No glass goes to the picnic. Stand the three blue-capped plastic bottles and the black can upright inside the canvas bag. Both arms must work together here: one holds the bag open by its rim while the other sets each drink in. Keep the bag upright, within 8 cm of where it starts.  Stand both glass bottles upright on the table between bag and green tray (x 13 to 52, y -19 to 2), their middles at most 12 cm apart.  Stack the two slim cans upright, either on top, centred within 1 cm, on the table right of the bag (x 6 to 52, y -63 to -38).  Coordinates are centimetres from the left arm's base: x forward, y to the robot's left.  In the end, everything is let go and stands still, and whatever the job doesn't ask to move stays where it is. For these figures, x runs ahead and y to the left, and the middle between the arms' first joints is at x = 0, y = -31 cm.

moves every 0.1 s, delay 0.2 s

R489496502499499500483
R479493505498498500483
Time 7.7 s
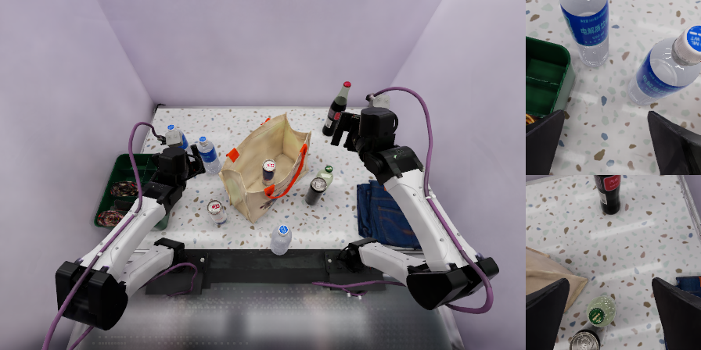C561 R574640363515549586598507479086 L434673356479549585597497525087

R458485508497497501489
R444474509497497501500
R432469506498498502500
R428471502497499501500
R427484499494499500500
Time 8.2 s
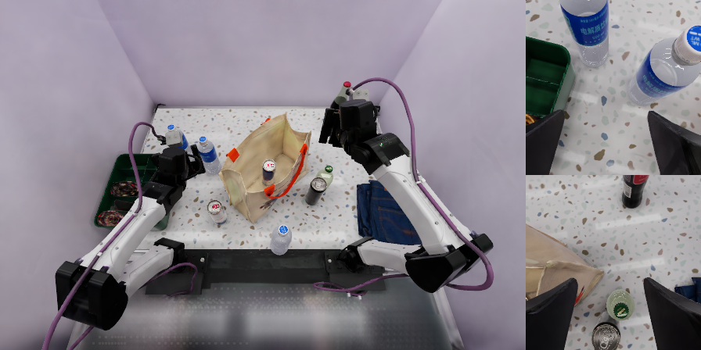C561 R558638366507554584599506489070 L434673356479549585597497525087

R428494499491499499500
R432513499488498498500
R435526499485496497500
R449543493484496497500
R459553488483496497500
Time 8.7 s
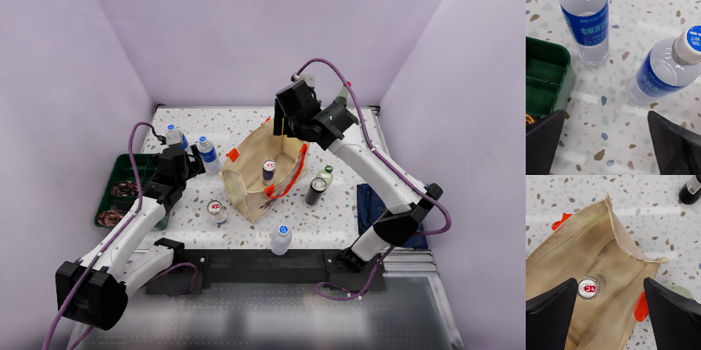C561 R526634368497561579600507499070 L434673356479549585597497525087

R476562479484499499500
R486565474486501500500
R495562475490503500500
R498545481495504503500
R495514492502504507500
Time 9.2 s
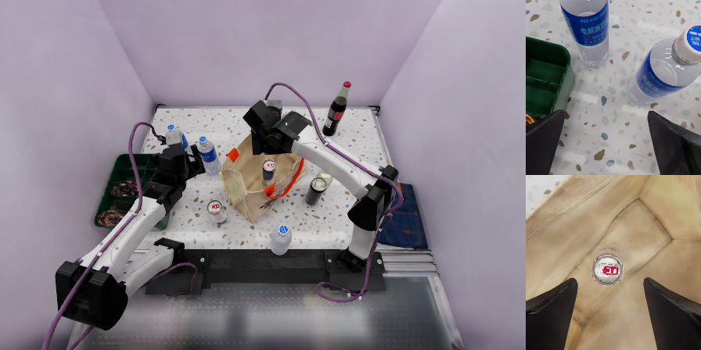C561 R511661362499579561600498504070 L434673356479549585597497525087

R494492500505503509500
R493480505507502509500
R494479504506502508500
R497483503505502506500
R498487502504502504500
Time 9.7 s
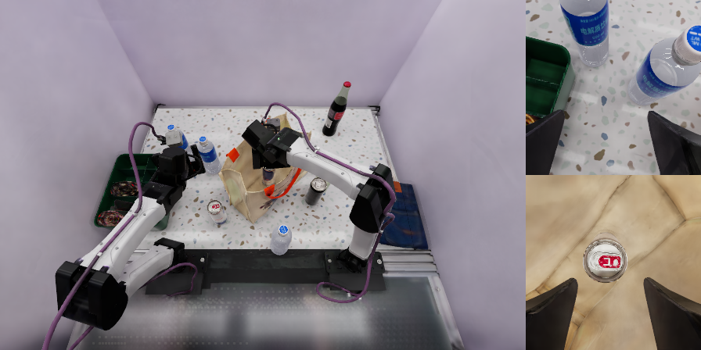C561 R511672358500582557600498502070 L434673356479549585597497525087

R499488501503501504500
R499491501502501502500
R500496500
hold
hold
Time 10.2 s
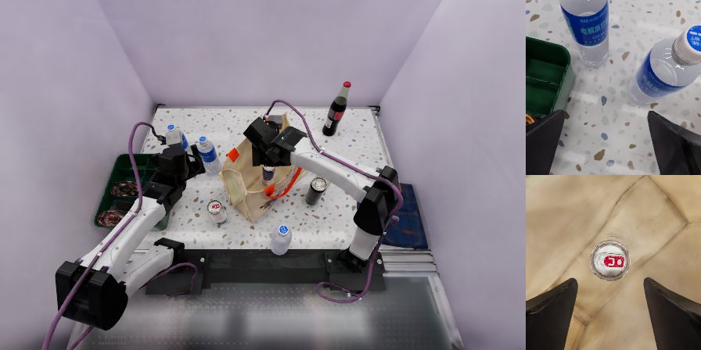C561 R510669358497580560600503501070 L434673356479549585597497525087

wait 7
R500508504
R500516507
R499523509
R499529509
R499532508
R499531510
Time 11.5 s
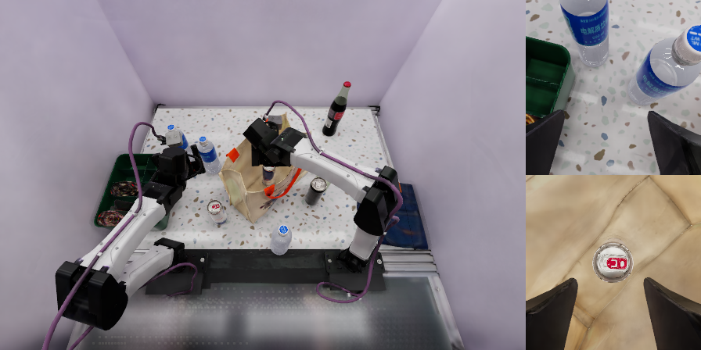C561 R509670359497579561600504500070 L434673356479549585597497525087

R500530510
R500529511
R502530510
R501530509
R502525508
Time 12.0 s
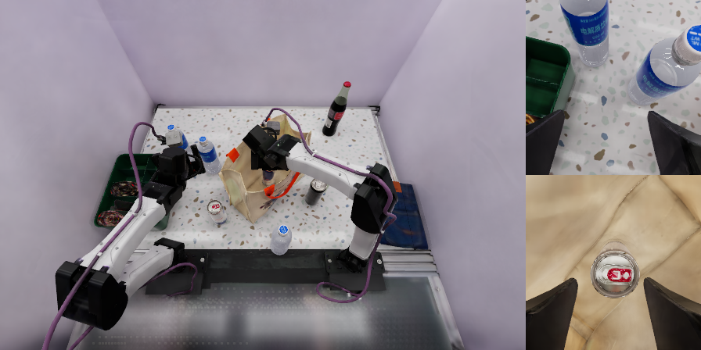C561 R509677360497579561600504500070 L434673356479549585597497525087

R501518506
R502513505
R502511504
R504511503
R504512502498498498500
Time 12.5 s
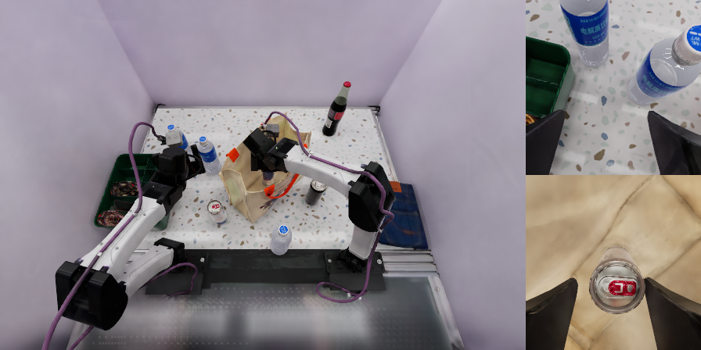C561 R508682362497579561600504500070 L434673356479549585597497525087

R504511501
R502509500
R499505499
R498501499
R498499499
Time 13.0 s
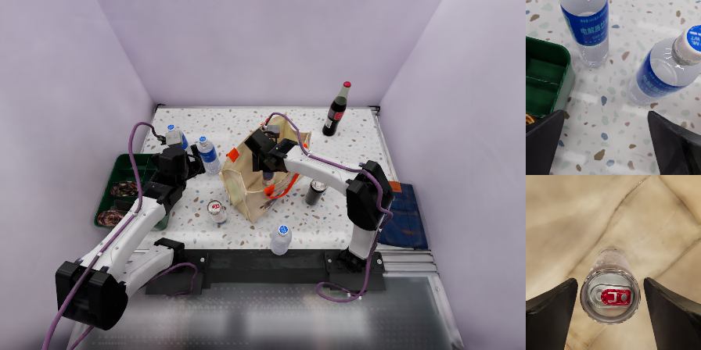C561 R510685363498579561600502501070 L434673356479549585597497525087

hold
hold
hold
hold
R500499500501501500460
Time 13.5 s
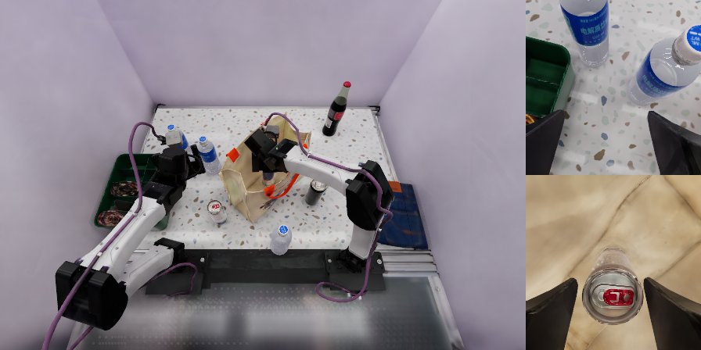C561 R509685362497580560600502502070 L434673356479549585597497525087

R500499500501501500460
R500499500501501500460
R500499500500501500460
R500491500500501500460
R500483500500500500460
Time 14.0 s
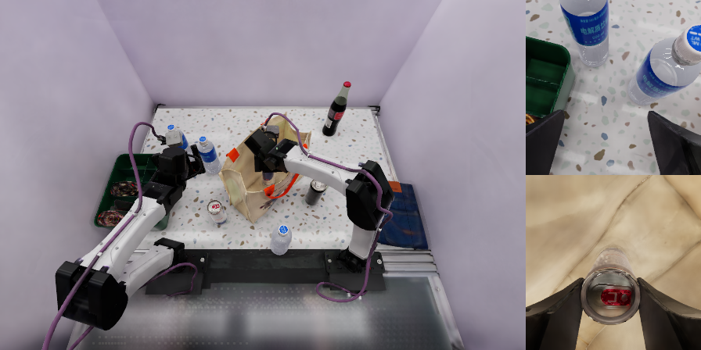C561 R509685363497580560600502502052 L434673356479549585597497525087

R500472499
R500460499502500501490
R497443499504498502490
R496431497506496503490
R497416492509493503490
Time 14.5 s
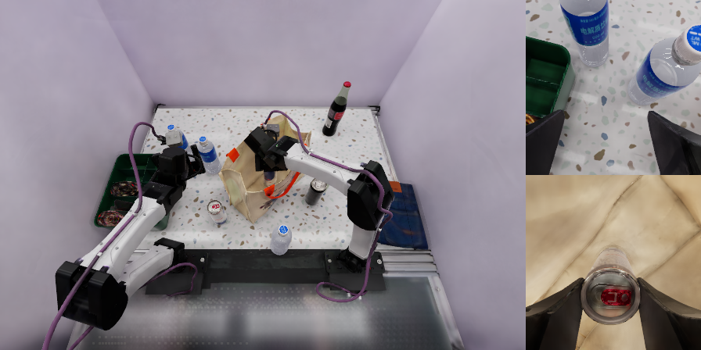C561 R510682362499581558600500502052 L434673356479549585597497525087

R499405487511490503490
R502397480512487503490
R505392476513485503490
R511393473514484504490
R515398470513483503490
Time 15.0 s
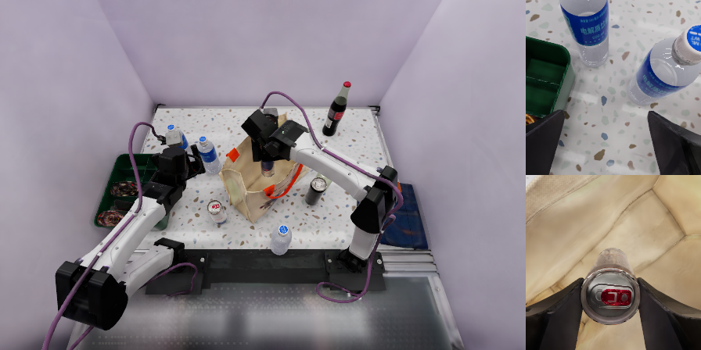C561 R507663360494579562600501509052 L434673356479549585597497525087

R522406464512483502490
R526410461511482503490
R534424457509483503490
R542435454507485502490
R552455453505488502490
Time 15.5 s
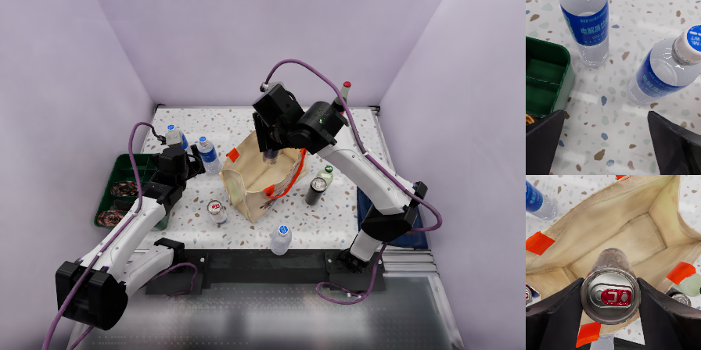C561 R509630352479570568596503527052 L434673356479549585597497525087

R558469453503490501490
R563490455500492501490
R565506457497494500490
R562524466496497499490
R557533471495498499490
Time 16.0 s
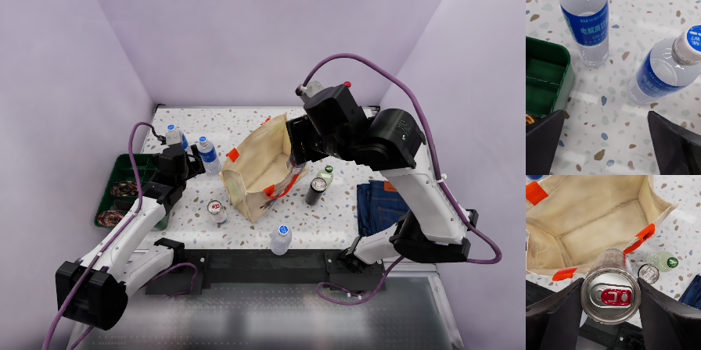C561 R530618334470569566592502540052 L434673356479549585597497525087

R548541477495497499490
R541543482496496501490
R532547488498495502490
R524550493500494503490
R516553499502492503490
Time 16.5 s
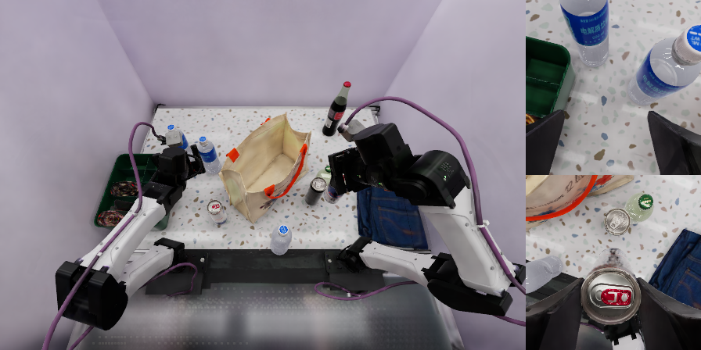C561 R556637321478579557594500535052 L434673356479549585597497525087

R510555504504491504490
R504556509506491504490
R499556511508491504490
R494550514510491505490
R492544517511492505490
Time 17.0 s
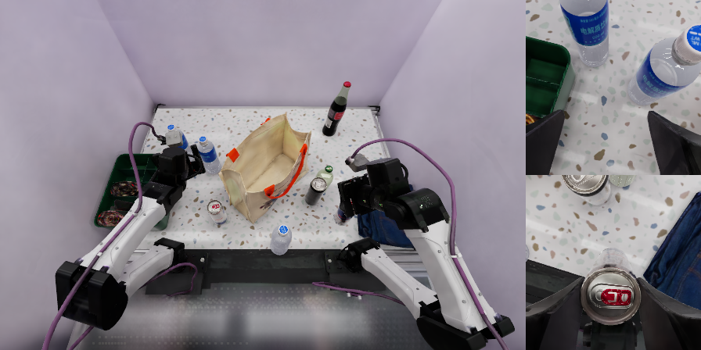C561 R569666315481585550594502534052 L434673356479549585597497525087

R490530519512494505490
R489519520512495505490
R489506520511496505490
R490501518510496505490
R492501511506496503490
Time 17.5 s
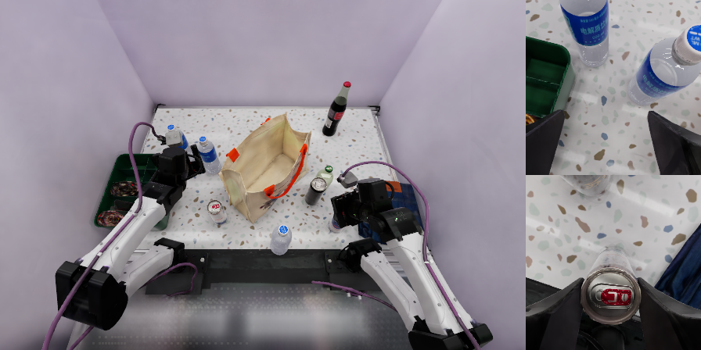C561 R569686315478583551593502537052 L434673356479549585597497525087

R493501506504496502490
R495501503502497502490
R495501502501497501490
R496501502501497501490
R496501501501497501490
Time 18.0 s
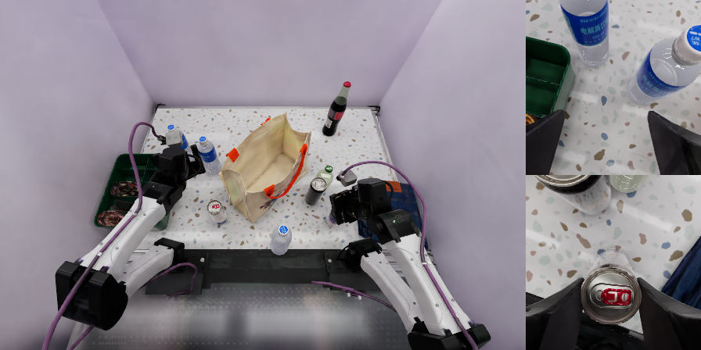C561 R568686319476579556592502538052 L434673356479549585597497525087

R497501501
R497501500
R498501499
R498501499
hold
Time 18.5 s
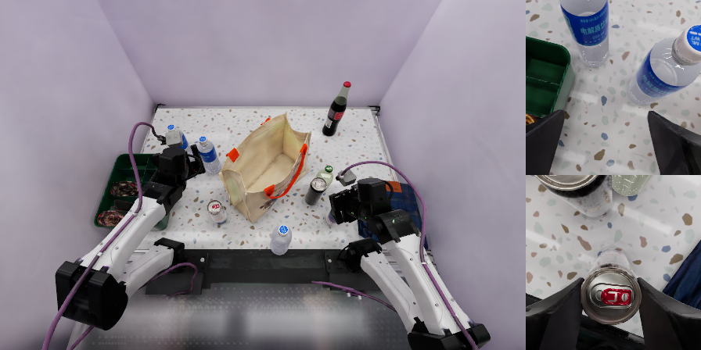C561 R567686319475579556592502539052 L434673356479549585597497525087

hold
R499501499499500501522 L505492503500503500460
R500501499499500501522 L511484506499507500460
R500501499499500501521 L521467511498514499461
R500498500 L531450517498520499487
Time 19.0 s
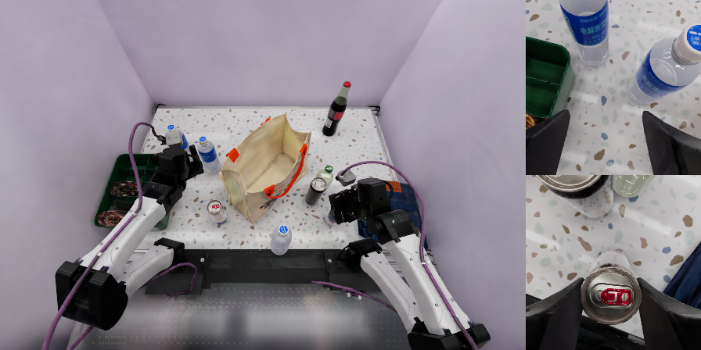C561 R567686319474578556592502540052 L435673356479549585597497525075

R502494499 L541434522499526498492
R504491496 L547432522498530499500
R505489494 L554439521495533500500
R506486492 L559446521494536501500
R506484491 L568459519493538501500
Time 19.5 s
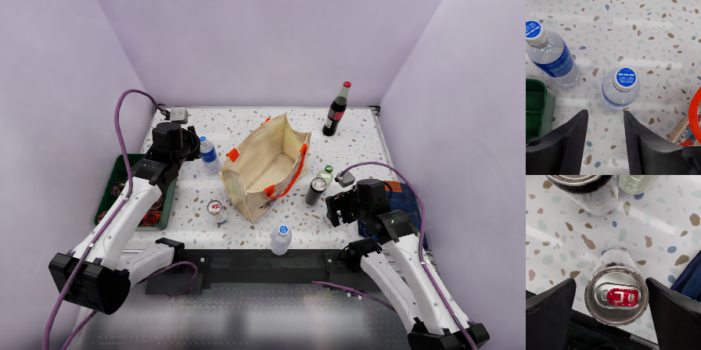C561 R567687318472579555591503541073 L446654365501550587600494502037

R506482491 L574468517493539502500
R506482490 L581480512492539503500
R506482489 L584487509492539503500
R506477487500501499500 L579495505492536504500
R506470486 L572500502493533504500
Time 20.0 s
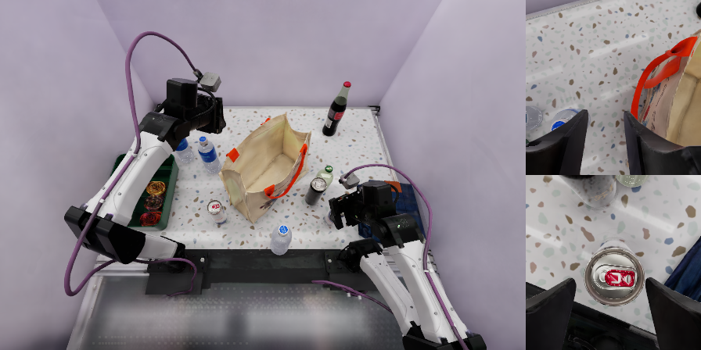C561 R568684315473579555591503541073 L472639376536557574592494461037

R504455488499503499500 L554505498495526504500
R502443489499506499500 L541508495496521503500
R497436499497510499500 L522504493498513502500
R494437507496514499500 L511496495500508500500
R491452521497518499500 L505491496502505499500
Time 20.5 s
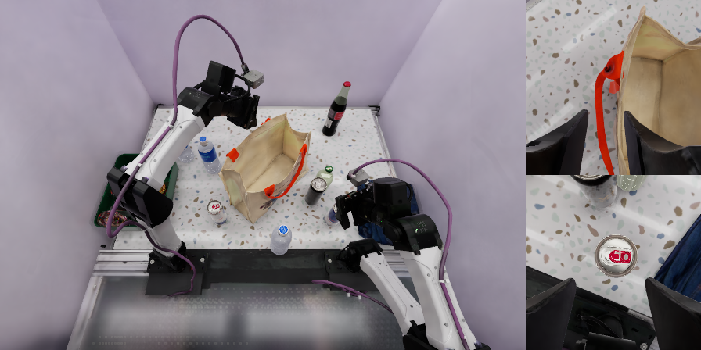C561 R568669313472577557591503541073 L495643378554565553575492434037

R489465532500522500500 L504488498503504498500
R486487536504523501500 L504488498503504498500
R483498540508523502500 L504488498503504498500
R480515534511522503500 L503488499503503498500
R479531528511521503500 L502489499502502499500
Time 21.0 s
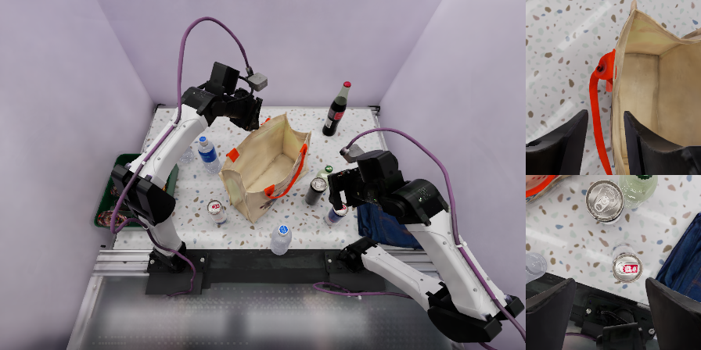C561 R560656321479581555595503531073 L497645377556566550572492431037

R483538520509519503500 L501493499
R487534519509517503500 L500497499
R493514519510514504500
R497501517509511504500 L499503499
R500491514509509504500 L500503500
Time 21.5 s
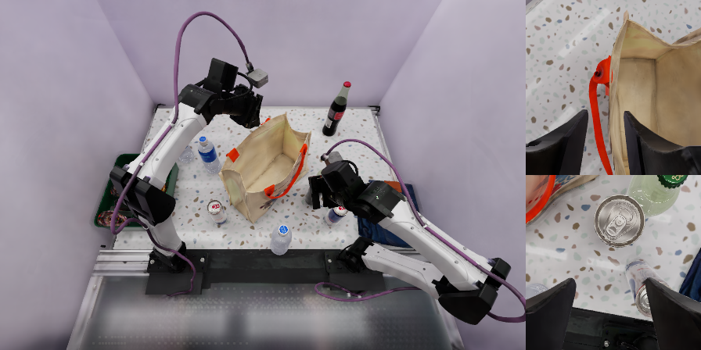C561 R553672326487579559598501519073 L498641377558564551570493429037

R501491511507507502500 L500502500
R503493508505506501500 L500502500
R504494506505505500500
R504495505504504500500
R503496504503503500500
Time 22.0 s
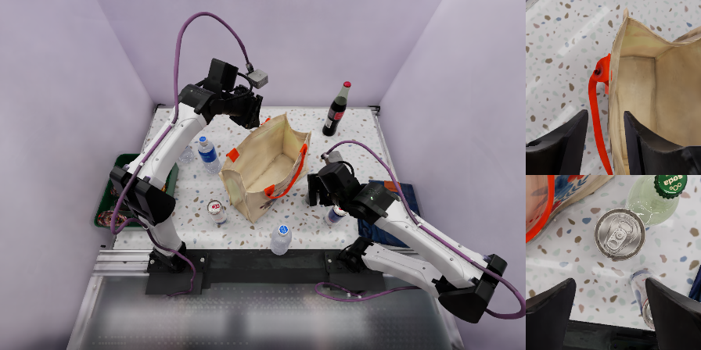C561 R552673329489576564599503513073 L497641377558564550570493429037

R502497502
hold
hold
hold
hold
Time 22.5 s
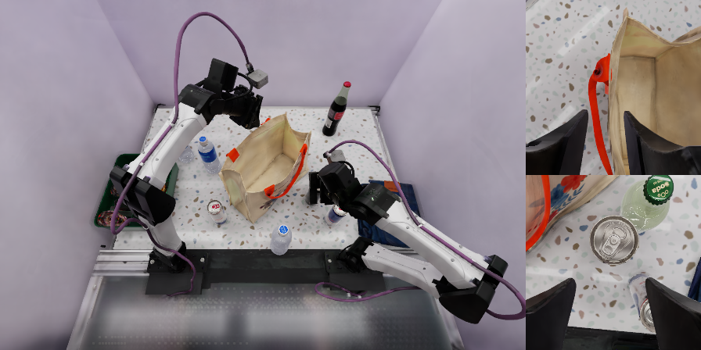C561 R553671330491574567599503510073 L497641377558564550570493429037

R500505506499499500510 L502508501
R500510512500499500510 L503515501
R500514516499499500507 L505523501
R499518516 L505527501
R497517516499497500500 L504521502503499498500
R495515515499496500500 L503515503505499497500
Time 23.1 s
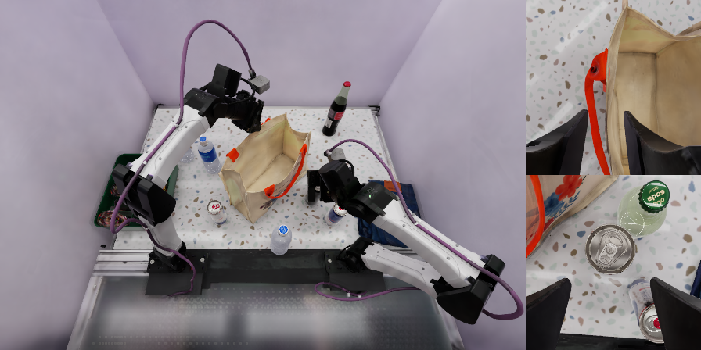C561 R553673333493573568600503507083 L498648376557567548569492429037

R494515515500495500500 L501501504506498496500
R494515515500495501500 L501488504507498496500
R494516515500496501500 L501481504507498496500
R495516515499496501500 L500482502506498496500
R495511511499496501500 L498485501505498497500
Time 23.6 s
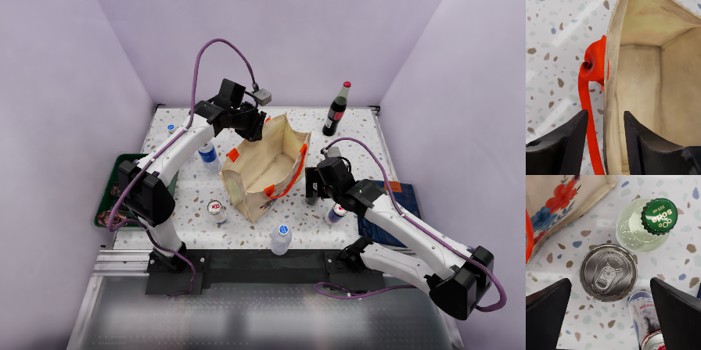C561 R553678338493574567600502507083 L499658376557569546569491428037

R495507506500496501500 L498486501504498497500
R496503502500496501500 L498489500503498498500
R497503501499496500500 L499493501
R497503500499496500500
R498504499499496500500 L499504500
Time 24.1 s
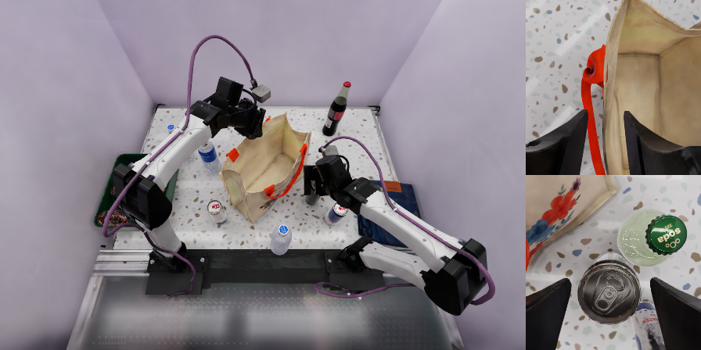C561 R553681341493573568600503507083 L500653377559564550569493428037

R498503499499497500500 L499505500
R500503499 L499504500
L500502500
L500502500
L500502500
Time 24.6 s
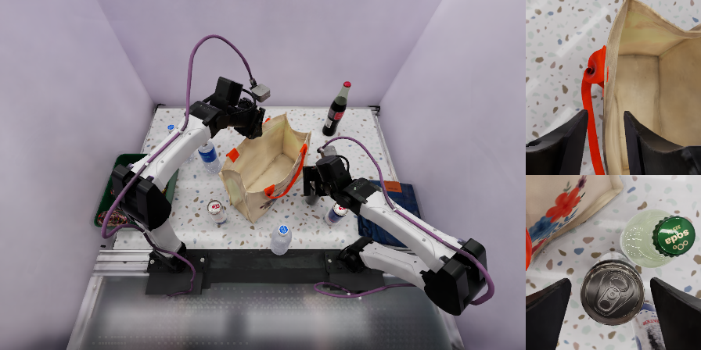C561 R552682341491574567599503511083 L500653377558564550570492429037

hold
L500502500
hold
R500501500500500500460 L500502500499500500464
R500501500500500500460 L500502500499500500464
R500500500500500500460 L500502500499500501477
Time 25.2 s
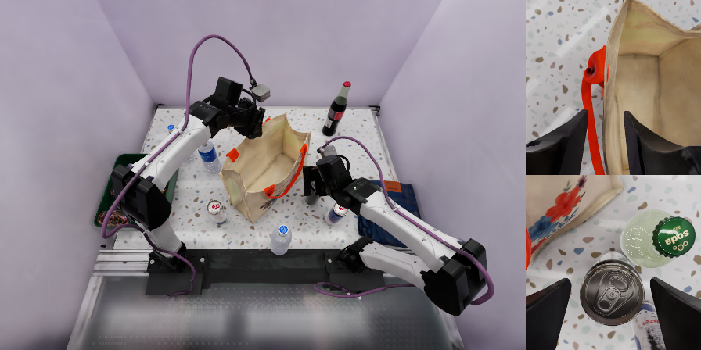C561 R552682341490574567599503511083 L500653377558564550570492429037

R500500500500500500460
R500495500500500500460
R500490500500500500460
R500486500 L497502502499501500497
R500481500 L495503505498501498497
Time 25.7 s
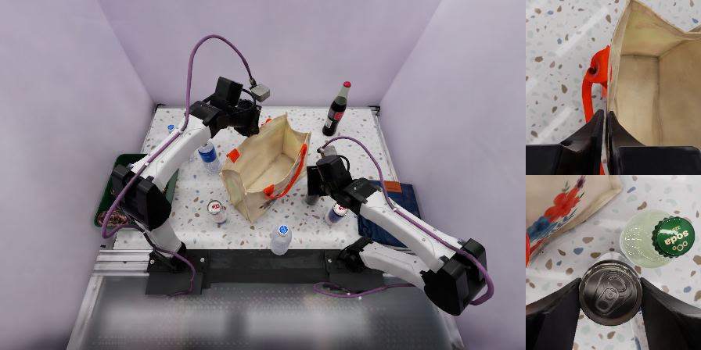C561 R552682341490574567599503511057 L500653377558564550570492429004

R498476497 L493503507497501497497
R495472496 L492504508496501497497
R488465492504499502490 L491503509496501496497
R482458488506499503490 L492501508496501496497
R481443485509499504490 L494499506498501497497
R486428484510500505490 L496497504499501498497
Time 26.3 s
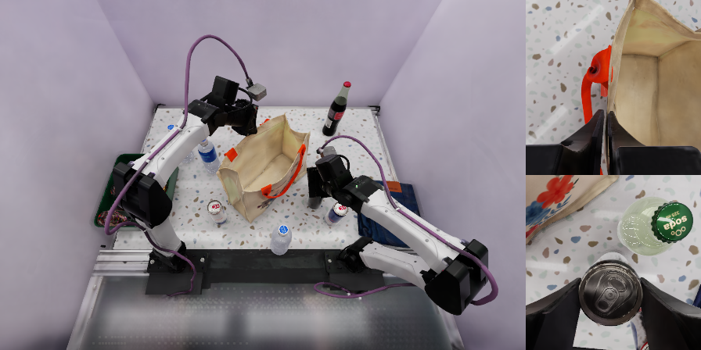C561 R552680337491578562599500514057 L498655378560564548570487430004

R496413488512501505490 L498497503
R505406491513502505490 L499497502
R511405493512502504490 L499497502
R514407494511501502490 L499497502
R512410496511500501490 L499498502
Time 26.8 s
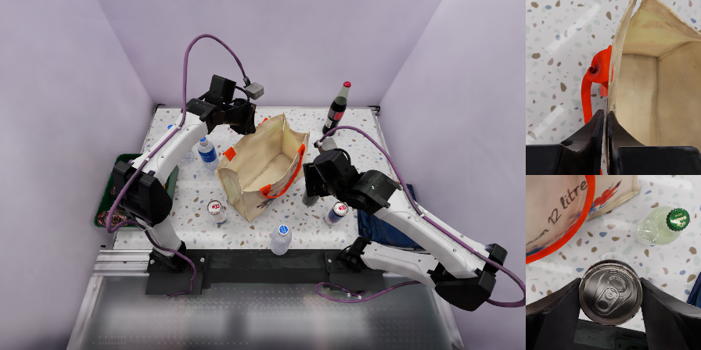C561 R545657332483572567598503521057 L497655379561564547570485430004

R508415499511500500490 L500498502
R502423502510500500490
R497428504511501500490
R488437508511502500490
R480445511512504501490
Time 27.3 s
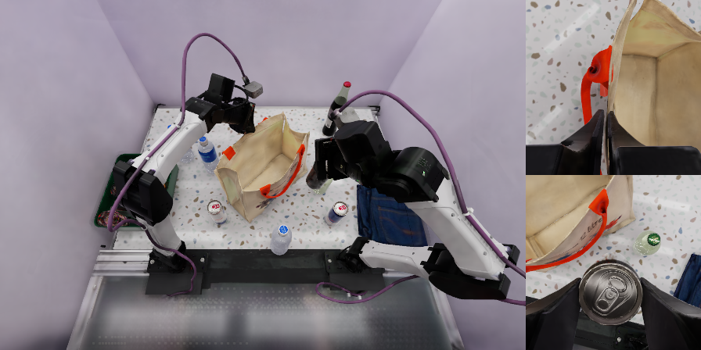C561 R544627332479565573597505524057 L496654380561564546570484430004

R467458517512507502490
R458467522513509503490
R454479524512511505490
R454485524512512506490
R465488520512512508490
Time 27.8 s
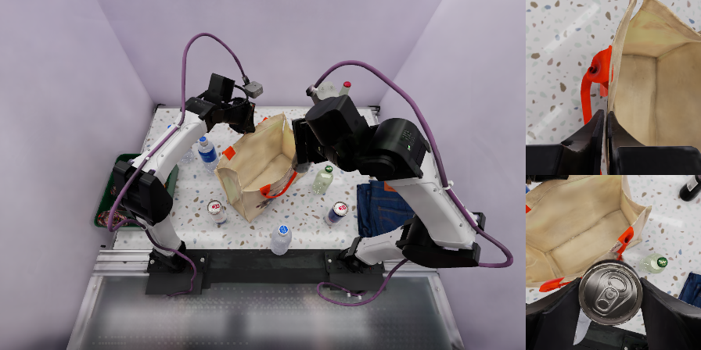C561 R531615336479561577596500527057 L496654380561564546569484430004

R473485517512511510490
R487479512512510512490
R497476509511509511490
R502475507510507509490
R504477505509506508490
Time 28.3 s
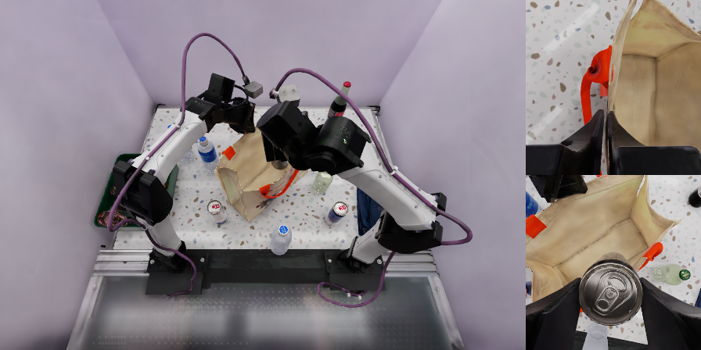C561 R515620342484559579598497522057 L496654380561564546569484430004

R504478504508506507490
R504478504508506507490
R504479503507505506490
R504481503506504506490
R504483502505503505490
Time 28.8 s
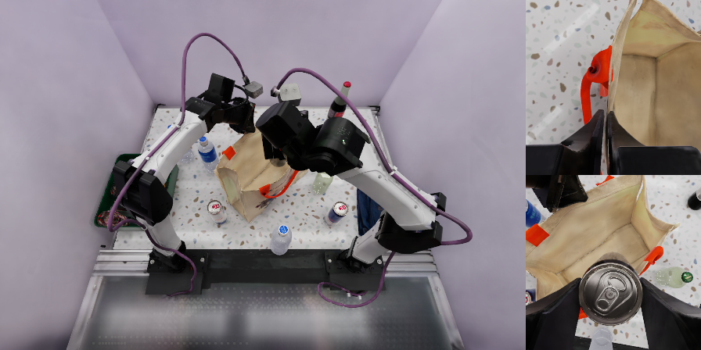C561 R515619343485556582598499518057 L496654380562564546569484430004

R504486501504502504490
R504490499502500502490
R503494498
R501498498
R500502499
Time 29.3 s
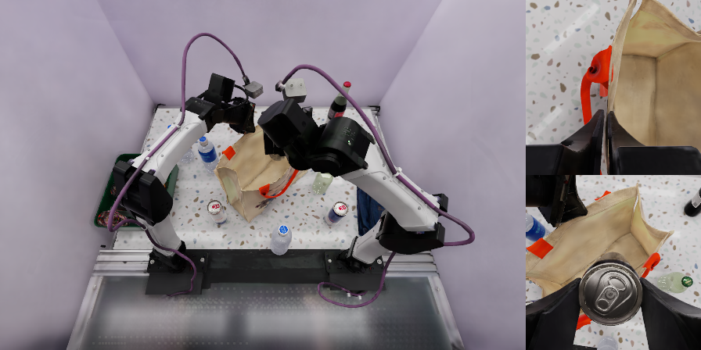C561 R515614344486551585599502515057 L496654380562564546569484429004

R499505499
R499505499
R499505499
R499505499
R499505499
R499504499
R499504499
R499504499
R495514501497502498490
R491524502496505499490
R484541505493509499490
R479557508491512498490
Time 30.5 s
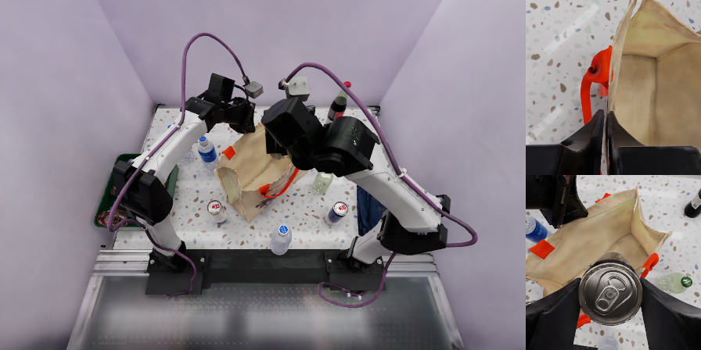C561 R516614343486550585599503515057 L496654380562564546569484429004

R476567511491514498490
R478570511491514498490
R480565513493513500490
R480559515495513503490
R480559517496511504490
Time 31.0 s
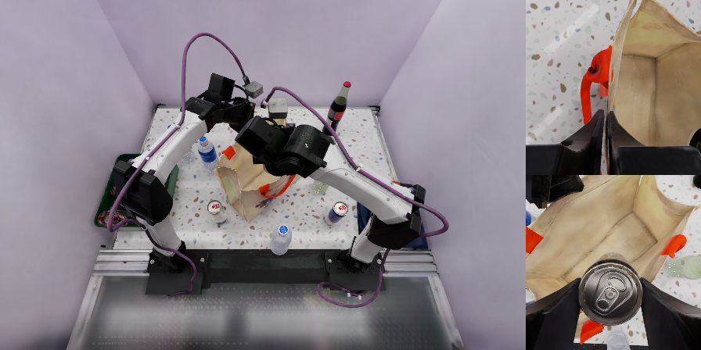C561 R509634345496561579600499505057 L496654380562564546569484429004

R480562517495510504490
R483562517495509504490
R485560517494509504490
R489554516494508504490
R491550514494507504490
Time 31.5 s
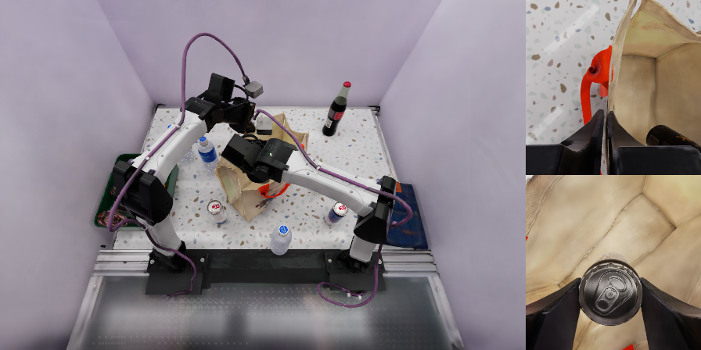C561 R502655348503566575600499496057 L496654380562564546569484429004

R495546511494507503490
R497545510494506502490
R499543508494506502490
R501542508494506502490
R503535506494506501490
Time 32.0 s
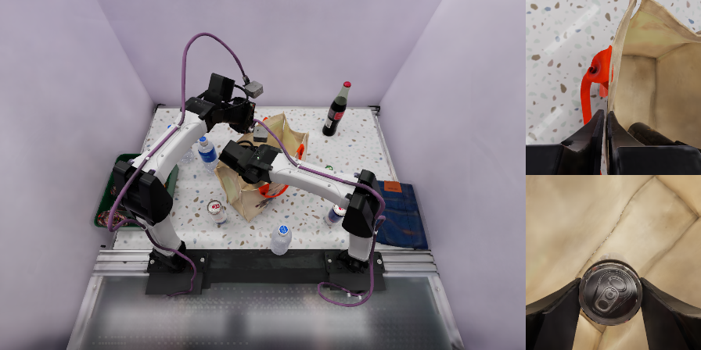C561 R499669352505569572600501491057 L496654380562564546569485429004

R503529505495506501490
R504521503496505501490
R505516502497504500490
R506513501497503500490
R507513501497503499490
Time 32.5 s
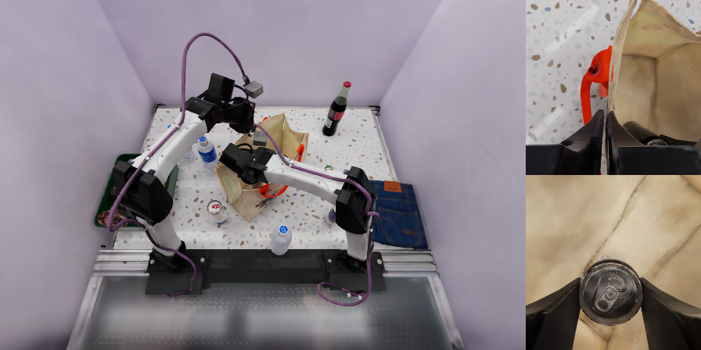C561 R498678354506572569599503488057 L496654380562563546569485429004

R508513501497503499490
R508513501497503498490
R508512501498503498490
R505509500498502499490
R503506498
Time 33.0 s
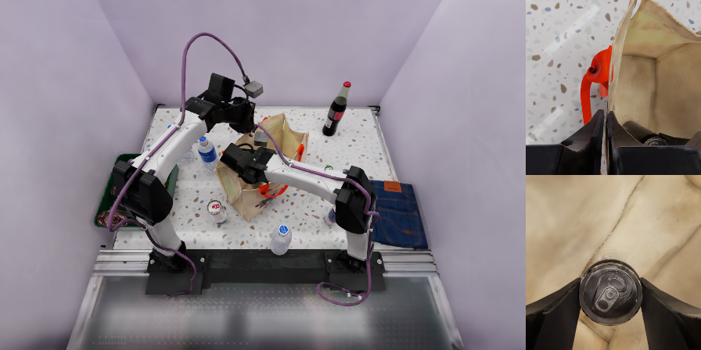C561 R498679354506573568599504487057 L496654380562563546569485429004

R501502498
hold
hold
hold
R500500500500500499518
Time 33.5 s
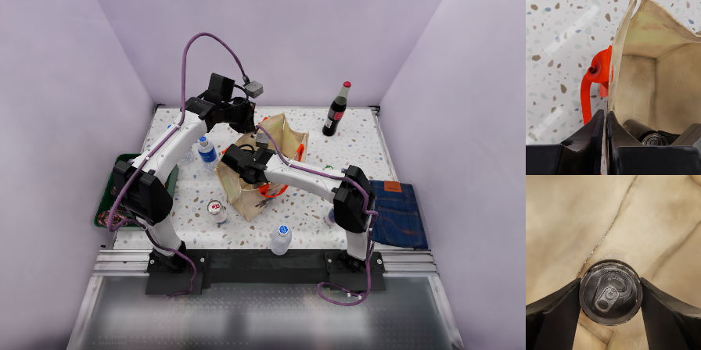C561 R499681354508574567599503485057 L496654380562563546569485429004

R500500500500500499518
R501500500500500499517
R501499500
R500499500
R500499500
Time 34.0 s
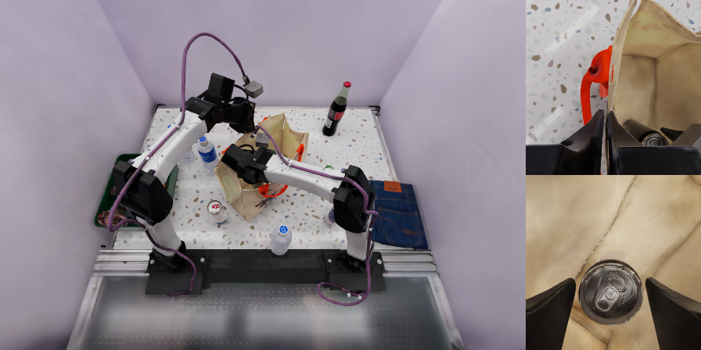C561 R499681354508574567599503485074 L496654380562563546569485429004

hold
hold
hold
R502497497
R501493495
R500488494
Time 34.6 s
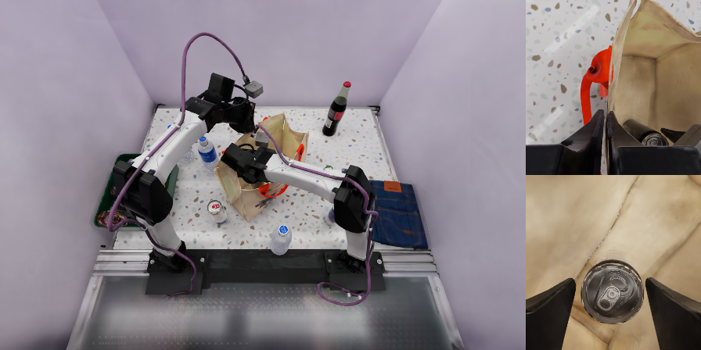C561 R499681354508574567599503485074 L496654380562563546569485429004

R500485494
R501485494
R501486492
R502482493501498499500
R503478495502496499500
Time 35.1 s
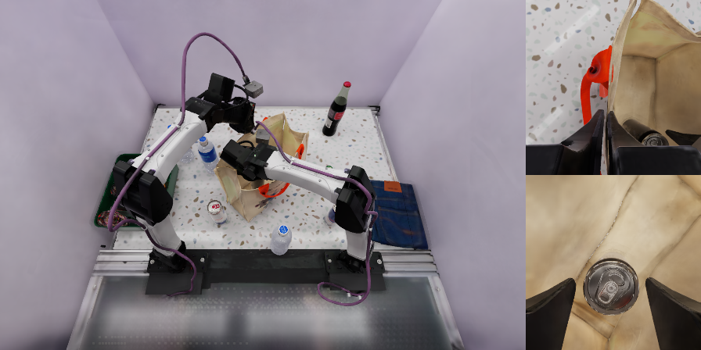C561 R499677354509574567599503484074 L496654380562563546569485429004

R506472499504494499500
R507464502507491499500
R509453506509488500500
R510446508511486501500
R512441510513483501500
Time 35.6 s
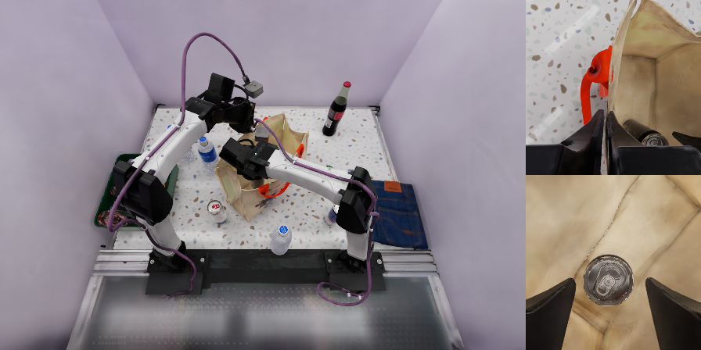C561 R500673354509573568599501486074 L496654380562563546569485429004

R514442513514482501500
R519438513516477500500
R520433511517472501500
R518432500516466502500
R514431491515462504500
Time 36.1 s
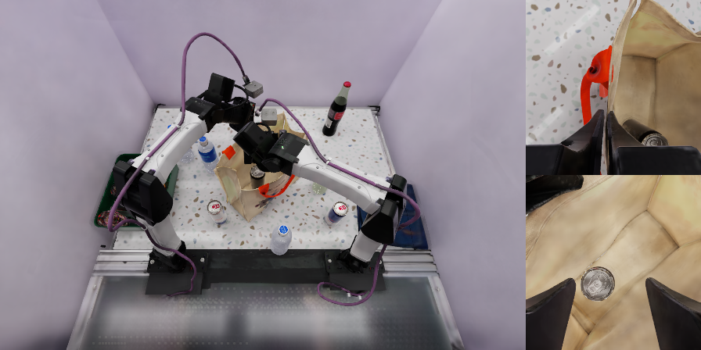C561 R506651357494562578600502506074 L496654380562563546569485429004

R510443474512460504500
R507456461509459503500
R506475442505457500500
R506487429502455499500
R509505417500455497500
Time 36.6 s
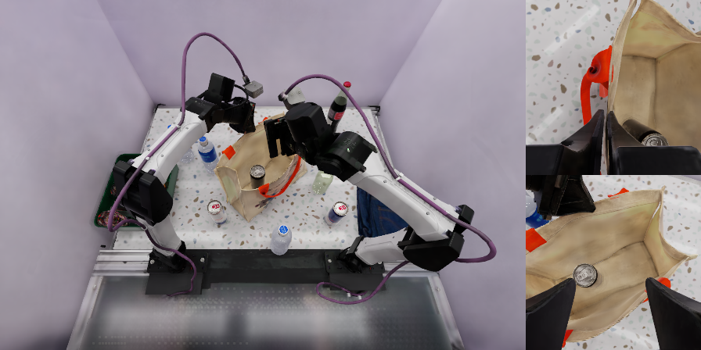C561 R515629353466550580593504537074 L496654380562563546569485429004

R511517410498455496500
R511532411498455496500
R510540414499454497500
R508545427500457498500
R506544437501460500500
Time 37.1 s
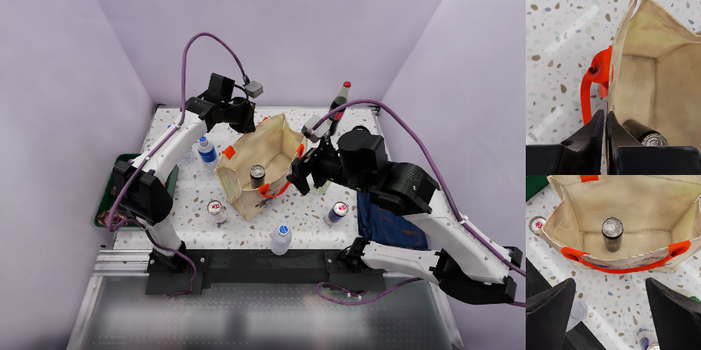C561 R524626326436549559568503573074 L496654380562563546569485429004

R502539448501463502500
R501537455502465504500
R499537462502468505500
R498537464502468506500
R491533468502471508500
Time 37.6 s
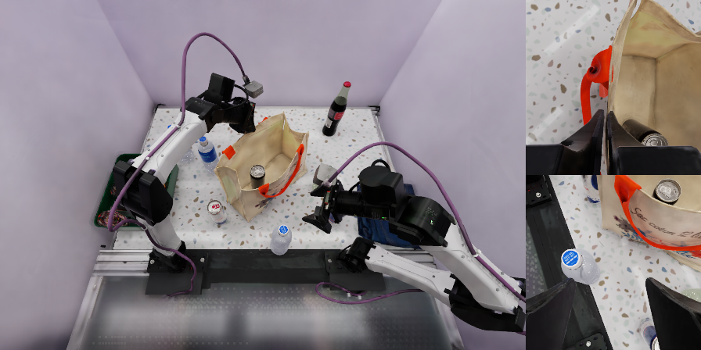C561 R531644304419551528534502594074 L496654380562563546569484429004

R485530473503474508500
R483517479503479508500
R484504486504484509500
R486493491504488509500
R488493493504490508500
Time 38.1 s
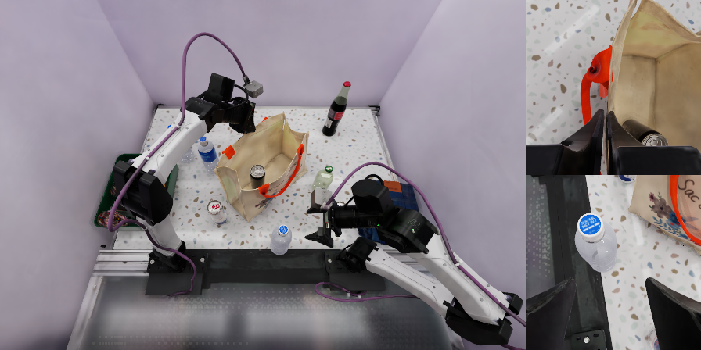C561 R532658296415551510515505599074 L496654380562563546569484429004

R490496493503491507500
R491497493503491506500
R492497493502492505500
R494496494501494504500
R496496496501496503500
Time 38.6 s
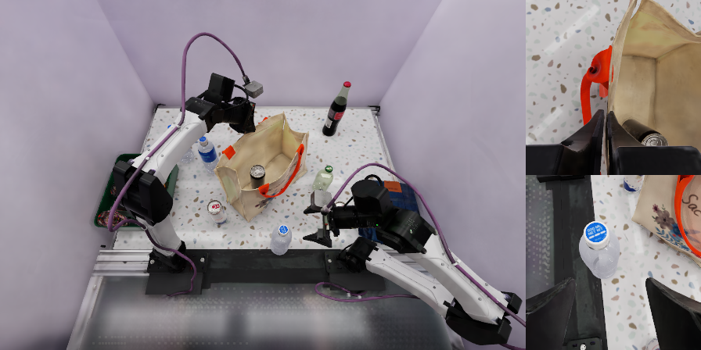C561 R530657295412548508510503599074 L496654380562563546569484429004

R499499498
hold
hold
R501502501
R501502501
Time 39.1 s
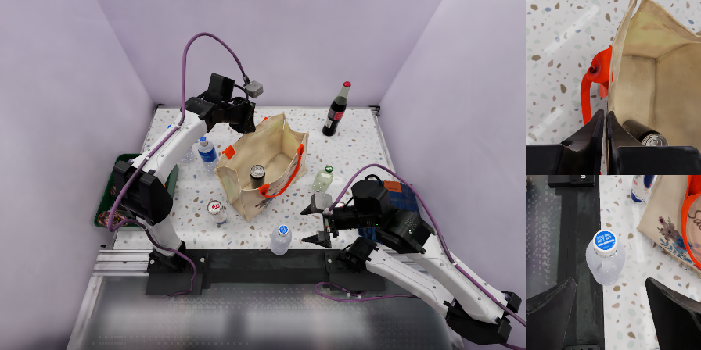C561 R528656294410543503504501600074 L496654380562563546569484429004

R501502501
R501502501
R501502501
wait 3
R495504499499501499486
R488507498499501499486
R480509498499501500490
R474509501
R472507507500505502500
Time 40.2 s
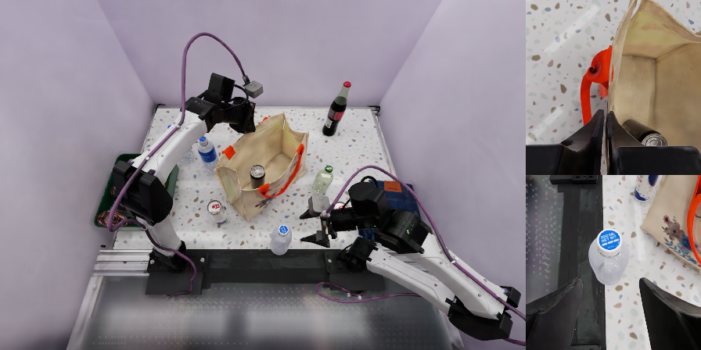C561 R527658292411545500501502600060 L496654380562563546569484429004

R471505509500506502500
R472501511501506503500
R472500510501506504500
R480497509501505505500
R487494508501505505500
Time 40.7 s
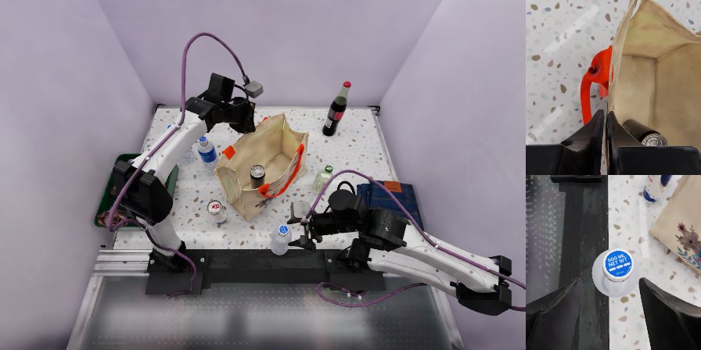C561 R519664291412548499500503600060 L496654380562563546569484429004

R493490507501504505500
R494490505501503504500
R496492504500503503500
R496492504500502503500
R497493503500502503500
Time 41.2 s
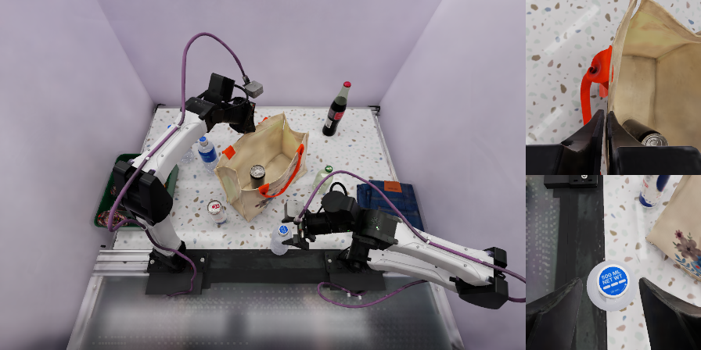C561 R515665292412547501503502600060 L496654380562563546569484429004

R497494502
R498495500
R499497501
R500498500
R500498500
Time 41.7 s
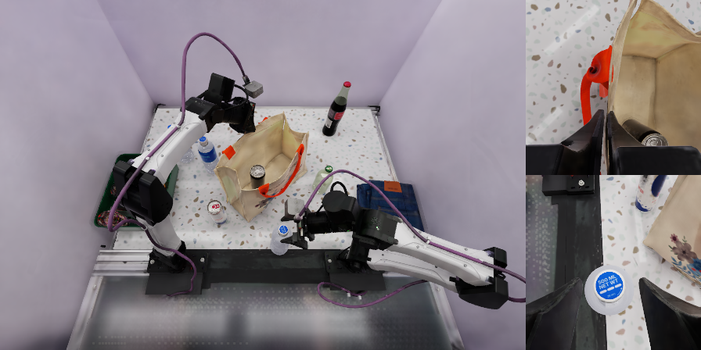C561 R514664293411545503505503600060 L496654380562563546569484429004

R500498500
hold
R500498500
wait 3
R500498499
hold
R500498499500499500460
R500499500500499500460
R500499500500499500460
R500500499500499500470
R500492498500499500471
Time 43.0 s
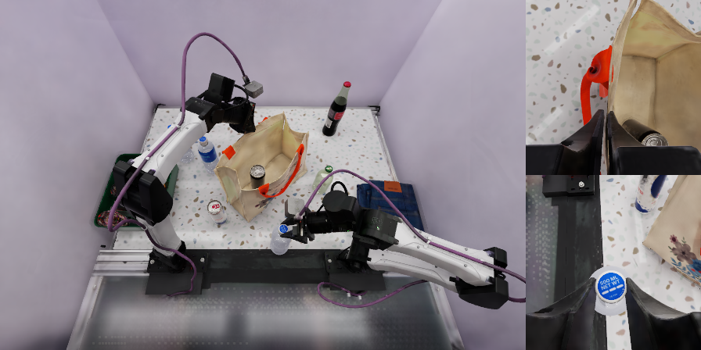C561 R514663293410544503505503600030 L496654380562563546569484429004

R500484498500499500471
R499468499
R498452502
R495431505502501504490
R493413508504502508490
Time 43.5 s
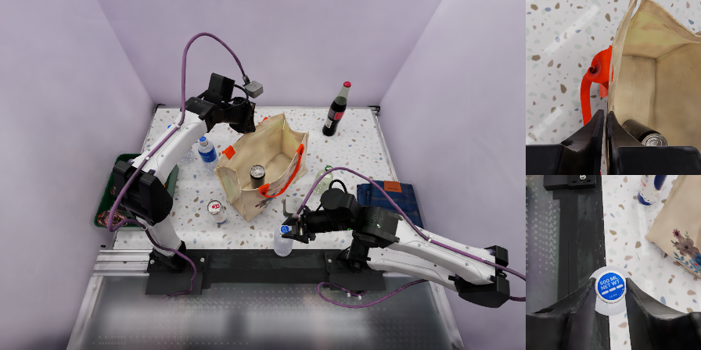C561 R515662293414550502505506600030 L496654380562563546569484429004

R494404512505503510490
R498406515505505509490
R508414518504508508490
R515419519503509507490
R520423523503509508490
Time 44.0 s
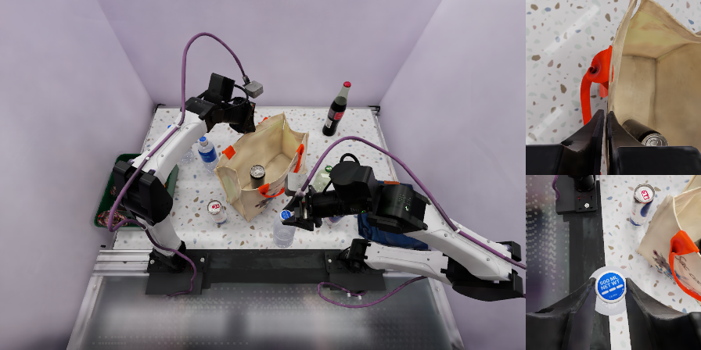C561 R513634295413548504507505600030 L496654380562563546569484429004

R522424525503509509490
R514429528504506510490
R507433529504504511490
R491441534505499511490
R479446538505497511490
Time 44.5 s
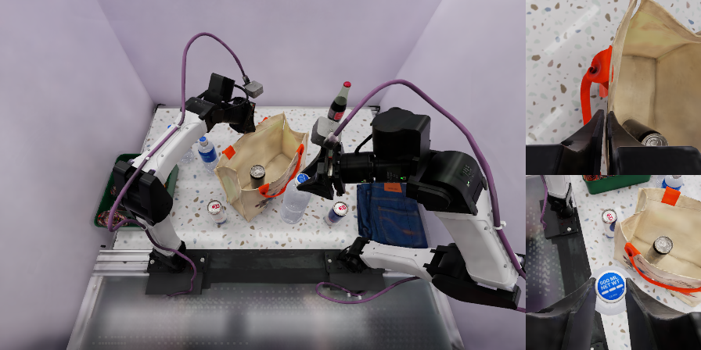C561 R521607308412544521525505597030 L496654380562563546569484429004

R466456543506494511490
R460464547506493511490
R463478546507493510490
R467486545508494510490
R477490535510495510490
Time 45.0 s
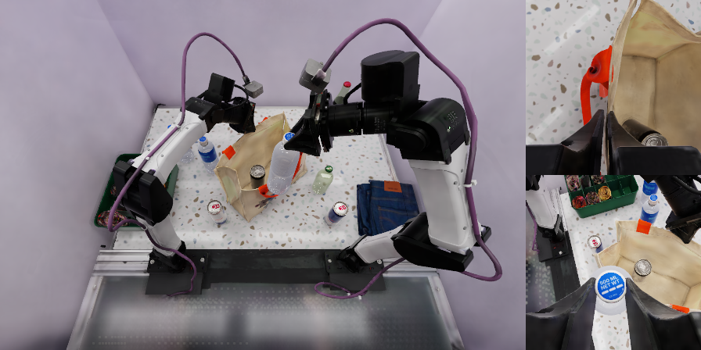C561 R512596327411540521527509596030 L496654380562563546569484429004

R483488527512495511490
R488482516512495511490
R491478508511495511490
R494472502511495511490
R494473501511495510490
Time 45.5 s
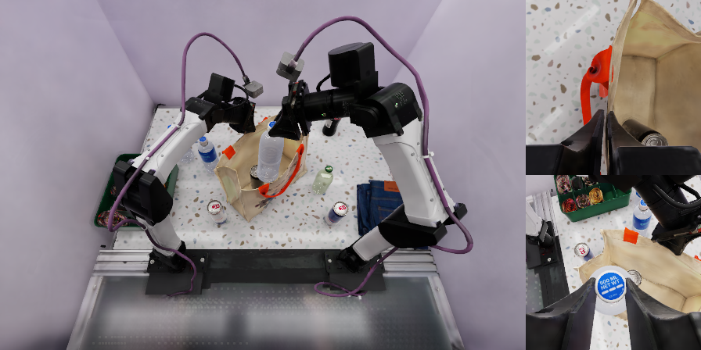C561 R506603339411541520526510596030 L496654380562563546569484429004

R495475501510496509490
R496476501510496509490
R496477501509497509490
R497479501509498508490
R499481500508499506490
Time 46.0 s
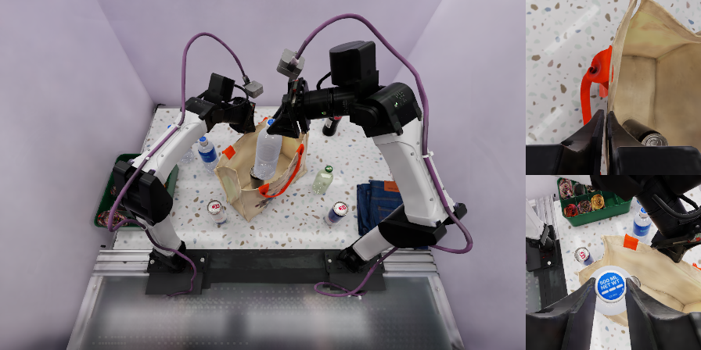C561 R505601339409538518523509597030 L496654380562563546569484429004

R500482499507499505490
R501486499505500503490
R501491500503500502490
R501496501
R501497502
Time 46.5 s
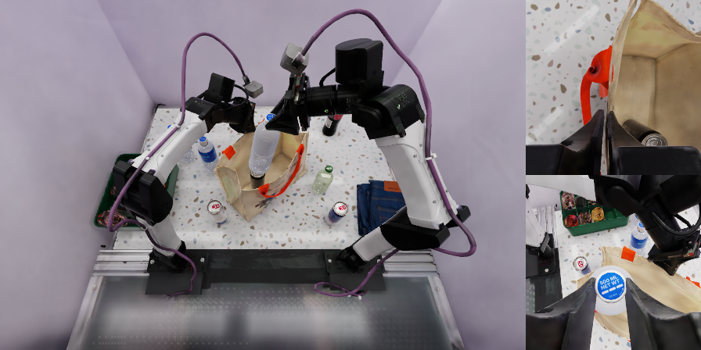C561 R504597339407531518521504598030 L496654380562563546569484429004

R501498501
R500498501
hold
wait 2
R500502501
R500503501
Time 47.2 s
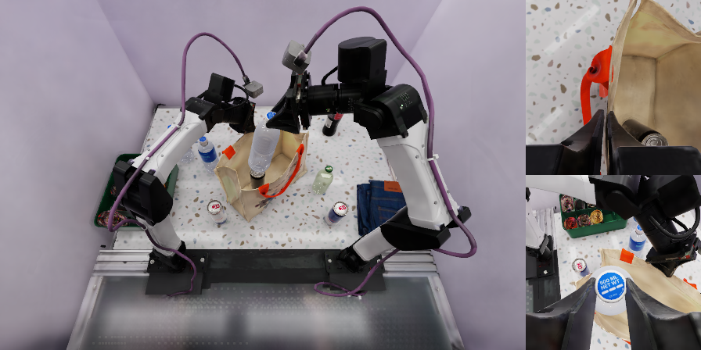C561 R504595339407530519521503598030 L496654380562563546569484429004

R500503501
R497512498499496498490
R494521495499492498490
R489539490499484496490
R485555486498478495490
R483563483498474495490
R483563482499473497490
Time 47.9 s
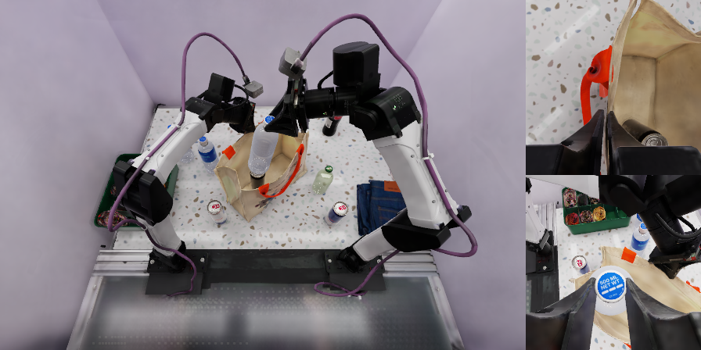C561 R503601339406532513514502599030 L496654380562563546569484429004

R484558482500473499490
R484555483501474500490
R485553485500475500490
R485557487498477499490
R485562488496478497490
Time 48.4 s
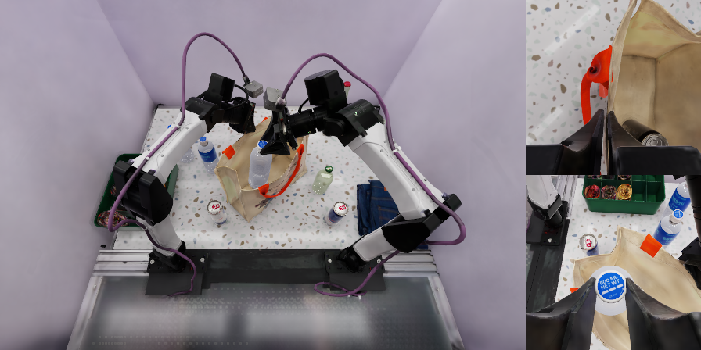C561 R499621336408537491490500600030 L496654380562563546569484429004

R487564486494479496490
R489576489493483491490
R491589493491486487490
R495598495489490483490
R498608498487494478490
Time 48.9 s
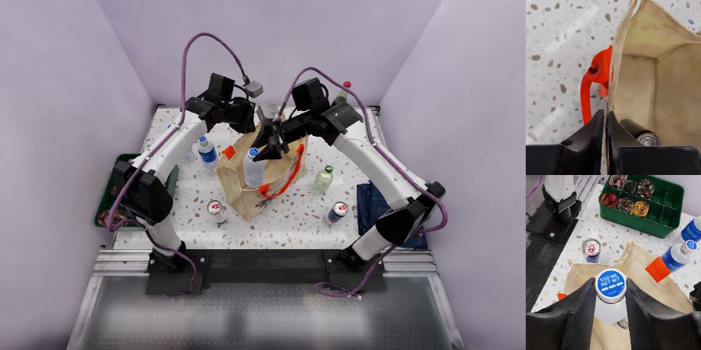C561 R493626334409530472467487593030 L496654380562563546569484429004

R502612501486498474490
R505617507486502471490
R507622512486505467490
R510628515486508464490
R514627515484510461490
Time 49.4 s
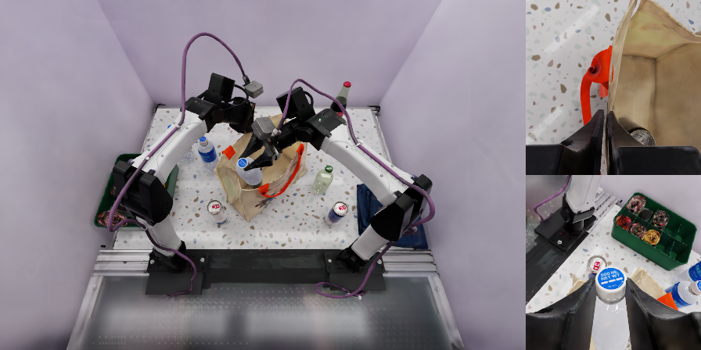C561 R487629328413522456451476584030 L496654380562563546569484429004

R519614504480509463490
R519564488484503476490
R517532485490501486490
R514522483490499490490
R513520481489499491490
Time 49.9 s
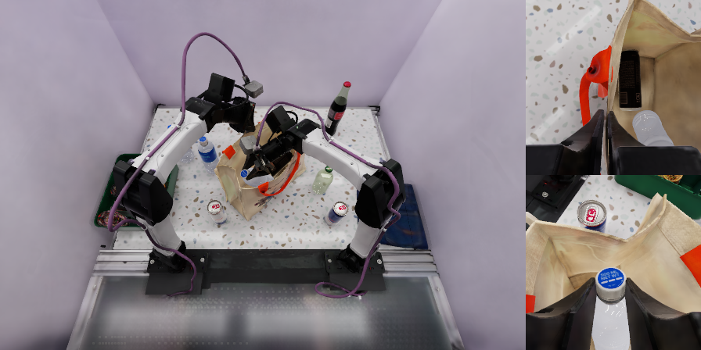C561 R487659336418543463455492589030 L496654380561563547569485429004

R513520481489499491490
R513519481488499491490
R513517481489499492490
R511513483490499493490
R509509486492499494490
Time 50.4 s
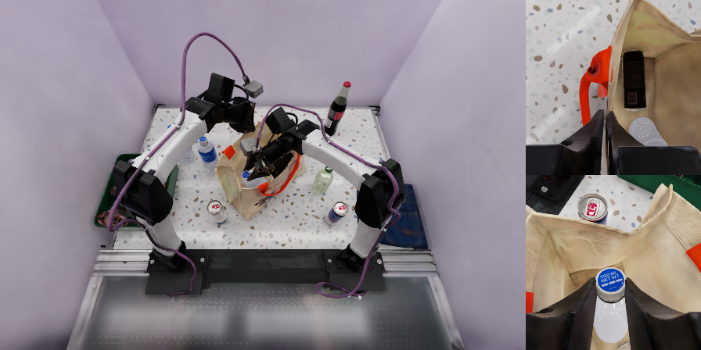C561 R488661336419545462455494589029 L496654380561563547569485429003

R506504490494499496490
R505503491494499497490
R505503492494500497490
R504503493494500497490
R503502494495500497490
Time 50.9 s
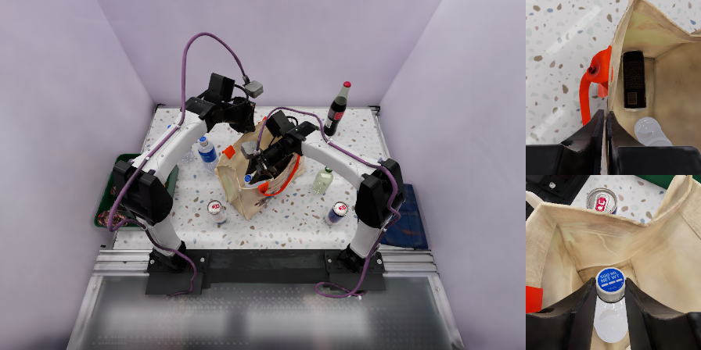C561 R489663334420545460454497589029 L496654380561563547569485429003

R503502494495500497490
R503502495495501497490
R503502496495501497490
R502502496495501497490
R502502496496501498490
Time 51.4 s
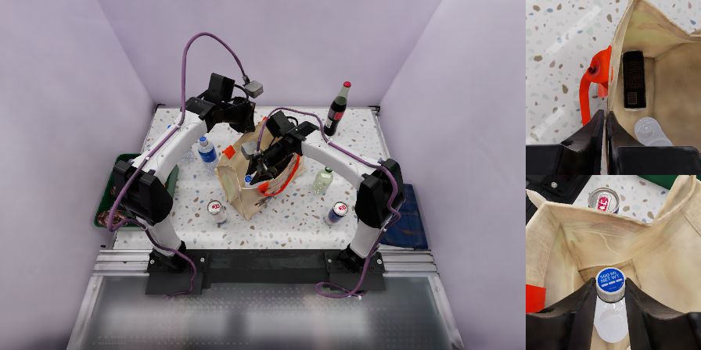C561 R489663333421545460454497589029 L496654380561563547569485429003

R502502497496501498490
R502502498496501498490
R502502497496501498490
R501502497497501498490
R501502498497501499490
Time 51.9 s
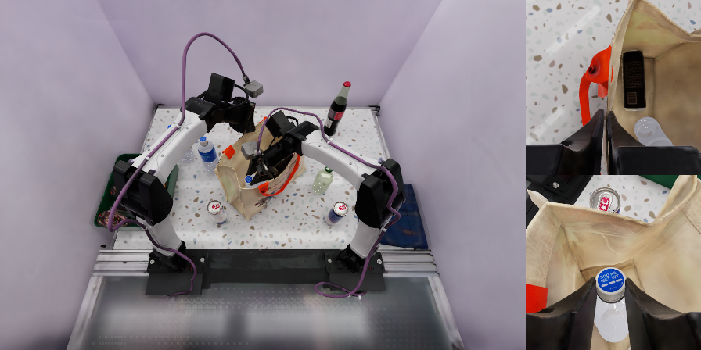C561 R490663333421546459454498589029 L496654380562563547569485429003

R501502498
R501502499
R500502498
R501502498
R501502499
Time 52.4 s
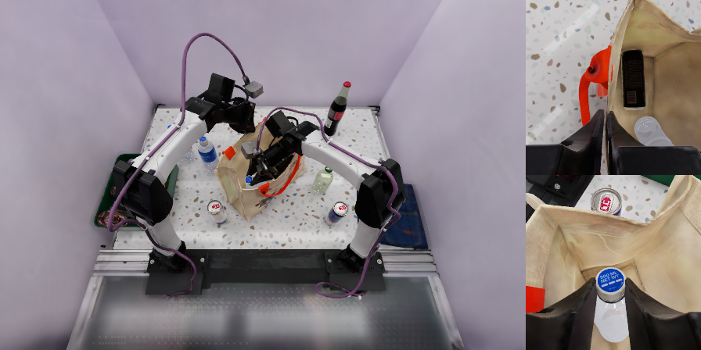C561 R490663333421546459454501589029 L496654380562564546569484429003

R501502499
R500502499
R500502499
R500502499
R501502499
R499500498500499500505
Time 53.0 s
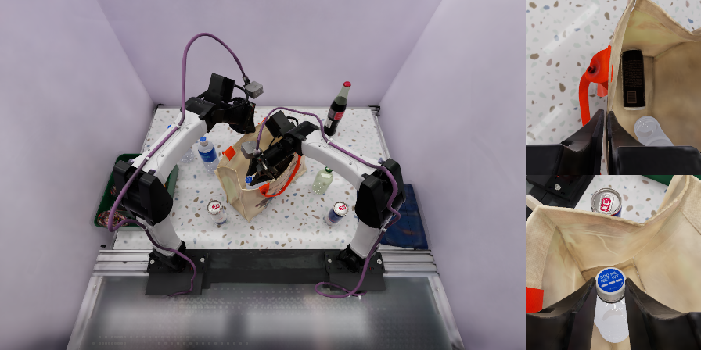C561 R490663333421545459455501589029 L496654379562564546569484429003

R498498498
R497495497
R497493498
R496492498
R495490498
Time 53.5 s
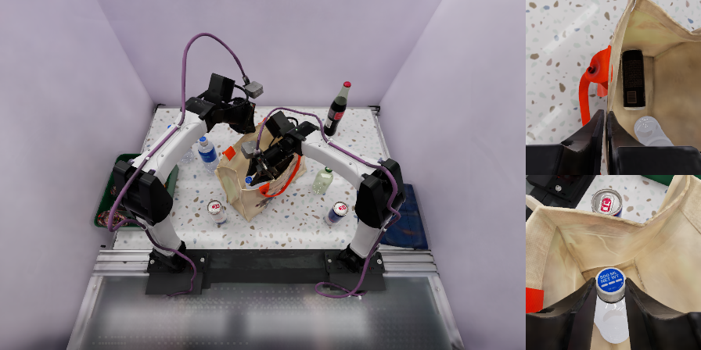C561 R490663332421545459455502589029 L496654379562564546569484429003

R495490498
R495490498
R495490499
R496490499
R496491500
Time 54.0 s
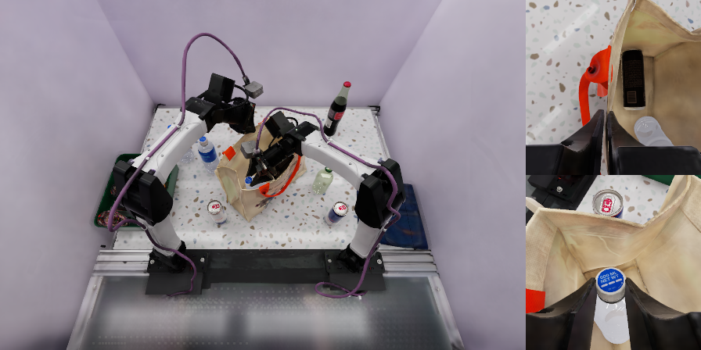C561 R489663332421545459455503589029 L496654379562564546569484429003

R497493502
R498495504503500501500
R498497506504501501500
R498498506504500501500
R498499506504500501500
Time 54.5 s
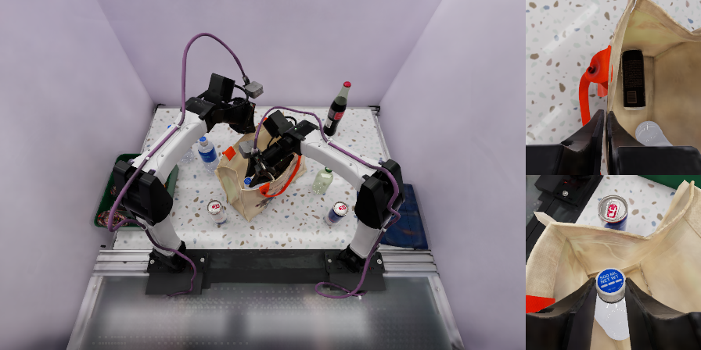C561 R489661330422545457454505589029 L496654379562564546569484429003

R498499506504500502500
R497499505504500502500
R497499505503500502500
R497499505503500502500
R497499504503500502500
R498500504503500502500
R498499503503500502500
R498499503502500502500
R498499503
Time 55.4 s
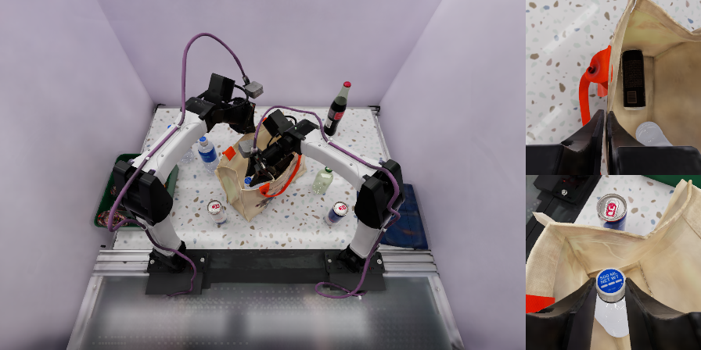C561 R489661331422546458455505589029 L496654379562564546569484429003

R498499502
R499499502
hold
hold
hold
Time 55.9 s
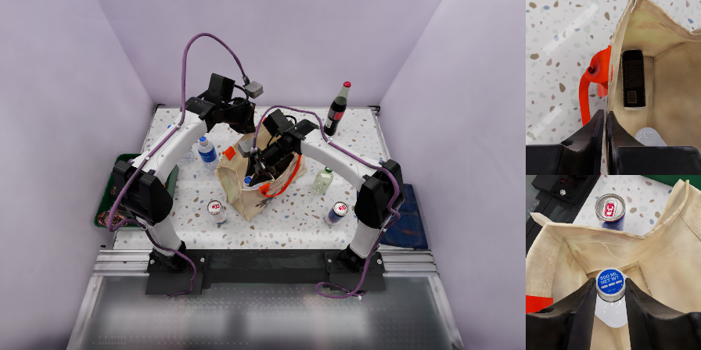C561 R489661331422546458456505589029 L496654379562564546569484429003

hold
hold
hold
hold
hold
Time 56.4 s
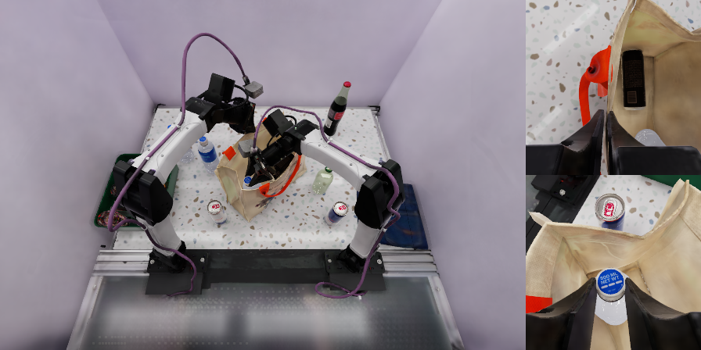C561 R489661331422546459456505589029 L496654379562564546569484429003

hold
hold
hold
R500500499501499501508
hold
R500500499
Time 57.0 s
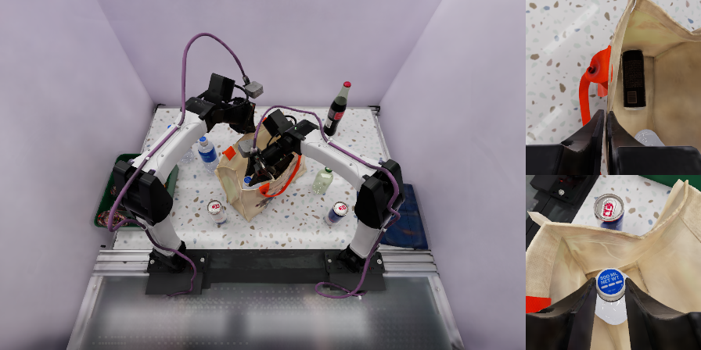C561 R489661331421546459456504589029 L496654379562564546569484429003

R500500499
hold
hold
hold
hold
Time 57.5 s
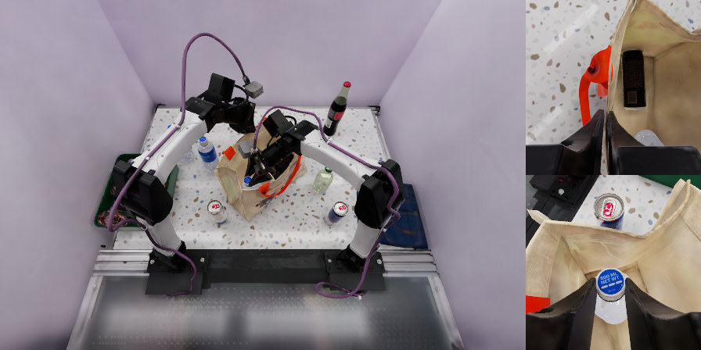C561 R489662331421546459455504589029 L496654380562564546569484429003

R502500500500499499500
R504500502500497499500
R506500502501496498500
R506500503500496497500
R507501505500496497500
R508501506499496497500
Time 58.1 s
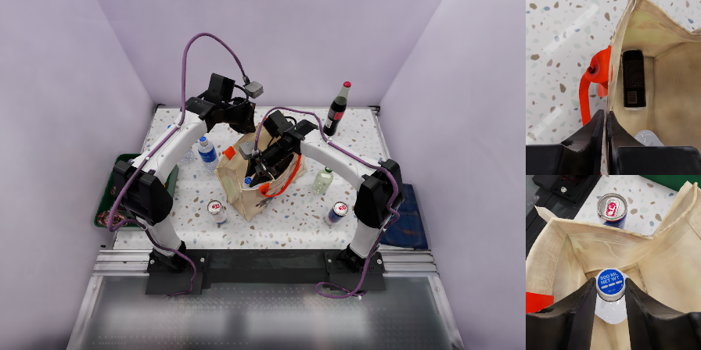C561 R489662331423546457452502588029 L496654380562564546569484429003

R509501507499496497500
R510502507499496496500
R510502506499496496500
R511503505499496496500
R511503505499495496500
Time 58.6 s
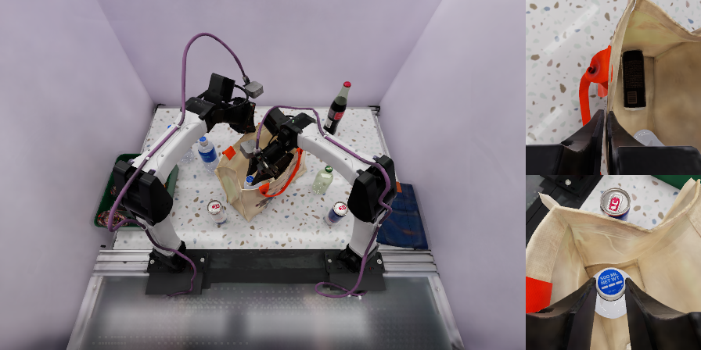C561 R490661332425547453448501585030 L496654380562564546569484429003

R512503505499495496500
R512503505499495495500
R513504504499495495500
R514504504499495495500
R515504503499495494500
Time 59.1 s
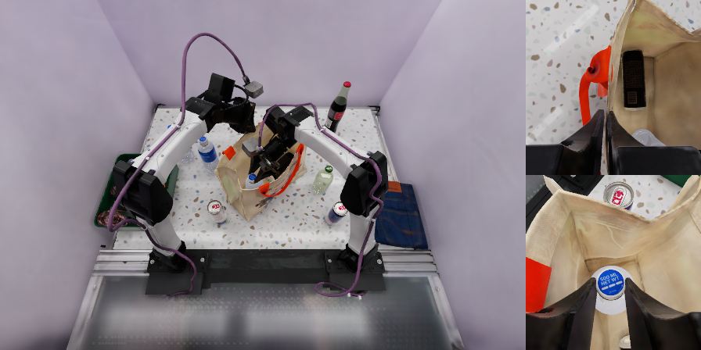C561 R493661334429549449442500581030 L497654380562564546569484429003

R513504502499497494500
R511504501498498494500
R511504499498499494500
R510504500498500494500
R509504500497501493500
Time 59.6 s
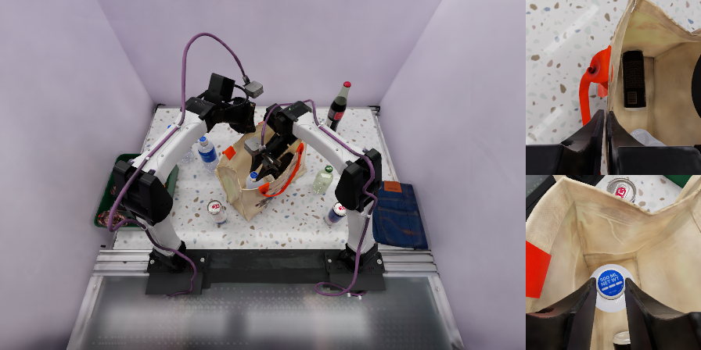C561 R494661335431549447438497578029 L497654380562563546569484429003

R509504501497501493500
R509504500497501494500
R508504499497501494500
R507504497498500495500
R505503497498500496500
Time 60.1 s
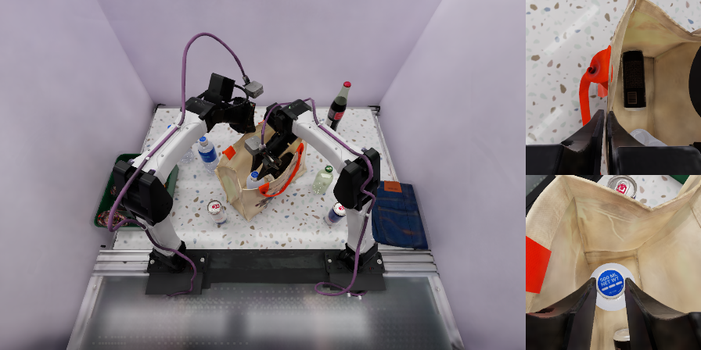C561 R495661336432550447438499578029 L497654380562563546569484429003

R504503497498500497500
R502503497498500498500
R501503498498500498500
R501503498
R501503498
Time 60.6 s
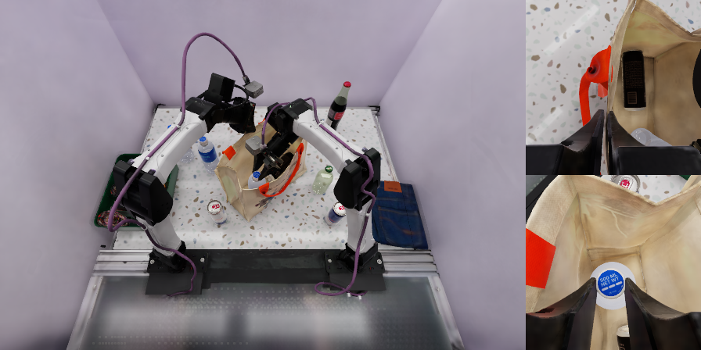C561 R496661336433552446438500578029 L497654380562563546569484429003

R501503498
R501503498
R501503498
R501502498
R501503498
R501502499
R501502499
R501502499
R501502499
R501502499
R500502499
R500502499499500499490
R500502499
R500502499
R500502499
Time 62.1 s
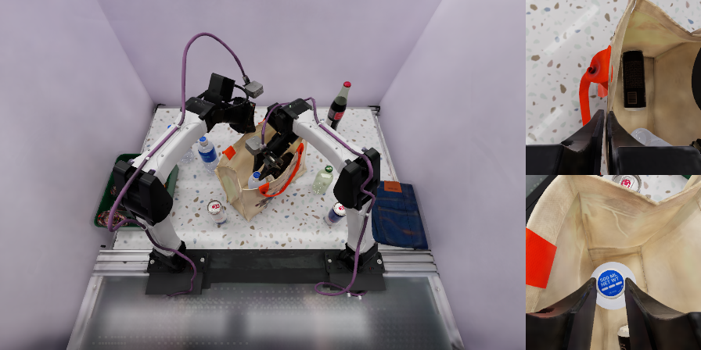C561 R496662335433552446437501578029 L497654380562563546569484429003

R500502499
R499495498
R498487497
R496481496499501499490
R495474494
R493475490500502500490
R489475487501502502490
R486477486502502505490
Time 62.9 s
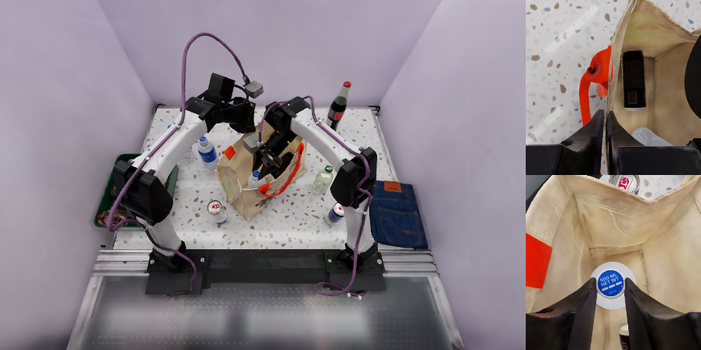C561 R496661336435553446439505579029 L497654380562563546569484429003

R484478487503503506490
R484480486503503507490
R483481487503502507490
R485481490503502507490
R488481493503501506490
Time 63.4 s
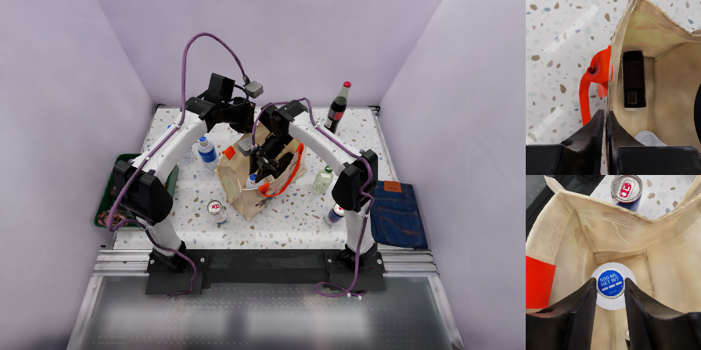C561 R493661333435554447440507580029 L497654380562563546569484429003

R491481495503501507490
R492481495503500507490
R492481495503500507490
R493480495503500507490
R493481495503499507490
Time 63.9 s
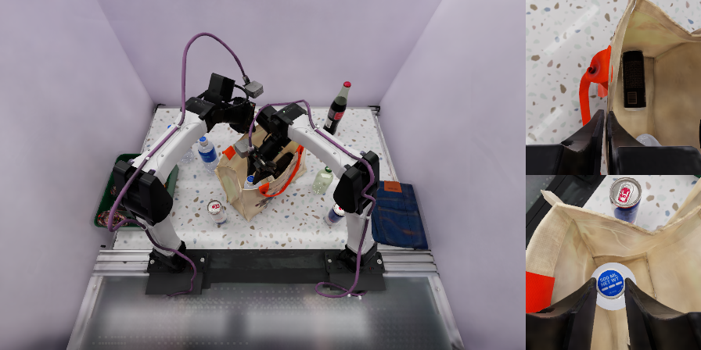C561 R491662332434554447442508581029 L497654380562563546569484429003

R494482497503499507490
R496483500503500506490
R498484502503500506490
R498486503503500506490
R497490503502500505490
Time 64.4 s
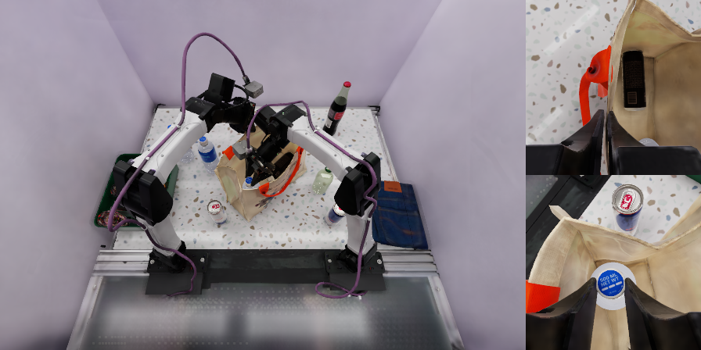C561 R490660330434554448442507581029 L497654380562563546569484429003

R497494502501499504490
R496497502501499504490
R496497502501499503490
R496498502501499503490
R497498502
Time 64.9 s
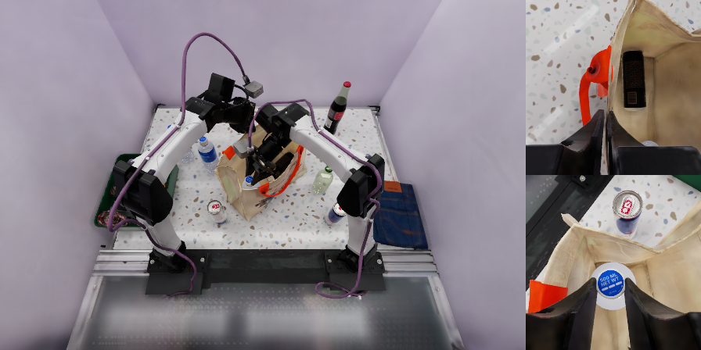C561 R490657329433553448442506581029 L497654380562563546569484429003

R497499503
R498499503
R498500503
R499500502
R499501502
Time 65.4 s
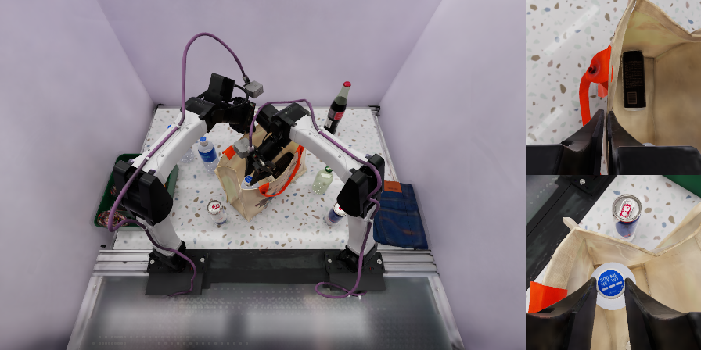C561 R490657329432552448441504581029 L497654380562563546569484429003

R500502501
R500502501
R500502501
R500502501
R500502501
R500503501
R500503501
R500507501
R500512501
R500515501499500500490
R501519500
R502520498497500499490
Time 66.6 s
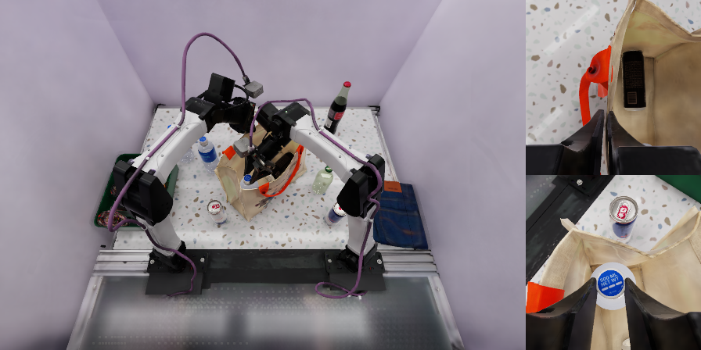C561 R489656330432552449441502580029 L497654380562563546569484429003

R503517498
R503512499
R503508499
R503507498
R503507498
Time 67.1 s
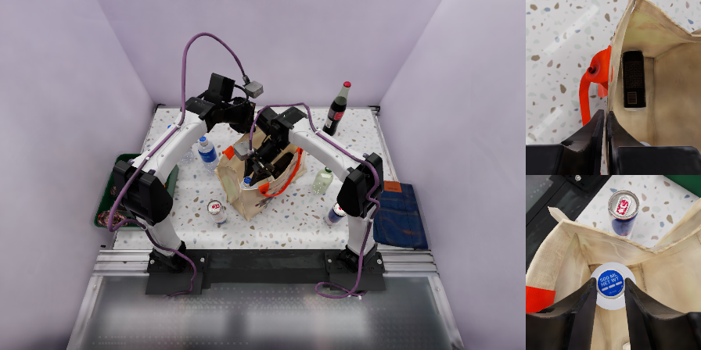C561 R489661330432552448440502580029 L497654380562563546569484429003

R503507497
R504507497
R504506497
R503503498
R503503497
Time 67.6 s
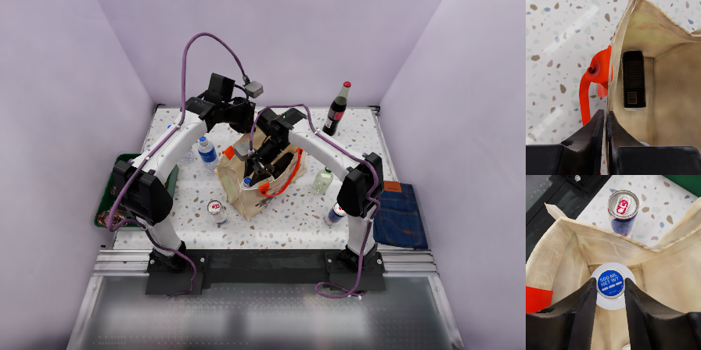C561 R489661330431550448440502580029 L497654380562563546569484429003

R502503497
R502503497
R502503497
R503503498
R503503499
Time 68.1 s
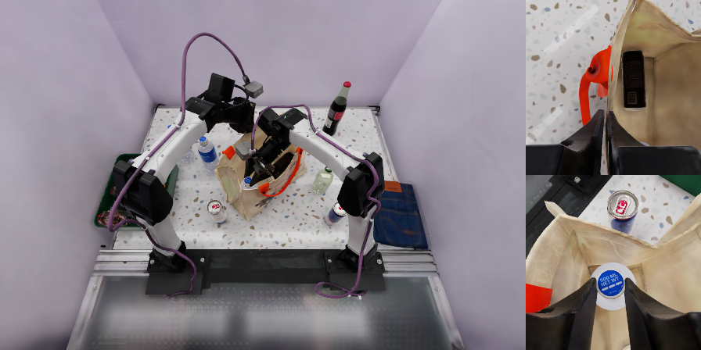C561 R489661331431549448441502581029 L497654380562563546569484429003

R502502500
R502502500
R502502500
R502502501
R502502500
R502502500
R502502500
R502502500
R502502500
R502502500
R502502500500501499522
R502502500500501499522
R501502500500500499518
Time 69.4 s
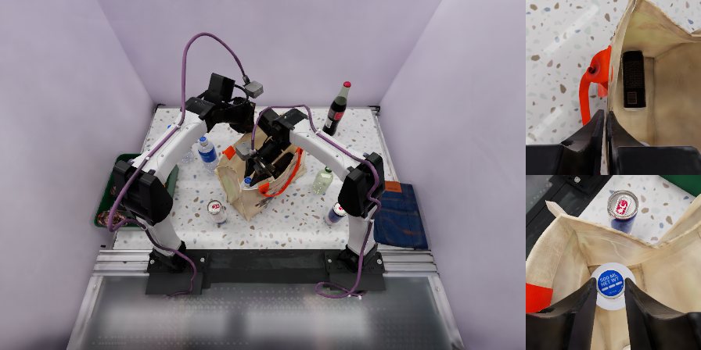C561 R489661330431549448441502581030 L497654380562563546569484429003

R499502502
R498503503
R498503504
R498503504
R498502504
R498502503
R501498505
R504494507501501500500
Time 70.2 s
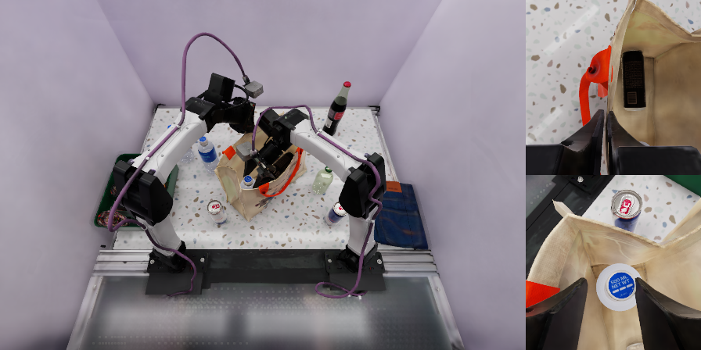C561 R490661330431550447441503581050 L497654380562563546569484429003

R508491510502501500500
R511491511503501499500
R515489516506503498500
R518489518508504496500
R519490521511505495500
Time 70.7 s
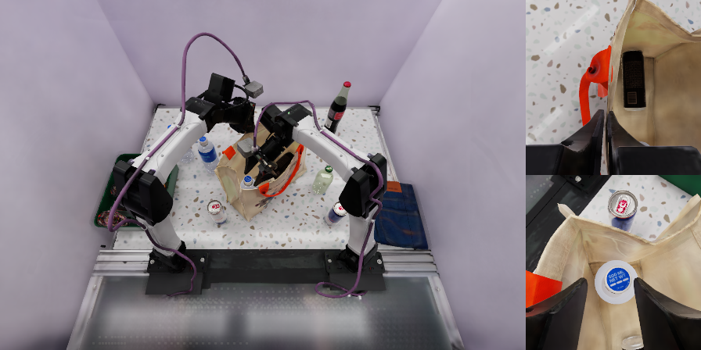C561 R491657332431551450441500581050 L497654380562563546569484429003

R521487523515506494500
R518487523517505494500
R515486522519505494500
R510486518517503496500
R507489515515501496500
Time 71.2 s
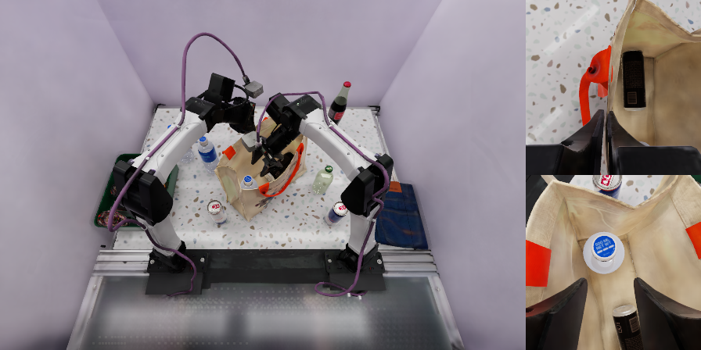C561 R496656339432562461446494584050 L497654380562563546569484429003

R503493513512500497500
R502497512511498497500
R507515521513497494500
R512531531516495490500
R519544540518496486500
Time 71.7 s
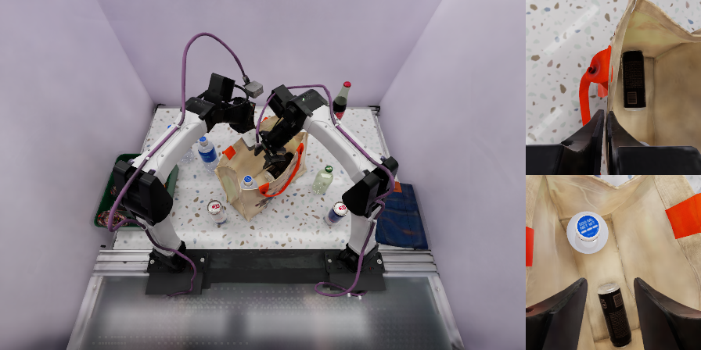C561 R499653344435571472447484583050 L497654380562563546569484429003

R523554545518496484500
R528556547517498482500
R531551548518499481500
R527541542517499483500
R524534536515499484500
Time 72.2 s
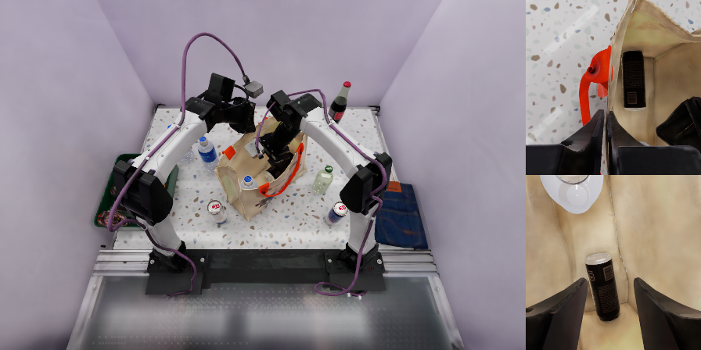C561 R506666354450585482440480578050 L497654380562563546569484429003

R520528530512499486500
R518525526510499486500
R519526524509500486500
R520526522509500485500
R520525521509500484500
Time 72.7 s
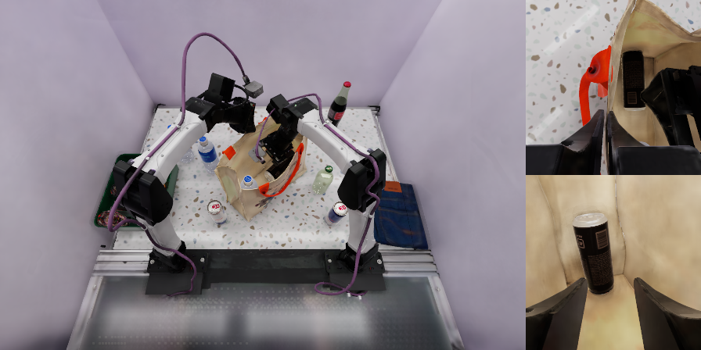C561 R512675363464593494436480574050 L497654380562563546569484429003

R520525520509500483500
R519525519509500483500
R519525517509500482500
R519524515509501481500
R518522514510500481500
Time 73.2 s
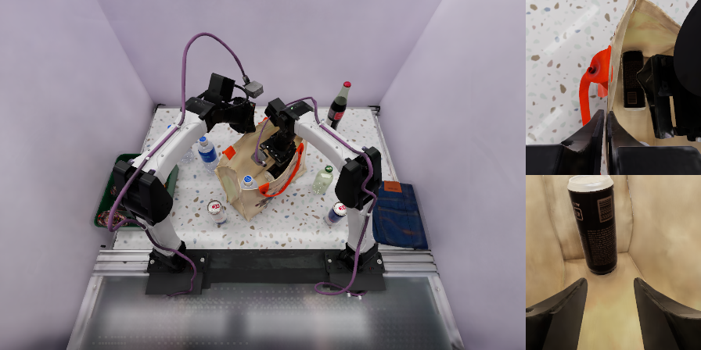C561 R520681370482598505434484573050 L497654380562563546569484429003

R516521511509500482500
R515520510508501482500
R511515509506501487500
R508513507504501491500
R505510505503501495500
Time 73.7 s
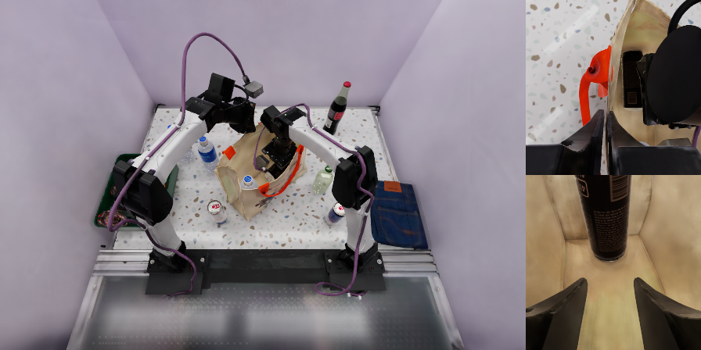C561 R525685372499599513431490572050 L497654380562563546569484429003

R504509503502501496500
R503509502501501497500
R503509501
R502508501
R501507500
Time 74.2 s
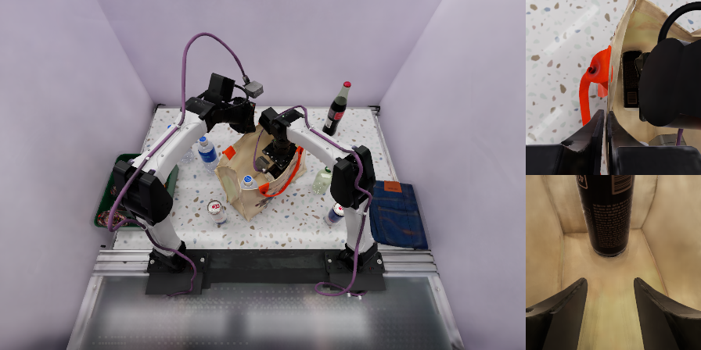C561 R526687374505599516431492572050 L497654380562563546569484429003

R500504500
R499502500
hold
hold
hold
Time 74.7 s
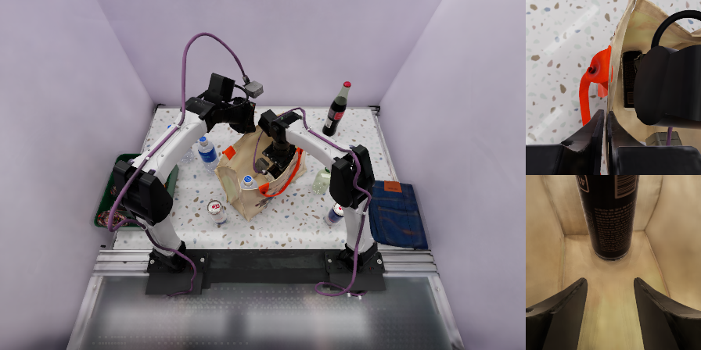C561 R527689374507598516431493572050 L497654380562563546569484429003

hold
hold
R500499500500499500522
R500499500500499500522
R500499500500500500515
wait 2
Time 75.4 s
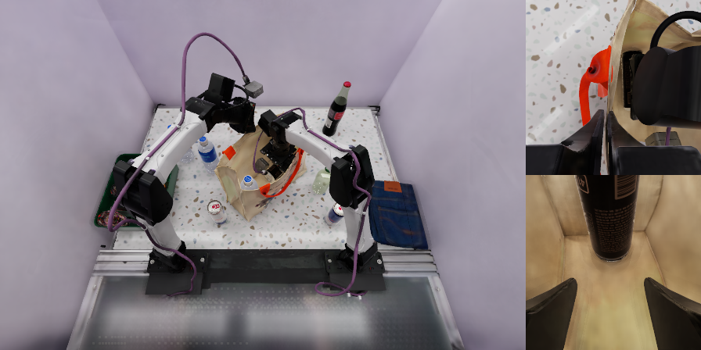C561 R527689374507598516431493572071 L497654380562563546569484429003

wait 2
R501506502
R501513505
R502519507501500500500
R503526508
R504529507501499499500
R503527510
R504526511502499499500
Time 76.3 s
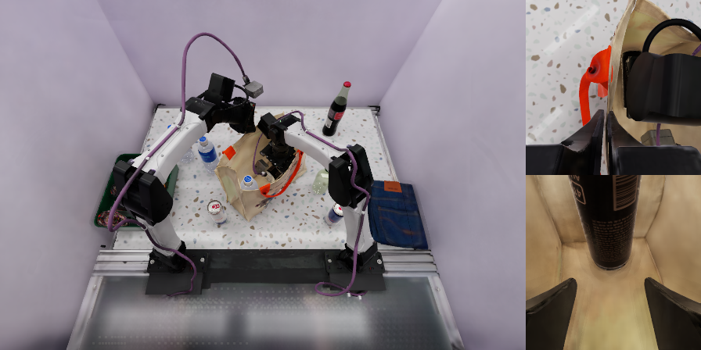C561 R526693374507598516431493572071 L497654380562563546569484429003

R505525512
R507525510502500498500
R508525510
R507521509501500497500
R506519508
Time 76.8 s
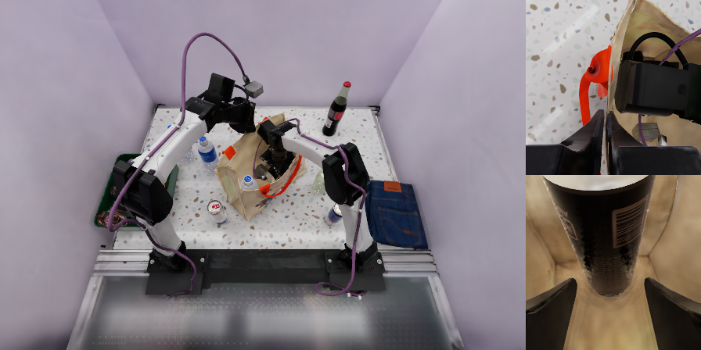C561 R526703376508598517431494572071 L497654380562563546569484429003

R506512507
R506507506
R506507505
R506507505
R506507505
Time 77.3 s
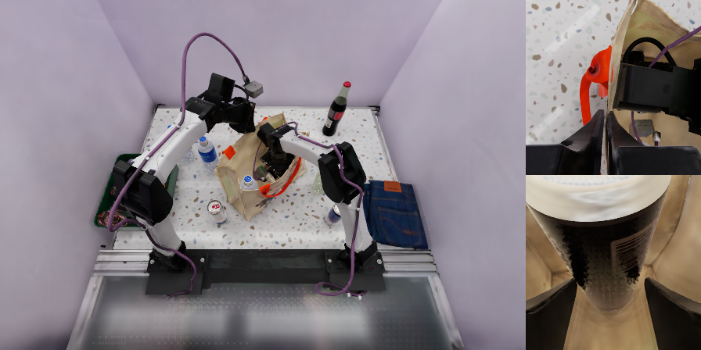C561 R527706377510598517431495572071 L496654380561564547569485430003

R506507505
R505506504
R504504503
R504504502
R504504501
R504504500
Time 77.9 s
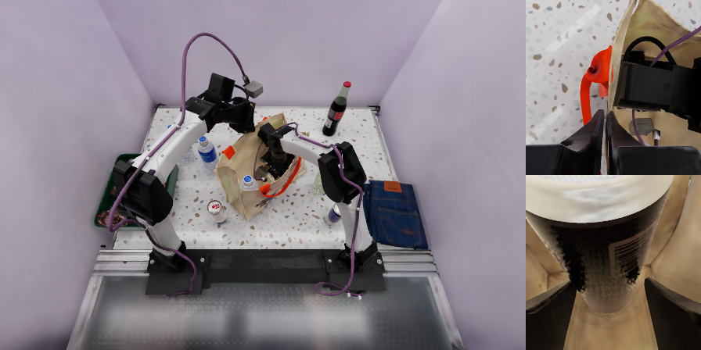C561 R527707378510598518430494571071 L496654380561564547570485430003

R503503500
R499499498
R494493498
R493492498
R494493498
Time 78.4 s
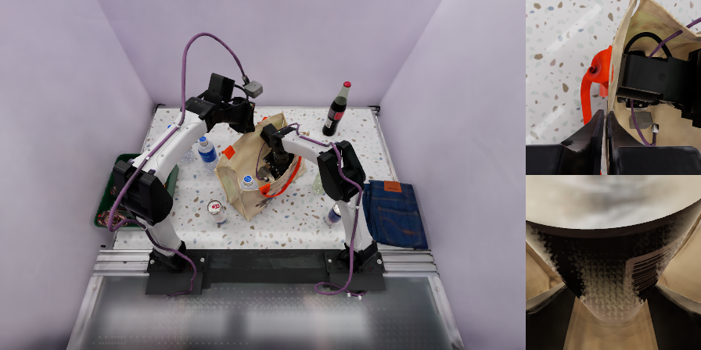C561 R530710379512598516432496573071 L496654380561564547570485430004

R496493499
R496493499501499501495
R496493499501499501495
R497493499501499501494
R497493499501499501494
R497493500501499501494
R497494500501499501494
R498495500501500501494
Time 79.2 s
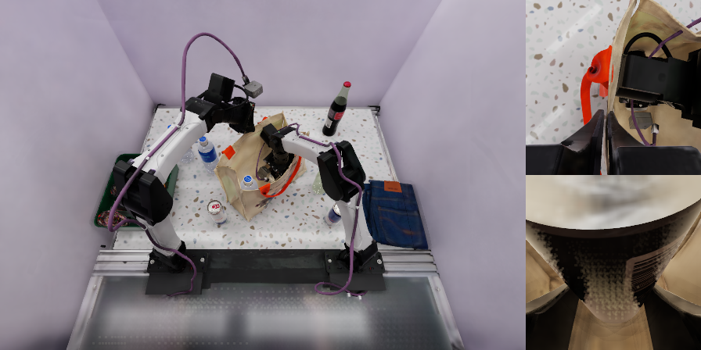C561 R530710379512598516432496573064 L496654380561564547570485430004

R500497501501500501494
R501499501500500501494
R501499501500500500495
R501499501500500500495
R501499501500500500507
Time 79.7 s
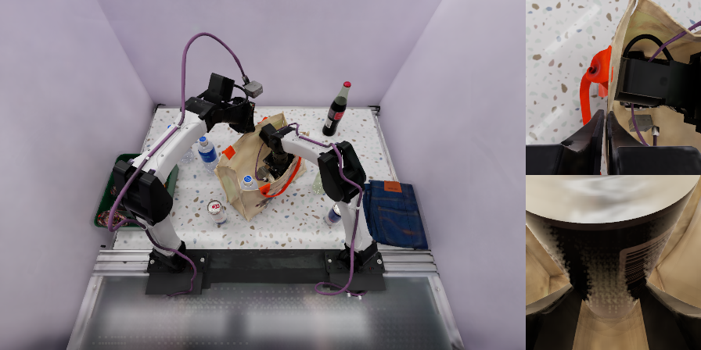C561 R529709378511598517431495572057 L496654380561564547569485430004

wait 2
R500493500500500501500
R499487499500500502500
R497480497499500503500
R495474496500500504500
R493469496498500506500
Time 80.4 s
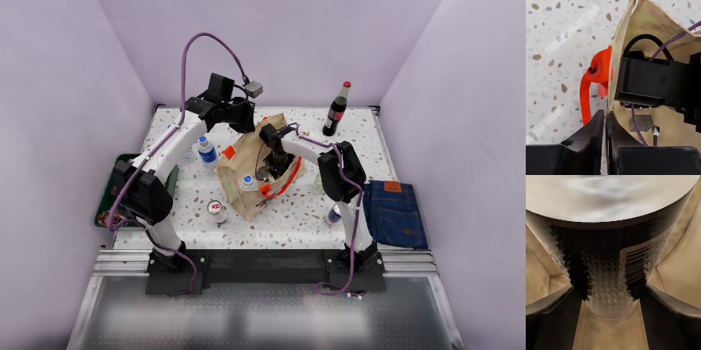C561 R529709378511598517430495572057 L496654380562564547569485430004

R490466497498500507500
R488466497496500508500
R487468493495500508500
R488471490493500507500
R488473487492500507500
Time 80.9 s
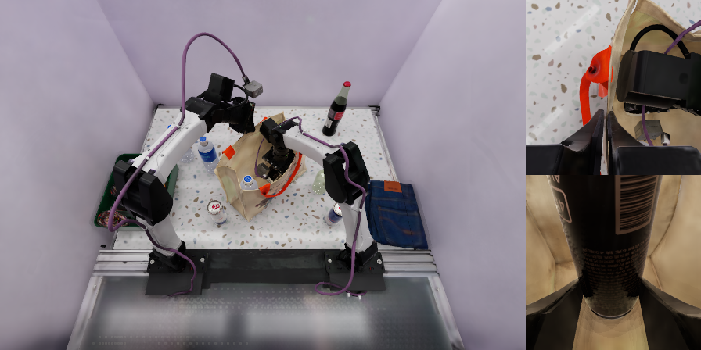C561 R527701376506599513430495571057 L496654380562564547569484429003

R491479490494501506500
R494486493496501504500
R497492495497501503500
R497493497
R497492499
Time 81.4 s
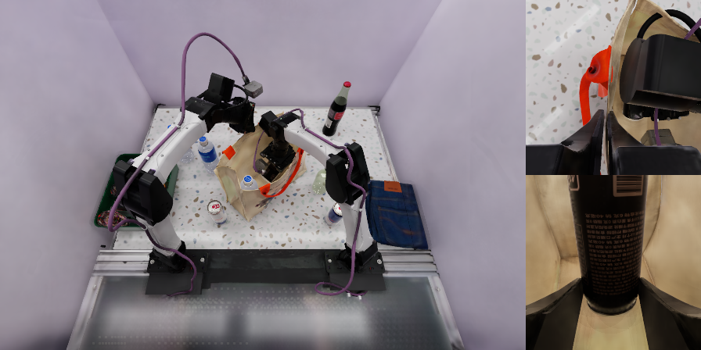C561 R524695374500600507430495571057 L496654380562563546569484429003

R497492500
R497493500
R498495501
R498497501
R499498501
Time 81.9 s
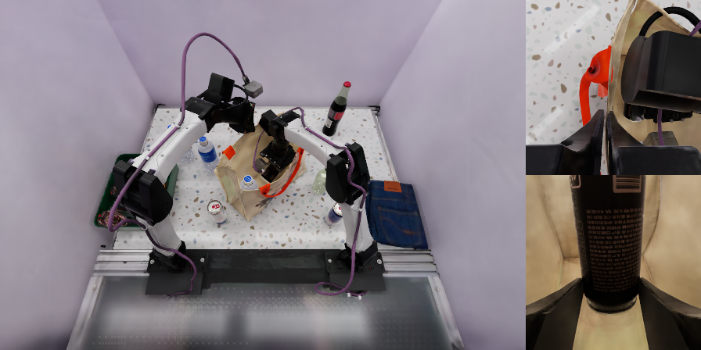C561 R523694373499600505430496571057 L496654380562563546569484429003

R499498501
hold
hold
R496493497498501502500
R492487492496500505500
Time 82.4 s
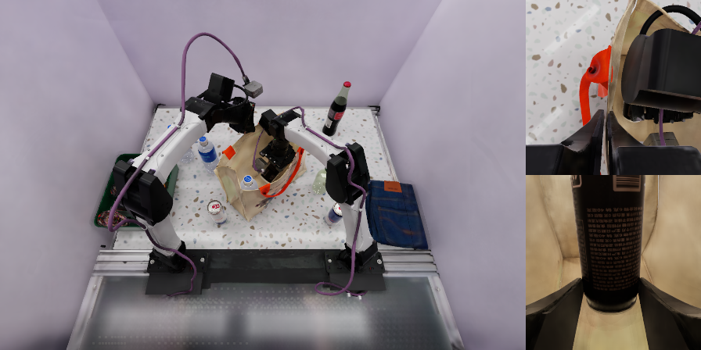C561 R523693373498600505430495571057 L496654380562563546569484429003

R488482487493499508500
R486483482490499509500
R486485479487499509500
R486487477486499510500
R487493477485499509500
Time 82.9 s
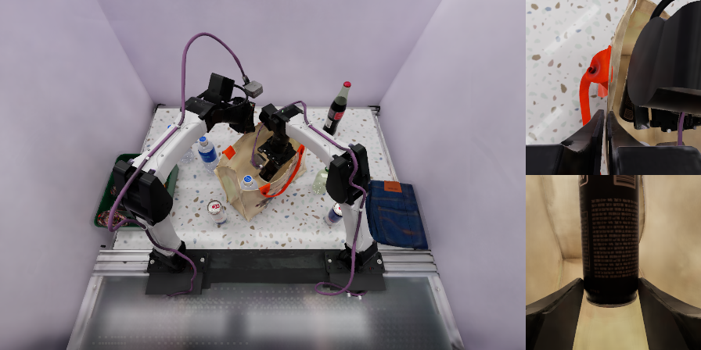C561 R520688372492600502431493572057 L496654380562563546569484429003

R488500476484500509500
R488503475483500509507
R488507474482500509507
R488508475482501508500
R488508477482501509507
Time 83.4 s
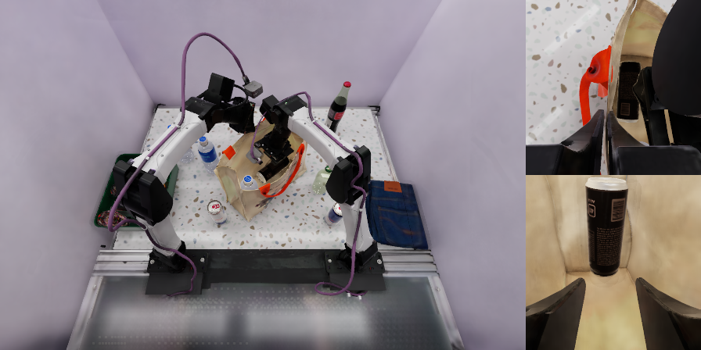C561 R513678366476597492431489572053 L496654380562563546569484429003

R488509478482502509500
R488512479481502509507
R488513480481502509507
R487513481481503509500
R486515481481503509507
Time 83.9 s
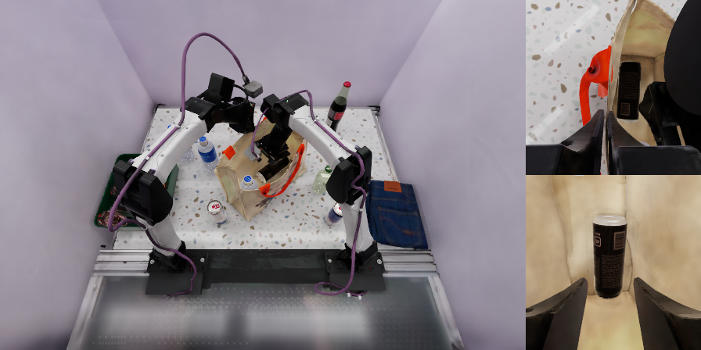C561 R508676360465592481433490573049 L496654380562563546569484429003

R484516481481502509500
R484519480480502509507
R484521480480502509500
R484524480479502509507
R484526482480502508500
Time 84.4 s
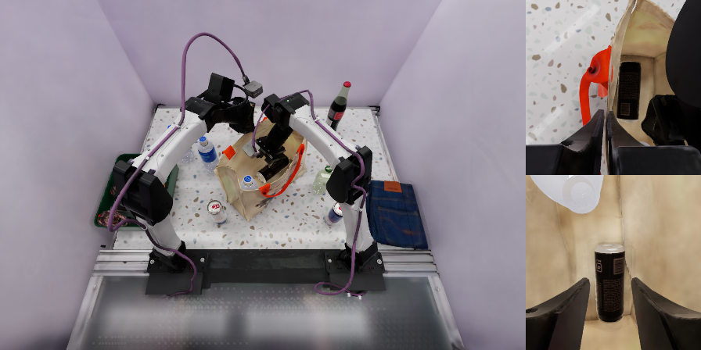C561 R503673355453583471435490576045 L496654380562563546569484429003

R487524487484501506507
R491523492487501504500
R495524494489501501507
R497525495490501500500
R499526495491501499507
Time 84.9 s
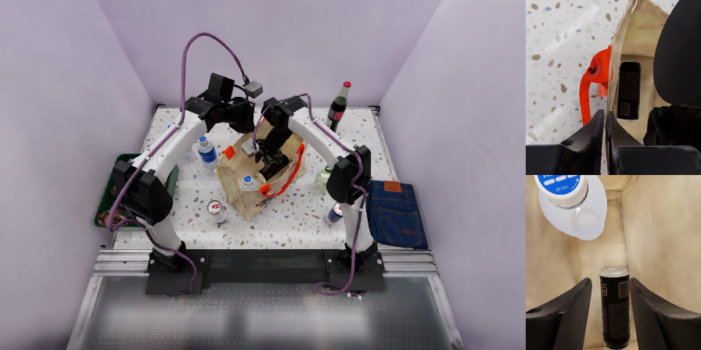C561 R499672350444574462437493577041 L496654380562563546569484429003

R499527495491500498500
R500523497492500498507
R499517500495500499500
R500511500497500499507
R501503500
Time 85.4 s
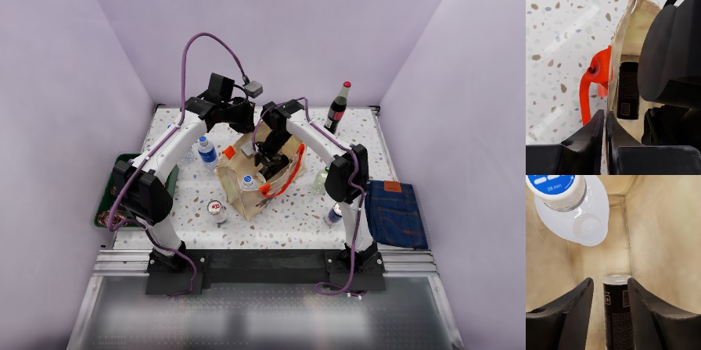C561 R498677349444571458438497578037 L496654380562563546569484429003

R501499500500500500507
hold
R501499500500500500507
hold
R501499500500500500507
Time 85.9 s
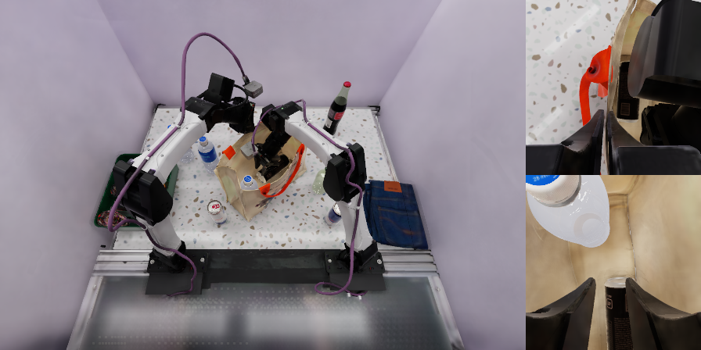C561 R498679349444570456438499578033 L496654380562563546569484429003

hold
R500499500500500500507
hold
R500499500500500500507
hold
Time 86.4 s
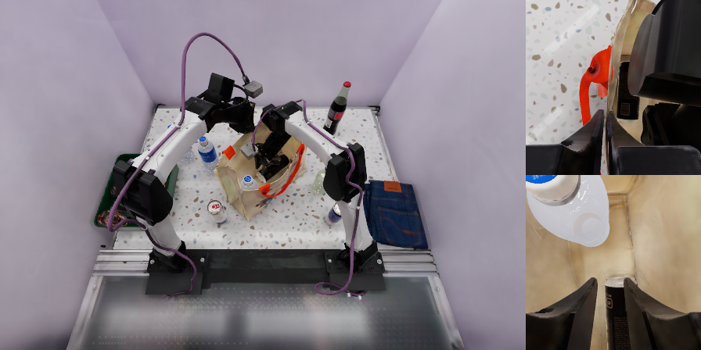C561 R498679349444570456438499578029 L496654380562563546569484429003

R500499500500500500507
hold
R500499500500500500507
hold
R500499500500500500507
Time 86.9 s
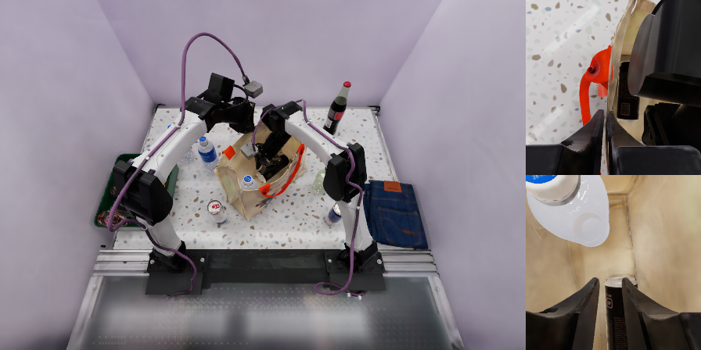C561 R498679349444570456438499578025 L496654380562563546569484429003

hold
R500499500500500500507
hold
R500499500500500500507
hold
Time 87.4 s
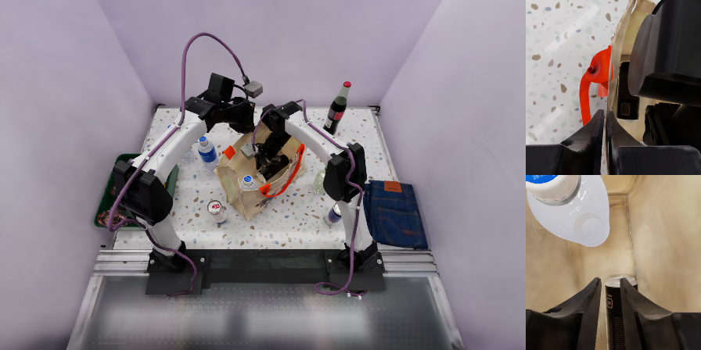C561 R498679349444570456438499578021 L496654380562563546569484429003

R500499500501500500507
hold
R500500500501500500507
hold
R500500500501500500507
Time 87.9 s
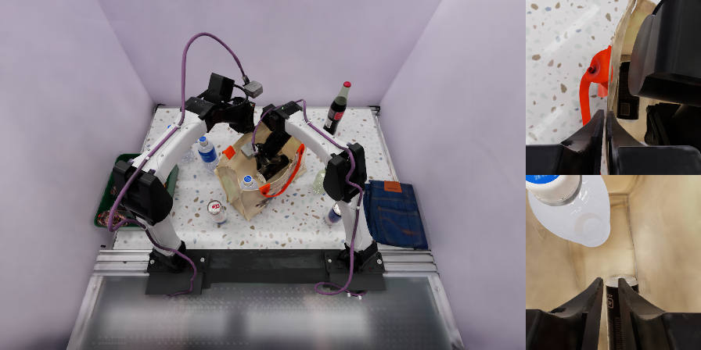C561 R498679349444570456438500578017 L496654380562563546569484429003

hold
R500500500501500500507
hold
R500500500501500500507
hold
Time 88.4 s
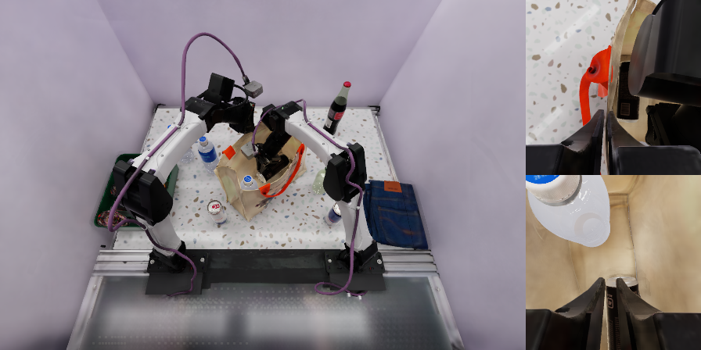C561 R498679349444570456438500578014 L496654380562563546569484429003

R500499500500500500507
hold
R500498500500500500507
R500498500
R500498500500500500507
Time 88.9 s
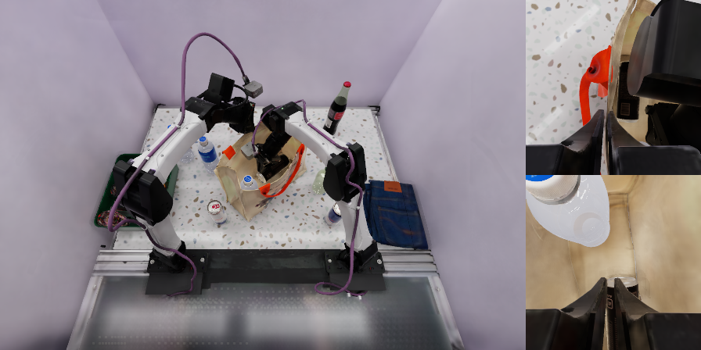C561 R498679349444570456438499578010 L496654380562563546569484429003

R500498500
R500498500500500500507
R500498500
R500498500500500500507
hold
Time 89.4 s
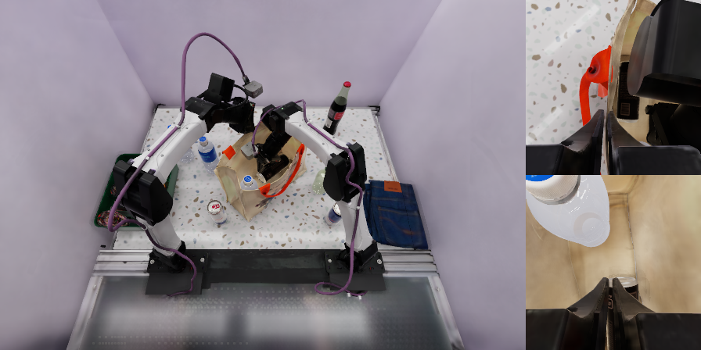C561 R498679349444570456438499578006 L496654380562563546569484429003

R500498500500500500507
hold
R500499500500500500507
R501500499
R500500499500500500507
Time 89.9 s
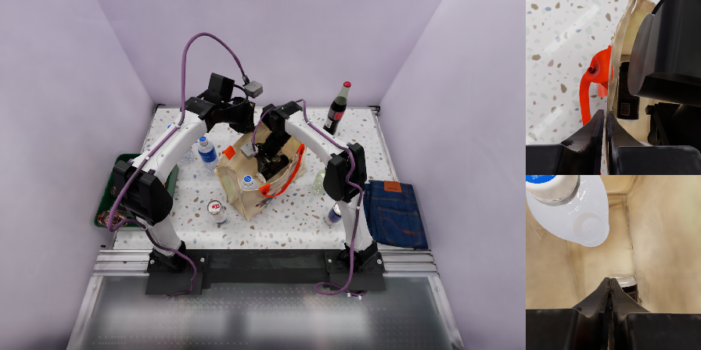C561 R498679350444570456438499578002 L496654380562563546569484429003

R500500500
R500500500500500500507
R508503507504500498540
R515506513508500496540
R523512524515500490540
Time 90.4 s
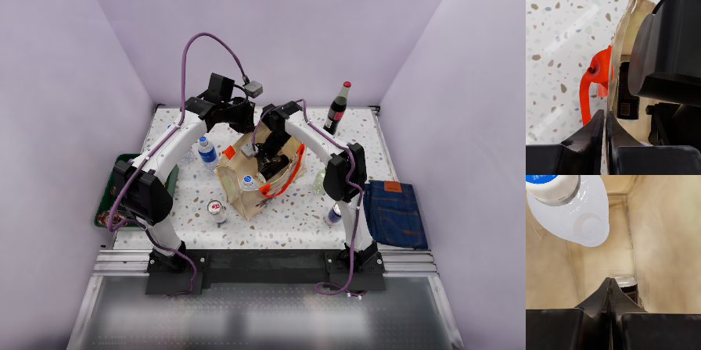C561 R498679349444570456438499578005 L496654380562563546569484429003

R529518533521500486532
R531521539525500483527
R532522542526500481514
R533520543526501480500
R534518543526501479500
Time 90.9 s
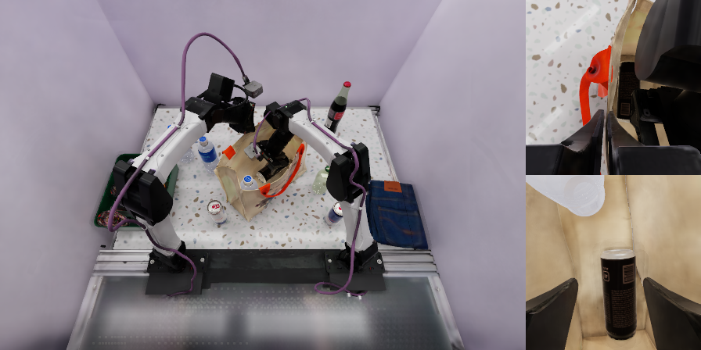C561 R505682356453582468439495579069 L496654380562563546569484429003

R535517540525502480500
R535515539524502480500
R532514536522502481500
R529513536521502482500
R525515533520502482500
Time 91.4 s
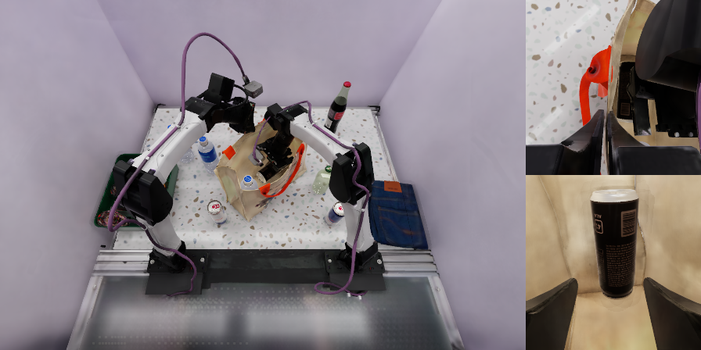C561 R516689366473596489438492578069 L496654380562563546569484429003

R522515530519502482500
R517513527518502483500
R513512524516502485500
R508510518512501489500
R505509512508501492500
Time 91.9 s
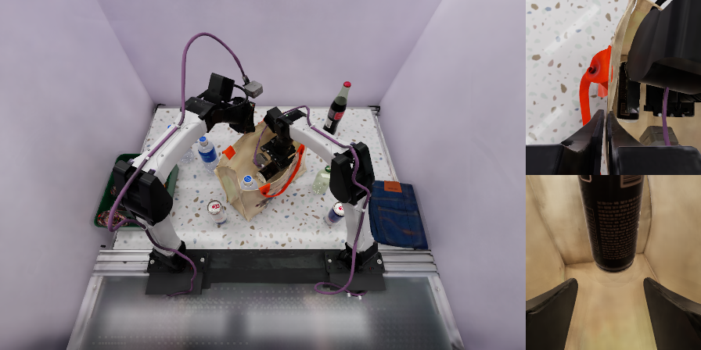C561 R524693374492599507438490578069 L496654380562563546569484429003

R503509508505501494500
R503510506504501495500
R502511505503501496500
R501511504503500496500
R501510503502500497500
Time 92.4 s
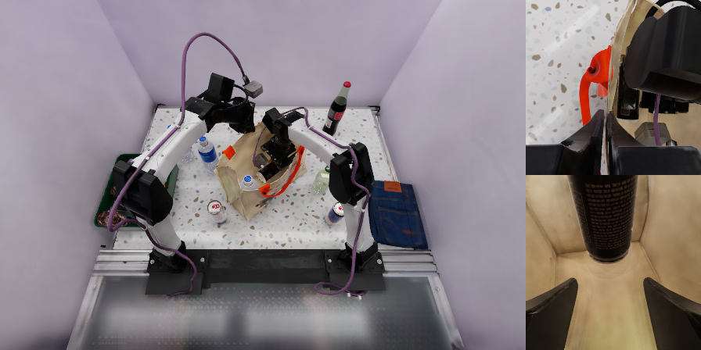C561 R525693377497599513438488578069 L496654380562563546569484429003

R500509502
R501507501
R501506500
R501505499
R500503499
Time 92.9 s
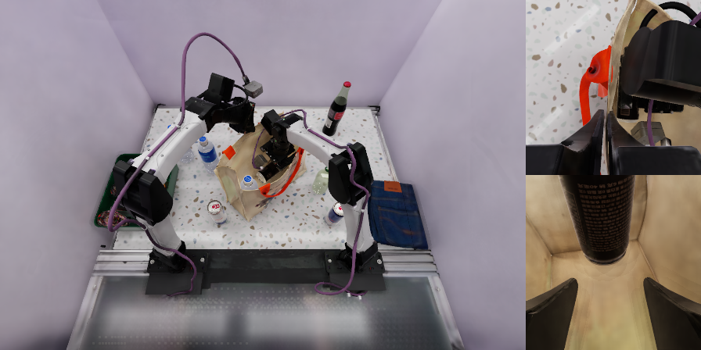C561 R525695378499599516438487577069 L496654380562563546569484429003

hold
hold
hold
hold
hold
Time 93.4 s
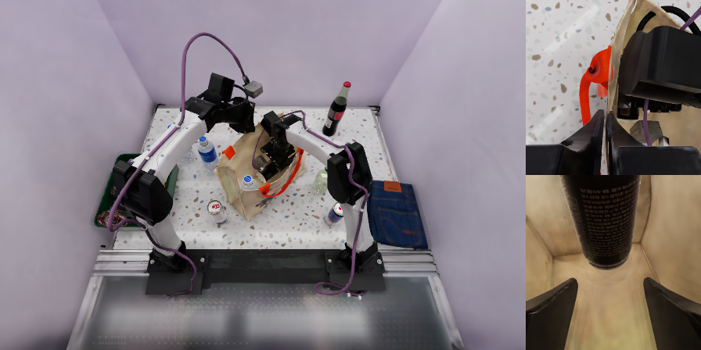C561 R525696378500599516438488577069 L496654380562563546569484429003

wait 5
R501505501
R501511501
R501518502
R501524502500499499500
R501526503
R500527504
R500523505
R499520505
R499517505
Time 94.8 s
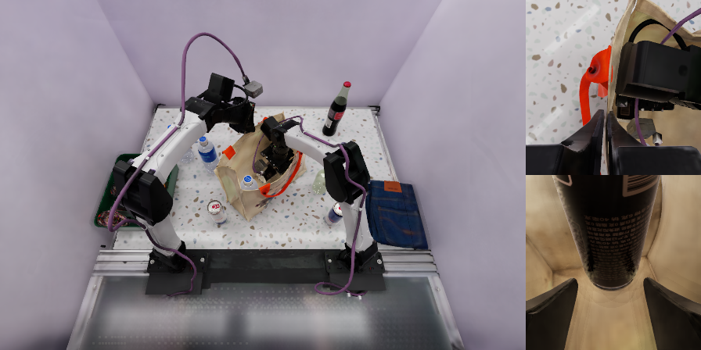C561 R526703378501599514438489578069 L496654380562563546569484429003

R499515504
R499512503
R500512502
R500511502
R501511502
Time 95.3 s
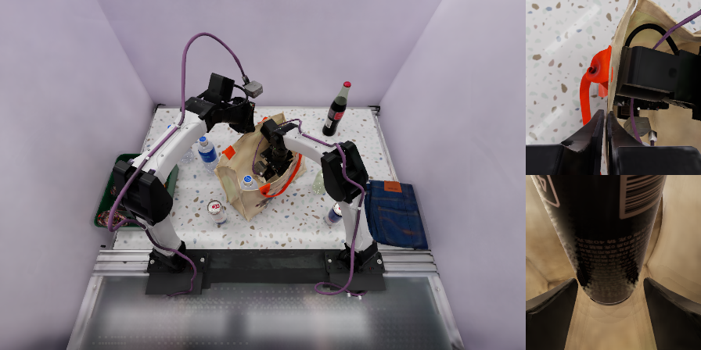C561 R525706378500599515438488577069 L496654380561564547569485430003

R501511501
R501511501
R500510500
R500507500
R500503501
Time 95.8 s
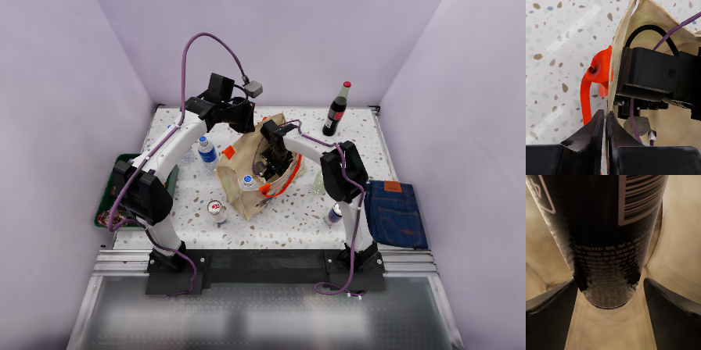C561 R525707379500599516438487577069 L496654380561564547570485430003

L502499498
L501499498
L501499499
hold
R499502500500500500495 L502499498
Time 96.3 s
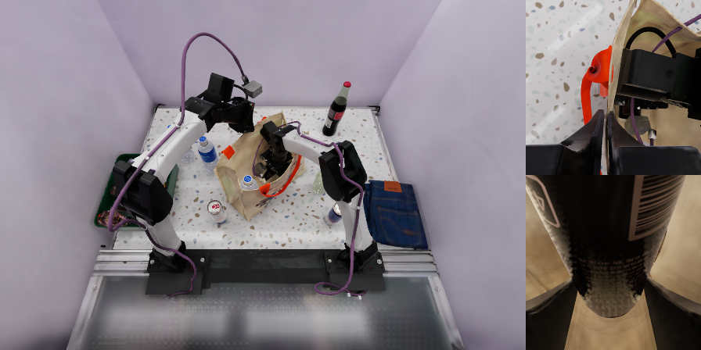C561 R525709379500599516437488577069 L495654380560564548570485430004

R499504499500500500495 L502499498
R499504499500500500493 L502499498
R499504499500500500493 L501499499
R500501499500500500493 L501500499
R499499500500500500493 L502500498
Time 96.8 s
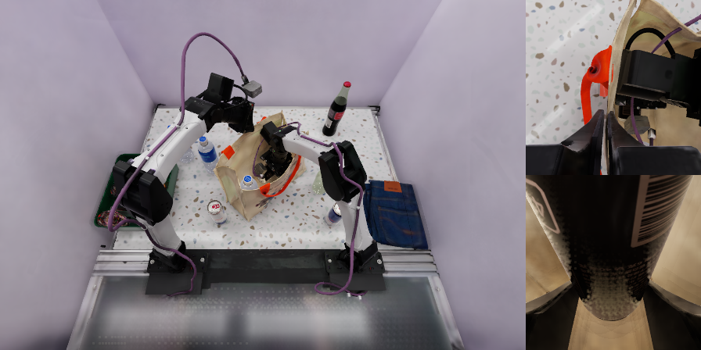C561 R525710379500599516437488576062 L495654381561564547570485430004

R500498500500501500493 L502500498
R500498500500500500493 L502500498
R500498500500501500495 L502500499
R500498500500501500495 L502500499
R500498500500501500506 L502500499
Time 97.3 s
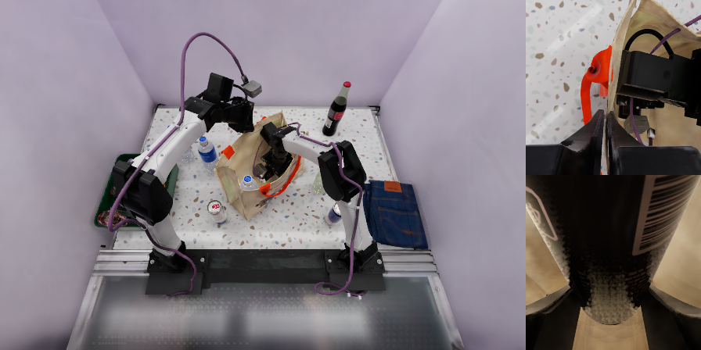C561 R525711379500599516437488576057 L495654381561564547570485430004

L502500499
hold
L501500499
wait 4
R499498501
R499498501
R499498501
hold
R499499501
R498492499500499501500
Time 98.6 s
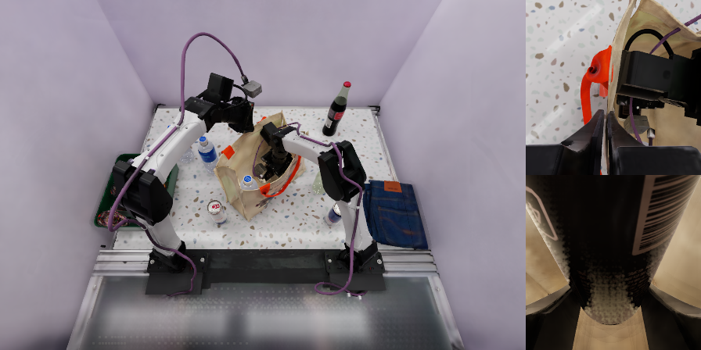C561 R525710379501599515437488577057 L495654381561564547570485430004

R496485498499499502500
R494478495499499503500
R492471495499499504500
R488465495499499506500
R484460494499498508500
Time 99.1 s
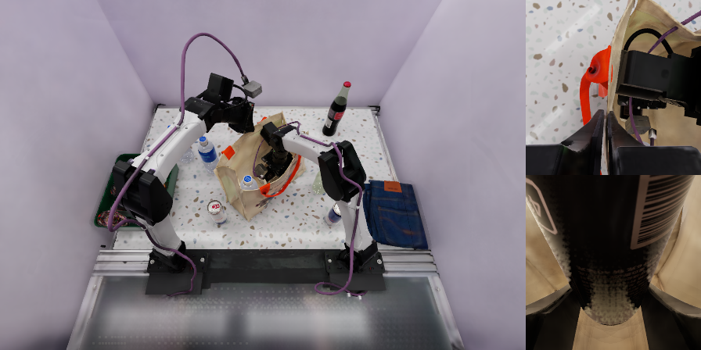C561 R526710377502599513437492577057 L496654380561564547569485430004

R481458493498498510500
R479458491498497511500
R478458488496497513500
R478459486495497513500
R478460483494497513500
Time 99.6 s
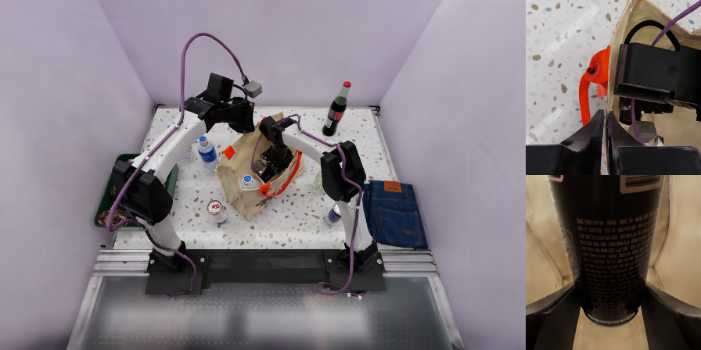C561 R524703375500600506437495578057 L496654380562563546569484429004

R478461482494498513500
R478465479493498513500
R479468477491498513500 L498500501
R483473481493498511500 L498500501
R487478485495498509500 L498500501
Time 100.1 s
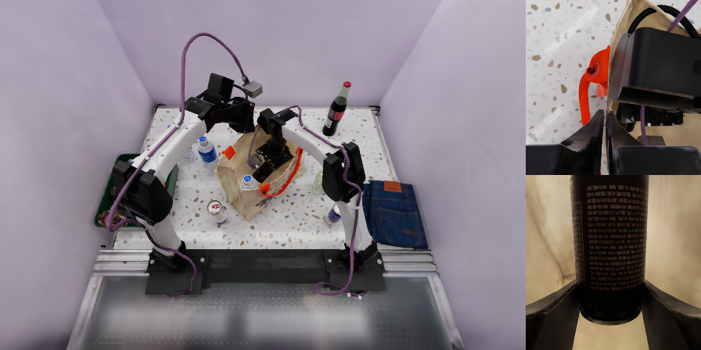C561 R518695373491600501437493577057 L496654380562563546569484429004

R491484488497498506500 L498500501
R493486490498498505500 L498500501
R493486492499498505500 L498500501
R493486493499499505500 L498500501
R493486494500499505500
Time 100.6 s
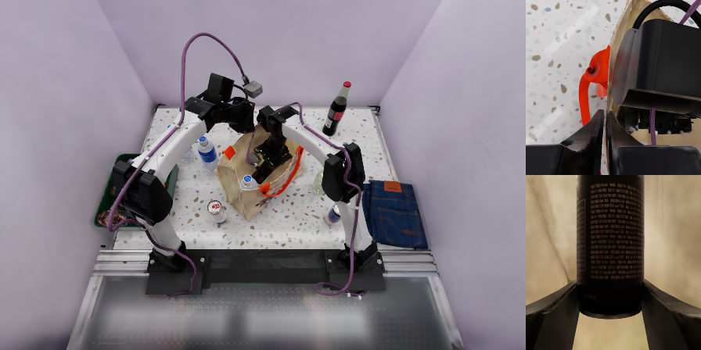C561 R516692370486599496437494577057 L496654380562563546569484429004

R494487496501499505500
R496487498502499504500
R498488500502500503500
R500490501
R501496502
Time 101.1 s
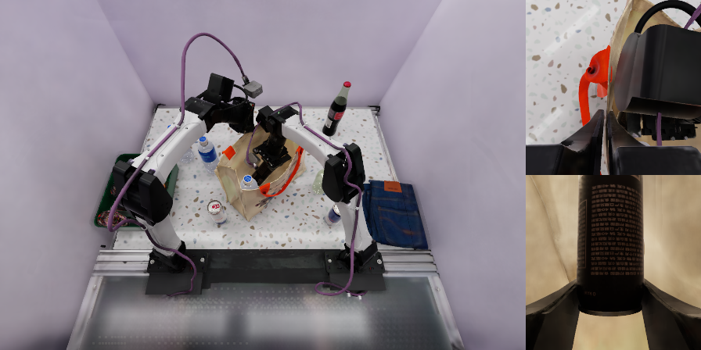C561 R514691368483598493436494577057 L496654380562563546569484429004

R501500502
R501502502
R501502502
R501502501
R501502501
R500502501
R501502501
R500502500
R501502500
R500502500
R498500498498500502500
R495498494496500504500
R491496491493500507500
R487495489491500510500
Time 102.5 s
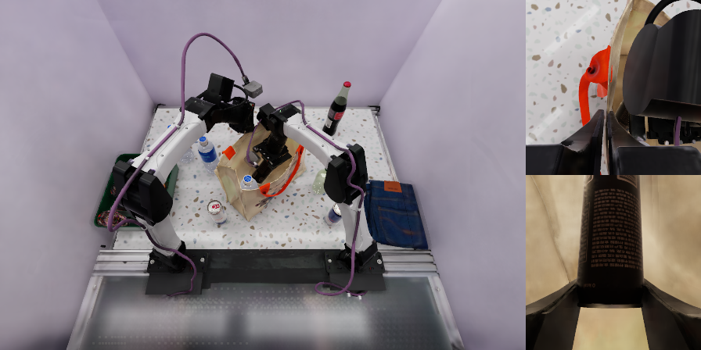C561 R513688368481598495436492577057 L496654380562563546569484429004

R486494487490500511500
R485496487490500512500
R486498487489501512500
R487498487489502512500
R487498487488503513500
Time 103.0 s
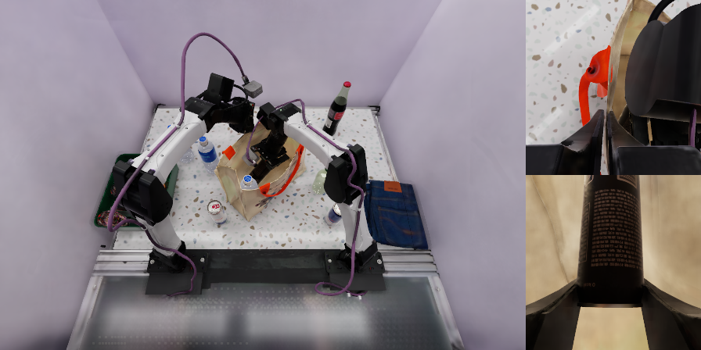C561 R509686364472595488436491577057 L496654380562563546569484429004

R487498487488503513500
R486499487488503513500
R485500486488503513500
R482500485488503514500
R481500486488504515500
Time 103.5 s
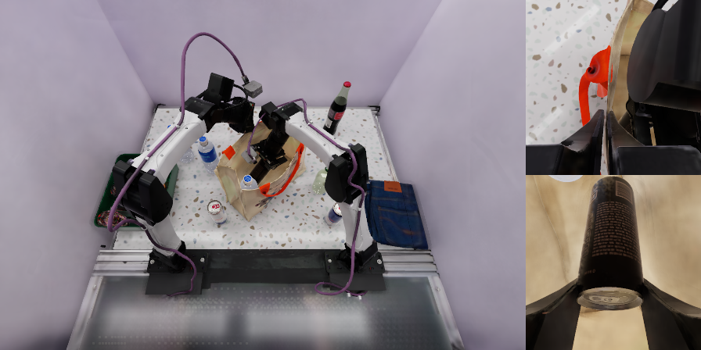C561 R506685361462590479439492579057 L496654380562563547569484430004

R480499487488504516500
R479496487489504516500
R477494488490504517500
R473493488490504518500
R470495488490504519500
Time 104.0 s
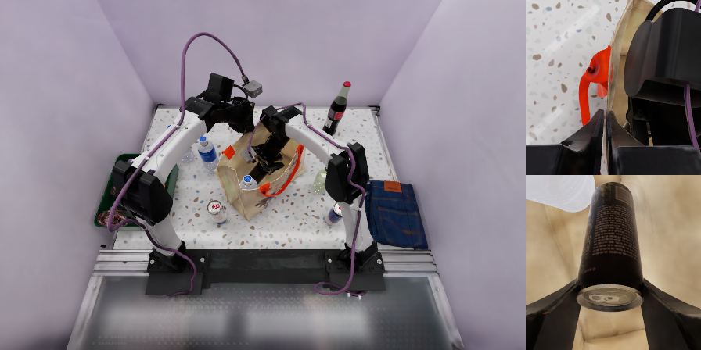C561 R502687357452583471443496582057 L496654380562563547569484430003

R469497489490504519500
R474499493493502516500
R478500496495501513500
R481500499497499511500
R482500500498499510500
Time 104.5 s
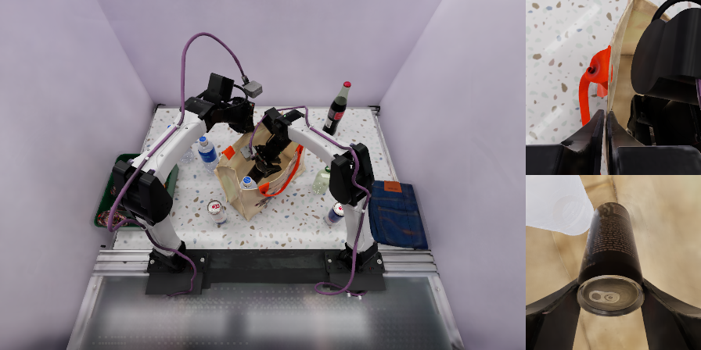C561 R499685353442575468450498586057 L496654380561564547569484430003

R483500500499498510500
R483500500499498510500
R484501501500498509500
R486501502501498508500
R489502504502499506500
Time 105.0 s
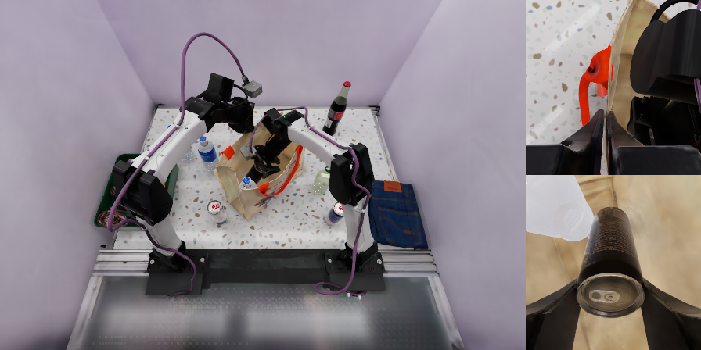C561 R497685353439572466450499587057 L496654380561564547569485430003

R491502505503499504500
R493502506503499503500
R495502506504499501500
R496502506504499501500
R496502506504499501500
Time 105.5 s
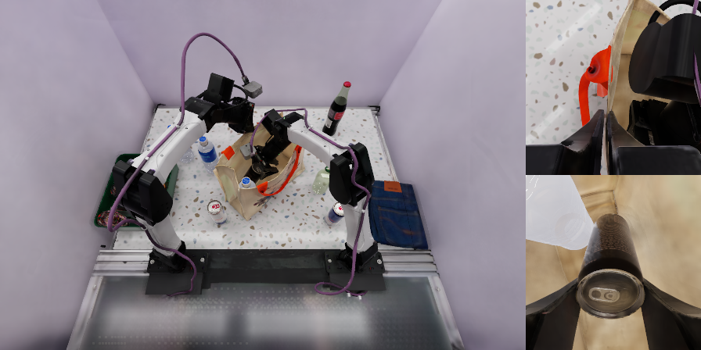C561 R495685352436568464450498587057 L495654380561564547569485430003

R496502506504499501500
R497502506504499501500
R498502506
R501503506 L502499500
R503503505 L502499500
R503503505 L502499500
R502503504 L502499500
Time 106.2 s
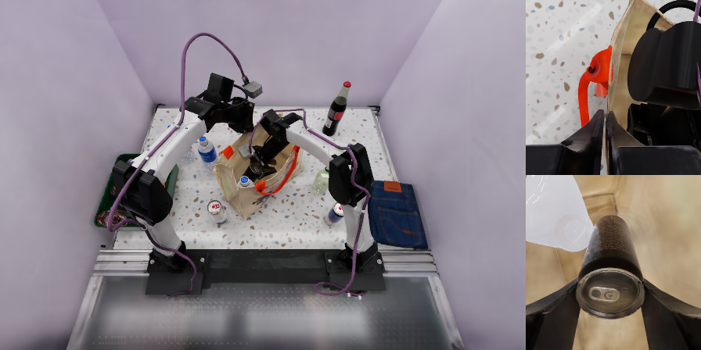C561 R493685352435568465449496586057 L495654380561564547570486430003

R502502503 L502499499
R501502503 L502499500
R501502503 L502499500
R501502502 L502499500
R501502502 L502499500
R501502502
R501502502
R501502502 L502500499
R501502502 L502500500
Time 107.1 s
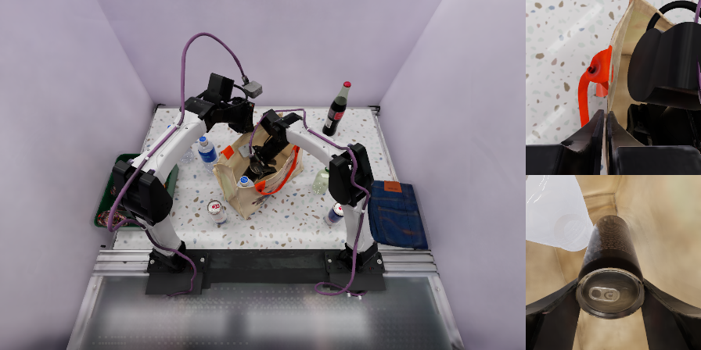C561 R493685352435568465449495586057 L495654380561564547570486430003

R501502502
R501502502
R501502502
R501502502
R501502502500501499490
R501502502
R501502502
R501502502
R501502502
R505498504501500496490
R509495506503500493490
R514491508506499490490
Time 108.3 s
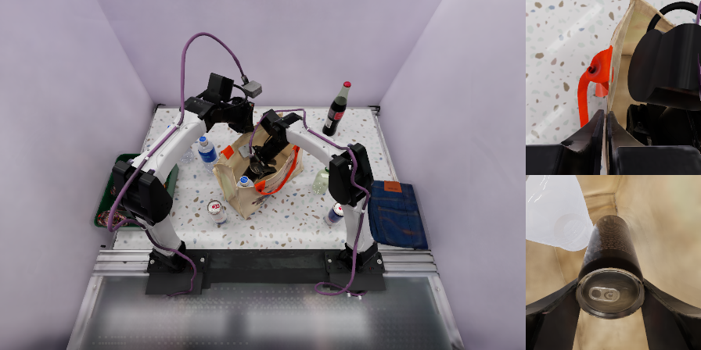C561 R493685352435568465448495585057 L495654380561564547570485430003

R520487508508499487490
R526485508509499485490 L500502498
R529483507508499484490 L499503497
R530484503506499484490 L499503497
R531484499505500484490 L499503497
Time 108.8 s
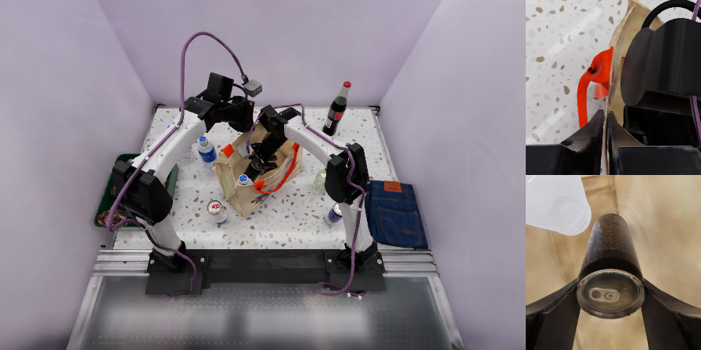C561 R495684356441575468446493584057 L496654381561563548570485430004

R532486495503500483490 L499504497
R534486492502501483490 L499504497
R535486490501501482490 L498503497
R536487485500501482490 L498504497
R537487482498501482490 L499503497
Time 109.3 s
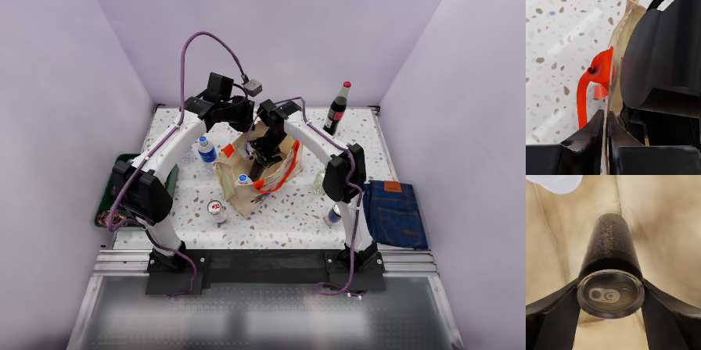C561 R502683363456588480442489581057 L496653381562562548570485430004

R537488479497502482490 L498504497
R532487475494502485490 L498503497
R528487471492503488490 L498503497
R525486469490503490490 L498503497
R523487467489503491490 L498503497
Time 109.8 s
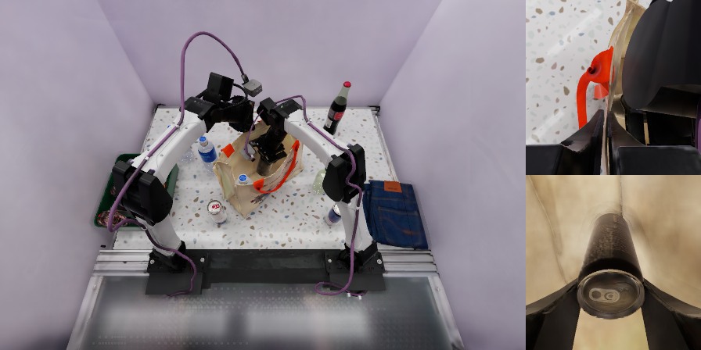C561 R507684367467594490440487579057 L496653381562562548570485430004

R522486467489503492490 L498503497
R521486467488503492490 L498503497
R521486468489503493490 L499503497
R519487470490503494490 L499503497
R517490473490503494490 L498503497
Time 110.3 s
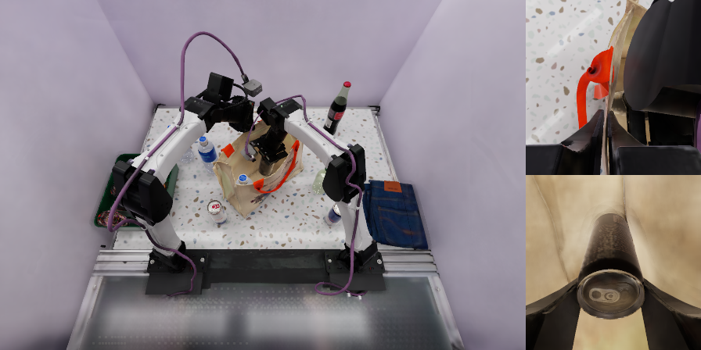C561 R508684367469595491440488579057 L496653381562562548570485430004

R515491476492502495490 L498503498
R513494479493501495490 L499503498
R510497484494500496490 L499503498
R507501488495500497490 L499503498
R504504492496500498490 L499502499
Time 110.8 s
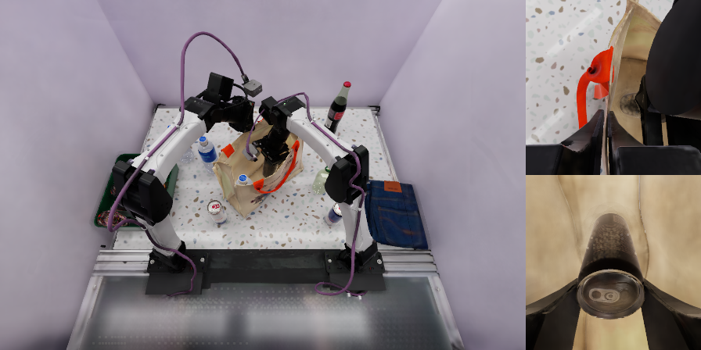C561 R512680363472595486442494581057 L496654381562562548569485430004

R502504496 L499502499
R501504498
R500504499
R500504499
R500504499
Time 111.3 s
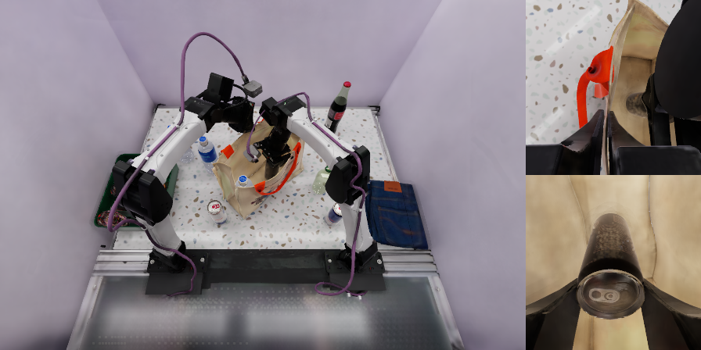C561 R513679360474595484442498581057 L496654380562563547569485429004

R500504499
R500503500
R499502500
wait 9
R500503499500500499490
R501505498500500498490
R501507496
R501507496501500497490
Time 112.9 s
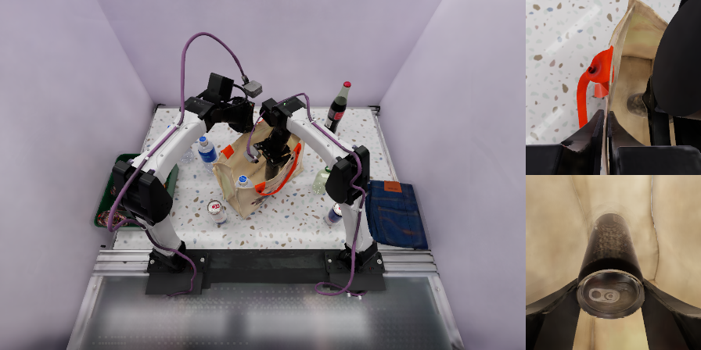C561 R513680360474595483442499581057 L496654380562563547569485429004

R500506498502500497490
R500503500503500498490
R500502502504500499490
R502503503504501499490
R502503503503501498490
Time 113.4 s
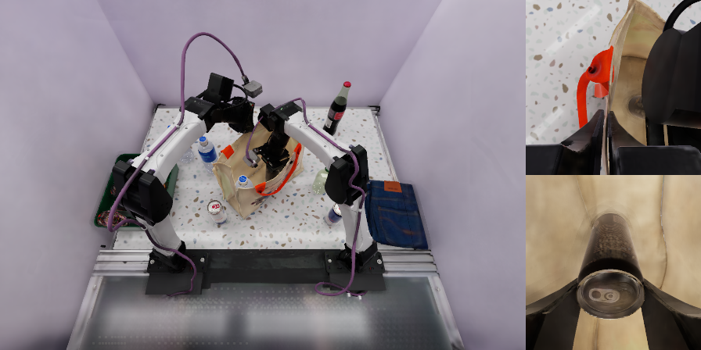C561 R513684358476595480441502581057 L496654380562563547569485429004

R502503503502501498490
R502503503502501498490
R502503503502500497490
R502503503502500497490
R502503503502500497490
R502503503502500498490
R502503503
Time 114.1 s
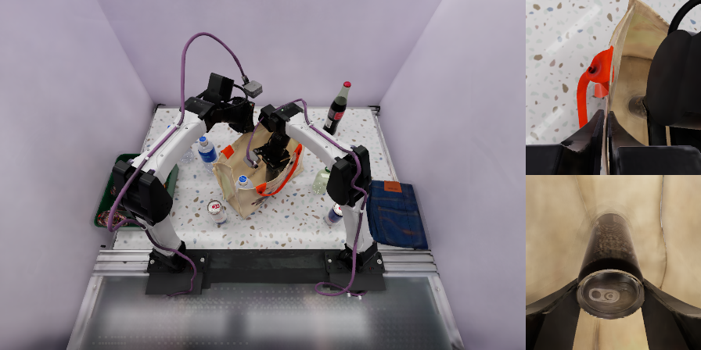C561 R513684357476595481441501581057 L496654380561563547569485429004

R502503503
R502503503
R502503503
R502502503
R502502503
R501502502
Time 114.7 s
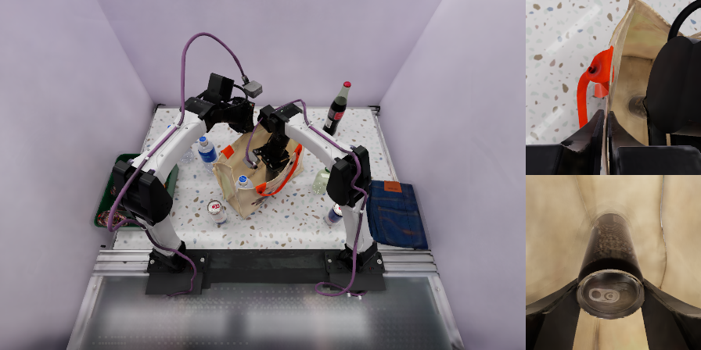C561 R513684357476595482441501581057 L496654380561563547569485430004

R500502502
R500502501
R500502501
R500502501
R500502501
R500502501
R500502501
R500502501
R500502501
R500502501
R500502501500500499514
R500502501500500499514
R500501501500500499512
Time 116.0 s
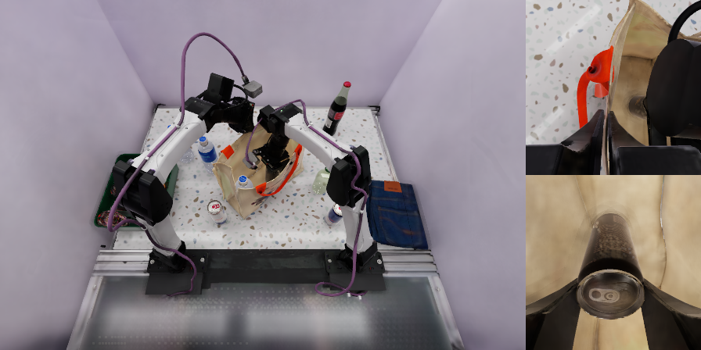C561 R513684357477596482441501581057 L496654380561563547569485430004

R501501495497500500500
R501494493496500500500
R500488494496500501500
R498481494497501502500
R497474495498501503500
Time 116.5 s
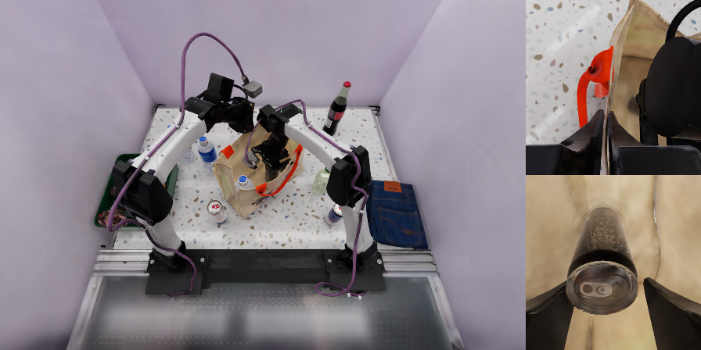C561 R513685360477596486441498581069 L496654380561563547569485430004

R496470494500501505500
R495469493500501506500
R494468491500502507500
R492462490501502508500
R491458489501503509500
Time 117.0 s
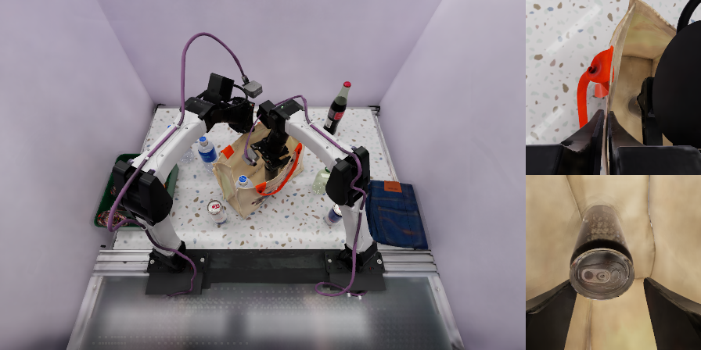C561 R512680360477596487441496581070 L496654380561564547569485430004

R490455489502503511500
R490452488503503512500
R490451487503502513500
R489449486504502513500
R488449485504502513500
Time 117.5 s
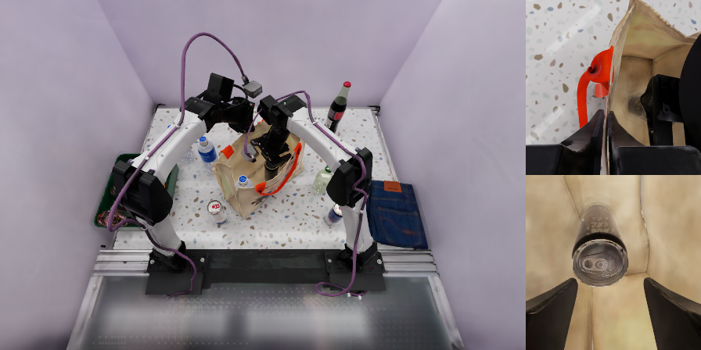C561 R511675360473596490443493582070 L496654380561564547569485430004

R488448483504503513500
R488446482504503514500
R487435477505504517500
R487424473506506520500
R491412467507512522500
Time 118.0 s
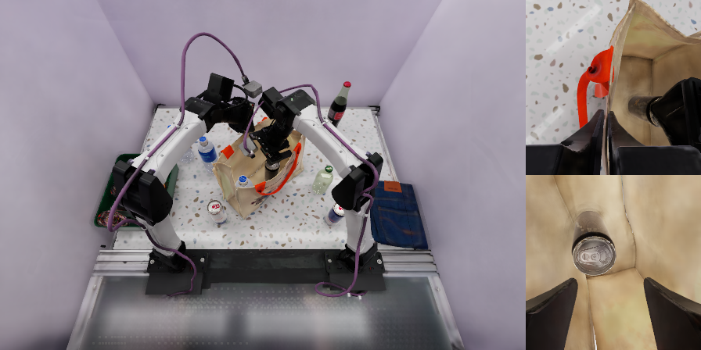C561 R509665359466594495446484583070 L496654380561564547569485430004

R495405463508518523500
R504423470505526517500
R511444480503533511500
R517472494500538504500
R520490503499540499500
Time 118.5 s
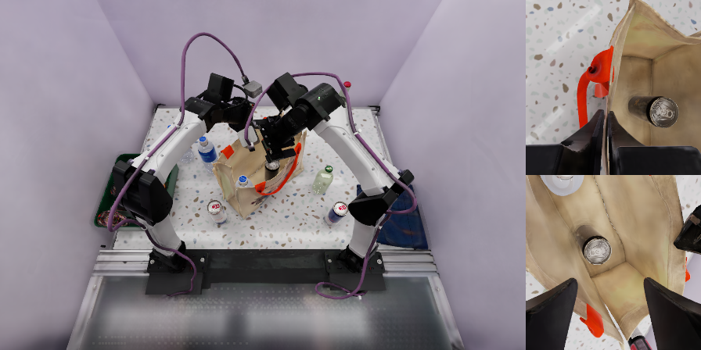C561 R507642349451586509462469587070 L496654380561564547569485430004

R520497506499541498500
R519497506500542499500
R516494504501543503500
R513492502502543505500
R509490500502543509500
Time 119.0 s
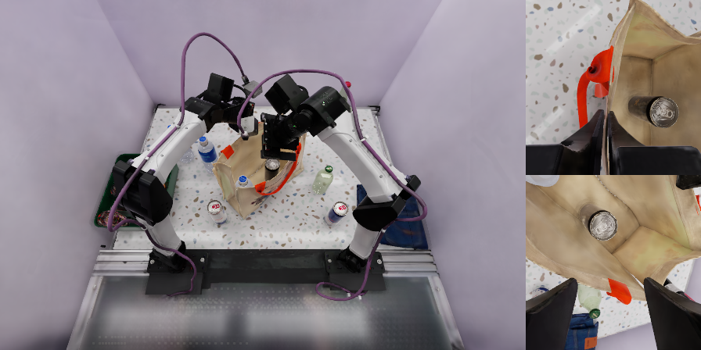C561 R513639349463589527500471596070 L496654380561564547569485430004

R507487500504543511500
R506487500504543513500
R505487500505542514500
R506488500506542516500
R507489501507542516500
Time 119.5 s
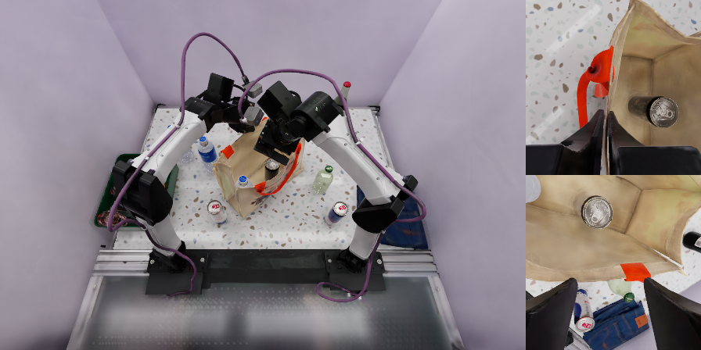C561 R517640349479588542548472583070 L496654380561564547569485430004

R509489501508542516500
R509486502509542518500
R510485502510542519500
R511485501511542519500
R511485501512541520500
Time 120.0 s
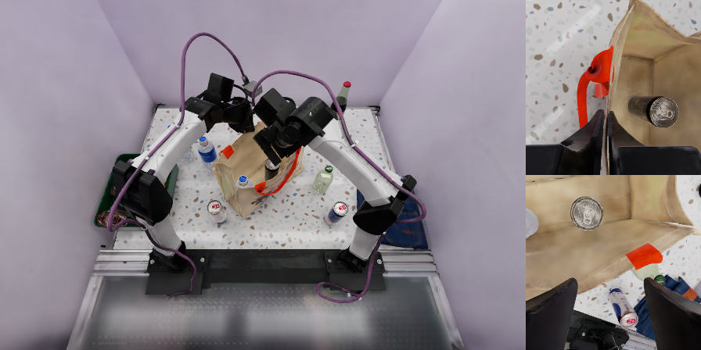C561 R520642349492585551583476551070 L496654380561564547569485430004

R511486501512540520500
R512487501513540521500
R511485501514540522500
R512486501514539522500
R511486501515539522500
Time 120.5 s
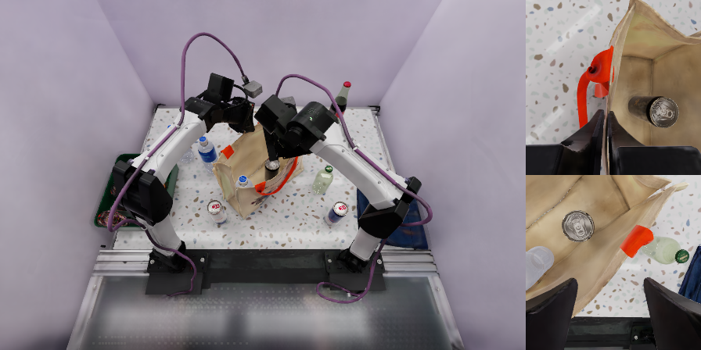C561 R523643349505581559599489508070 L496654380561564547569485430004

R513487501515538521500
R513488501516536520500
R514488500514531516500
R515488500513527514500
R512486500511519510500
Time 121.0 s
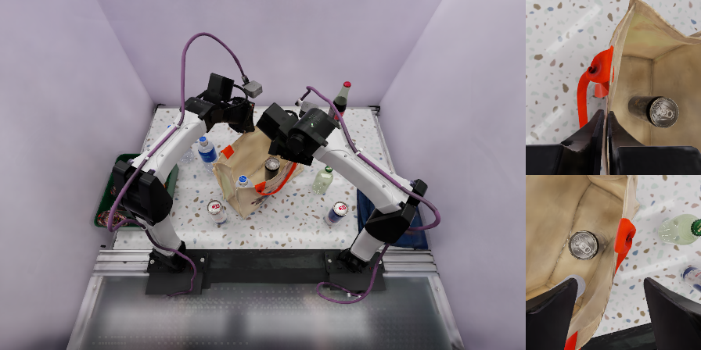C561 R526644349514576563595508470070 L496654380561564547569485430004

R512487499509513505500
R510486498507507503500
R510486498506505501500
R510487498505503500500
R510487498505503500500
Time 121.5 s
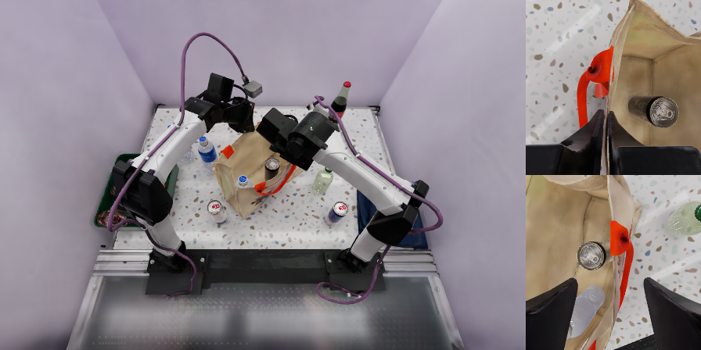C561 R527644350519573566585521452070 L496654380561564547569485430004

R509488498504502500500
R507491498
R503496500
hold
R498501501
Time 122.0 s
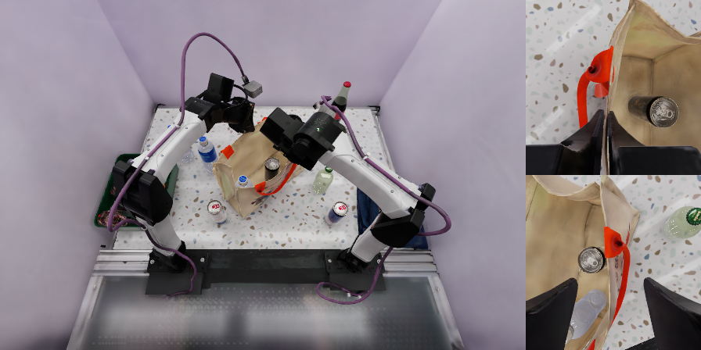C561 R530640349521570568583524450070 L496654380561564547569485430004

R497502501
R497502501
R497502501
R498501501
R498501501
R498501501
R498501501
R498501501
R498500501
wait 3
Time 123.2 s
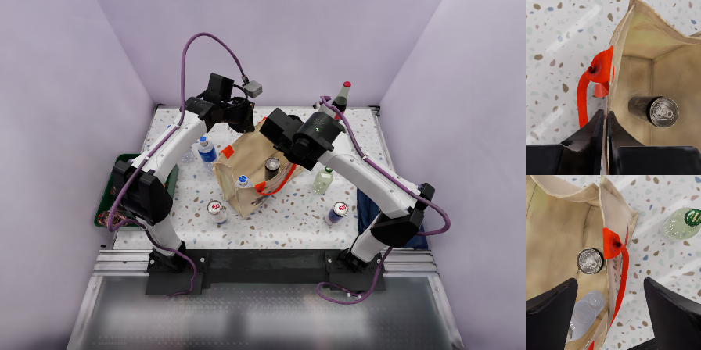C561 R530641349522570568583523450070 L496654380561564547569485430004

hold
hold
R499505501500499501466 L500500500500500499533
R498509502500498501466 L500500500500500500533
R497517504501498501476 L500500501501501500528
R496523503501497501500 L500496504503501501500
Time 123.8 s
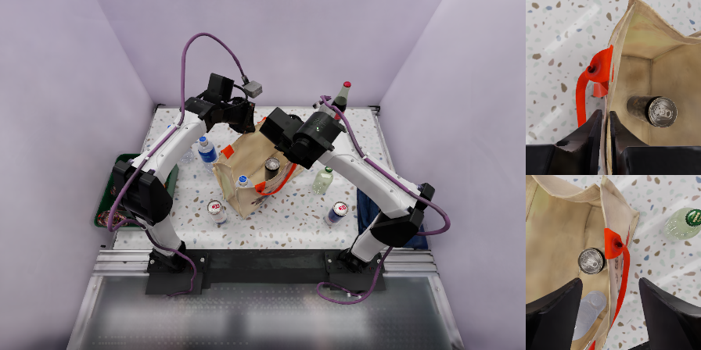C561 R529641349521570569583524450049 L496655379562564546570483430020

R495524503501497502500 L499490506504501501500
R494521503502498504500 L499485506504501501500
R494512503502498504500 L499479507504501501500
R496506501502499504500 L500474508505501500500
R498500500502499504500 L499472508505501500500
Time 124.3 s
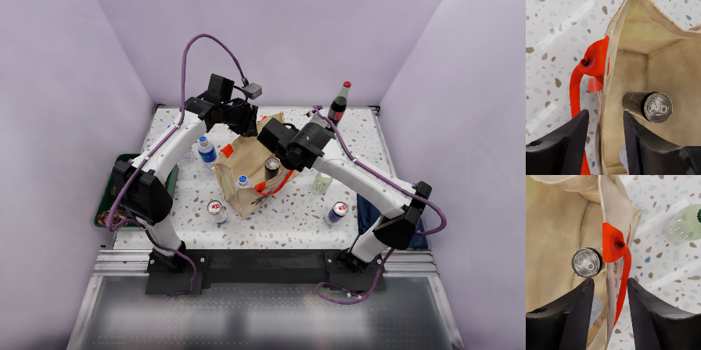C561 R528650350521570568585522451036 L496655378562565544569481431035

L497474506504501501500
R502500497 L484468500506499501500
R502500497 L472462494509497500500
R502499497 L451465486512494500500
R501500498 L435462479516493500500
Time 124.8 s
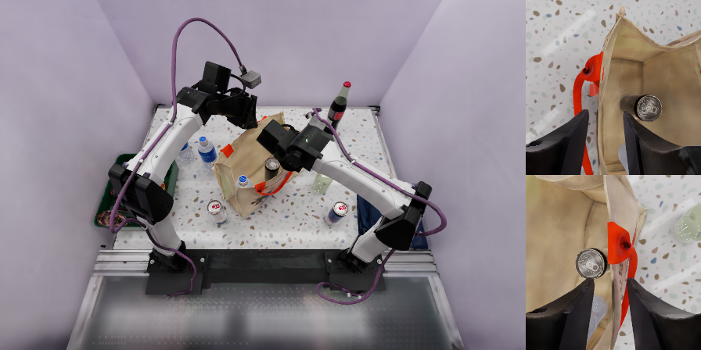C561 R527651351519569570584525452036 L495644378563563546569482430035

L425476475517491501500
R500502500 L424489479518491502500
R500502500 L428514485516491504500
L432530489514491505500
L441537495513492506500
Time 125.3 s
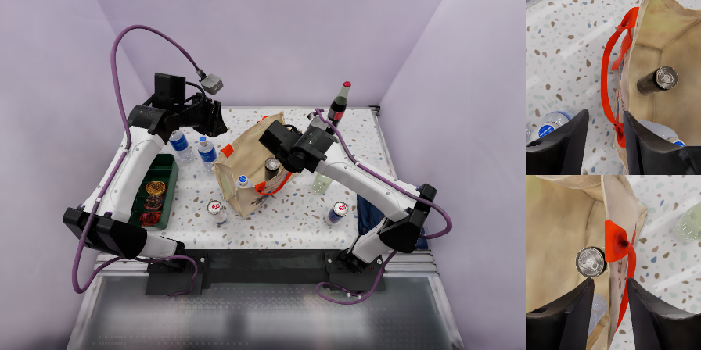C561 R527651350518569570584526453036 L472638368557557559578487438035

L449536499513493506500
L464526507513496506500
L475520513512498506500
L487506516512500505500
L492497515511501504500
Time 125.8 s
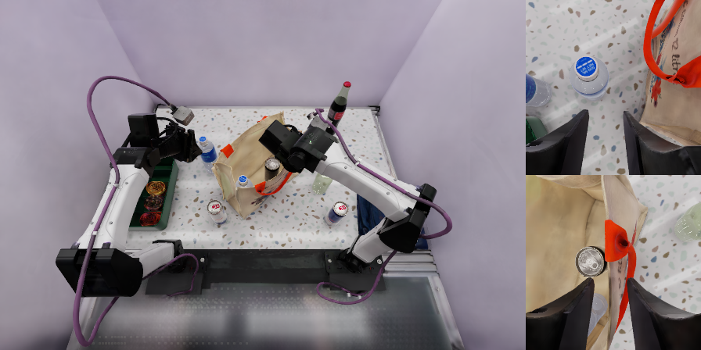C561 R527651350518569570584526453036 L447657360544557569587493451035

L495491513510501503500
L495490511508501503500
L495492509507501503500
L495493508506501503500
L496494507505501503500
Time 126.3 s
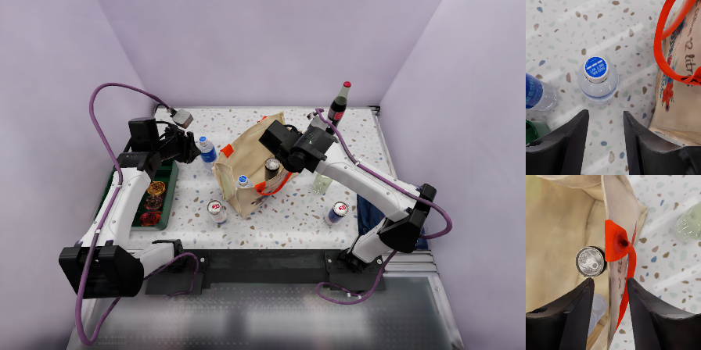C561 R527651350518569570584526453036 L446659362543554572587496451035

L498496505503501502500
L499498503
hold
hold
hold
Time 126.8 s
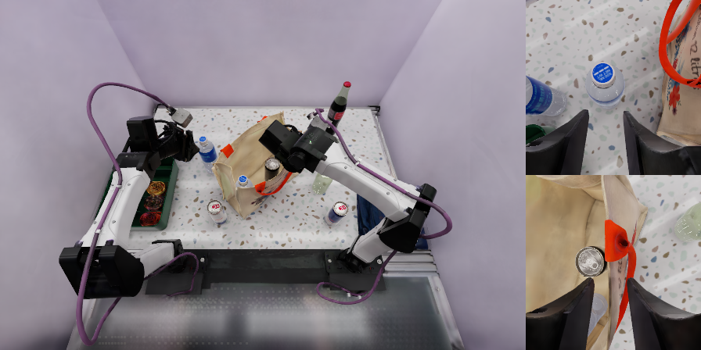C561 R527651350518569570584526453036 L445658364543552574586501450035

R500501500499500499464 L503503506500499500525
R500501500499500499464 L505507512500499500525
R500501500499500499478 L507510516500499500517
R498499502 L507512518
R498497502 L508512517
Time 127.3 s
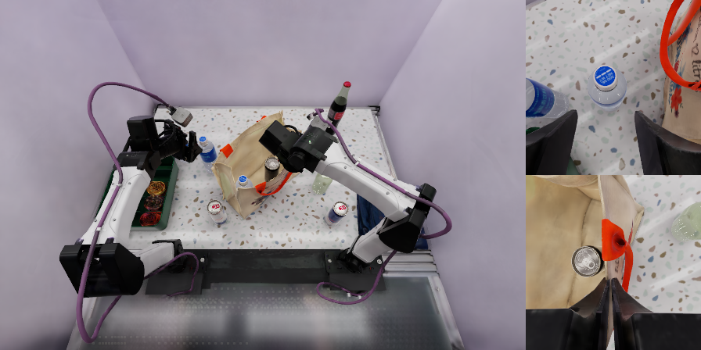C561 R528651350519569570585524453004 L445658365543551575586502449059

R498497502 L508511517
R499497501502500503496 L508511517
R501497499503500503496 L508511517499497499500
R502497498503500504496 L508511517499497499500
R503498497504500504496 L509510517499497499500
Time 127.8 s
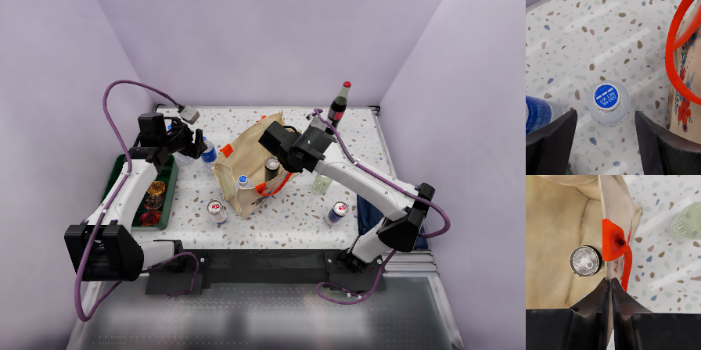C561 R528652350519570569585523453004 L448663372544551574585502448060

R504496495505500505496 L507506512499497499500
R505495495505500506496 L504501508500497499500
R504494495506500506496 L502497505501497499500
R504494495506500506496 L501496504501497499500
R502495497505501505496 L501497503500497499500
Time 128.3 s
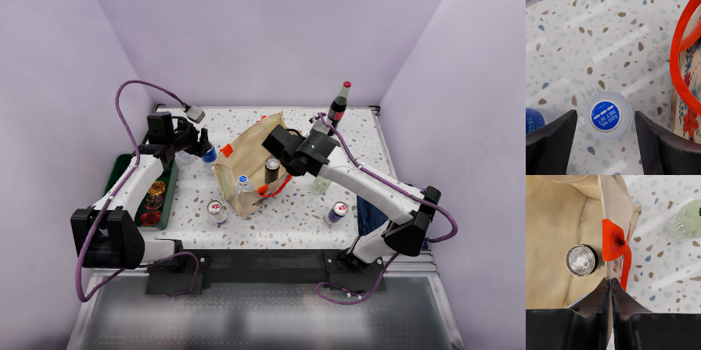C561 R529653349518569570585525453004 L450667375544553573585502448060

R500494499505501504496 L501498502499497499500
R498495501504501504497 L501498502499497499500
R498495501504501503497 L501498502
R498495501504501503497 L501498502
R498495501504501503497 L500497502
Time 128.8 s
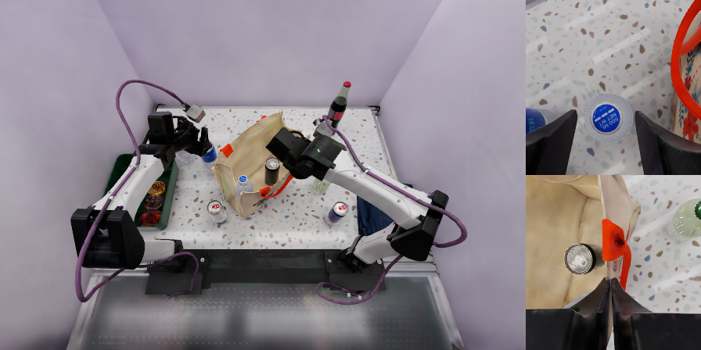C561 R531653347517569571584527454004 L450666376543552574586501449060

R499495501504501503497 L500498501
R500495502504501503497
R499494503503501503497
R498495503503501502497
R497496504503501502497
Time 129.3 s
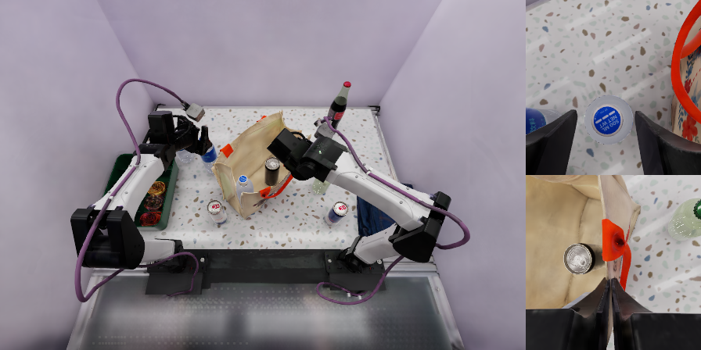C561 R531653347516568571584528454004 L451666377542552575587501451060

R497496504502501502497
R498496504502501502497
R498496504502501502497 L500500500500501500460
R497496503502501502497 L500500500500501500460
R497496503 L500501500500501500460
R497497503 L500500500500501500470
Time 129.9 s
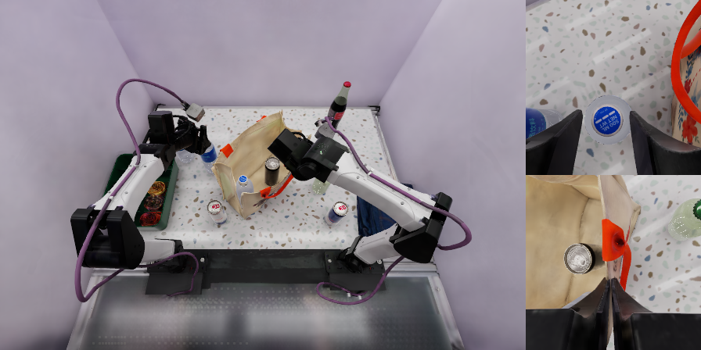C561 R531652347516568572584529454004 L451666377542552575587501451040

R498497503 L501493500500501500470
R498497503 L501485499500501500470
R498497503 L501468498
R498497503 L500452497
R498497502 L499432497505500499490
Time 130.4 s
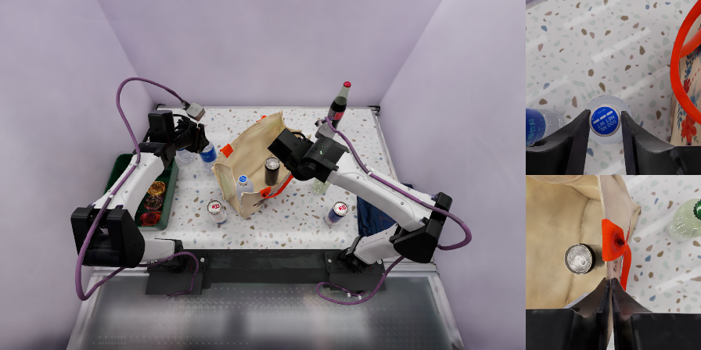C561 R531652347516568572584529454004 L451666377542553574587500450031

R498498502 L498415498509500499490
R498498501 L497405494512500498490
R498498501 L496401488513500497490
R498498501 L494403480513500496490
R499498501 L494405472513500495490
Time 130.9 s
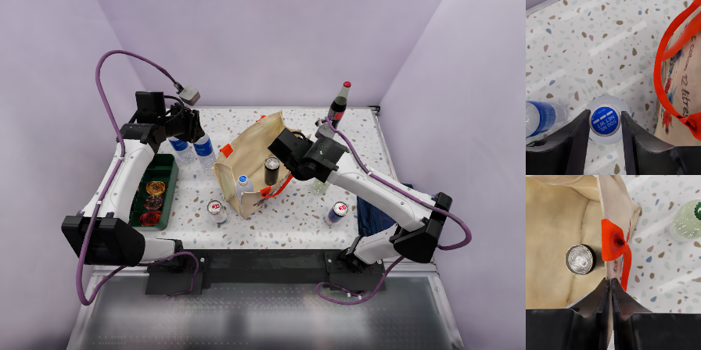C561 R531652347516567572584530454004 L450647374542556572587499451031

R499498501 L498405465513501495490
R499498501 L503404459514502494490
R498499501 L513405455514504493490
L520411453514505493490
L533425455511507493490
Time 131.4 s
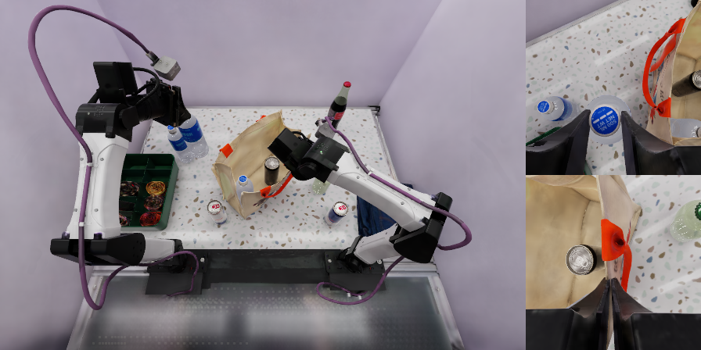C561 R531652347516567572583530454004 L447622368541551576588501452031

L544440460508508494490
L555460470505510495490
L558473478504510496490
L555484489505509496490
L551486497507509495490
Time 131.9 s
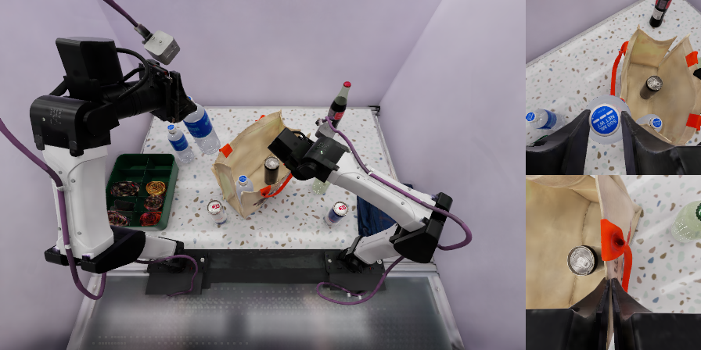C561 R531651348516567573583531454004 L461597351552542574582501443031

L541485504509506494490
L536485509511506493490
L529485510512503492490
L525484509513502491490
L517477507513500491490
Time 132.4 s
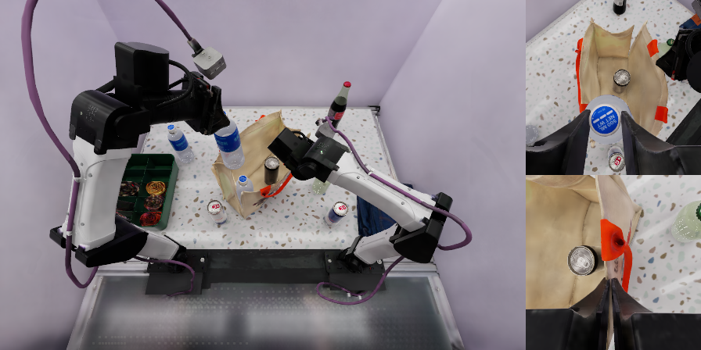C561 R531651348516567573583531454004 L480602344563549560570498429031

L508467504514499489490
L502457503516498488490
L500457503516498488490
L500459502515498489490
L500460501515498489490
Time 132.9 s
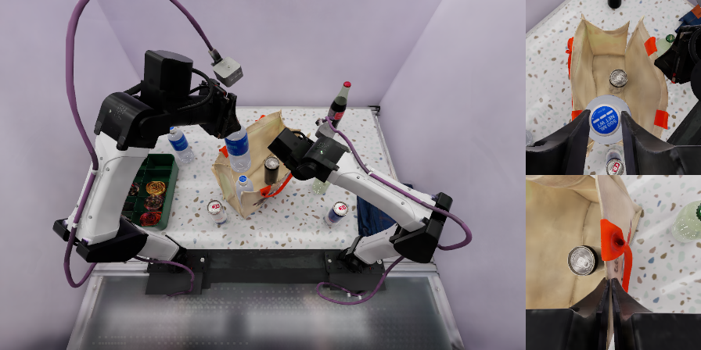C561 R531651348516567573583531454004 L486609346563552557568498427031

L500462502514499489490
L502468504512499491490
L505478507509500493490
L508489510506500496490
L508495511503500498490
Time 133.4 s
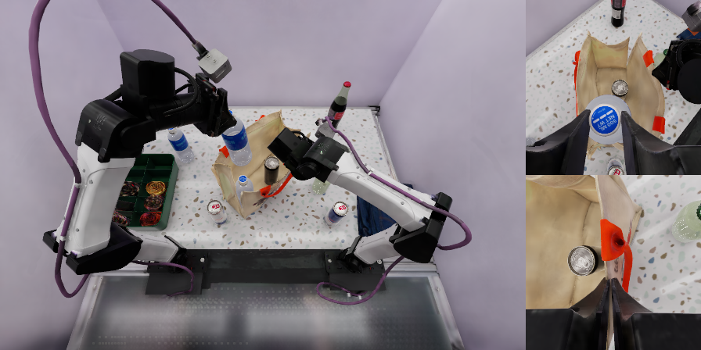C561 R531651348516567573583531454004 L485600344566542563569500428031

L506497508
L504498506
L503499505
L502498502
L500497500
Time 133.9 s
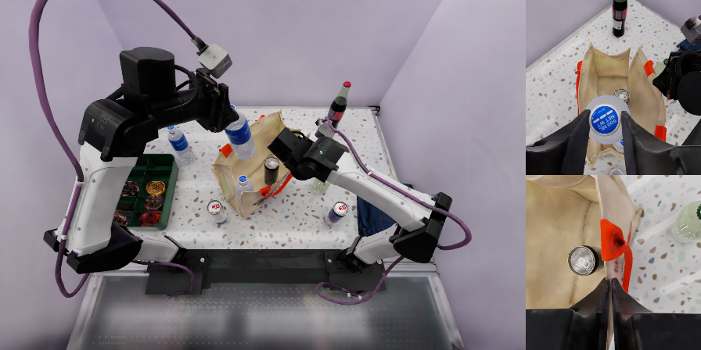C561 R531651348516567573583531454004 L486599347566538564569500428031

L499495498
L498495498
L499495498
L499496498
L499498499
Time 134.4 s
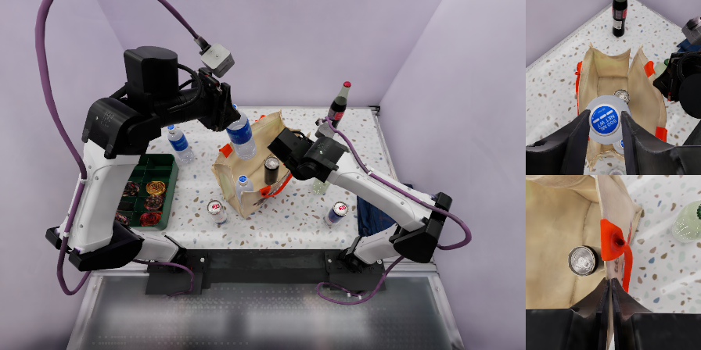C561 R531651348516567573583531454004 L487600347566539564569500428031

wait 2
L499502499
L499502500
L505509506498498502490
L510516513496496504490
L516530521494494506490
L519542527492492507490
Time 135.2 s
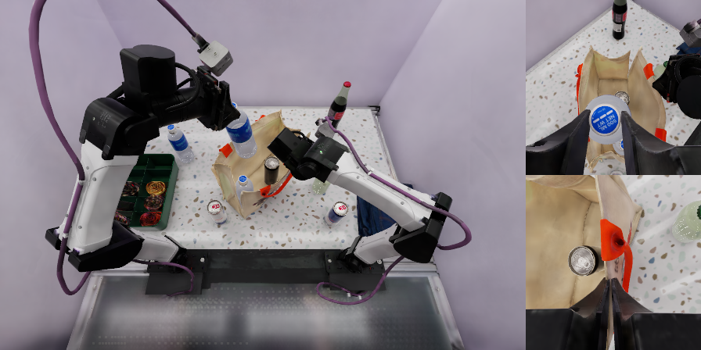C561 R531651348516567573583531454004 L487598347567538564569501428031

L515551525492491507490
L511557521493491506490
L506555516494492505490
L502547510496493503490
L498523505499494500490
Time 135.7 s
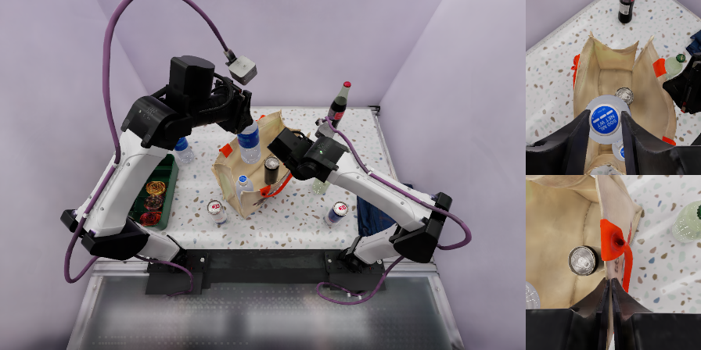C561 R531651348516567573583531454004 L494611353560547565573501432031

L497504501502496498490
L495491498504497497490
L495491497504498497490
L494495495502498498490
L494499494
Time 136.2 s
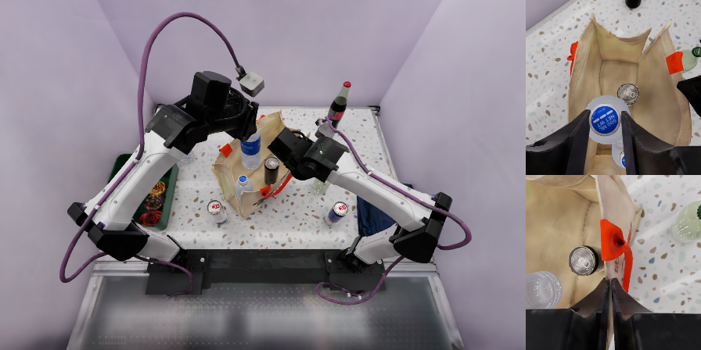C561 R531651348516567573583531454004 L496625357554554565576501435031

L495501494
L497503497
L499504499
L499505500
L499504500
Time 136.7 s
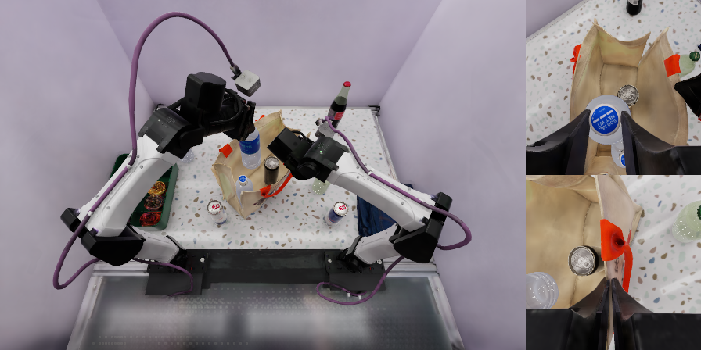C561 R531651348516567573583531454004 L494622356555550567577501436031

L500502500
hold
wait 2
L500509500
L500517500
L500529500
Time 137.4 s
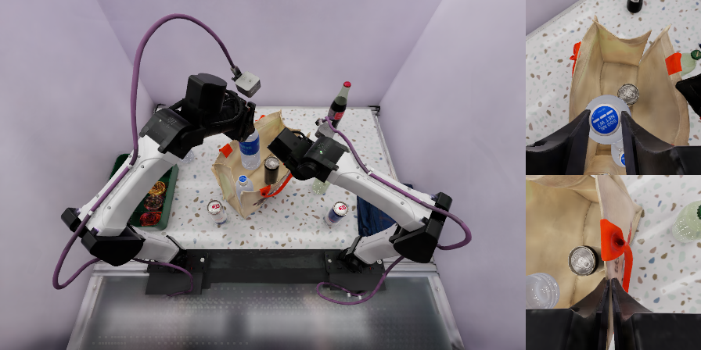C561 R531651348516567573583531454004 L494623356554551567577501437031

L501533501
L502532503503500498490
L504529505504500497490
L505526506505500496490
L505523506506500496490
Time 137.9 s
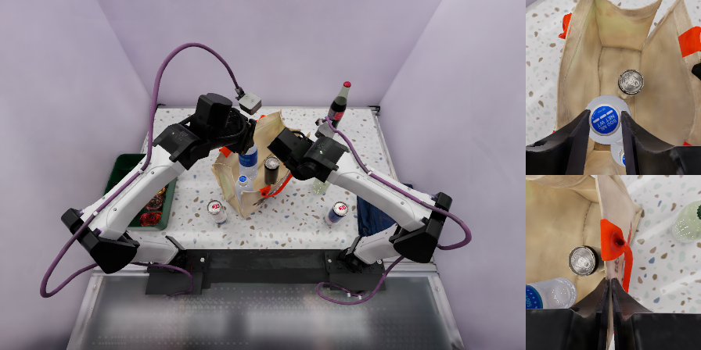C561 R531651348516567573583531454004 L493639354552557564577501437031

L505521506506500496490
L505519506506500496490
L505515506505500496490
L505513506505501496490
L505510505505501496490
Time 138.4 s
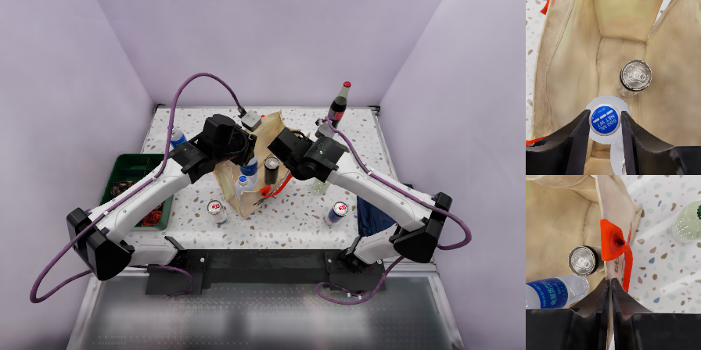C561 R531651348516567573583531454004 L493654354552556564577501437031

L504508505505501496490
L504507504504501497490
L504505504504501497490
L504505504504501497490
L504507504504501497490
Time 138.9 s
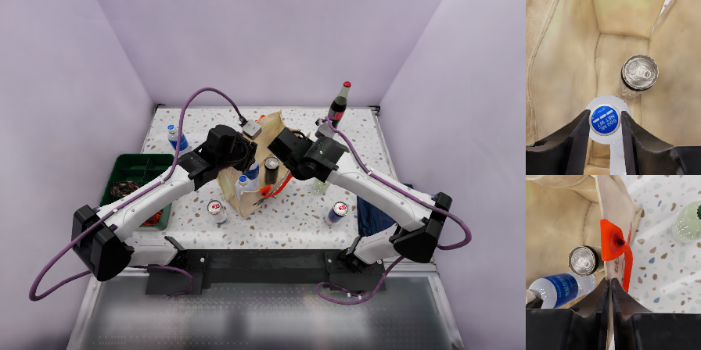C561 R531651348516567573583531454004 L494662355553555565577501437031

L503507503503501498490
L503506503503501498490
L502503502
L501503501
L500503500
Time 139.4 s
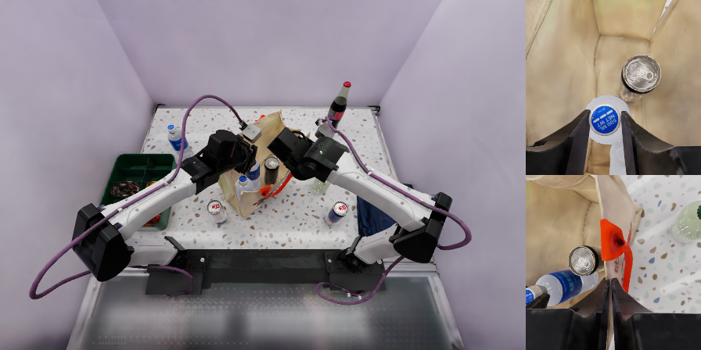C561 R531651348516567573583531454004 L494665356554552566577501437031

L500503500
L500503500
L500503499
L500503499
L500503499
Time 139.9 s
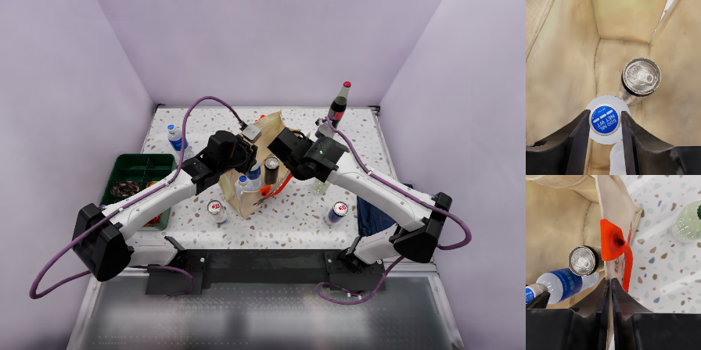C561 R531651348516567573583531454004 L495665356554551567577501437031

L500503499
L500503499
L500503499
L500503499
L500503499
L500503499499500501520
L499503499499500501520
L499503500499500501519
L497509497497500503500
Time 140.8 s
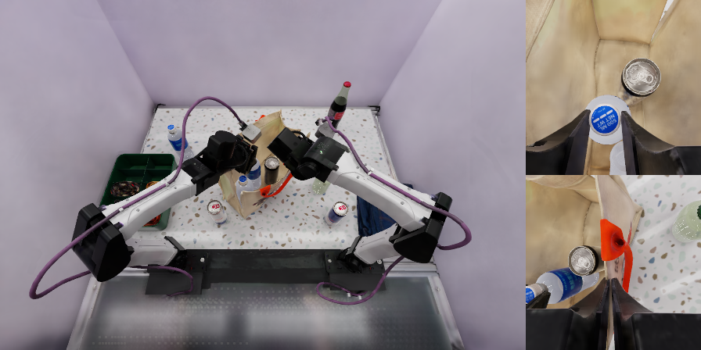C561 R531651348516567573583531454004 L495664356555549568577501437039

L496514495495500504500
L496515495495500504500
L496514495495500504500
L496513495495500504500
L497512496496500503500
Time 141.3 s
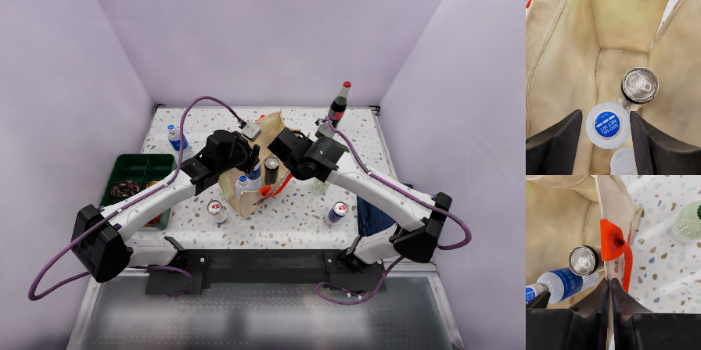C561 R531651348516567573583531454005 L496662357556546569577501437049

L499503499497500502500
L501494501
L503487503
L505477506
L506471507
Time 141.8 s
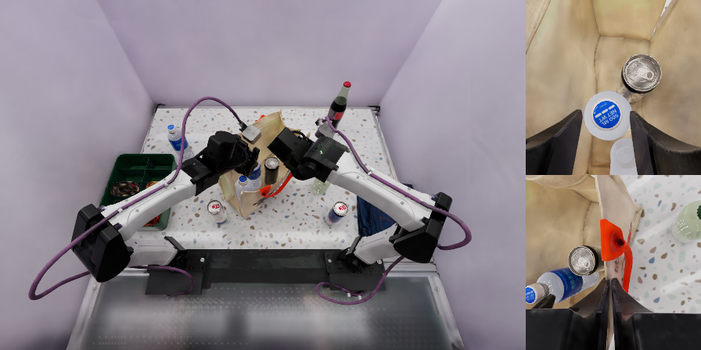C561 R531651348516567573583531454005 L494666355554552566577501436049

L506471507
L507465506502499498500
L508458506502498498500
L504441507505494496500
L500429507508490494500
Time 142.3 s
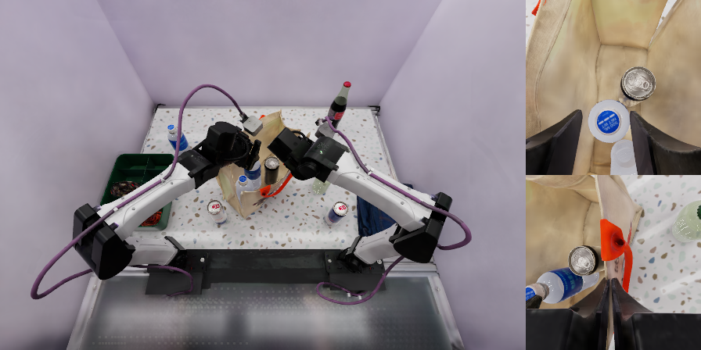C561 R531651348516567573583531454005 L496657357554551567577501436049

L482432509509483493500
L466439512509477492500
L440455515508469493500
L422461518508464493500
L407472522508459494500
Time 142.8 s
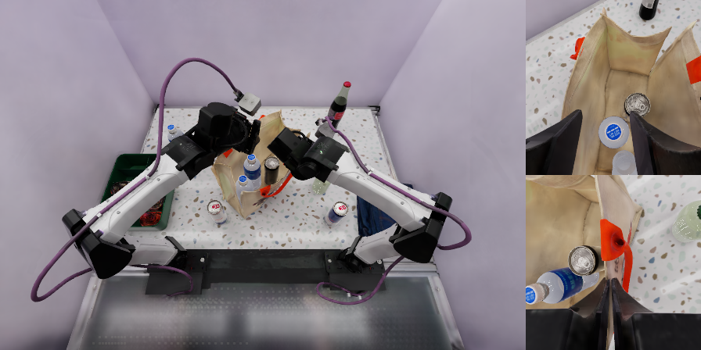C561 R531651348516567573583531454005 L494636360549542576583503445049

L402486522507457495500
L406510520503458497500
L409528520500459498500
L416539520499460497500
L421541520499461496500
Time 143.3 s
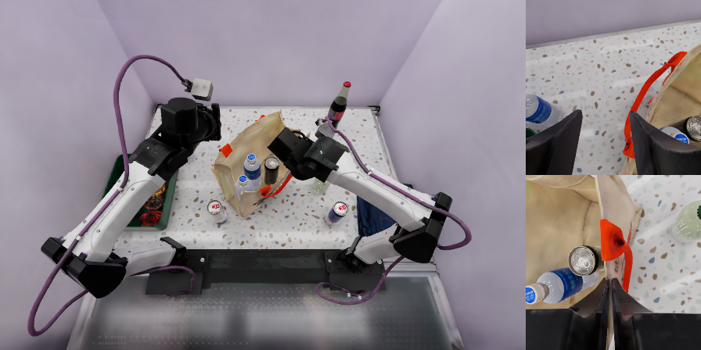C561 R531651348516567573583531454005 L465630367515536592599503483049

L429542520500463495500
L434545522500465495500
L447541522501471495500
L457534521502477495500
L475515516506484496500
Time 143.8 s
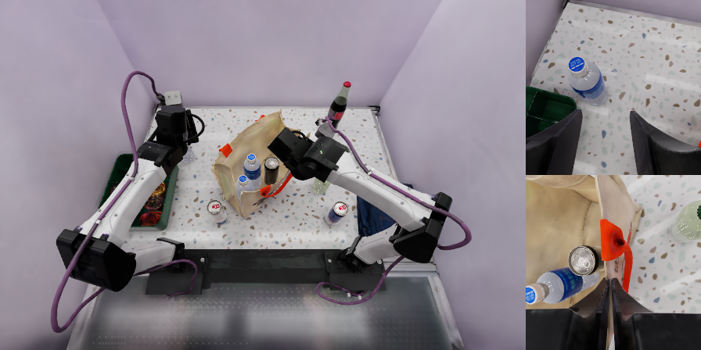C561 R531652348516567573583531454005 L434652374471545584595506530049

L486501511507490497500
L493494507508493498500
L494493505506494498500
L494495503505494499500
L494496502505494499500
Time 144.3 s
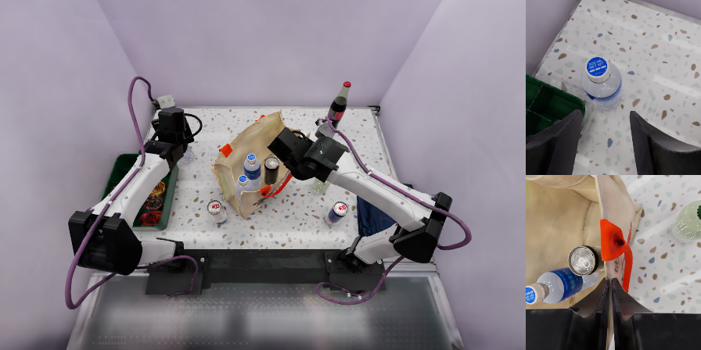C561 R531652348516567573583531454005 L427659378462547580591504541049

L494497502504495499500
L496499502503497499500
L497500501
hold
hold
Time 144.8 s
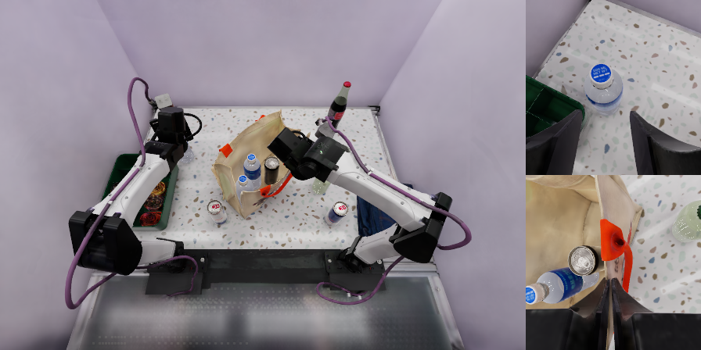C561 R531652348516567573583531454005 L426658379459544580589501546049

hold
hold
hold
L497504504499501500511
L493508510499501500511
L491510514499501500508
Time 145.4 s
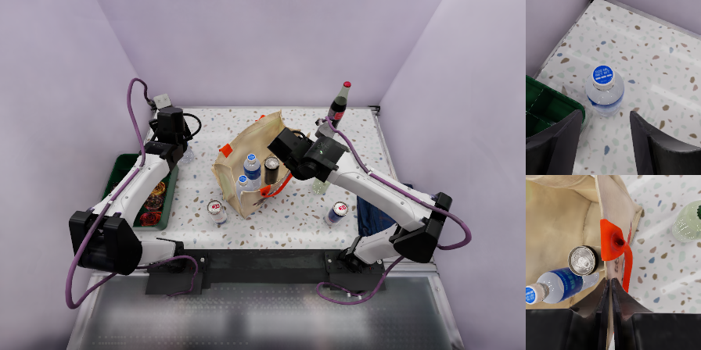C561 R531652348516567573583531454005 L425658379458543580589500547051

L493512517
L496510518499504501500
L497507519500504501500
L497505519501505501500
L497503520501505501500
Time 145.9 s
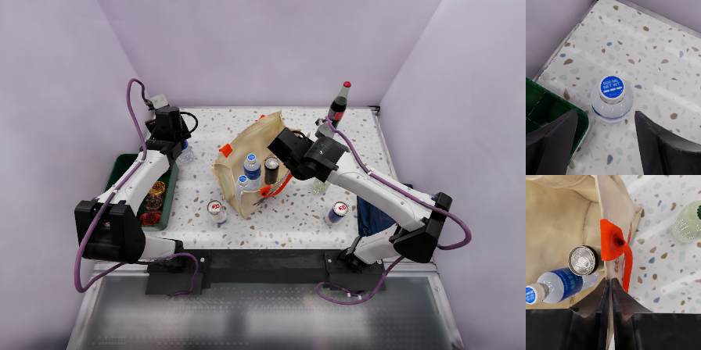C561 R531652348516567573583531454005 L421662382455545578587500550059

L497501521502505501500
L497500522502505501500
L500496518502505501500
L503491514502504501500
L504489510502504501500
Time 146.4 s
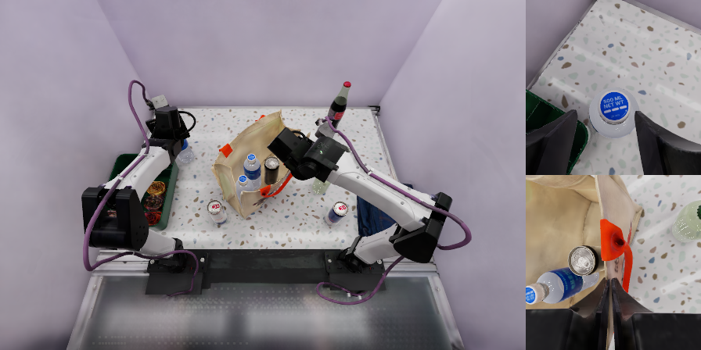C561 R531652348516567573583531454005 L417668388456545577587501549059

L504489509501504501500
L504489509501504501500
L504489509501504501500
L504490507501503501500
L503494503
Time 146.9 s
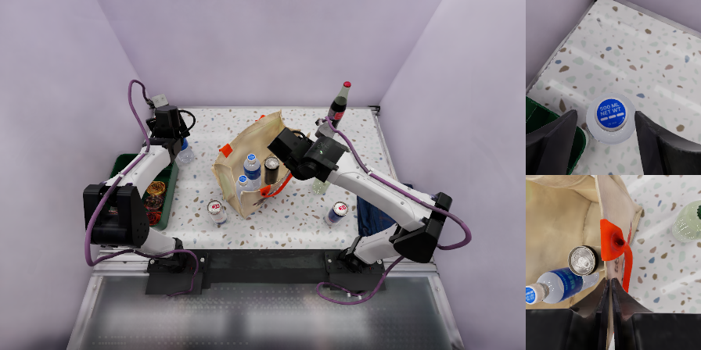C561 R531652348516567573583531454005 L417668390456545578588501548059

L502498501
hold
hold
hold
L501502499
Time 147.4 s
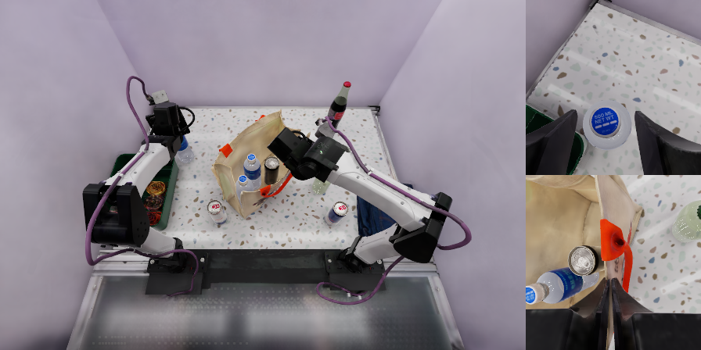C561 R531652348516567573583531454005 L418665391458543580589501546059

hold
hold
hold
L500500499500500499460
L499500499500500499460
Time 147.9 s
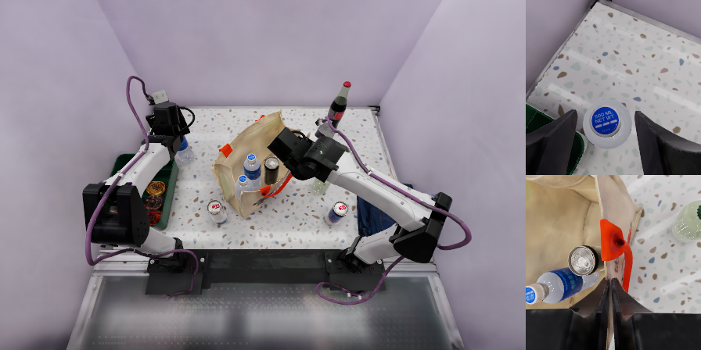C561 R531652348516567573583531454005 L418665391458544579589501546059

L500500500500500499460
L501500500500500499470
L500495500500500500470
L500490500500500500470
L500485500
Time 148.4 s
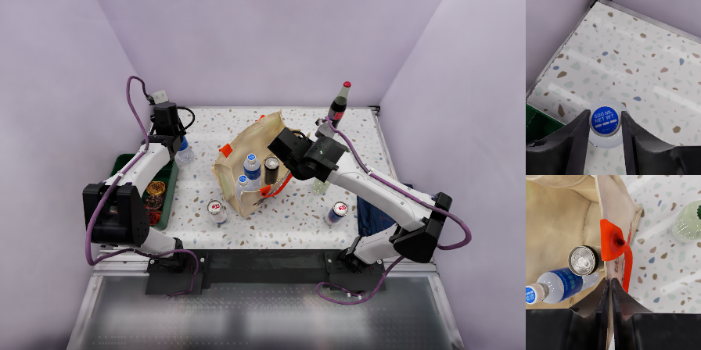C561 R531652348516567573583531454005 L418665391458544579589501546031

L500480500
L504474503503500500490
L508467507504501500490
L517456513506502500490
L526446519509503499490
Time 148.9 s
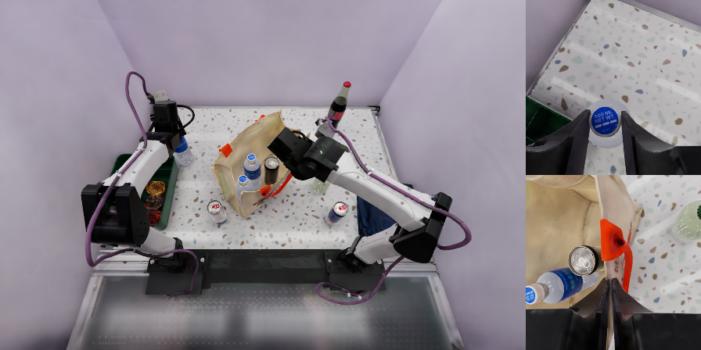C561 R531652348516567573583531454005 L418665389459549577589504545031

L539429523512506499490
L545416524515507499490
L546407516515509498490
L545404508515510498490
L537406490513513498490
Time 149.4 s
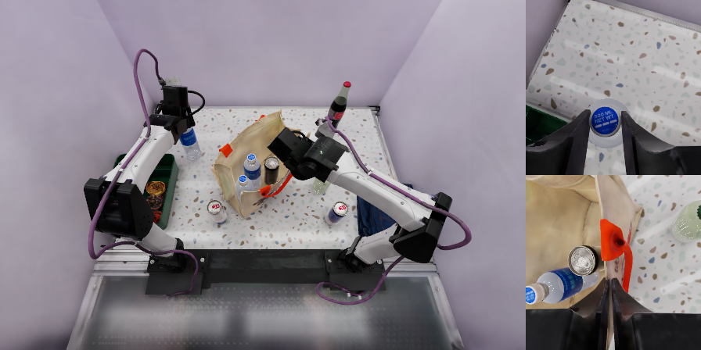C561 R531652348516567573583531454005 L432654393468553579594506534031

L531410478512516499490
L523414463511519499490
L517411450512521500490
L512403439515522499490
L510395433518523497490
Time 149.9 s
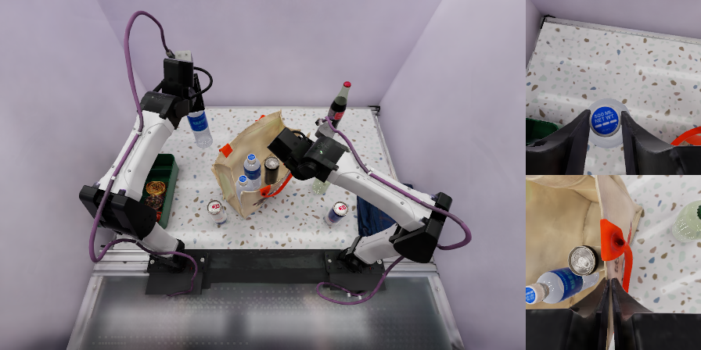C561 R531652348516567573583531454005 L446634391483551584598503518031

L512397430520525496490
L514405429519526496490
L520419432517527496490
L526429435516527497490
L535441447515525496490
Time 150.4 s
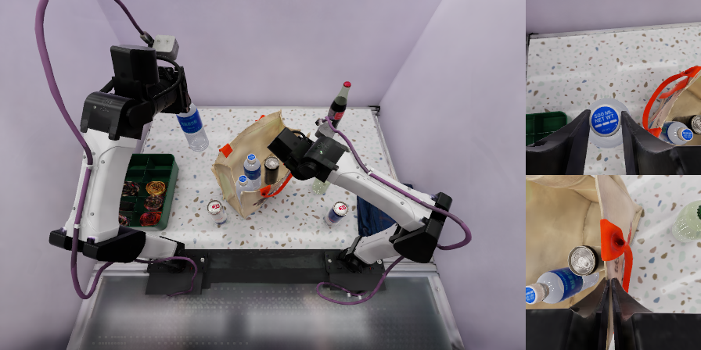C561 R531652348516567573583531454005 L450607366510547588599501488031

L542449458515523496490
L552459475515519494490
L560464490516515493490
L567473510516510492490
L569478527516504491490
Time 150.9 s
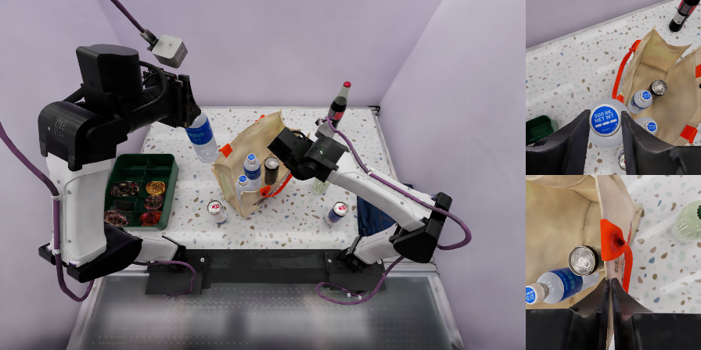C561 R531652348516567573583531454005 L465597347537545581591501458031

L565482542516498489490
L561482548516496487490
L546478545516494486490
L535472538517494484490
L520462527517494484490
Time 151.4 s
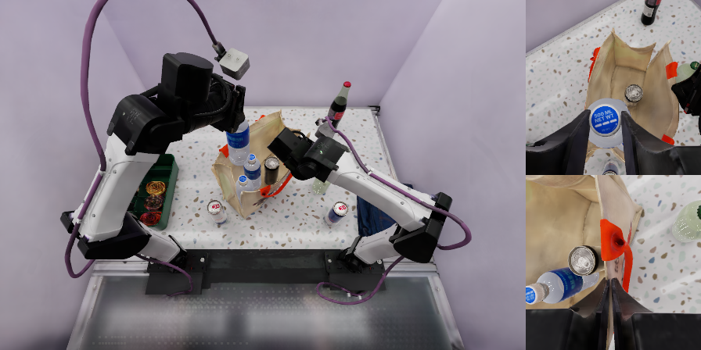C561 R531652348516567573583531454005 L490606351546548575584505446031

L510457518517495484490
L506455513516495485490
L504456511515496485490
L503458510514496486490
L503459509514496486490
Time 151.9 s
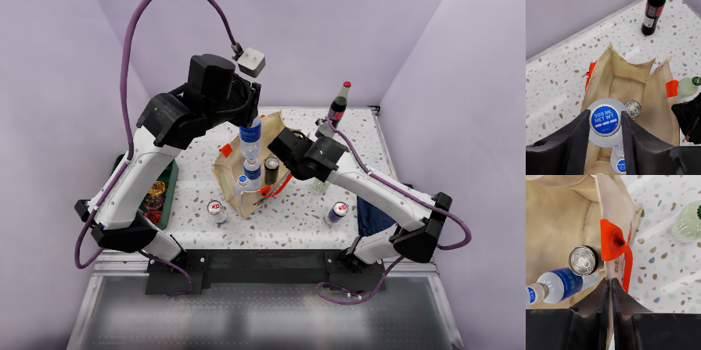C561 R531652348516567573583531454005 L496608357545545577585505447031

L503460508513497487490
L503463507512498488490
L503464504511499489490
L503468502510499490490
L503473502509500491490
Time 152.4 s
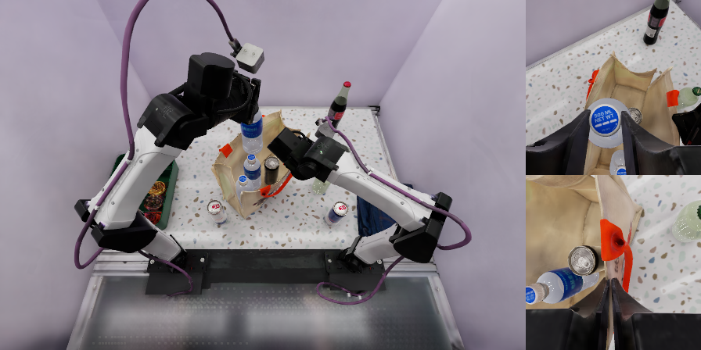C561 R531652348516567573583531454005 L497606359544540580587504450031

L504480503506500493490
L504489504504501496490
L505497504
L504502504
L504504503
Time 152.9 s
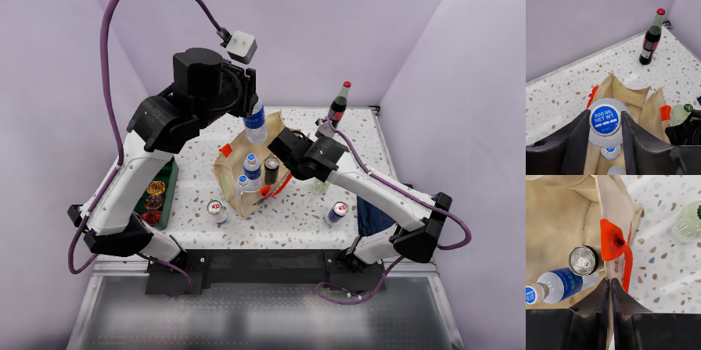C561 R531652348516567573583531454005 L496598359547529584587501451031

L503505502
L504505502
L504505502
L504505502
L503504501
L502503501
hold
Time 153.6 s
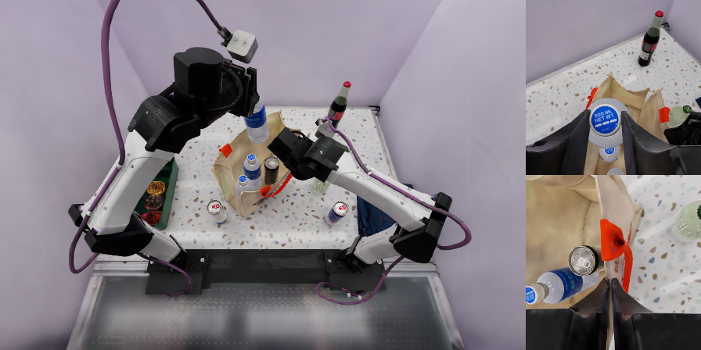C561 R531652348516567573583531454004 L497598359547529583587500451031

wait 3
L504505507499499501490
L509511514498498502490
L517520525496497503490
L522524533495495503490
L522524537495494502490
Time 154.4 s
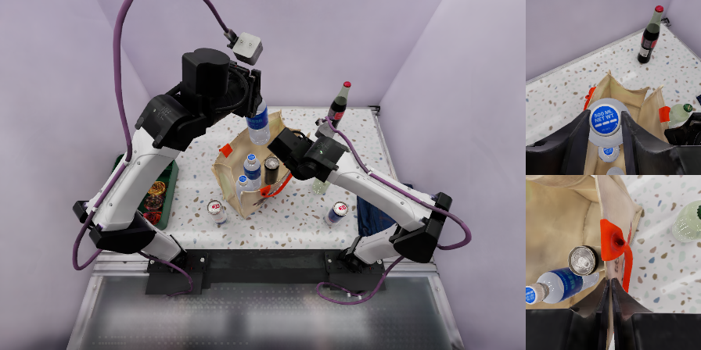C561 R531652348516567573583531454004 L500601362547532582587501450031

L518522536496493501490
L513522533496492500490
L508523530497491499490
L503520524498492498490
L500517518499492498490
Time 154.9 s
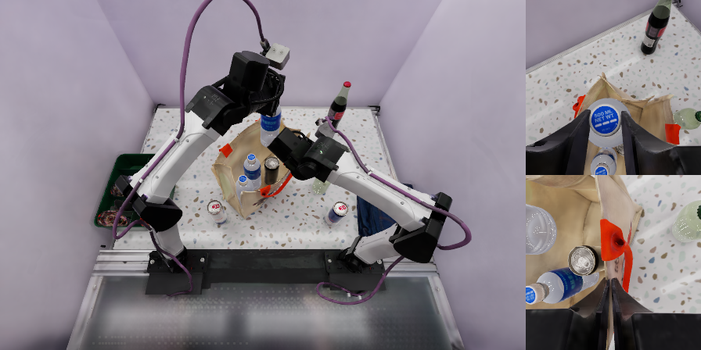C561 R531652348516567573583531454004 L511616373543542580587503451031

L496509512500493498490
L494506508500494499490
L493505505499494499490
L492505504499495500490
L491505503498495500490
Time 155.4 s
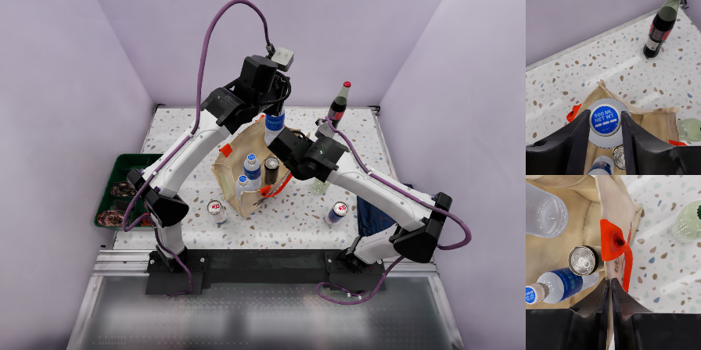C561 R531652348516567573583531454004 L515622379541543580589502454031

L491506503498495501490
L491505502498495501490
L493504501499496501490
L495504500
L497504498
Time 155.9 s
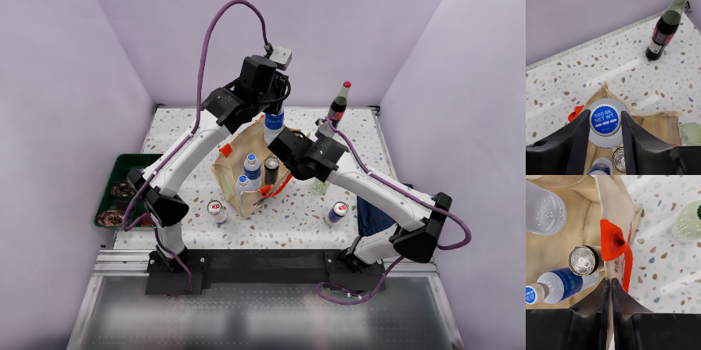C561 R531652348516567573583531454004 L514622380539542582590501456031

L499500498
L499497498
L499497498
L499497498
L499497498
L499497498
L499497498
L499497498
L499497498
L500502498
L500507498
L500514498
L501513499
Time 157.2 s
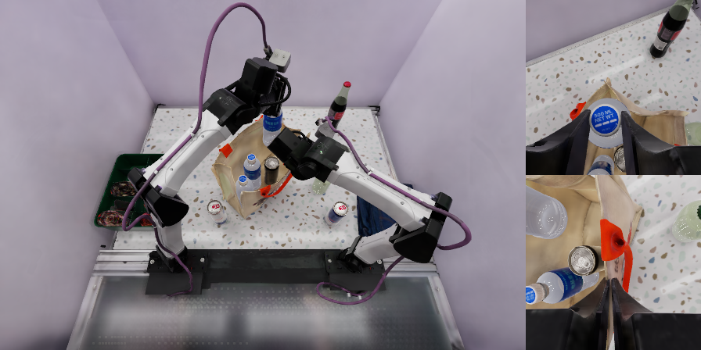C561 R531652348516567573583531454004 L513624381537544582591501459031

L503508500503501497490
L504502502505501495490
L505500502506501494490
L504501501506501494490
L504502501506501494490
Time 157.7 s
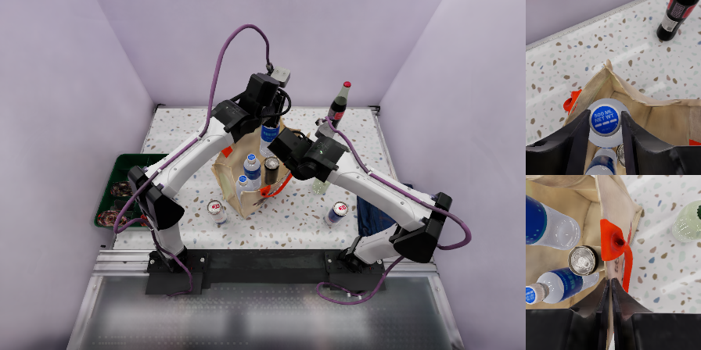C561 R531652348516567573583531454004 L512637380534550579591504458031

L505501502506501494490
L505499502506501494490
L506497502506501494490
L505497502506501495490
L505498501505501495490
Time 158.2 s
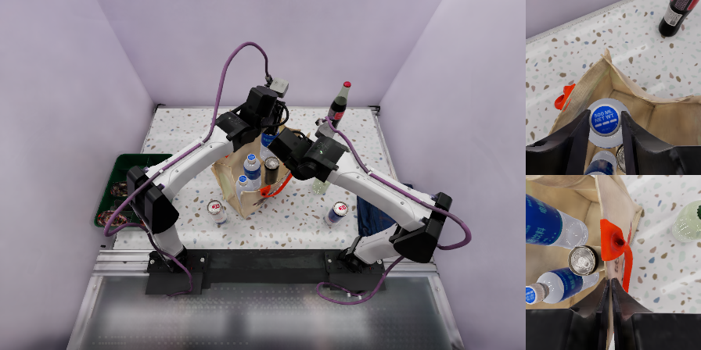C561 R531652348516567573583531454004 L512645379535549580591503458031

L505500501505501495490
L505503501505501495490
L505506501505501495490
L506507501505501495490
L506506501505501495490
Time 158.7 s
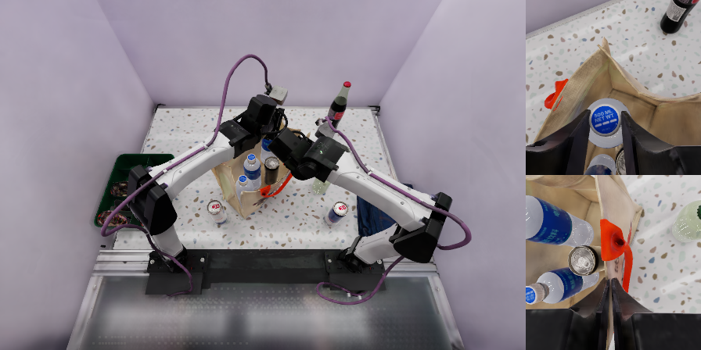C561 R531652348516567573583531454004 L512652379535549580591503458031

L507505501505501495490
L507505502505501495490
L508505502505501495490
L508507502505501495490
L508509501505501495490
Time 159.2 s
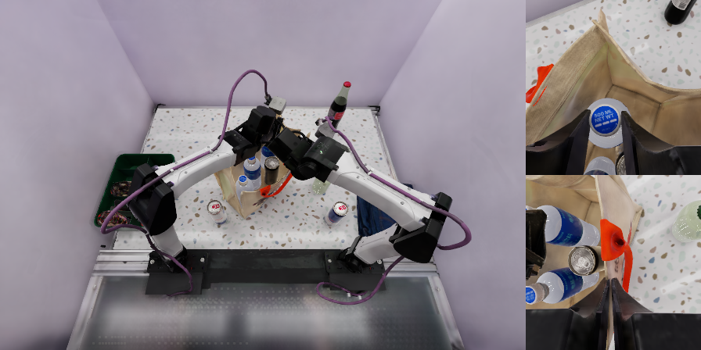C561 R531652348516567573583531454004 L512661379535549580591503458031

L507507502505501496490
L507505502504500496490
L506502501503500497490
L506502500
L504502500
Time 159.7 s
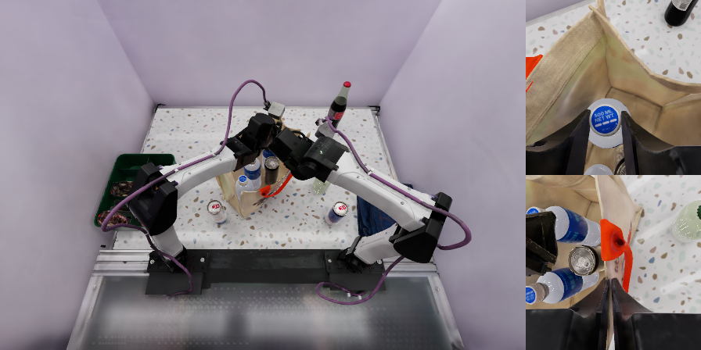C561 R531652348516567573583531454004 L513665380536545581591502459031

L504502500
L504502500
L504502500
L504502500
L504502499
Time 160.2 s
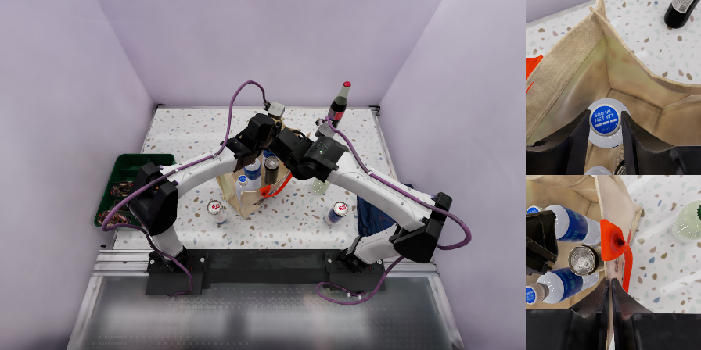C561 R531652348516567573583531454004 L513665380536544582591501459031

L503503499
L503502500
L502502500
L501502500
L501502500
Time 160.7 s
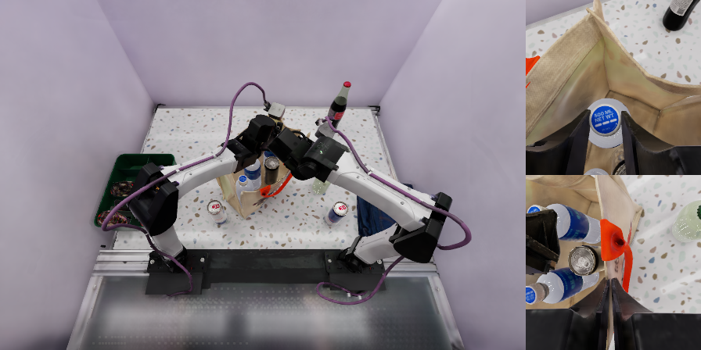C561 R531652348516567573583531454004 L513665380537543582591501459031

L501502500
L501502500
L501502500
L501502500
L500502500
L500502501
L500502501
R500500500500500500532 L500502501500501500520
R500500500500500500532 L500502500500501500520
R502500499500500499527 L500502500500501500519
R507502497499500495500 L496511496496501504500
R508502497499500495500 L494517494494501506500
R508502497499499495500 L494518493493501507500
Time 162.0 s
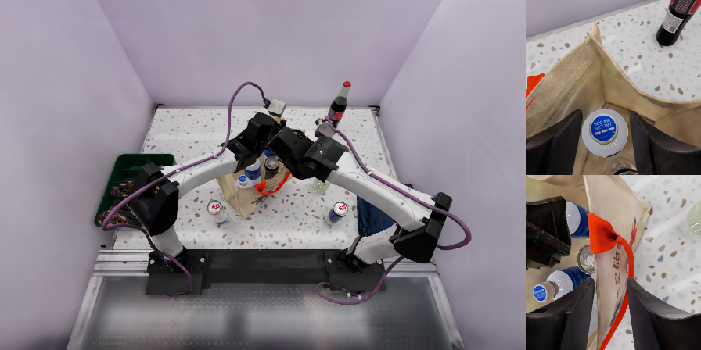C561 R529651349513566574581536454035 L515661382539537585591498459049

R508502497499500495500 L494518493494501506500
R508502497499500495500 L495516493494501506500
R507502498499500496500 L496512495496501504500
R507494498500500497500 L495504491497501503500
R507488498 L494495488
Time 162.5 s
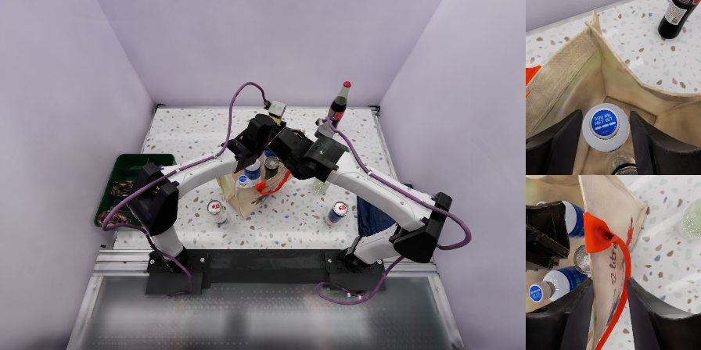C561 R530651348514567573582534453035 L515663381538541583591499459049

R508482497 L492488484
R508476498 L490480482
R512470498501499498500 L491471475
R517466498501498498500 L491470471
R531456500500494496500 L499463461501500500500
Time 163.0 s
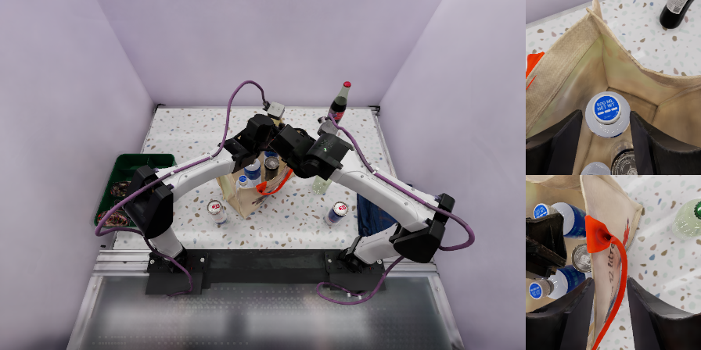C561 R531648347515568572582532453035 L513661377538543582591500458049

R544450501499490495500 L506455455502500500500
R559442501499487494500 L522448450503501499500
R563439497498483493500 L534440449505501496500
R565445491498479491500 L544450451506501495500
R564453488498477489500 L549467452505500496500
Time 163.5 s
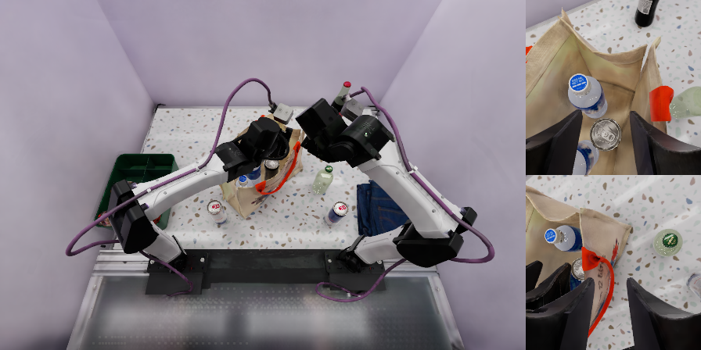C561 R546630349514566574585530457035 L519646360544542579587501451049

R564469479497478487500 L553498459504499498500
R563476472499478486500 L558523465502498500500
R556493461499480486500 L552550477501498501500
R551504455499482487500 L548556486501498499500
R537522455496484488500 L537560499501498496500
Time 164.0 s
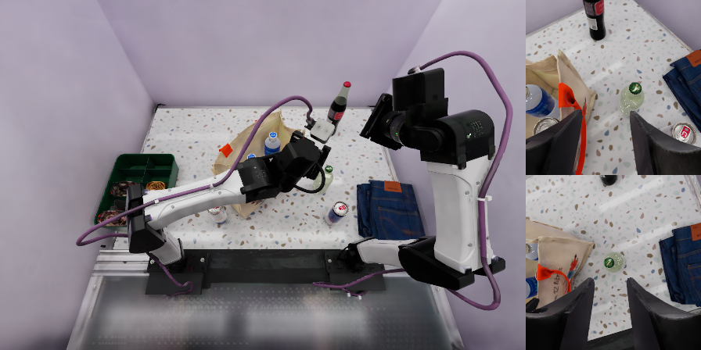C561 R577613343515565575592518466035 L541639339553536576581502442049

R528532462495485490500 L528568507500498496500
R515534481495485493500 L521564514500498497500
R509530495497486496500 L519553518500498496500
R500516511500486498500 L514528516500498494500
R497504517504488499500 L508510513501498494500
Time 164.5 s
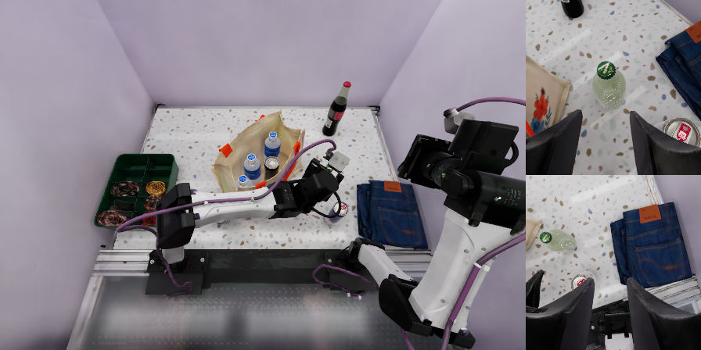C561 R595623321521569570595503468035 L553665335554540574580505440049

R496494518507491499500 L504502508501499495500
R497492517508493500500 L502502505501499496500
R498493516507495501500 L501504504
R498493515506496501500 L499506504
R498494514505497501500 L498507504
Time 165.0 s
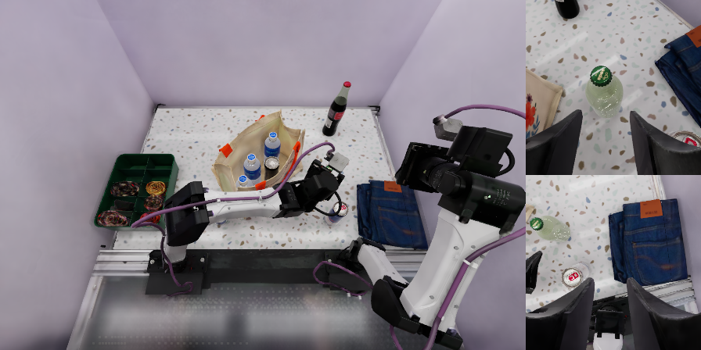C561 R595627321517571569597501475035 L556668338555537575580502440049

R499496511504498500500 L498506503
R500498508 L499504502
R500499504 L500502501
L500503500
L499503500
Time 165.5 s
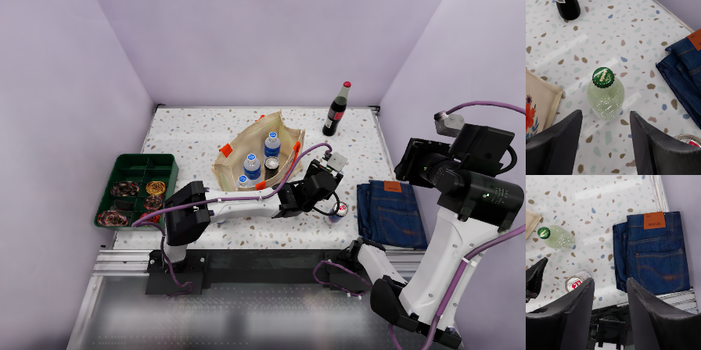C561 R595625324515567573598502478035 L556669339555536575580501441049

L499503500
hold
hold
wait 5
L503504506499500501511
L506508512500500501511
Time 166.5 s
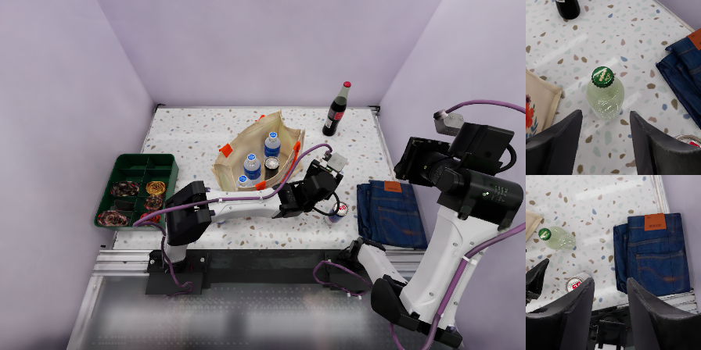C561 R595625325514567573598502478035 L556669339555536575580501441049

L510510517500500500508
L514504520
L519493519501502496500
L523483518502503494500
L525482518502503493500
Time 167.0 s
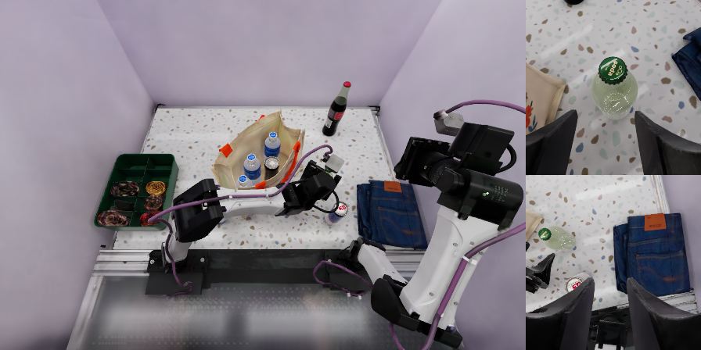C561 R595625325514567573598502478035 L556679343550541576582504443059

L525485518502503494500
L520486513502504496500
L515485507502504496500
L510482503503504497500
L509482502503503497500
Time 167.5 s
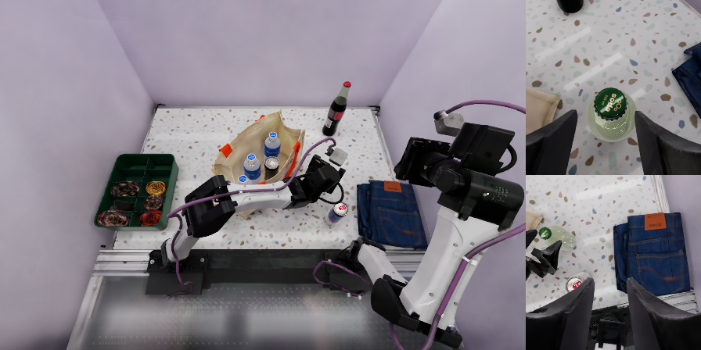C561 R595625324514567573598502478035 L561680349551540576582502443059

L509482502503503497500
L509482502503503497500
L509483502503503497500
L507486502502502497500
L504492501
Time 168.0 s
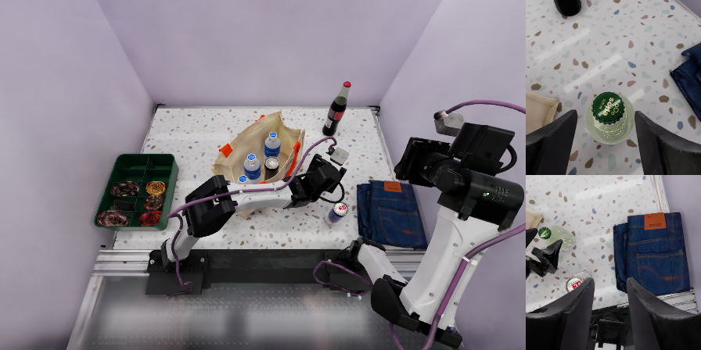C561 R595625324515567573598502478035 L562679350552539576582502443059

L501497500
hold
hold
L499500500500500500460
L499500500500500500460
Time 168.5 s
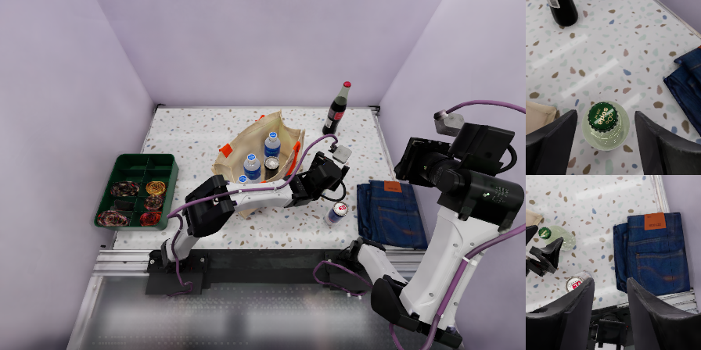C561 R595625324515567573598502478035 L564676350555537575581501441059

L499500500500500500460
L499500499499500500469
L500492501499500500469
L500485501499500500469
L502472503
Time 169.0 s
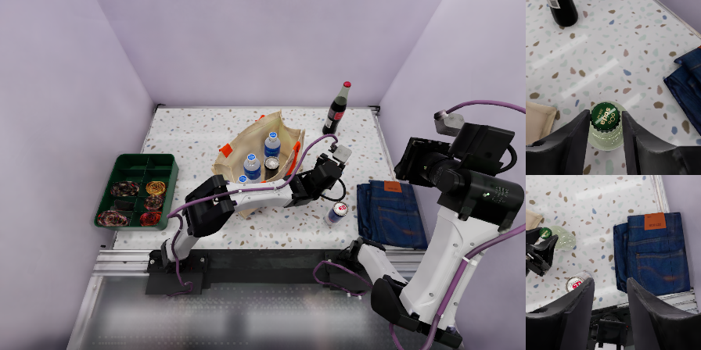C561 R595625324515567573598502478035 L564676350555537575581501441032

L503461505
L504461505501499497490
L505462506503498494490
L505465505504498492490
L506466505504498491490
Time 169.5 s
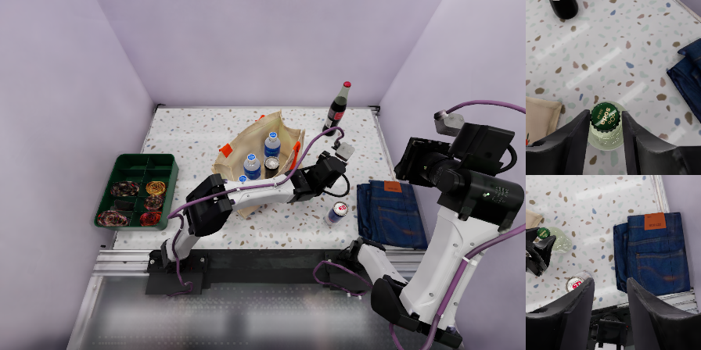C561 R595625324515567573598502478035 L563675350553544573579505440032

L508464506505498490490
L509462506505498489490
L509463506505498489490
L507468505505498490490
L504476504504498492490
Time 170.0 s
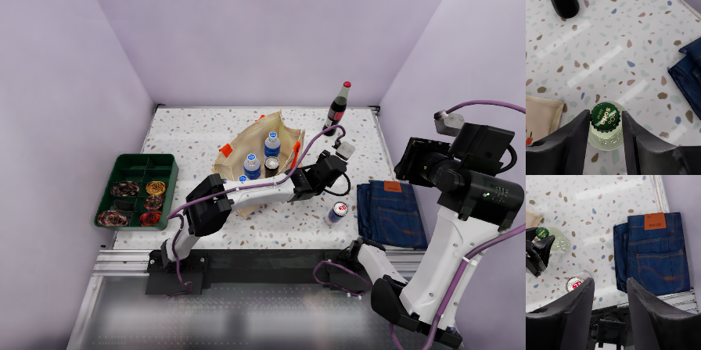C561 R595625324515567573598502478035 L563674350552545573579505440032

L501482503503498495490
L499486502502499497490
L499488500
L499489500
L499490499
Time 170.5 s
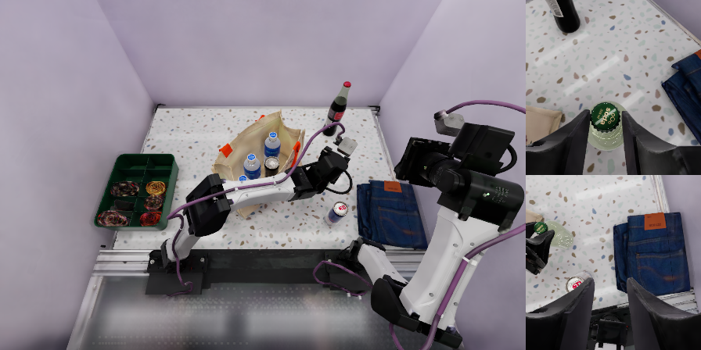C561 R595625324515567573598502478035 L565669351554539574580502441032

L499490499
L499491499
L499492499
L500496500
hold
L500504500
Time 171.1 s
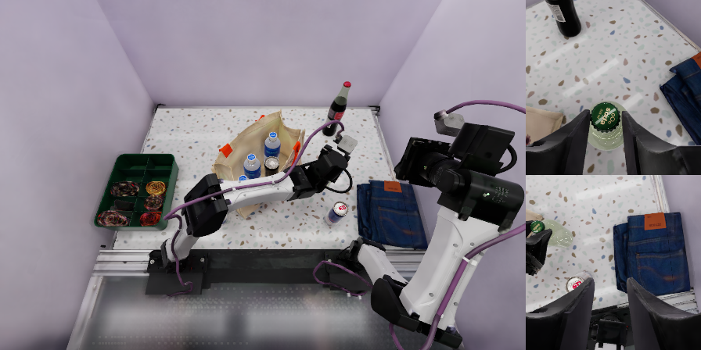C561 R595625324515567573598502478035 L565666351555537575581501441032

L500506500
L500505500
L500505500
L500505500
L500505500
L500505500
L500505500
L499496498
L497486496
L492469489500501501490
L488454483500502500490
L481436473501503500490
L475422467501504499490
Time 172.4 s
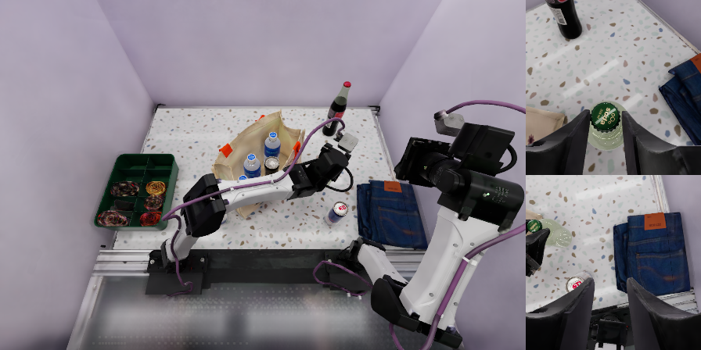C561 R595625324515567573598502478035 L564663351554538575581501441032

L472416461501505498490
L468420460501506499490
L462430464500505502490
L458442468499505505490
L453452474499505507490
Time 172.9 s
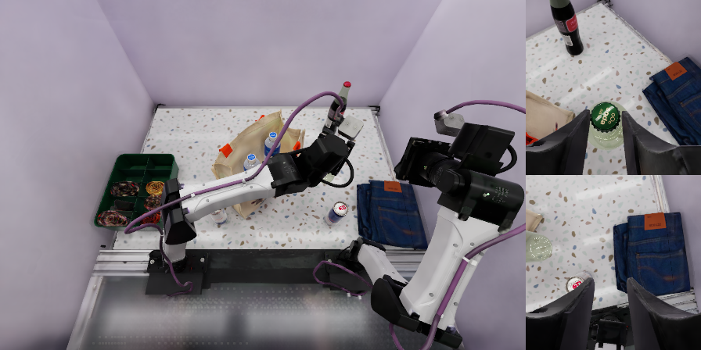C561 R595625324515567573598502478035 L557636342560533573578498437032

L450458478499505508490
L444464486499504508490
L441466494499504508490
L438473508498503507490
L435480521498501507490
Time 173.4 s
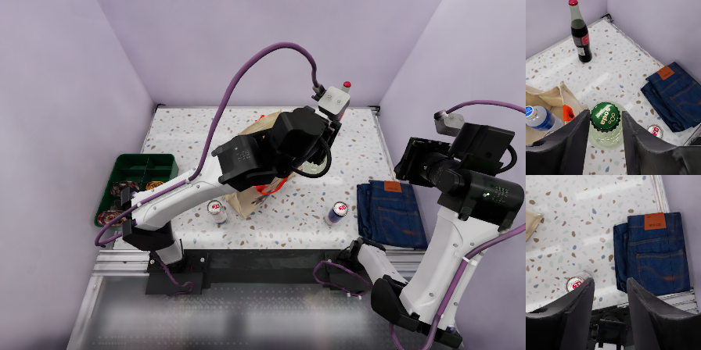C561 R595625324515567573598502478035 L538606334563529572576497435032

L436492530498500508490
L440500533498501508490
L447508534497502508490
L452511537497503506490
L456516539497504505490
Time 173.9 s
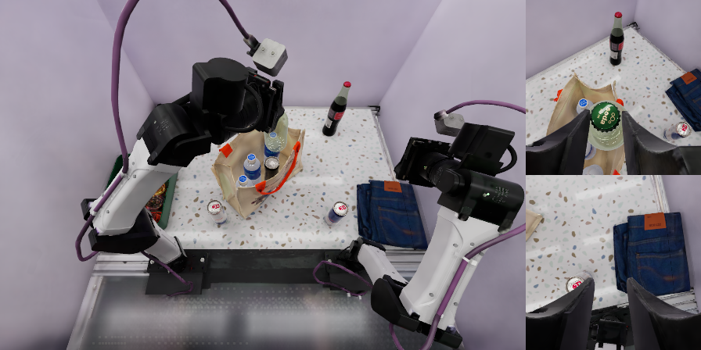C561 R595625324515567573598502478035 L511593344558527577580498440032

L458520541497505504490
L461528542497506504490
L464533545497506503490
L468539545498508502490
L469542545499509501490
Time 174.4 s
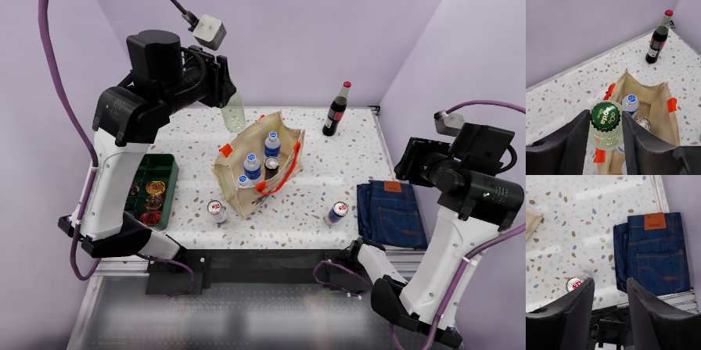C561 R595625324515567573598502478035 L481594363548530583586501450032

L472550537500510500490
L474554529501512499490
L482560517502513499490
L488562509502515498490
L496566502503515498490
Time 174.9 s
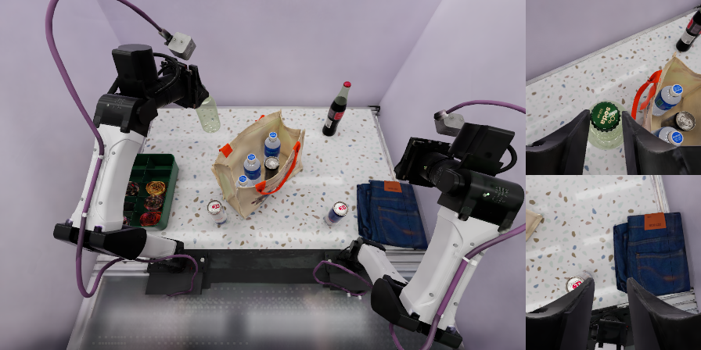C561 R595625324515567573598502478035 L460612377544535583588501453032

L500569498503516498490
L504574496503515499490
L506576495502514499490
L508576496502513499490
L509575496502512499490
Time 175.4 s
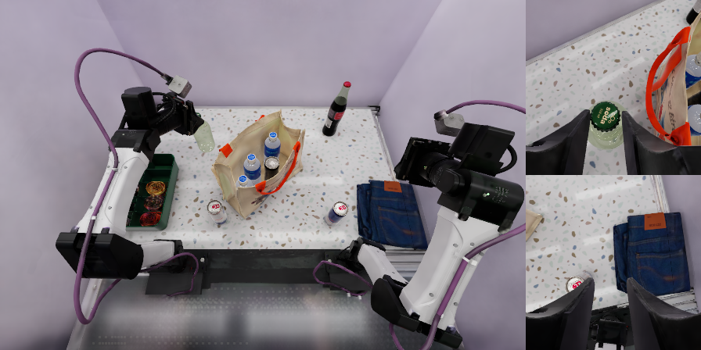C561 R595625324515567573598502478035 L453636376548537580585500448032

L509568498502510499490
L510563499502509498490
L510551501502509498490
L510545502501509497490
L510538501499508498490
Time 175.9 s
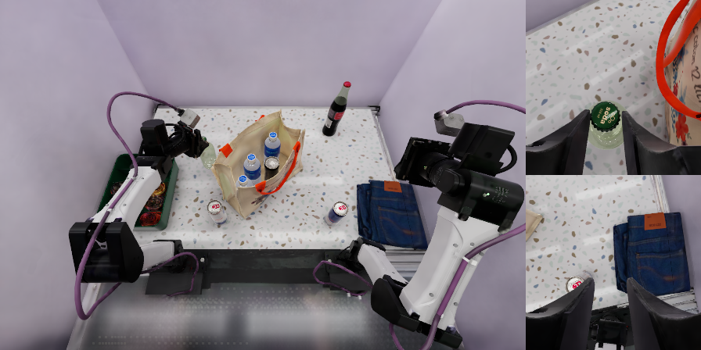C561 R595625324515567573598502478035 L451663374551538577583502444032

L510533498498508497490
L510528496497508497490
L511526494496508497490
L510526493495507498490
L510527491494507498490
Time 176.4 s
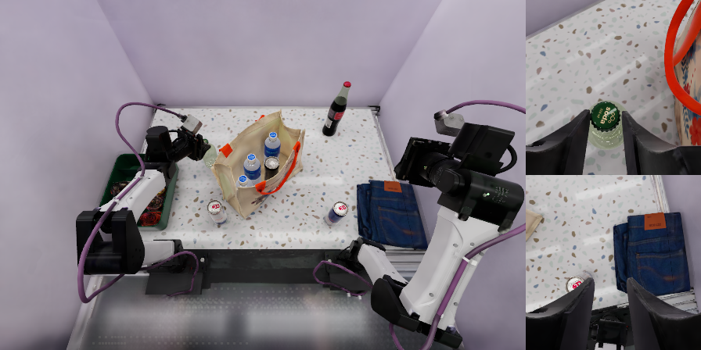C561 R595625324515567573598502478035 L452669376552534579582505444032

L510529491493507498490
L510529490493507498490
L509527491493507498490
L508518492495505498490
L506506496498504498490
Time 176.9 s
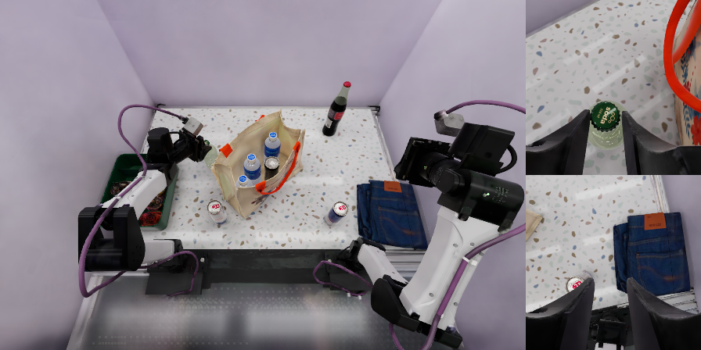C561 R595625324515567573598502478035 L452673376554535577581504442032

L503501497
L502501498
hold
hold
hold
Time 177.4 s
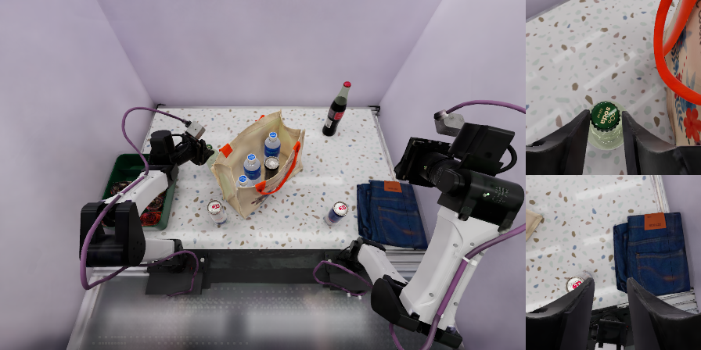C561 R595625324515567573598502478035 L454676374558535573578501438032

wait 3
R499502511502498500524 L499501500499499500524
R499503521503496500524 L499501500499499500524
R498505539506494499517 L499501500499499500522
R498510553507492500500 L498507497496499500500
R498511565508491500500 L494510489494499501500
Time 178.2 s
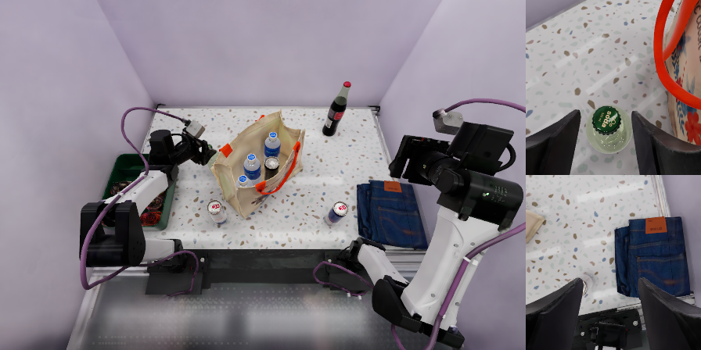C561 R594625326513565575598502481059 L454674375558532575578503438054

R499509570510491500500 L490509484494499501500
R497505574512490499500 L484508476494499501500
R493503574514489500500 L481508468494500501500
R491502573515488500500 L474513456493499500500
R490500572515487500500 L469517448492499499500
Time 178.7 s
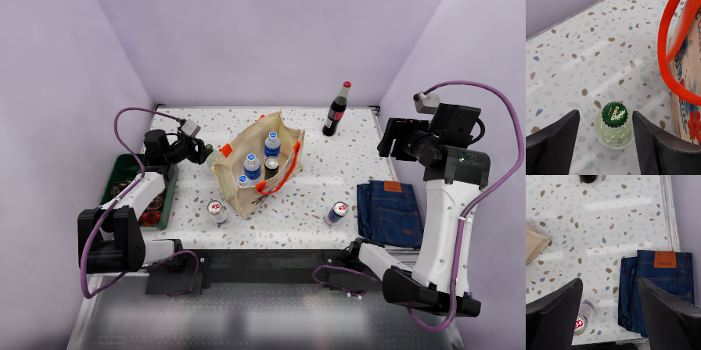C561 R594630348505562579600502491059 L451670374557530577579505439055

R490502571515487500500 L466515445493497498500
R490504570515487500500 L467511447494497497500
R489508568515488500500 L478503457494497495500
R488508566515488500500 L488496467493498494500
R488508566515488500500 L505490481491501494500
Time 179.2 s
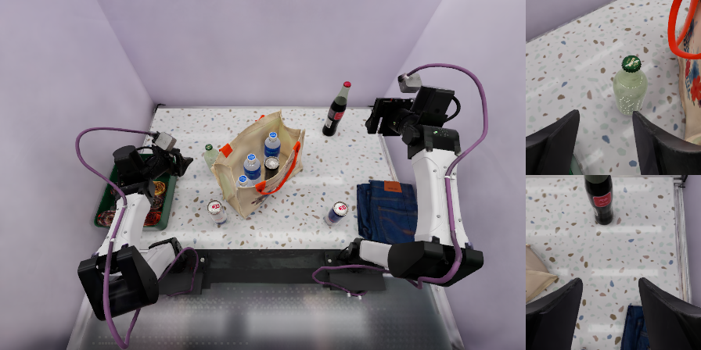C561 R592633373495551586600504503059 L434665360549526583585509447055

R488508565516488500500 L513482493489502495500
R488510566516488500500 L523480507488505498500
R487509566516488500500 L531488515485507500500
R487507559514490500500 L532509518481506501500
R487501553513491500500 L527525519480503501500
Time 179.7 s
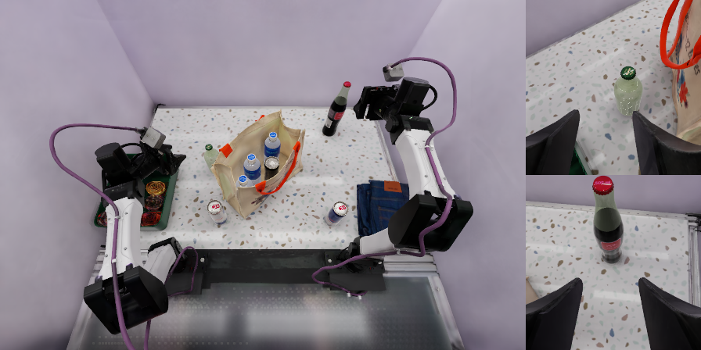C561 R589640397485539591599505515059 L436652357552523582583510445055

R490487535513493500500 L514529510483499501500
R493478520512495500500 L505523502487497501500
R495478508510496500500 L499511498492496501500
R496481505507497499500 L498509498493496500500
R496485503506497500500 L498509497493497500500
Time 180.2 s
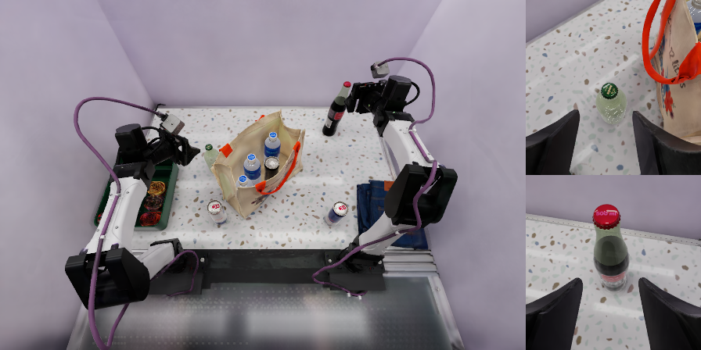C561 R587646412478533592598504521059 L445655363558534574578505437055

R497486503505498500500 L498508497493497500500
R497489502504498500500 L499508497493498499500
R498492501 L500506498495498499500
R499495500 L501506498496499499500
R500498500 L501505499
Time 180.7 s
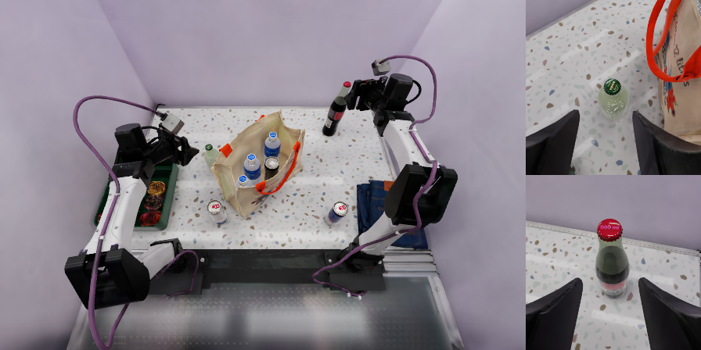C561 R586643413477529593597503523059 L444656363555537575580503440055

L501503500
hold
hold
hold
hold
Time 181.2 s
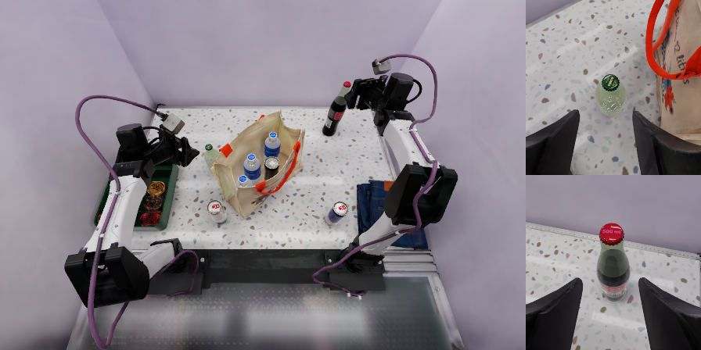C561 R586642413476528593597503524059 L444657363555539574580500441055

R499500507
R497501514
R495504526
R493516534
R493525536495501500500
R494528532495502500500
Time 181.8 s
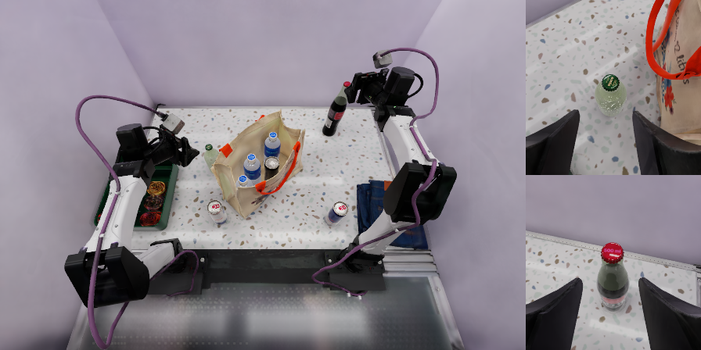C561 R584637417475524594597501526059 L444657363555539574580500441055

R498522520495503500500
R501516510496503500500
R504512503496503500500
R504512502496503501500
R504514501496503501500
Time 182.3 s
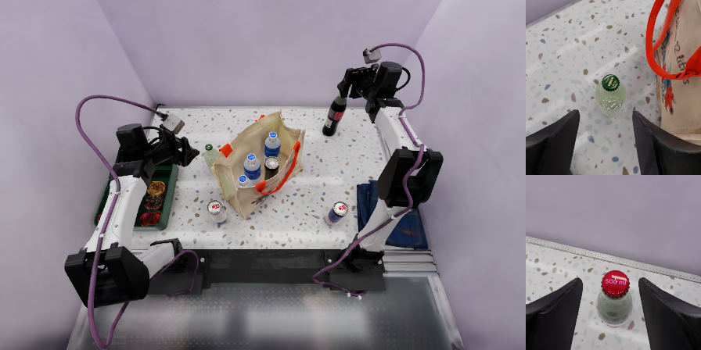C561 R582641427474524593596501527059 L444657363555539574580500441055

R504515501495503501500
R503515501496502501500
R502514501496502501500
R501511500497501500500
R501507499
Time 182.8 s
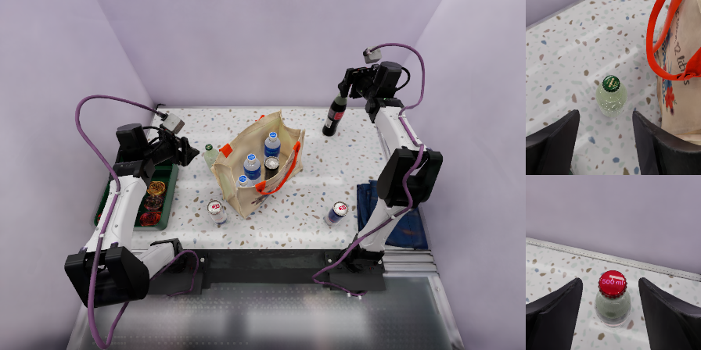C561 R582642427475525594597502525059 L444657363555539574580501441055

R500503499
R499502499
hold
hold
R499501499500500500460
R499501499500500500460
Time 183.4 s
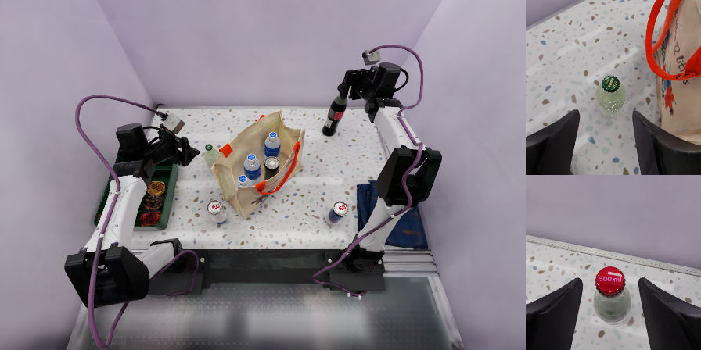C561 R583644427476527593597503524059 L444657363555539574580501440055

R499501499500500500460
R500501499500500500473
R499495500500500500474
R499489501500499500474
R499479503
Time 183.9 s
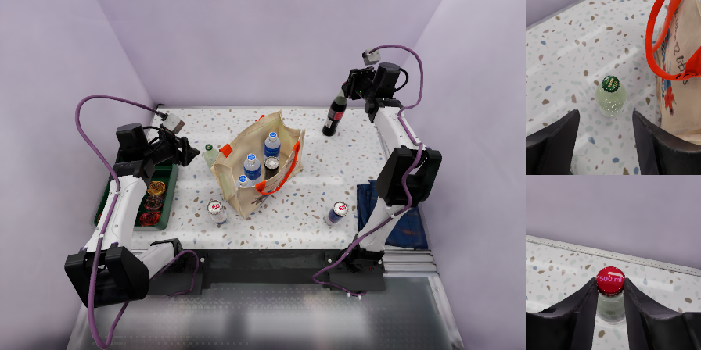C561 R583644427476527593597503524027 L444657363555538574580501440055

R498469504
R498461505
R498452504
R497445503505499500490
R496439504508499500490
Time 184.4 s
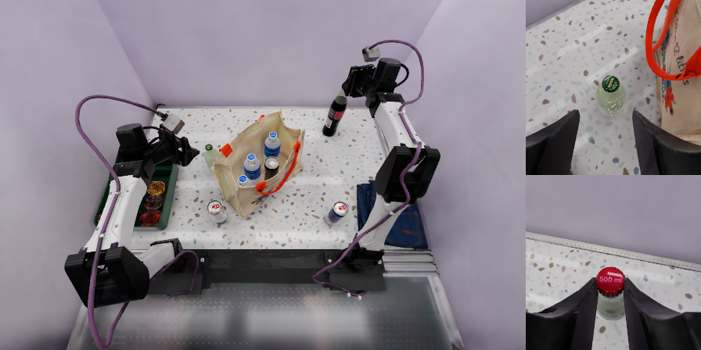C561 R583644429477533591597504523027 L444657363555538574580501440055

R496439503511499500490
R496439503514499499490
R497438503516499499490
R497438504517499499490
R497438504518498500490
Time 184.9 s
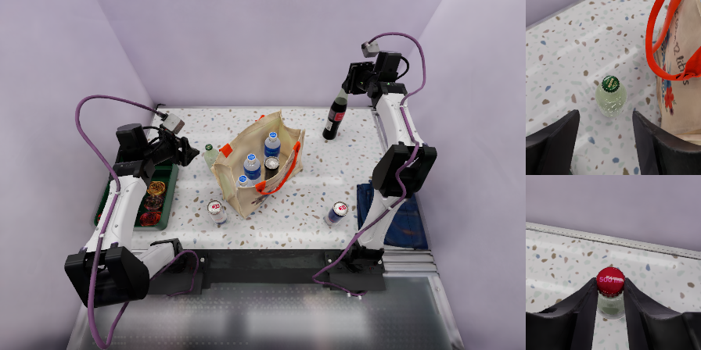C561 R583644429477542588597507522027 L444657363555538574580501440055

R497438505519498500490
R497439506519498500490
R497440506519498500490
R498441506518498500490
R498447506517498500490
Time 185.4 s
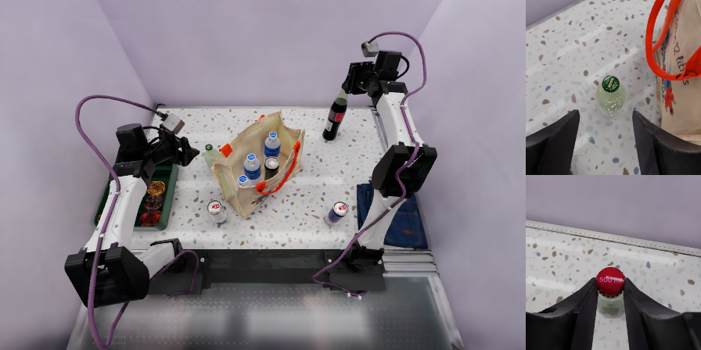C561 R583644428478543587597507521027 L444657363555538574580501440055

R498456505515499500490
R499467504512499500490
R500474503510500499490
R500477502509500499490
R501478501508500499490
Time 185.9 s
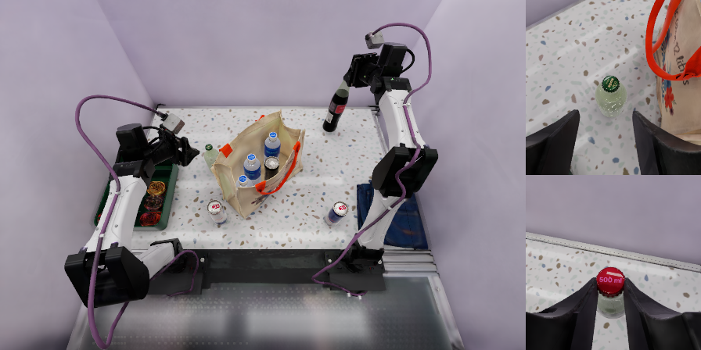C561 R582636430476536590597506524027 L444657363555538574580501440055

R501480501507501499490
R501484501506500499490
R501488503506501499490
R501493505505500499490
R501497506504500499490
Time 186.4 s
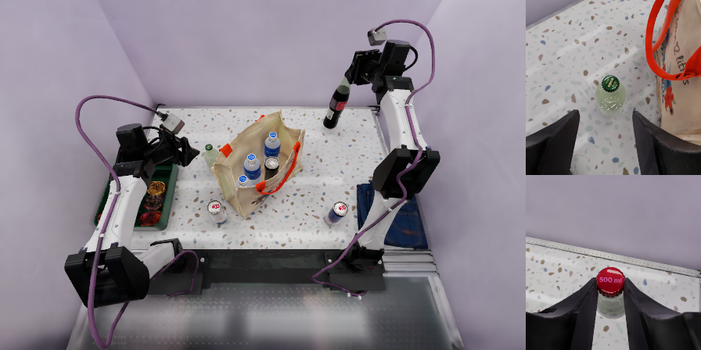C561 R582631429476533591597505524027 L444657363555539574580501440055

R501500506503500499490
R501500506
R501500506503500499490
R501499506503500500490
R501499506503500500490
R501496506504500499490
R501494506504500499490
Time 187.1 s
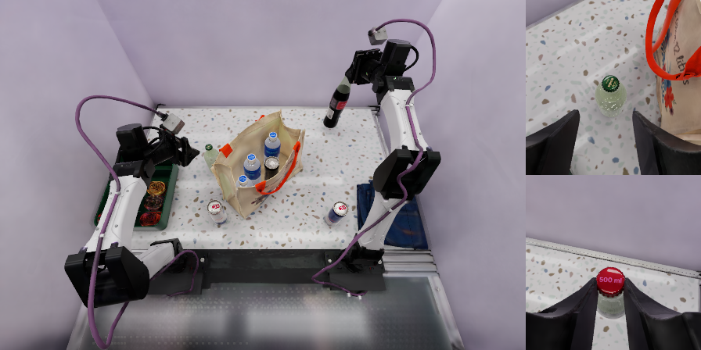C561 R582631429476532592597505524027 L444657363555539574580501440055

R501494506504500499490
R494491505504500500490
R486488503503499500490
R471486501503498499490
R459485498503496499490
R444485495502495499490
R435485492502493500490
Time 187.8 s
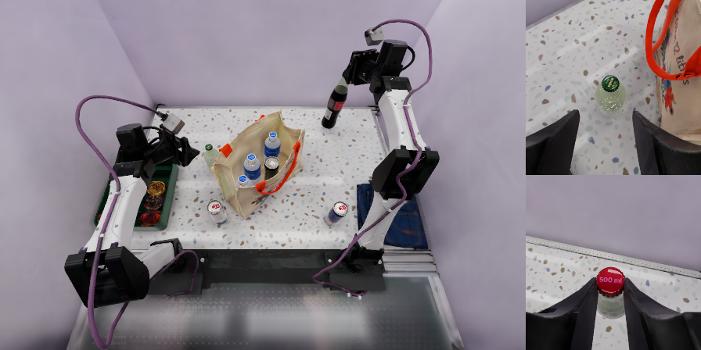C561 R578632429475533591597504525027 L444657363555539574580501440055

R431484489502494500490
R430483488502494501490
R432482489503495501490
R434481490503496501490
R435480493504496502490
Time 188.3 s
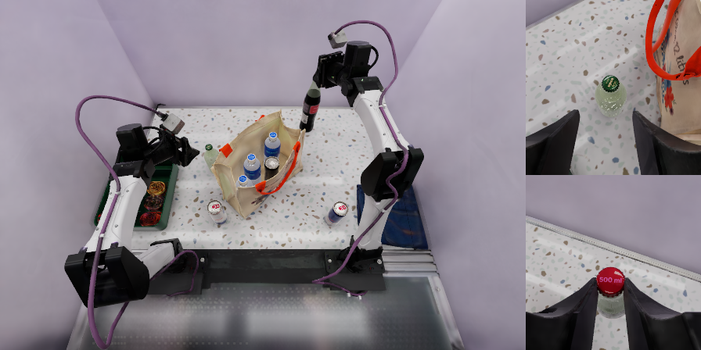C561 R552633426464535586593503537027 L444657363555539574580501440055

R435483497504497502490
R434491500504496502490
R433501500502496501490
R433509495500497501490
R434510491500497501490
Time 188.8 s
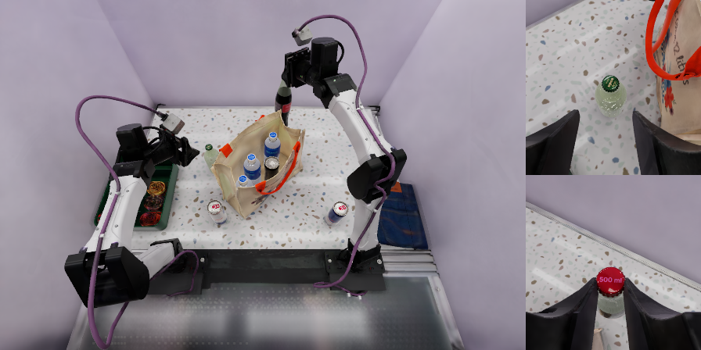C561 R520626418451531582586502551027 L444657363555539574580501440055

R436507484500497501490
R437502479501498502490
R439497476503498503490
R440495474503499503490
R443497475503500503490
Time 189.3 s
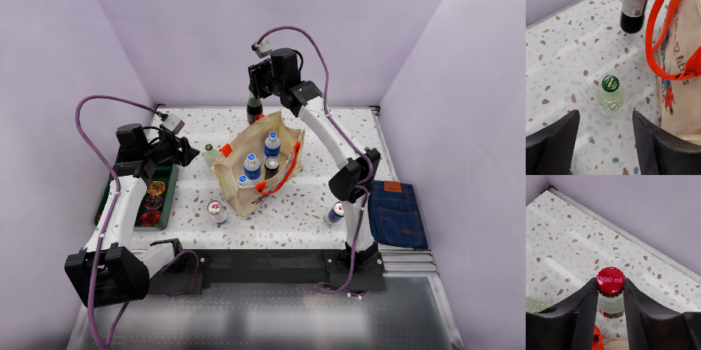C561 R492631409442533575580502560027 L444657363555539574580501440055

R446500478503501503490
R455508483502502502490
R464513488501503502490
R478518499501505501490
R488521506502506502490
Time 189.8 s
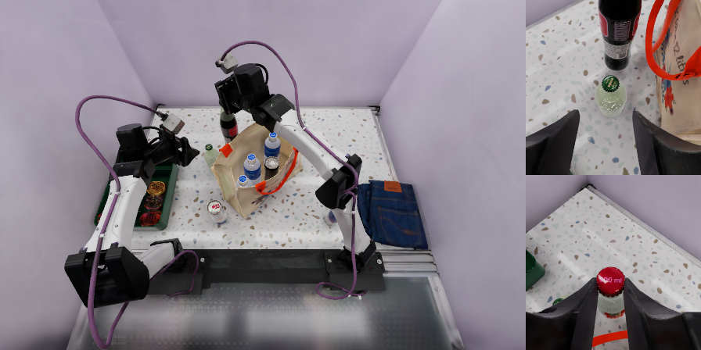C561 R470632394436533569574502568027 L444657363555539574580501440055

R498524515503507502490
R503526518503508501490
R507511514504508502490
R507497512505507503490
R509500509503506502490
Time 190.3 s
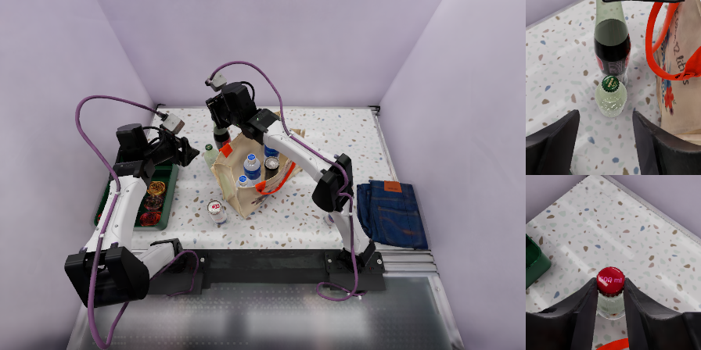C561 R461644390435537566572503569027 L444657363555539574580501440055

R509503508502506501490
R510503507501505500490
R509503507501505499490
R509503507500505499490
R509503507500505499490
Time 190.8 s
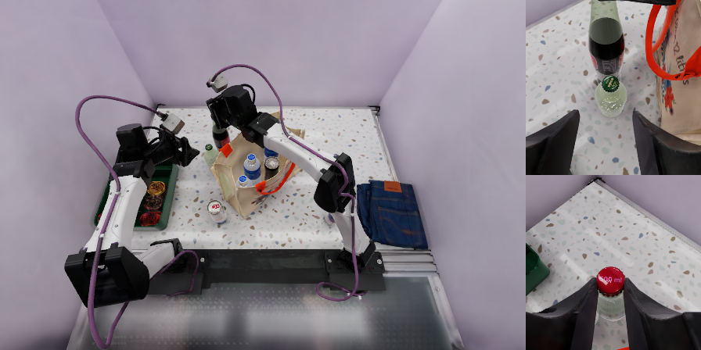C561 R461644391434532569573503568027 L444657363555539574580501440055

R509503507500505499490
R509503507500505499490
R509503507500505499490
R509503506500505499490
R508503505500504499490
R507503504500503498490
R505503503
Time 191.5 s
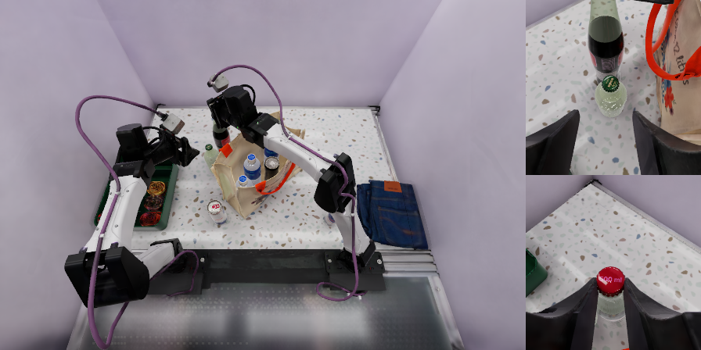C561 R461644392436531570574503567027 L444657363555539574580501440055

R503503501
R501503499
R499502498
R498503497
R498502497
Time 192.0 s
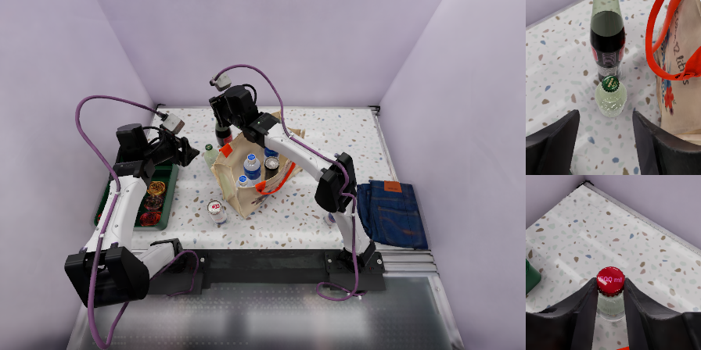C561 R464644394439530573577502564027 L444657363555539574580501440055

R498502497
R498502497
R498502497
R498502497
R499502497
R499502497499498499529 L500500489499503501525
R499502497499498499529 L500501478499505501525
R498502497499498499527 L502503461498508502518
R498516498496499497500 L503505450497510502500
R501538495493499493500 L508509443496511503500
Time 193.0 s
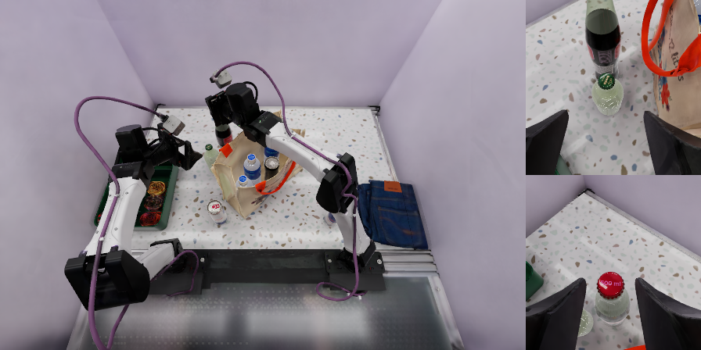C561 R464641394438527574577502564052 L445657361556539573579501439078

R504551491490499490500 L513512440494513502500
R510547484490499490500 L518523434493514502500
R515531478492499493500 L519530430492514502500
R531508473494500495500 L518543428492513501500
R544492470494501496500 L516548430493512500500
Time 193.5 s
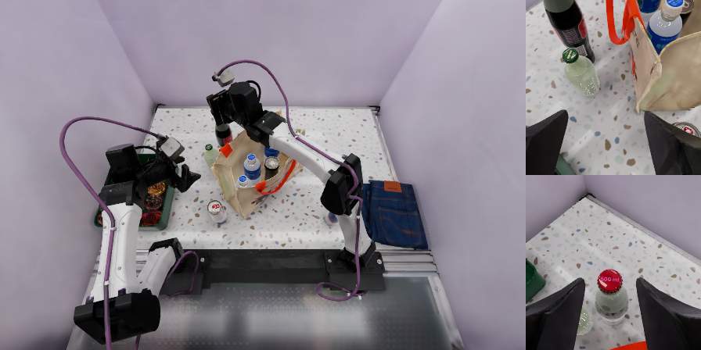C561 R465637392437525574577503564054 L447656342562541567572505431079

R559482471493502495500 L513551439494511499500
R569482473491503493500 L512548447494510498500
R578491481489504490500 L513540460495509497500
R580503486486505488500 L515531470497508497500
R578514486484504486500 L514517481499507497500
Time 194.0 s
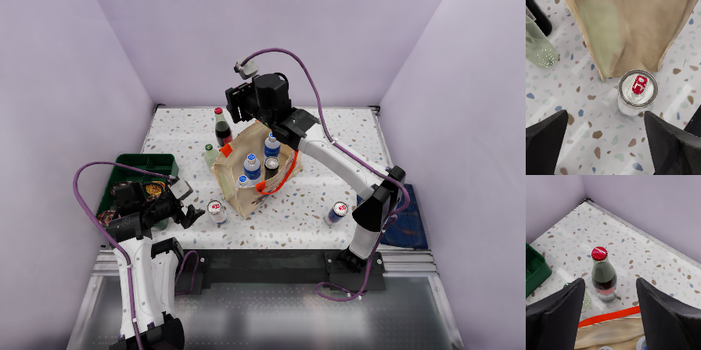C561 R485618380438522575578503563054 L450674318567546558563505423079

R575519485483503486500 L510507489499504497500
R573515479484502487500 L507500493498503496500
R572506473486501490500 L505499495498502496500
R571500465488501492500 L505500495497502496500
R569498460488500493500 L505500495497502496500
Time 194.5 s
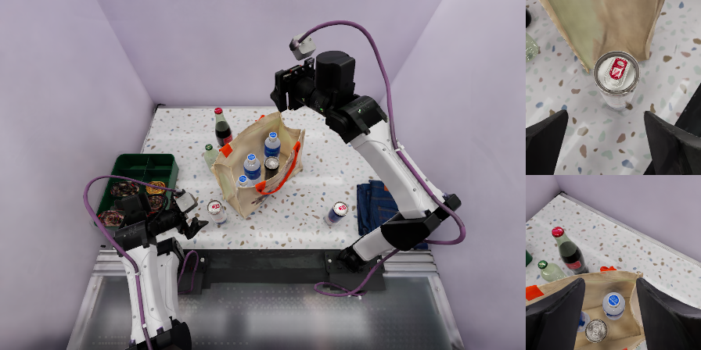C561 R517605375446528580583502556054 L452680313569546556560506420079

R563502460488500493500 L504500496497501497500
R557507462486499493500 L503500497498501497500
R541519472485498494500
R529527482483497494500
R511536493483496495500
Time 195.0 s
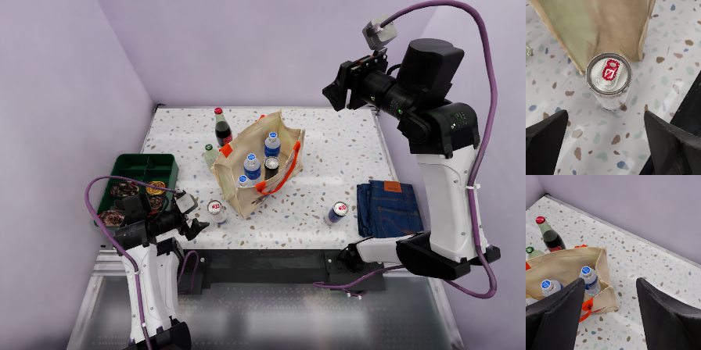C561 R547588360452524584586499550054 L454680312572545553558503419079

R501538501483496496500
R495539506484496497500
R496536508485498498500
R497534510486499498500
R497533511486499498500
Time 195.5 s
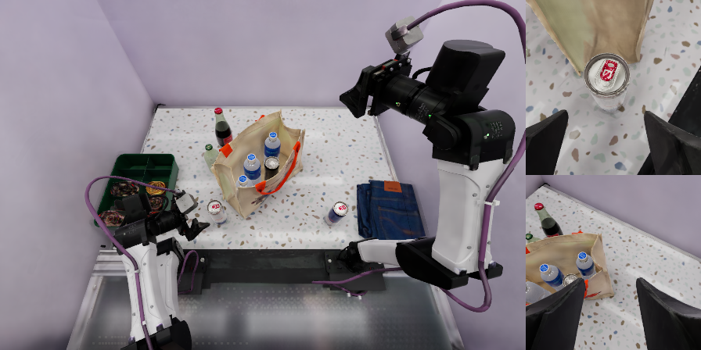C561 R552588354451528582585498552054 L454680311572545553558502419079

R498531511487500498500
R498525509490500498500
R499515504494500499500
R500505499
R501498499
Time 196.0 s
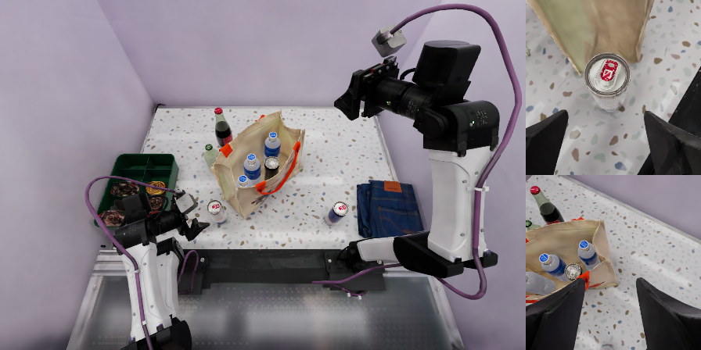C561 R552596357450538578585503553054 L454680311572545553558502419079

R500497499
R500497499
R500497499
R500497499
R500497499
R500497499
R500497499
R500497499
R500498500
R500498500
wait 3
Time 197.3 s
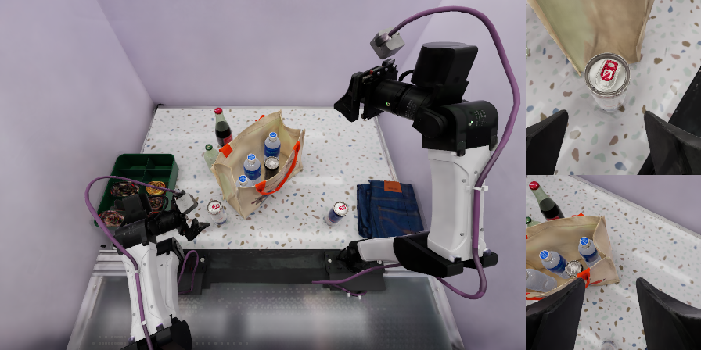C561 R552597356450539577585503553054 L454680311572545553558502419079

hold
L502501502
L504502503
L506504505
L507507506
L505508509497496500500
L504508511497495500500
L503507513498493500500
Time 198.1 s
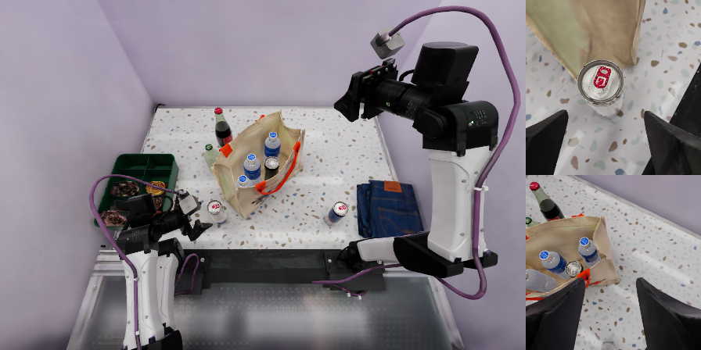C561 R552596356450539578585503553054 L457681311575543551555504416079

L504506514498493500500
L504505514499493501500
L504504516500493501500
L503504517501493500500
L504504517501493500500
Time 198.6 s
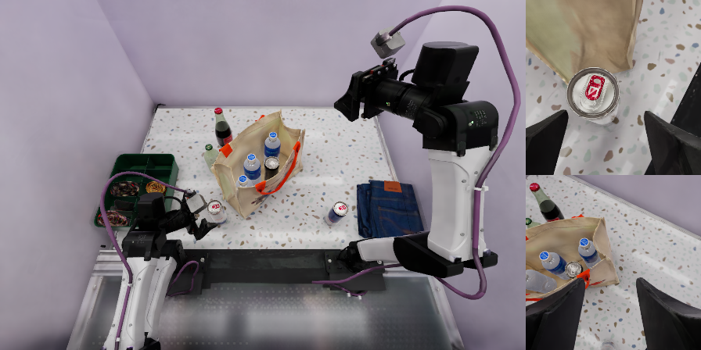C561 R552596357450539578585503553054 L460684312575545549554501416079

L504503517502493500500
L506502517502494500500
L506503517501494500500
L506503518501493500500
L504502516501494500500
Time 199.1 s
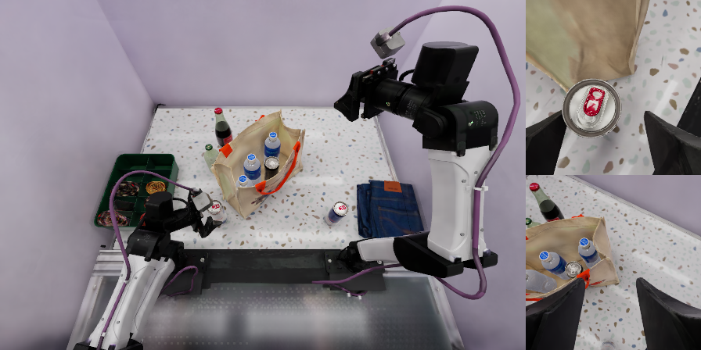C561 R552596357450539578585503553054 L464686315575545549554501416079

L501500514501494500500
L498498512502494499500
L498498510502495500500
L498499509501495500500
L498499508501495500500
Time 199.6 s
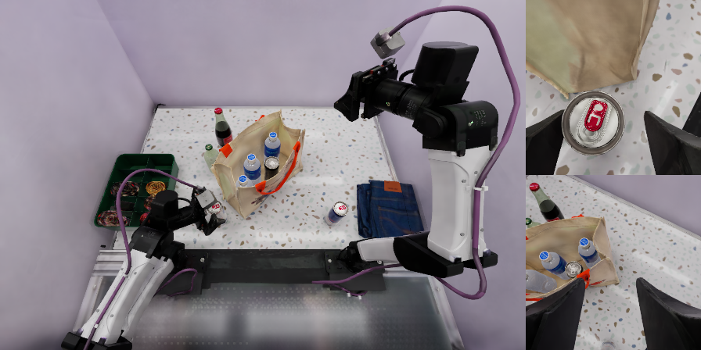C561 R552596357450539578585503553054 L466687317574545550555501417079

L498500507501496500500
L499501504
hold
hold
hold
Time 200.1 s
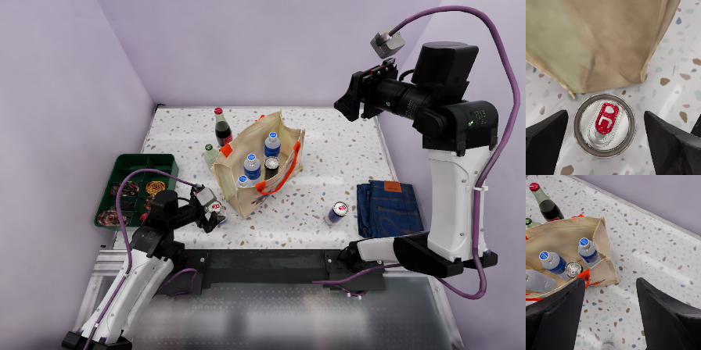C561 R552596357450539578585503553054 L465687319572544554559502419079

hold
hold
L500500499500501500460
L500500499500501500460
L500500499500501500460
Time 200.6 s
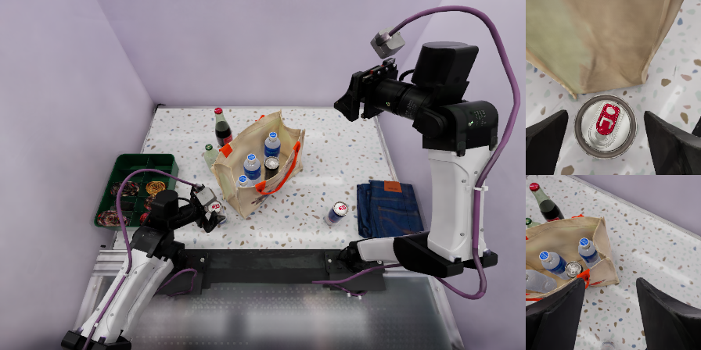C561 R552596357450539578585503553054 L465687319571544554560502420074

L501500499500501500460
L501493498500501500460
L501485498500501500460
L503470495499502500490
L506455492500503500490
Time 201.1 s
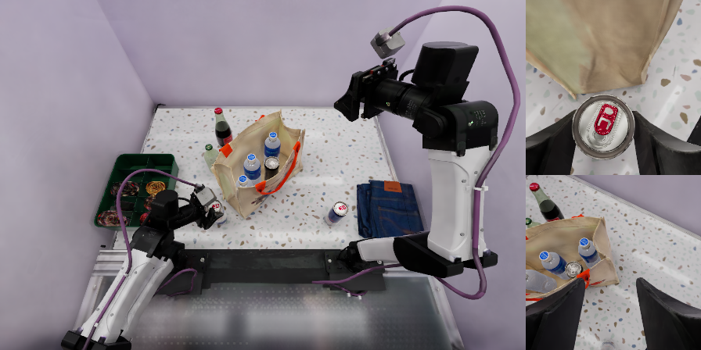C561 R552596357450539578585503553054 L465687319572544554560502420052

L515437483501508500490
L523424477504511499490
L530423469504516498490
L531429464502517498490
L535441471501516498490
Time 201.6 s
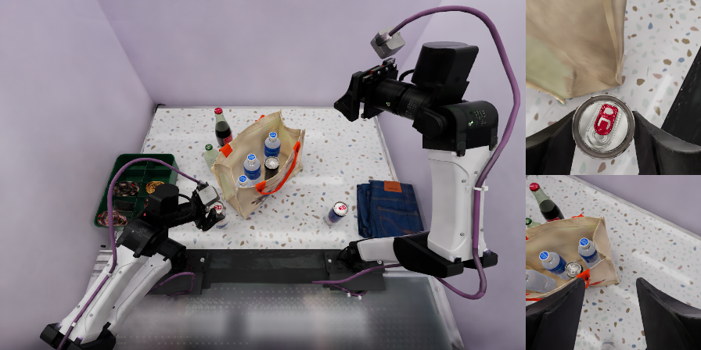C561 R552596357450539578585503553054 L469676313575548545551500414052

L541447479501514498490
L553453493502509496490
L563453502504505494490
L572451512506501490490
L579445519507498486490
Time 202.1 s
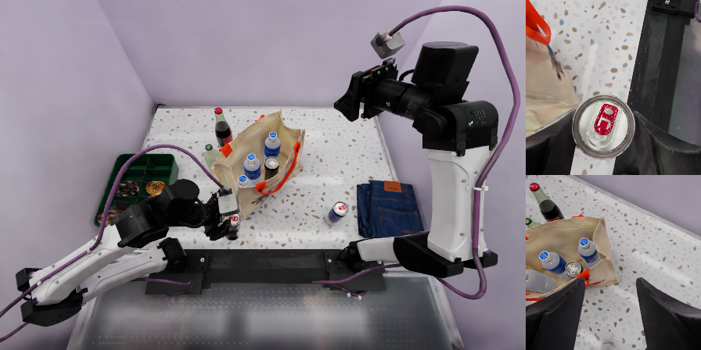C561 R552596357450539578585503553054 L484660299582554518522498403052

L583441524508496483490
L585440526507495482490
L585439525507495481490
L586441524507495481490
L580445523506495482490
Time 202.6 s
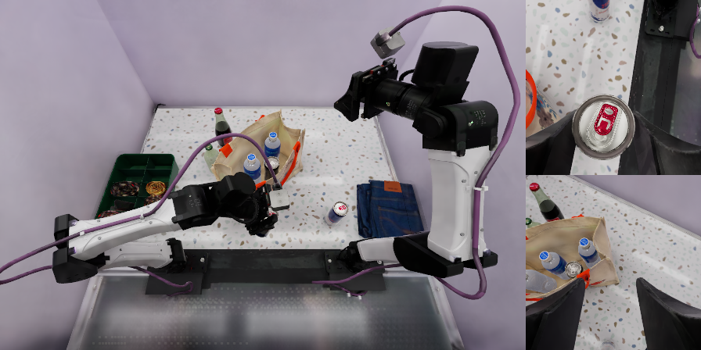C561 R552596357450539578585503553054 L510659301579561512517498401052

L574448522506494483490
L559452519505494483490
L549455516505495484490
L531456512505496484490
L521454510505496485490
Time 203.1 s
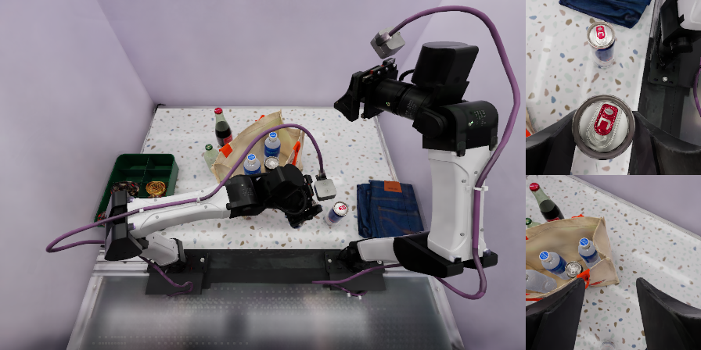C561 R552596357450539578585503553054 L537657306580558514518499402052

L515452508505497485490
L513452507504497485490
L513452506504497485490
L513453506504498485490
L512456506504498486490
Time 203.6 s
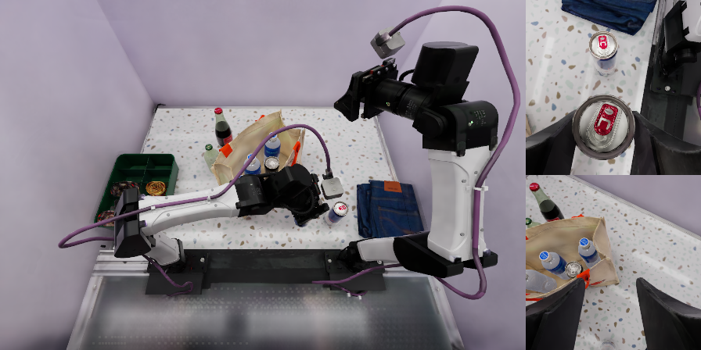C561 R552596357450539578585503553054 L542657308580557516520500402052

L508465504503499489490
L503478502502499493490
L498489500501499497490
L496494499
L497497499
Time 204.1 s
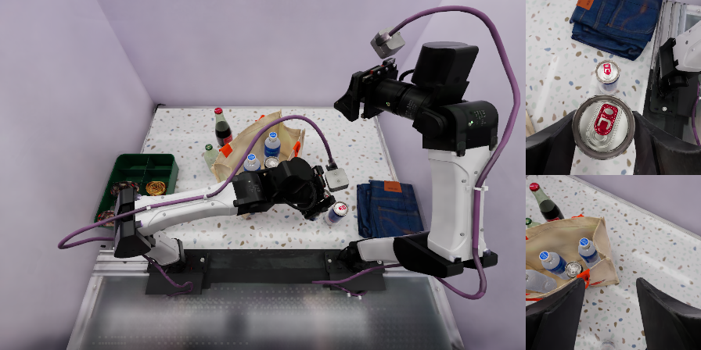C561 R552596357450539578585503553054 L546647309586547519522500402052

L498500499
L499503499
L499504499
L499504500
L499504500
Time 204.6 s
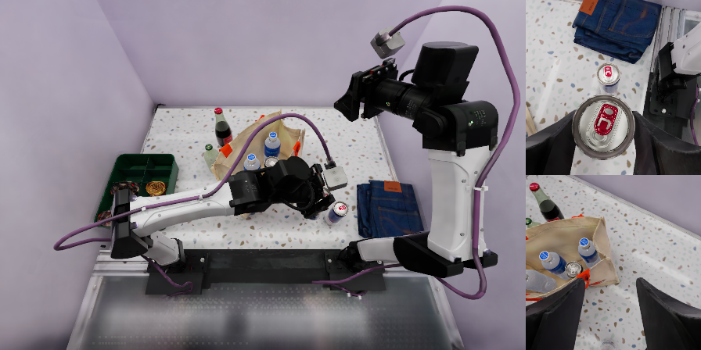C561 R552596357450539578585503553054 L546645309587545520522501402052

L499504500
L499504500
L499504500
L499504500
L510504502
L521504505500500500490
L537504509
L549507511
L554509512
L553509512500500500490
L545513510
L539518509
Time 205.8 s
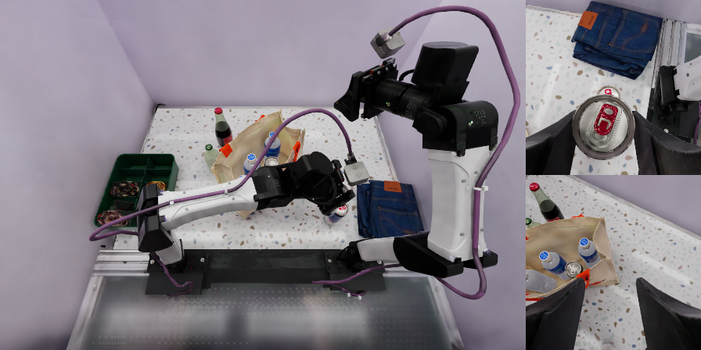C561 R552596357450539578585503553054 L560645312588544520522501402052

L525523505
L516525503
L508522501
L507518501
L506519501
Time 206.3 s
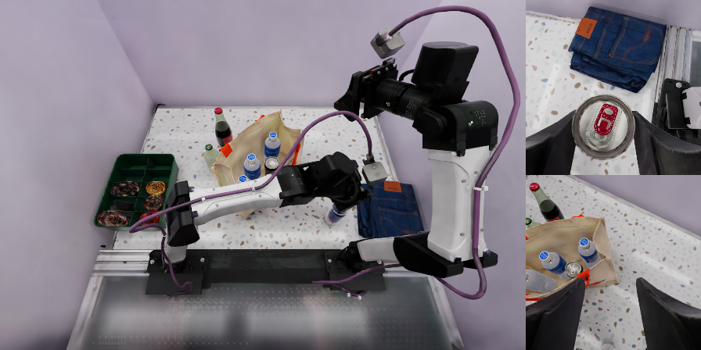C561 R552596357450539578585503553054 L570649315587545520522501402052

L504518501
L504515501
L504514501
L504515501
L503515500
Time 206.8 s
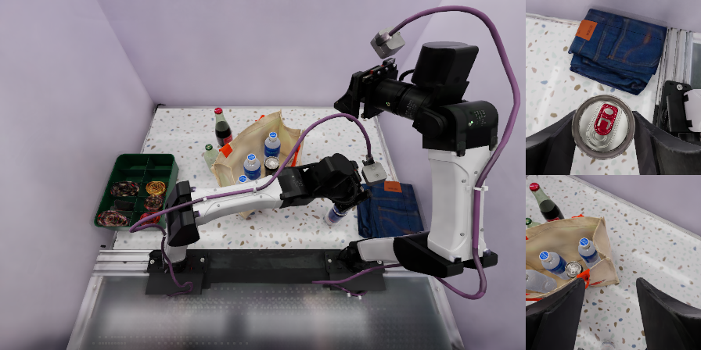C561 R552596357450539578585503553054 L571650315588544520522501402052

L503515500
L503512500
L503508500
L502504500
L500502500
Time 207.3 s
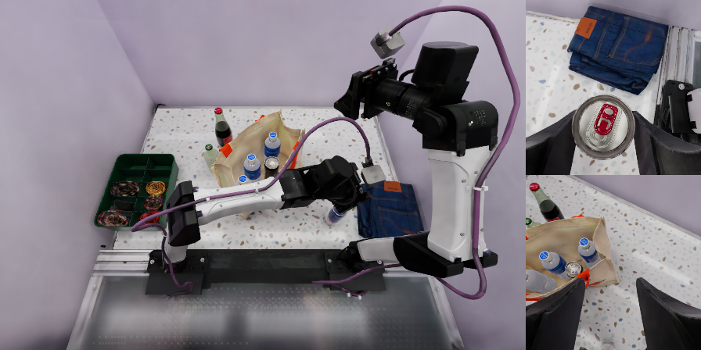C561 R552596357450539578585503553054 L572653315588544520522501402052

L499502500
L499502500
L499502500
L499502500
L499502500
L499502500
L499502500
L499502500
hold
L499502500500500500523
L499502500500500500523
L499502499500500500521
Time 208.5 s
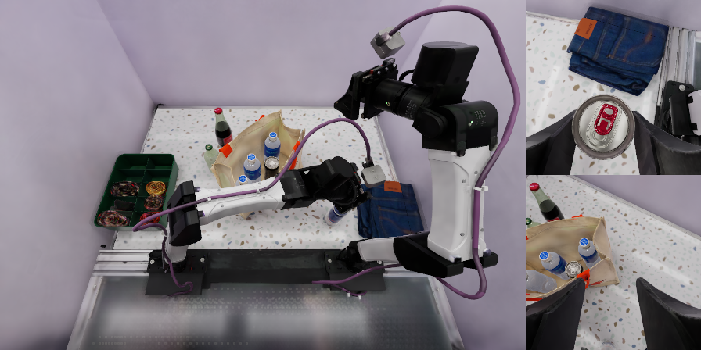C561 R552596357450539578585503553054 L572654315588544520522501402052

L497505499
L496507499
L496505499
L497503499
L497502499
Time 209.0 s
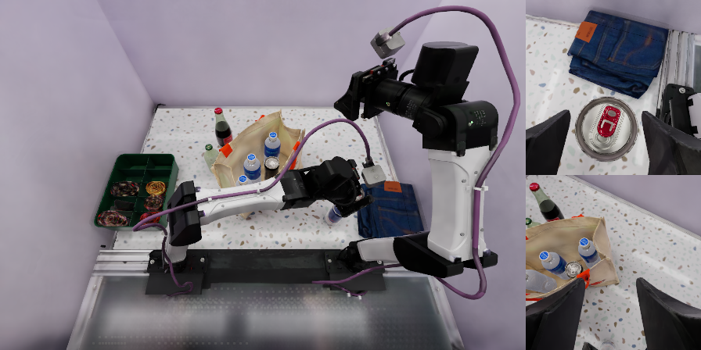C561 R552596357450539578585503553054 L573653315588542520522501402074

L497501499
L490500498
L484498496
L477494495
L474483495
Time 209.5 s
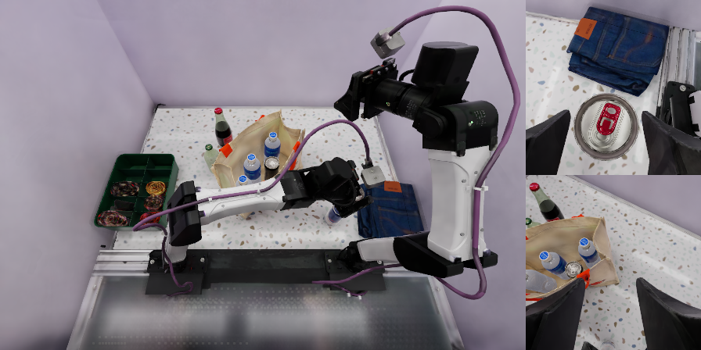C561 R552596357450539578585503553054 L572654315588543520522501402074

L465476493501501498500
L456476492501501498500
L442478489500502501500
L432480489500502504500
L440471490500502503500
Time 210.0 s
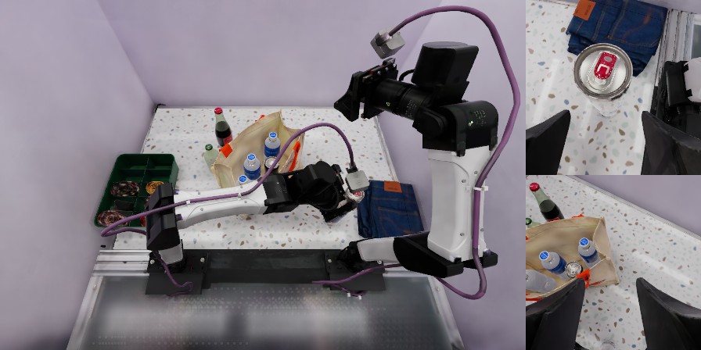C561 R552596357450539578585503553054 L559654311586547520522501402074

L450465491
L475460491501501501500
L492460493501500501500
L518462498501500499500
L537466502502500498500
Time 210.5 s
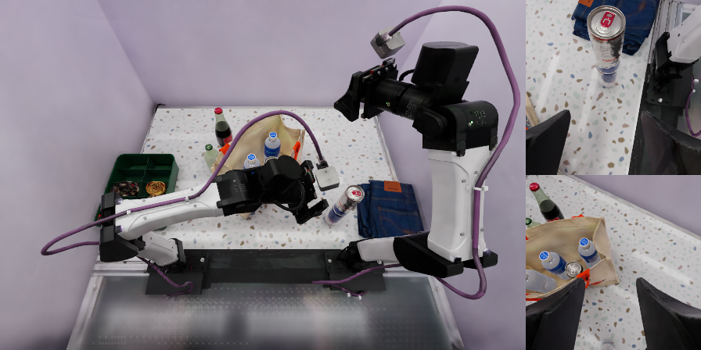C561 R552596357450539578585503553054 L540643308586547519522500402074

L546488505
L547506508
L530510507499498502500
L516502505
L505493503
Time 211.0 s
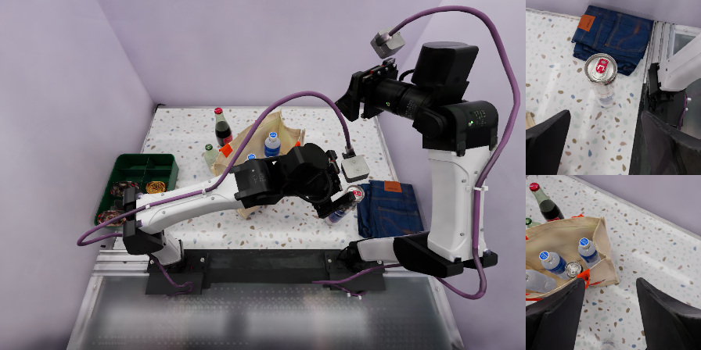C561 R552596357450539578585503553054 L552632308587545519521501402074

L504488502501499497500
L504488502501499497500
L504488502501499497500
L504489502
L503494501
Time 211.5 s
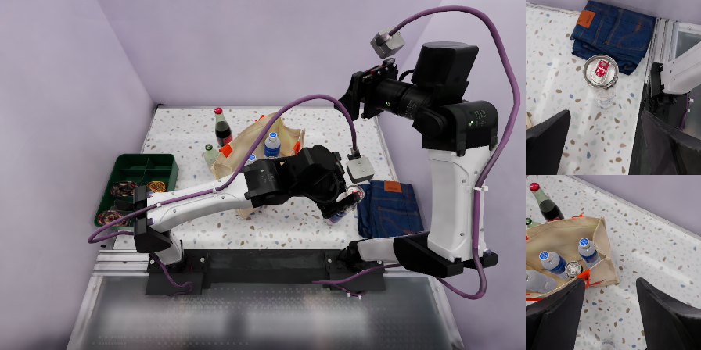C561 R552596357450539578585503553054 L554636309586547519522500402074

L502500500
L502505500
L502505500
L501504500
L500502500
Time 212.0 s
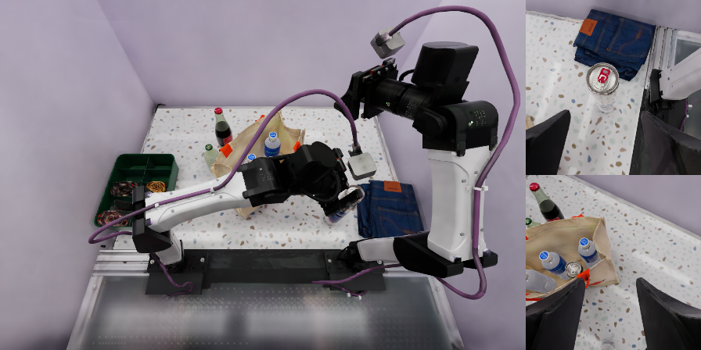C561 R552596357450539578585503553054 L555632309587544520523500403074

hold
hold
hold
hold
hold
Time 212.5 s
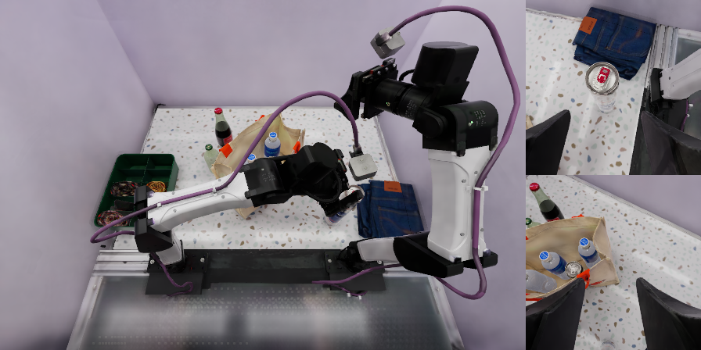C561 R552596357450539578585503553054 L556633309587545520523500403074

hold
hold
hold
hold
hold
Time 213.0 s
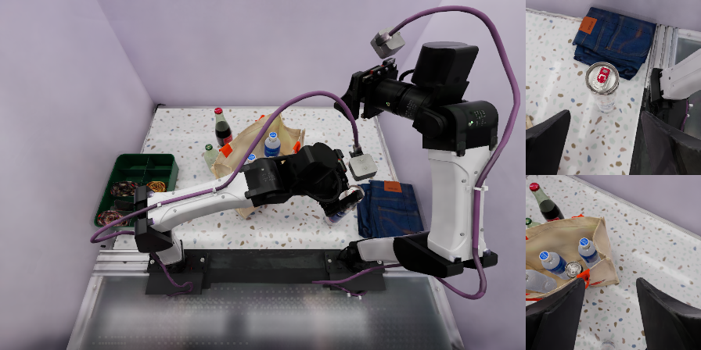C561 R552596357450539578585503553054 L556633309587545520523500403074

hold
hold
hold
hold
hold
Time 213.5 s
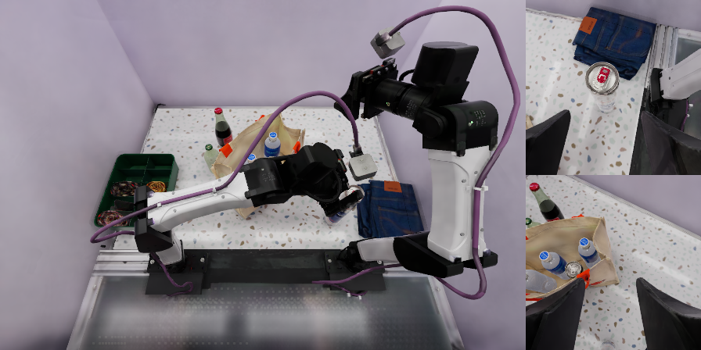C561 R552596357450539578585503553054 L556633309587545520523500403074

done
